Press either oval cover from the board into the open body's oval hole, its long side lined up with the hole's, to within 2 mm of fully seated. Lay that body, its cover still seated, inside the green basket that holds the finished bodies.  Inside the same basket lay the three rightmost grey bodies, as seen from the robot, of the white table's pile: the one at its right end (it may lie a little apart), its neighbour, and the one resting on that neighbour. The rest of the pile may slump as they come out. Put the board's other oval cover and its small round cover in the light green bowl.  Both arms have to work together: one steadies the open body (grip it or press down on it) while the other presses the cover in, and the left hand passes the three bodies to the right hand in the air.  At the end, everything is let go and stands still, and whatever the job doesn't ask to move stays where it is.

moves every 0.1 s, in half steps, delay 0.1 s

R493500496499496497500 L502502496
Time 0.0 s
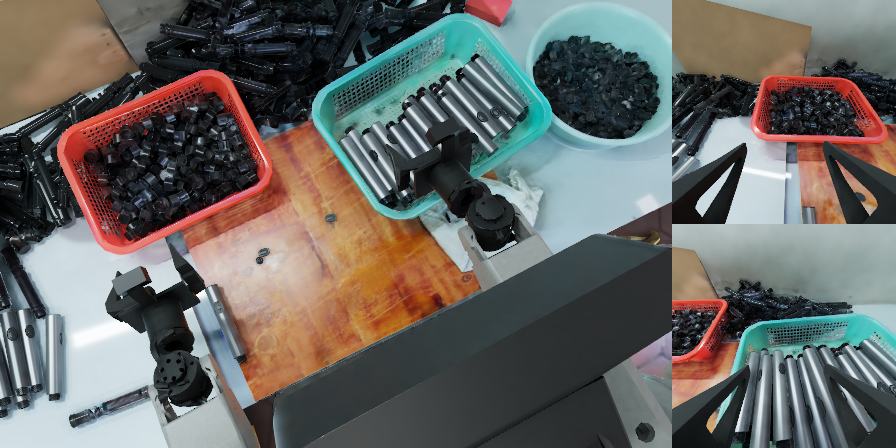C576 R534715346454538580588504548089e604702204 L427716292456536582588498548089e508703155

R487502491498494495500 L510506494
R472502481496484491468 L516514486498500499468
R457502473496476487469 L523522478498500499468e502484465
R449502469496470482460 L527528469498500499474e503478454
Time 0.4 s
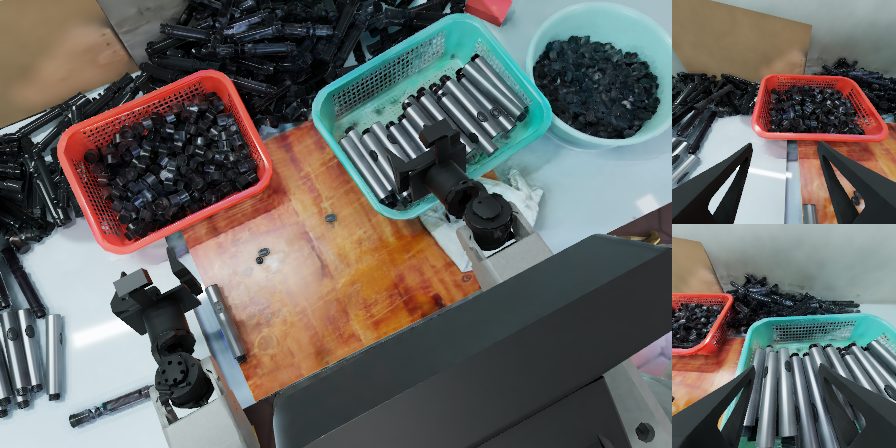C576 R529716342449543575583501556058e608703207 L427717290455537581587499549057e508702152

R447502468497468480474 L535530468496504498493
R445508467497468480486 L534530466
R447516468495468479500 L535528468
R445526467495468479500 L535530467
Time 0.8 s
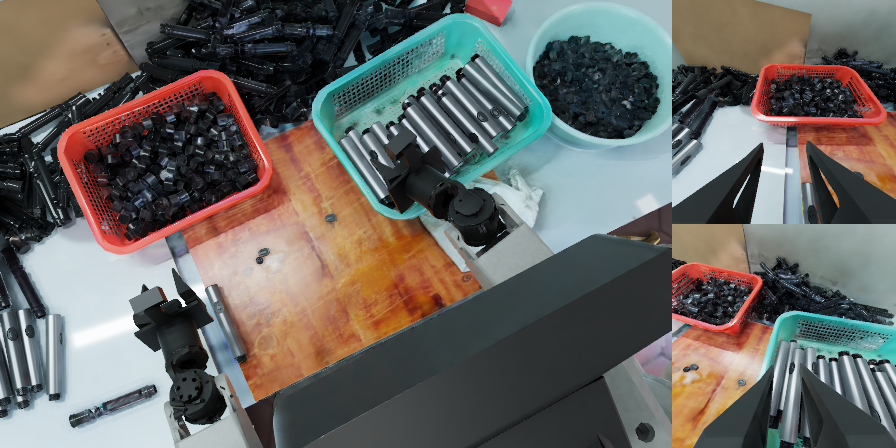C576 R517717335440553560567493574031e616704218 L432723284456538582588499547050e510698145

R447532468496468478500 L534530466496500498500
R449538469496468478500 L534532466e510474463
R448538471495468479500 L535530468497502496500e506474463
R449536473495468479500 L535530468
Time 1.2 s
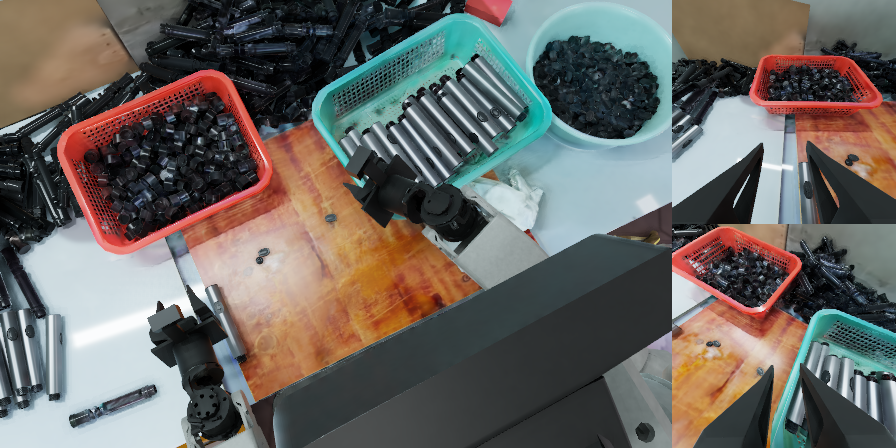C576 R506724327436564543547488588031e621705234 L438728278457539581588499547050e513694139

R449536473496468478500 L532530465496502498500
R449536476498468478500 L532530465
R448536478497468480500 L535530467
R448536478497468480500 L535530467496500498500
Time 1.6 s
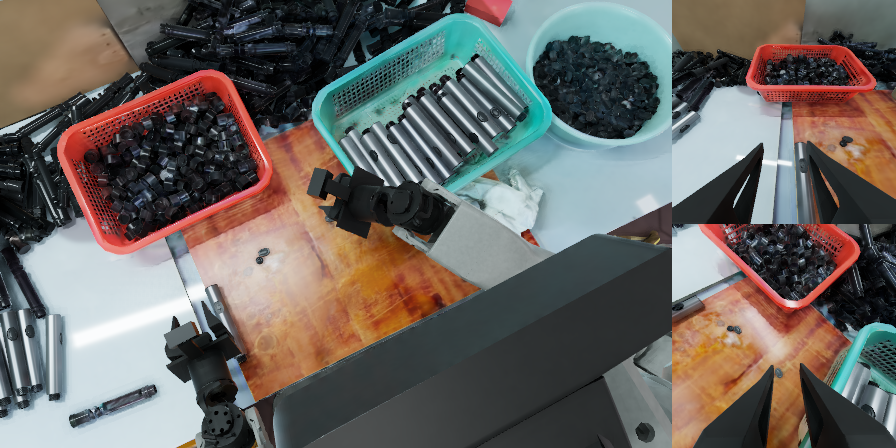C576 R495732319438574524523487597031e621705252 L443733272458541581589500546050e515689133

R448534478498470478500 L534530466
R448532479498470478500 L535528468496502498500e506474471
R444532478497470480500 L533530467e504474471
R435532469493470483500 L535530468
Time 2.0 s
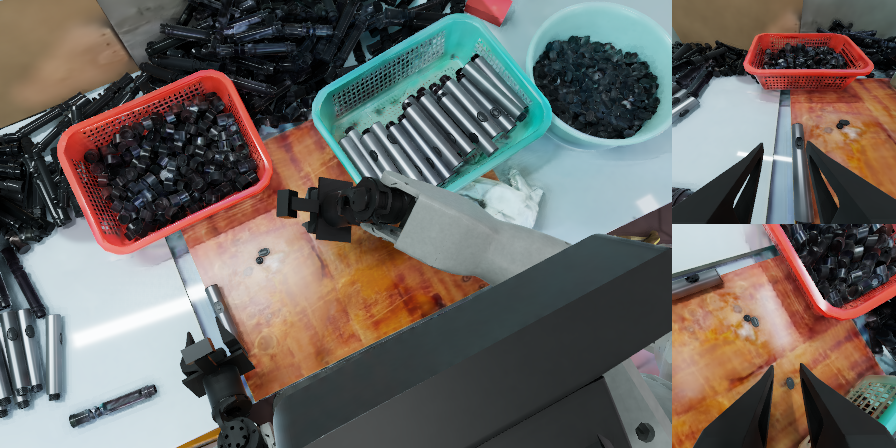C576 R487739316448584511499486599031e614705267 L448738266458543580589500546050e517685129

R433534456491468482500 L532530465496500498500
R443528479498472483500e433500555 L533528467
R453522491498478486500 L530522473
R460518486497480489500 L523518478
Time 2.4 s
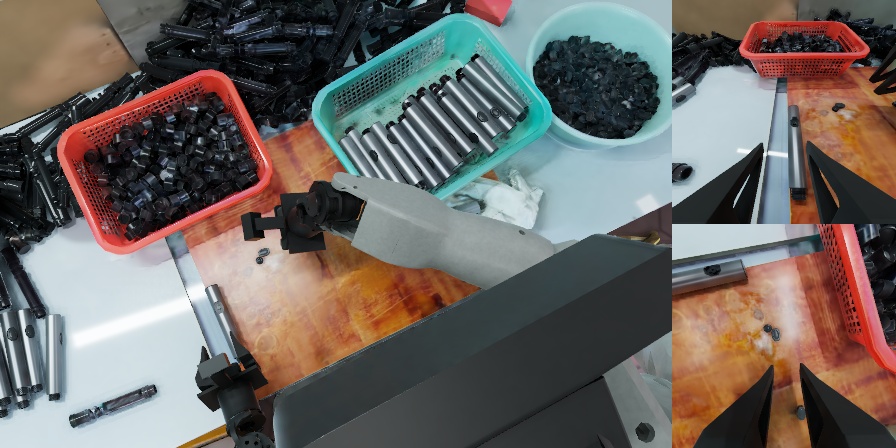C576 R476746308458590496477494597031e602706275 L452744260459544580589501546050e518681125

R467516485498484490500 L521514482e497486485
R473512491499488493500e456506502 L518510487499502497500e492488485
R477512488499490493500e460510486 L517510489
R476512481497492496500 L513508489
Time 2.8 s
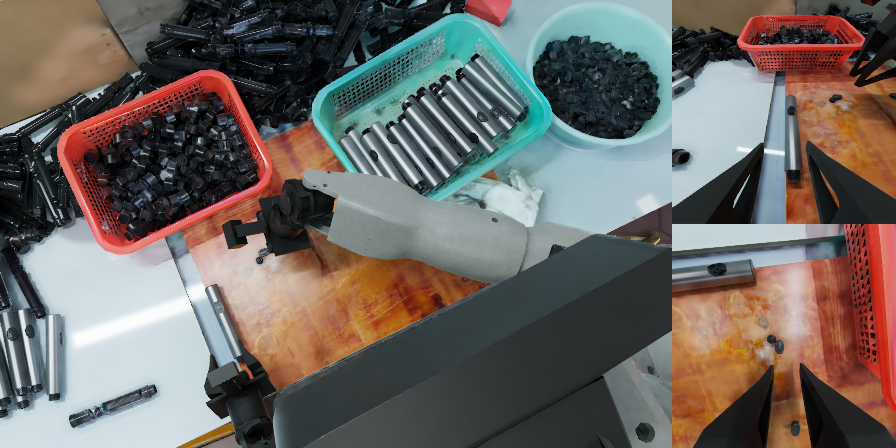C576 R471748308464593493468495595031e595705280 L455746258459545580589501545050e518679123

R482512477496490495500 L512506490
R488510485497492496500 L511504492
R487506495499494497500e474510477 L511504492
R488508494499494497500e471512469 L511506492e489494490
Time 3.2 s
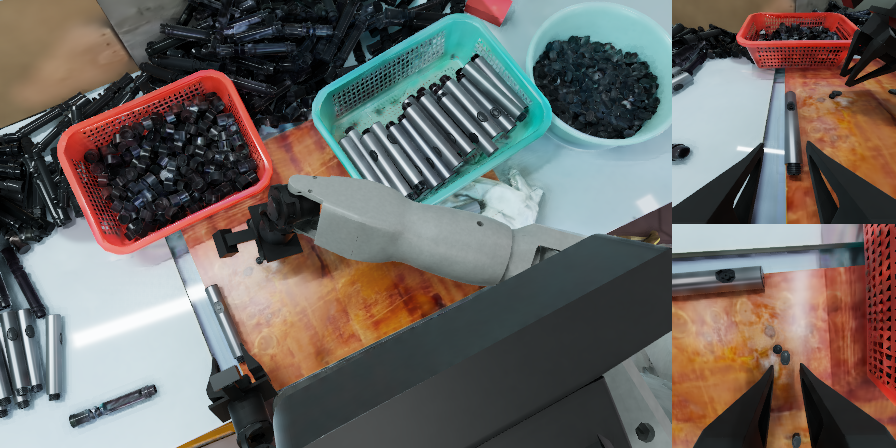C576 R469749305467594488462499593031e590706279 L456747257459545580589501545050e518678122

R482510482497496496500 L511506492e486494488
R486510470495494497500 L510504494
R495506488e491504486 L506500497
Re496504487 L508500497
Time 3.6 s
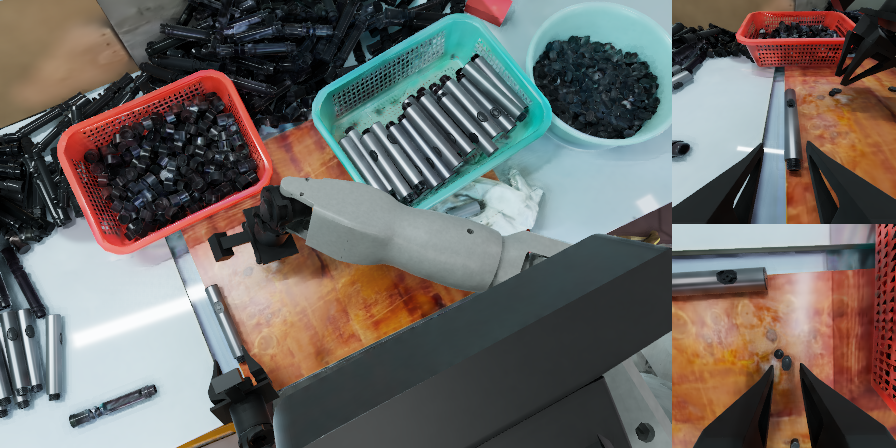C576 R467750303469594486460500592031e587707277 L456748256459545580589501545050e516678121

R497502496 L507500499
R498506487 L507500499
R498506487 L505500498
R497504492
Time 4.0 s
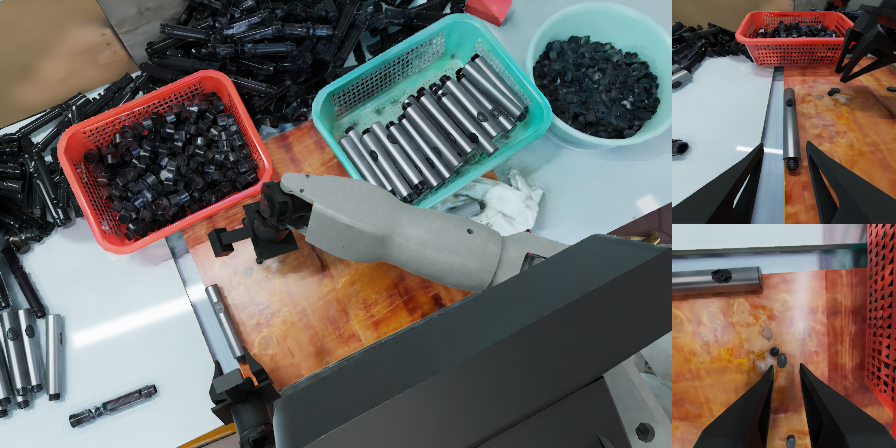C576 R467750304469594487461500592031e586707276 L457748256460545580589500545050e516678121

hold
hold
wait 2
R503504499500502500509 L501502503497500501492
R503508499500504500509 L500506504497500501492
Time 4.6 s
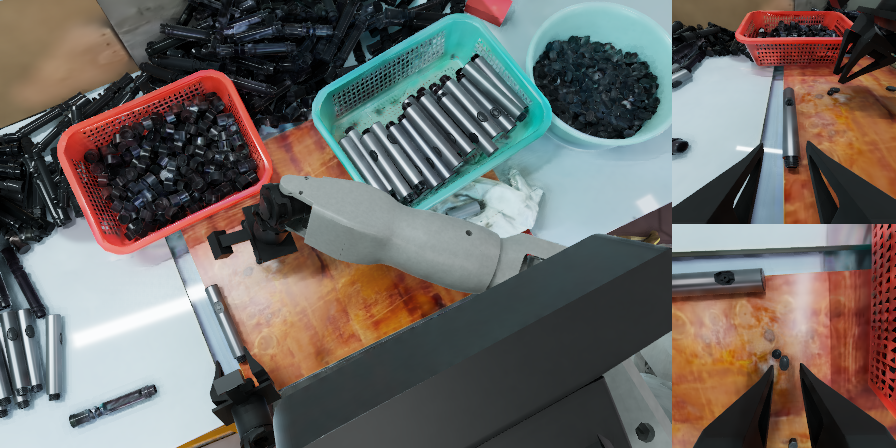C576 R467751303469594486461500592034e586708274 L457748256459545580589500545046e516678121

R502512496500504500506e493512458 L501510507
R502514496500506500500e488514449 L501512507
R498512490 L498510508
R498514486 L497508510e480510503
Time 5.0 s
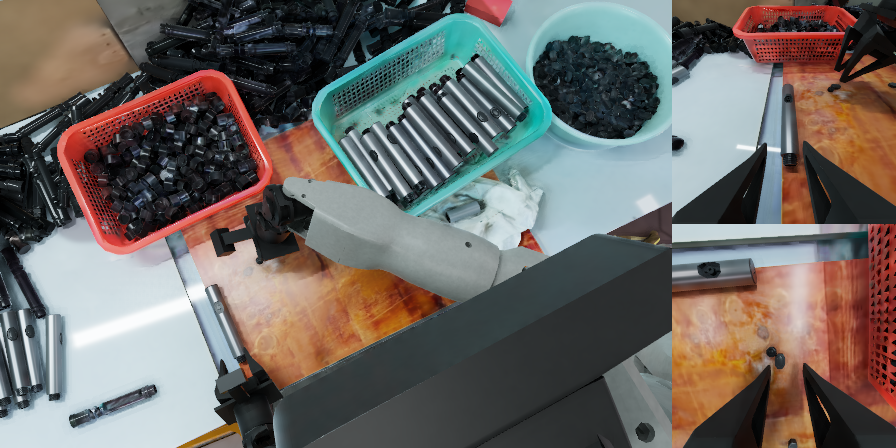C576 R468753303468594489464499593038e585710269 L458750256460546579589501545042e516679121

R503514499500502500500e489508460 L499512511e477512501
R501510503e484510453 L502510510
R497512492 L495508509
R496514482 L495510509
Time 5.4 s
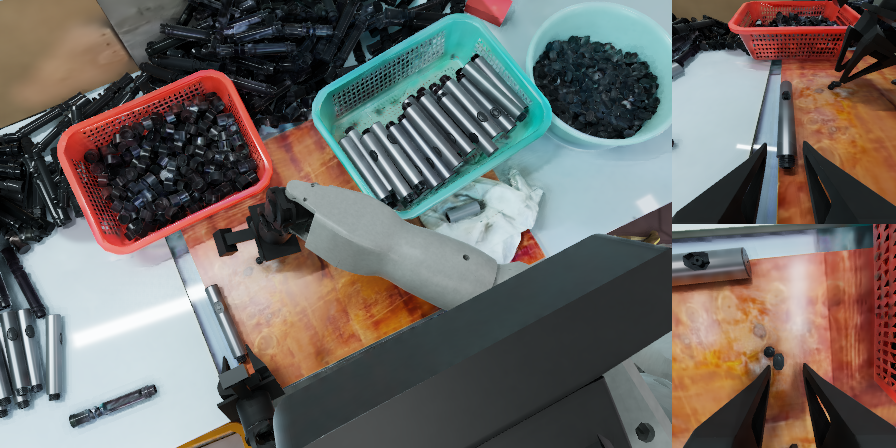C576 R468755303468594489465499594038e583711263 L458752257460546579589501545042e514680122

R501510498 L497508510
R501510503e484504465 L497508510e480510503
R499512502e479506458 L499510511e478510502
R497512494 L497508510
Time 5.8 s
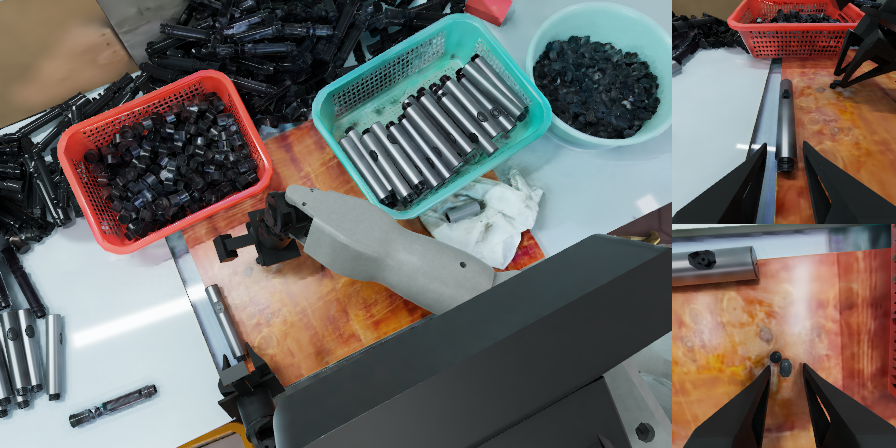C576 R469758306469595491465498594038e581711260 L459754259460546579589500545042e513681123

R494510481 L495506506
R500500500500500500500 L500500500
R500500500500500500500 L500500500
hold
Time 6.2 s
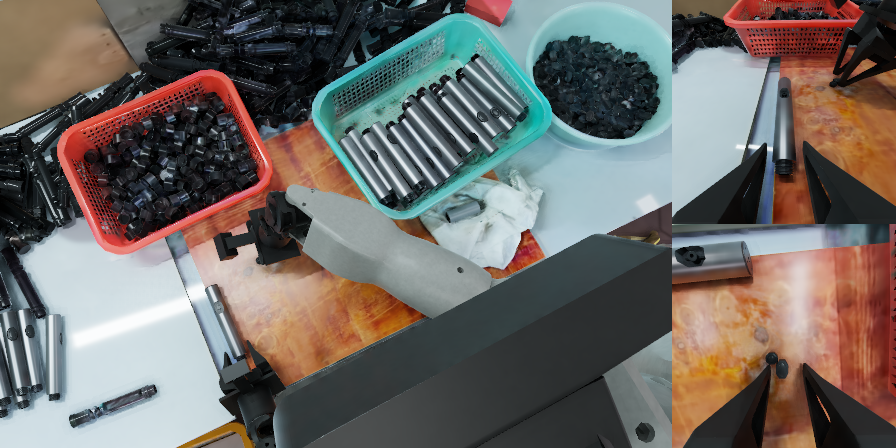C576 R468758304468594490465498594038e580712257 L458755259460546579589501545042e511682123

hold
L498500504
R502496501 L497500505
R500494500500500500494 L496502507
R499494497500500500494e485502472 L494502508
R500496496e481504463 L496500507500502500472e476506499
R498498490 L497500505500502500472e473504495
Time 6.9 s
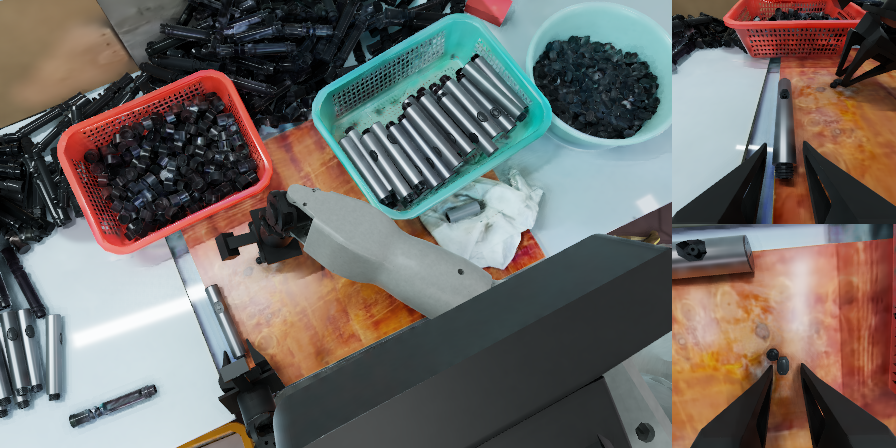C576 R470758306469595491466498594033e579712256 L458755260459546579589501545029e510683123

R494498486 L496500503500502500471
R498498495 L495500502500500500475
Re490500484 L496500503500500500475
Re490500484 L496500503500500500475
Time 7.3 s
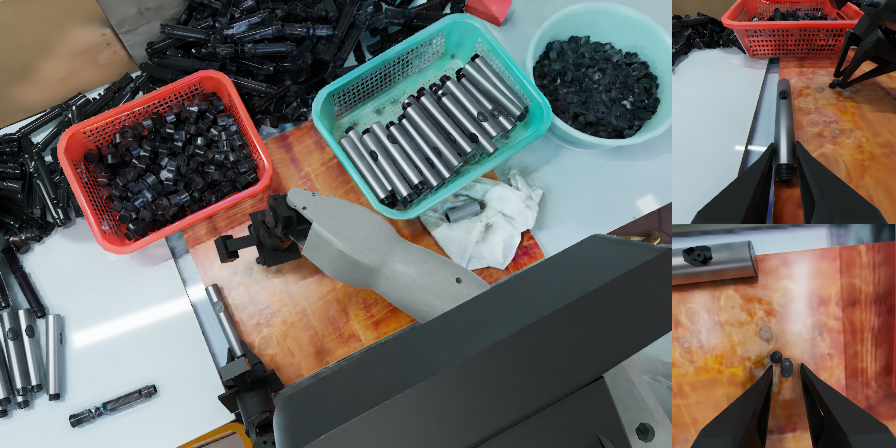C576 R469758303469595490464499593033e578712252 L458755260460546580590501544025e507683123

R497498496
hold
R501498503
R499498502
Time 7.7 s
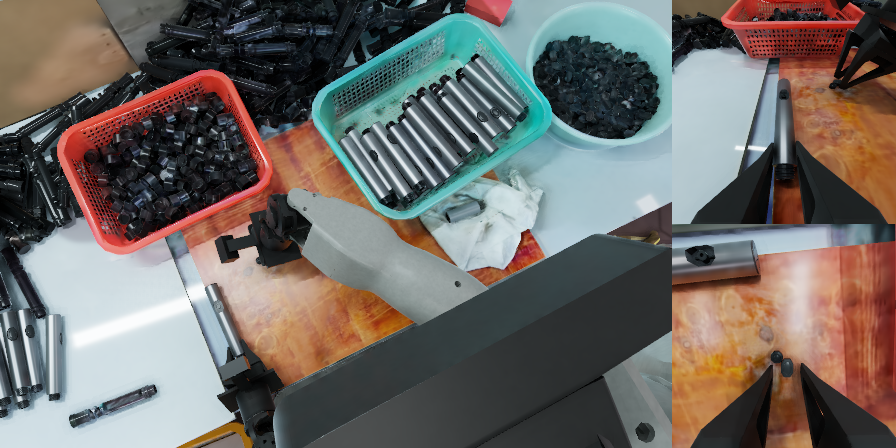C576 R468758303469594489465499594033e577712251 L457755260460546580590501544025e507683123

hold
hold
hold
R498500499
R494500499
R496500500
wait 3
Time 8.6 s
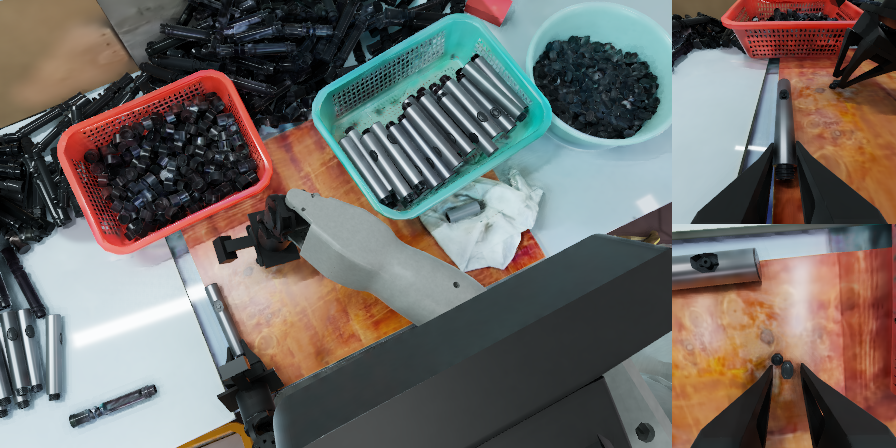C576 R468758303468594489465499594033e577712251 L457755260460546580590501544025e507683123

R500504500
R502506501
R500504500
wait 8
R499500502500500500473
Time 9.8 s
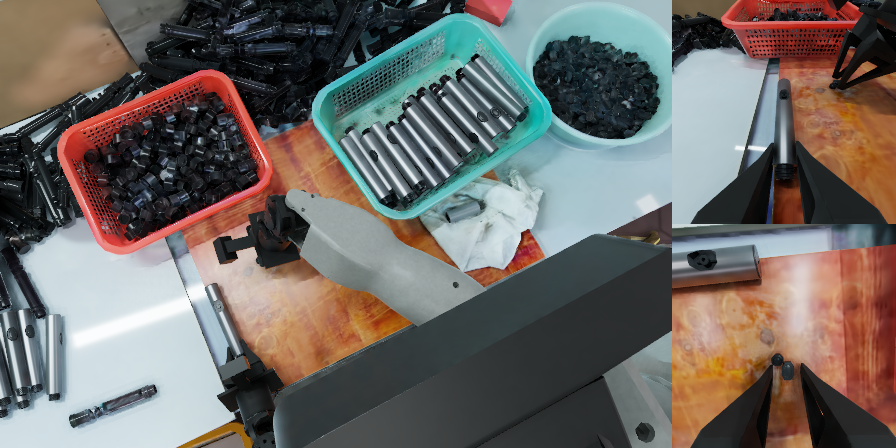C576 R468758303469594489465499594033e577712251 L457755260460546580590501544025e507683123

R500500500500500500473
R500500500500500500486
R500500500500500500492
R500500500500500500492
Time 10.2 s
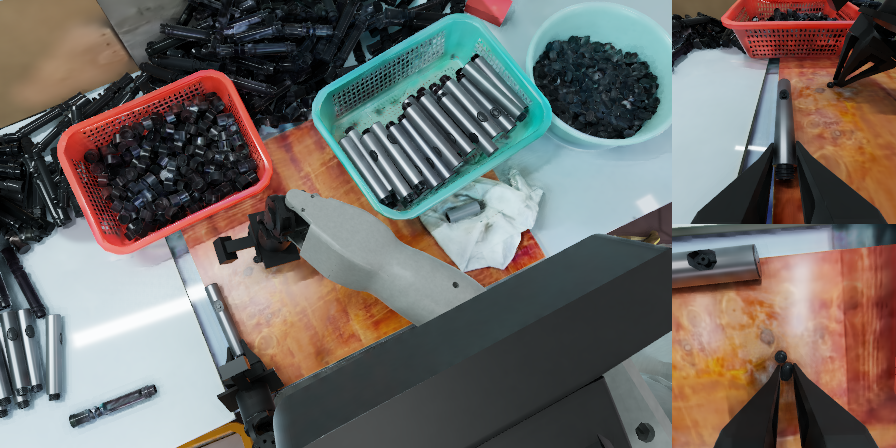C576 R468758302469594489465499594015e577712251 L457755260460546580590501544025e507683123

R500500500500500500492
L500496500
L500492500
L502488501500504500490
L504482502502506501490
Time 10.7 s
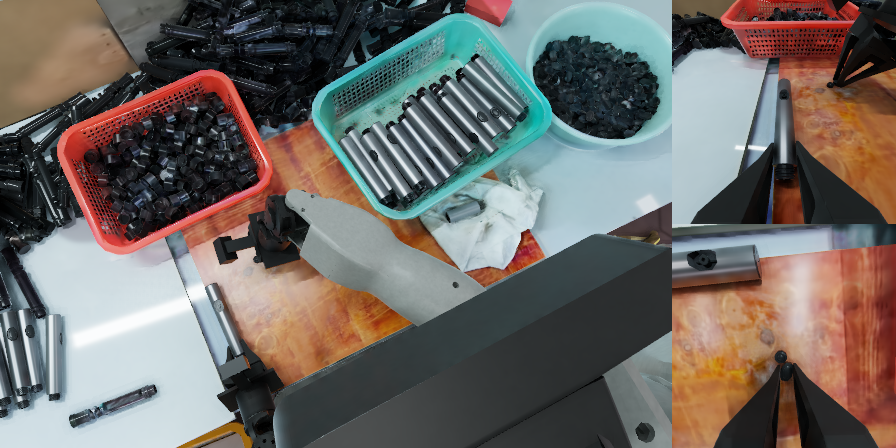C576 R468758302469594489465499594015e576712250 L458754261461546580590500544025e505683122

R500496500e491500486 L506482505502516501490e445494480
R500492500e490500484 L509488509500526500490e422494477
R500480496 L510494512499538502490
R505470494499498502490 L510496516498540504490
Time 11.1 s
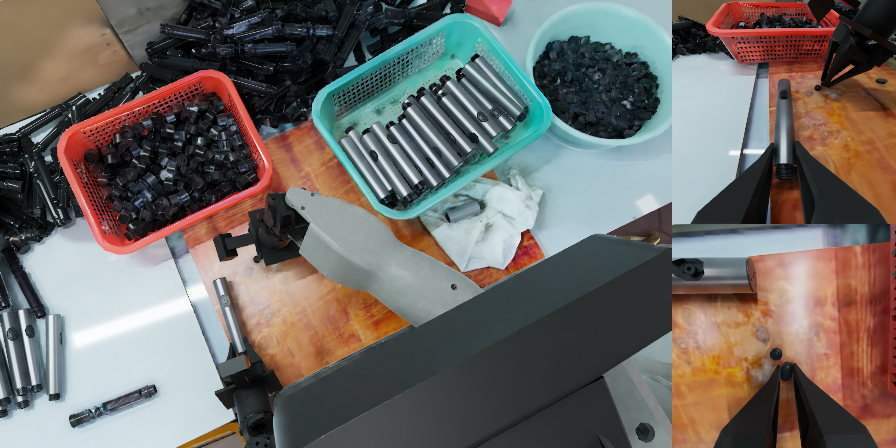C576 R468757303469594489465499594015e576712250 L460753262475547585596499529025e495682120

R515458497500494500490 L508494520501540503490
R525454495500490500490 L508496520501540503490
R543458495500486500490 L509498518501540503490e393498507
R553458498500482500490 L509498518501540503490e392496512
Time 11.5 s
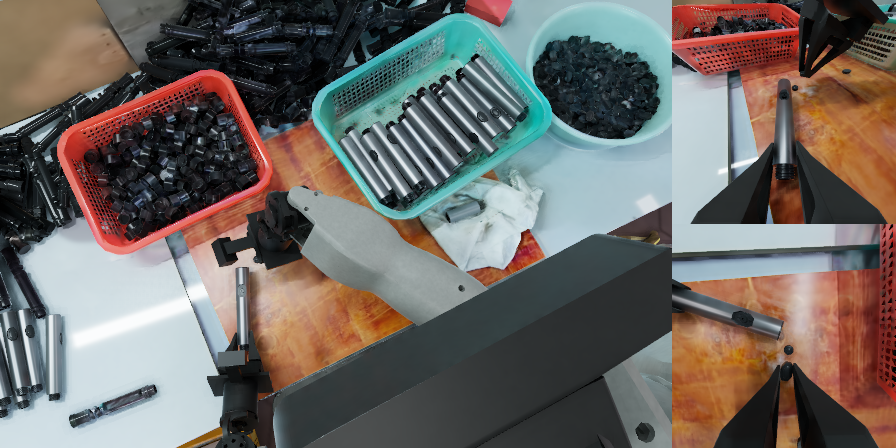C576 R471748300468594486459499591015e579712251 L462752266499546589600500502025e478682120

R563470497501482498490 L508496520501542503490
R565478493501482498490 L504496522501540503490
R567492488500484500490 L508496529502538501490
R567500488500484500490e584490530 L512496533502540501490
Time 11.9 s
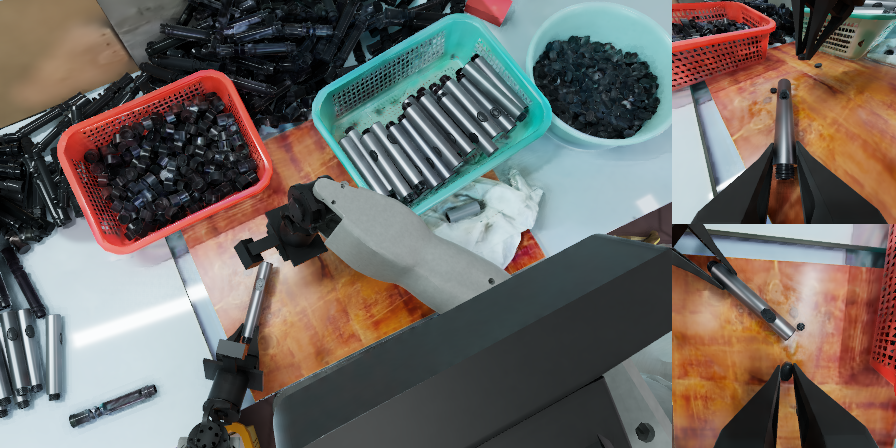C576 R482742299470594483447499585015e590712255 L466752270524547585596499473025e460682125

R556506488499488497490e576486540 L511496540504540502490
R548506498502490496490 L505496543503538504490
R527500509 L504496545503538504490
R510500503e524492528 L506496544503540504490
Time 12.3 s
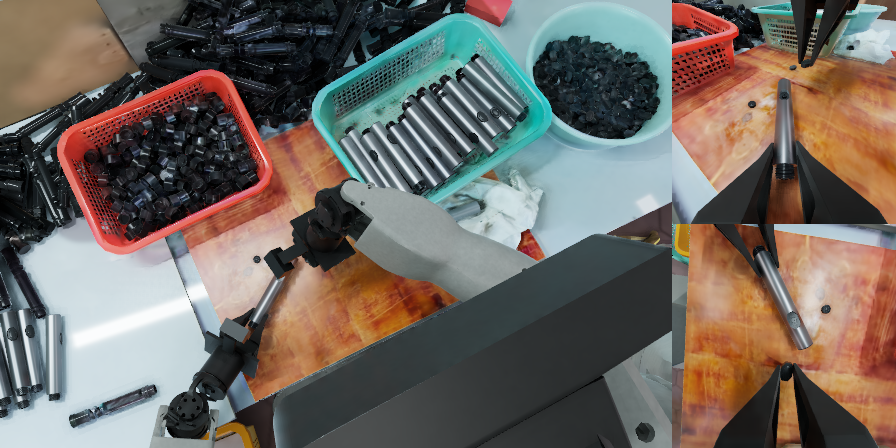C576 R492744299473595481442500581015e601710260 L470753276547547575585498447025e448685135

R498500495e519492533 L506496544504538502490
R501500498 L506494546504538502490
R508500515 L499494533504522502490
R503500508 L498496530503520504490
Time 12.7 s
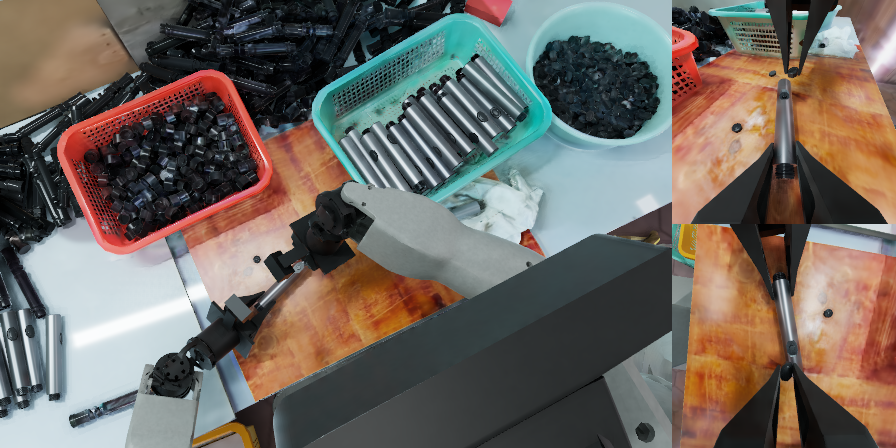C576 R491744297472594480441500581015e603709263 L472752284564546561570499428025e440689147

R501502503e512492524 L509502523502524501490
R501504503e515492528 L507504522502522501490
R506504505 L499500524504512502490
R503506506 L501502519502510501490
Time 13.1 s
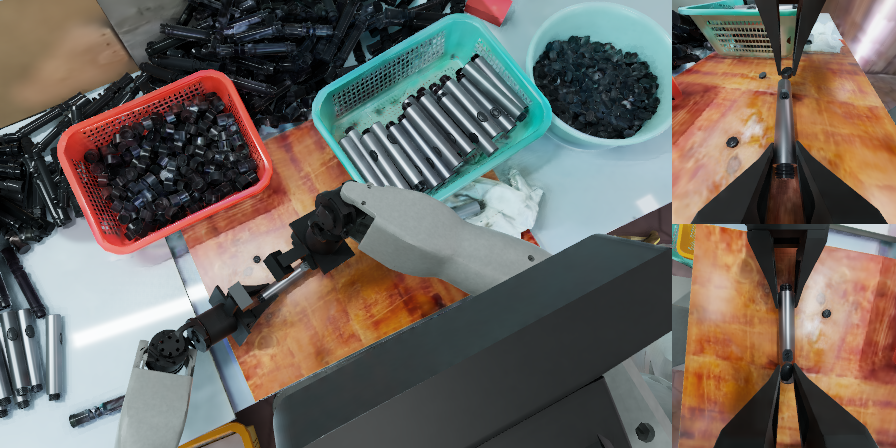C576 R491744297472594480441499581015e605708266 L473753287571547553560500420025e436691155

R500506500 L505506512502510501490
R500508500e508494515 L508510506502506501490
R499508497e509494518 L503512504
R502506501 L504508502
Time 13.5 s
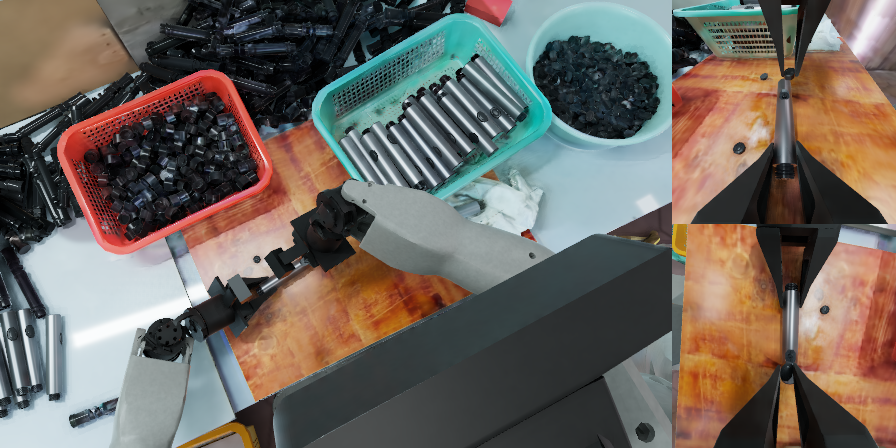C576 R491745297472594480441499581015e605708267 L473755288573547550557500418025e436692158

R502504501 L504506500
R499504497 L504508500
L503506499
R499504497 L503506499
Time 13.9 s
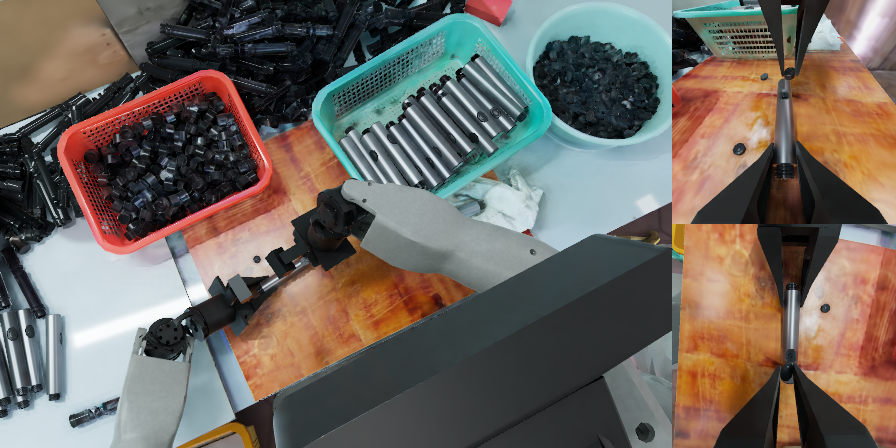C576 R491745298472594481441499581015e606707268 L473755289573546550556501417025e436693159

L502506496
L502504496
L502504496
L502506496
L502506496
L501504498
L501504498
hold
L501504498
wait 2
R500500500498496499490
R497502501496494498490
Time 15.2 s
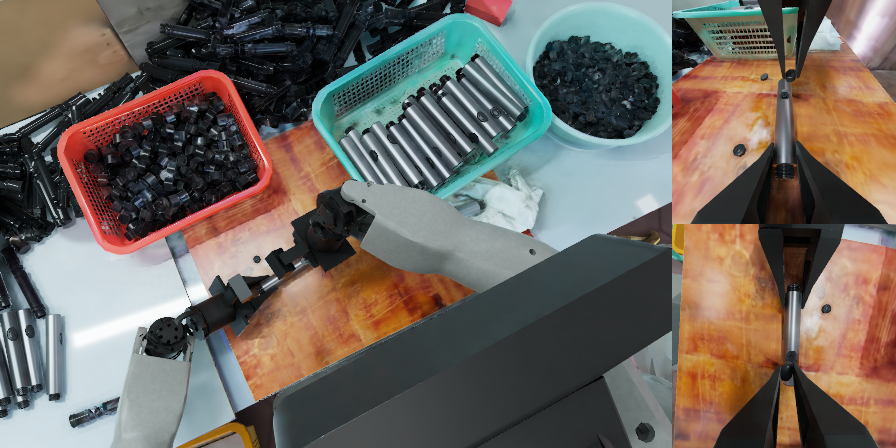C576 R491746297472594480441499581015e606707269 L473755289573546550556501417025e436693159

R494504503496488495490
R491506504494482495490
R488508505496482495490e485486555
R487508507496484495490e489484560
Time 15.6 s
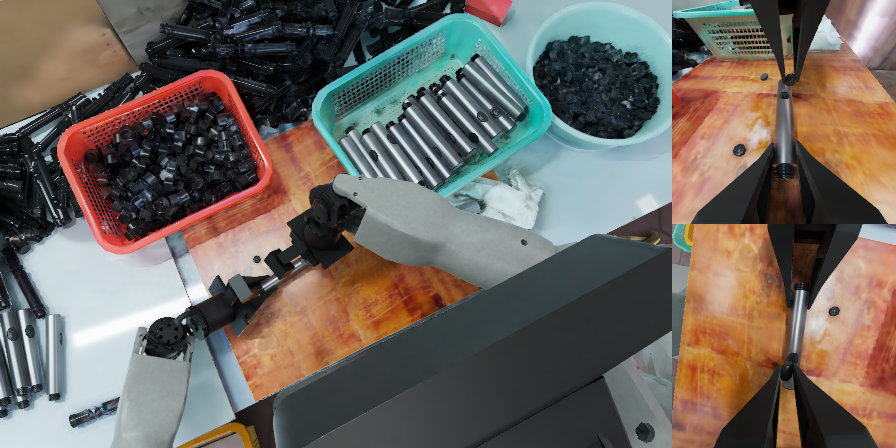C576 R489748297478594474433505574015e603706274 L473755289573546550556501417025e436693159

R493504510497488496490
R500504518499494497490
R499508506499494497490
R498508499e503486533
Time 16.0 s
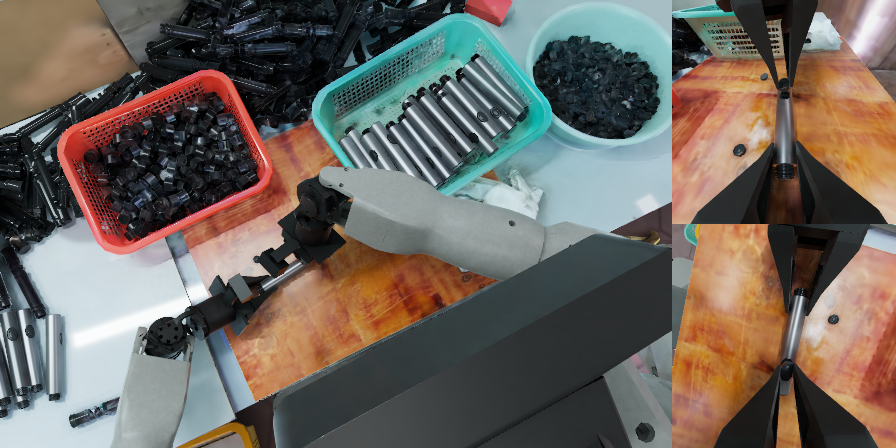C576 R488749298481594471429507570015e602704281 L473755289573546550556501417025e436693159

R499506497e507484535
R502498510
R504496518
R500498504
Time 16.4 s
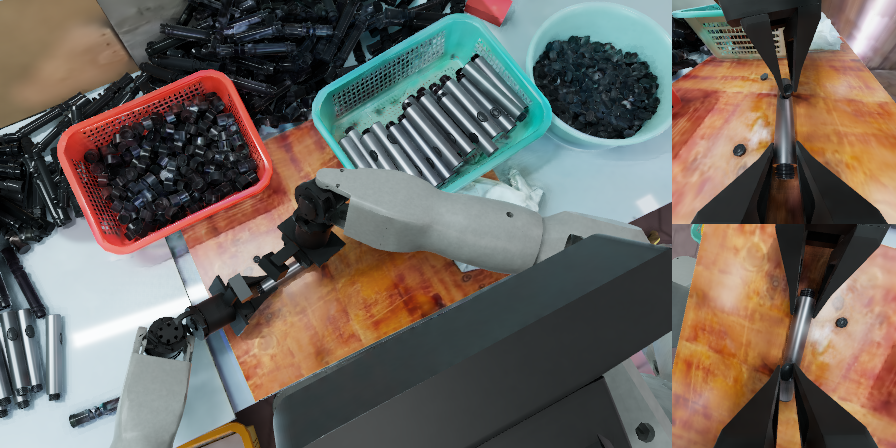C576 R488750297483594470428509569015e602703285 L473755289573546550556501417025e436693159

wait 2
R499502502
R498504504
R498506504
R500508504e505490521
R501506503e505490521
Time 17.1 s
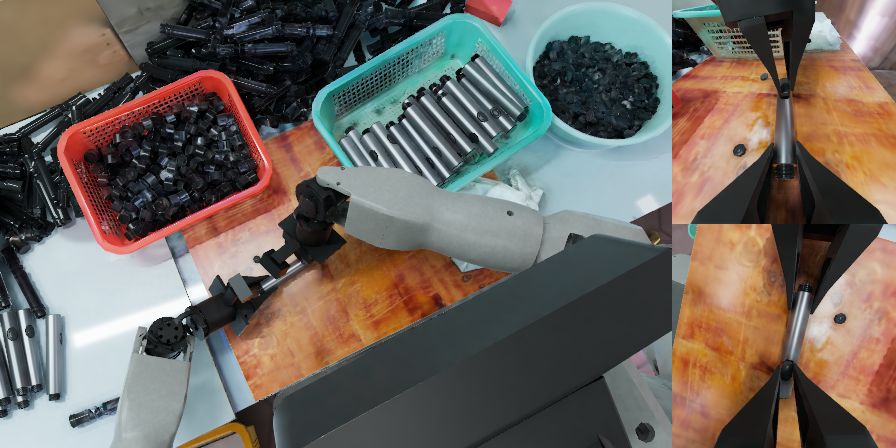C576 R488751298482594471428508569015e602702285 L473755289573546550556501417025e436693159

hold
R503504499
R502502496
hold
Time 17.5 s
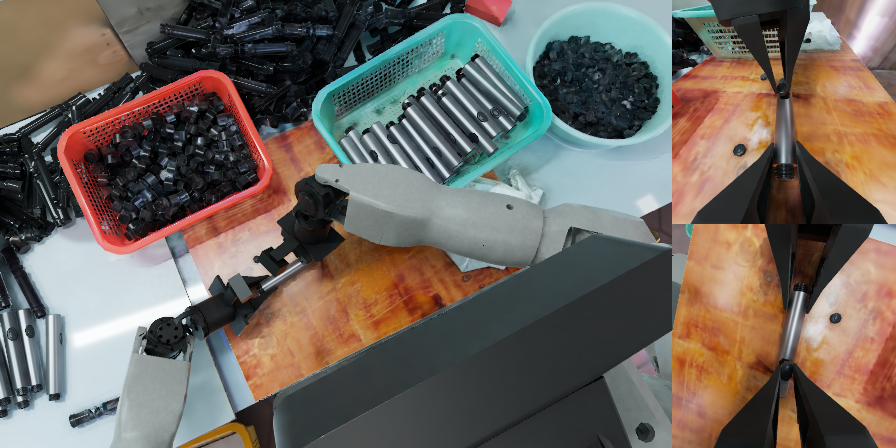C576 R488751298482594470428508569015e603701287 L473755289573546550556501417025e436693159

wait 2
R501502498
hold
R501502498500502500490
R501504498
R501504498500504500490e509492514
Re508492515
hold
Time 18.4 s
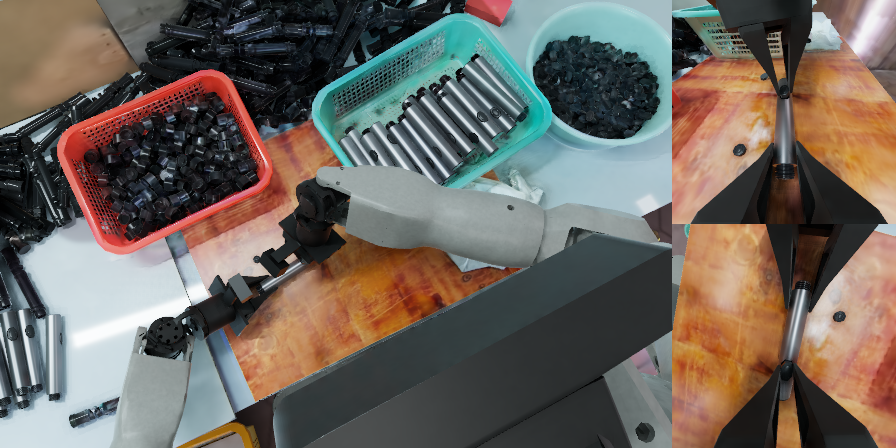C576 R489752298482594471430508571015e603701288 L473755289573546550556501417025e436693159

R503498504
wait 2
R498500499
hold
R496500498
hold
R496502500
R497504501
R498504499e502496510
R500504500e502496510
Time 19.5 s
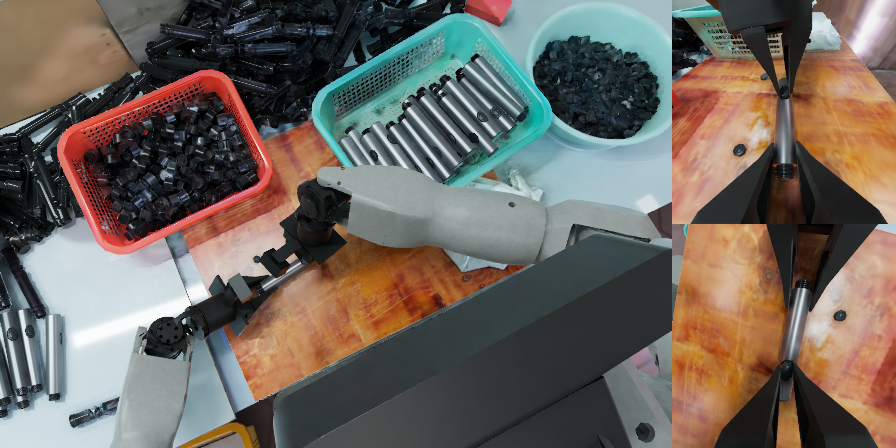C576 R489752298482594471430508571015e604700289 L473755289573546550556501417025e436693159

hold
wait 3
R500506500
R499508497
R499512497
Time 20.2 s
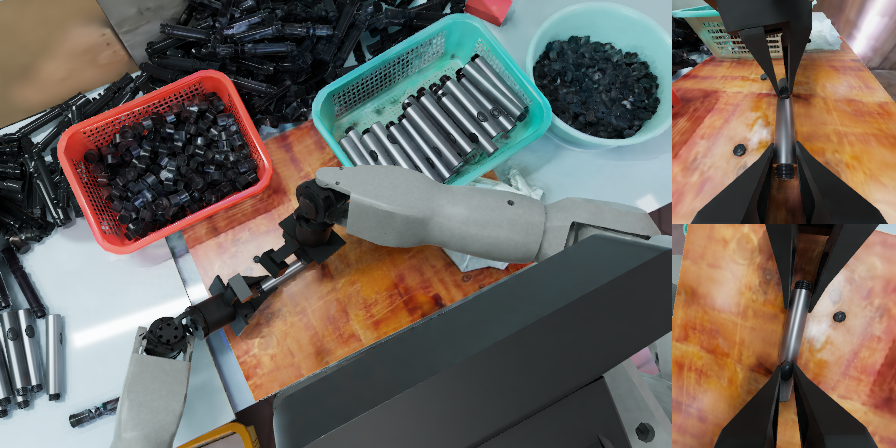C576 R488752298482594471430508571015e604700290 L473755289573546550556501417025e436693159

R501518498
R501518498
R501514498
R501514498
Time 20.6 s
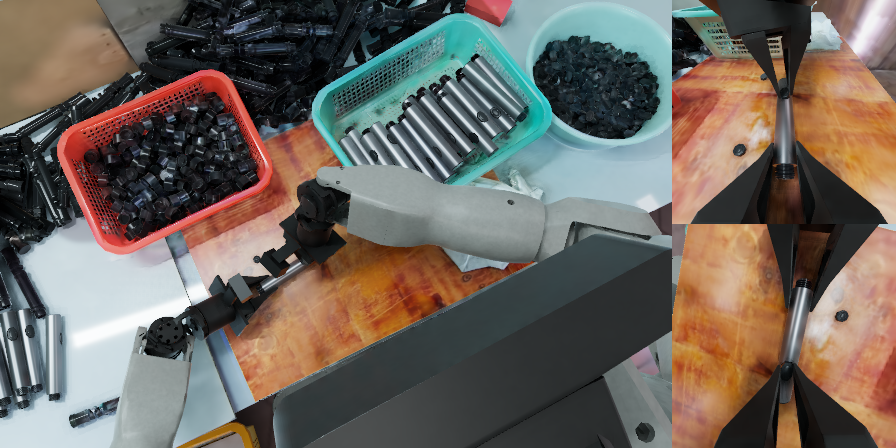C576 R489753298482594470430509570015e604700290 L473755289573546550556501417025e436693159

R501514498
R501514498
R501514498
R501514498
R501514498
R501514498
R501514498
R503516499
R503516499
R503518499
R503520499502502501507
R504520502
R504522502503502499508
R504522500
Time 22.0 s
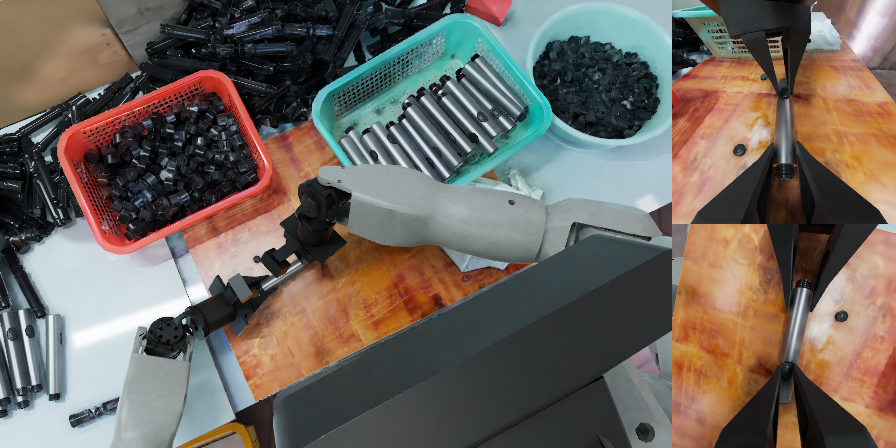C576 R489753298481593470430509570015e604700290 L473755289573546550556501417025e436693159

R504520500503500499516
R504520500503500499516
R505514498501502498525
R512510495500500496516
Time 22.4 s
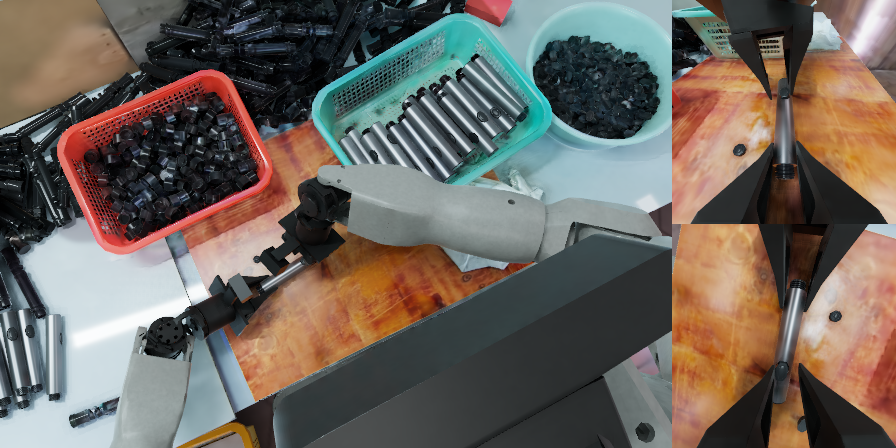C576 R487753300479594472430505571034e604700289 L473755289573546550556501417025e436693159

R513504489496502498510
R511494483494506503500
R511488483492512511500
R507484490493518517500
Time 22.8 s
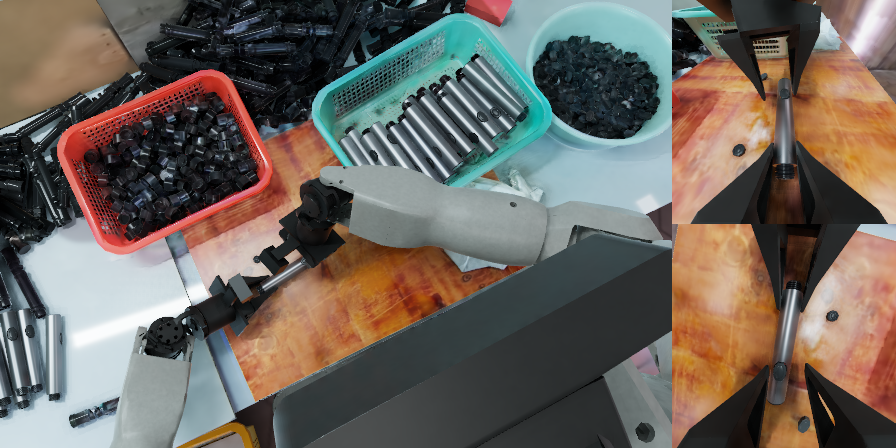C576 R488752298474592471433505574043e606701286 L473755289573546550556501417025e436693159

R504482497493520517500
R503484495493518517500
R501490489495512513500
R503492490495506509500
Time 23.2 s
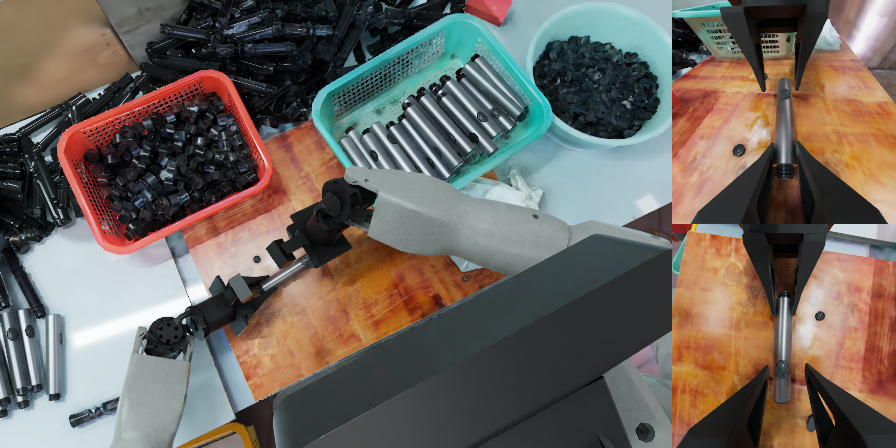C576 R488750299460588473443500582043e611702279 L473755289573546550556501417025e436693159

R503494495
R500492500
R498492504
R498492504
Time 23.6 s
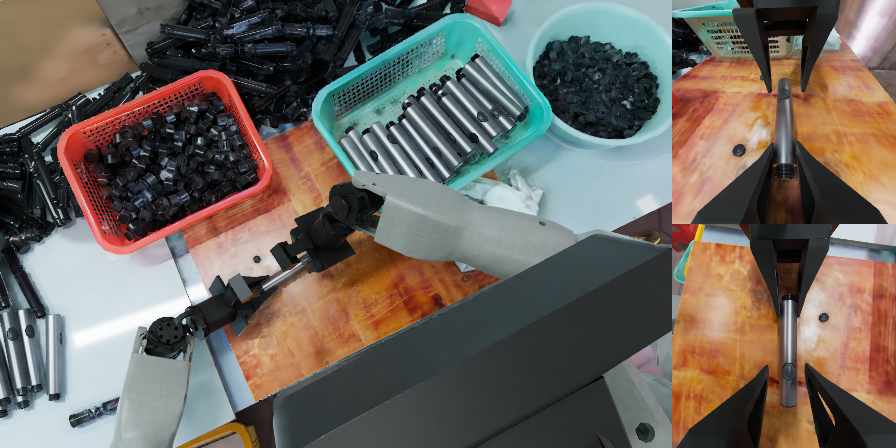C576 R488750297459586471444500583043e613703277 L473755289573546550556501417025e436693159

R498494504
R498494504
R499494502
hold
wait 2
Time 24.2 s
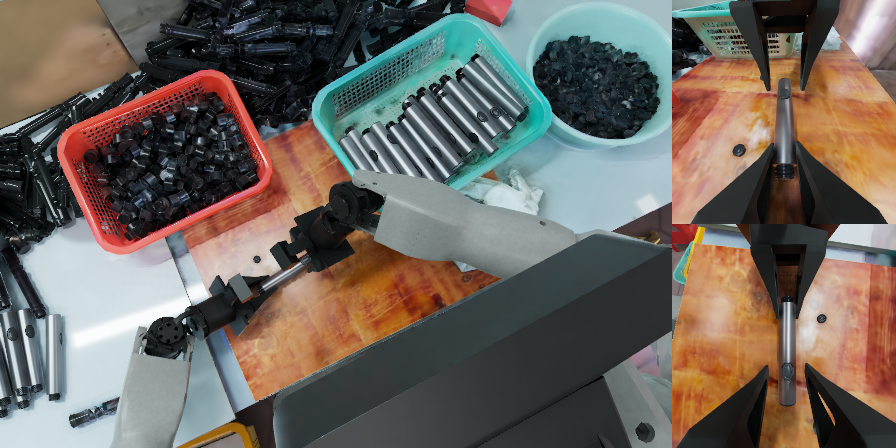C576 R488749297458586472443500582043e613703277 L473755289573546550556501417025e436693159

hold
R499504502
R499510502
R501520503
R501530503
R502532501
R501532498
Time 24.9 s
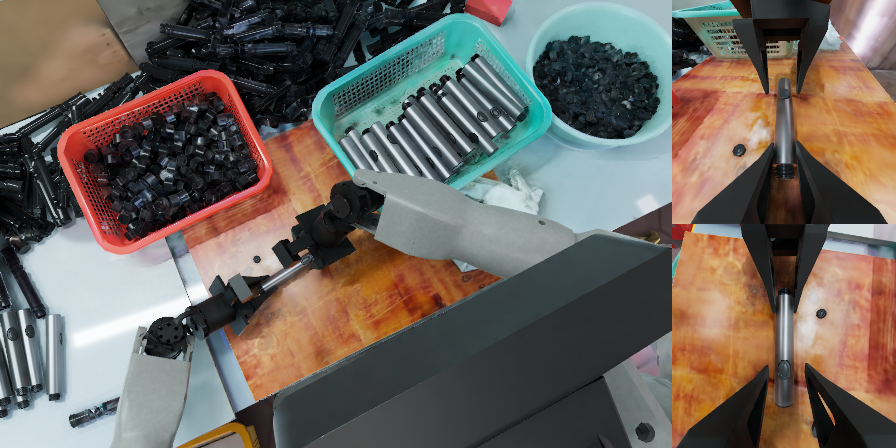C576 R489753299458587473443499582043e613703277 L473755289573546550556501417025e436693159

R500524496498500499495 L500498500500500500504
R499516493498502499495 L500496500
R497508494500500500494 L500492500500500500520
R499506493 L501490498501500498520
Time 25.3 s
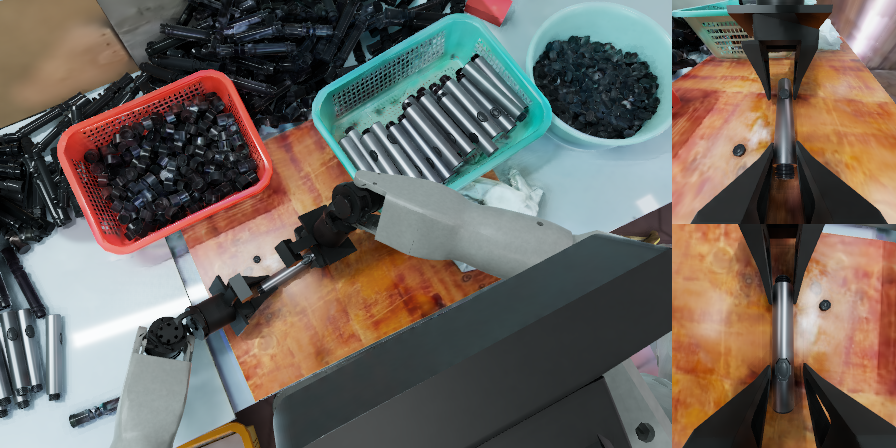C576 R489756300458587473444499583038e613703276 L473756289573547550556500417030e436693159

R500504496500500500471 L499478497501502498514
R500504496498500499472 L495464497
R500504496498500499475 L485454494503500499500
R500504496500500500475 L478450491
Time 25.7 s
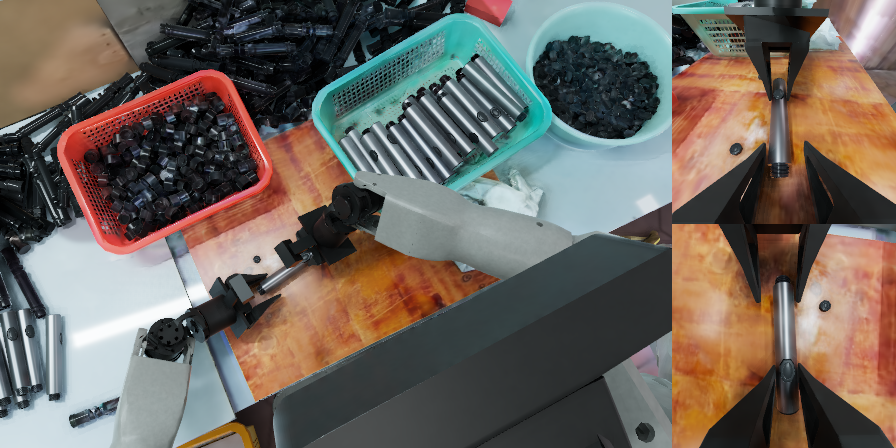C576 R489756300458587473444499583026e613703276 L473753287573548549556499417044e435691157

R499498497500500500475 L466458482500494500500
R500492496 L462468478496488500500
R500476496 L456478472496484500500
R501462498 L453484469494484499500
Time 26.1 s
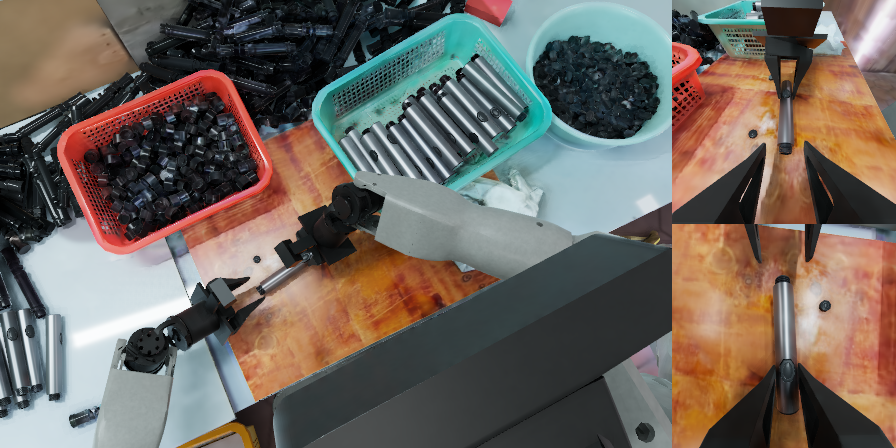C576 R489755299459587473444500583026e613703276 L465747284568550554563498423044e431686151

R506446505500504500490 L451486468493484501500
R511440513500508500490 L452486471493484501500
R525438526502512501490 L454482472495484502500
R532442530502516501490 L455484470495482502500
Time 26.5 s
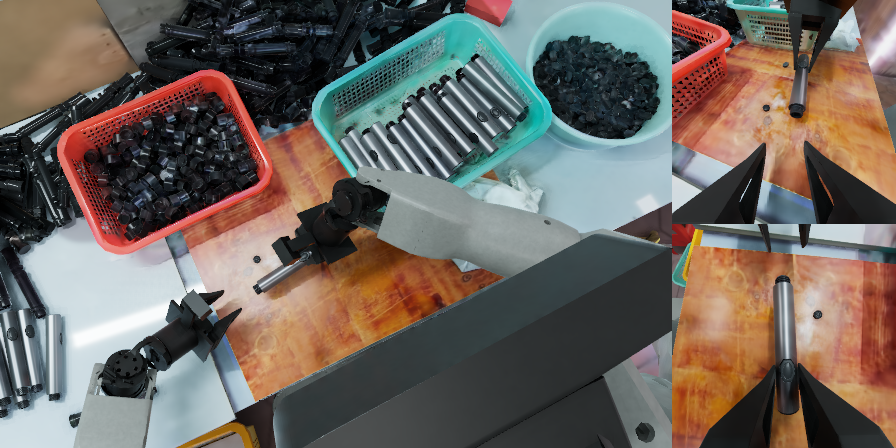C576 R490744301457587475448499585026e615702277 L454746278559555559573495432044e430680143

R538446527500518500490 L456484468493482501500
R541448521498518499490 L456486468493484501500
R540446523500516500490 L455486470494484499500
R538444527500516500490e526496480 L454484472494482499500
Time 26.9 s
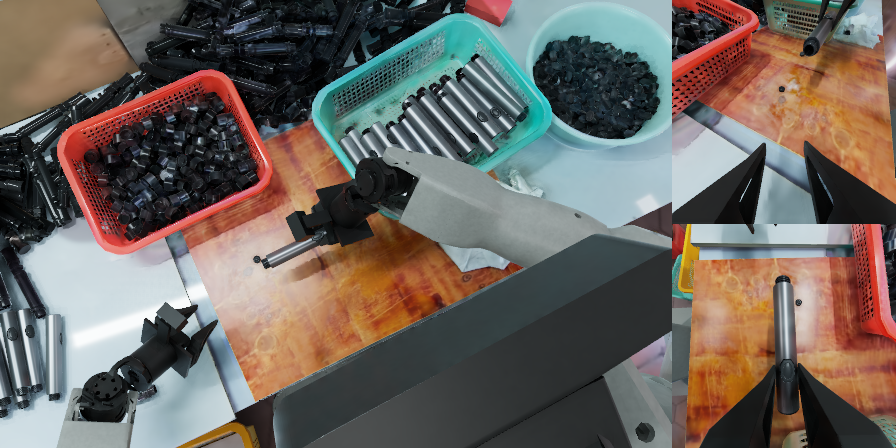C576 R497734307454587481460499592026e621700276 L443745272549560563582492444044e429674136

R539444525500518500490e522500475 L454486472495482502500
R537446524500520500490 L458486472495484502500
R535450518499518502490 L458486472494484499500e510482472
R538450522499516502490 L457484473494484499500e512484472
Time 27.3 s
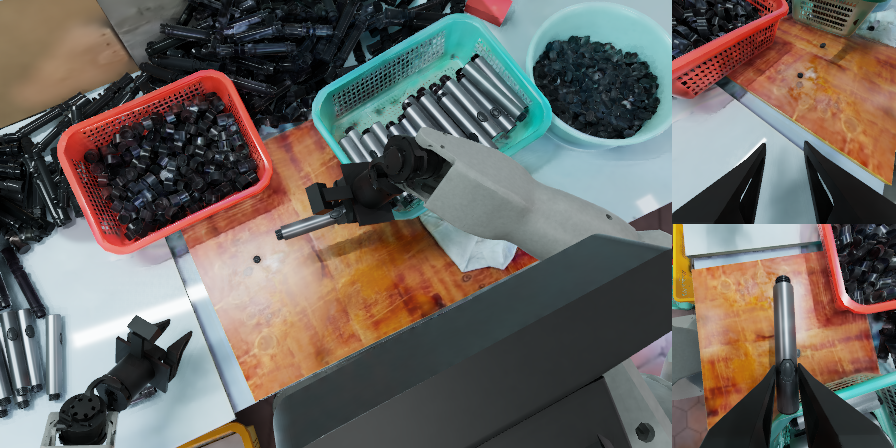C576 R504723312451586486472500596026e626699274 L432744265539565565589491456044e429669130

R548462534500520500490 L457484475496482500500
R550472535500522500490e512506459 L461484475496482500500
R552488534498526499490e505514442 L460486473494482499500
R550498530497528501490 L458486476494482499500
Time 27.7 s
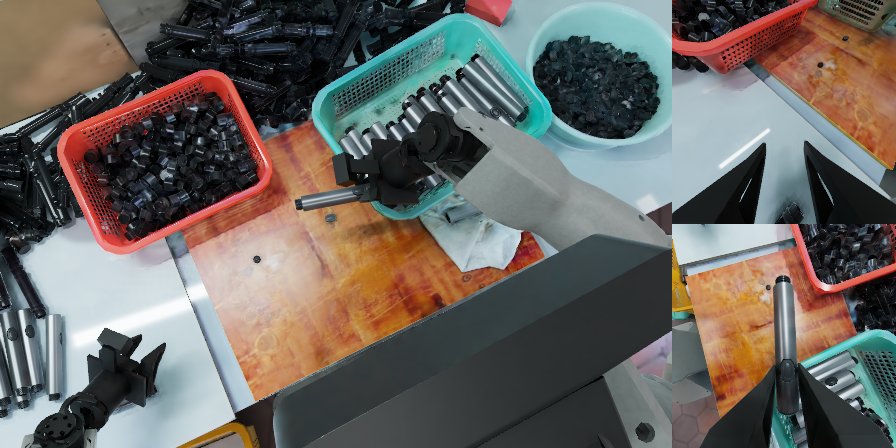C576 R516716324451587497490497599026e631698269 L421743259528570566595491469044e431665125

R546502524496526503490 L457484478496482500500
R553500532497526501490 L457484478496482500500
R554500539500528500490e465528425 L458486476496482500500e533506481
R548502534499528502490e451532425 L458486476496482500500e538514484
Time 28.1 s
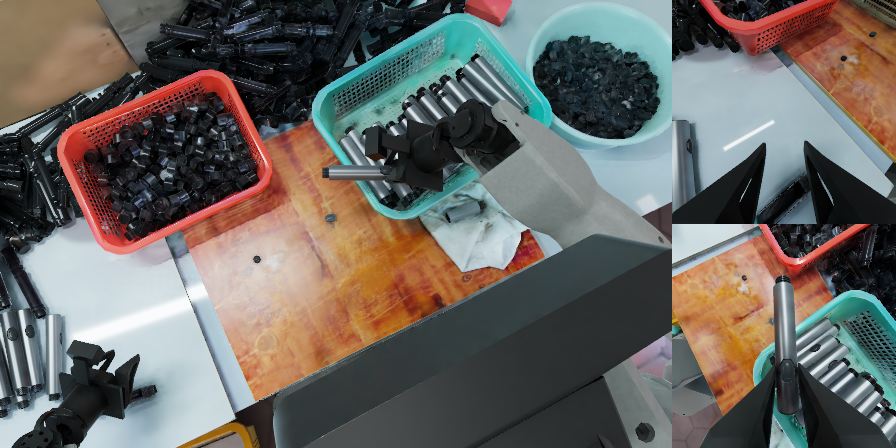C576 R528716332451587506509498600026e629701258 L410741254518574565598491483044e434664122

R543500529496528503490 L457486478496482500500
R546500533496528503490 L460486477496482500500
R549500539499528502490 L455484479496482503500
R550500542499528502490 L452482480496482503500e536522496
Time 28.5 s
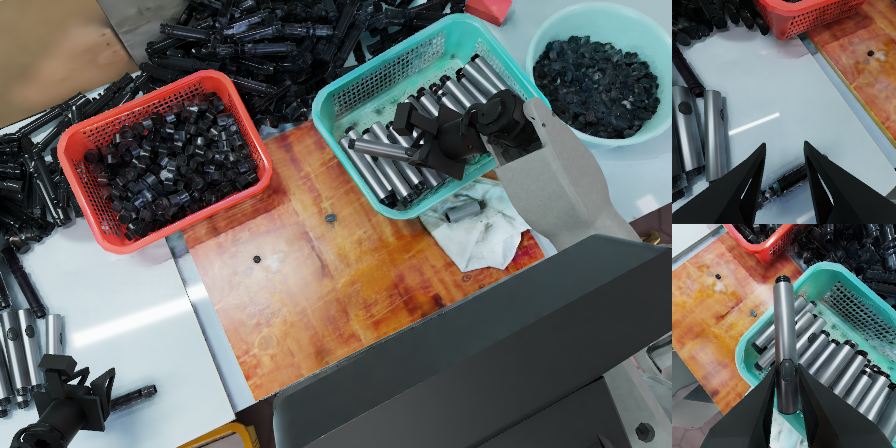C576 R538716340453587515528498596026e620706247 L400740247507578562600493497044e440665119

R549500539499528502490 L456484480496482500500e541530499
R548502538498528504490 L457486482498480499500
R548504538498528504490e430518475 L454482485499482502500
R549506541499528502490e426516482 L447480484496482503500
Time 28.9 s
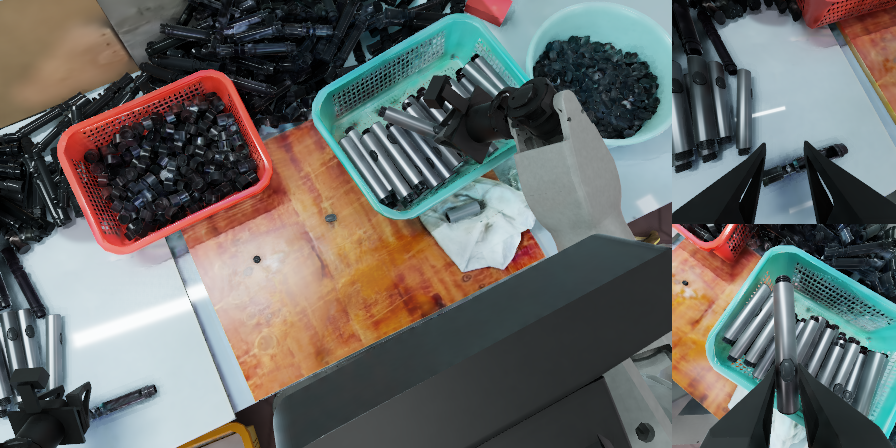C576 R550717348457587524546499589026e610709242 L391740241498582557599494511044e445668119

R543510543501528503490 L446480483496482503500
R540514541500526504490 L450482483496482503500e516520508
R544520541499526502490 L450484483496482503500e518524509
R549522541499526502490e425510501 L451484486499480502500
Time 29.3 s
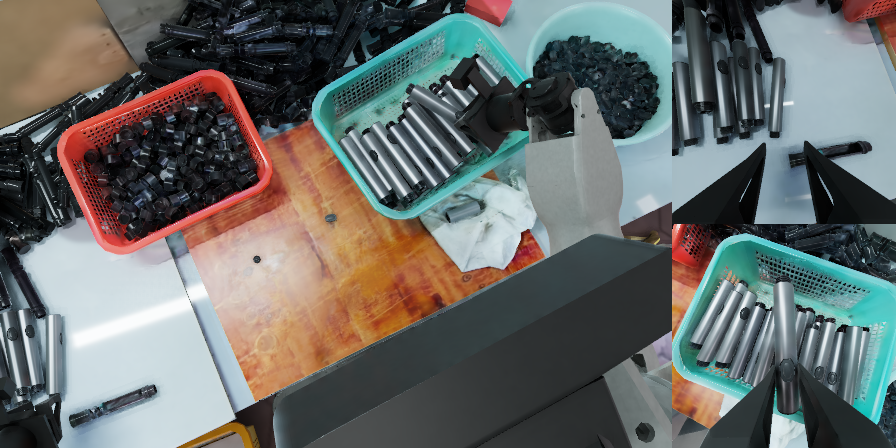C576 R559720356461587531562500578026e598711239 L380738235489586550597498525044e446670119

R544518541500526500490e420508506 L457482491499484502500
R525518531500520504490 L464482495501488503500
R514514525500514504490 L475484500502492501500
R512504515501508503490 L486486506
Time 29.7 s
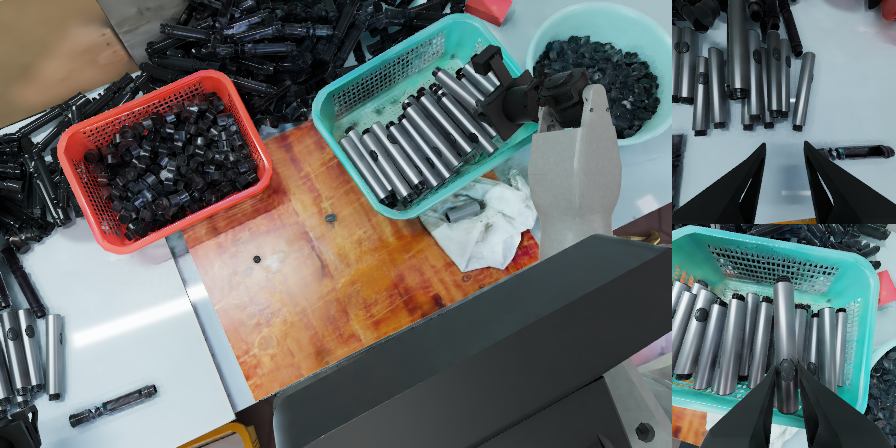C576 R566725362465586536573501568026e587712241 L373738231482587545594501534044e448673121

R519502516500508500490e452500509 L493486510
R515502515500508500490e443500509 L494486511504498500500e490492497
R509502518501510503490 L493486510e490490497
R493504510500506504490 L494488508
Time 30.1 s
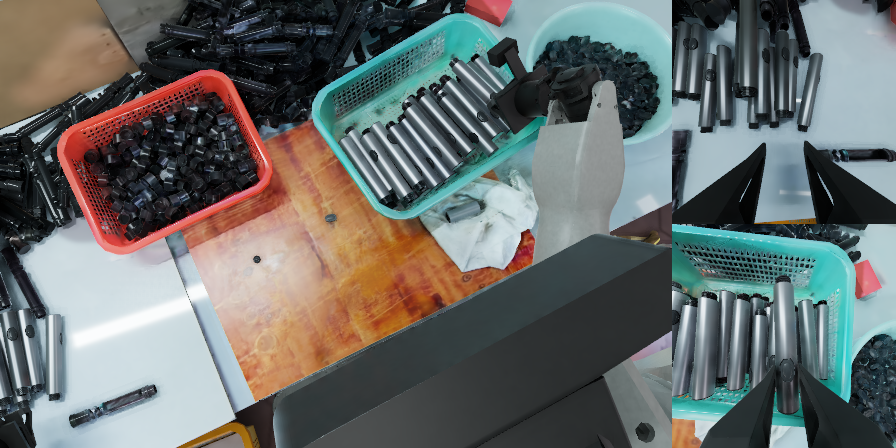C576 R572725366469587539577499563026e581713242 L371737231481587545593501537044e447673121

R506504510502506501490 L496488507
R510502507e470498505 L498490508
R511500510500504500490e469498508 L499488511
R503500511499506502490 L499488511
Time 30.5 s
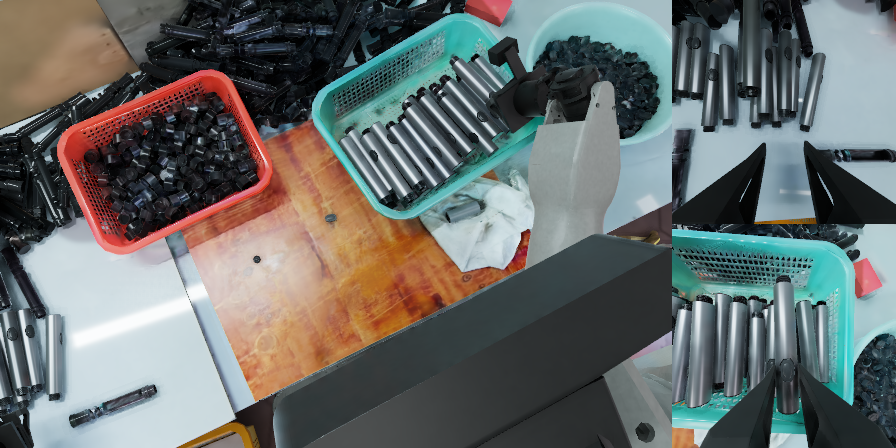C576 R575727367471587540580498560026e577712243 L371737230481588545593501537044e446672121

R498502508 L499488511
R500498504 L499486511
L498490508e493492496
R501496503e490500502 L499494506e493492496
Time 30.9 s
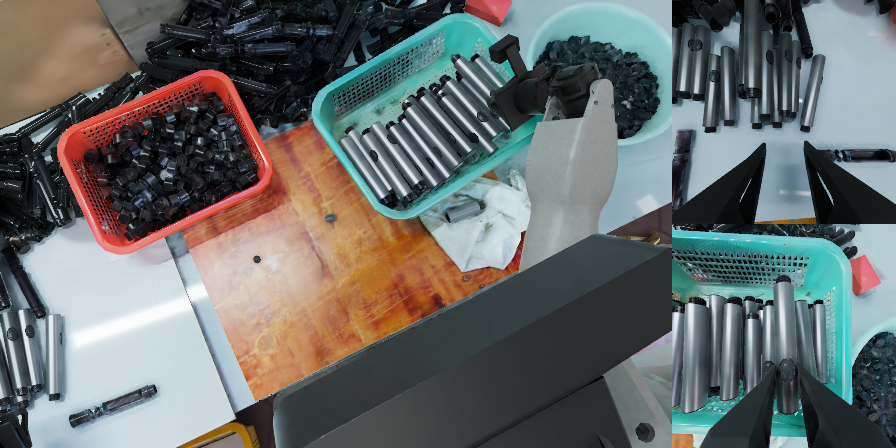C576 R574727368471587540580499560026e575712244 L371736231482587546593500537044e446672121

R501496503e488500501
R499496502
hold
hold
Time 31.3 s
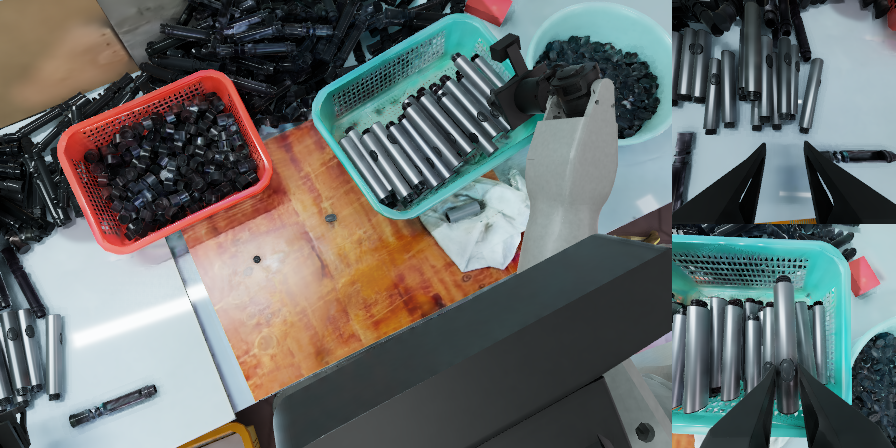C576 R574727368470587540580500560026e574712244 L370736231482587546593500537044e445671121

hold
R500504500 L499502506
R502508501 L496506512
R502514501 L490512524500498500489
R504520500 L485516537500500500489
R504526497 L479518552502500501494e457508534
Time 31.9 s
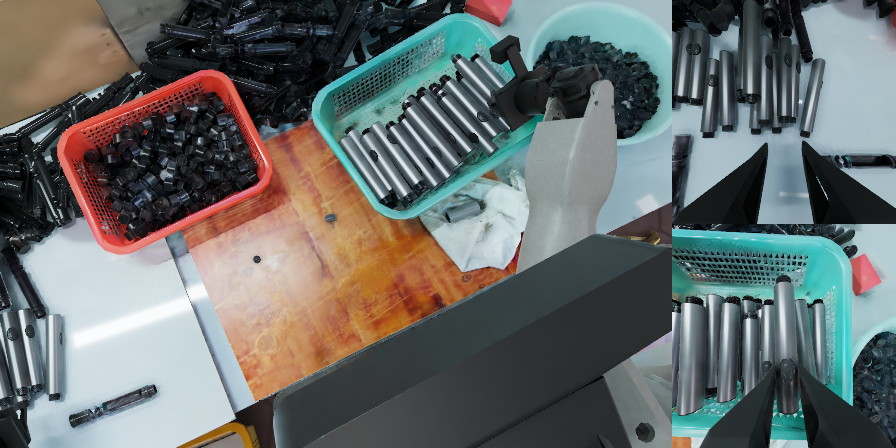C576 R575729368471587540580499560026e573712244 L370739234481587546593500537033e443672123

R501528498 L475518557e448504539
R501524498 L473516556
R501520498 L471514555
R501514498 L478518543
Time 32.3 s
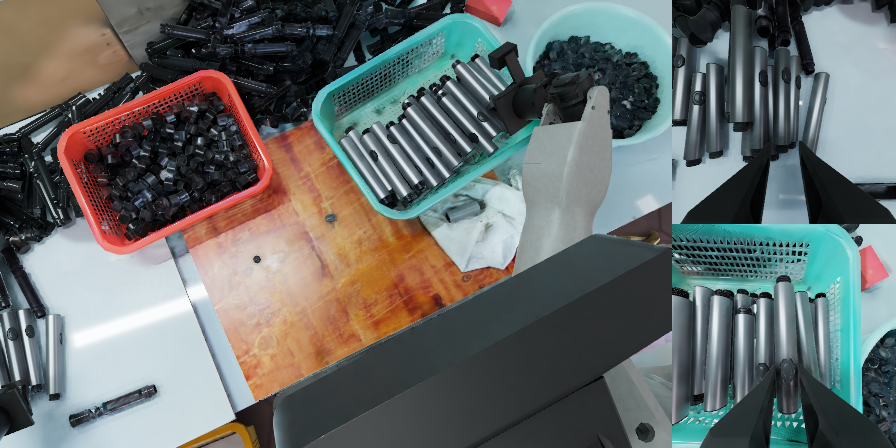C576 R575733368471587540580499560026e572712243 L366744244481587546593500537033e436674130

R501508498 L483520532e465494524
R501506498500500500507 L487520516e467484512
R500504500 L491520504
R501504498500500500514 L493516501
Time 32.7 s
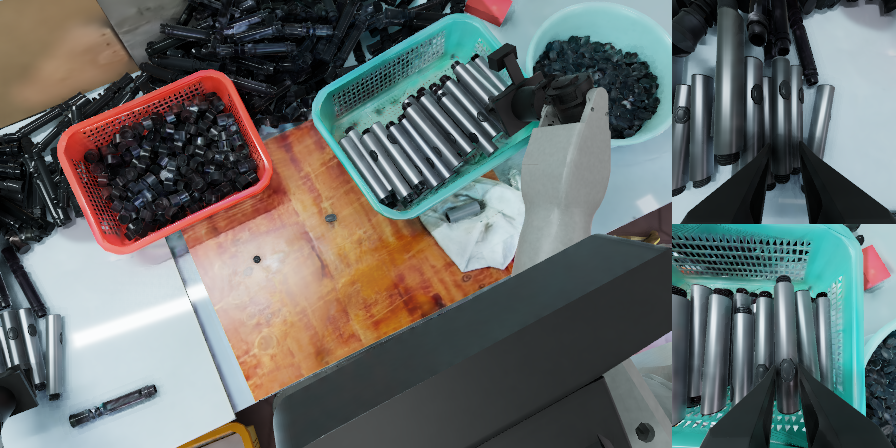C576 R575734369470586541580499560026e571712243 L365748248481587546593501537033e431674134

R501502498500500500509 L496512503
R501492498500500500505 L501508503e482486500
R501482498 L499504502e479480498
R497466496 L498502499498504499480
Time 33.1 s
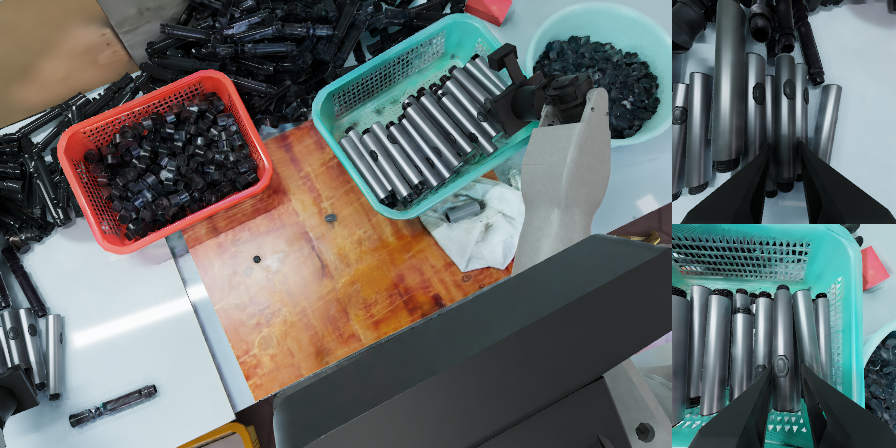C576 R574733368470586540580500560035e571712243 L365750249481586547593500537033e430673134

R497452496 L495502497497502501480
R487452491502494501512 L499502497498500499476
R481458485502490501512 L501502498500500500476
R470472475502486501508 L500498500500500500476e479478496
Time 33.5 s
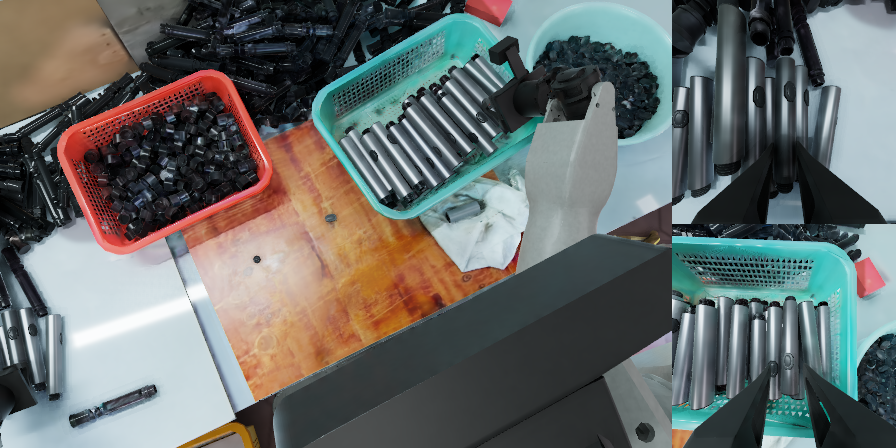C576 R571725366467586539578502563044e573712243 L364750249481586547593501536025e427671134

R463480467502482501500 L500494500e476472494
R457484462503480504500 L497480496
R457486462501480503500 L496466498
R456486464500482504500e533500476 L503456504500504500490
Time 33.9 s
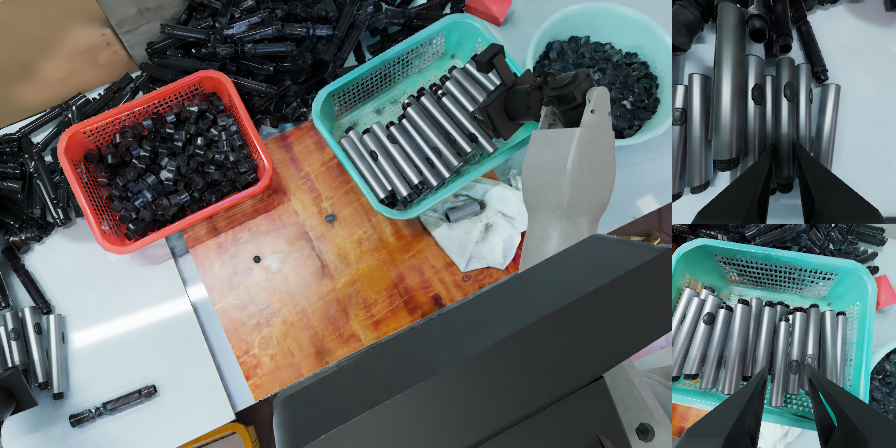C576 R564722360461585536570502572045e576712239 L364747248481587547593500537025e424666133

R453486464503480504500e539500477 L509452505500506500490e473456486
R462490465504480502500 L523456512500514500490e462442487
R467494465502482501500 L533462515499522502490
R459496463501482503500 L549472523501530503490
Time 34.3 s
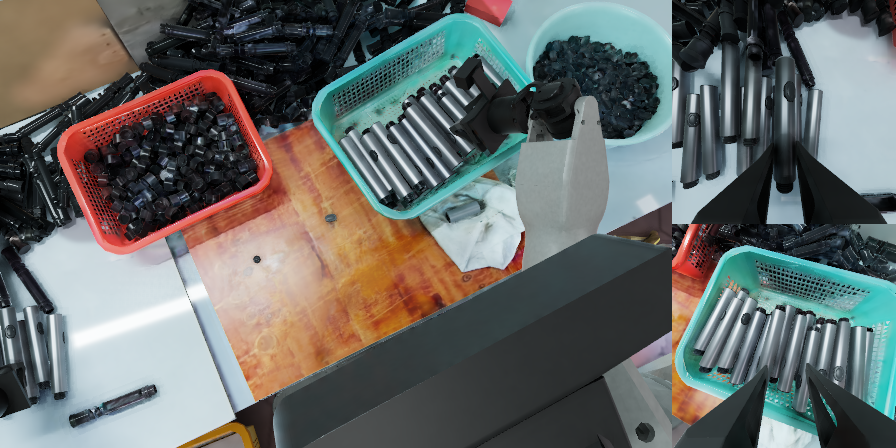C576 R555720353454583531560503580045e581712235 L369740250486587548596500529025e420659131

R451496461500480504500e539498482 L559480529501536503490
R454498463502480505500e549498483 L564486529500538500490e452444514
R463502463502478501500 L563484531500538500490
R470500466503482499500 L560482531499538502490
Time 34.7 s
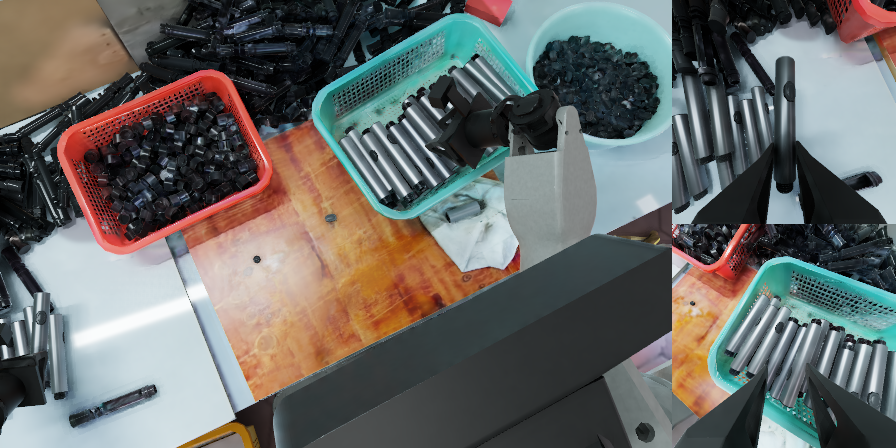C576 R544720345447581524547505588045e585712231 L381737256498587550600500504025e413650132

R456498464503480504500 L562482532499538502490
R452496462502480505500e533498492 L564482533499538502490
R453500460500480504500e541496494 L558476539504538502490
R459502461502480501500 L555472542504538502490
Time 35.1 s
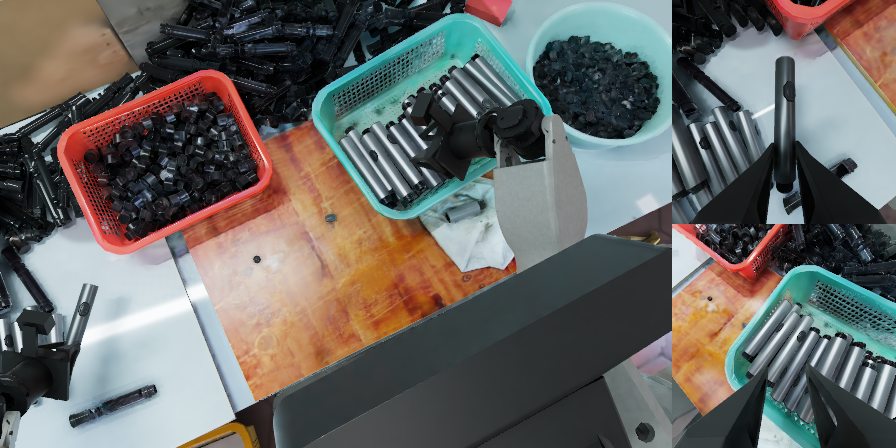C576 R533719337440579516533506594045e588711229 L395736260511587548598499478025e405643137

R467500469504482500500 L556472540504538502490
R458496464503480504500e527498500 L549472539504536502490
R472498476501488503500e530498507 L527474534505522503490
R476500476502488501500 L527476534505520503490
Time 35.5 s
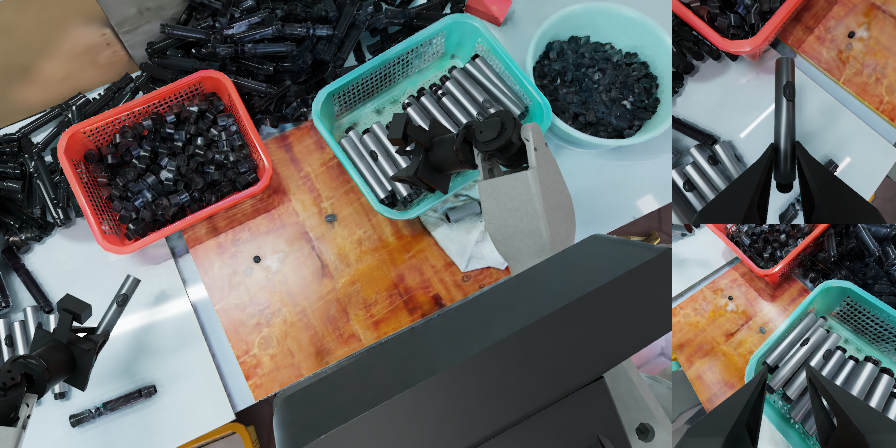C576 R525719330437577509521506598045e593711228 L406733265522587544590499457025e401641142

R493500492503494499500 L524482524504518502490
R474498477501488503500 L537480528503522499490
R481498484500490500500e516500508 L526484525502516501490
R472498476500486500500e520498510 L536482530504522500490
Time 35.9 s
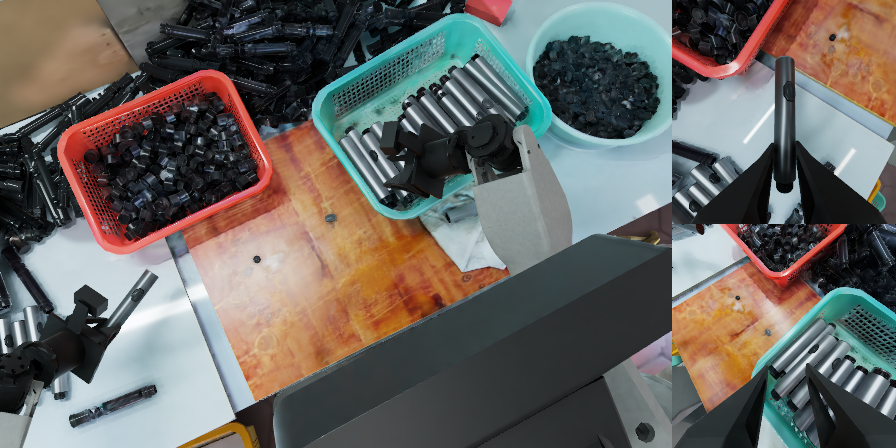C576 R522720328437577507516504599045e595711229 L412732268527587541583500445025e400643145

R485498485502492501500 L529484522503516499490
R476498481501488503500 L539482529503522499490
R462498469500482504500 L549482532502528501490
R470496475501488503500e517500511 L538480531504522500490
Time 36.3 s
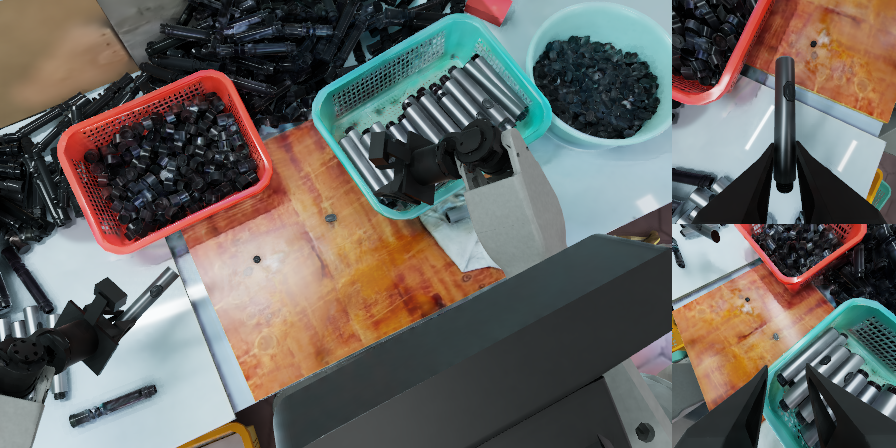C576 R517719323435576501507504600045e597711230 L419731270533588534574499432025e400647149

R473498479501488503500e520498513 L543476538505524498490
R468500474504484502500 L552480534504532500490
R458500467503480504500 L562476541504538502490
R451498463502480505500 L569472549505538498490
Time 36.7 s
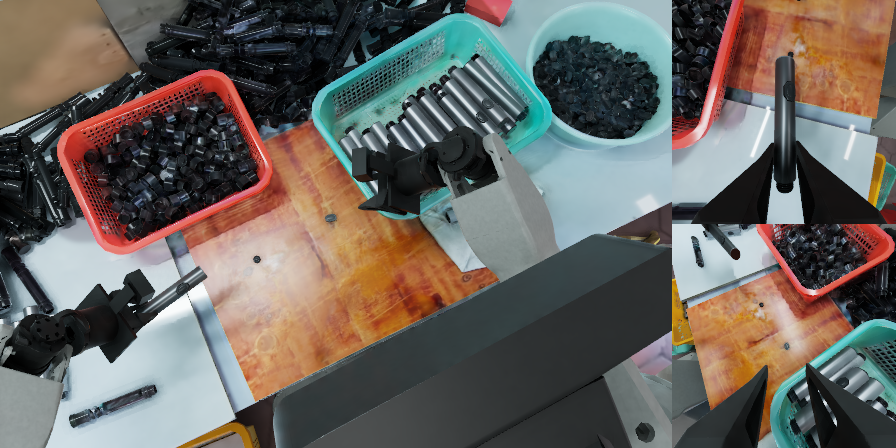C576 R511719318434575496496502600045e599711232 L430729275539588527558499419025e400654155

R452498466501480503500e516500526 L565472548505534498490
R453498464501480503500e519500533 L563474548507530499490
R458498469503480504500 L564480542504520500490
R465502477504482502500 L566484541503512499490
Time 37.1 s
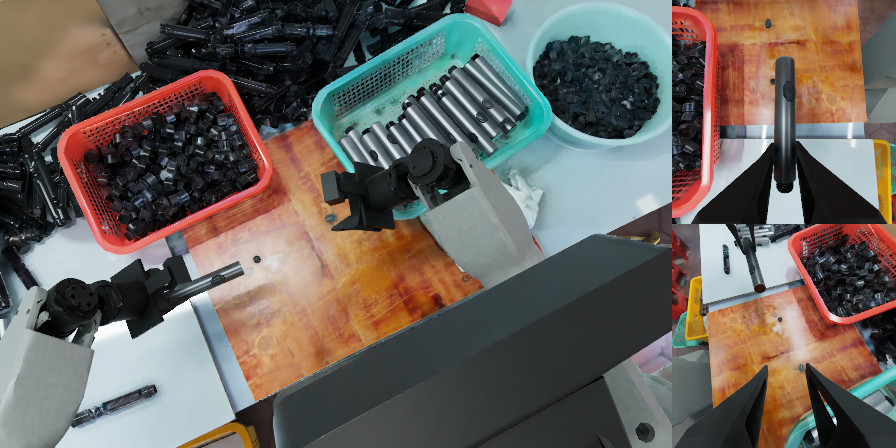C576 R500719310433573486482503598045e599711236 L443726282545587520540500408025e402663164

R459500470503482504500e508500531 L562490537503506499490
R461498471503484504500e513500532 L553492532
R477500484502488501500 L542492524
R492502498 L524492515
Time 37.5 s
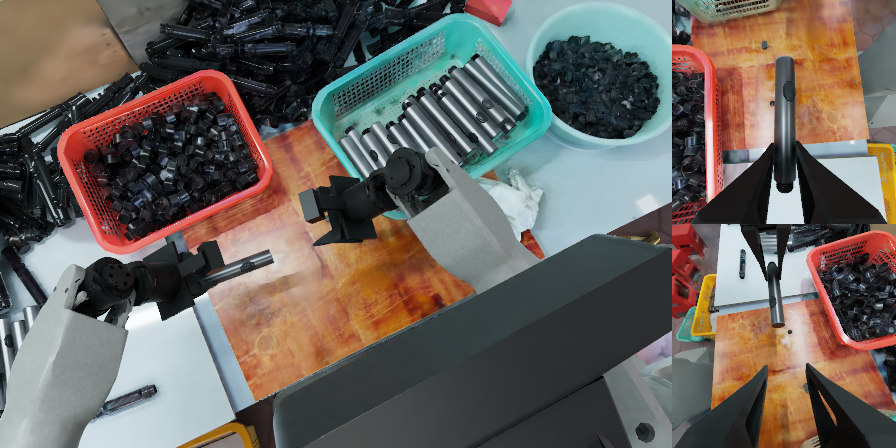C576 R493719304433571479472501596045e600711240 L453726287545587519538501407025e405669171

R489500494502494501500 L519494512
R487500486502492501500e513498523 L519496512
R484500487499492502500e516498526 L521496511
R491500495 L523494512
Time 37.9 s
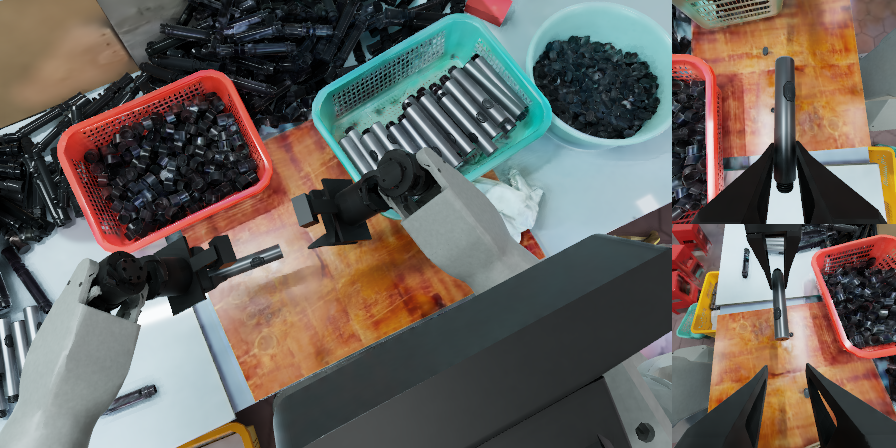C576 R490719301433570476466501594045e600711242 L457726289545587519538501407025e406672173

R494500499503498499500 L518494509
R494500495 L511494508
R493500492500496500500 L511496508
R491498495502494501500e510498521 L513496509
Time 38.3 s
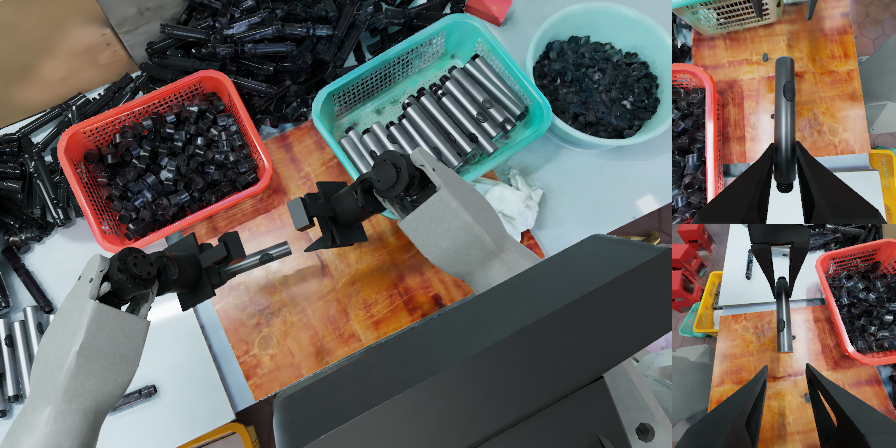C576 R489719301433570475466500594045e602711245 L459726290545587519538501407025e407674174

R491498495e512498524 L514496507
L508496506
L503496504
L499496502
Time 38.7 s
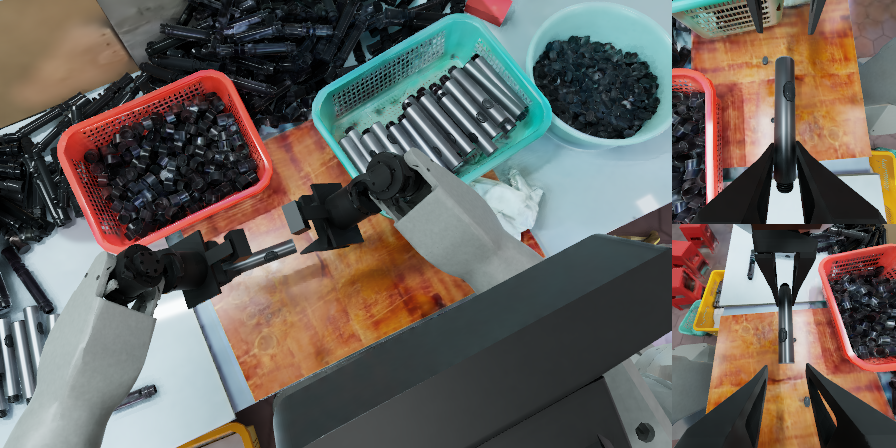C576 R487719300434571475463499593045e602711247 L461726291546587519538501407025e408675175

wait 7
R498502499
R495506497
R488514496499500502500
R481522493498498504500
R476526490
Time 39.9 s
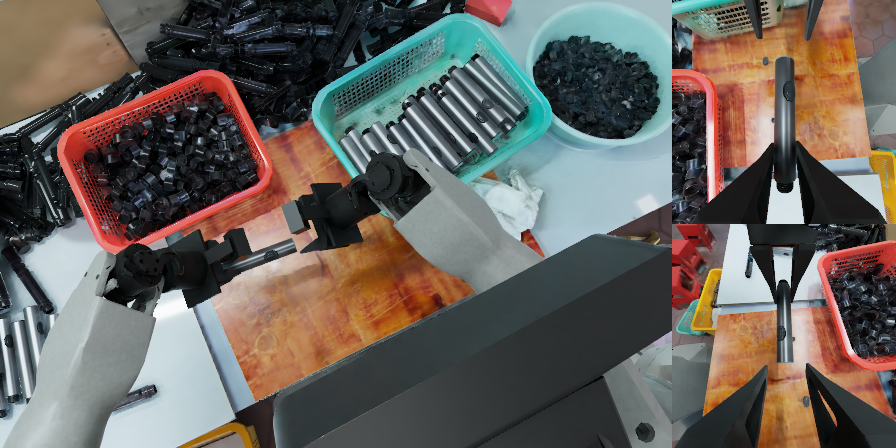C576 R487721301434571475464498593045e602711246 L461725291546587519538501407025e408675176

R473526486496498503500
R475524487
R478522491e490502497
R482516491499498502495
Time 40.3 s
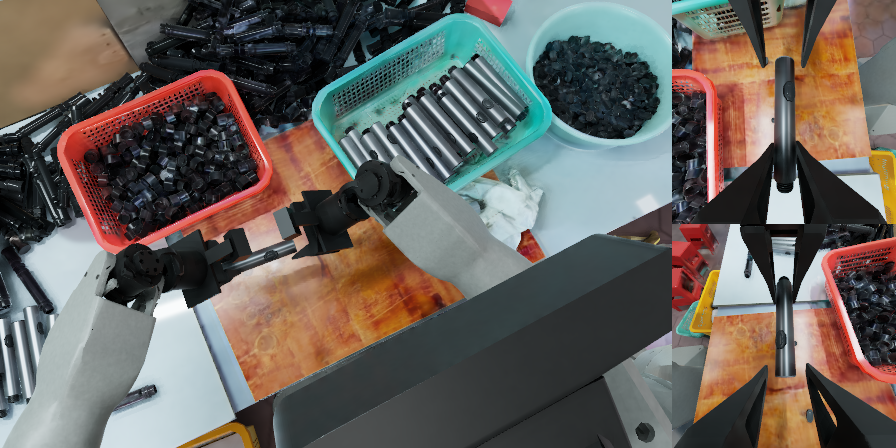C576 R482726299433570474463500593045e600711245 L461725291546587519538501407025e408675176

R486512493499498502495
R492508498
R494504499
R495500497500500500481
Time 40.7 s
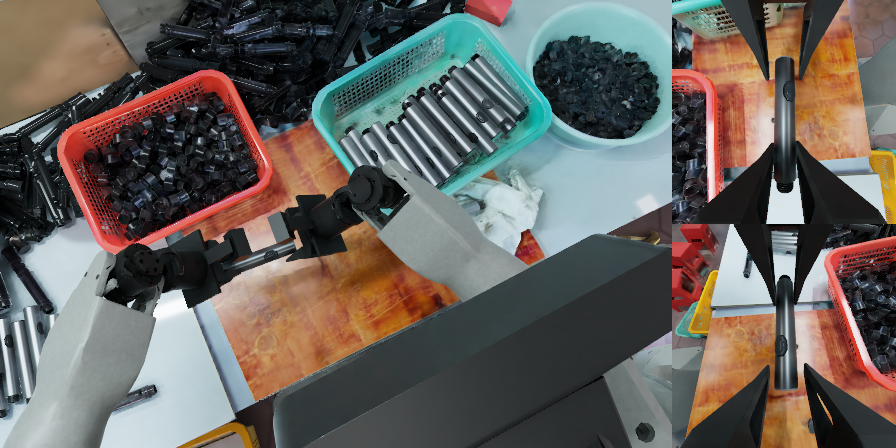C576 R481728298433569473463500593041e599711245 L461725291546587519538501407025e408675176

R495500497500500500481
R496502495500500500469
R496502498502500501475
R496502498500500500476
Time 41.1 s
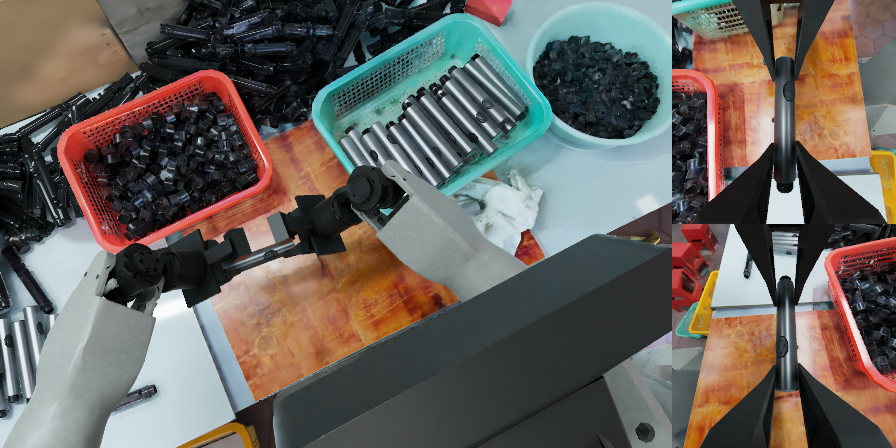C576 R480728298433569473462500593025e599712245 L461725291545587519538501407025e408675176

R495500497499500502476
R497500496 L502500501500500500514
hold
R502500501 L500496500500500500520
R504498500 L498496499500500500510
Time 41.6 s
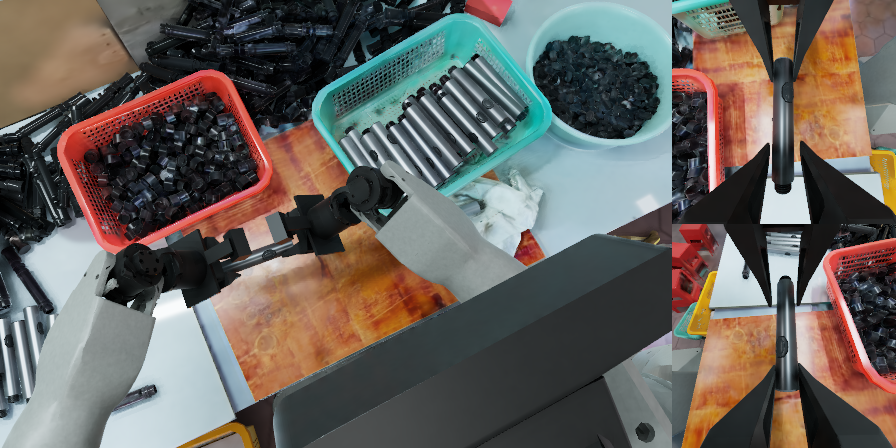C576 R480728298432569474463499593025e598712245 L461725291545587519537501407040e407674176

R515496506 L490486497
R527494509 L483480493
R541490517 L471478487500494500500
R552486522500504500490 L459482483499490502500
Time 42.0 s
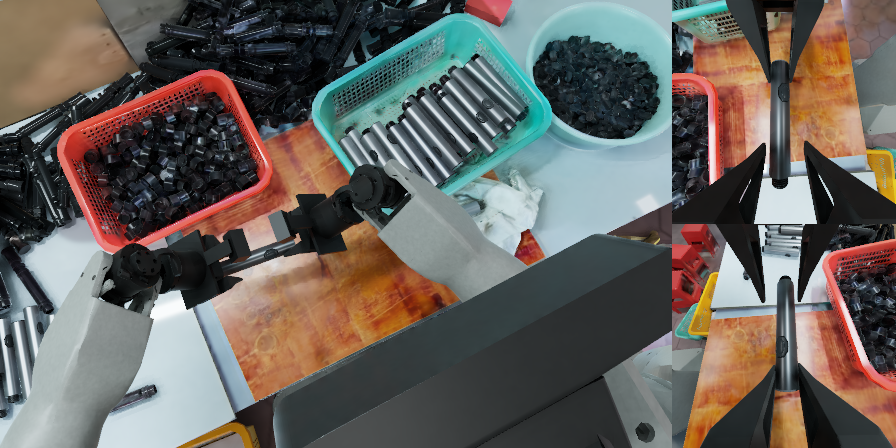C576 R482727299432568473463500593025e600711244 L460721290547586520538501407044e406672173

R562486532501510498490 L455498470499484502500
R562486532501514498490 L456512464497480501500
R562486532500516500490 L457524453496480500500
R561484534498518499490 L456524455496480500500
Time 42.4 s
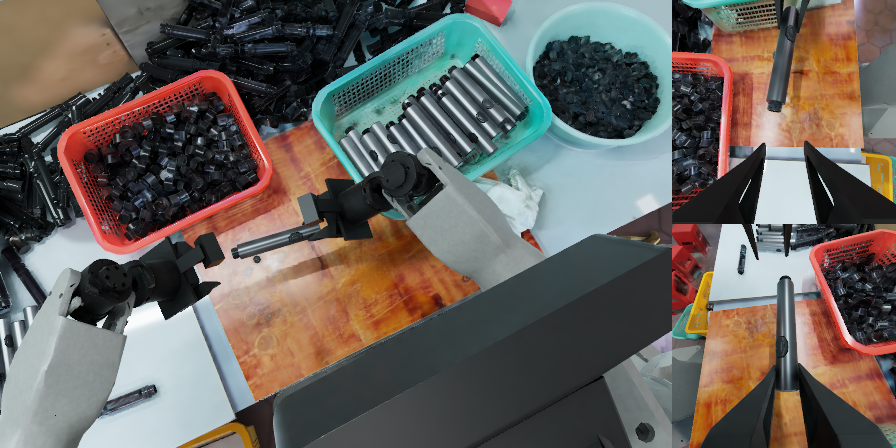C576 R494724307430569480472499596025e606710243 L451720286544586526549501413044e404666165

R561484534498520499490 L452522457497478501500
R560484536500520500490 L455524456497478501500
R561484534500520500490e533490481 L457526453495478502500
R561486534498520499490e532490483 L458526451495478502500
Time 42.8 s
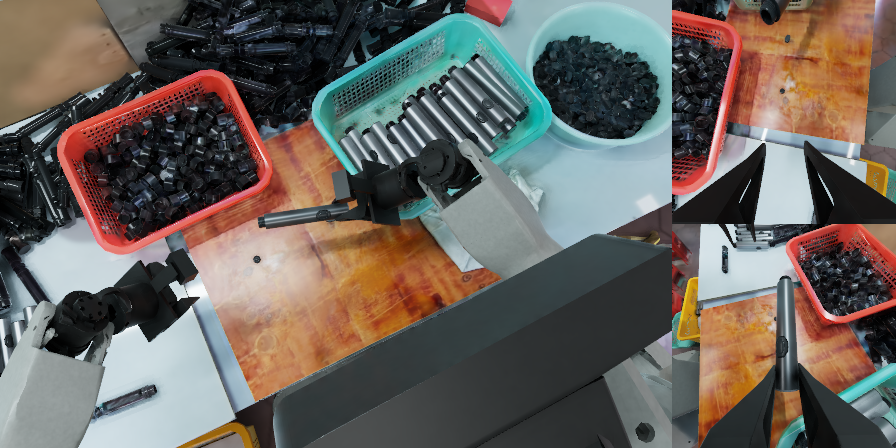C576 R506721315428569490487500599025e611709238 L441723279539586533562502422044e404660155

R563488535498520499490 L456522455496478500500
R561490539500522500490 L456524455496480500500
R560494536500522500490 L457526453496480500500
R558498535500520500490 L457526453497478501500
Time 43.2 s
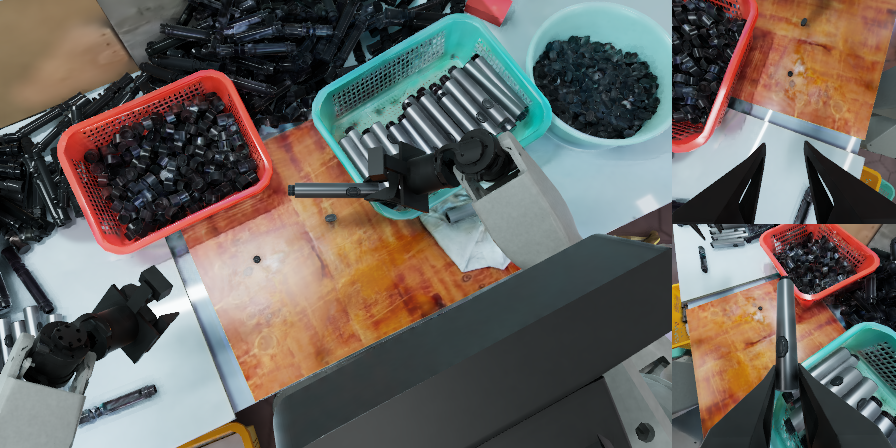C576 R519719323428570502502499600025e615707235 L433725273533586538573501432044e404653147

R560498536500520500490 L456524455497478501500
R558498535499522502490 L455526452496478500500
R560498536499522502490 L453528448496476500500e519478456
R558498535498520499490 L450528449496476500500e525486452
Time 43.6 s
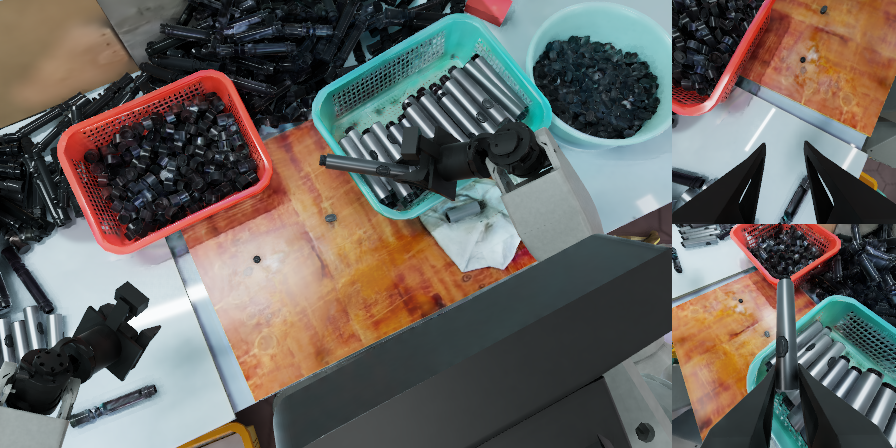C576 R531719332429570513517499598025e616706231 L424727267528587542582502442044e405648141

R558498537498520499490 L451528447498474499500e531492449
R560498540500522500490e487502486 L450530445498472499500e539500446
R560500540499522502490 L449532442496470498500e547508445
R558502537497522501490 L446532443496470498500e553516446
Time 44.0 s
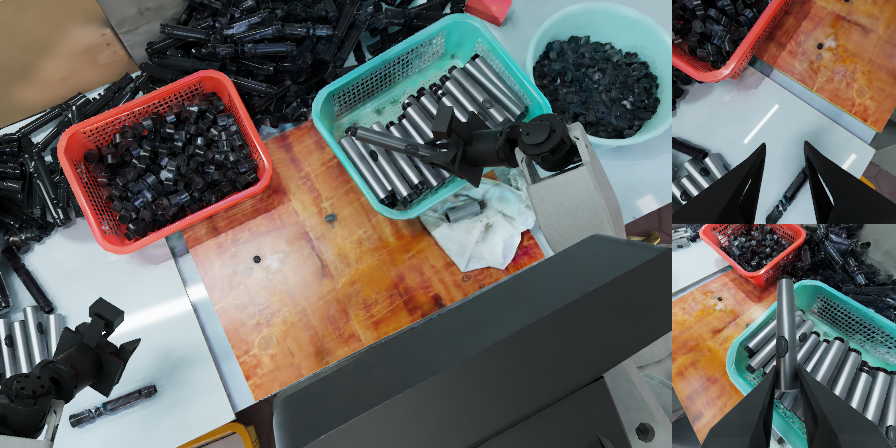C576 R543718340432570524532499595025e615706229 L415729261521586546589502455044e410647133

R559502538498522499490 L450532445497472496500e558524449
R561500539500522500490 L458532447497474496500
R560500540499522502490 L460526455498476499500
R558502539499522502490 L459524458498476499500
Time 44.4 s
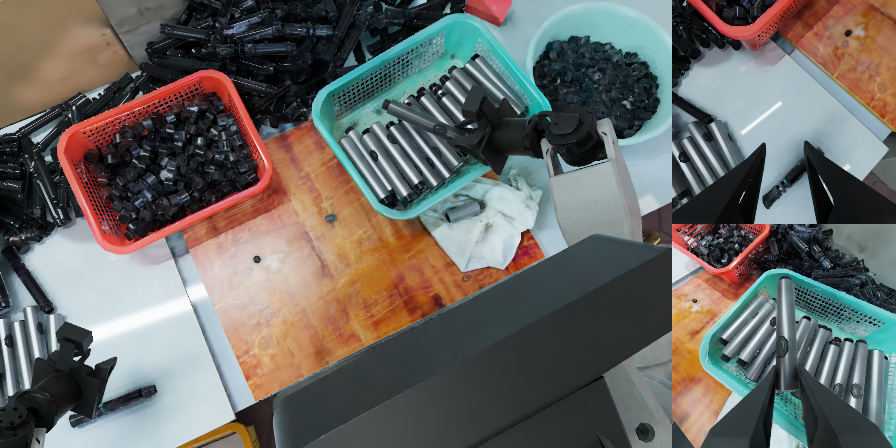C576 R555719348437570534547499588025e613707228 L406733253514586549596501471044e420651126

R558502539500522500490 L458520460498476499500e557538473
R557502541500520500490e471510508 L454520458497476501500e563544474
R557506541499520502490e467510512 L456520459498476499500
R555510542499522502490 L457520462499476497500
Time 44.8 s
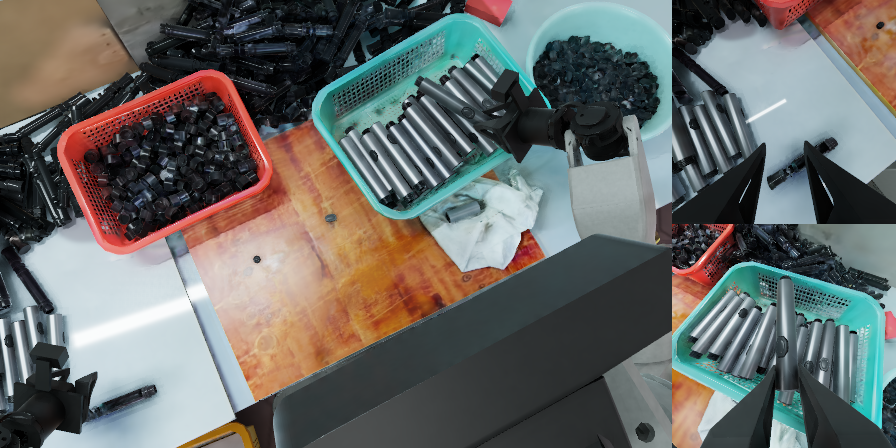C576 R568720356444571543560499580025e609708228 L397736246506586550599501487044e429657121

R553514541500522500490 L454518463500476500500e549534487
R557514541502520501490 L452518462499476502500e553538489
R554512539502518501490 L461520462498478499500
R546510533500516500490 L467516469498482499500
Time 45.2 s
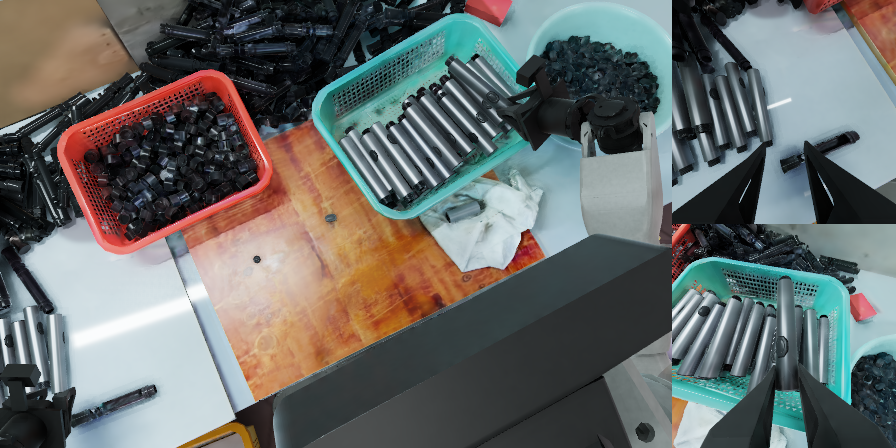C576 R579724364451571551571499570025e604710231 L388739238498586550600500502044e437662119

R534506526499514502490e470508518 L469510477500486500500
R519502516499508502490e471506512 L478504486502490501500e526524502
R513500514502506501490 L483506489500492500500e527528505
R514502512501504503490 L488508489500492500500
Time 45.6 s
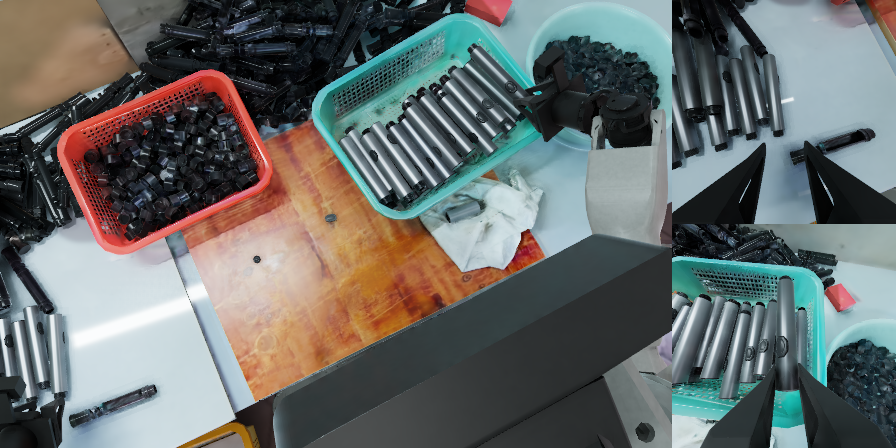C576 R584725368455571554576499565025e601711233 L384740235495586550600501509044e441666118

R518502514500506500490 L484506487499492502500
R519500515 L484504487499494502500
R514500512502504501490e481504510 L483504489499494502500
R513498509e479504510 L489504492e517518507
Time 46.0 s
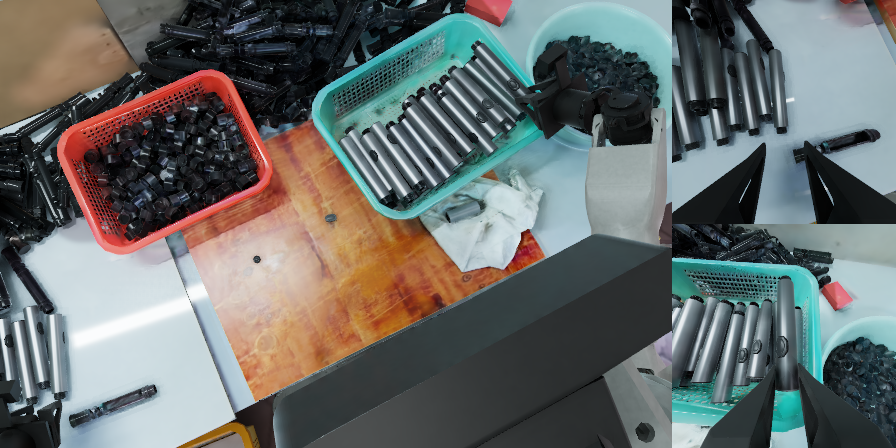C576 R587726370456571555578499563025e599711234 L382741234493586550599500513044e445668119

R511500508502504501490 L489504492498494499500e520520506
R508502506499504502490 L489504492500494500500
R511500510 L489504492500494500500
R508498506 L492502494
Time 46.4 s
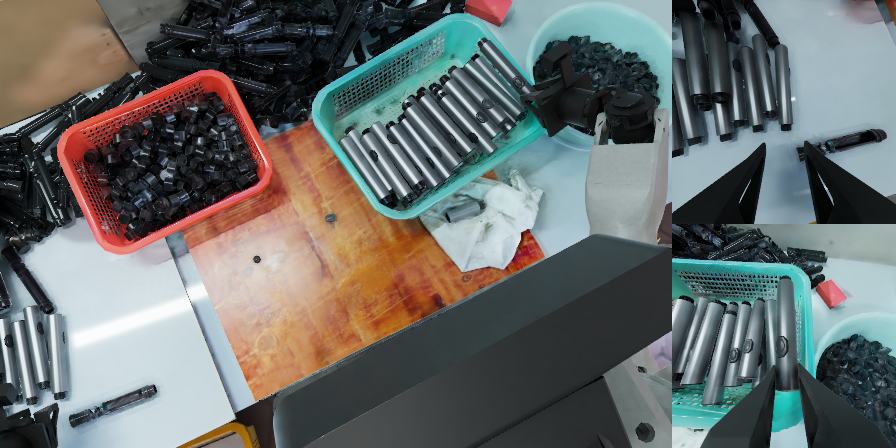C576 R589727371458571556580500560025e597711235 L380741233492587549599500516044e447671119

R507496504 L495502497
R504496502 L497502496
R504496502 L496502498
R504496502 L497502496
R504496502 L497502496
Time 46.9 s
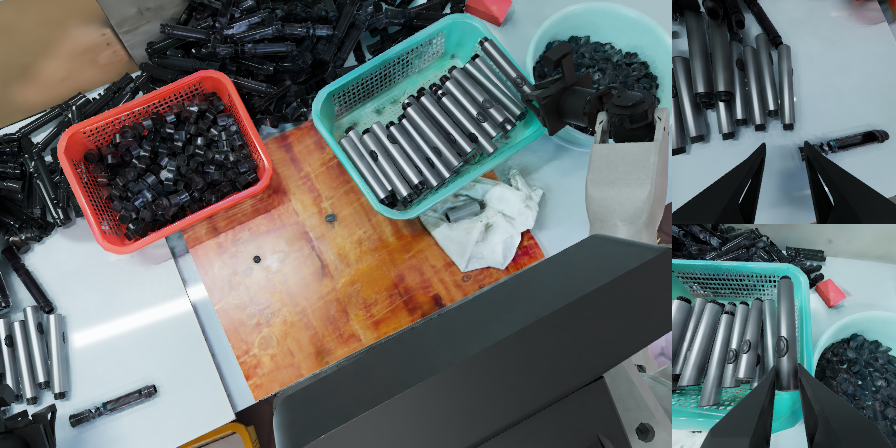C576 R589727371458571557580500560025e597711236 L380741232491587549599500517044e447671120

hold
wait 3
R500504500 L500504504
R499506502 L501508512
R501514503 L500516525500498500488
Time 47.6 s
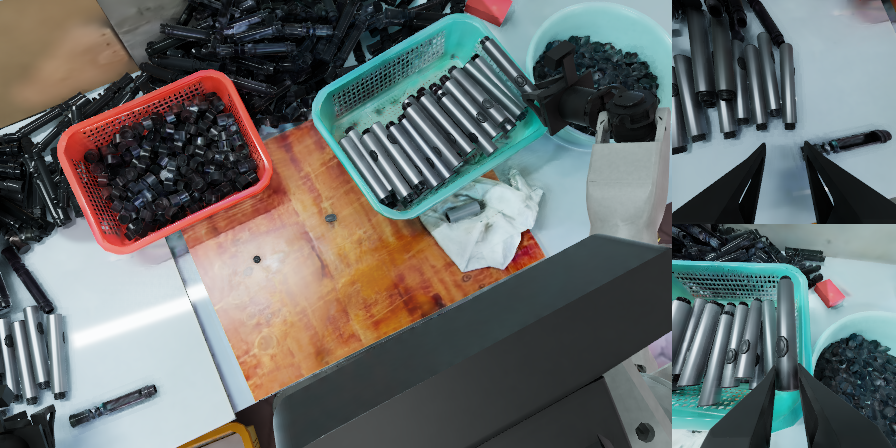C576 R590727371458571557580500560025e597711236 L379742233490587549598501518044e447672121

R500520504 L503524538500496500488
R501522503 L503528547502496501494
R501522503 L501528550502496501500
R499518502 L499528540500496500500
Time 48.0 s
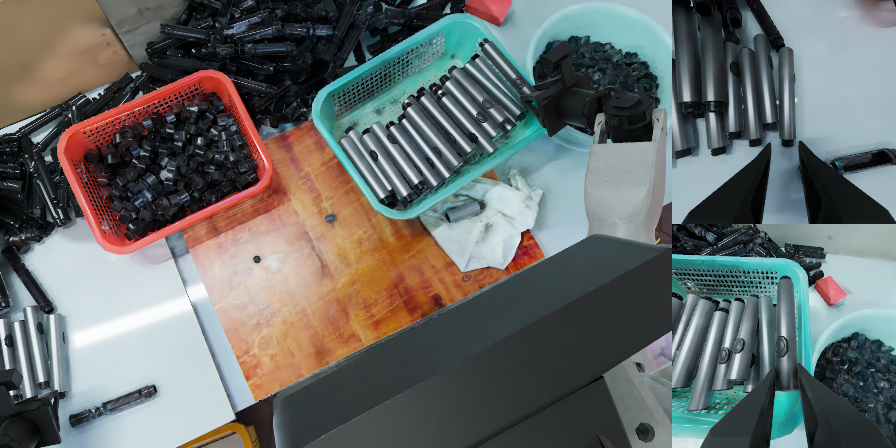C576 R590730372458571557580500560025e596712236 L380748240489587549598501520032e446677126

R498514499 L498528530
R498506499 L498526517
L498526508
R500502500500500500514 L501520503
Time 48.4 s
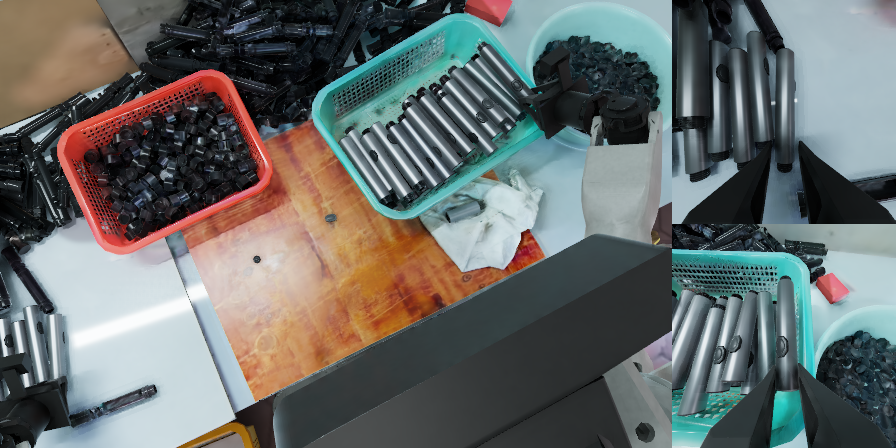C576 R590732372458571557580500560025e596712236 L379752244489586549598501522032e446681130

R500502500501500498510 L504524497
R500496500500500500508 L505522496e490492497
R500492500 L508522493e489488494
R500478500 L511522488496500498484
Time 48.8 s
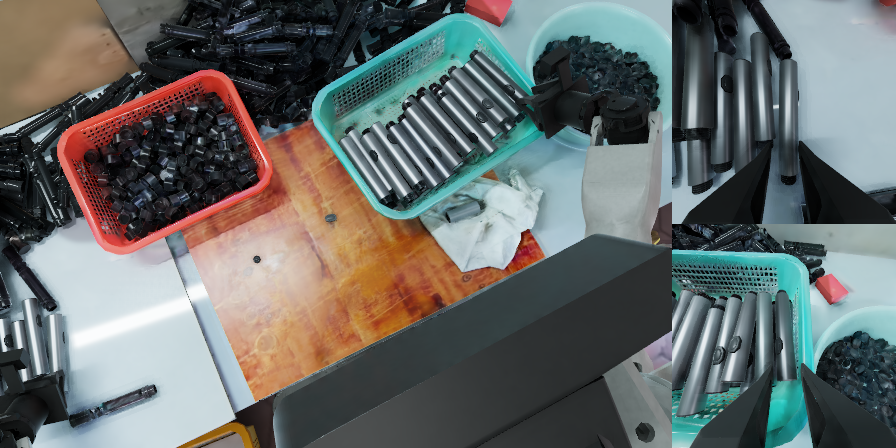C576 R590732372458571557580500560033e596712236 L378752247487585551598502522032e445681131

R498462499 L510520485496500498484
R490454493501498498510 L511518488496500498475
R483454489501498498510 L510516489495500497477e492490494
R470462480501500498509e481500485 L512514490496500495477e489486492
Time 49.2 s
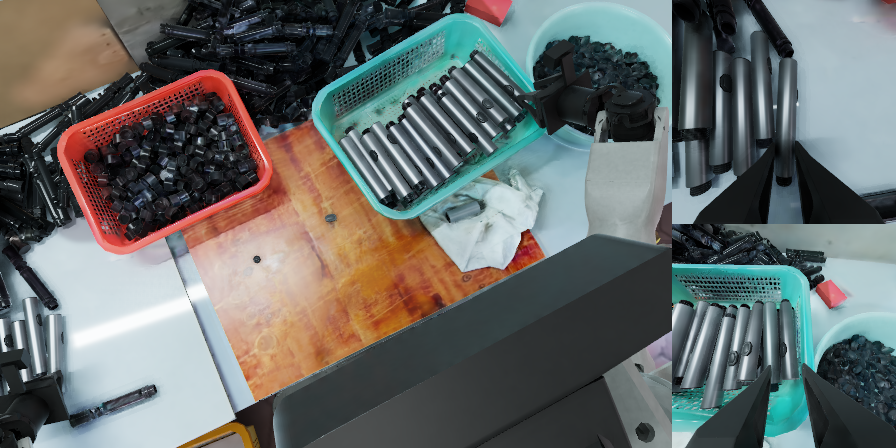C576 R588724371457570557580501560041e595712235 L378753246487585551597502522023e444680131

R458474469501500498505e469502473 L511512488496500498477
R446480461 L508498489
R435488455 L510484489
R443488454 L510468494
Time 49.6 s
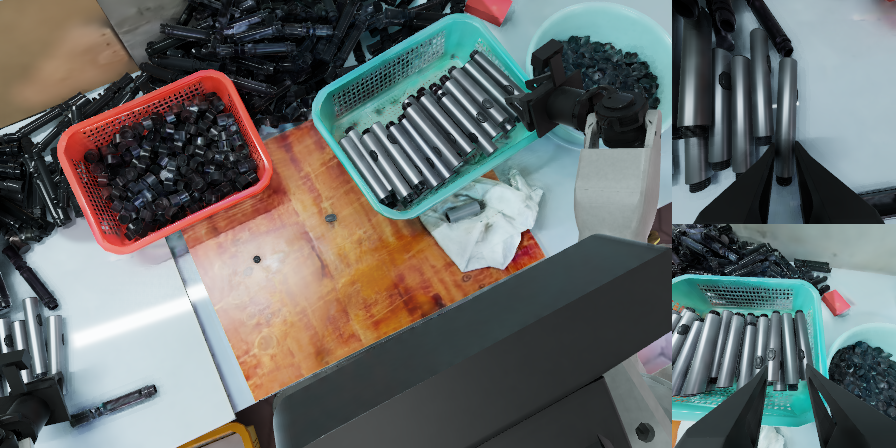C576 R578718365457570557579500561045e592711231 L379753245487586549597502522023e442678129

R446488456498498499500 L511454501498504499490e480470483
R444492455498492499500 L516448517502512501490e465462484
R444496455498486499500 L522454523501518503490
R446500456500480500500 L534464529501524503490
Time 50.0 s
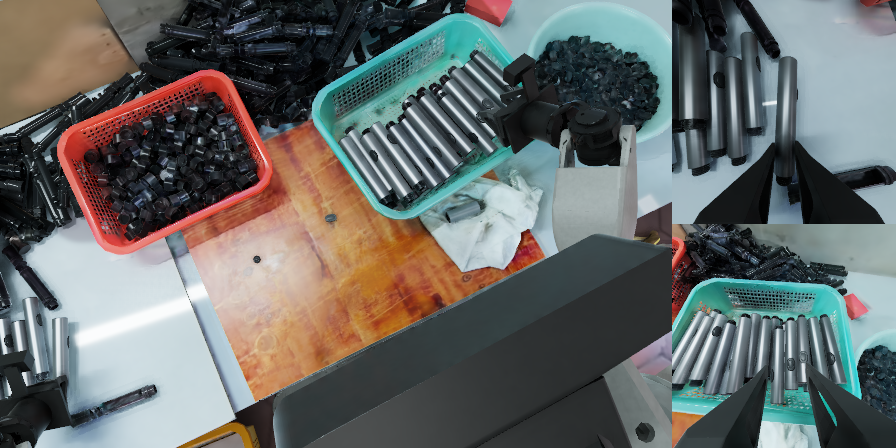C576 R566716357454570555576500565045e589711224 L383746245491587548598500518023e439673127

R444504455500476500500 L549472537502528501490
R444506455499476497500 L555478538502532501490
R444504455499474497500 L556476540504532502490
R448502457501474498500 L551474540503530504490
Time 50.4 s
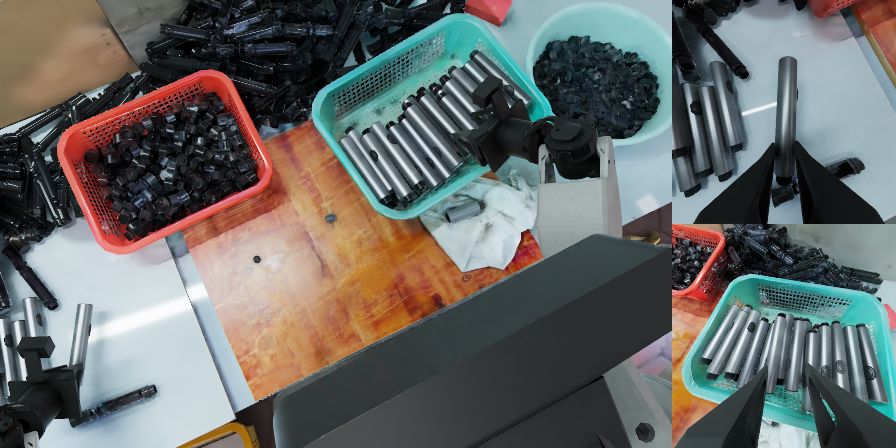C576 R553717348444570545564501577045e591710220 L394742251501587549600500498023e432668127

R447504459501474498500 L551474540503530504490e442462517
R444506455499472497500 L552474543504532502490e439460522
R444504455499472497500 L548470546504532502490
R449502460501474498500 L548468547503532504490
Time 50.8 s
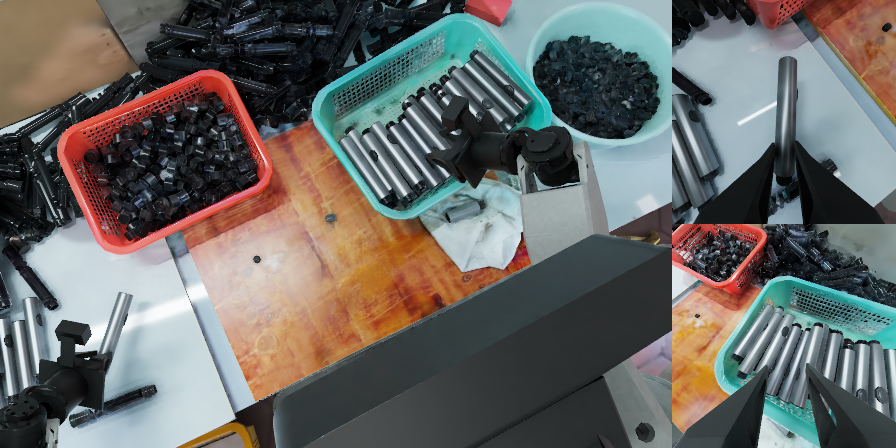C576 R541718340437570534548501588045e596709219 L406741257512587547598499478023e423662130

R447504459501474498500 L548468547504532505490
R445504458501474498500 L551470545504532502490
R445504458501474498500 L548470546504530502490
R447504459501474498500 L548468547505530503490
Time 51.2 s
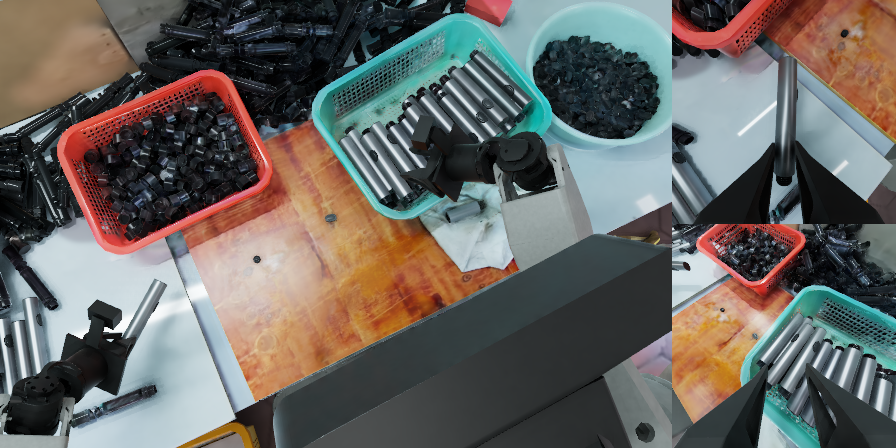C576 R529718331432569522531501595045e599709220 L418738263521588543591499459023e415659136

R445504458501472498500 L548466550505532503490
R446504461501474498500 L548466550505532503490
R447504463501474498500 L548466550505532503490
R445506462501474498500 L547464552506530501490
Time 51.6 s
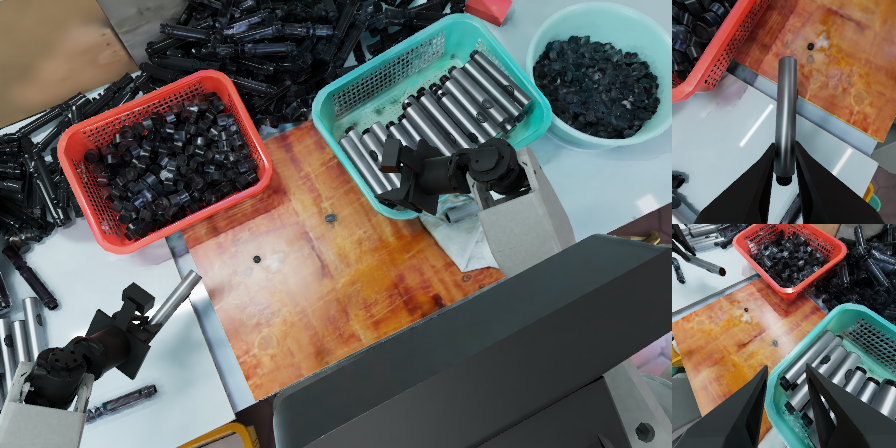C576 R518718322428569509513500599045e601709223 L429735270530588538581499441023e410660144

R445506462501474498500e494506524 L549466553506530501490
R445504462501474498500e492506528 L550466551506532501490
R443502462501474498500 L554466553506532501490
R443504462501472498500 L558466553506532501490
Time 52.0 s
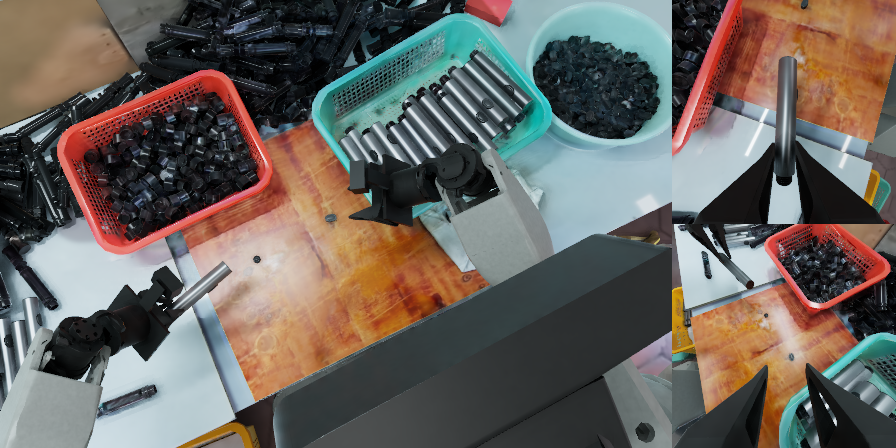C576 R505719313428569495494500600045e600710228 L439732276537588531567498426023e407664154

R448506466501474498500 L557466555506532501490
R450506470501476498500 L552466552507530499490
R457504473501480498500e506504544 L543468547507524499490
R465502480503484499500e513502545 L532474537506518501490
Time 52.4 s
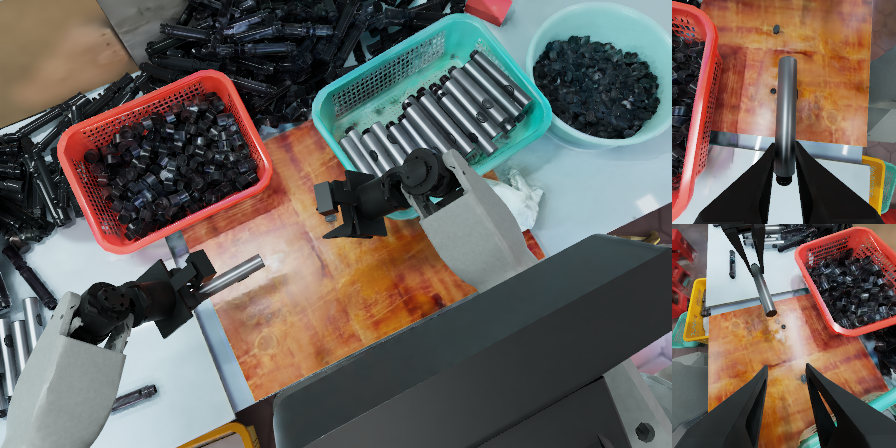C576 R494719305430570483476500597045e599711234 L450728283543587524551499414023e407669163

R488504494504492497500 L516484522504510502490
R489504494501494498500 L514488516503510499490
R485504490499492497500 L514488516503512499490
R482504486501492498500e507500526 L518488518504510500490
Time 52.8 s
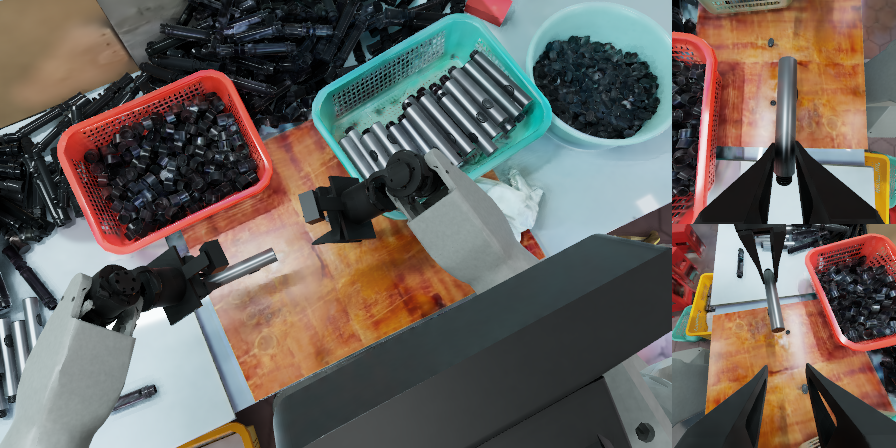C576 R491720303432570479471500596045e601711240 L453728286544587521545499411023e407671168

R485502490500492500500e510500528 L516486517504508502490
R493504496501494498500 L514488512502508501490
R494506499 L511488510503508499490
R490502493500496500500 L510488512503506499490
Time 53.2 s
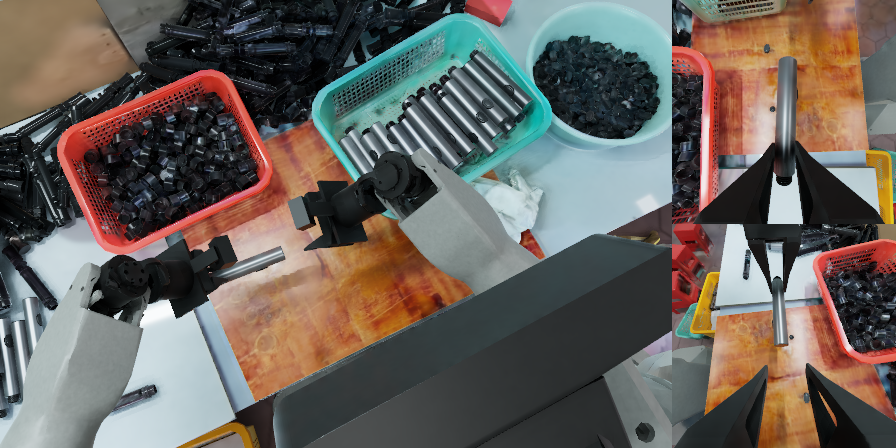C576 R488719302432570477467499594045e601711243 L456726288545587520541500409023e407673172

R489504490498494499500 L510490512502508501490
R491504491e509498523 L511492510502506501490
R495502497e510498519 L506490510
R504504502 L502492505
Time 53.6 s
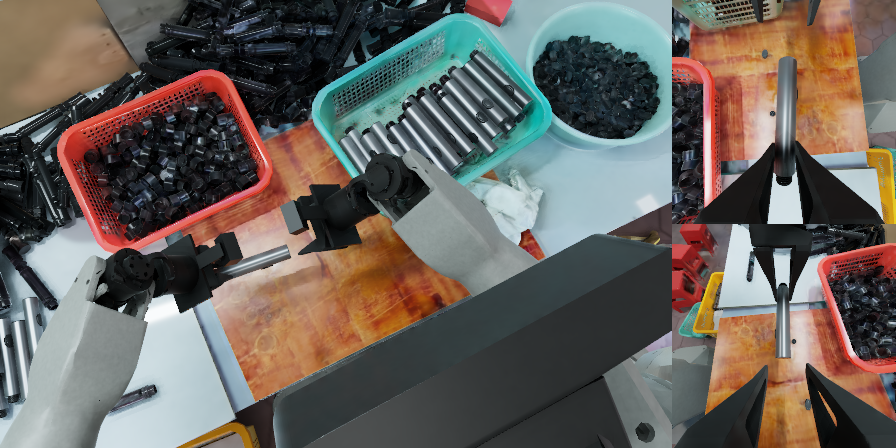C576 R486719299433569474463500593045e601711245 L458726289545587519539500408023e407674173

R504504505 L498494504
R502504501 L498494504
R502504501 L501494503
R502504501 L499496502
hold
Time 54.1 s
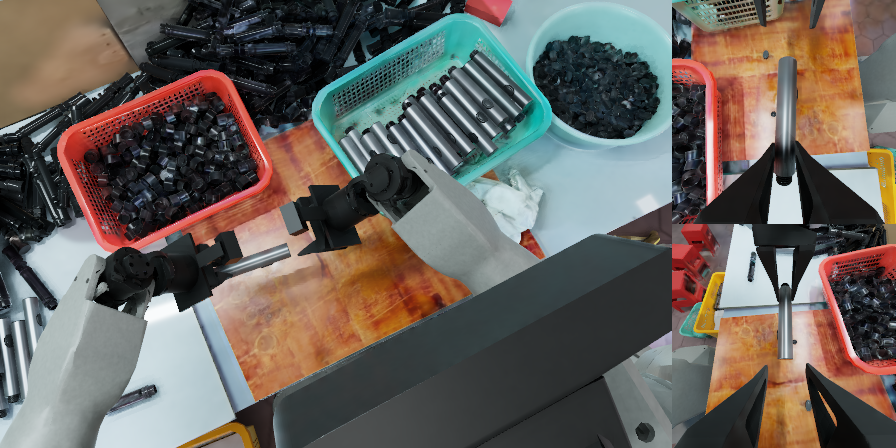C576 R486720300433570474464500593045e601711246 L458726289545587519539500408023e407674174

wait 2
R498502499
R495506497
R489512494500500504500
R482518491
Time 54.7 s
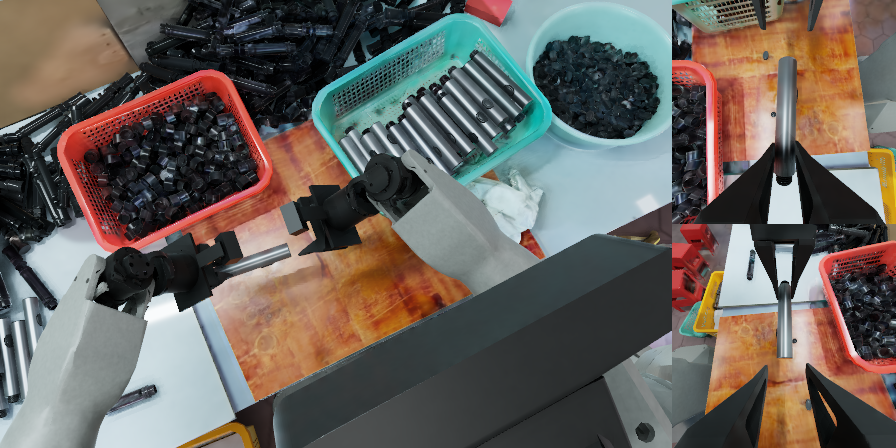C576 R486721301433570475464499593045e601711245 L458725289545587519538500408023e407674174

R478524486497500505500
R473526483496500507500
R473524483496500507500
R473522482495500504500
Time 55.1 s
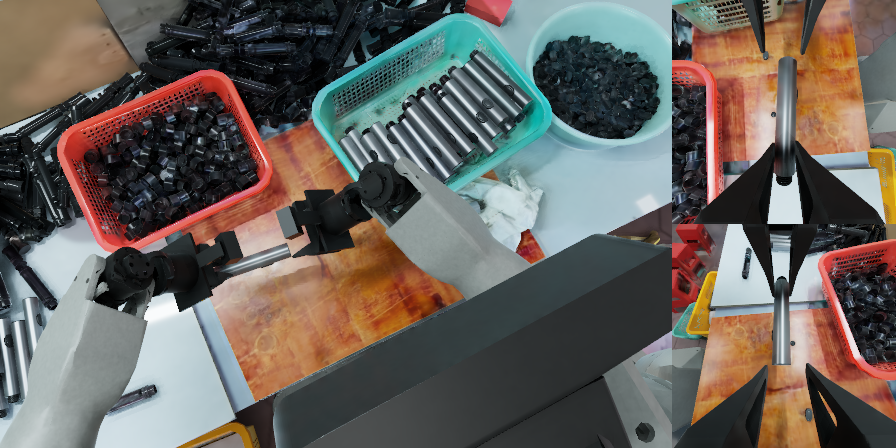C576 R482726299431568475465498594045e599711243 L458725289545587519538500408023e407674174

R476518485
R477514488e491502500
R484508492499498502495
R489504494499498502495
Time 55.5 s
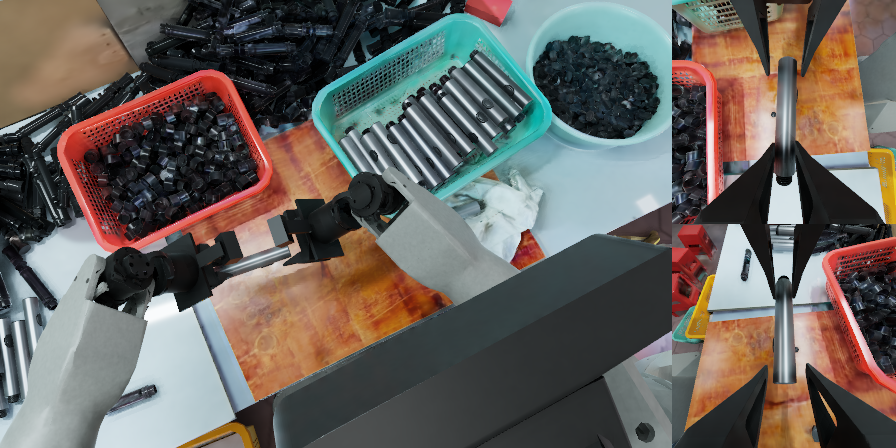C576 R478730296431567473464500593044e597712241 L458725289545587519538500408023e407674174

R494500499501500503494
R496500500
R496500498500500500470
R496498498500500500471
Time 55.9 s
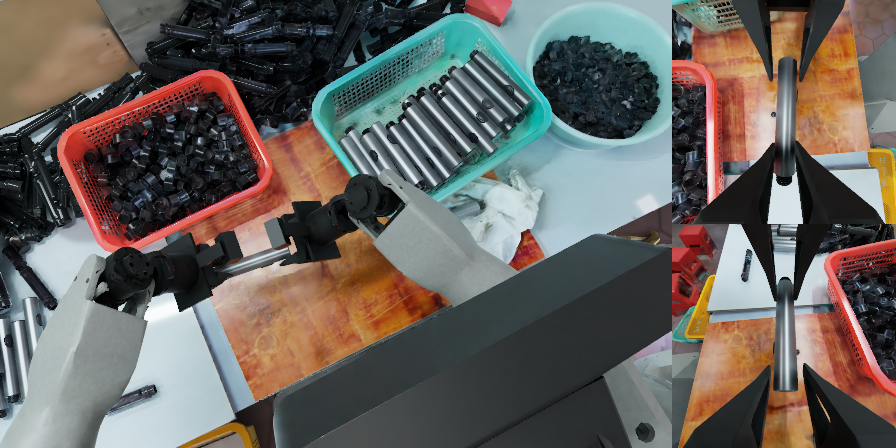C576 R478730297431567474464500593026e597712241 L458725290545587519538500408023e407674174

R496498498500500500475
R496500498499500502476
R498500499499500502476 L500500500500500500507
hold
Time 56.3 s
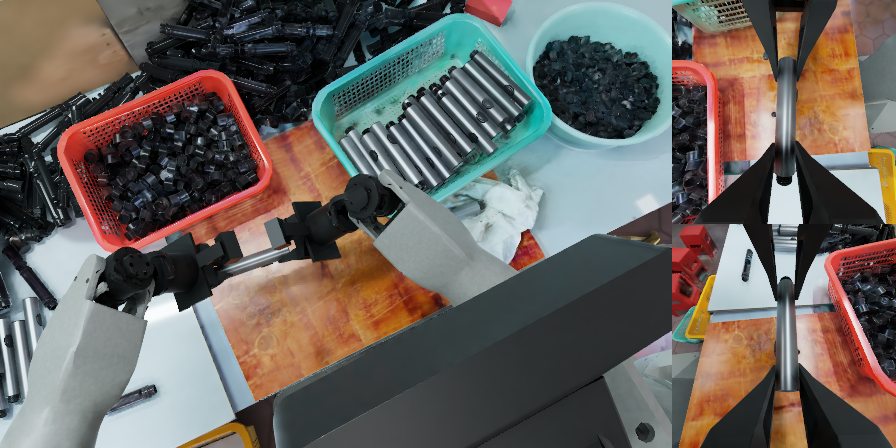C576 R478731297430567474464499593025e597712241 L458725290545587519538501408023e407674174

L500498500500502500522
R500498500 L501496498500502500522
R505498503 L492488498500498500514
R510496503 L486480497
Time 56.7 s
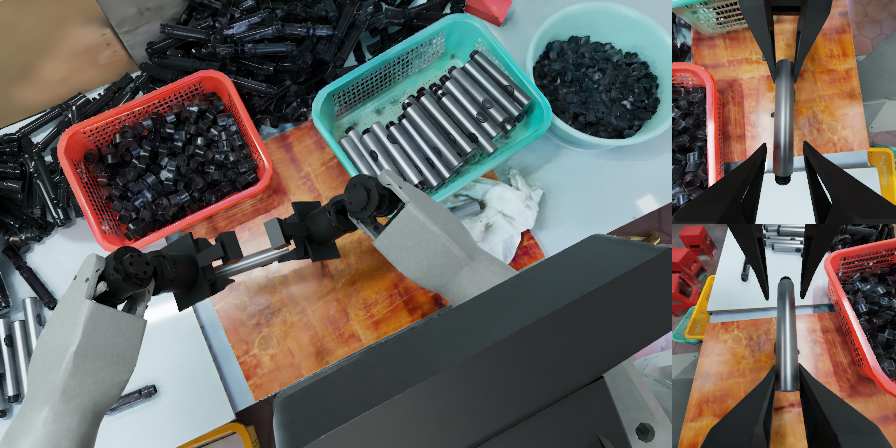C576 R478731297430567474464500593025e597712241 L458724289546587519537500407044e407673173

R524494510 L470480489500494500500
R534490513 L457482482499488502500
R546484520500504500490 L448498471499480502500
R558486528501510498490 L446514461497474501500
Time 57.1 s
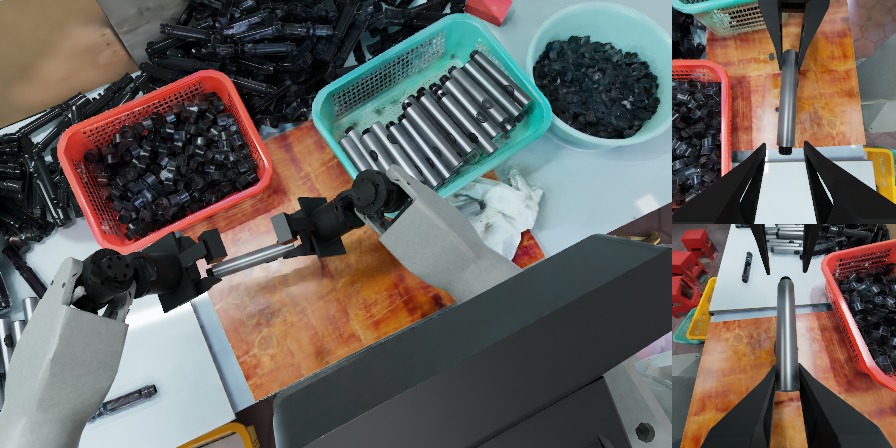C576 R482729299429566475466500594025e600711240 L451719288544586524544502410044e405669168

R563486531501518498490 L444526451496470500500
R561486530501522498490 L444530448496468500500
R559484530498524499490 L441530449496468500500
R558484532498524499490 L440532446496466500500
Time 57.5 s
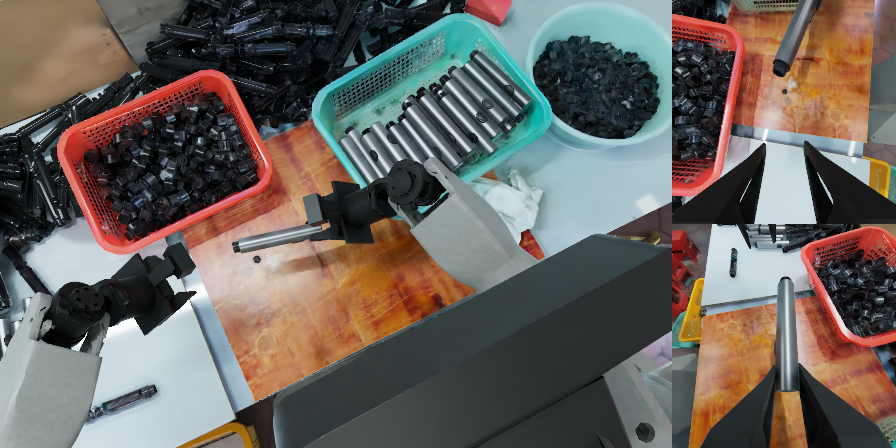C576 R495726307427567485480500598025e606710236 L440722282539586533561503421044e405662157

R558482537500526500490 L436532446496464500500
R558482535500526500490 L432532444494462499500e512462434
R558484532498526499490 L429534441494460499500e514464433
R555482533498526499490 L426536439496458500500e519468433
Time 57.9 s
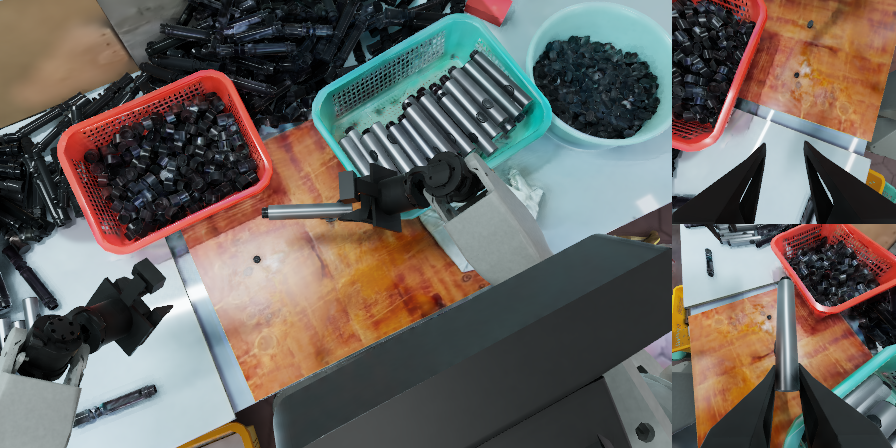C576 R507723316427568500499500600025e609708230 L430724276532586540575502434044e406657148

R553480532500526500490 L421540434496456500500e527472431
R554480535500526500490 L416540432496454500500e534480430
R555482533498526499490 L411542429494450499500e541488429
R554482535497526501490 L407542427495448497500e550496429
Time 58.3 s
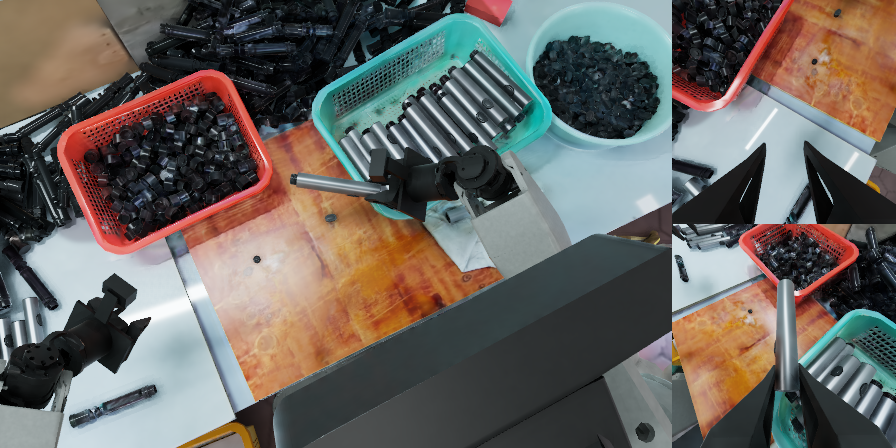C576 R519720324429569513519500598025e609708225 L419727270524586545586503449044e409654140

R556480536499526502490 L406544424495448497500e559508429
R556482536500526500490 L410546422495448497500e566516433
R554484535500526500490 L414546423495448497500e569524441
R553484537500526500490e459504479 L424544429495454497500e566528451
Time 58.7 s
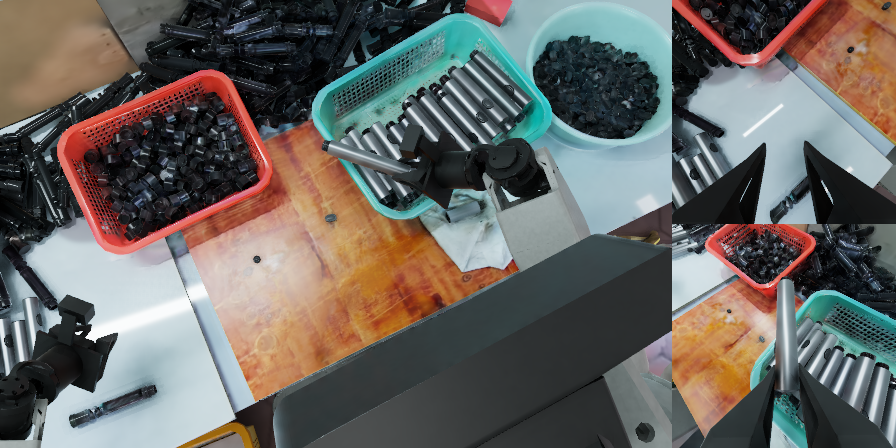C576 R531717332433569526537500593025e606707220 L403730261510586550597503476044e417656131

R553492537500526500490e451504477 L444540439497462496500
R550500535500526500490 L451532452497466496500
R549508537499526502490 L445524458499466497500
R554516539500526500490 L439524457498466499500
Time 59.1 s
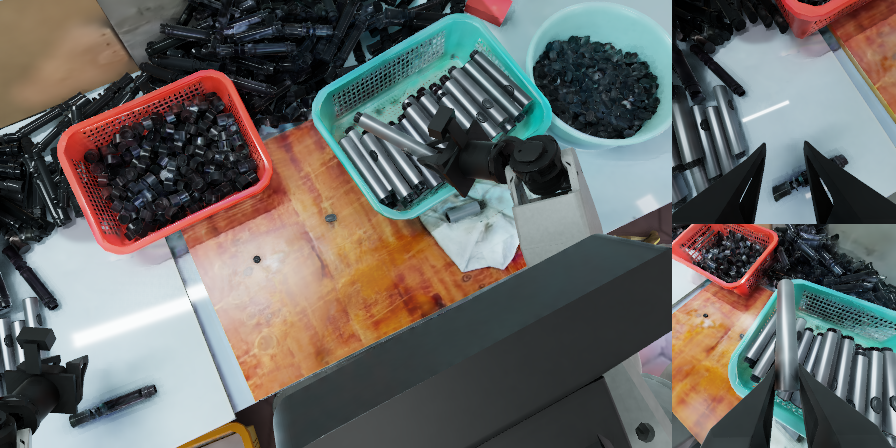C576 R542717339439570538554500584025e599708217 L391736252499586551600501500044e428662125

R556520540500526500490 L440524455498466499500
R550520537500526500490 L444526455498466499500
R545518535499524502490 L452522462498472499500
R539514529499520502490 L464518470499478497500e519512499
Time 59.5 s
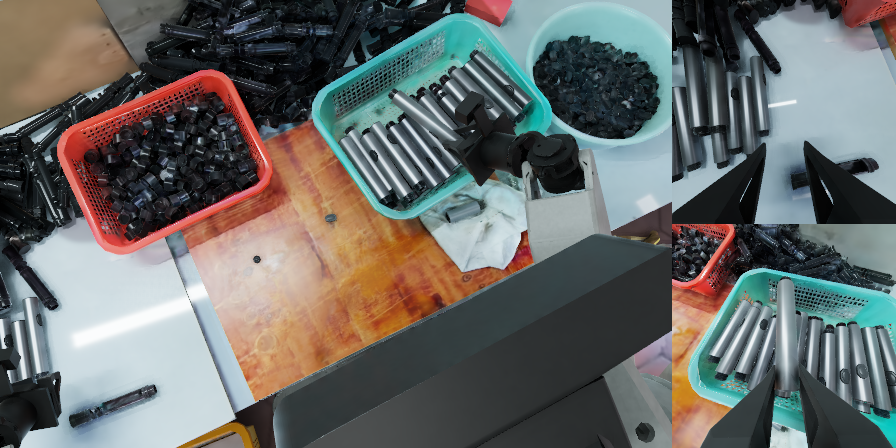C576 R553722347448570549568499573025e594708216 L379740243488587549598501522044e435667124

R532510526500516500490 L470512480501482498500e507504499
R515504515500508500490 L480504487499490502500
R513504514500506500490 L488504489
R518504514500508500490 L493506492498496499500
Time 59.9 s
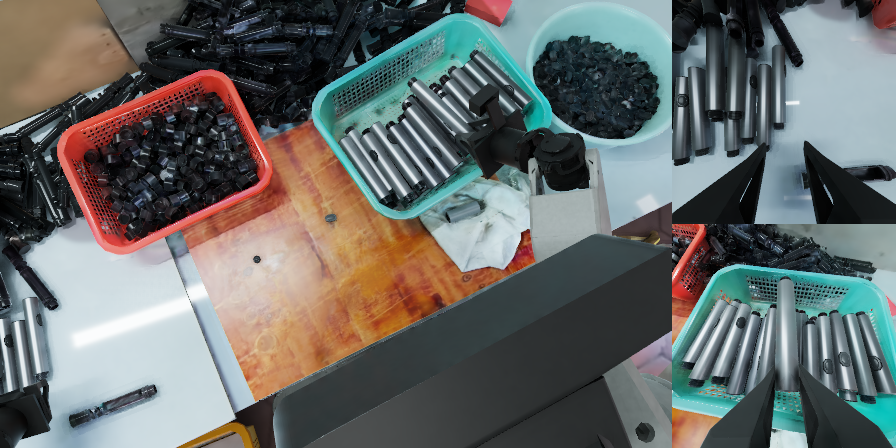C576 R558723351452570553574500567025e590709216 L376741241485586548596501529044e437669124

R519504515500508500490 L490504493
R512502511500506500490e504500505 L490504493500494500500e493490496
R512502511500506500490e507500504 L490502493e491488495
R511502508 L495504493
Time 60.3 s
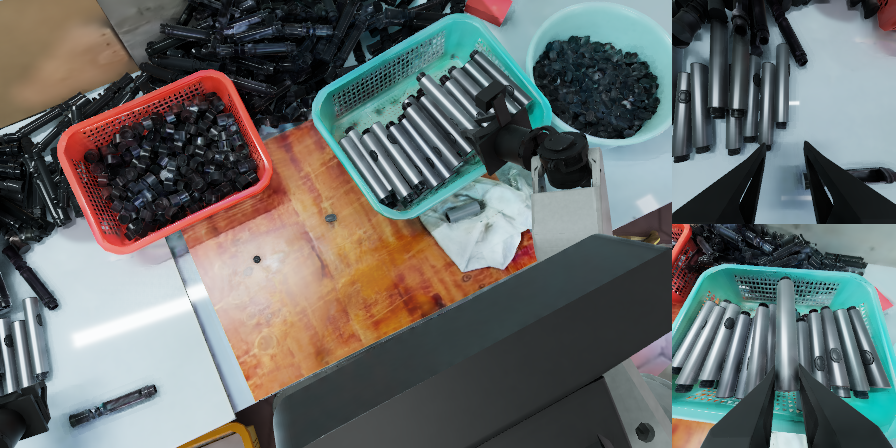C576 R561725353455571555578500563025e589709217 L374741241484586548595500532044e437669124

R510502507500504500490 L497506492
R512500511502506501490 L498504495
R511500510 L498504495
R506500505e507500504 L498504495e488488496
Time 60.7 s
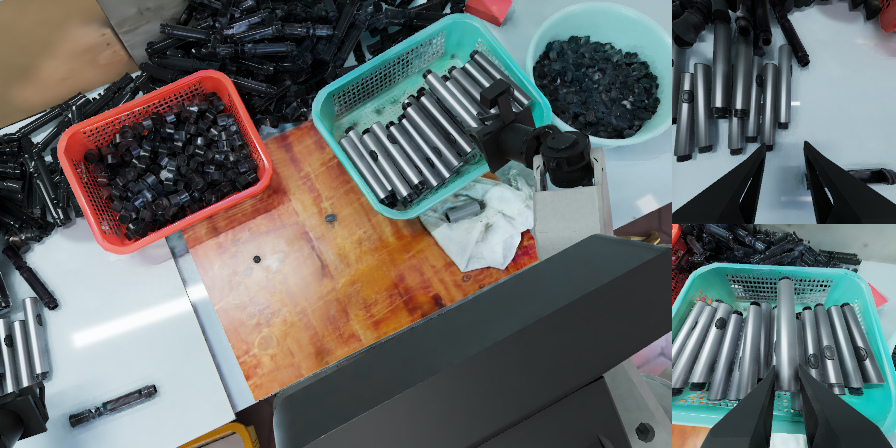C576 R564725354457571557580500561025e589709217 L374741241484586548595500532044e436667123

L498502495e490488497
L497500496
hold
hold
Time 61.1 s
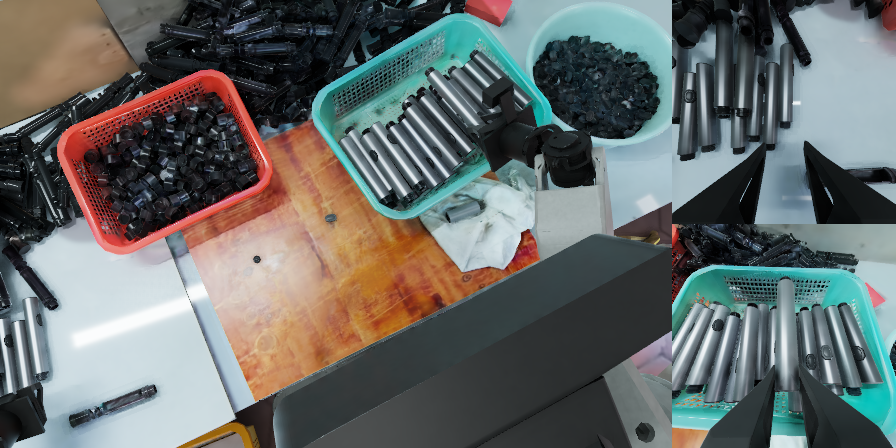C576 R563725355457570557580500560025e589709217 L373741240483586548595501532044e435666123

hold
R498502499 L499504506
R498506499 L498508512
R496512498 L495518527500496500489
R495520497 L489518542500496500489
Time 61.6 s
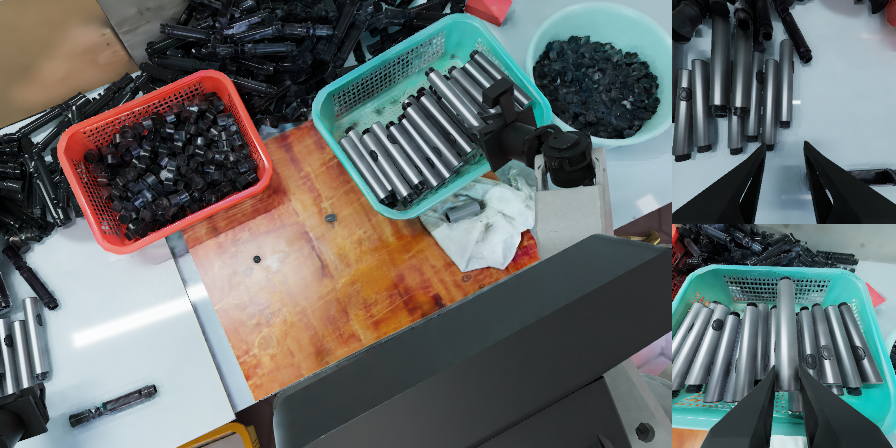C576 R564726355457570557580500560025e589709217 L373744241483587547594501533039e434668125

R495522497 L485520555502496501494e466516543
R496522498e513498496 L483522559502496501500e463514546
R496516498e517498498 L483522550502498501500
R499512497 L479516545504496502500
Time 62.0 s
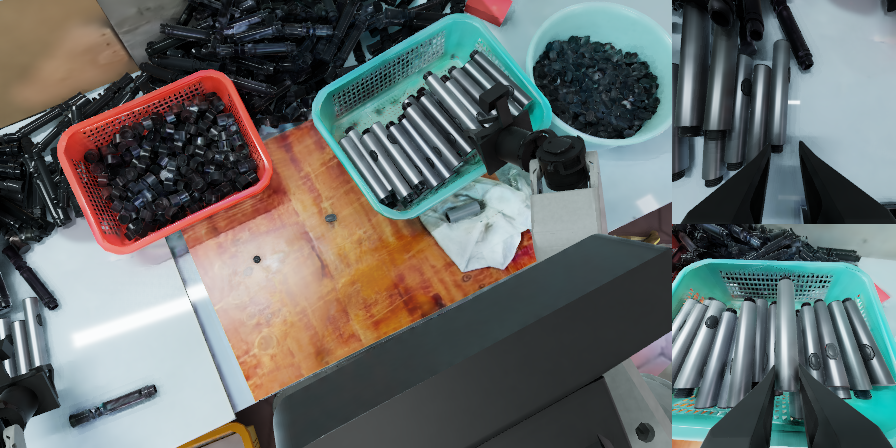C576 R562730354456570557580501560025e589709216 L373751250483587546594500535032e430672132

R502504501 L483520527
L497526514e479494514
R502500501501500498514 L503524504e477484506
R502498501501500498510e517500502 L498522495
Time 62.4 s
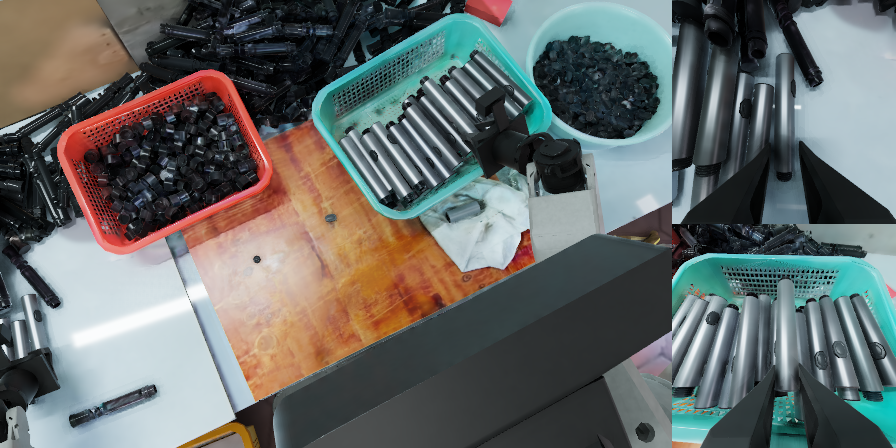C576 R562731354457570556580501560026e590709216 L372756254482587547593499536032e428674137

R503490504500500500508e521500504 L490508497
R502484501 L496506500
R498468499 L495502502e483486502
R495454497 L495500502e481484501
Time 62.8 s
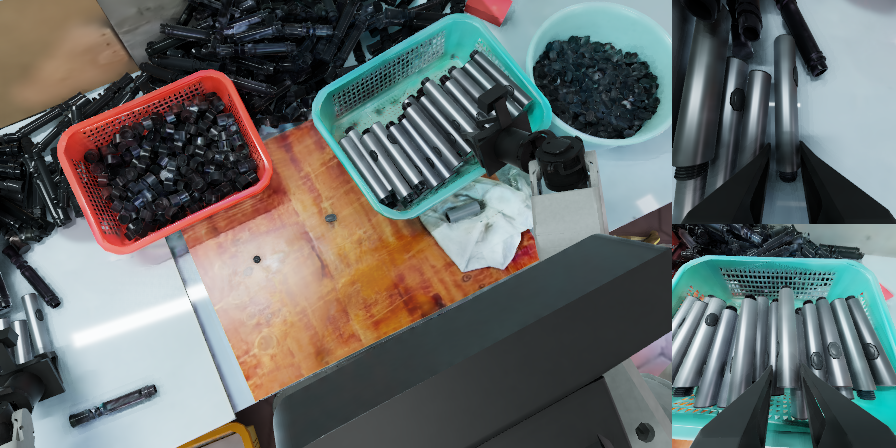C576 R563729354457571556580501560033e593709217 L371757253482587547593499537032e426672137

R484452492501500498513 L493500501499500502467
R473458483501500498513 L496500500499500502467
R456470472502500501508 L499500502499500502475
R450478467 L499498502500500500475e485486499
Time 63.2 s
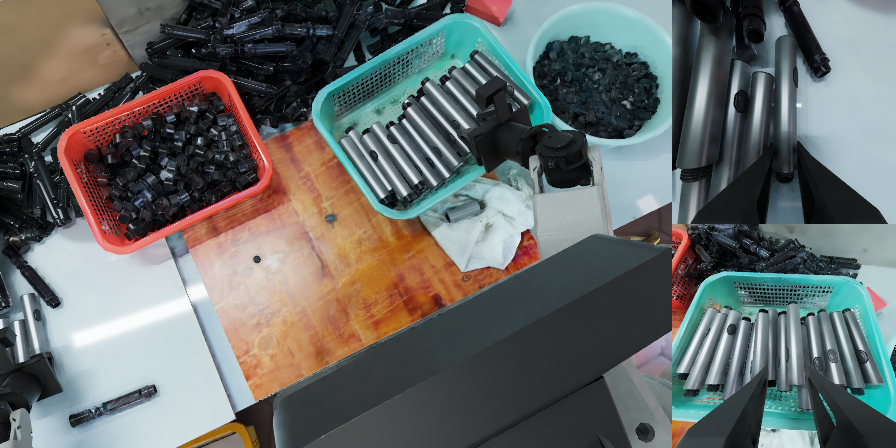C576 R558719352457570557579499561045e592708216 L370757254481586547593501537025e424670137

R443488459 L501492498500500500475e482478495
R439490457 L504488493
R443490462498494499500 L502472488
R443494462498490499500e509494482 L504462484
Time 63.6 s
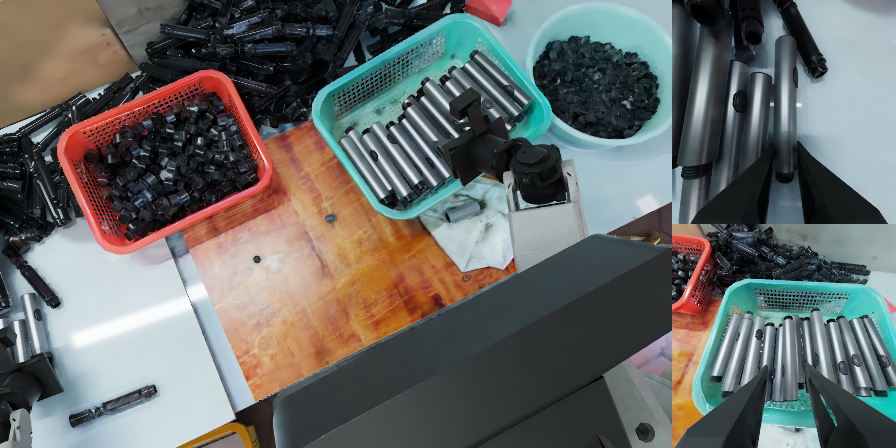C576 R545718344456570556579501562045e589707211 L371755253481586547593500537025e422667135

R443496462500482500500 L509454487499504502490
R448500462501476498500 L516454490500506500490e474446477
R448502462501472498500 L534460500498516499490e463436485
R446502461501472498500 L541464508497526501490
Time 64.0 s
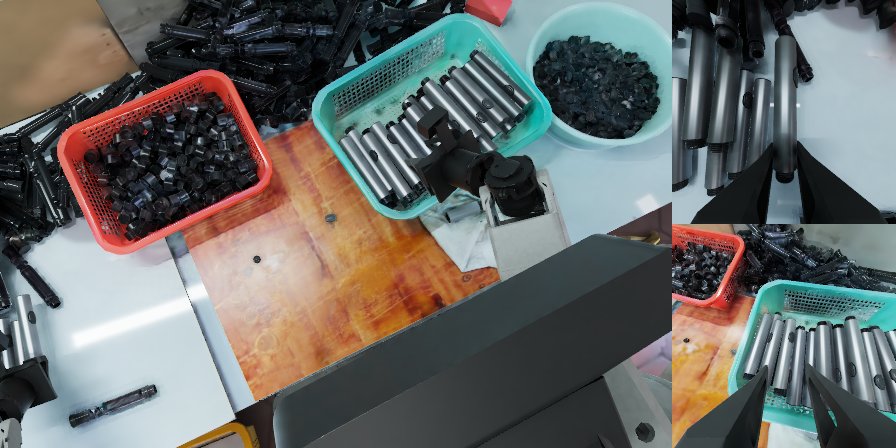C576 R533717336447570548568501573045e593707210 L375746251484587547595500532025e419660132

R445502462501472498500 L550468521499536502490
R445504462501472498500 L557470530501540503490
R445504462501470498500e511504517 L558470532501540503490
R446506465501472498500e502504517 L562472532500540500490
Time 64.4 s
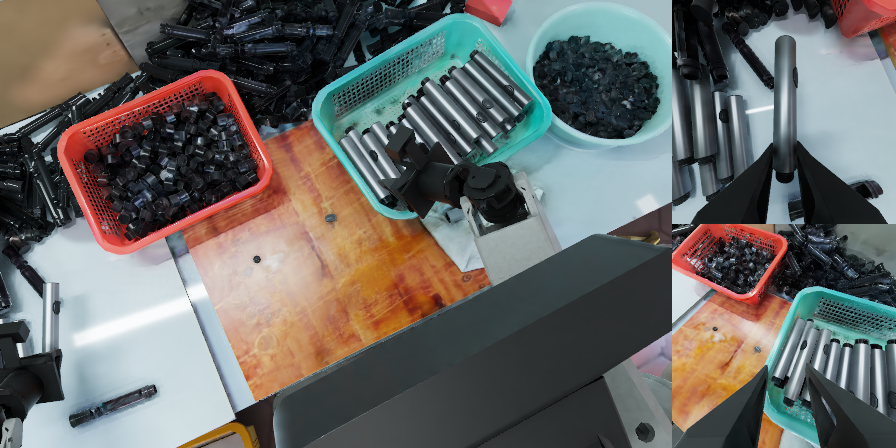C576 R522718327439570536550500586045e599707213 L385740257496586550600501507025e411649133

R442502468500474500500 L563476531500540500490
R436502462499470502500 L558472535501540503490
R442502465501470498500 L555464542503540504490
R448504471502472496500e487508525 L552462543504540502490
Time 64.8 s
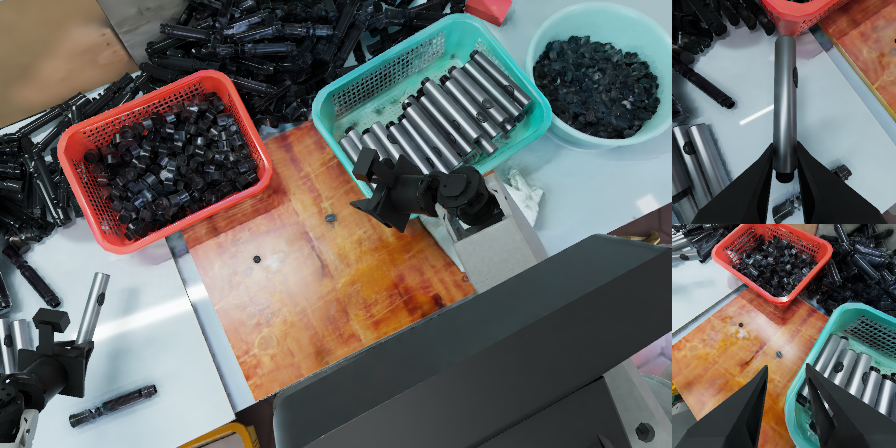C576 R509718319432570522532501595045e600708217 L399738261511587547598500479025e404642138

R445502467503472499500e475508518 L550462542504538502490
R460500481501486503500 L527472530504524502490
R457500475499484502500 L526472532504522502490
R477502488500490500500 L520480522504518502490
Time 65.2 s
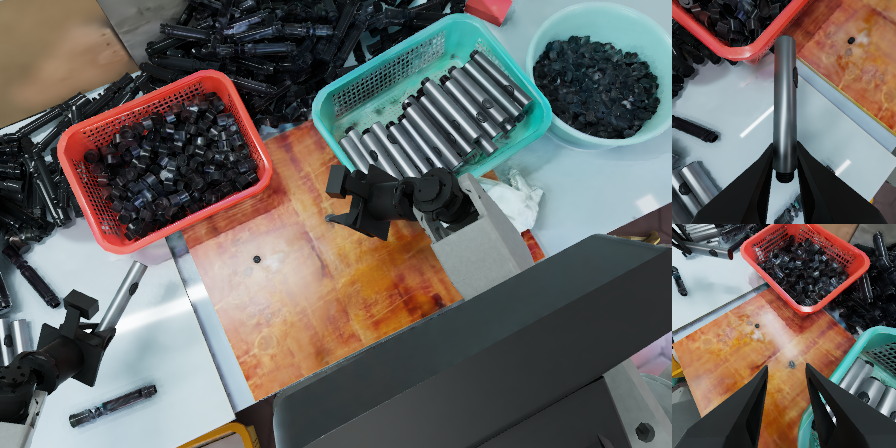C576 R501719314430570513518500598045e598709221 L408733266520587545591500459025e400640143

R464500479500482500500e474506511 L534476526502522501490
R477500488500488500500e468504497 L526480523502518501490
R463502481500484500500 L533474531504522500490
R470498484499488502500 L526482523503516499490
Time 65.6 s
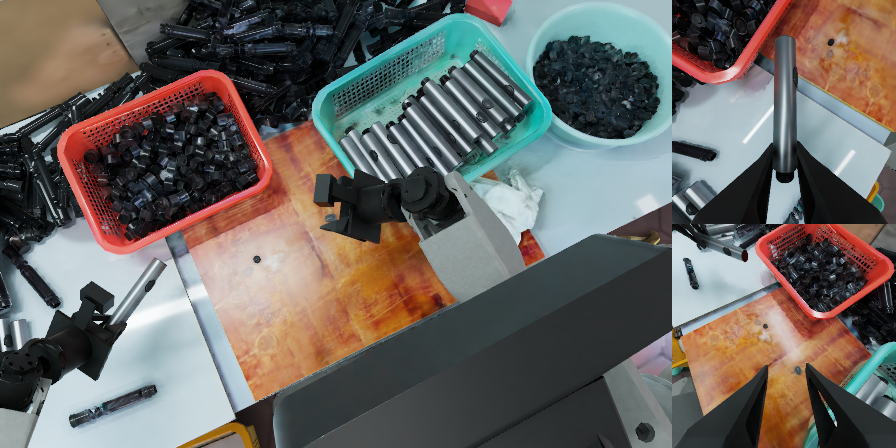C576 R495719310429571506508500600045e596710224 L414731269526588541584500446025e399642146

R462500478500482500500 L535478527503522499490
R480502494503490499500e478502504 L528484519503518499490
R465504480500484500500e473504509 L538478527504522500490
R472498485499490502500 L526480523504516500490
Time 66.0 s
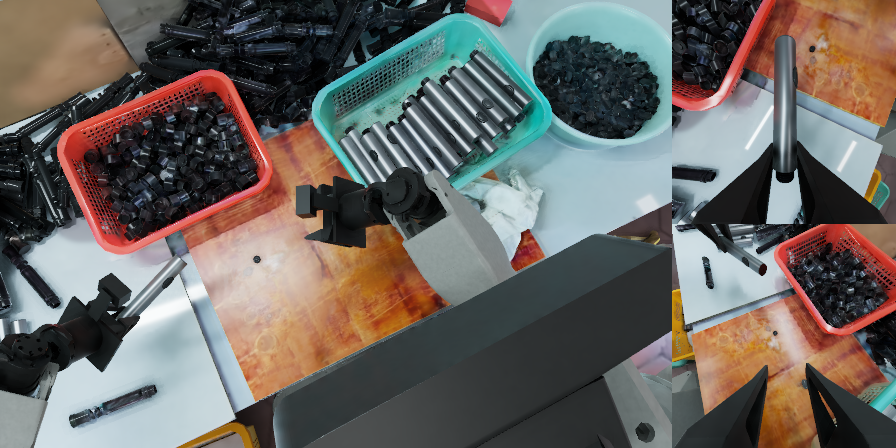C576 R490720307430571499498499600045e593711227 L420729272531588536575500434025e399646150

R457500473499482502500 L541476530504524500490
R449500471502476501500 L550480530503532499490
R463500481500484500500 L538480531503524499490
R467500485500486500500 L538480535505522498490
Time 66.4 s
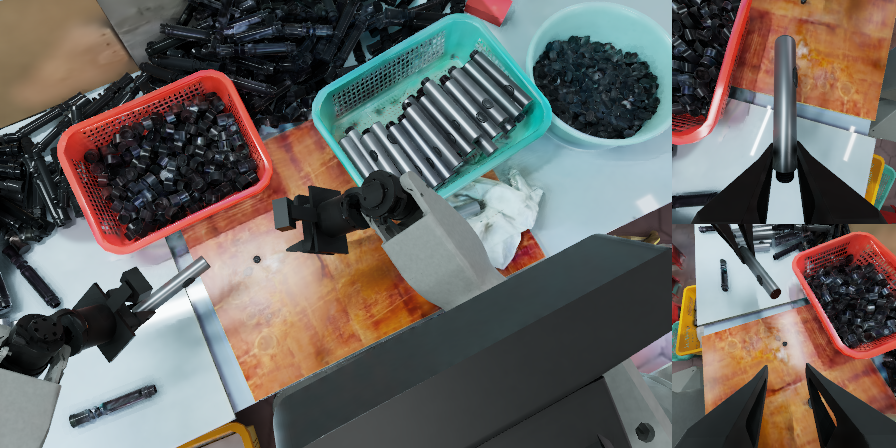C576 R480719300430570488483500599045e589712230 L429727275538587530563499422025e399651154

R468504483501484498500e480504521 L539488529504526500490
R462504478500482500500e478504525 L539488529504524500490
R467498485502486501500 L535490527504518497490
R474500489502488501500 L526492520503516499490
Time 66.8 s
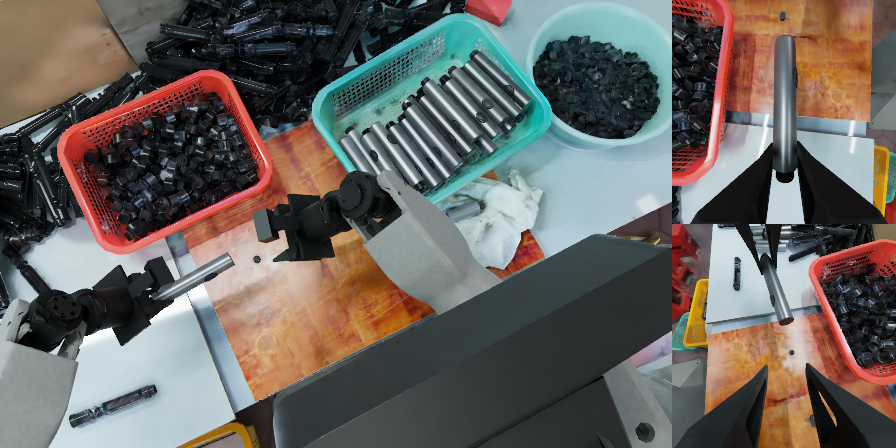C576 R475721297432571481473500596045e587712234 L436726279542587524550500413025e400657160

R480500487500490500500 L520494517503514499490
R482500491500494500500 L518494514503510499490
R484500492500494500500 L516496513503508499490
R488500494 L511496508501506498490
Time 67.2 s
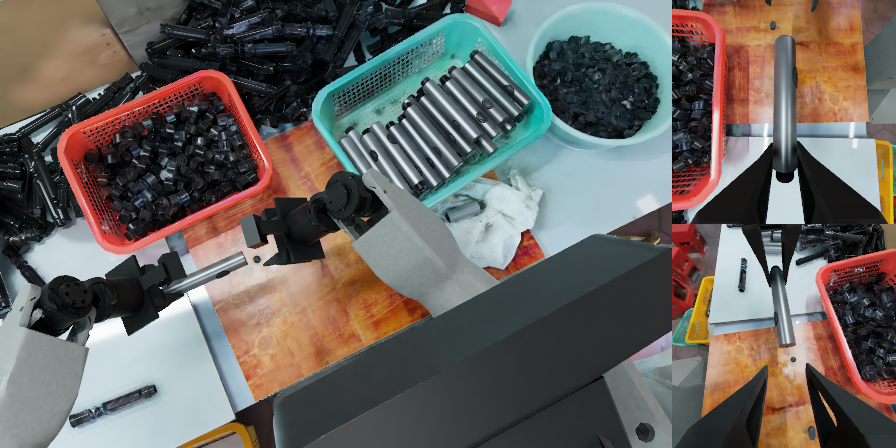C576 R472721295433571478468499595045e585712237 L439725282544587521543501410025e400660164

R488500494500494500500e503502520 L512496506501508498490
R487500491500494500500e504502522 L511496508501508498490
R489500492500494500500 L513498509501508498490
L510498507
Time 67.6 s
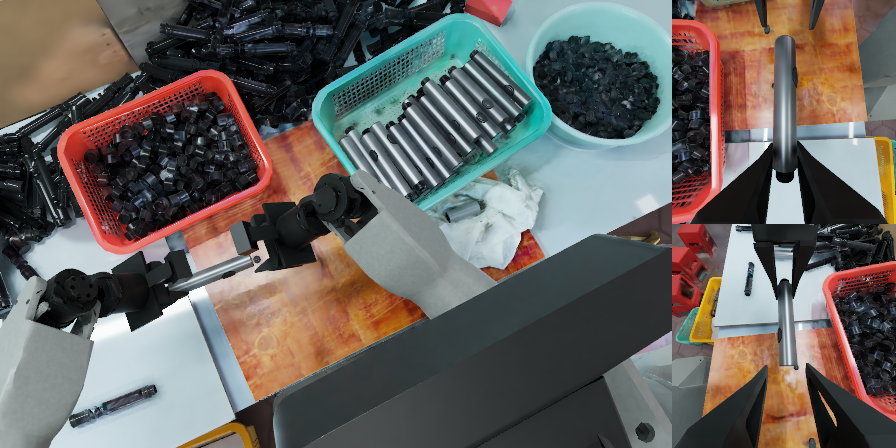C576 R469720293434570474463499593045e584713240 L441725283545587519538500408025e401662166

L504496505
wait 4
R496502500
R493504501
R488510498498498504500
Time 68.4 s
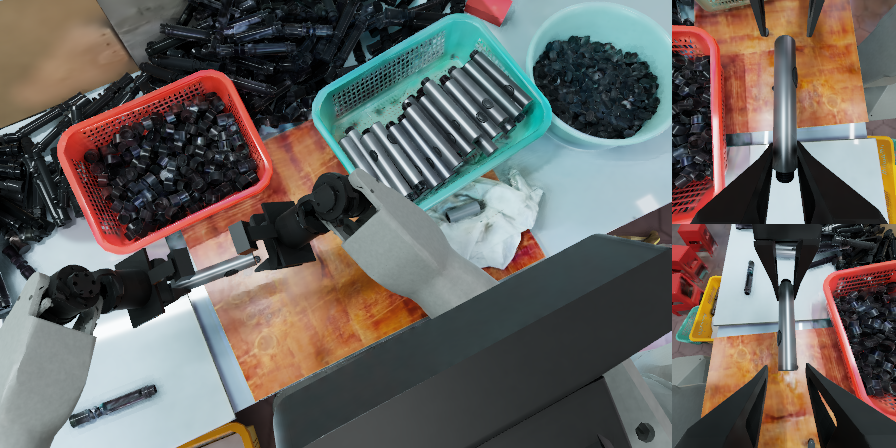C576 R469721293434571474463500593045e584713240 L441725283546587519537500407025e401662167

R480512494
R479518493
R477516492499500502500
R480510490501498503495e496500503
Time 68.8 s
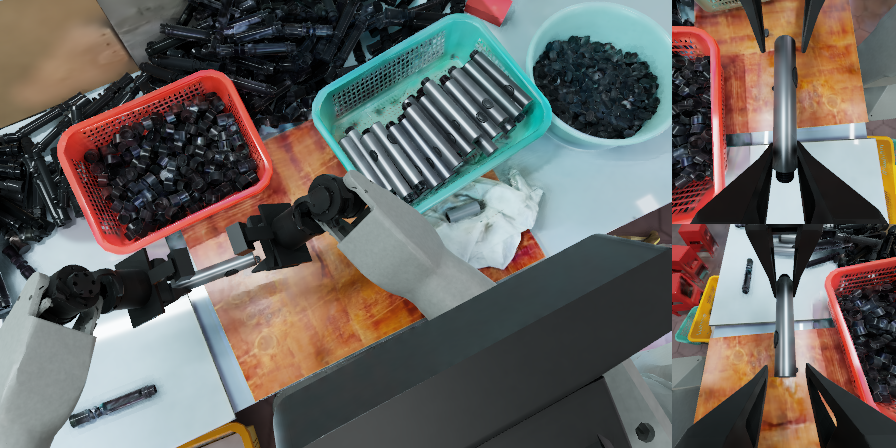C576 R466725293434570473463500593045e583713240 L441725283546587519537500407025e401662167

R486508493499498502495e501500507
R493504496
R497504501
R499502502502502501481
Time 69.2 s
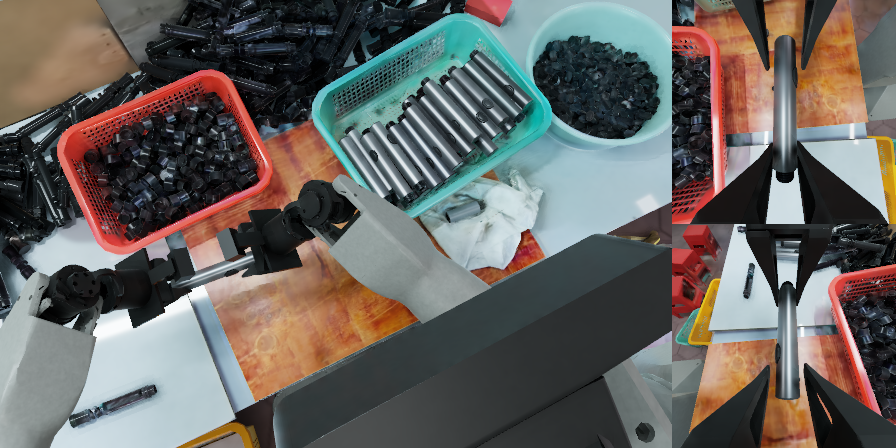C576 R463725291433569472462500592040e582713241 L441725283546587519537500407025e401662167

R497502501502500501481
R498500499500500500469
R498500499500500500475
R499502497500500500476
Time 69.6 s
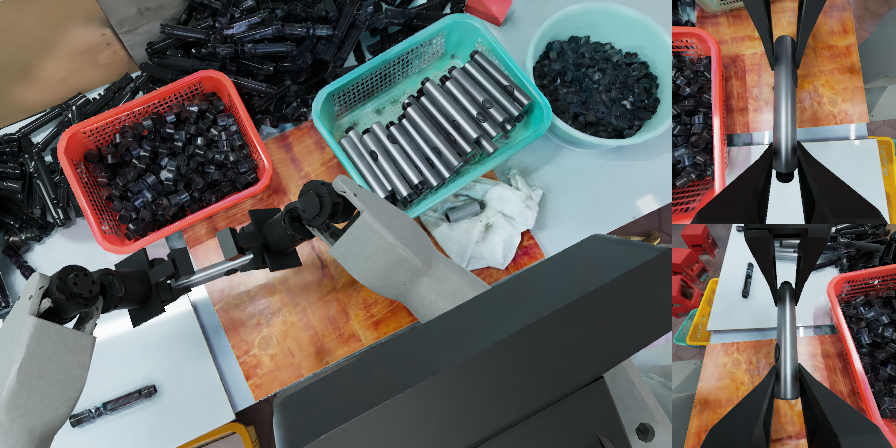C576 R463725291433569473462500592026e582713241 L441725283546587519537501407025e401662167

R499504497500500500476e508500506
Re507500508 L501500498500500500509
R502502501
R503500504 L500498500500500500520
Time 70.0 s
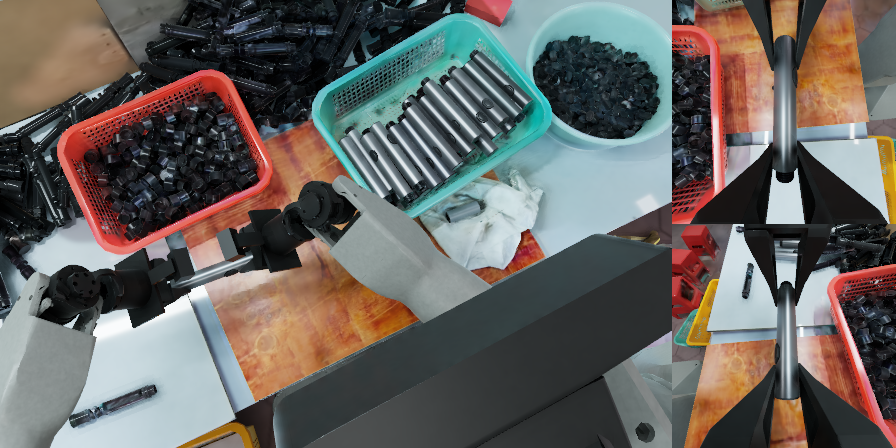C576 R463725291432568472462500593026e583713241 L441725283546587519537500407026e401662167

R504498505 L498496499500500500520
R513496505 L491486495502500501512
R520494508 L485478494
R536490517 L473474486
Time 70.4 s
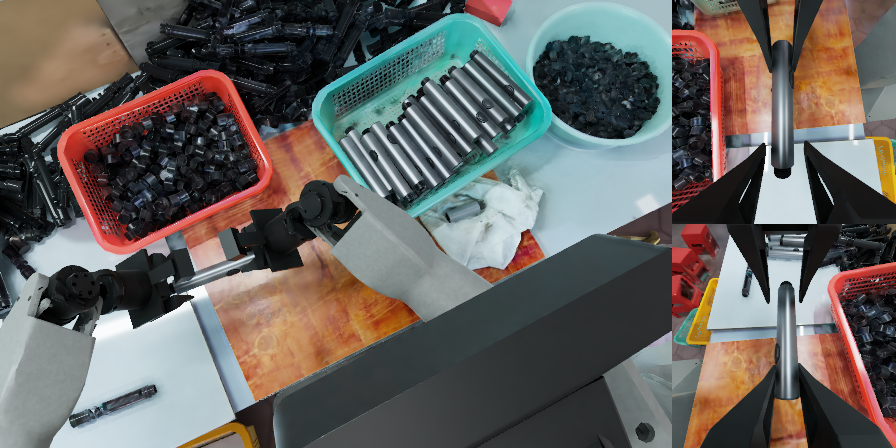C576 R465725292433569473462500593026e584713242 L441722283547586519537501407044e400660165

R545486521500502500490 L469474477
R554488526500508500490 L469480464
R559490530500510500490 L468486458
R561492530500512500490 L466492453
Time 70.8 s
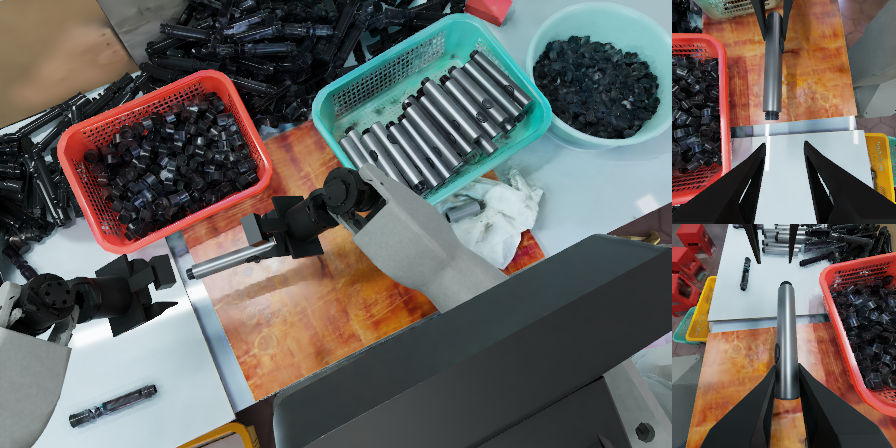C576 R474723298432569476466499594026e590712242 L436717278547586520537501407044e397652161

R560494531500514500490 L467494451
R559494533500516500490 L470496453
R559494533500516500490 L472496458
R559494533499514502490 L480498469
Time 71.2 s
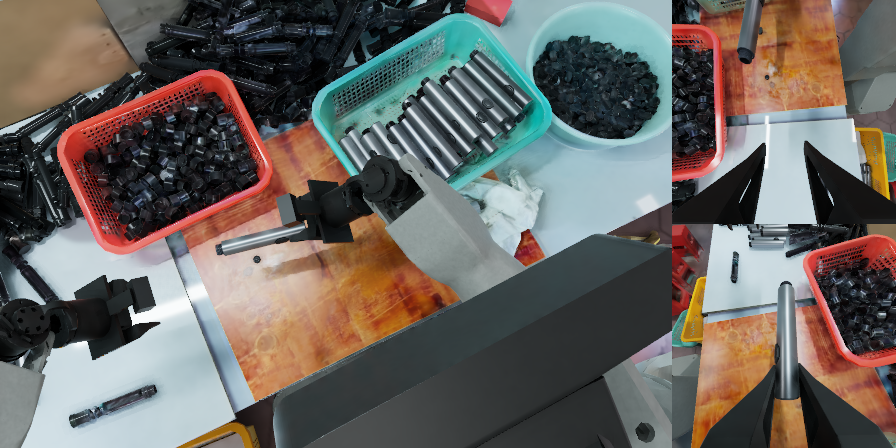C576 R487723306430569483476499597026e597712239 L431715270547586519537501407044e394641155

R559494533499514502490 L486500479
R558494535498516499490 L491502491
R558492532500516500490 L497502496
R557492534500514500490
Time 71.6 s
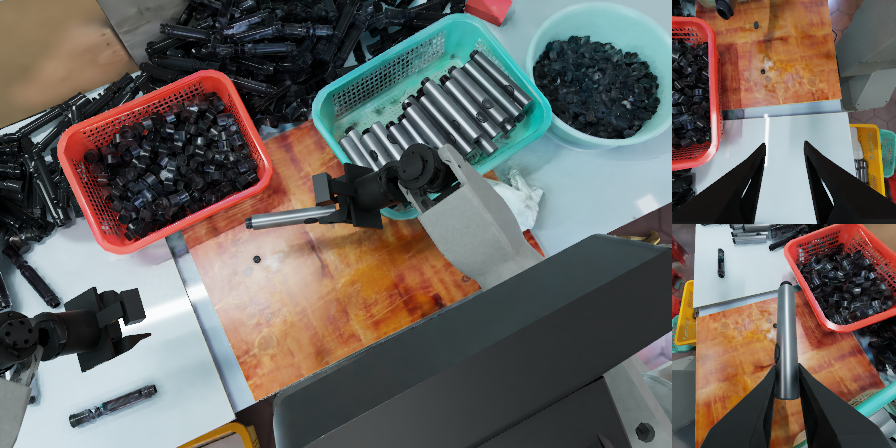C576 R499722314428569491487500599025e602711236 L429715267546587519537501407044e393636154

R558492532500514500490e530494491
R559494533500514500490
R560492536500516500490
R558494535500516500490
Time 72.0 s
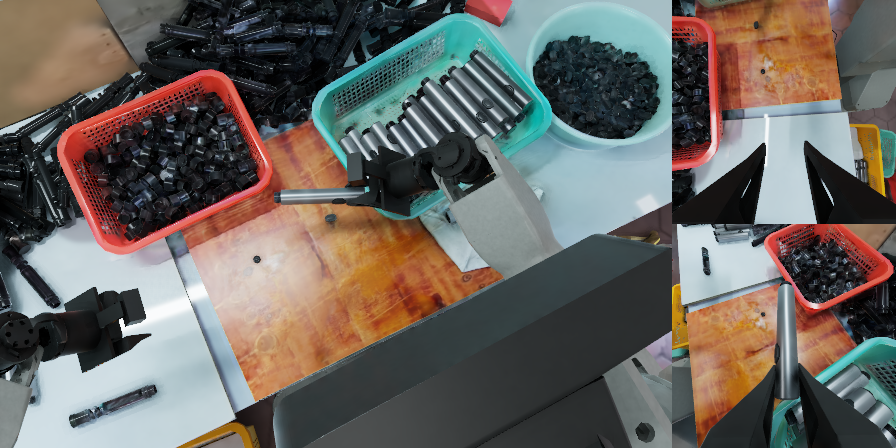C576 R511721322428570499498500600025e607710234 L429715267546587519537501407044e393636154

R555492533500516500490
R557492534500514500490
R557492534500514500490
R558492537500516500490
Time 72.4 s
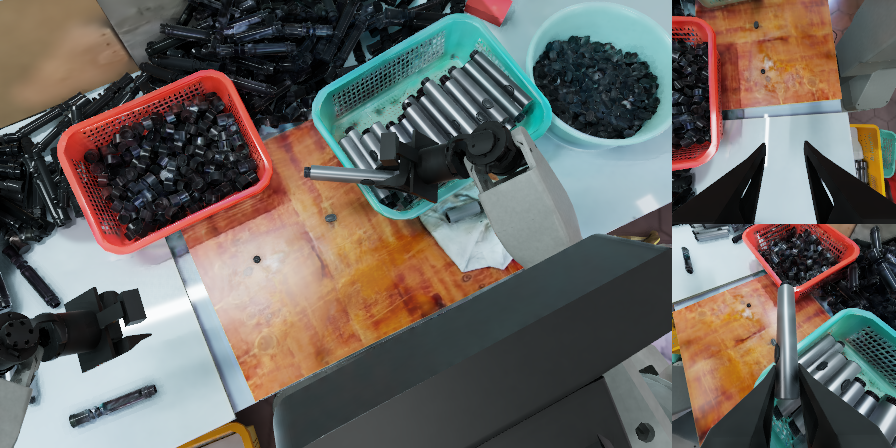C576 R523720329429570506509500600025e609709232 L429715267546587519537501407044e393636154

R557492534499516502490
R554492535499516502490
R552494534500516500490
R529498517500510500490
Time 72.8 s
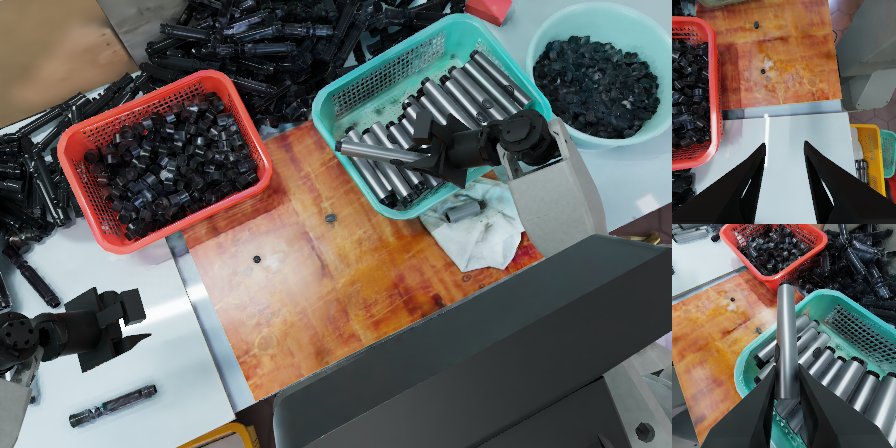C576 R535719337430570515520500598025e611708231 L429715267546587519537501407044e393636154

R522502514500514500490
R526504516499522502490
R526508516499532502490
R520510510499536502490
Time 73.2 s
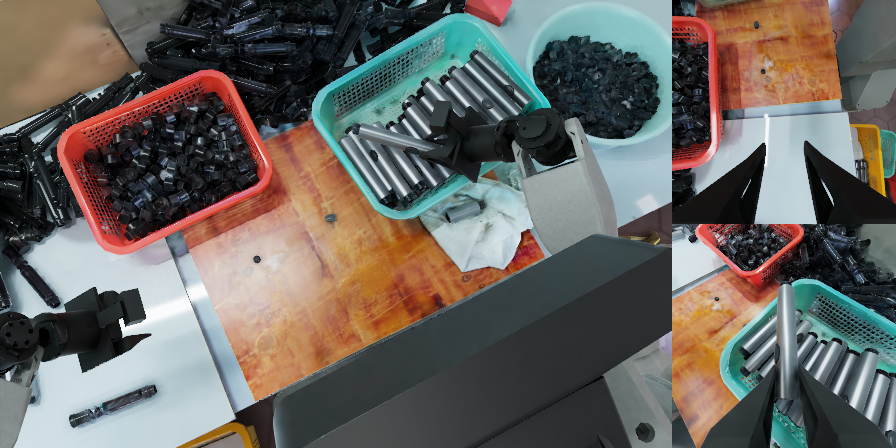C576 R542720342433570525535499594025e608708227 L429715267546587519537501407044e393636154

R508512502499536502490
R506512501499538502490e418502441
R507510504499536502490e419498449
R507508504499532502490
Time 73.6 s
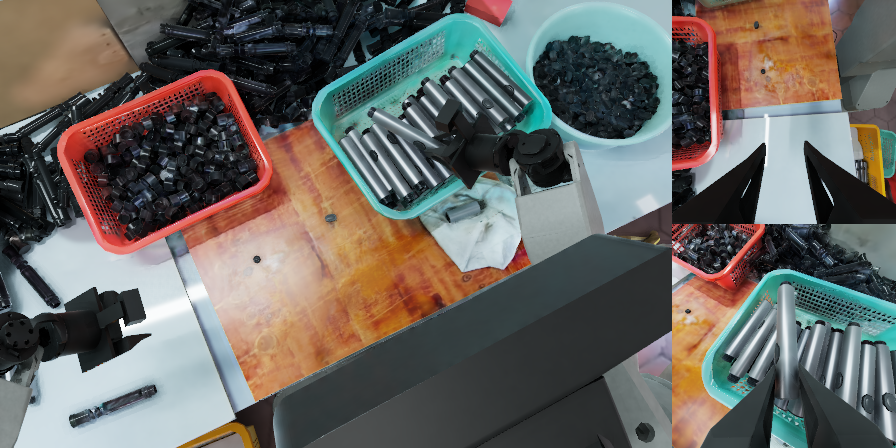C576 R544723344443571542558499582025e596708218 L429715267546587519537501407044e393636154

R504506502499524502490
R505504503499524502490
R509504505500526500490
R505502503500518500490e480494483
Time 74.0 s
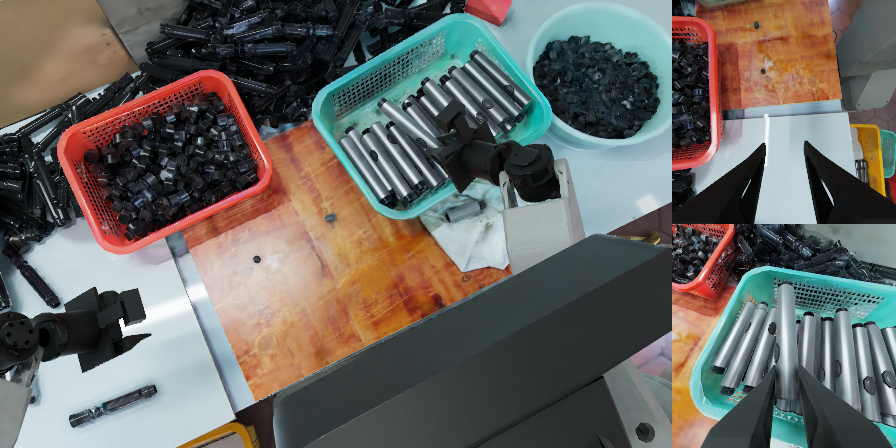C576 R546725345451571551571499570025e586708212 L429715267546587519537501407044e393636154

R498500499499512502490e497496489
R500500500499508502490
R504498502500506500490
hold
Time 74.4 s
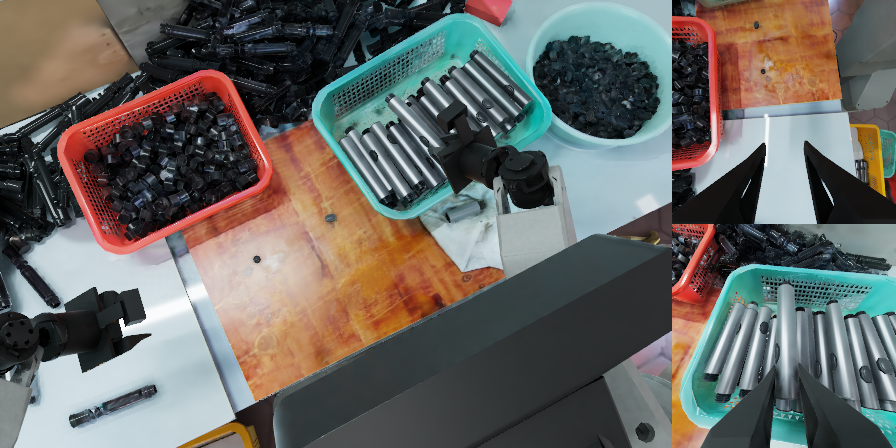C576 R546726345454571553576500565025e583707210 L429715267546587519537501407044e393636154

R500496500
R500496500
R500496500
R500496500
hold
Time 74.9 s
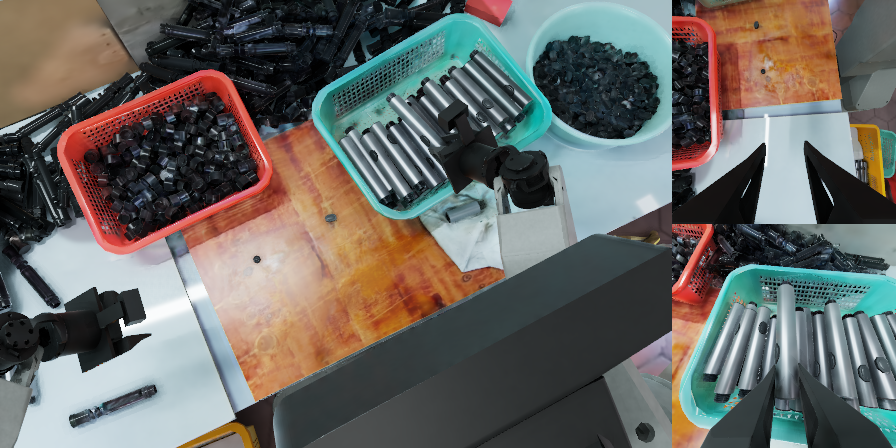C576 R546725345454571554576500565025e583707210 L429715267546587519537501407044e393636154

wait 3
R498504499
R497506496
R495514493500502500490
R492522489
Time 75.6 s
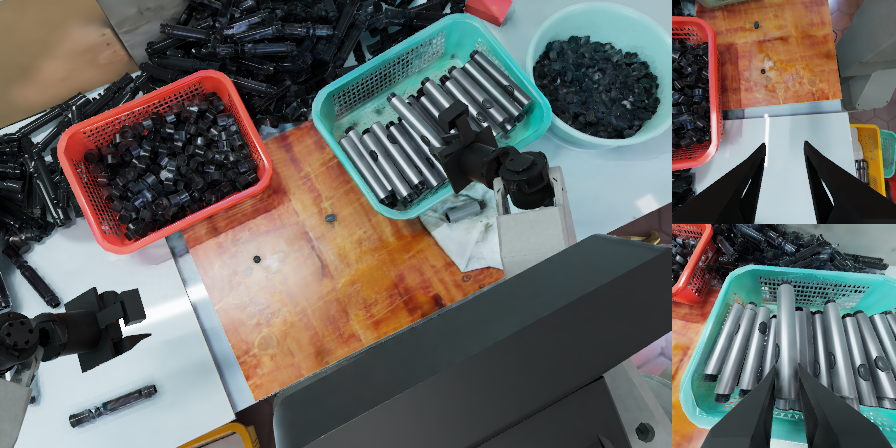C576 R547726345455571555577499564025e583707209 L429715267546587519537501407044e393636154

R490528488500502500490e516494486
R489532490e526496489
R492530489
R504522497
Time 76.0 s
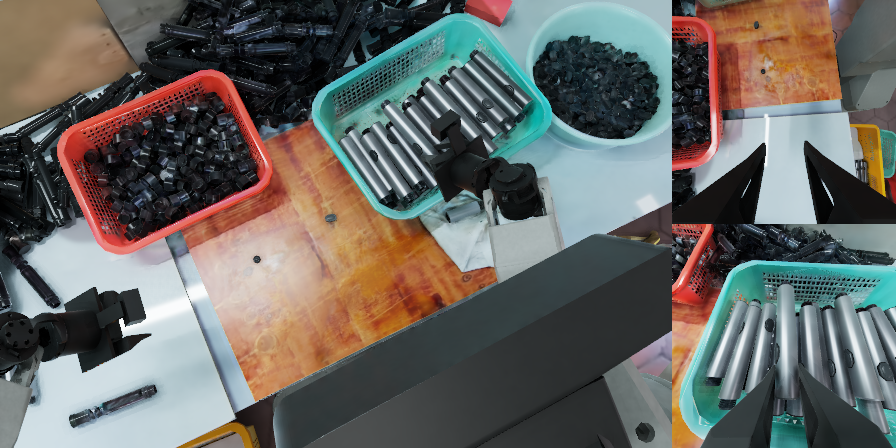C576 R544731342455570555578501563025e583706206 L429715267546587519537501407044e393636154

R502514501
R501510503e531502505
R501506503500502500514e531502505
R504506500
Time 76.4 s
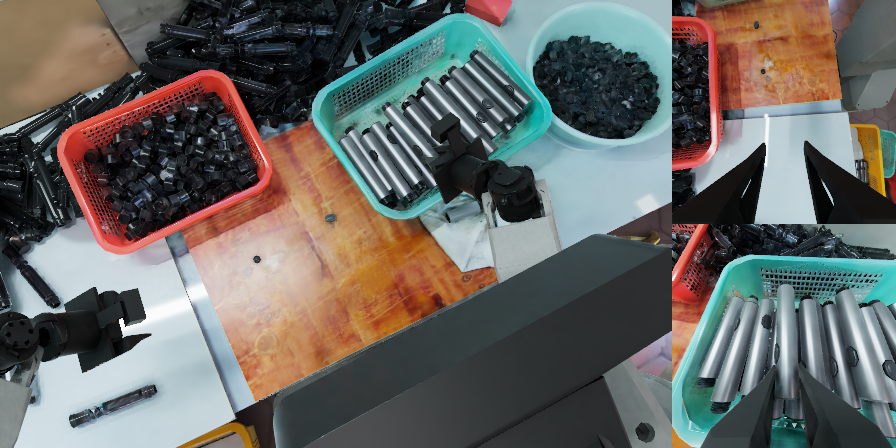C576 R544732343454569556578501563025e585706206 L429715267546587519537501407044e393636154

R502506496
R508506502500502496491
R510508503500502496489
R506506501499500497493
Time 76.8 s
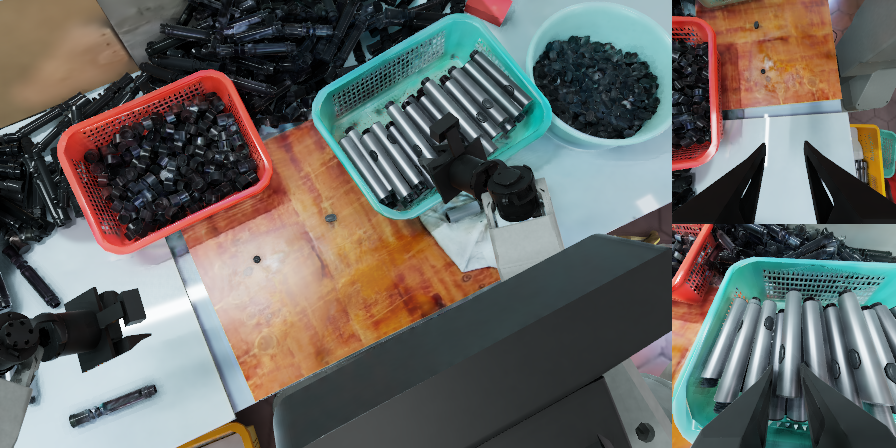C576 R544732343455569556578500563027e588706206 L429715267546587519537501407044e393636154

R503506499
R501506498
R501504498
R499502497498500499506
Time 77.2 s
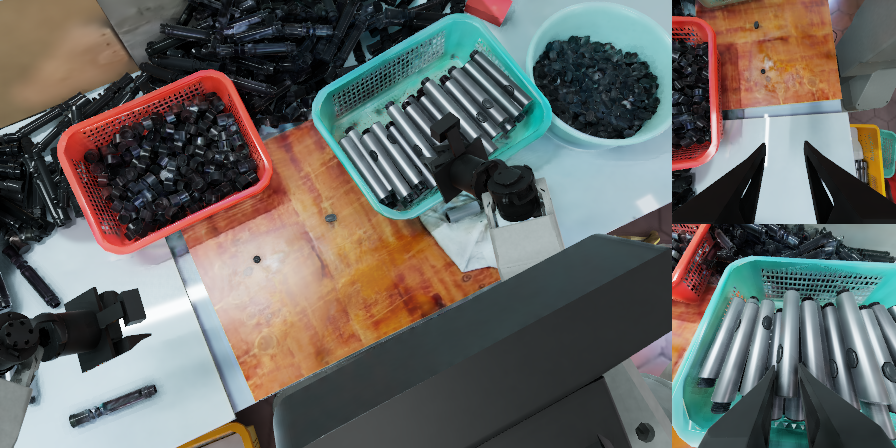C576 R544732343454569556578500563027e588706207 L429715267546587519537501407044e393636154

R501502498498500499506
R501490498500500500505
R503478499
R496458498501500498500e532502512
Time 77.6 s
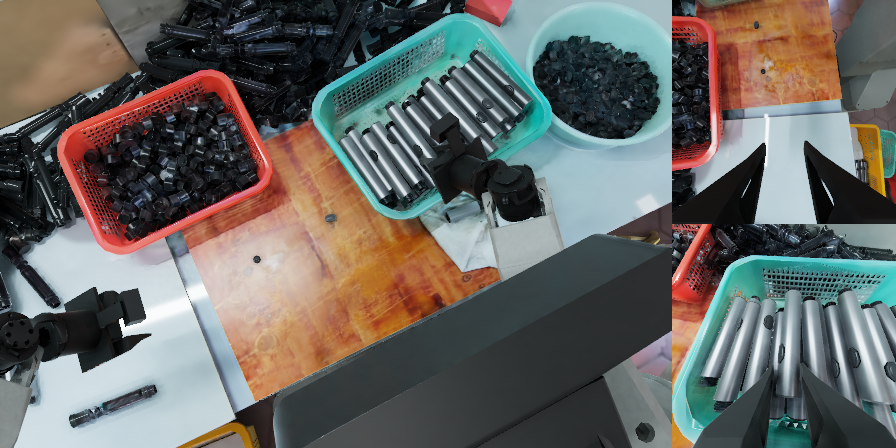C576 R544732342454571554578502563031e590706207 L429715267546587519537501407044e393636154

R492442498502496496500e541504521
R474440493504486493500
R457446487503480490500
R438456477500472487500
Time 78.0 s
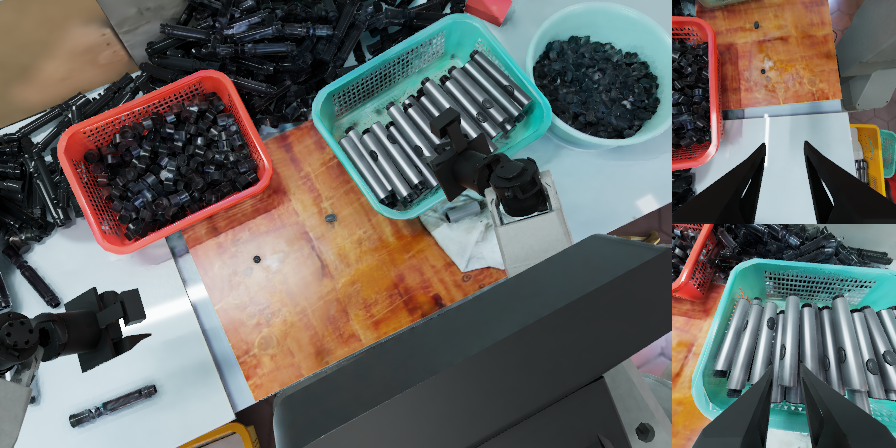C576 R541725339456575550574498567032e593707210 L429715267546587519537501407044e393636154

R435458477501470485500
R422462473500468487500
R413462468499466488500
R430462475501468485500e464512535
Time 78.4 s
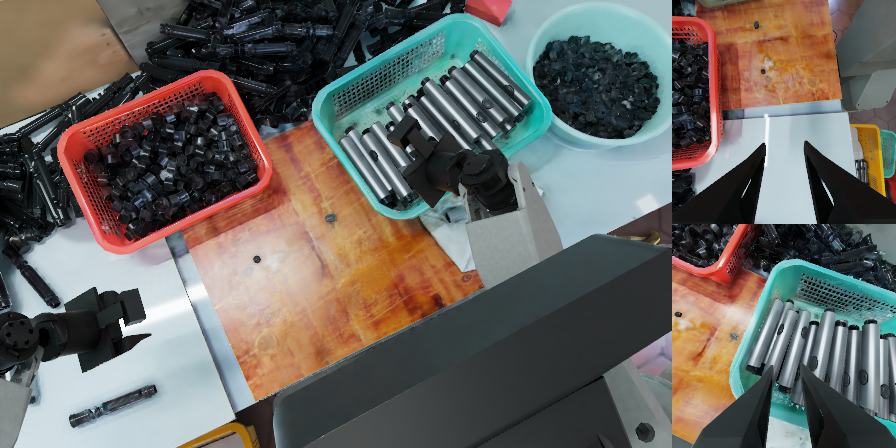C576 R528720332456581538556492582032e589709216 L429715267546587519537501407044e393636154

R435464477503470481500e469512542
R429462476502470483500
R425464470499466484500
R444478482500466482500e490512562
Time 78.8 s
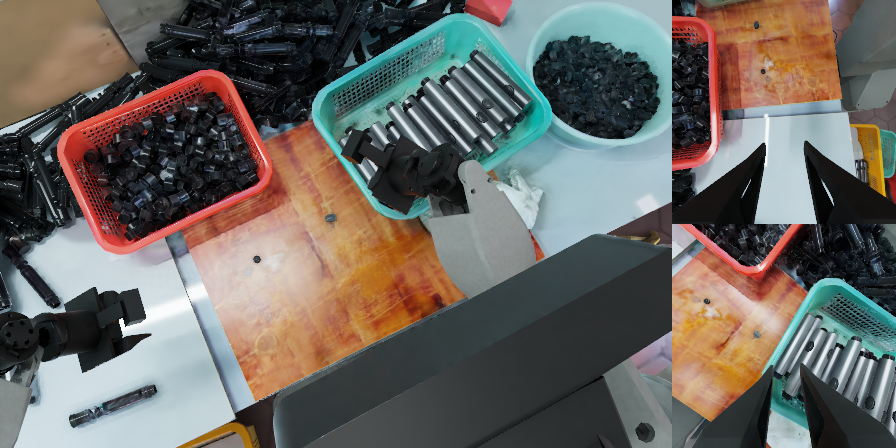C576 R514716325460588526535488593032e585711224 L429715267546587519537501407044e393636154

R459494492501468480500e473508547
R460516486499466481500
R458530481498464483500
R478546491498466478500e478502516
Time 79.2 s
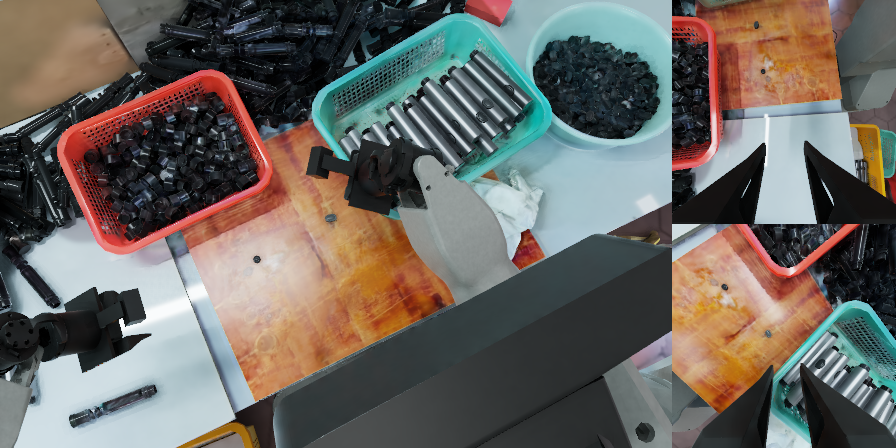C576 R506719322468593518512486598032e583712233 L429715267546587519537501407044e393636154

R490552497499466477500e477500513
R483552493497466480500
R473550486496462482500
R482552495497464480500
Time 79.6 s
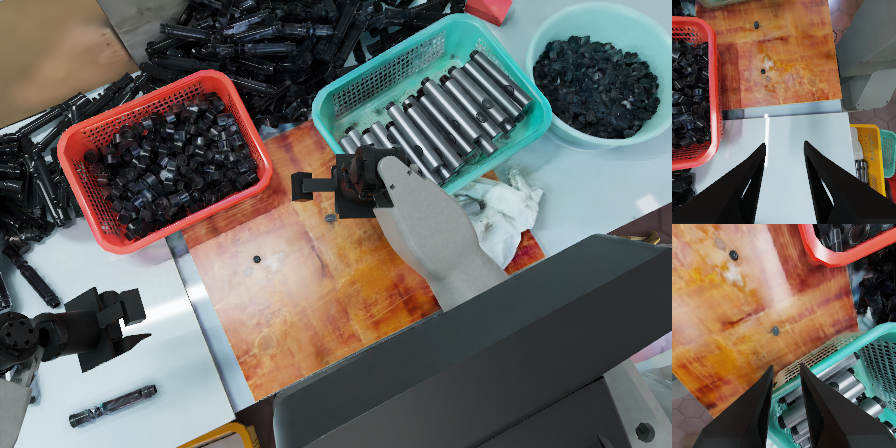C576 R504731321481598510487487598032e582712237 L429715267546587519537501407044e393636154

R489554499498466478500
R488548496497468480500
R486540493498472483500
R487530495498478487500e432496462
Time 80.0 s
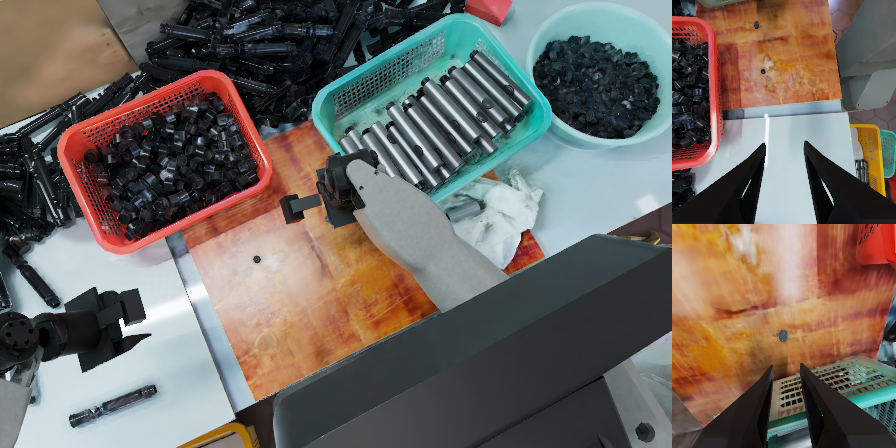C576 R504743321494600506465492593032e580712242 L429715267546587519537501407044e393636154

R482522491496482491500e436496462
R478516486494484495500e456496477
R481516485496486495500
R489512492497488496500e505502512
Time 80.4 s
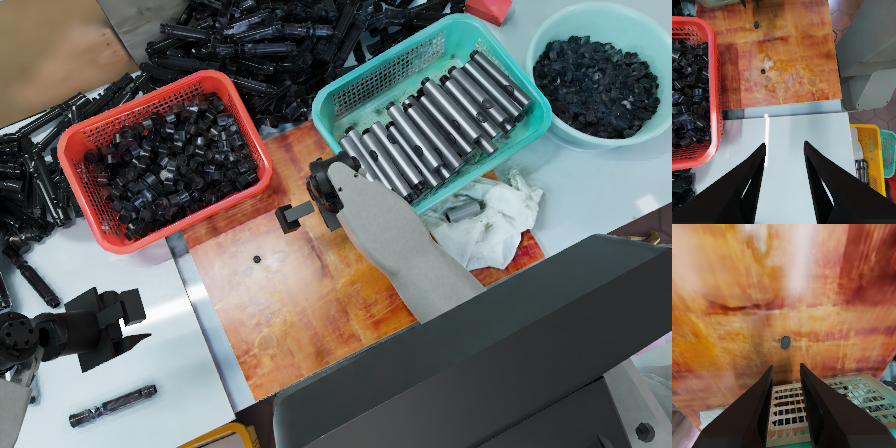C576 R501747320499600503455497589032e572712238 L429715267546587519537501407044e393636154

R496510498500490496500e516504522
R502504505502492496500
R496500503501492498500
R492504498499490497500
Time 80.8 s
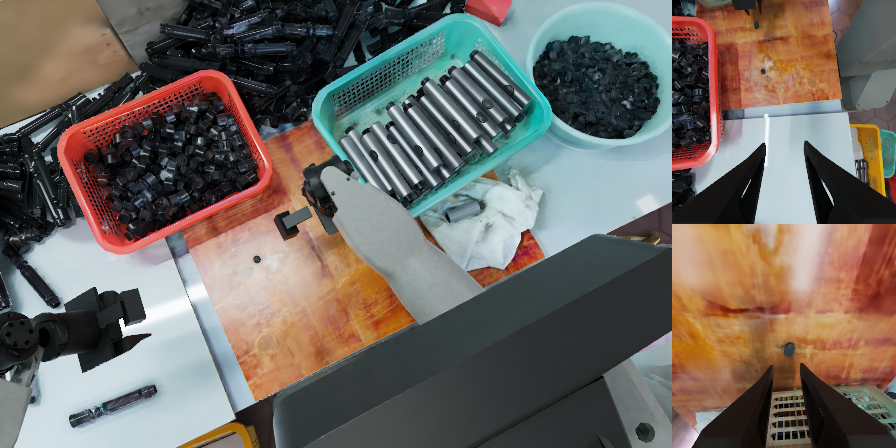C576 R502750320503600503452498588032e572712239 L429715267546587519537501407044e393636154

R490504497499492497500
R493498501
R495492502
R496492500
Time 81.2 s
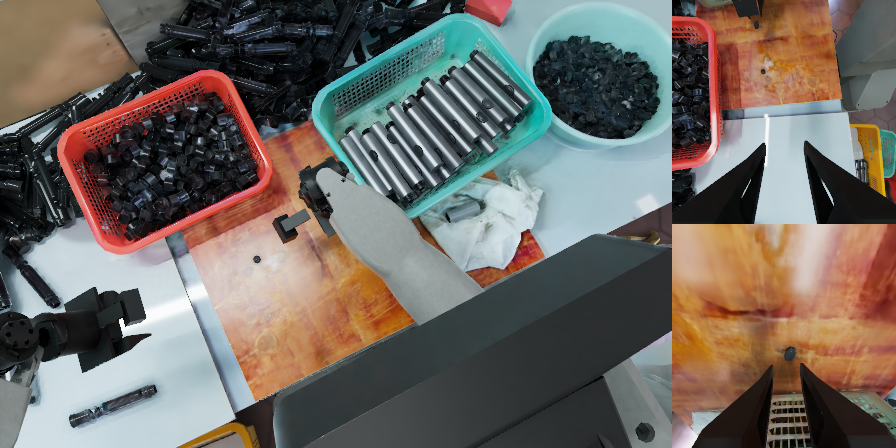C576 R501752319504600503449500586032e572712240 L429715267546587519537501407044e393636154

R494492499
R496494500
R497494501
R497496501
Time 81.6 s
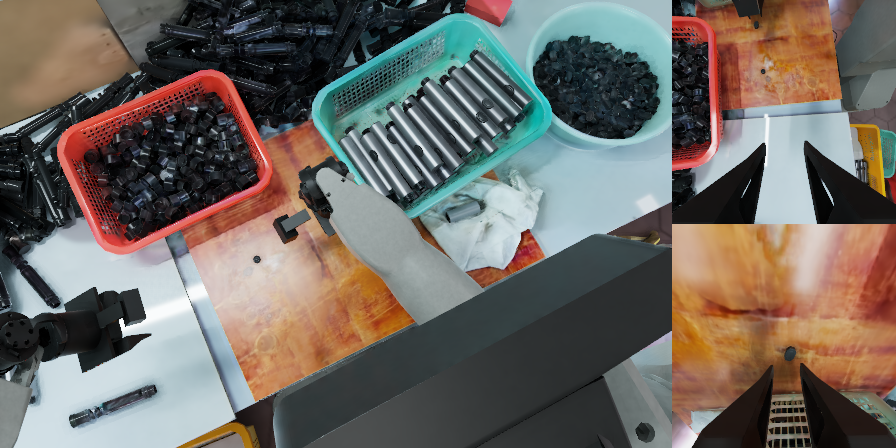C576 R501752319505600503448500586032e572712240 L429715267546587519537501407044e393636154

R498496499
hold
hold
hold
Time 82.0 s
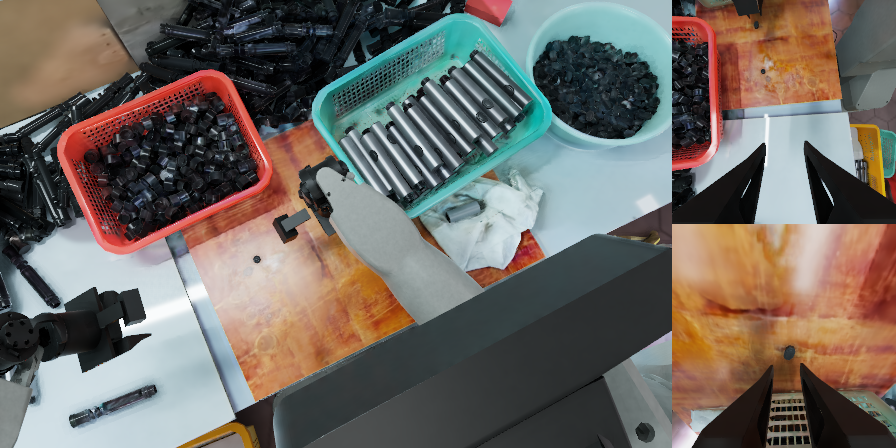C576 R501751320504600503448500586032e572712240 L429715267546587519537501407044e393636154

hold
R498504499
R499508502499504502500
R496516503498508504500
R495524504497510505500e511502513
R496528500495510504500e519502519
R499524502498506504500
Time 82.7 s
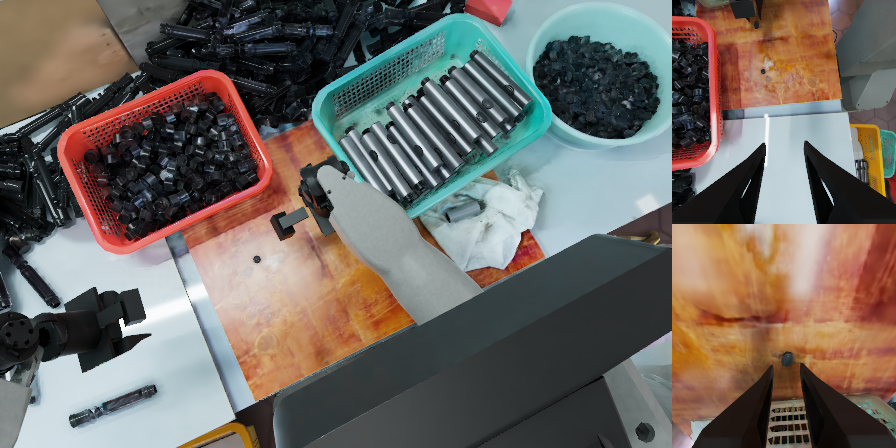C576 R498754318500600500453500588032e572712240 L429715267546587519537501407044e393636154

R506520510500506500500
R504512505
R502514501e519502516
R501514503e523502521
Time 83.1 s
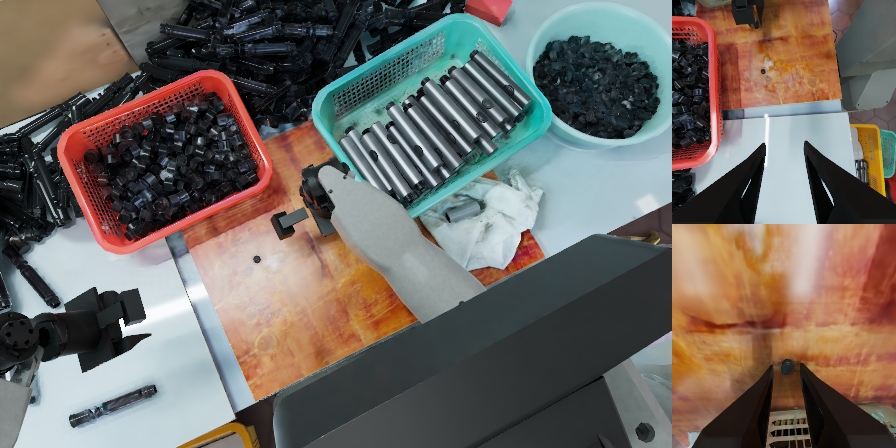C576 R499757319499600500456500590032e574712242 L429715267546587519537501407044e393636154

R505514507
R508512506
R501510503
R501508503500500500468e516500513
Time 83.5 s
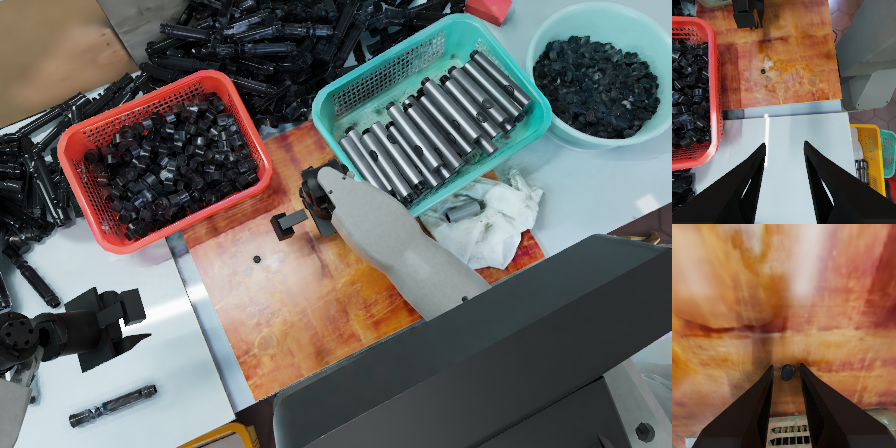C576 R499759320500600500455500589032e576712244 L429715267546587519537501407044e393636154

R502506501500500500468e519502516
R505506507502500501482
R505506507503502499487
R502504505503502499486
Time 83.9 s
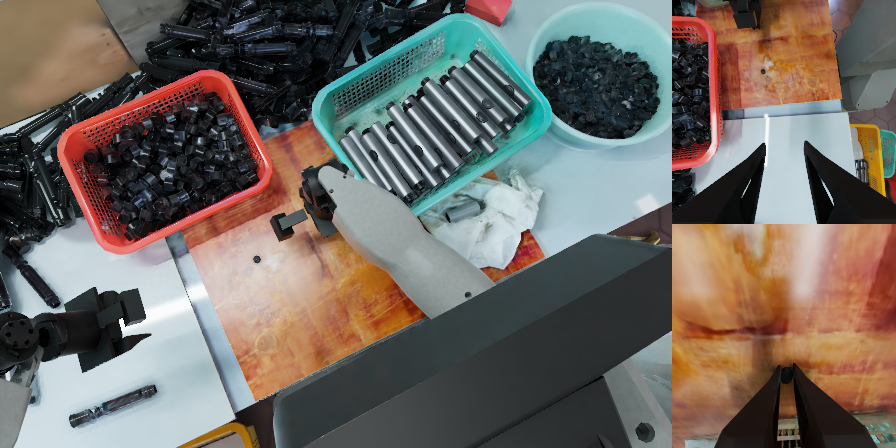C576 R499759319499600498455501589015e577712246 L429715267546587519537501407044e393636154

R502504505503500499486
R502504505
R502504505
R503504504
R503504504
R503504504
R502504505
R503504506
R503504504
R503504504
R503504506
R502500505
R503496504502496501490
R504482505502490501490
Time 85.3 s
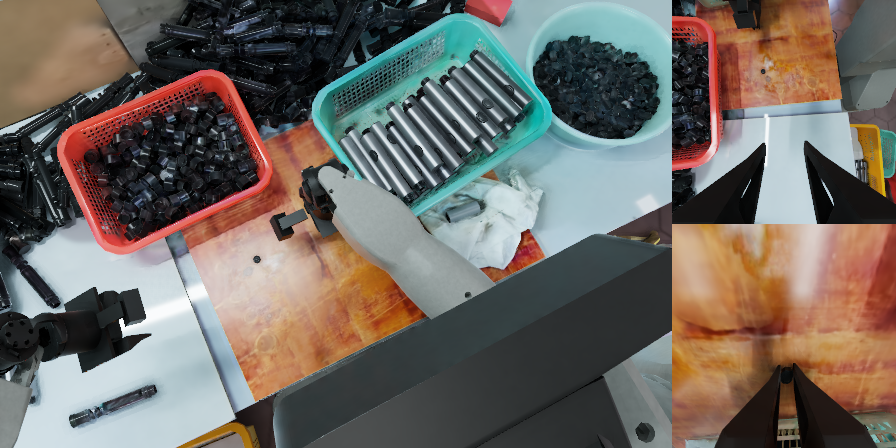C576 R499759319499600499455501589015e578712246 L429715267546587519537501407044e393636154

R504468505500486500490
R504450505500486500490
R502438505501488503490e531498545
R504430505497490505490e624470673
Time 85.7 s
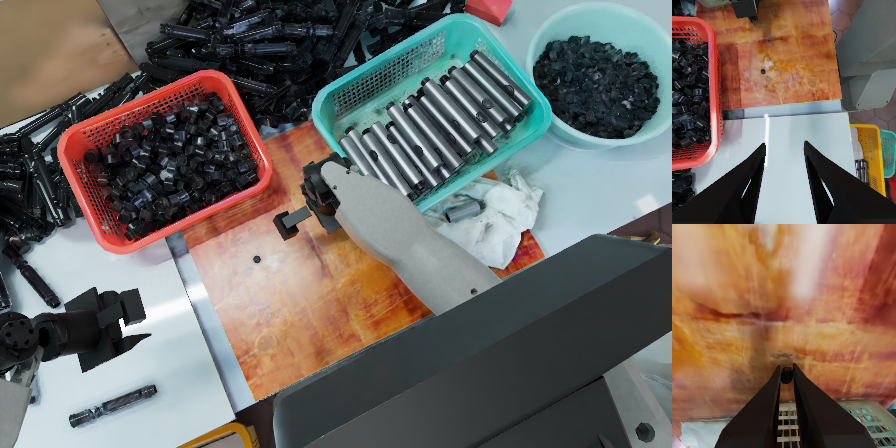C576 R499751320498600500446499584015e582712252 L429715267546587519537501407044e393636154

R516428513498494504490
R530416525497494501490e652424746
R536398526497494501490e646402752
R543386525494494503490e637394731
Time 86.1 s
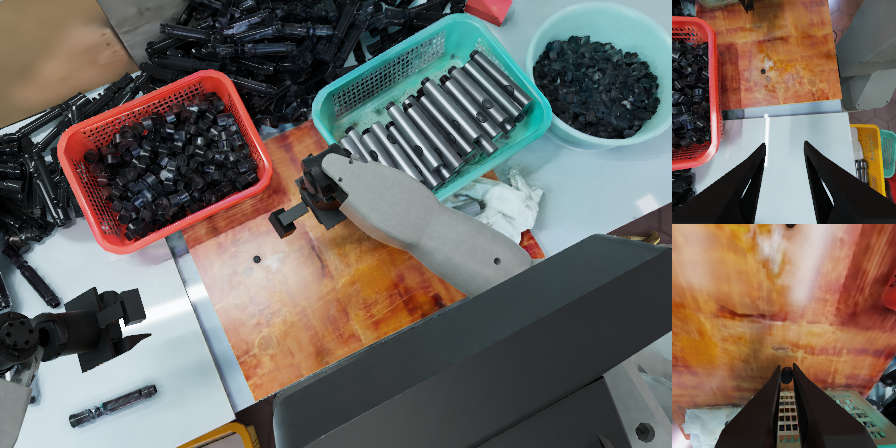C576 R498743320495600499444498583015e594708269 L429715267546587519537501407044e393636154

R552380525493496505490e626390708
R569386532491502509490e629396668
R581394535489506512490e629404628
R594408540486512518490e633416583
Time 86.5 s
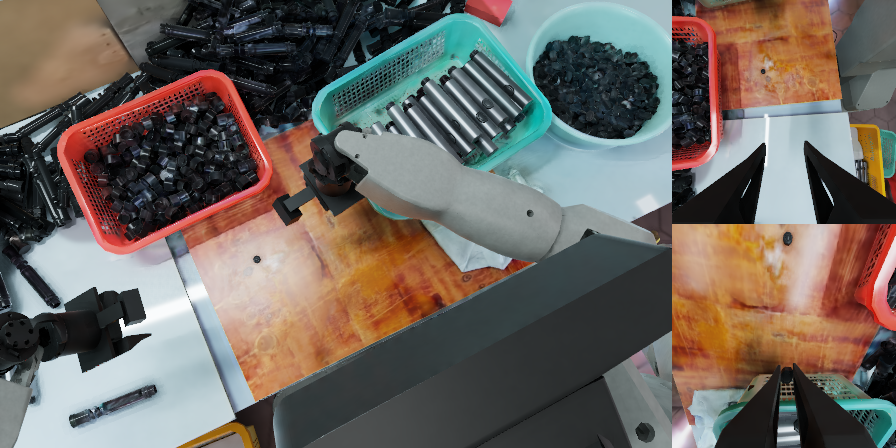C576 R502731323490599496443497582015e607700288 L429715267546587519537501407044e393636154

R599422543484518521490e633428544
R602438542482520522490e627440512
R600452538484522521490e616452488
R591472529486520518490e598464472
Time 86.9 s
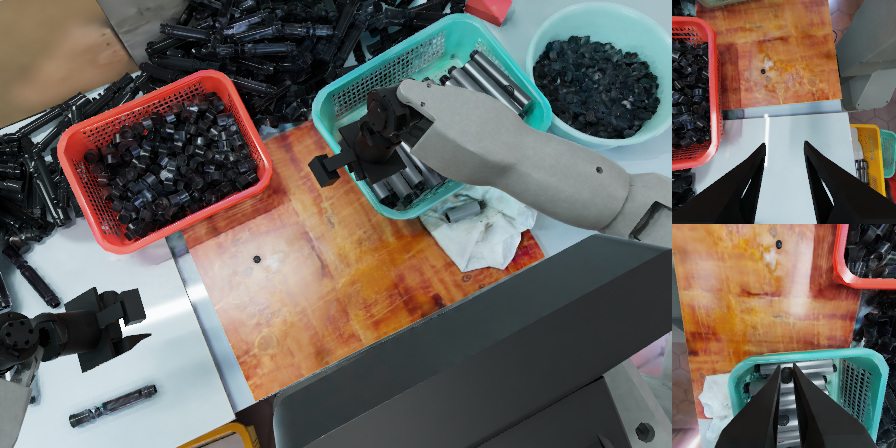C576 R516718333473596490454496589014e625690293 L429715267546587519537501407044e393636154

R578488516487516511490
R566498512489516508490
R561498514493518510490
R565504518495518506490e554480465
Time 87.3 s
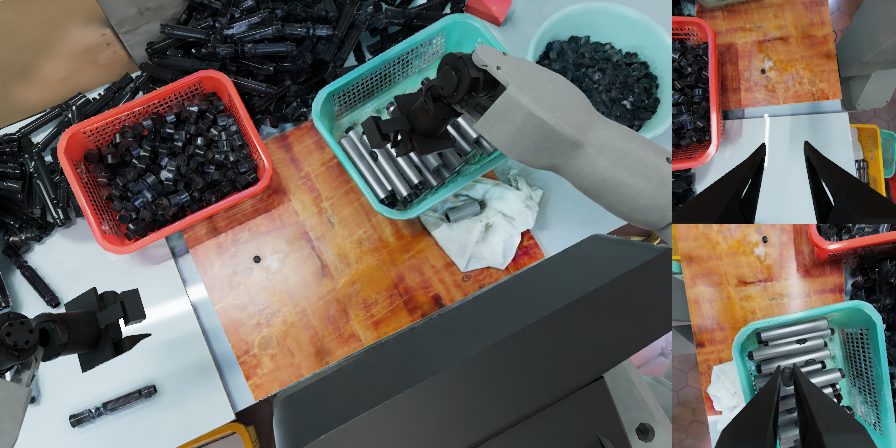C576 R530715339463592490467497594014e639685287 L429715267546587519537501407044e393636154

R565510518496520503490e551478468
R569510523497520501490
R568506526497522501490
R562510519495522502490
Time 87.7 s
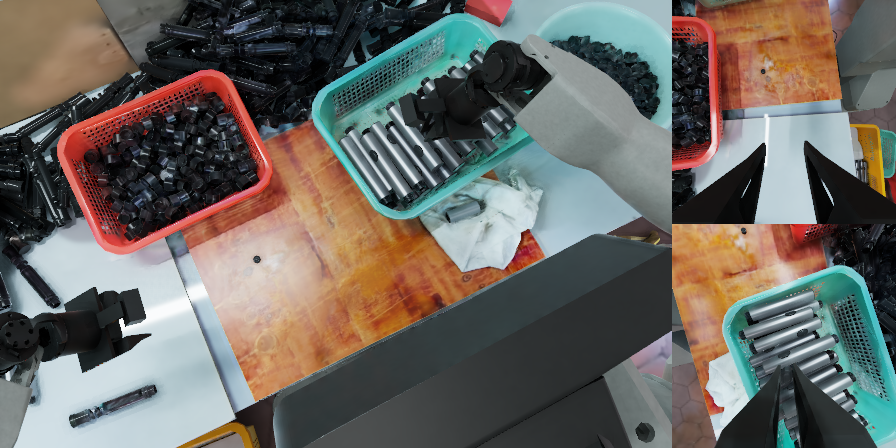C576 R543714346459591496481496598014e648683280 L429715267546587519537501407044e393636154

R562510519496522503490
R565510523496522503490
R563510522496522503490
R560512522495522504490
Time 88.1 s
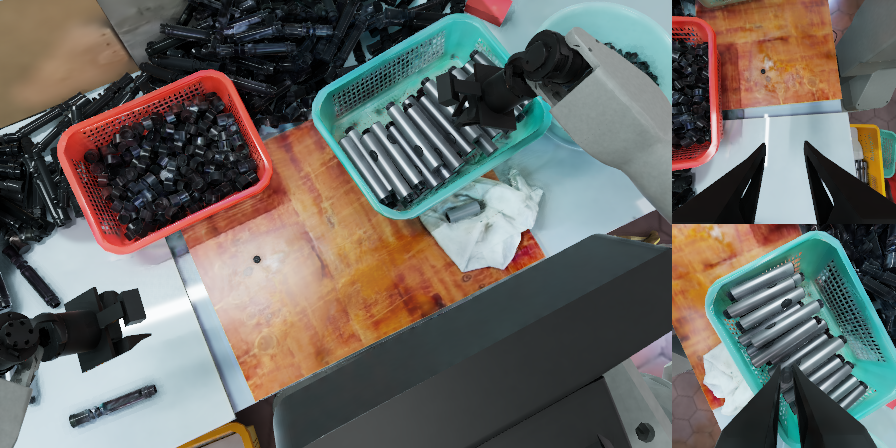C576 R557715353458591503497495600014e652682273 L429715267546587519537501407044e393636154

R560510520495522504490e500516457
R560510522495522504490e496516460
R559510522495522504490
R560510524495522504490
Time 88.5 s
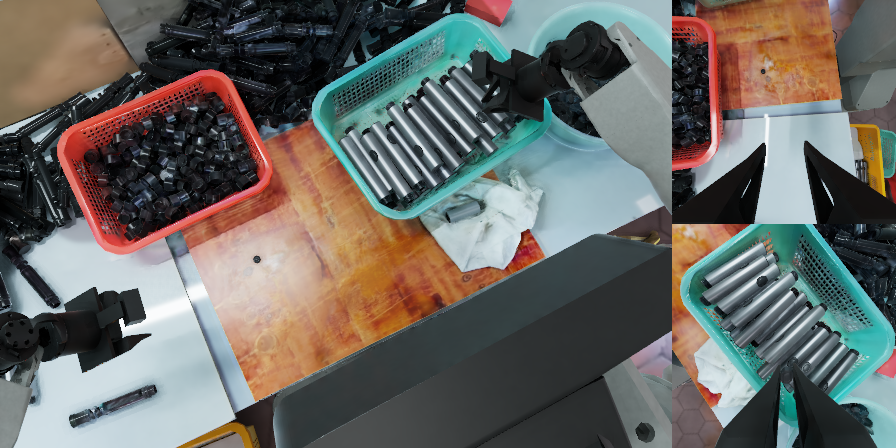C576 R569716360456590509513496599014e653684266 L429715267546587519537501407044e393636154

R560508527495524504490
R559506526497524505490
R558508523497522505490
R560508524497522505490
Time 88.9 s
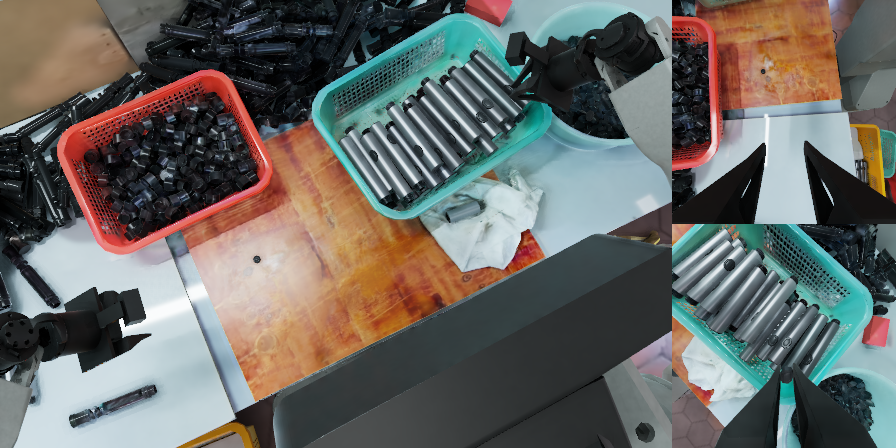C576 R582716367456588517529496596014e652685262 L429715267546587519537501407044e393636154

R559508526497522505490
R559506529497524505490
R558506528497524505490e480518490
R558510528497522505490e477520492
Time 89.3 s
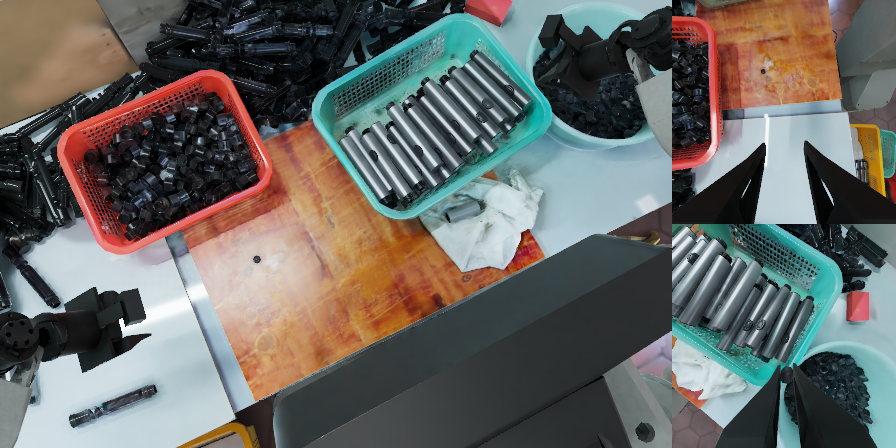C576 R595716374457587524545497589014e651687259 L429715267546587519537501407044e393636154

R556512527497520505490
R551520527497520505490
R550526526498518504490
R544538523499516502490
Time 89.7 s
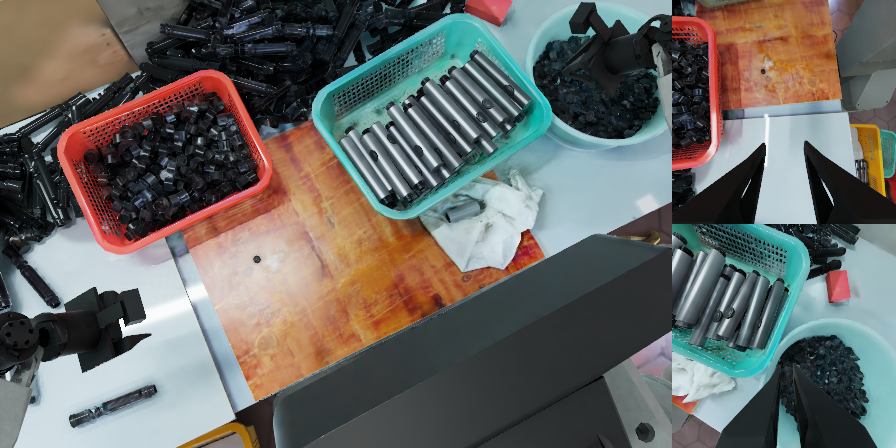C576 R607720380459587530557499582014e647690259 L429715267546587519537501407044e393636154

R541548521499514502490
R543550522498514504490
R543550522498516504490e466522505
R543546522499516502490e467522508
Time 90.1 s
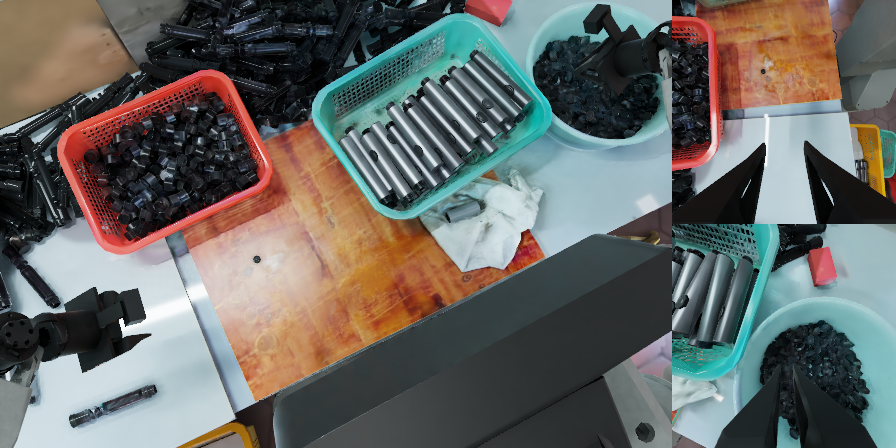C576 R617729385463587533565499576014e643692259 L429715267546587519537501407044e393636154

R538548522499514502490
R536550521498512504490
R538548522499512502490
R520528513499508502490
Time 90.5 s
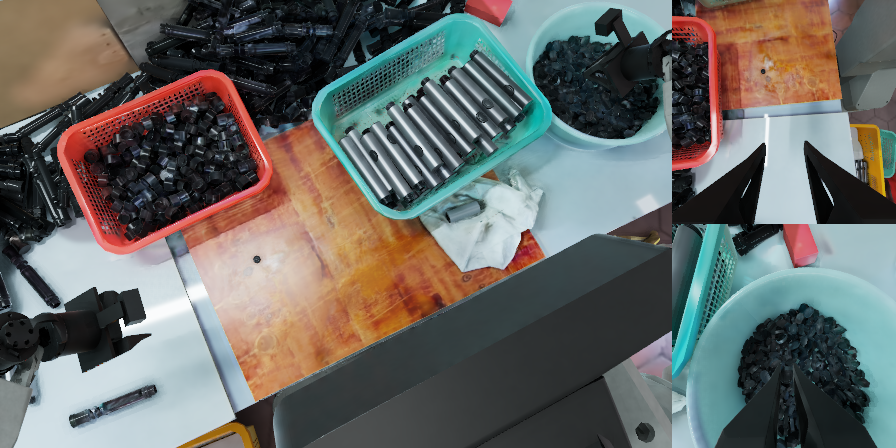C576 R625739389466587537572499569014e639695261 L429715267546587519537501407044e393636154

R508528506499504502490
R506532505501504503490
R506530505
R498530499
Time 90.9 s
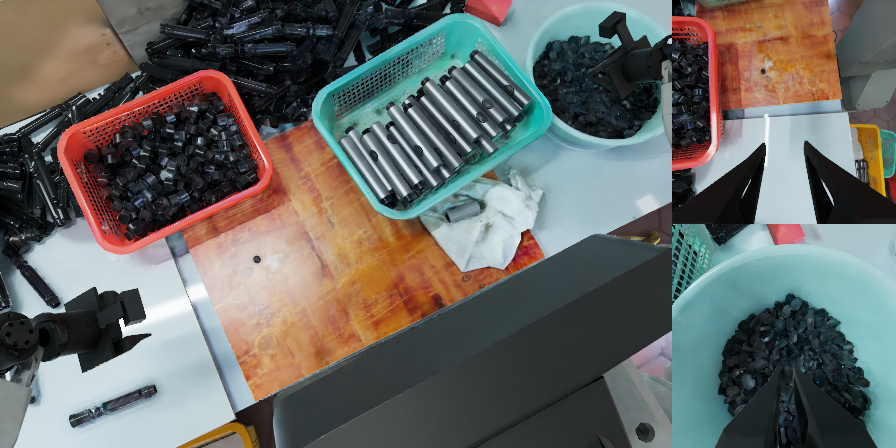C576 R628745391467586538575499566014e637696262 L429715267546587519537501407044e393636154

R496526500
R496522500
R494518499
R492518498
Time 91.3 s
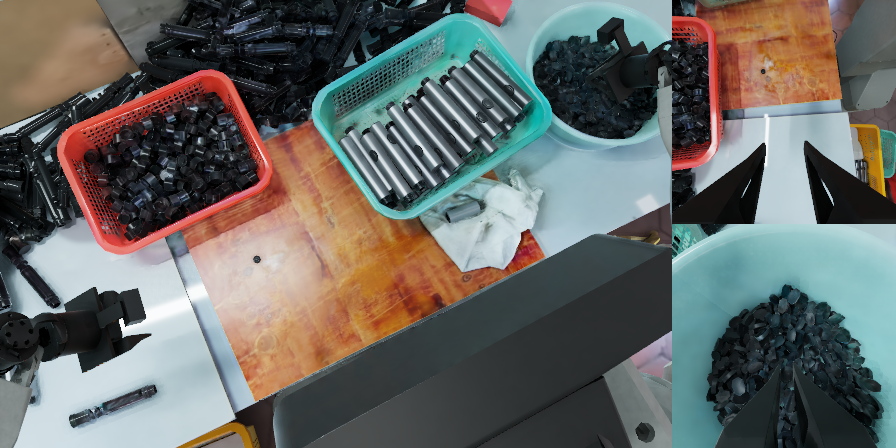C576 R629749391467586539575499566014e635697263 L429715267546587519537501407044e393636154

R494516499e483508502
R494516499e483508502
R490514497
R493508496
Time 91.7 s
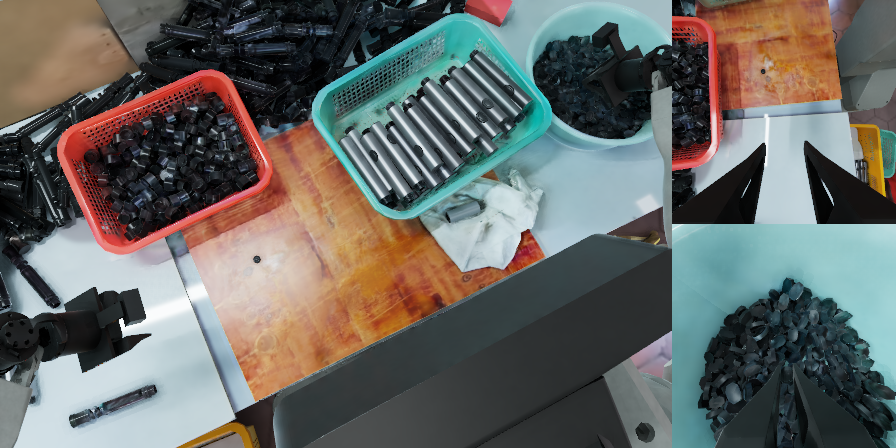C576 R628752391468586538575499566014e633698263 L429715267546587519537501407044e393636154

R495506497
R494504499
R494502499
R494500499
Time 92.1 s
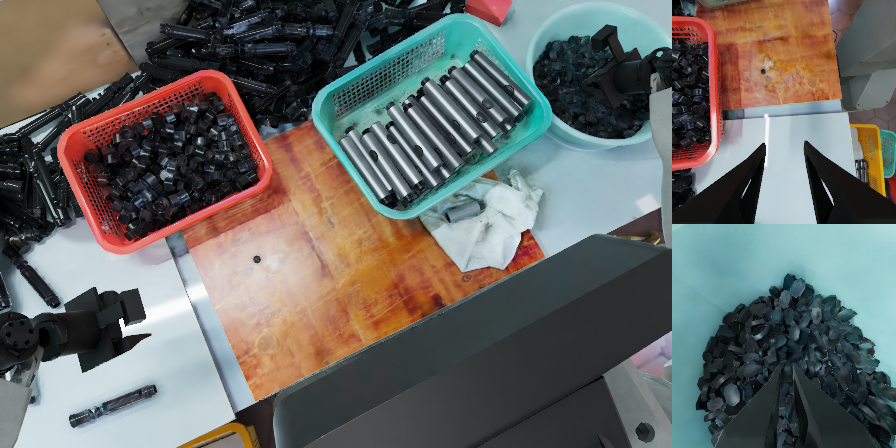C576 R629753391467586538575499566014e633699263 L429715267546587519537501407044e393636154

R494500499
R494500499
R496500500
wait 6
R500498500500500500514
R501498498500500500514
R500496500500500500512
R500494500
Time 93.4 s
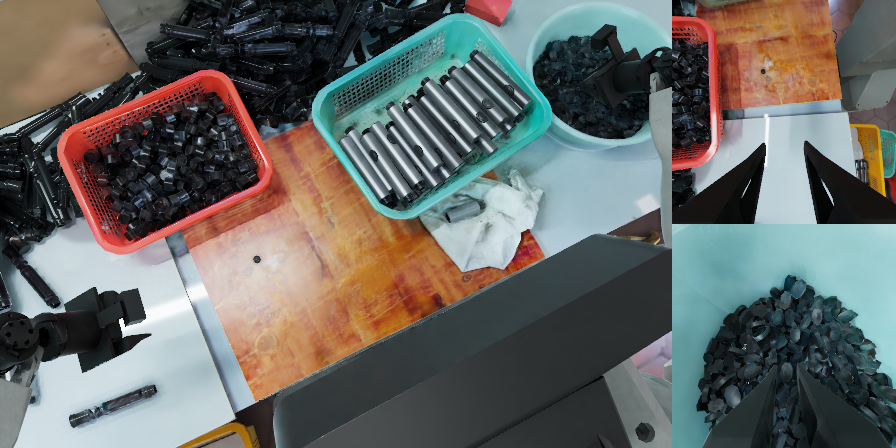C576 R628753391467586538575499566026e632699263 L429715267546587519537501407044e393636154

R500482500
R500470500
R495456497
R489450490500498500500
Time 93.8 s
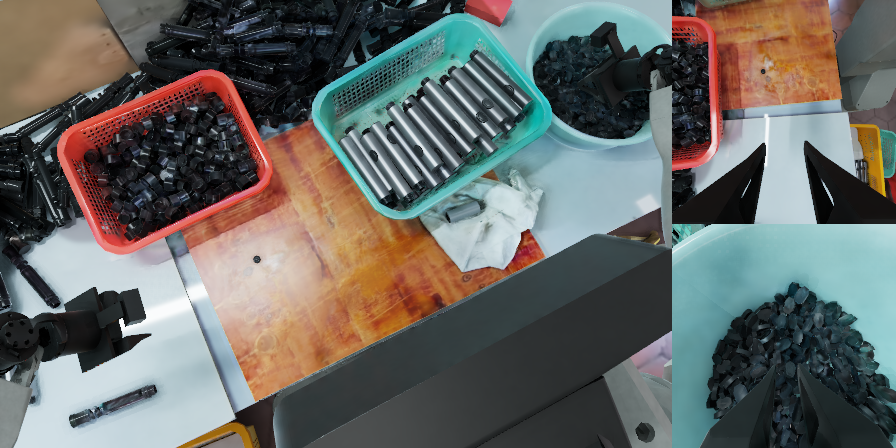C576 R626749391466586538575500566026e633698262 L429715267546587519537501407044e393636154

R473450482500494500500
R465450480501492498500
R455454474501490498500
R450456470501488498500
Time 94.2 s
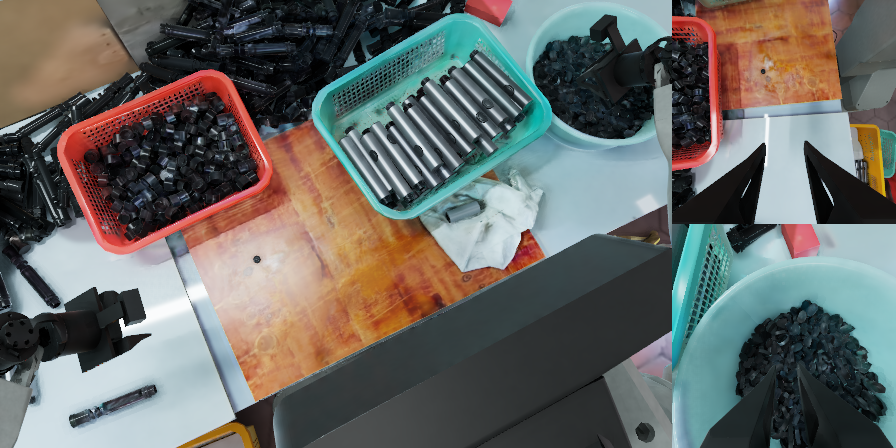C576 R620739387464586537572500570026e635698259 L429715267546587519537501407044e393636154

R448458466500488500500
R450458467500488500500
R450458470501488498500
R446458470499488497500e499502488
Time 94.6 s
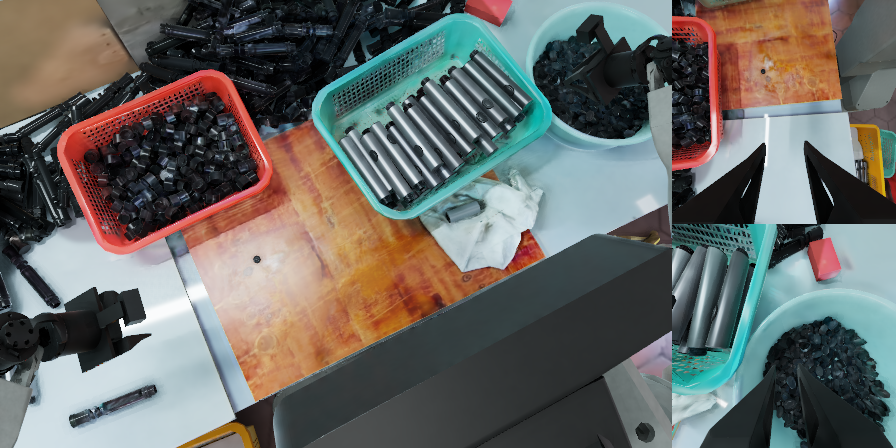C576 R609731381461586533566501575026e637697255 L429715267546587519537501407044e393636154

R447458468501488498500e497504489
R448456471503488499500
R444458469500488500500
R444462464498488499500
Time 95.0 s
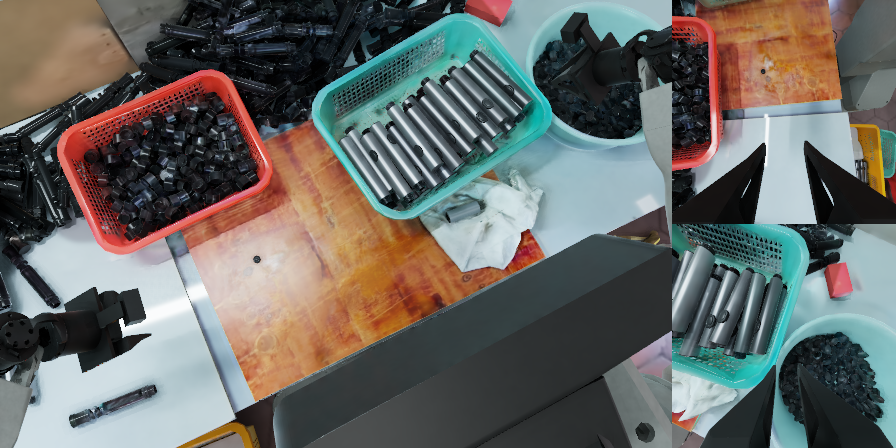C576 R599722375459586530559500581026e638697254 L429715267546587519537501407044e393636154

R447460468500488500500e497502496
R448456471503488499500e494504499
R445468471503490499500
R438474468500488500500
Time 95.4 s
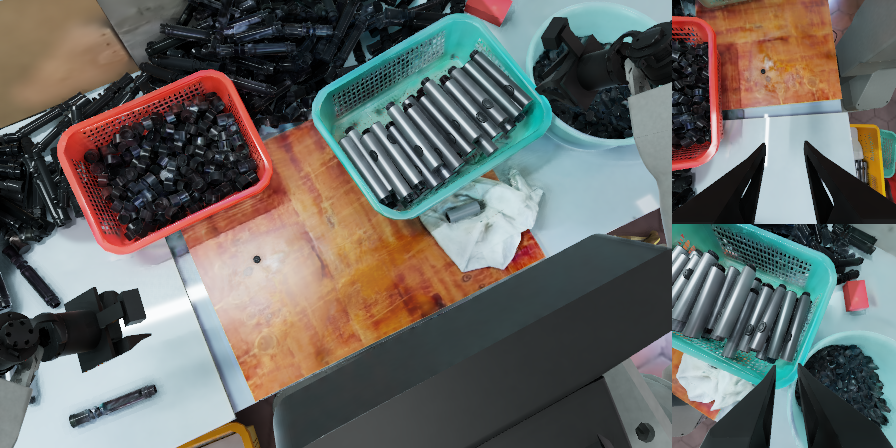C576 R588715369457586527552499585026e638697253 L429715267546587519537501407044e393636154

R437486465500486500500
R439492466501486498500e482510495
R437496465501486498500e477514492
R433494465502488501500
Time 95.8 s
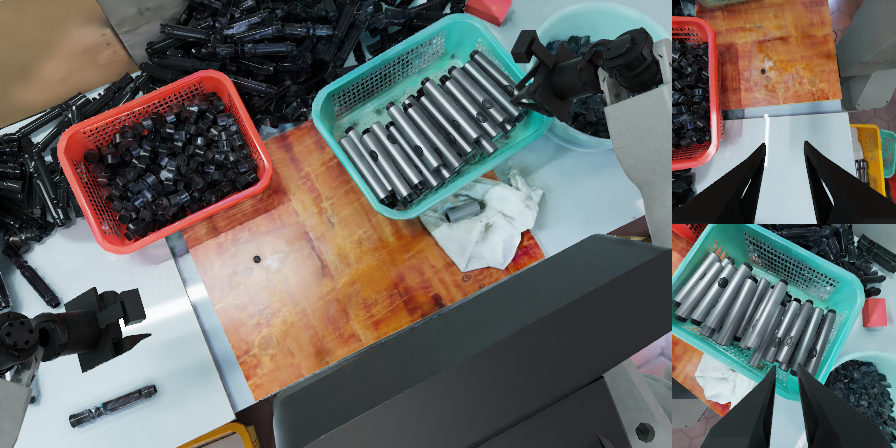C576 R576714362456587522544499590026e637698253 L429715267546587519537501407044e393636154

R432496462501486503500
R435496464500486500500
R436496467500488500500
R434494466502488501500e479512501
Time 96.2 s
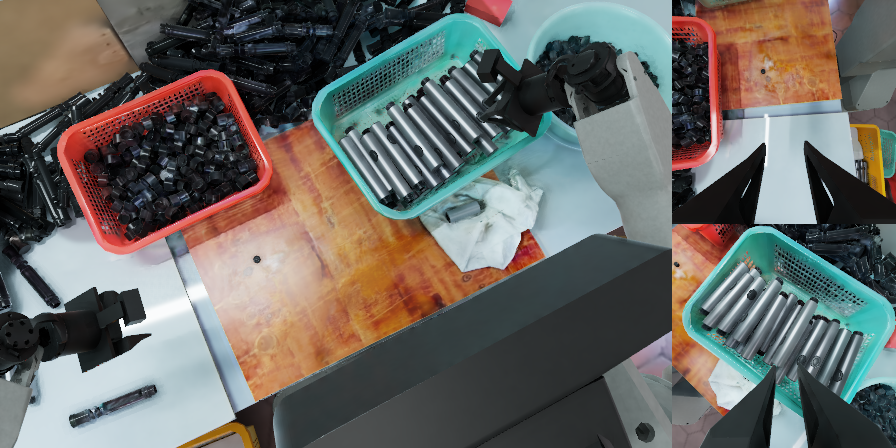C576 R562714353453587517534501594026e634699252 L429715267546587519537501407044e393636154

R438494468502486501500e475514500
R434494466502486501500
R431496464502486501500
R436494467502488501500
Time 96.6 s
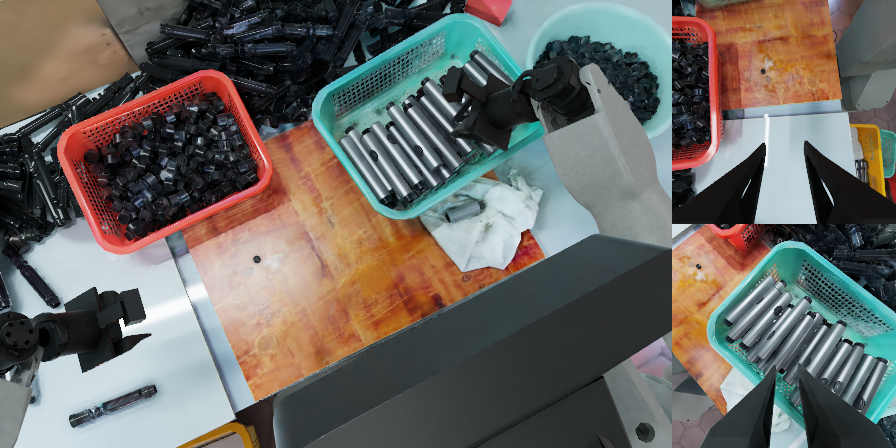C576 R549714346451587512525500597026e630701253 L429715267546587519537501407044e393636154

R436494467500488500500
R436494467502488501500
R436492467502486501500e470512509
R438494468503486499500e466514509
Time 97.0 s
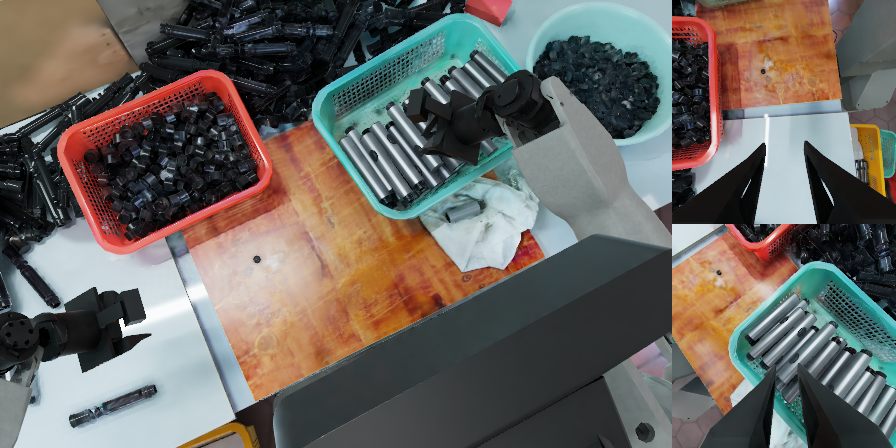C576 R537714339451587508516500599026e627703255 L429715267546587519537501407044e393636154

R432494467502486501500
R433492465501486503500
R437492469502488501500
R437494469502488501500
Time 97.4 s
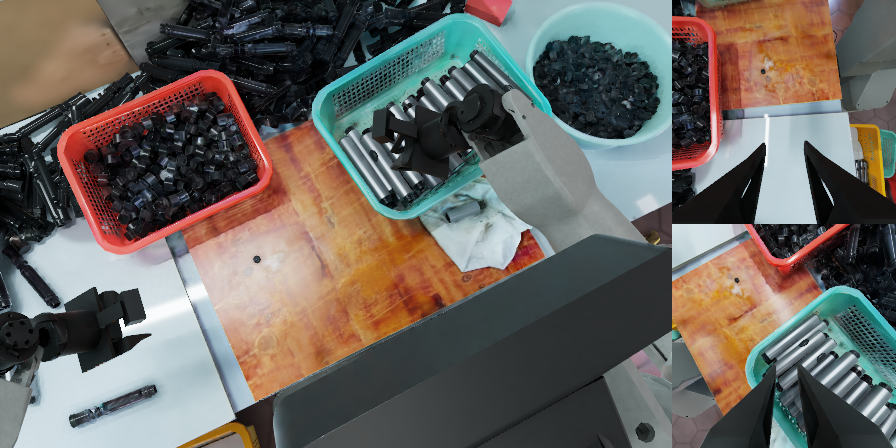C576 R524714332450587503506500600026e621705257 L429715267546587519537501407044e393636154

R434494466500488500500
R435494469500488500500e456514511
R436498471502488501500e453514505
R434504470501488503500
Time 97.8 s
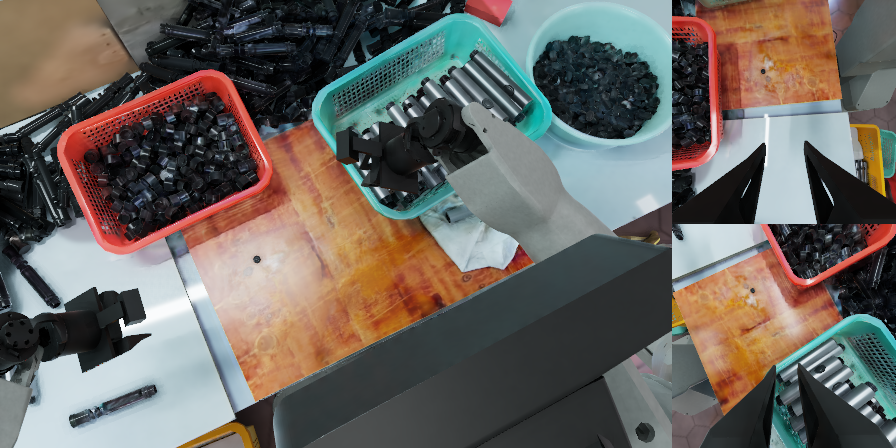C576 R511714325450587499497499600026e615706260 L429715267546587519537501407044e393636154

R441518467499488502500
R448528475500488500500
R448538478502490501500
R446542474500490500500e447516468
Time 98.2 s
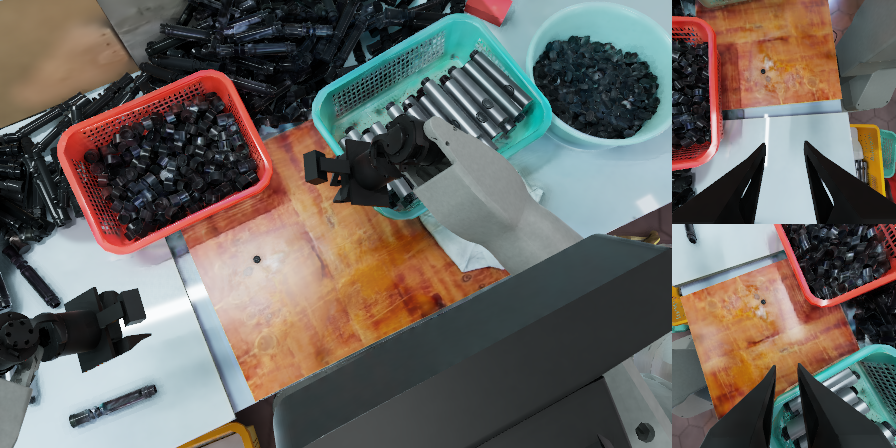C576 R500719319450587494488500599026e607709259 L429715267546587519537501407044e393636154

R447544472500490500500e443516462
R443544466499490502500
R447546463497490501500
R452546471498490499500
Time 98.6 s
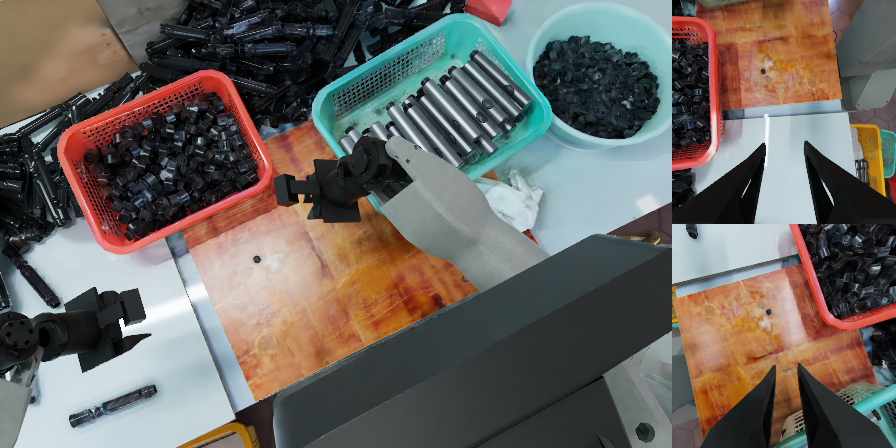C576 R488728312450586490481500598026e597711254 L429715267546587519537501407044e393636154

R450546474500490500500e453508473
R449542476502490501500e449506469
R443542470499492502500
R444544464497490501500
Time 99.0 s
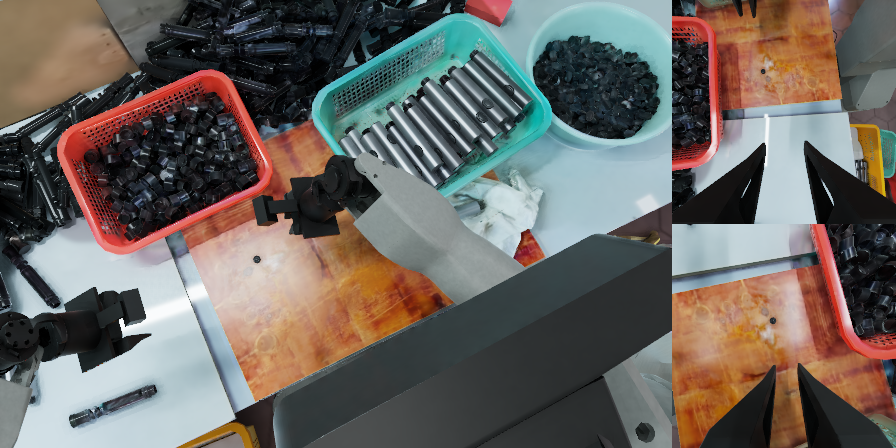C576 R479737308452587488474499596026e590712250 L429715267546587519537501407044e393636154

R452544471498490499500
R460532481500492500500
R468524488e467500485
R472520488501496503500e471500483
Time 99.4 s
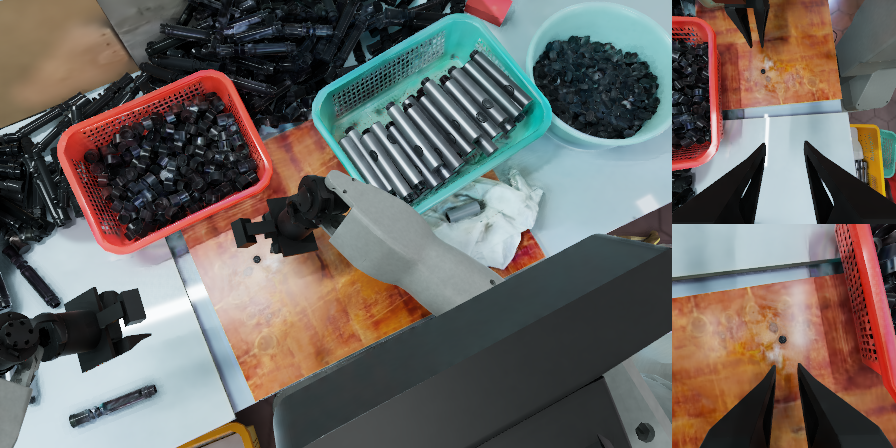C576 R472745303453587484468500595026e584713248 L429715267546587519537501407044e393636154

R473516486499496502500
R483516489
R488514494500498500500
R488510496
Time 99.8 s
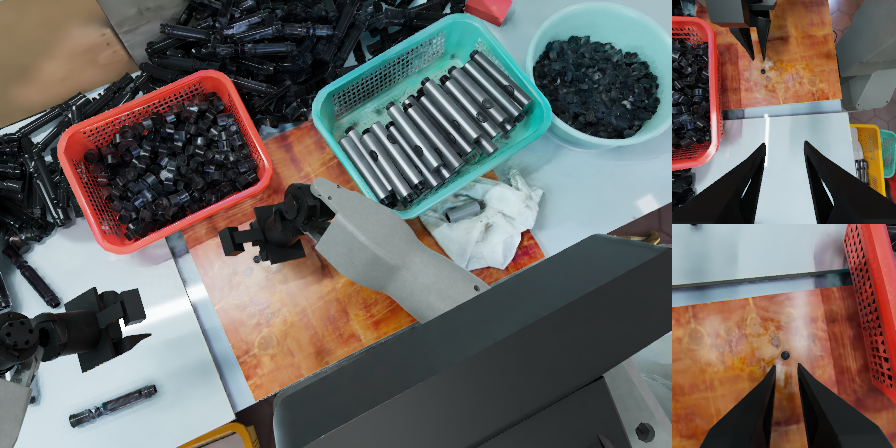C576 R467748301453586483466500594026e579713246 L429715267546587519537501407044e393636154

R490508497500498500500
R491508495
R491508495503496499500
R489506494
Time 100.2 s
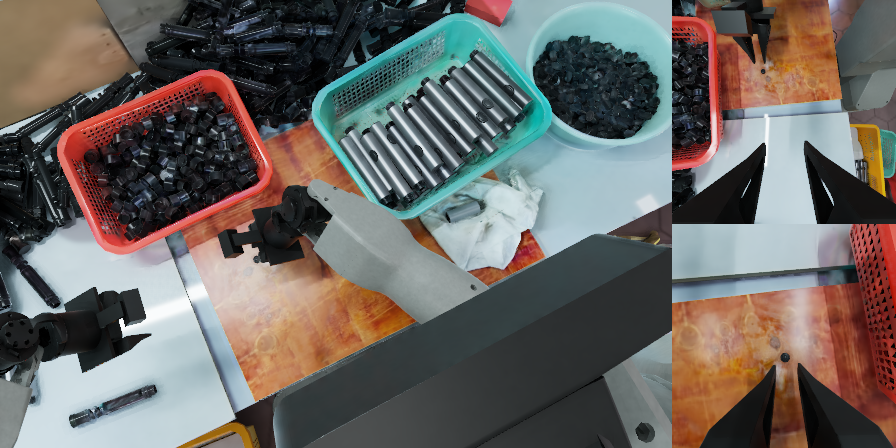C576 R466750300454587482464500593026e579713246 L429715267546587519537501407044e393636154

R493504496
hold
hold
hold
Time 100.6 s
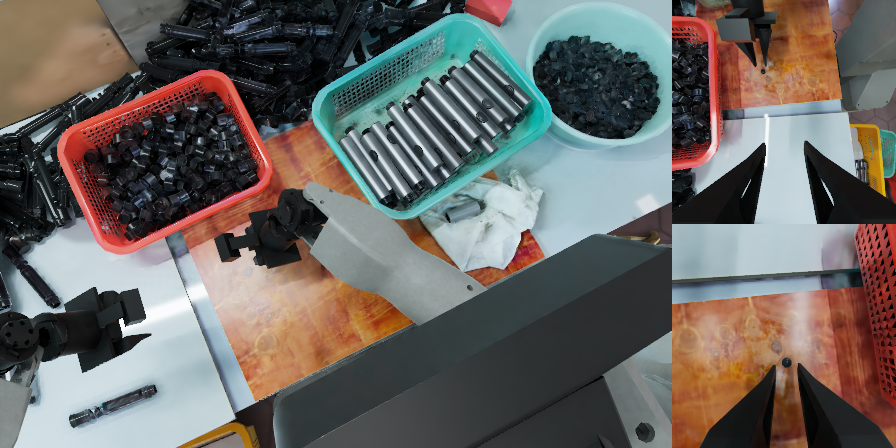C576 R465751299454587482464500593026e578712246 L429715267546587519537501407044e393636154

hold
R497504501500500500506
R497506501500498500506
R496514500500496500506
R494520499500494500500
R495524497
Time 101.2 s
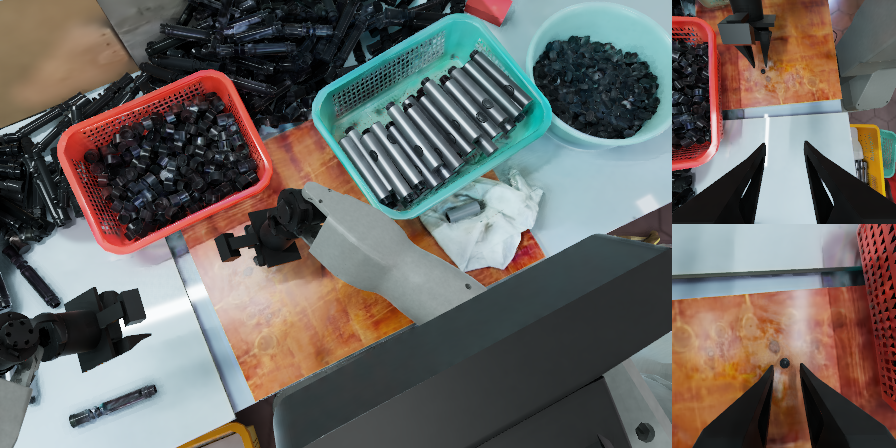C576 R465753300454587482461499592032e578712247 L429715267546587519537501407044e393636154

R493520496497496501500
R496516495e502500513
R496508498e506500514
R500508500
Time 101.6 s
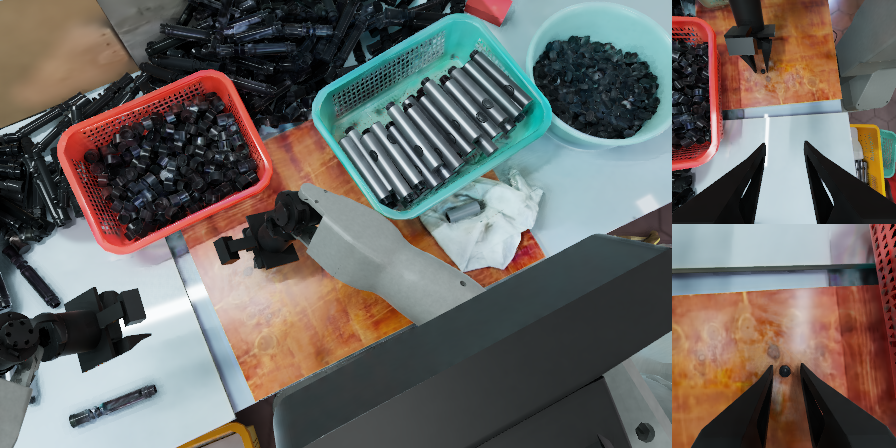C576 R462756299453586479459500591032e577712248 L429715267546587519537501407044e393636154

R504514505501498498500
R504516502
R504510502
R502506501
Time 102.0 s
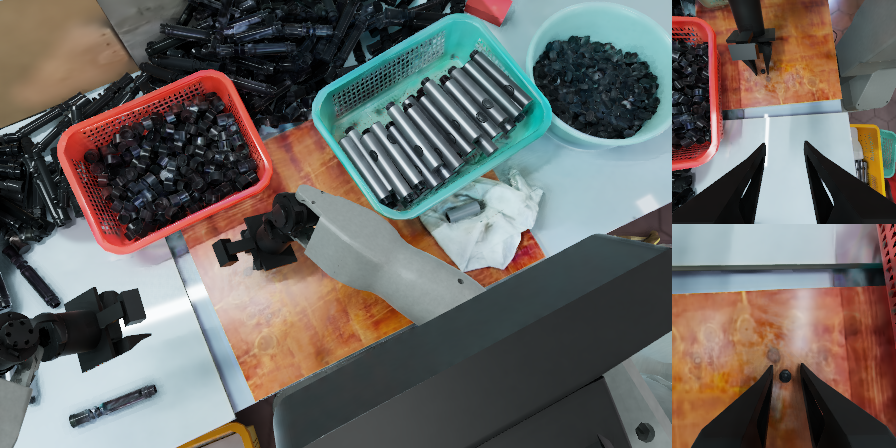C576 R463758299454587479459500591032e577712249 L429715267546587519537501407044e393636154

R502506501500500500468
R501506498500502500468
R502504501502502501481
R502504501502500501488
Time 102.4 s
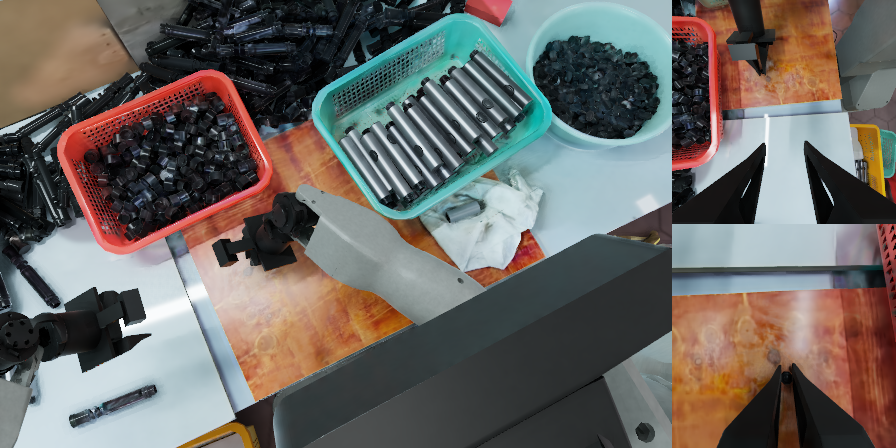C576 R463758299454586479458500591013e577712249 L429715267546587519537501407044e393636154

R501504503500500500488
R503502499500500500488
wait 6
R500498500
R500494500
R504480502
R507470504499502497490
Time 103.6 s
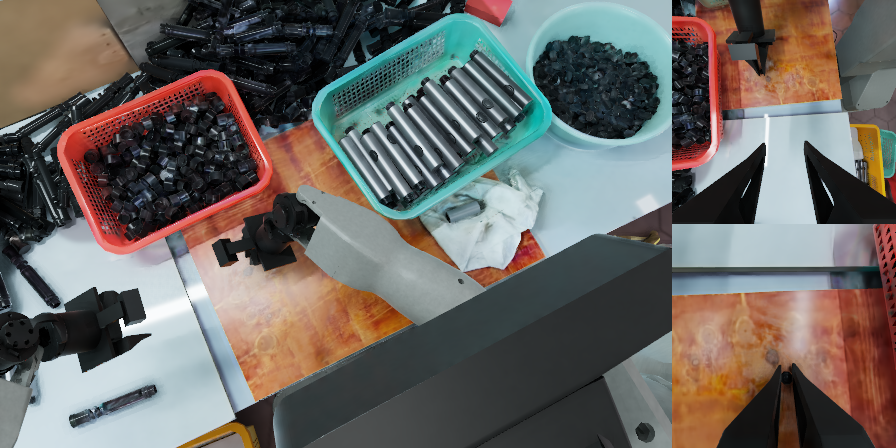C576 R463757299454586479458500591013e578712249 L429715267546587519537501407044e393636154

R515458515502504501490
R521452520502506501490
R536450526502508501490
R547454531502508501490
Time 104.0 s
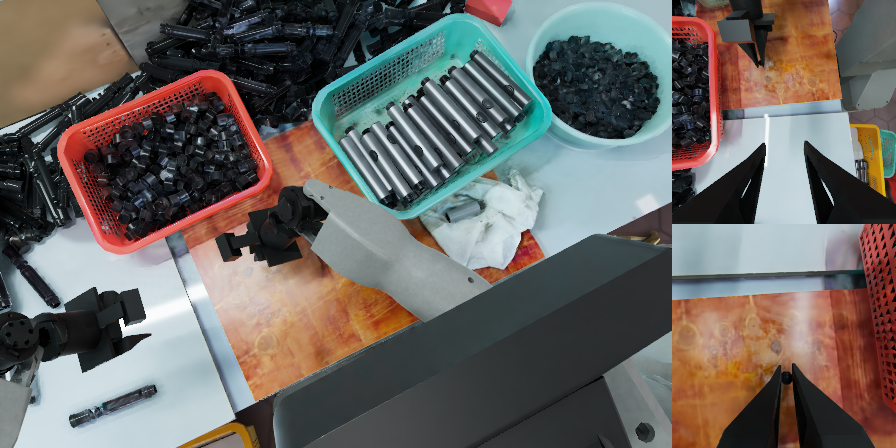C576 R467749301453586480462500592013e581712250 L429715267546587519537501407044e393636154

R550454533502510501490
R551454531500510500490
R549452528502510501490
R550452530502510501490
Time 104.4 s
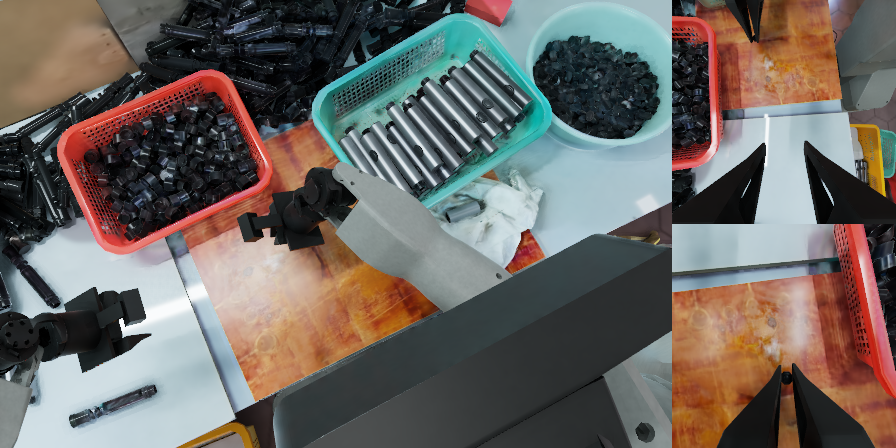C576 R478741307452587484468500595013e588712251 L429715267546587519537501407044e393636154

R551452529500508500490
R550454530500508500490
R547452531502510501490
R548452529502510501490
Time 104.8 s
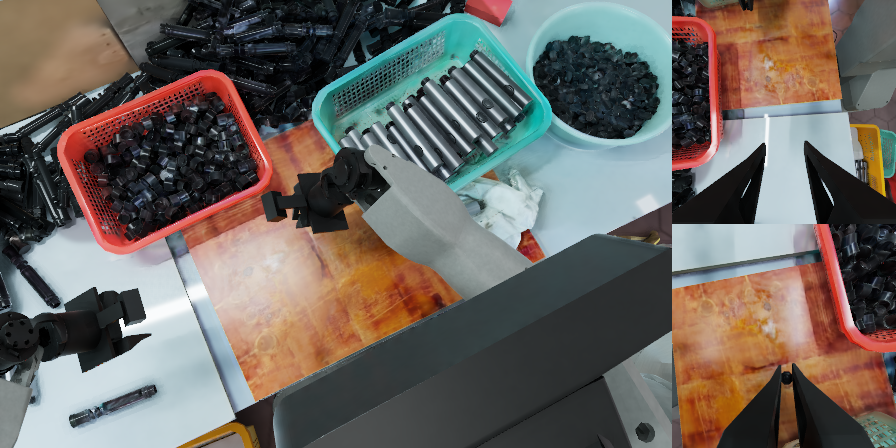C576 R488733313452587487475500597013e595712253 L429715267546587519537501407044e393636154

R548452525502508501490
R549452528502508501490
R551452529502510501490
R551454529501510503490
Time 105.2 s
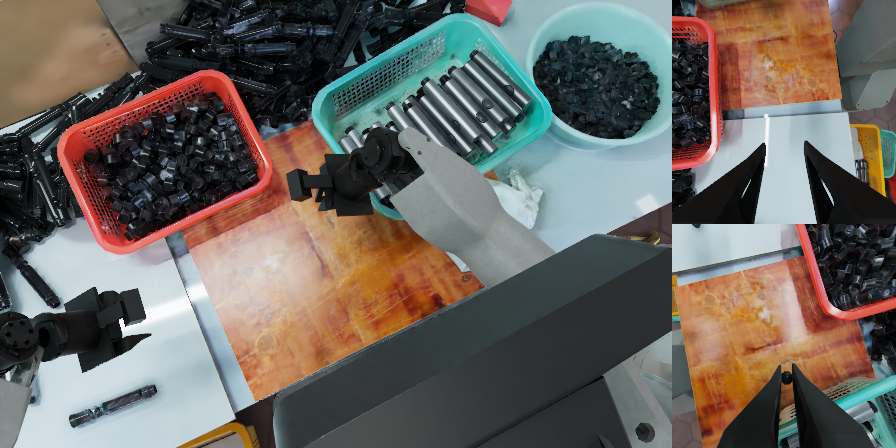C576 R499724319451587491481499598013e601710254 L429715267546587519537501407044e393636154

R551462529499510502490
R552470529500510500490
R556480531502510501490
R560488531502510501490e546488503
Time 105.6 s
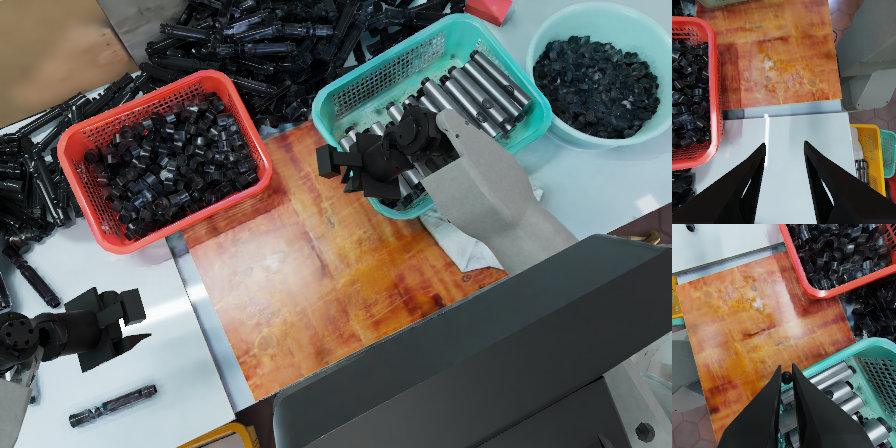C576 R510718325450586495488499599013e608709255 L429715267546587519537501407044e393636154

R561496530500510500490e546486502
R564498533501512498490
R564496538501512498490
R559496530500510500490
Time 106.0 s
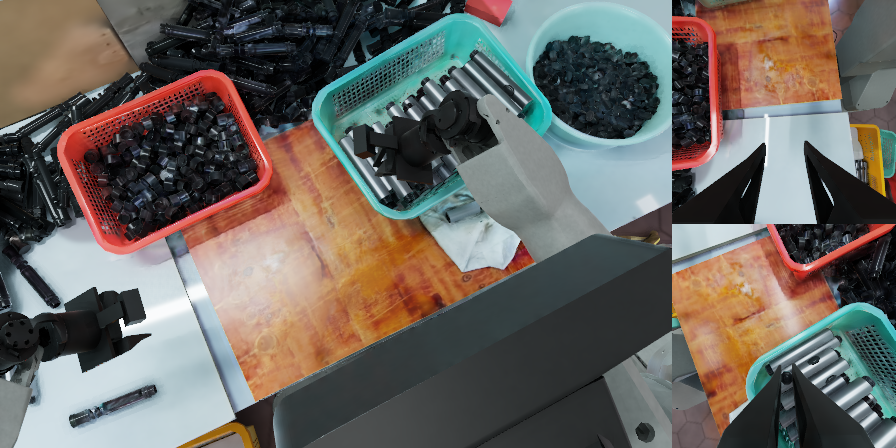C576 R523718332451587499497500600013e616707255 L429715267546587519537501407044e393636154

R559496530501510503490
R560498531502512501490e539486495
R560500531500512500490e541484499
R564500533498510499490
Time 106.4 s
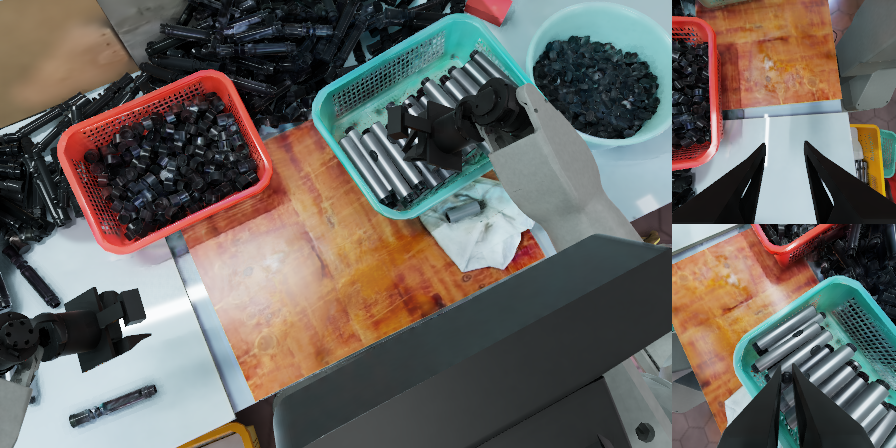C576 R535718338450586503504499600013e621705253 L429715267546587519537501407044e393636154

R566498539500512500490
R559500533500512500490
R559500530500512500490
R560500531500510500490e531486501
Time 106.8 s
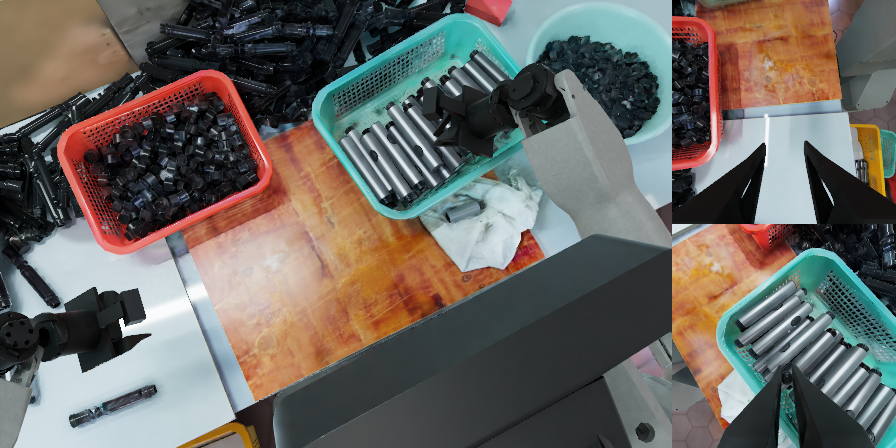C576 R548718345450587507513499599013e627703253 L429715267546587519537501407044e393636154

R559498533500510500490e534484504
R564500533501510498490
R566498539503512499490
R559500533499512502490
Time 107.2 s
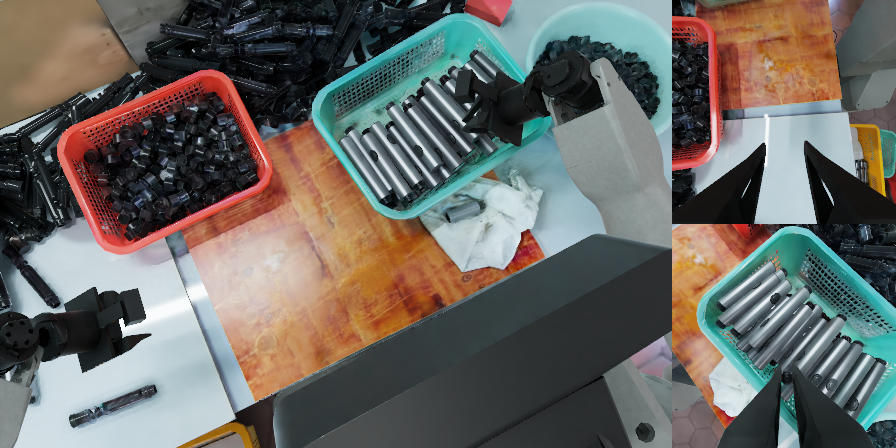C576 R561718352451587511521499598013e632700252 L429715267546587519537501407044e393636154

R558500532499512502490e523486503
R560500536500512500490e528484508
R565500536501512498490
R564498538500512500490
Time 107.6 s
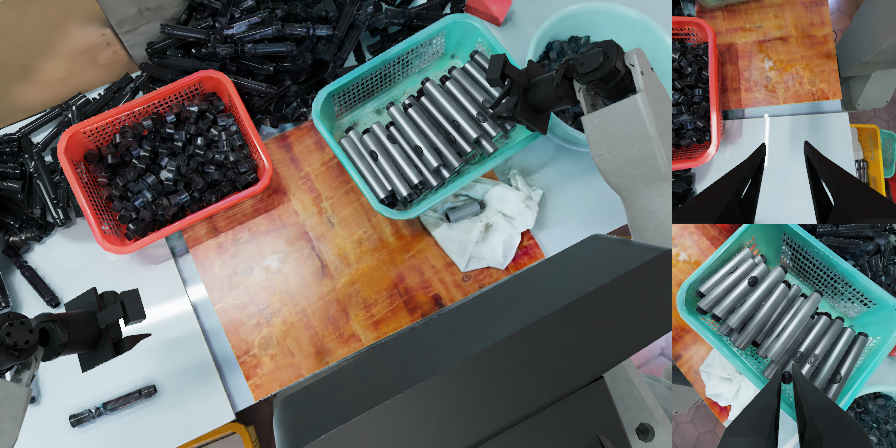C576 R574718359452587515529500596013e635699253 L429715267546587519537501407044e393636154

R558498535500510500490
R559500533500510500490
R558502535502512501490
R560506536502512501490e519488507
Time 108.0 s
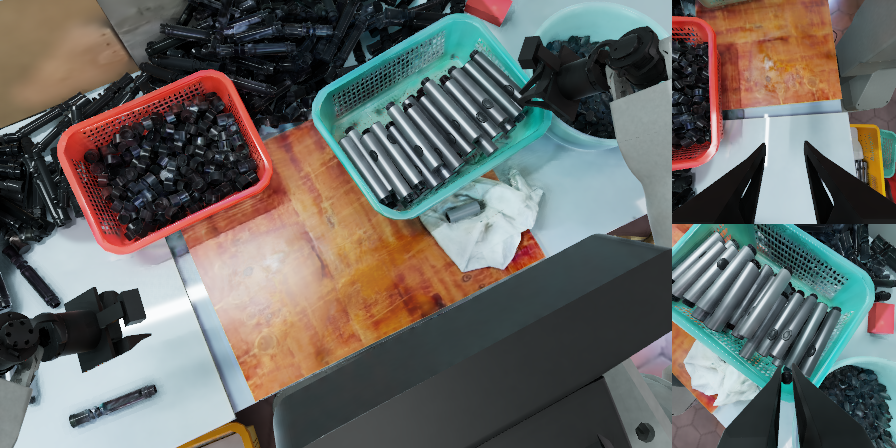C576 R586718366454587519537499593013e638697254 L429715267546587519537501407044e393636154

R555516533499510502490e518488509
R559522533498510499490
R558526535500512500490
R553528532502510501490
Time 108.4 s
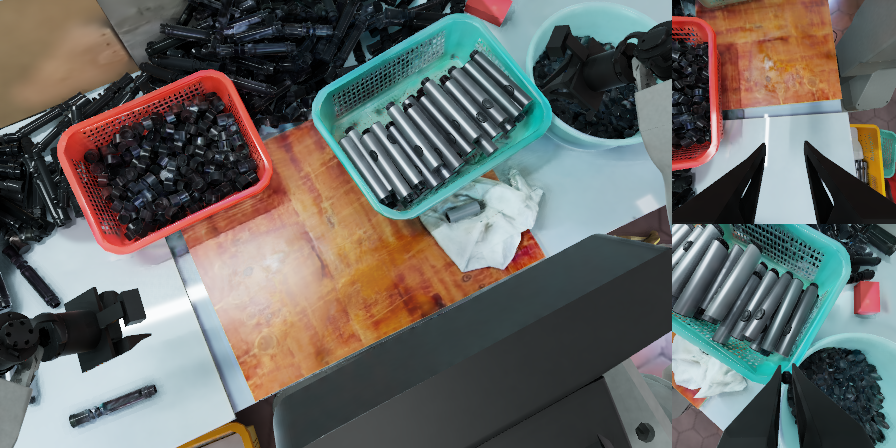C576 R598723372455587521543500590013e640695255 L429715267546587519537501407044e393636154

R552528534502510501490
R552528534502512501490
R551530536501512503490
R550530533501510503490
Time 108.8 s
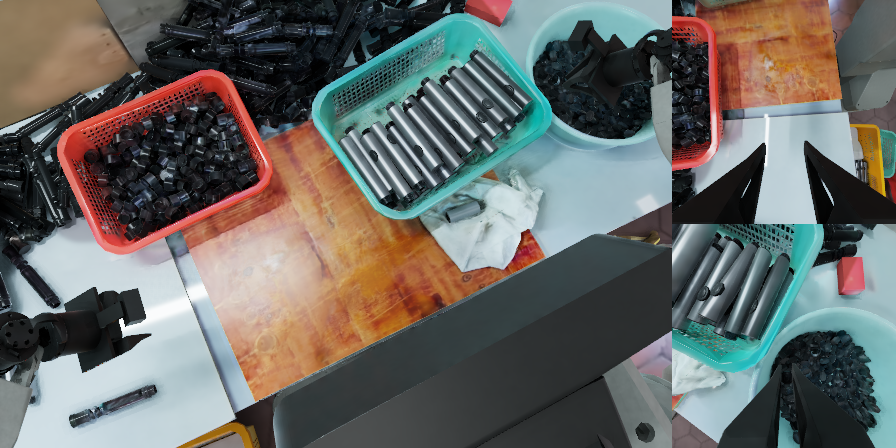C576 R610729378458587525550499587013e639696258 L429715267546587519537501407044e393636154

R551528536499510502490
R551526536500512500490
R553526537502512501490
R553526537504510502490
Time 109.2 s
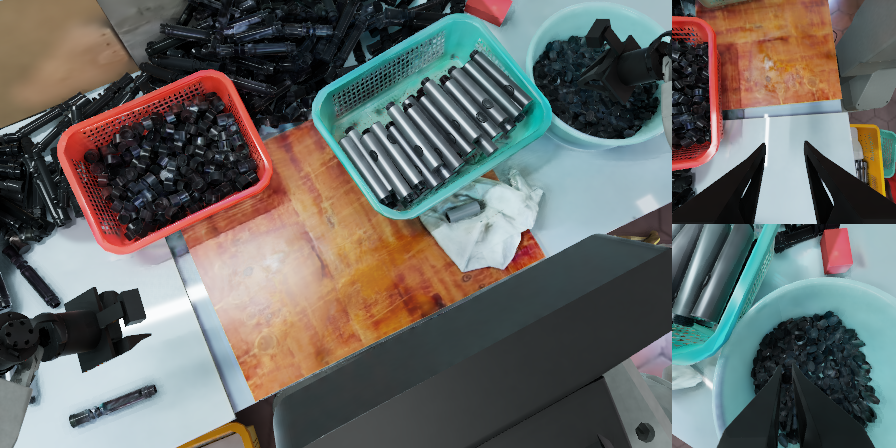C576 R621737384459587528556500583013e638696261 L429715267546587519537501407044e393636154

R550528535501510503490
R544528532501510503490e503492529
R524512524502506501490e504492518
R518518518
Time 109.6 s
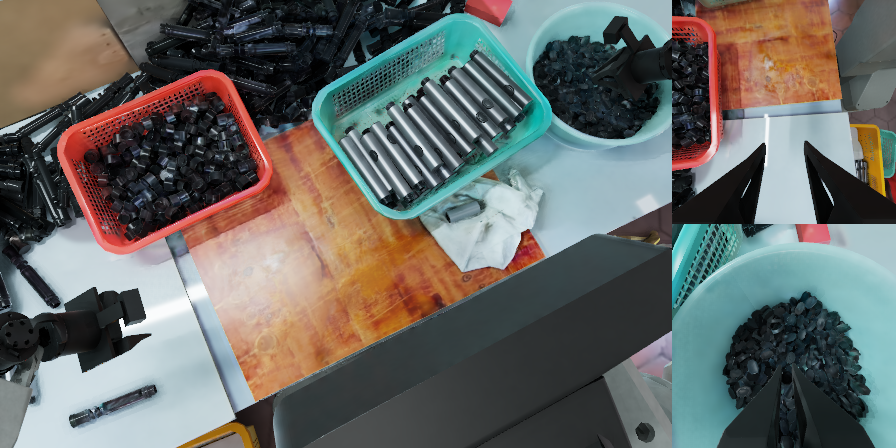C576 R631743389460586531562500579013e638695265 L429715267546587519537501407044e393636154

R511526514502502501490
R508526511
R501520507
R495520506
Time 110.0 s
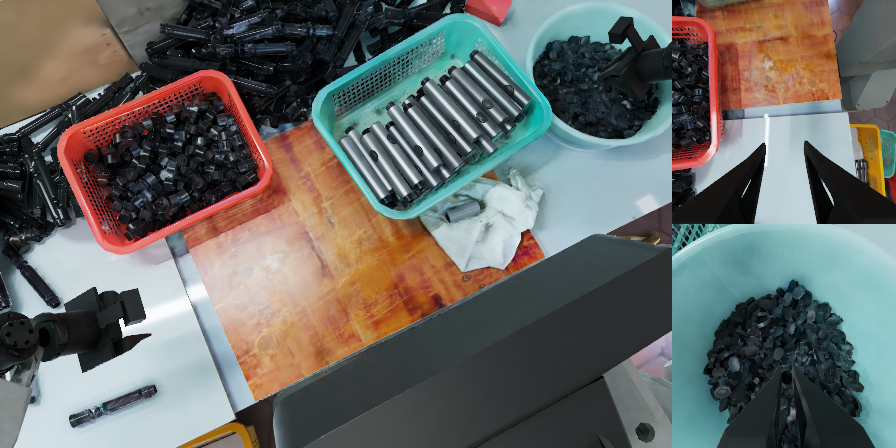C576 R634746391461586532562499578013e638695267 L429715267546587519537501407044e393636154

R493520505
R492518503
R492514503
R494512503
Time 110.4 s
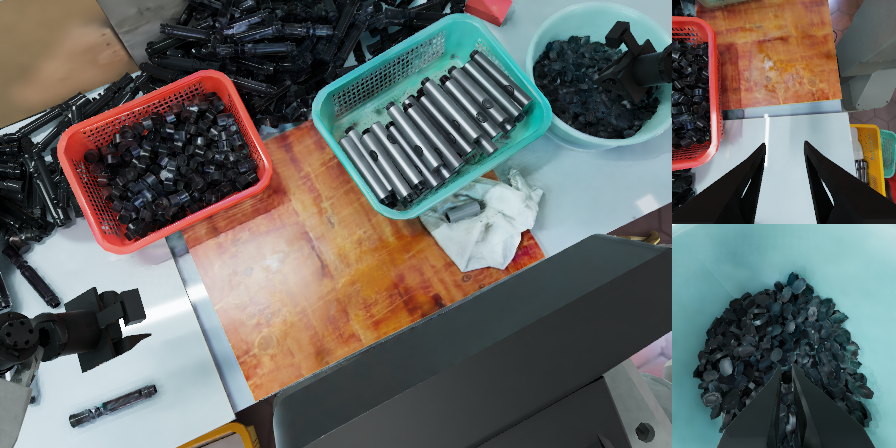C576 R634750391461586532562499578013e637695267 L429715267546587519537501407044e393636154

R493512505
R493510505
R491508504
R492506503
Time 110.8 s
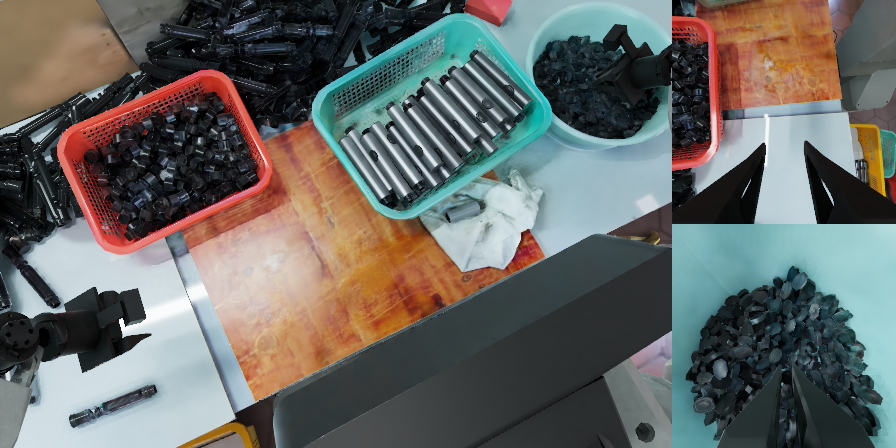C576 R634752391461586532562499578013e636695268 L429715267546587519537501407044e393636154

R494504503
R494502503
R494500503
R493498505
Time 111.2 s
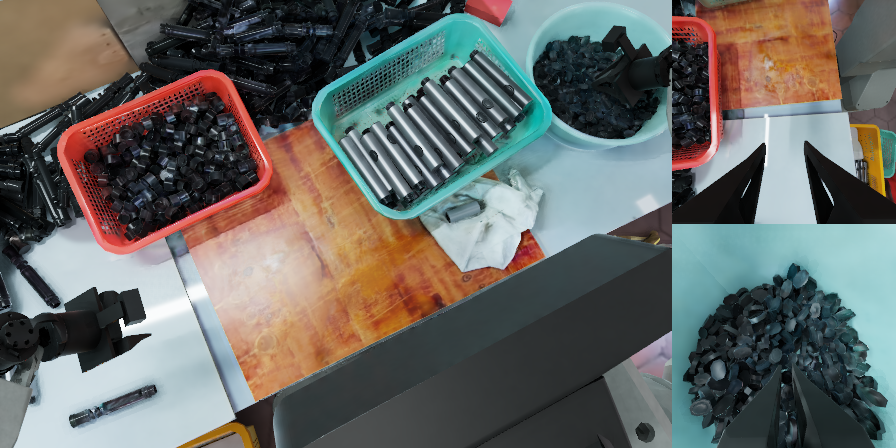C576 R633753391461586532562499578013e636696268 L429715267546587519537501407044e393636154

R493498505
R494498503
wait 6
R500500500500500500514
R500500500500500500514
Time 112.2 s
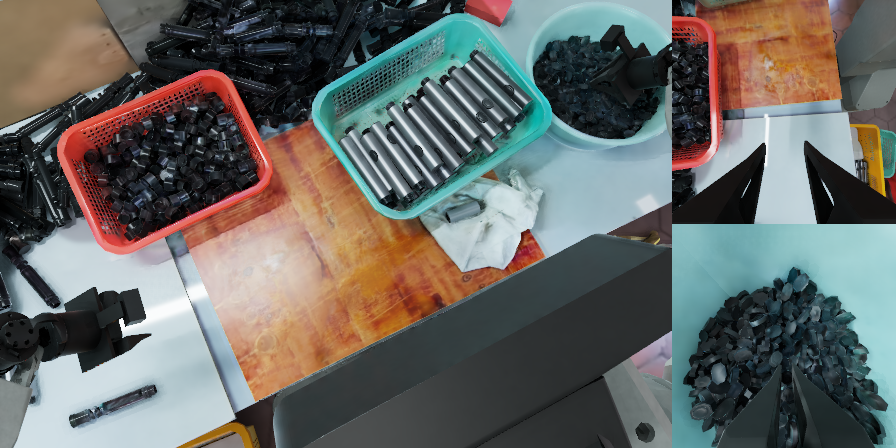C576 R633753392460586532562499578013e635696268 L429715267546587519537501407044e393636154

R500498500500500500512
R500496500
R500486500
R500478500
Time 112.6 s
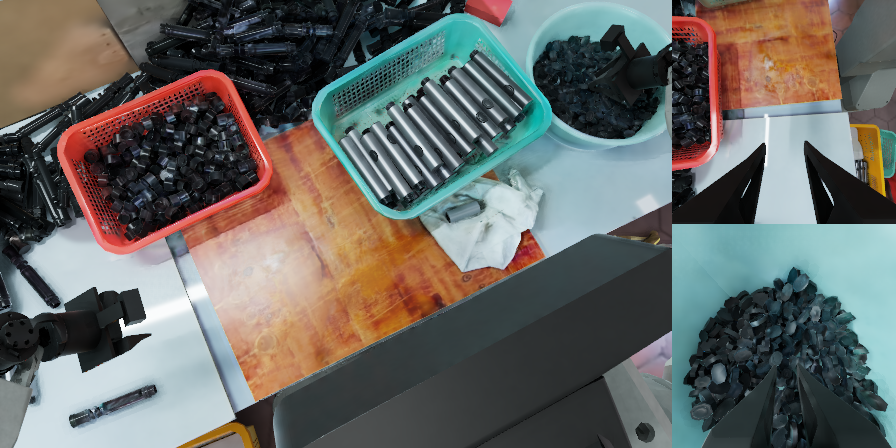C576 R632752392461586532562499578024e635696268 L429715267546587519537501407044e393636154

R502464496
R506454492
R510446485498500499521
R513442480498500499521
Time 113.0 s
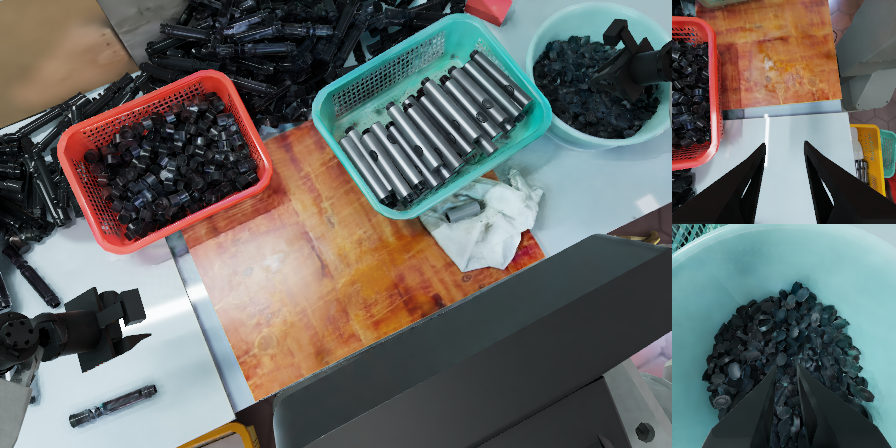C576 R631745390460586531562500578033e637695265 L429715267546587519537501407044e393636154

R517438473500500500512
R519440467
R515444463
R513444462
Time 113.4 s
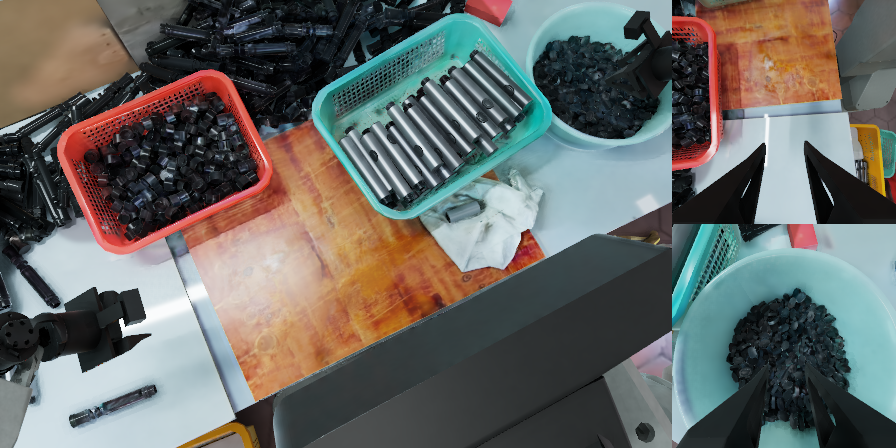C576 R634733385460586532562500578044e642693260 L429715267546587519537501407044e393636154

R513448466
R513452471
R508468480e524484479
R506478485e519488485
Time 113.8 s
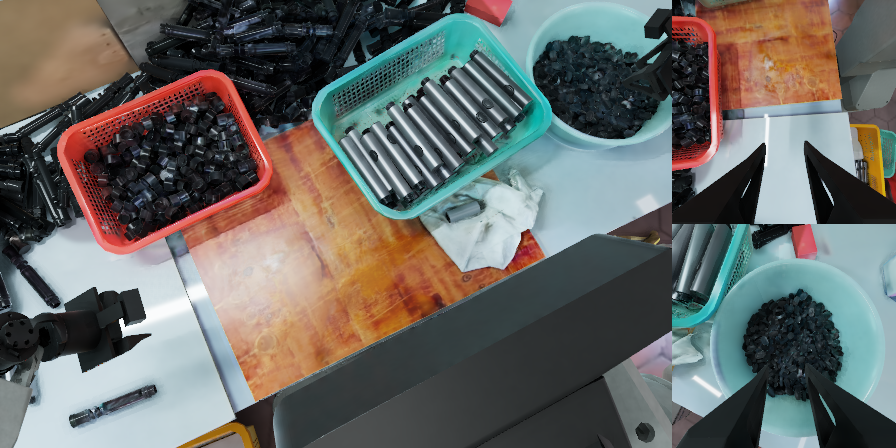C576 R636724379460586532562500578044e646691256 L429715267546587519537501407044e393636154

R506488492
R504494497
hold
hold
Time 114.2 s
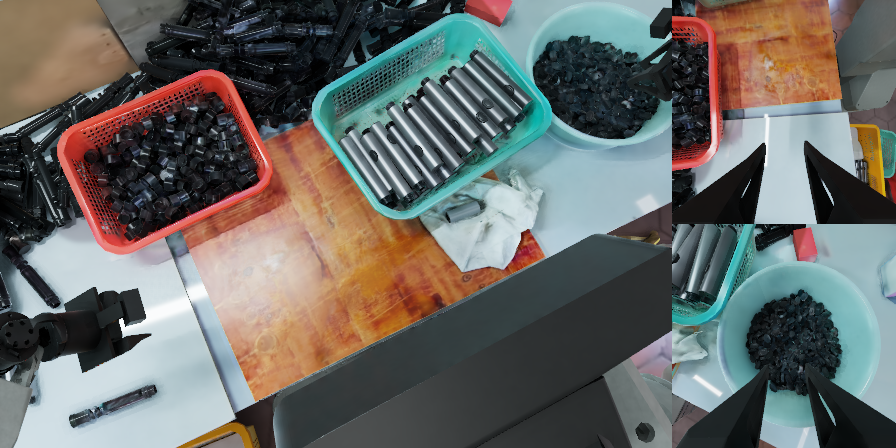C576 R637723379460586532562500578044e647690255 L429715267546587519537501407044e393636154

hold
hold
hold
hold
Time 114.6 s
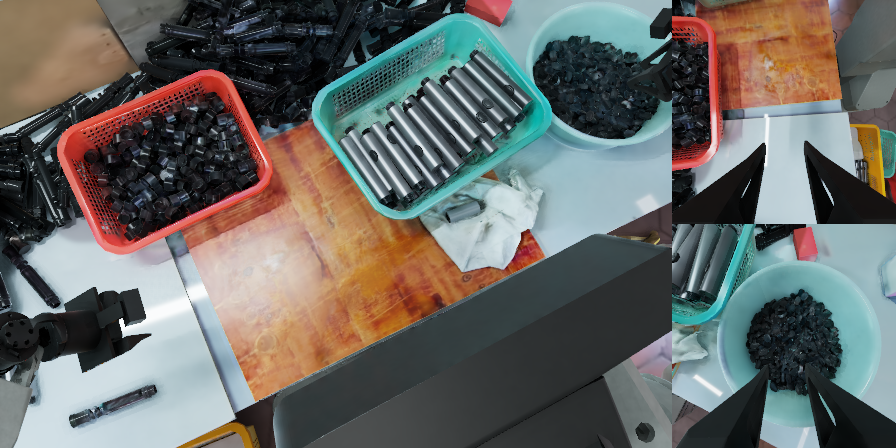C576 R637723378460586531562500578044e648690254 L429715267546587519537501407044e393636154

hold
hold
hold
hold
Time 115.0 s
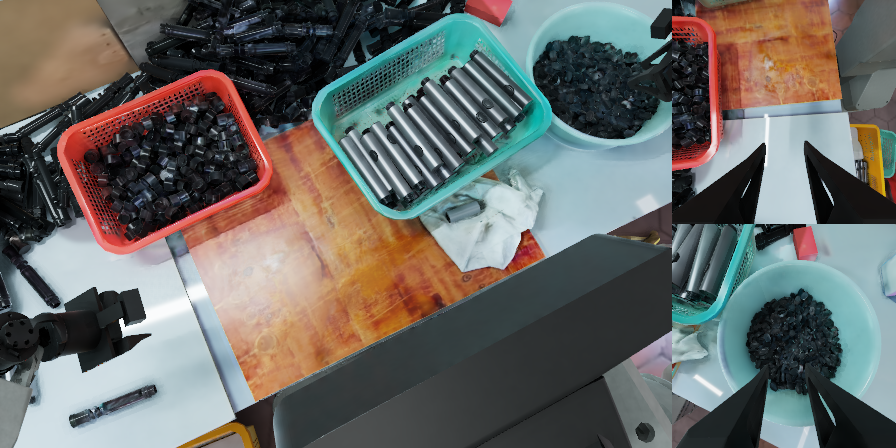C576 R637723378460586531562500578044e648690254 L429715267546587519537501407044e393636154

hold
hold
hold
hold
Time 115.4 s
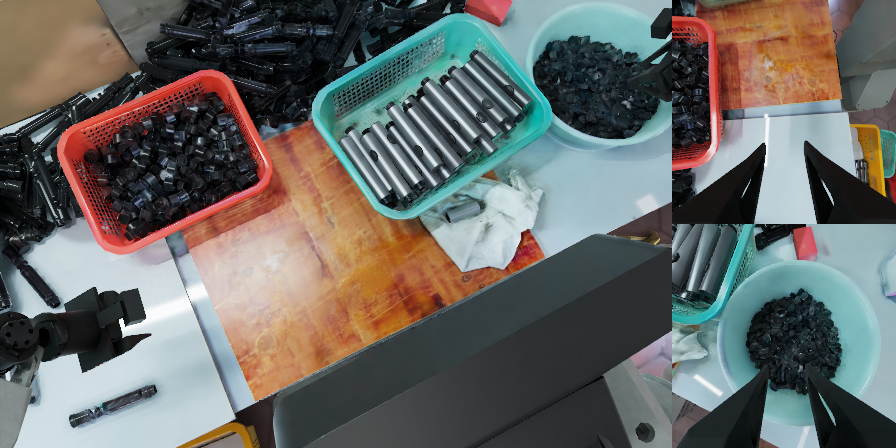C576 R637723378460586531562500578044e648690254 L429715267546587519537501407044e393636154

done
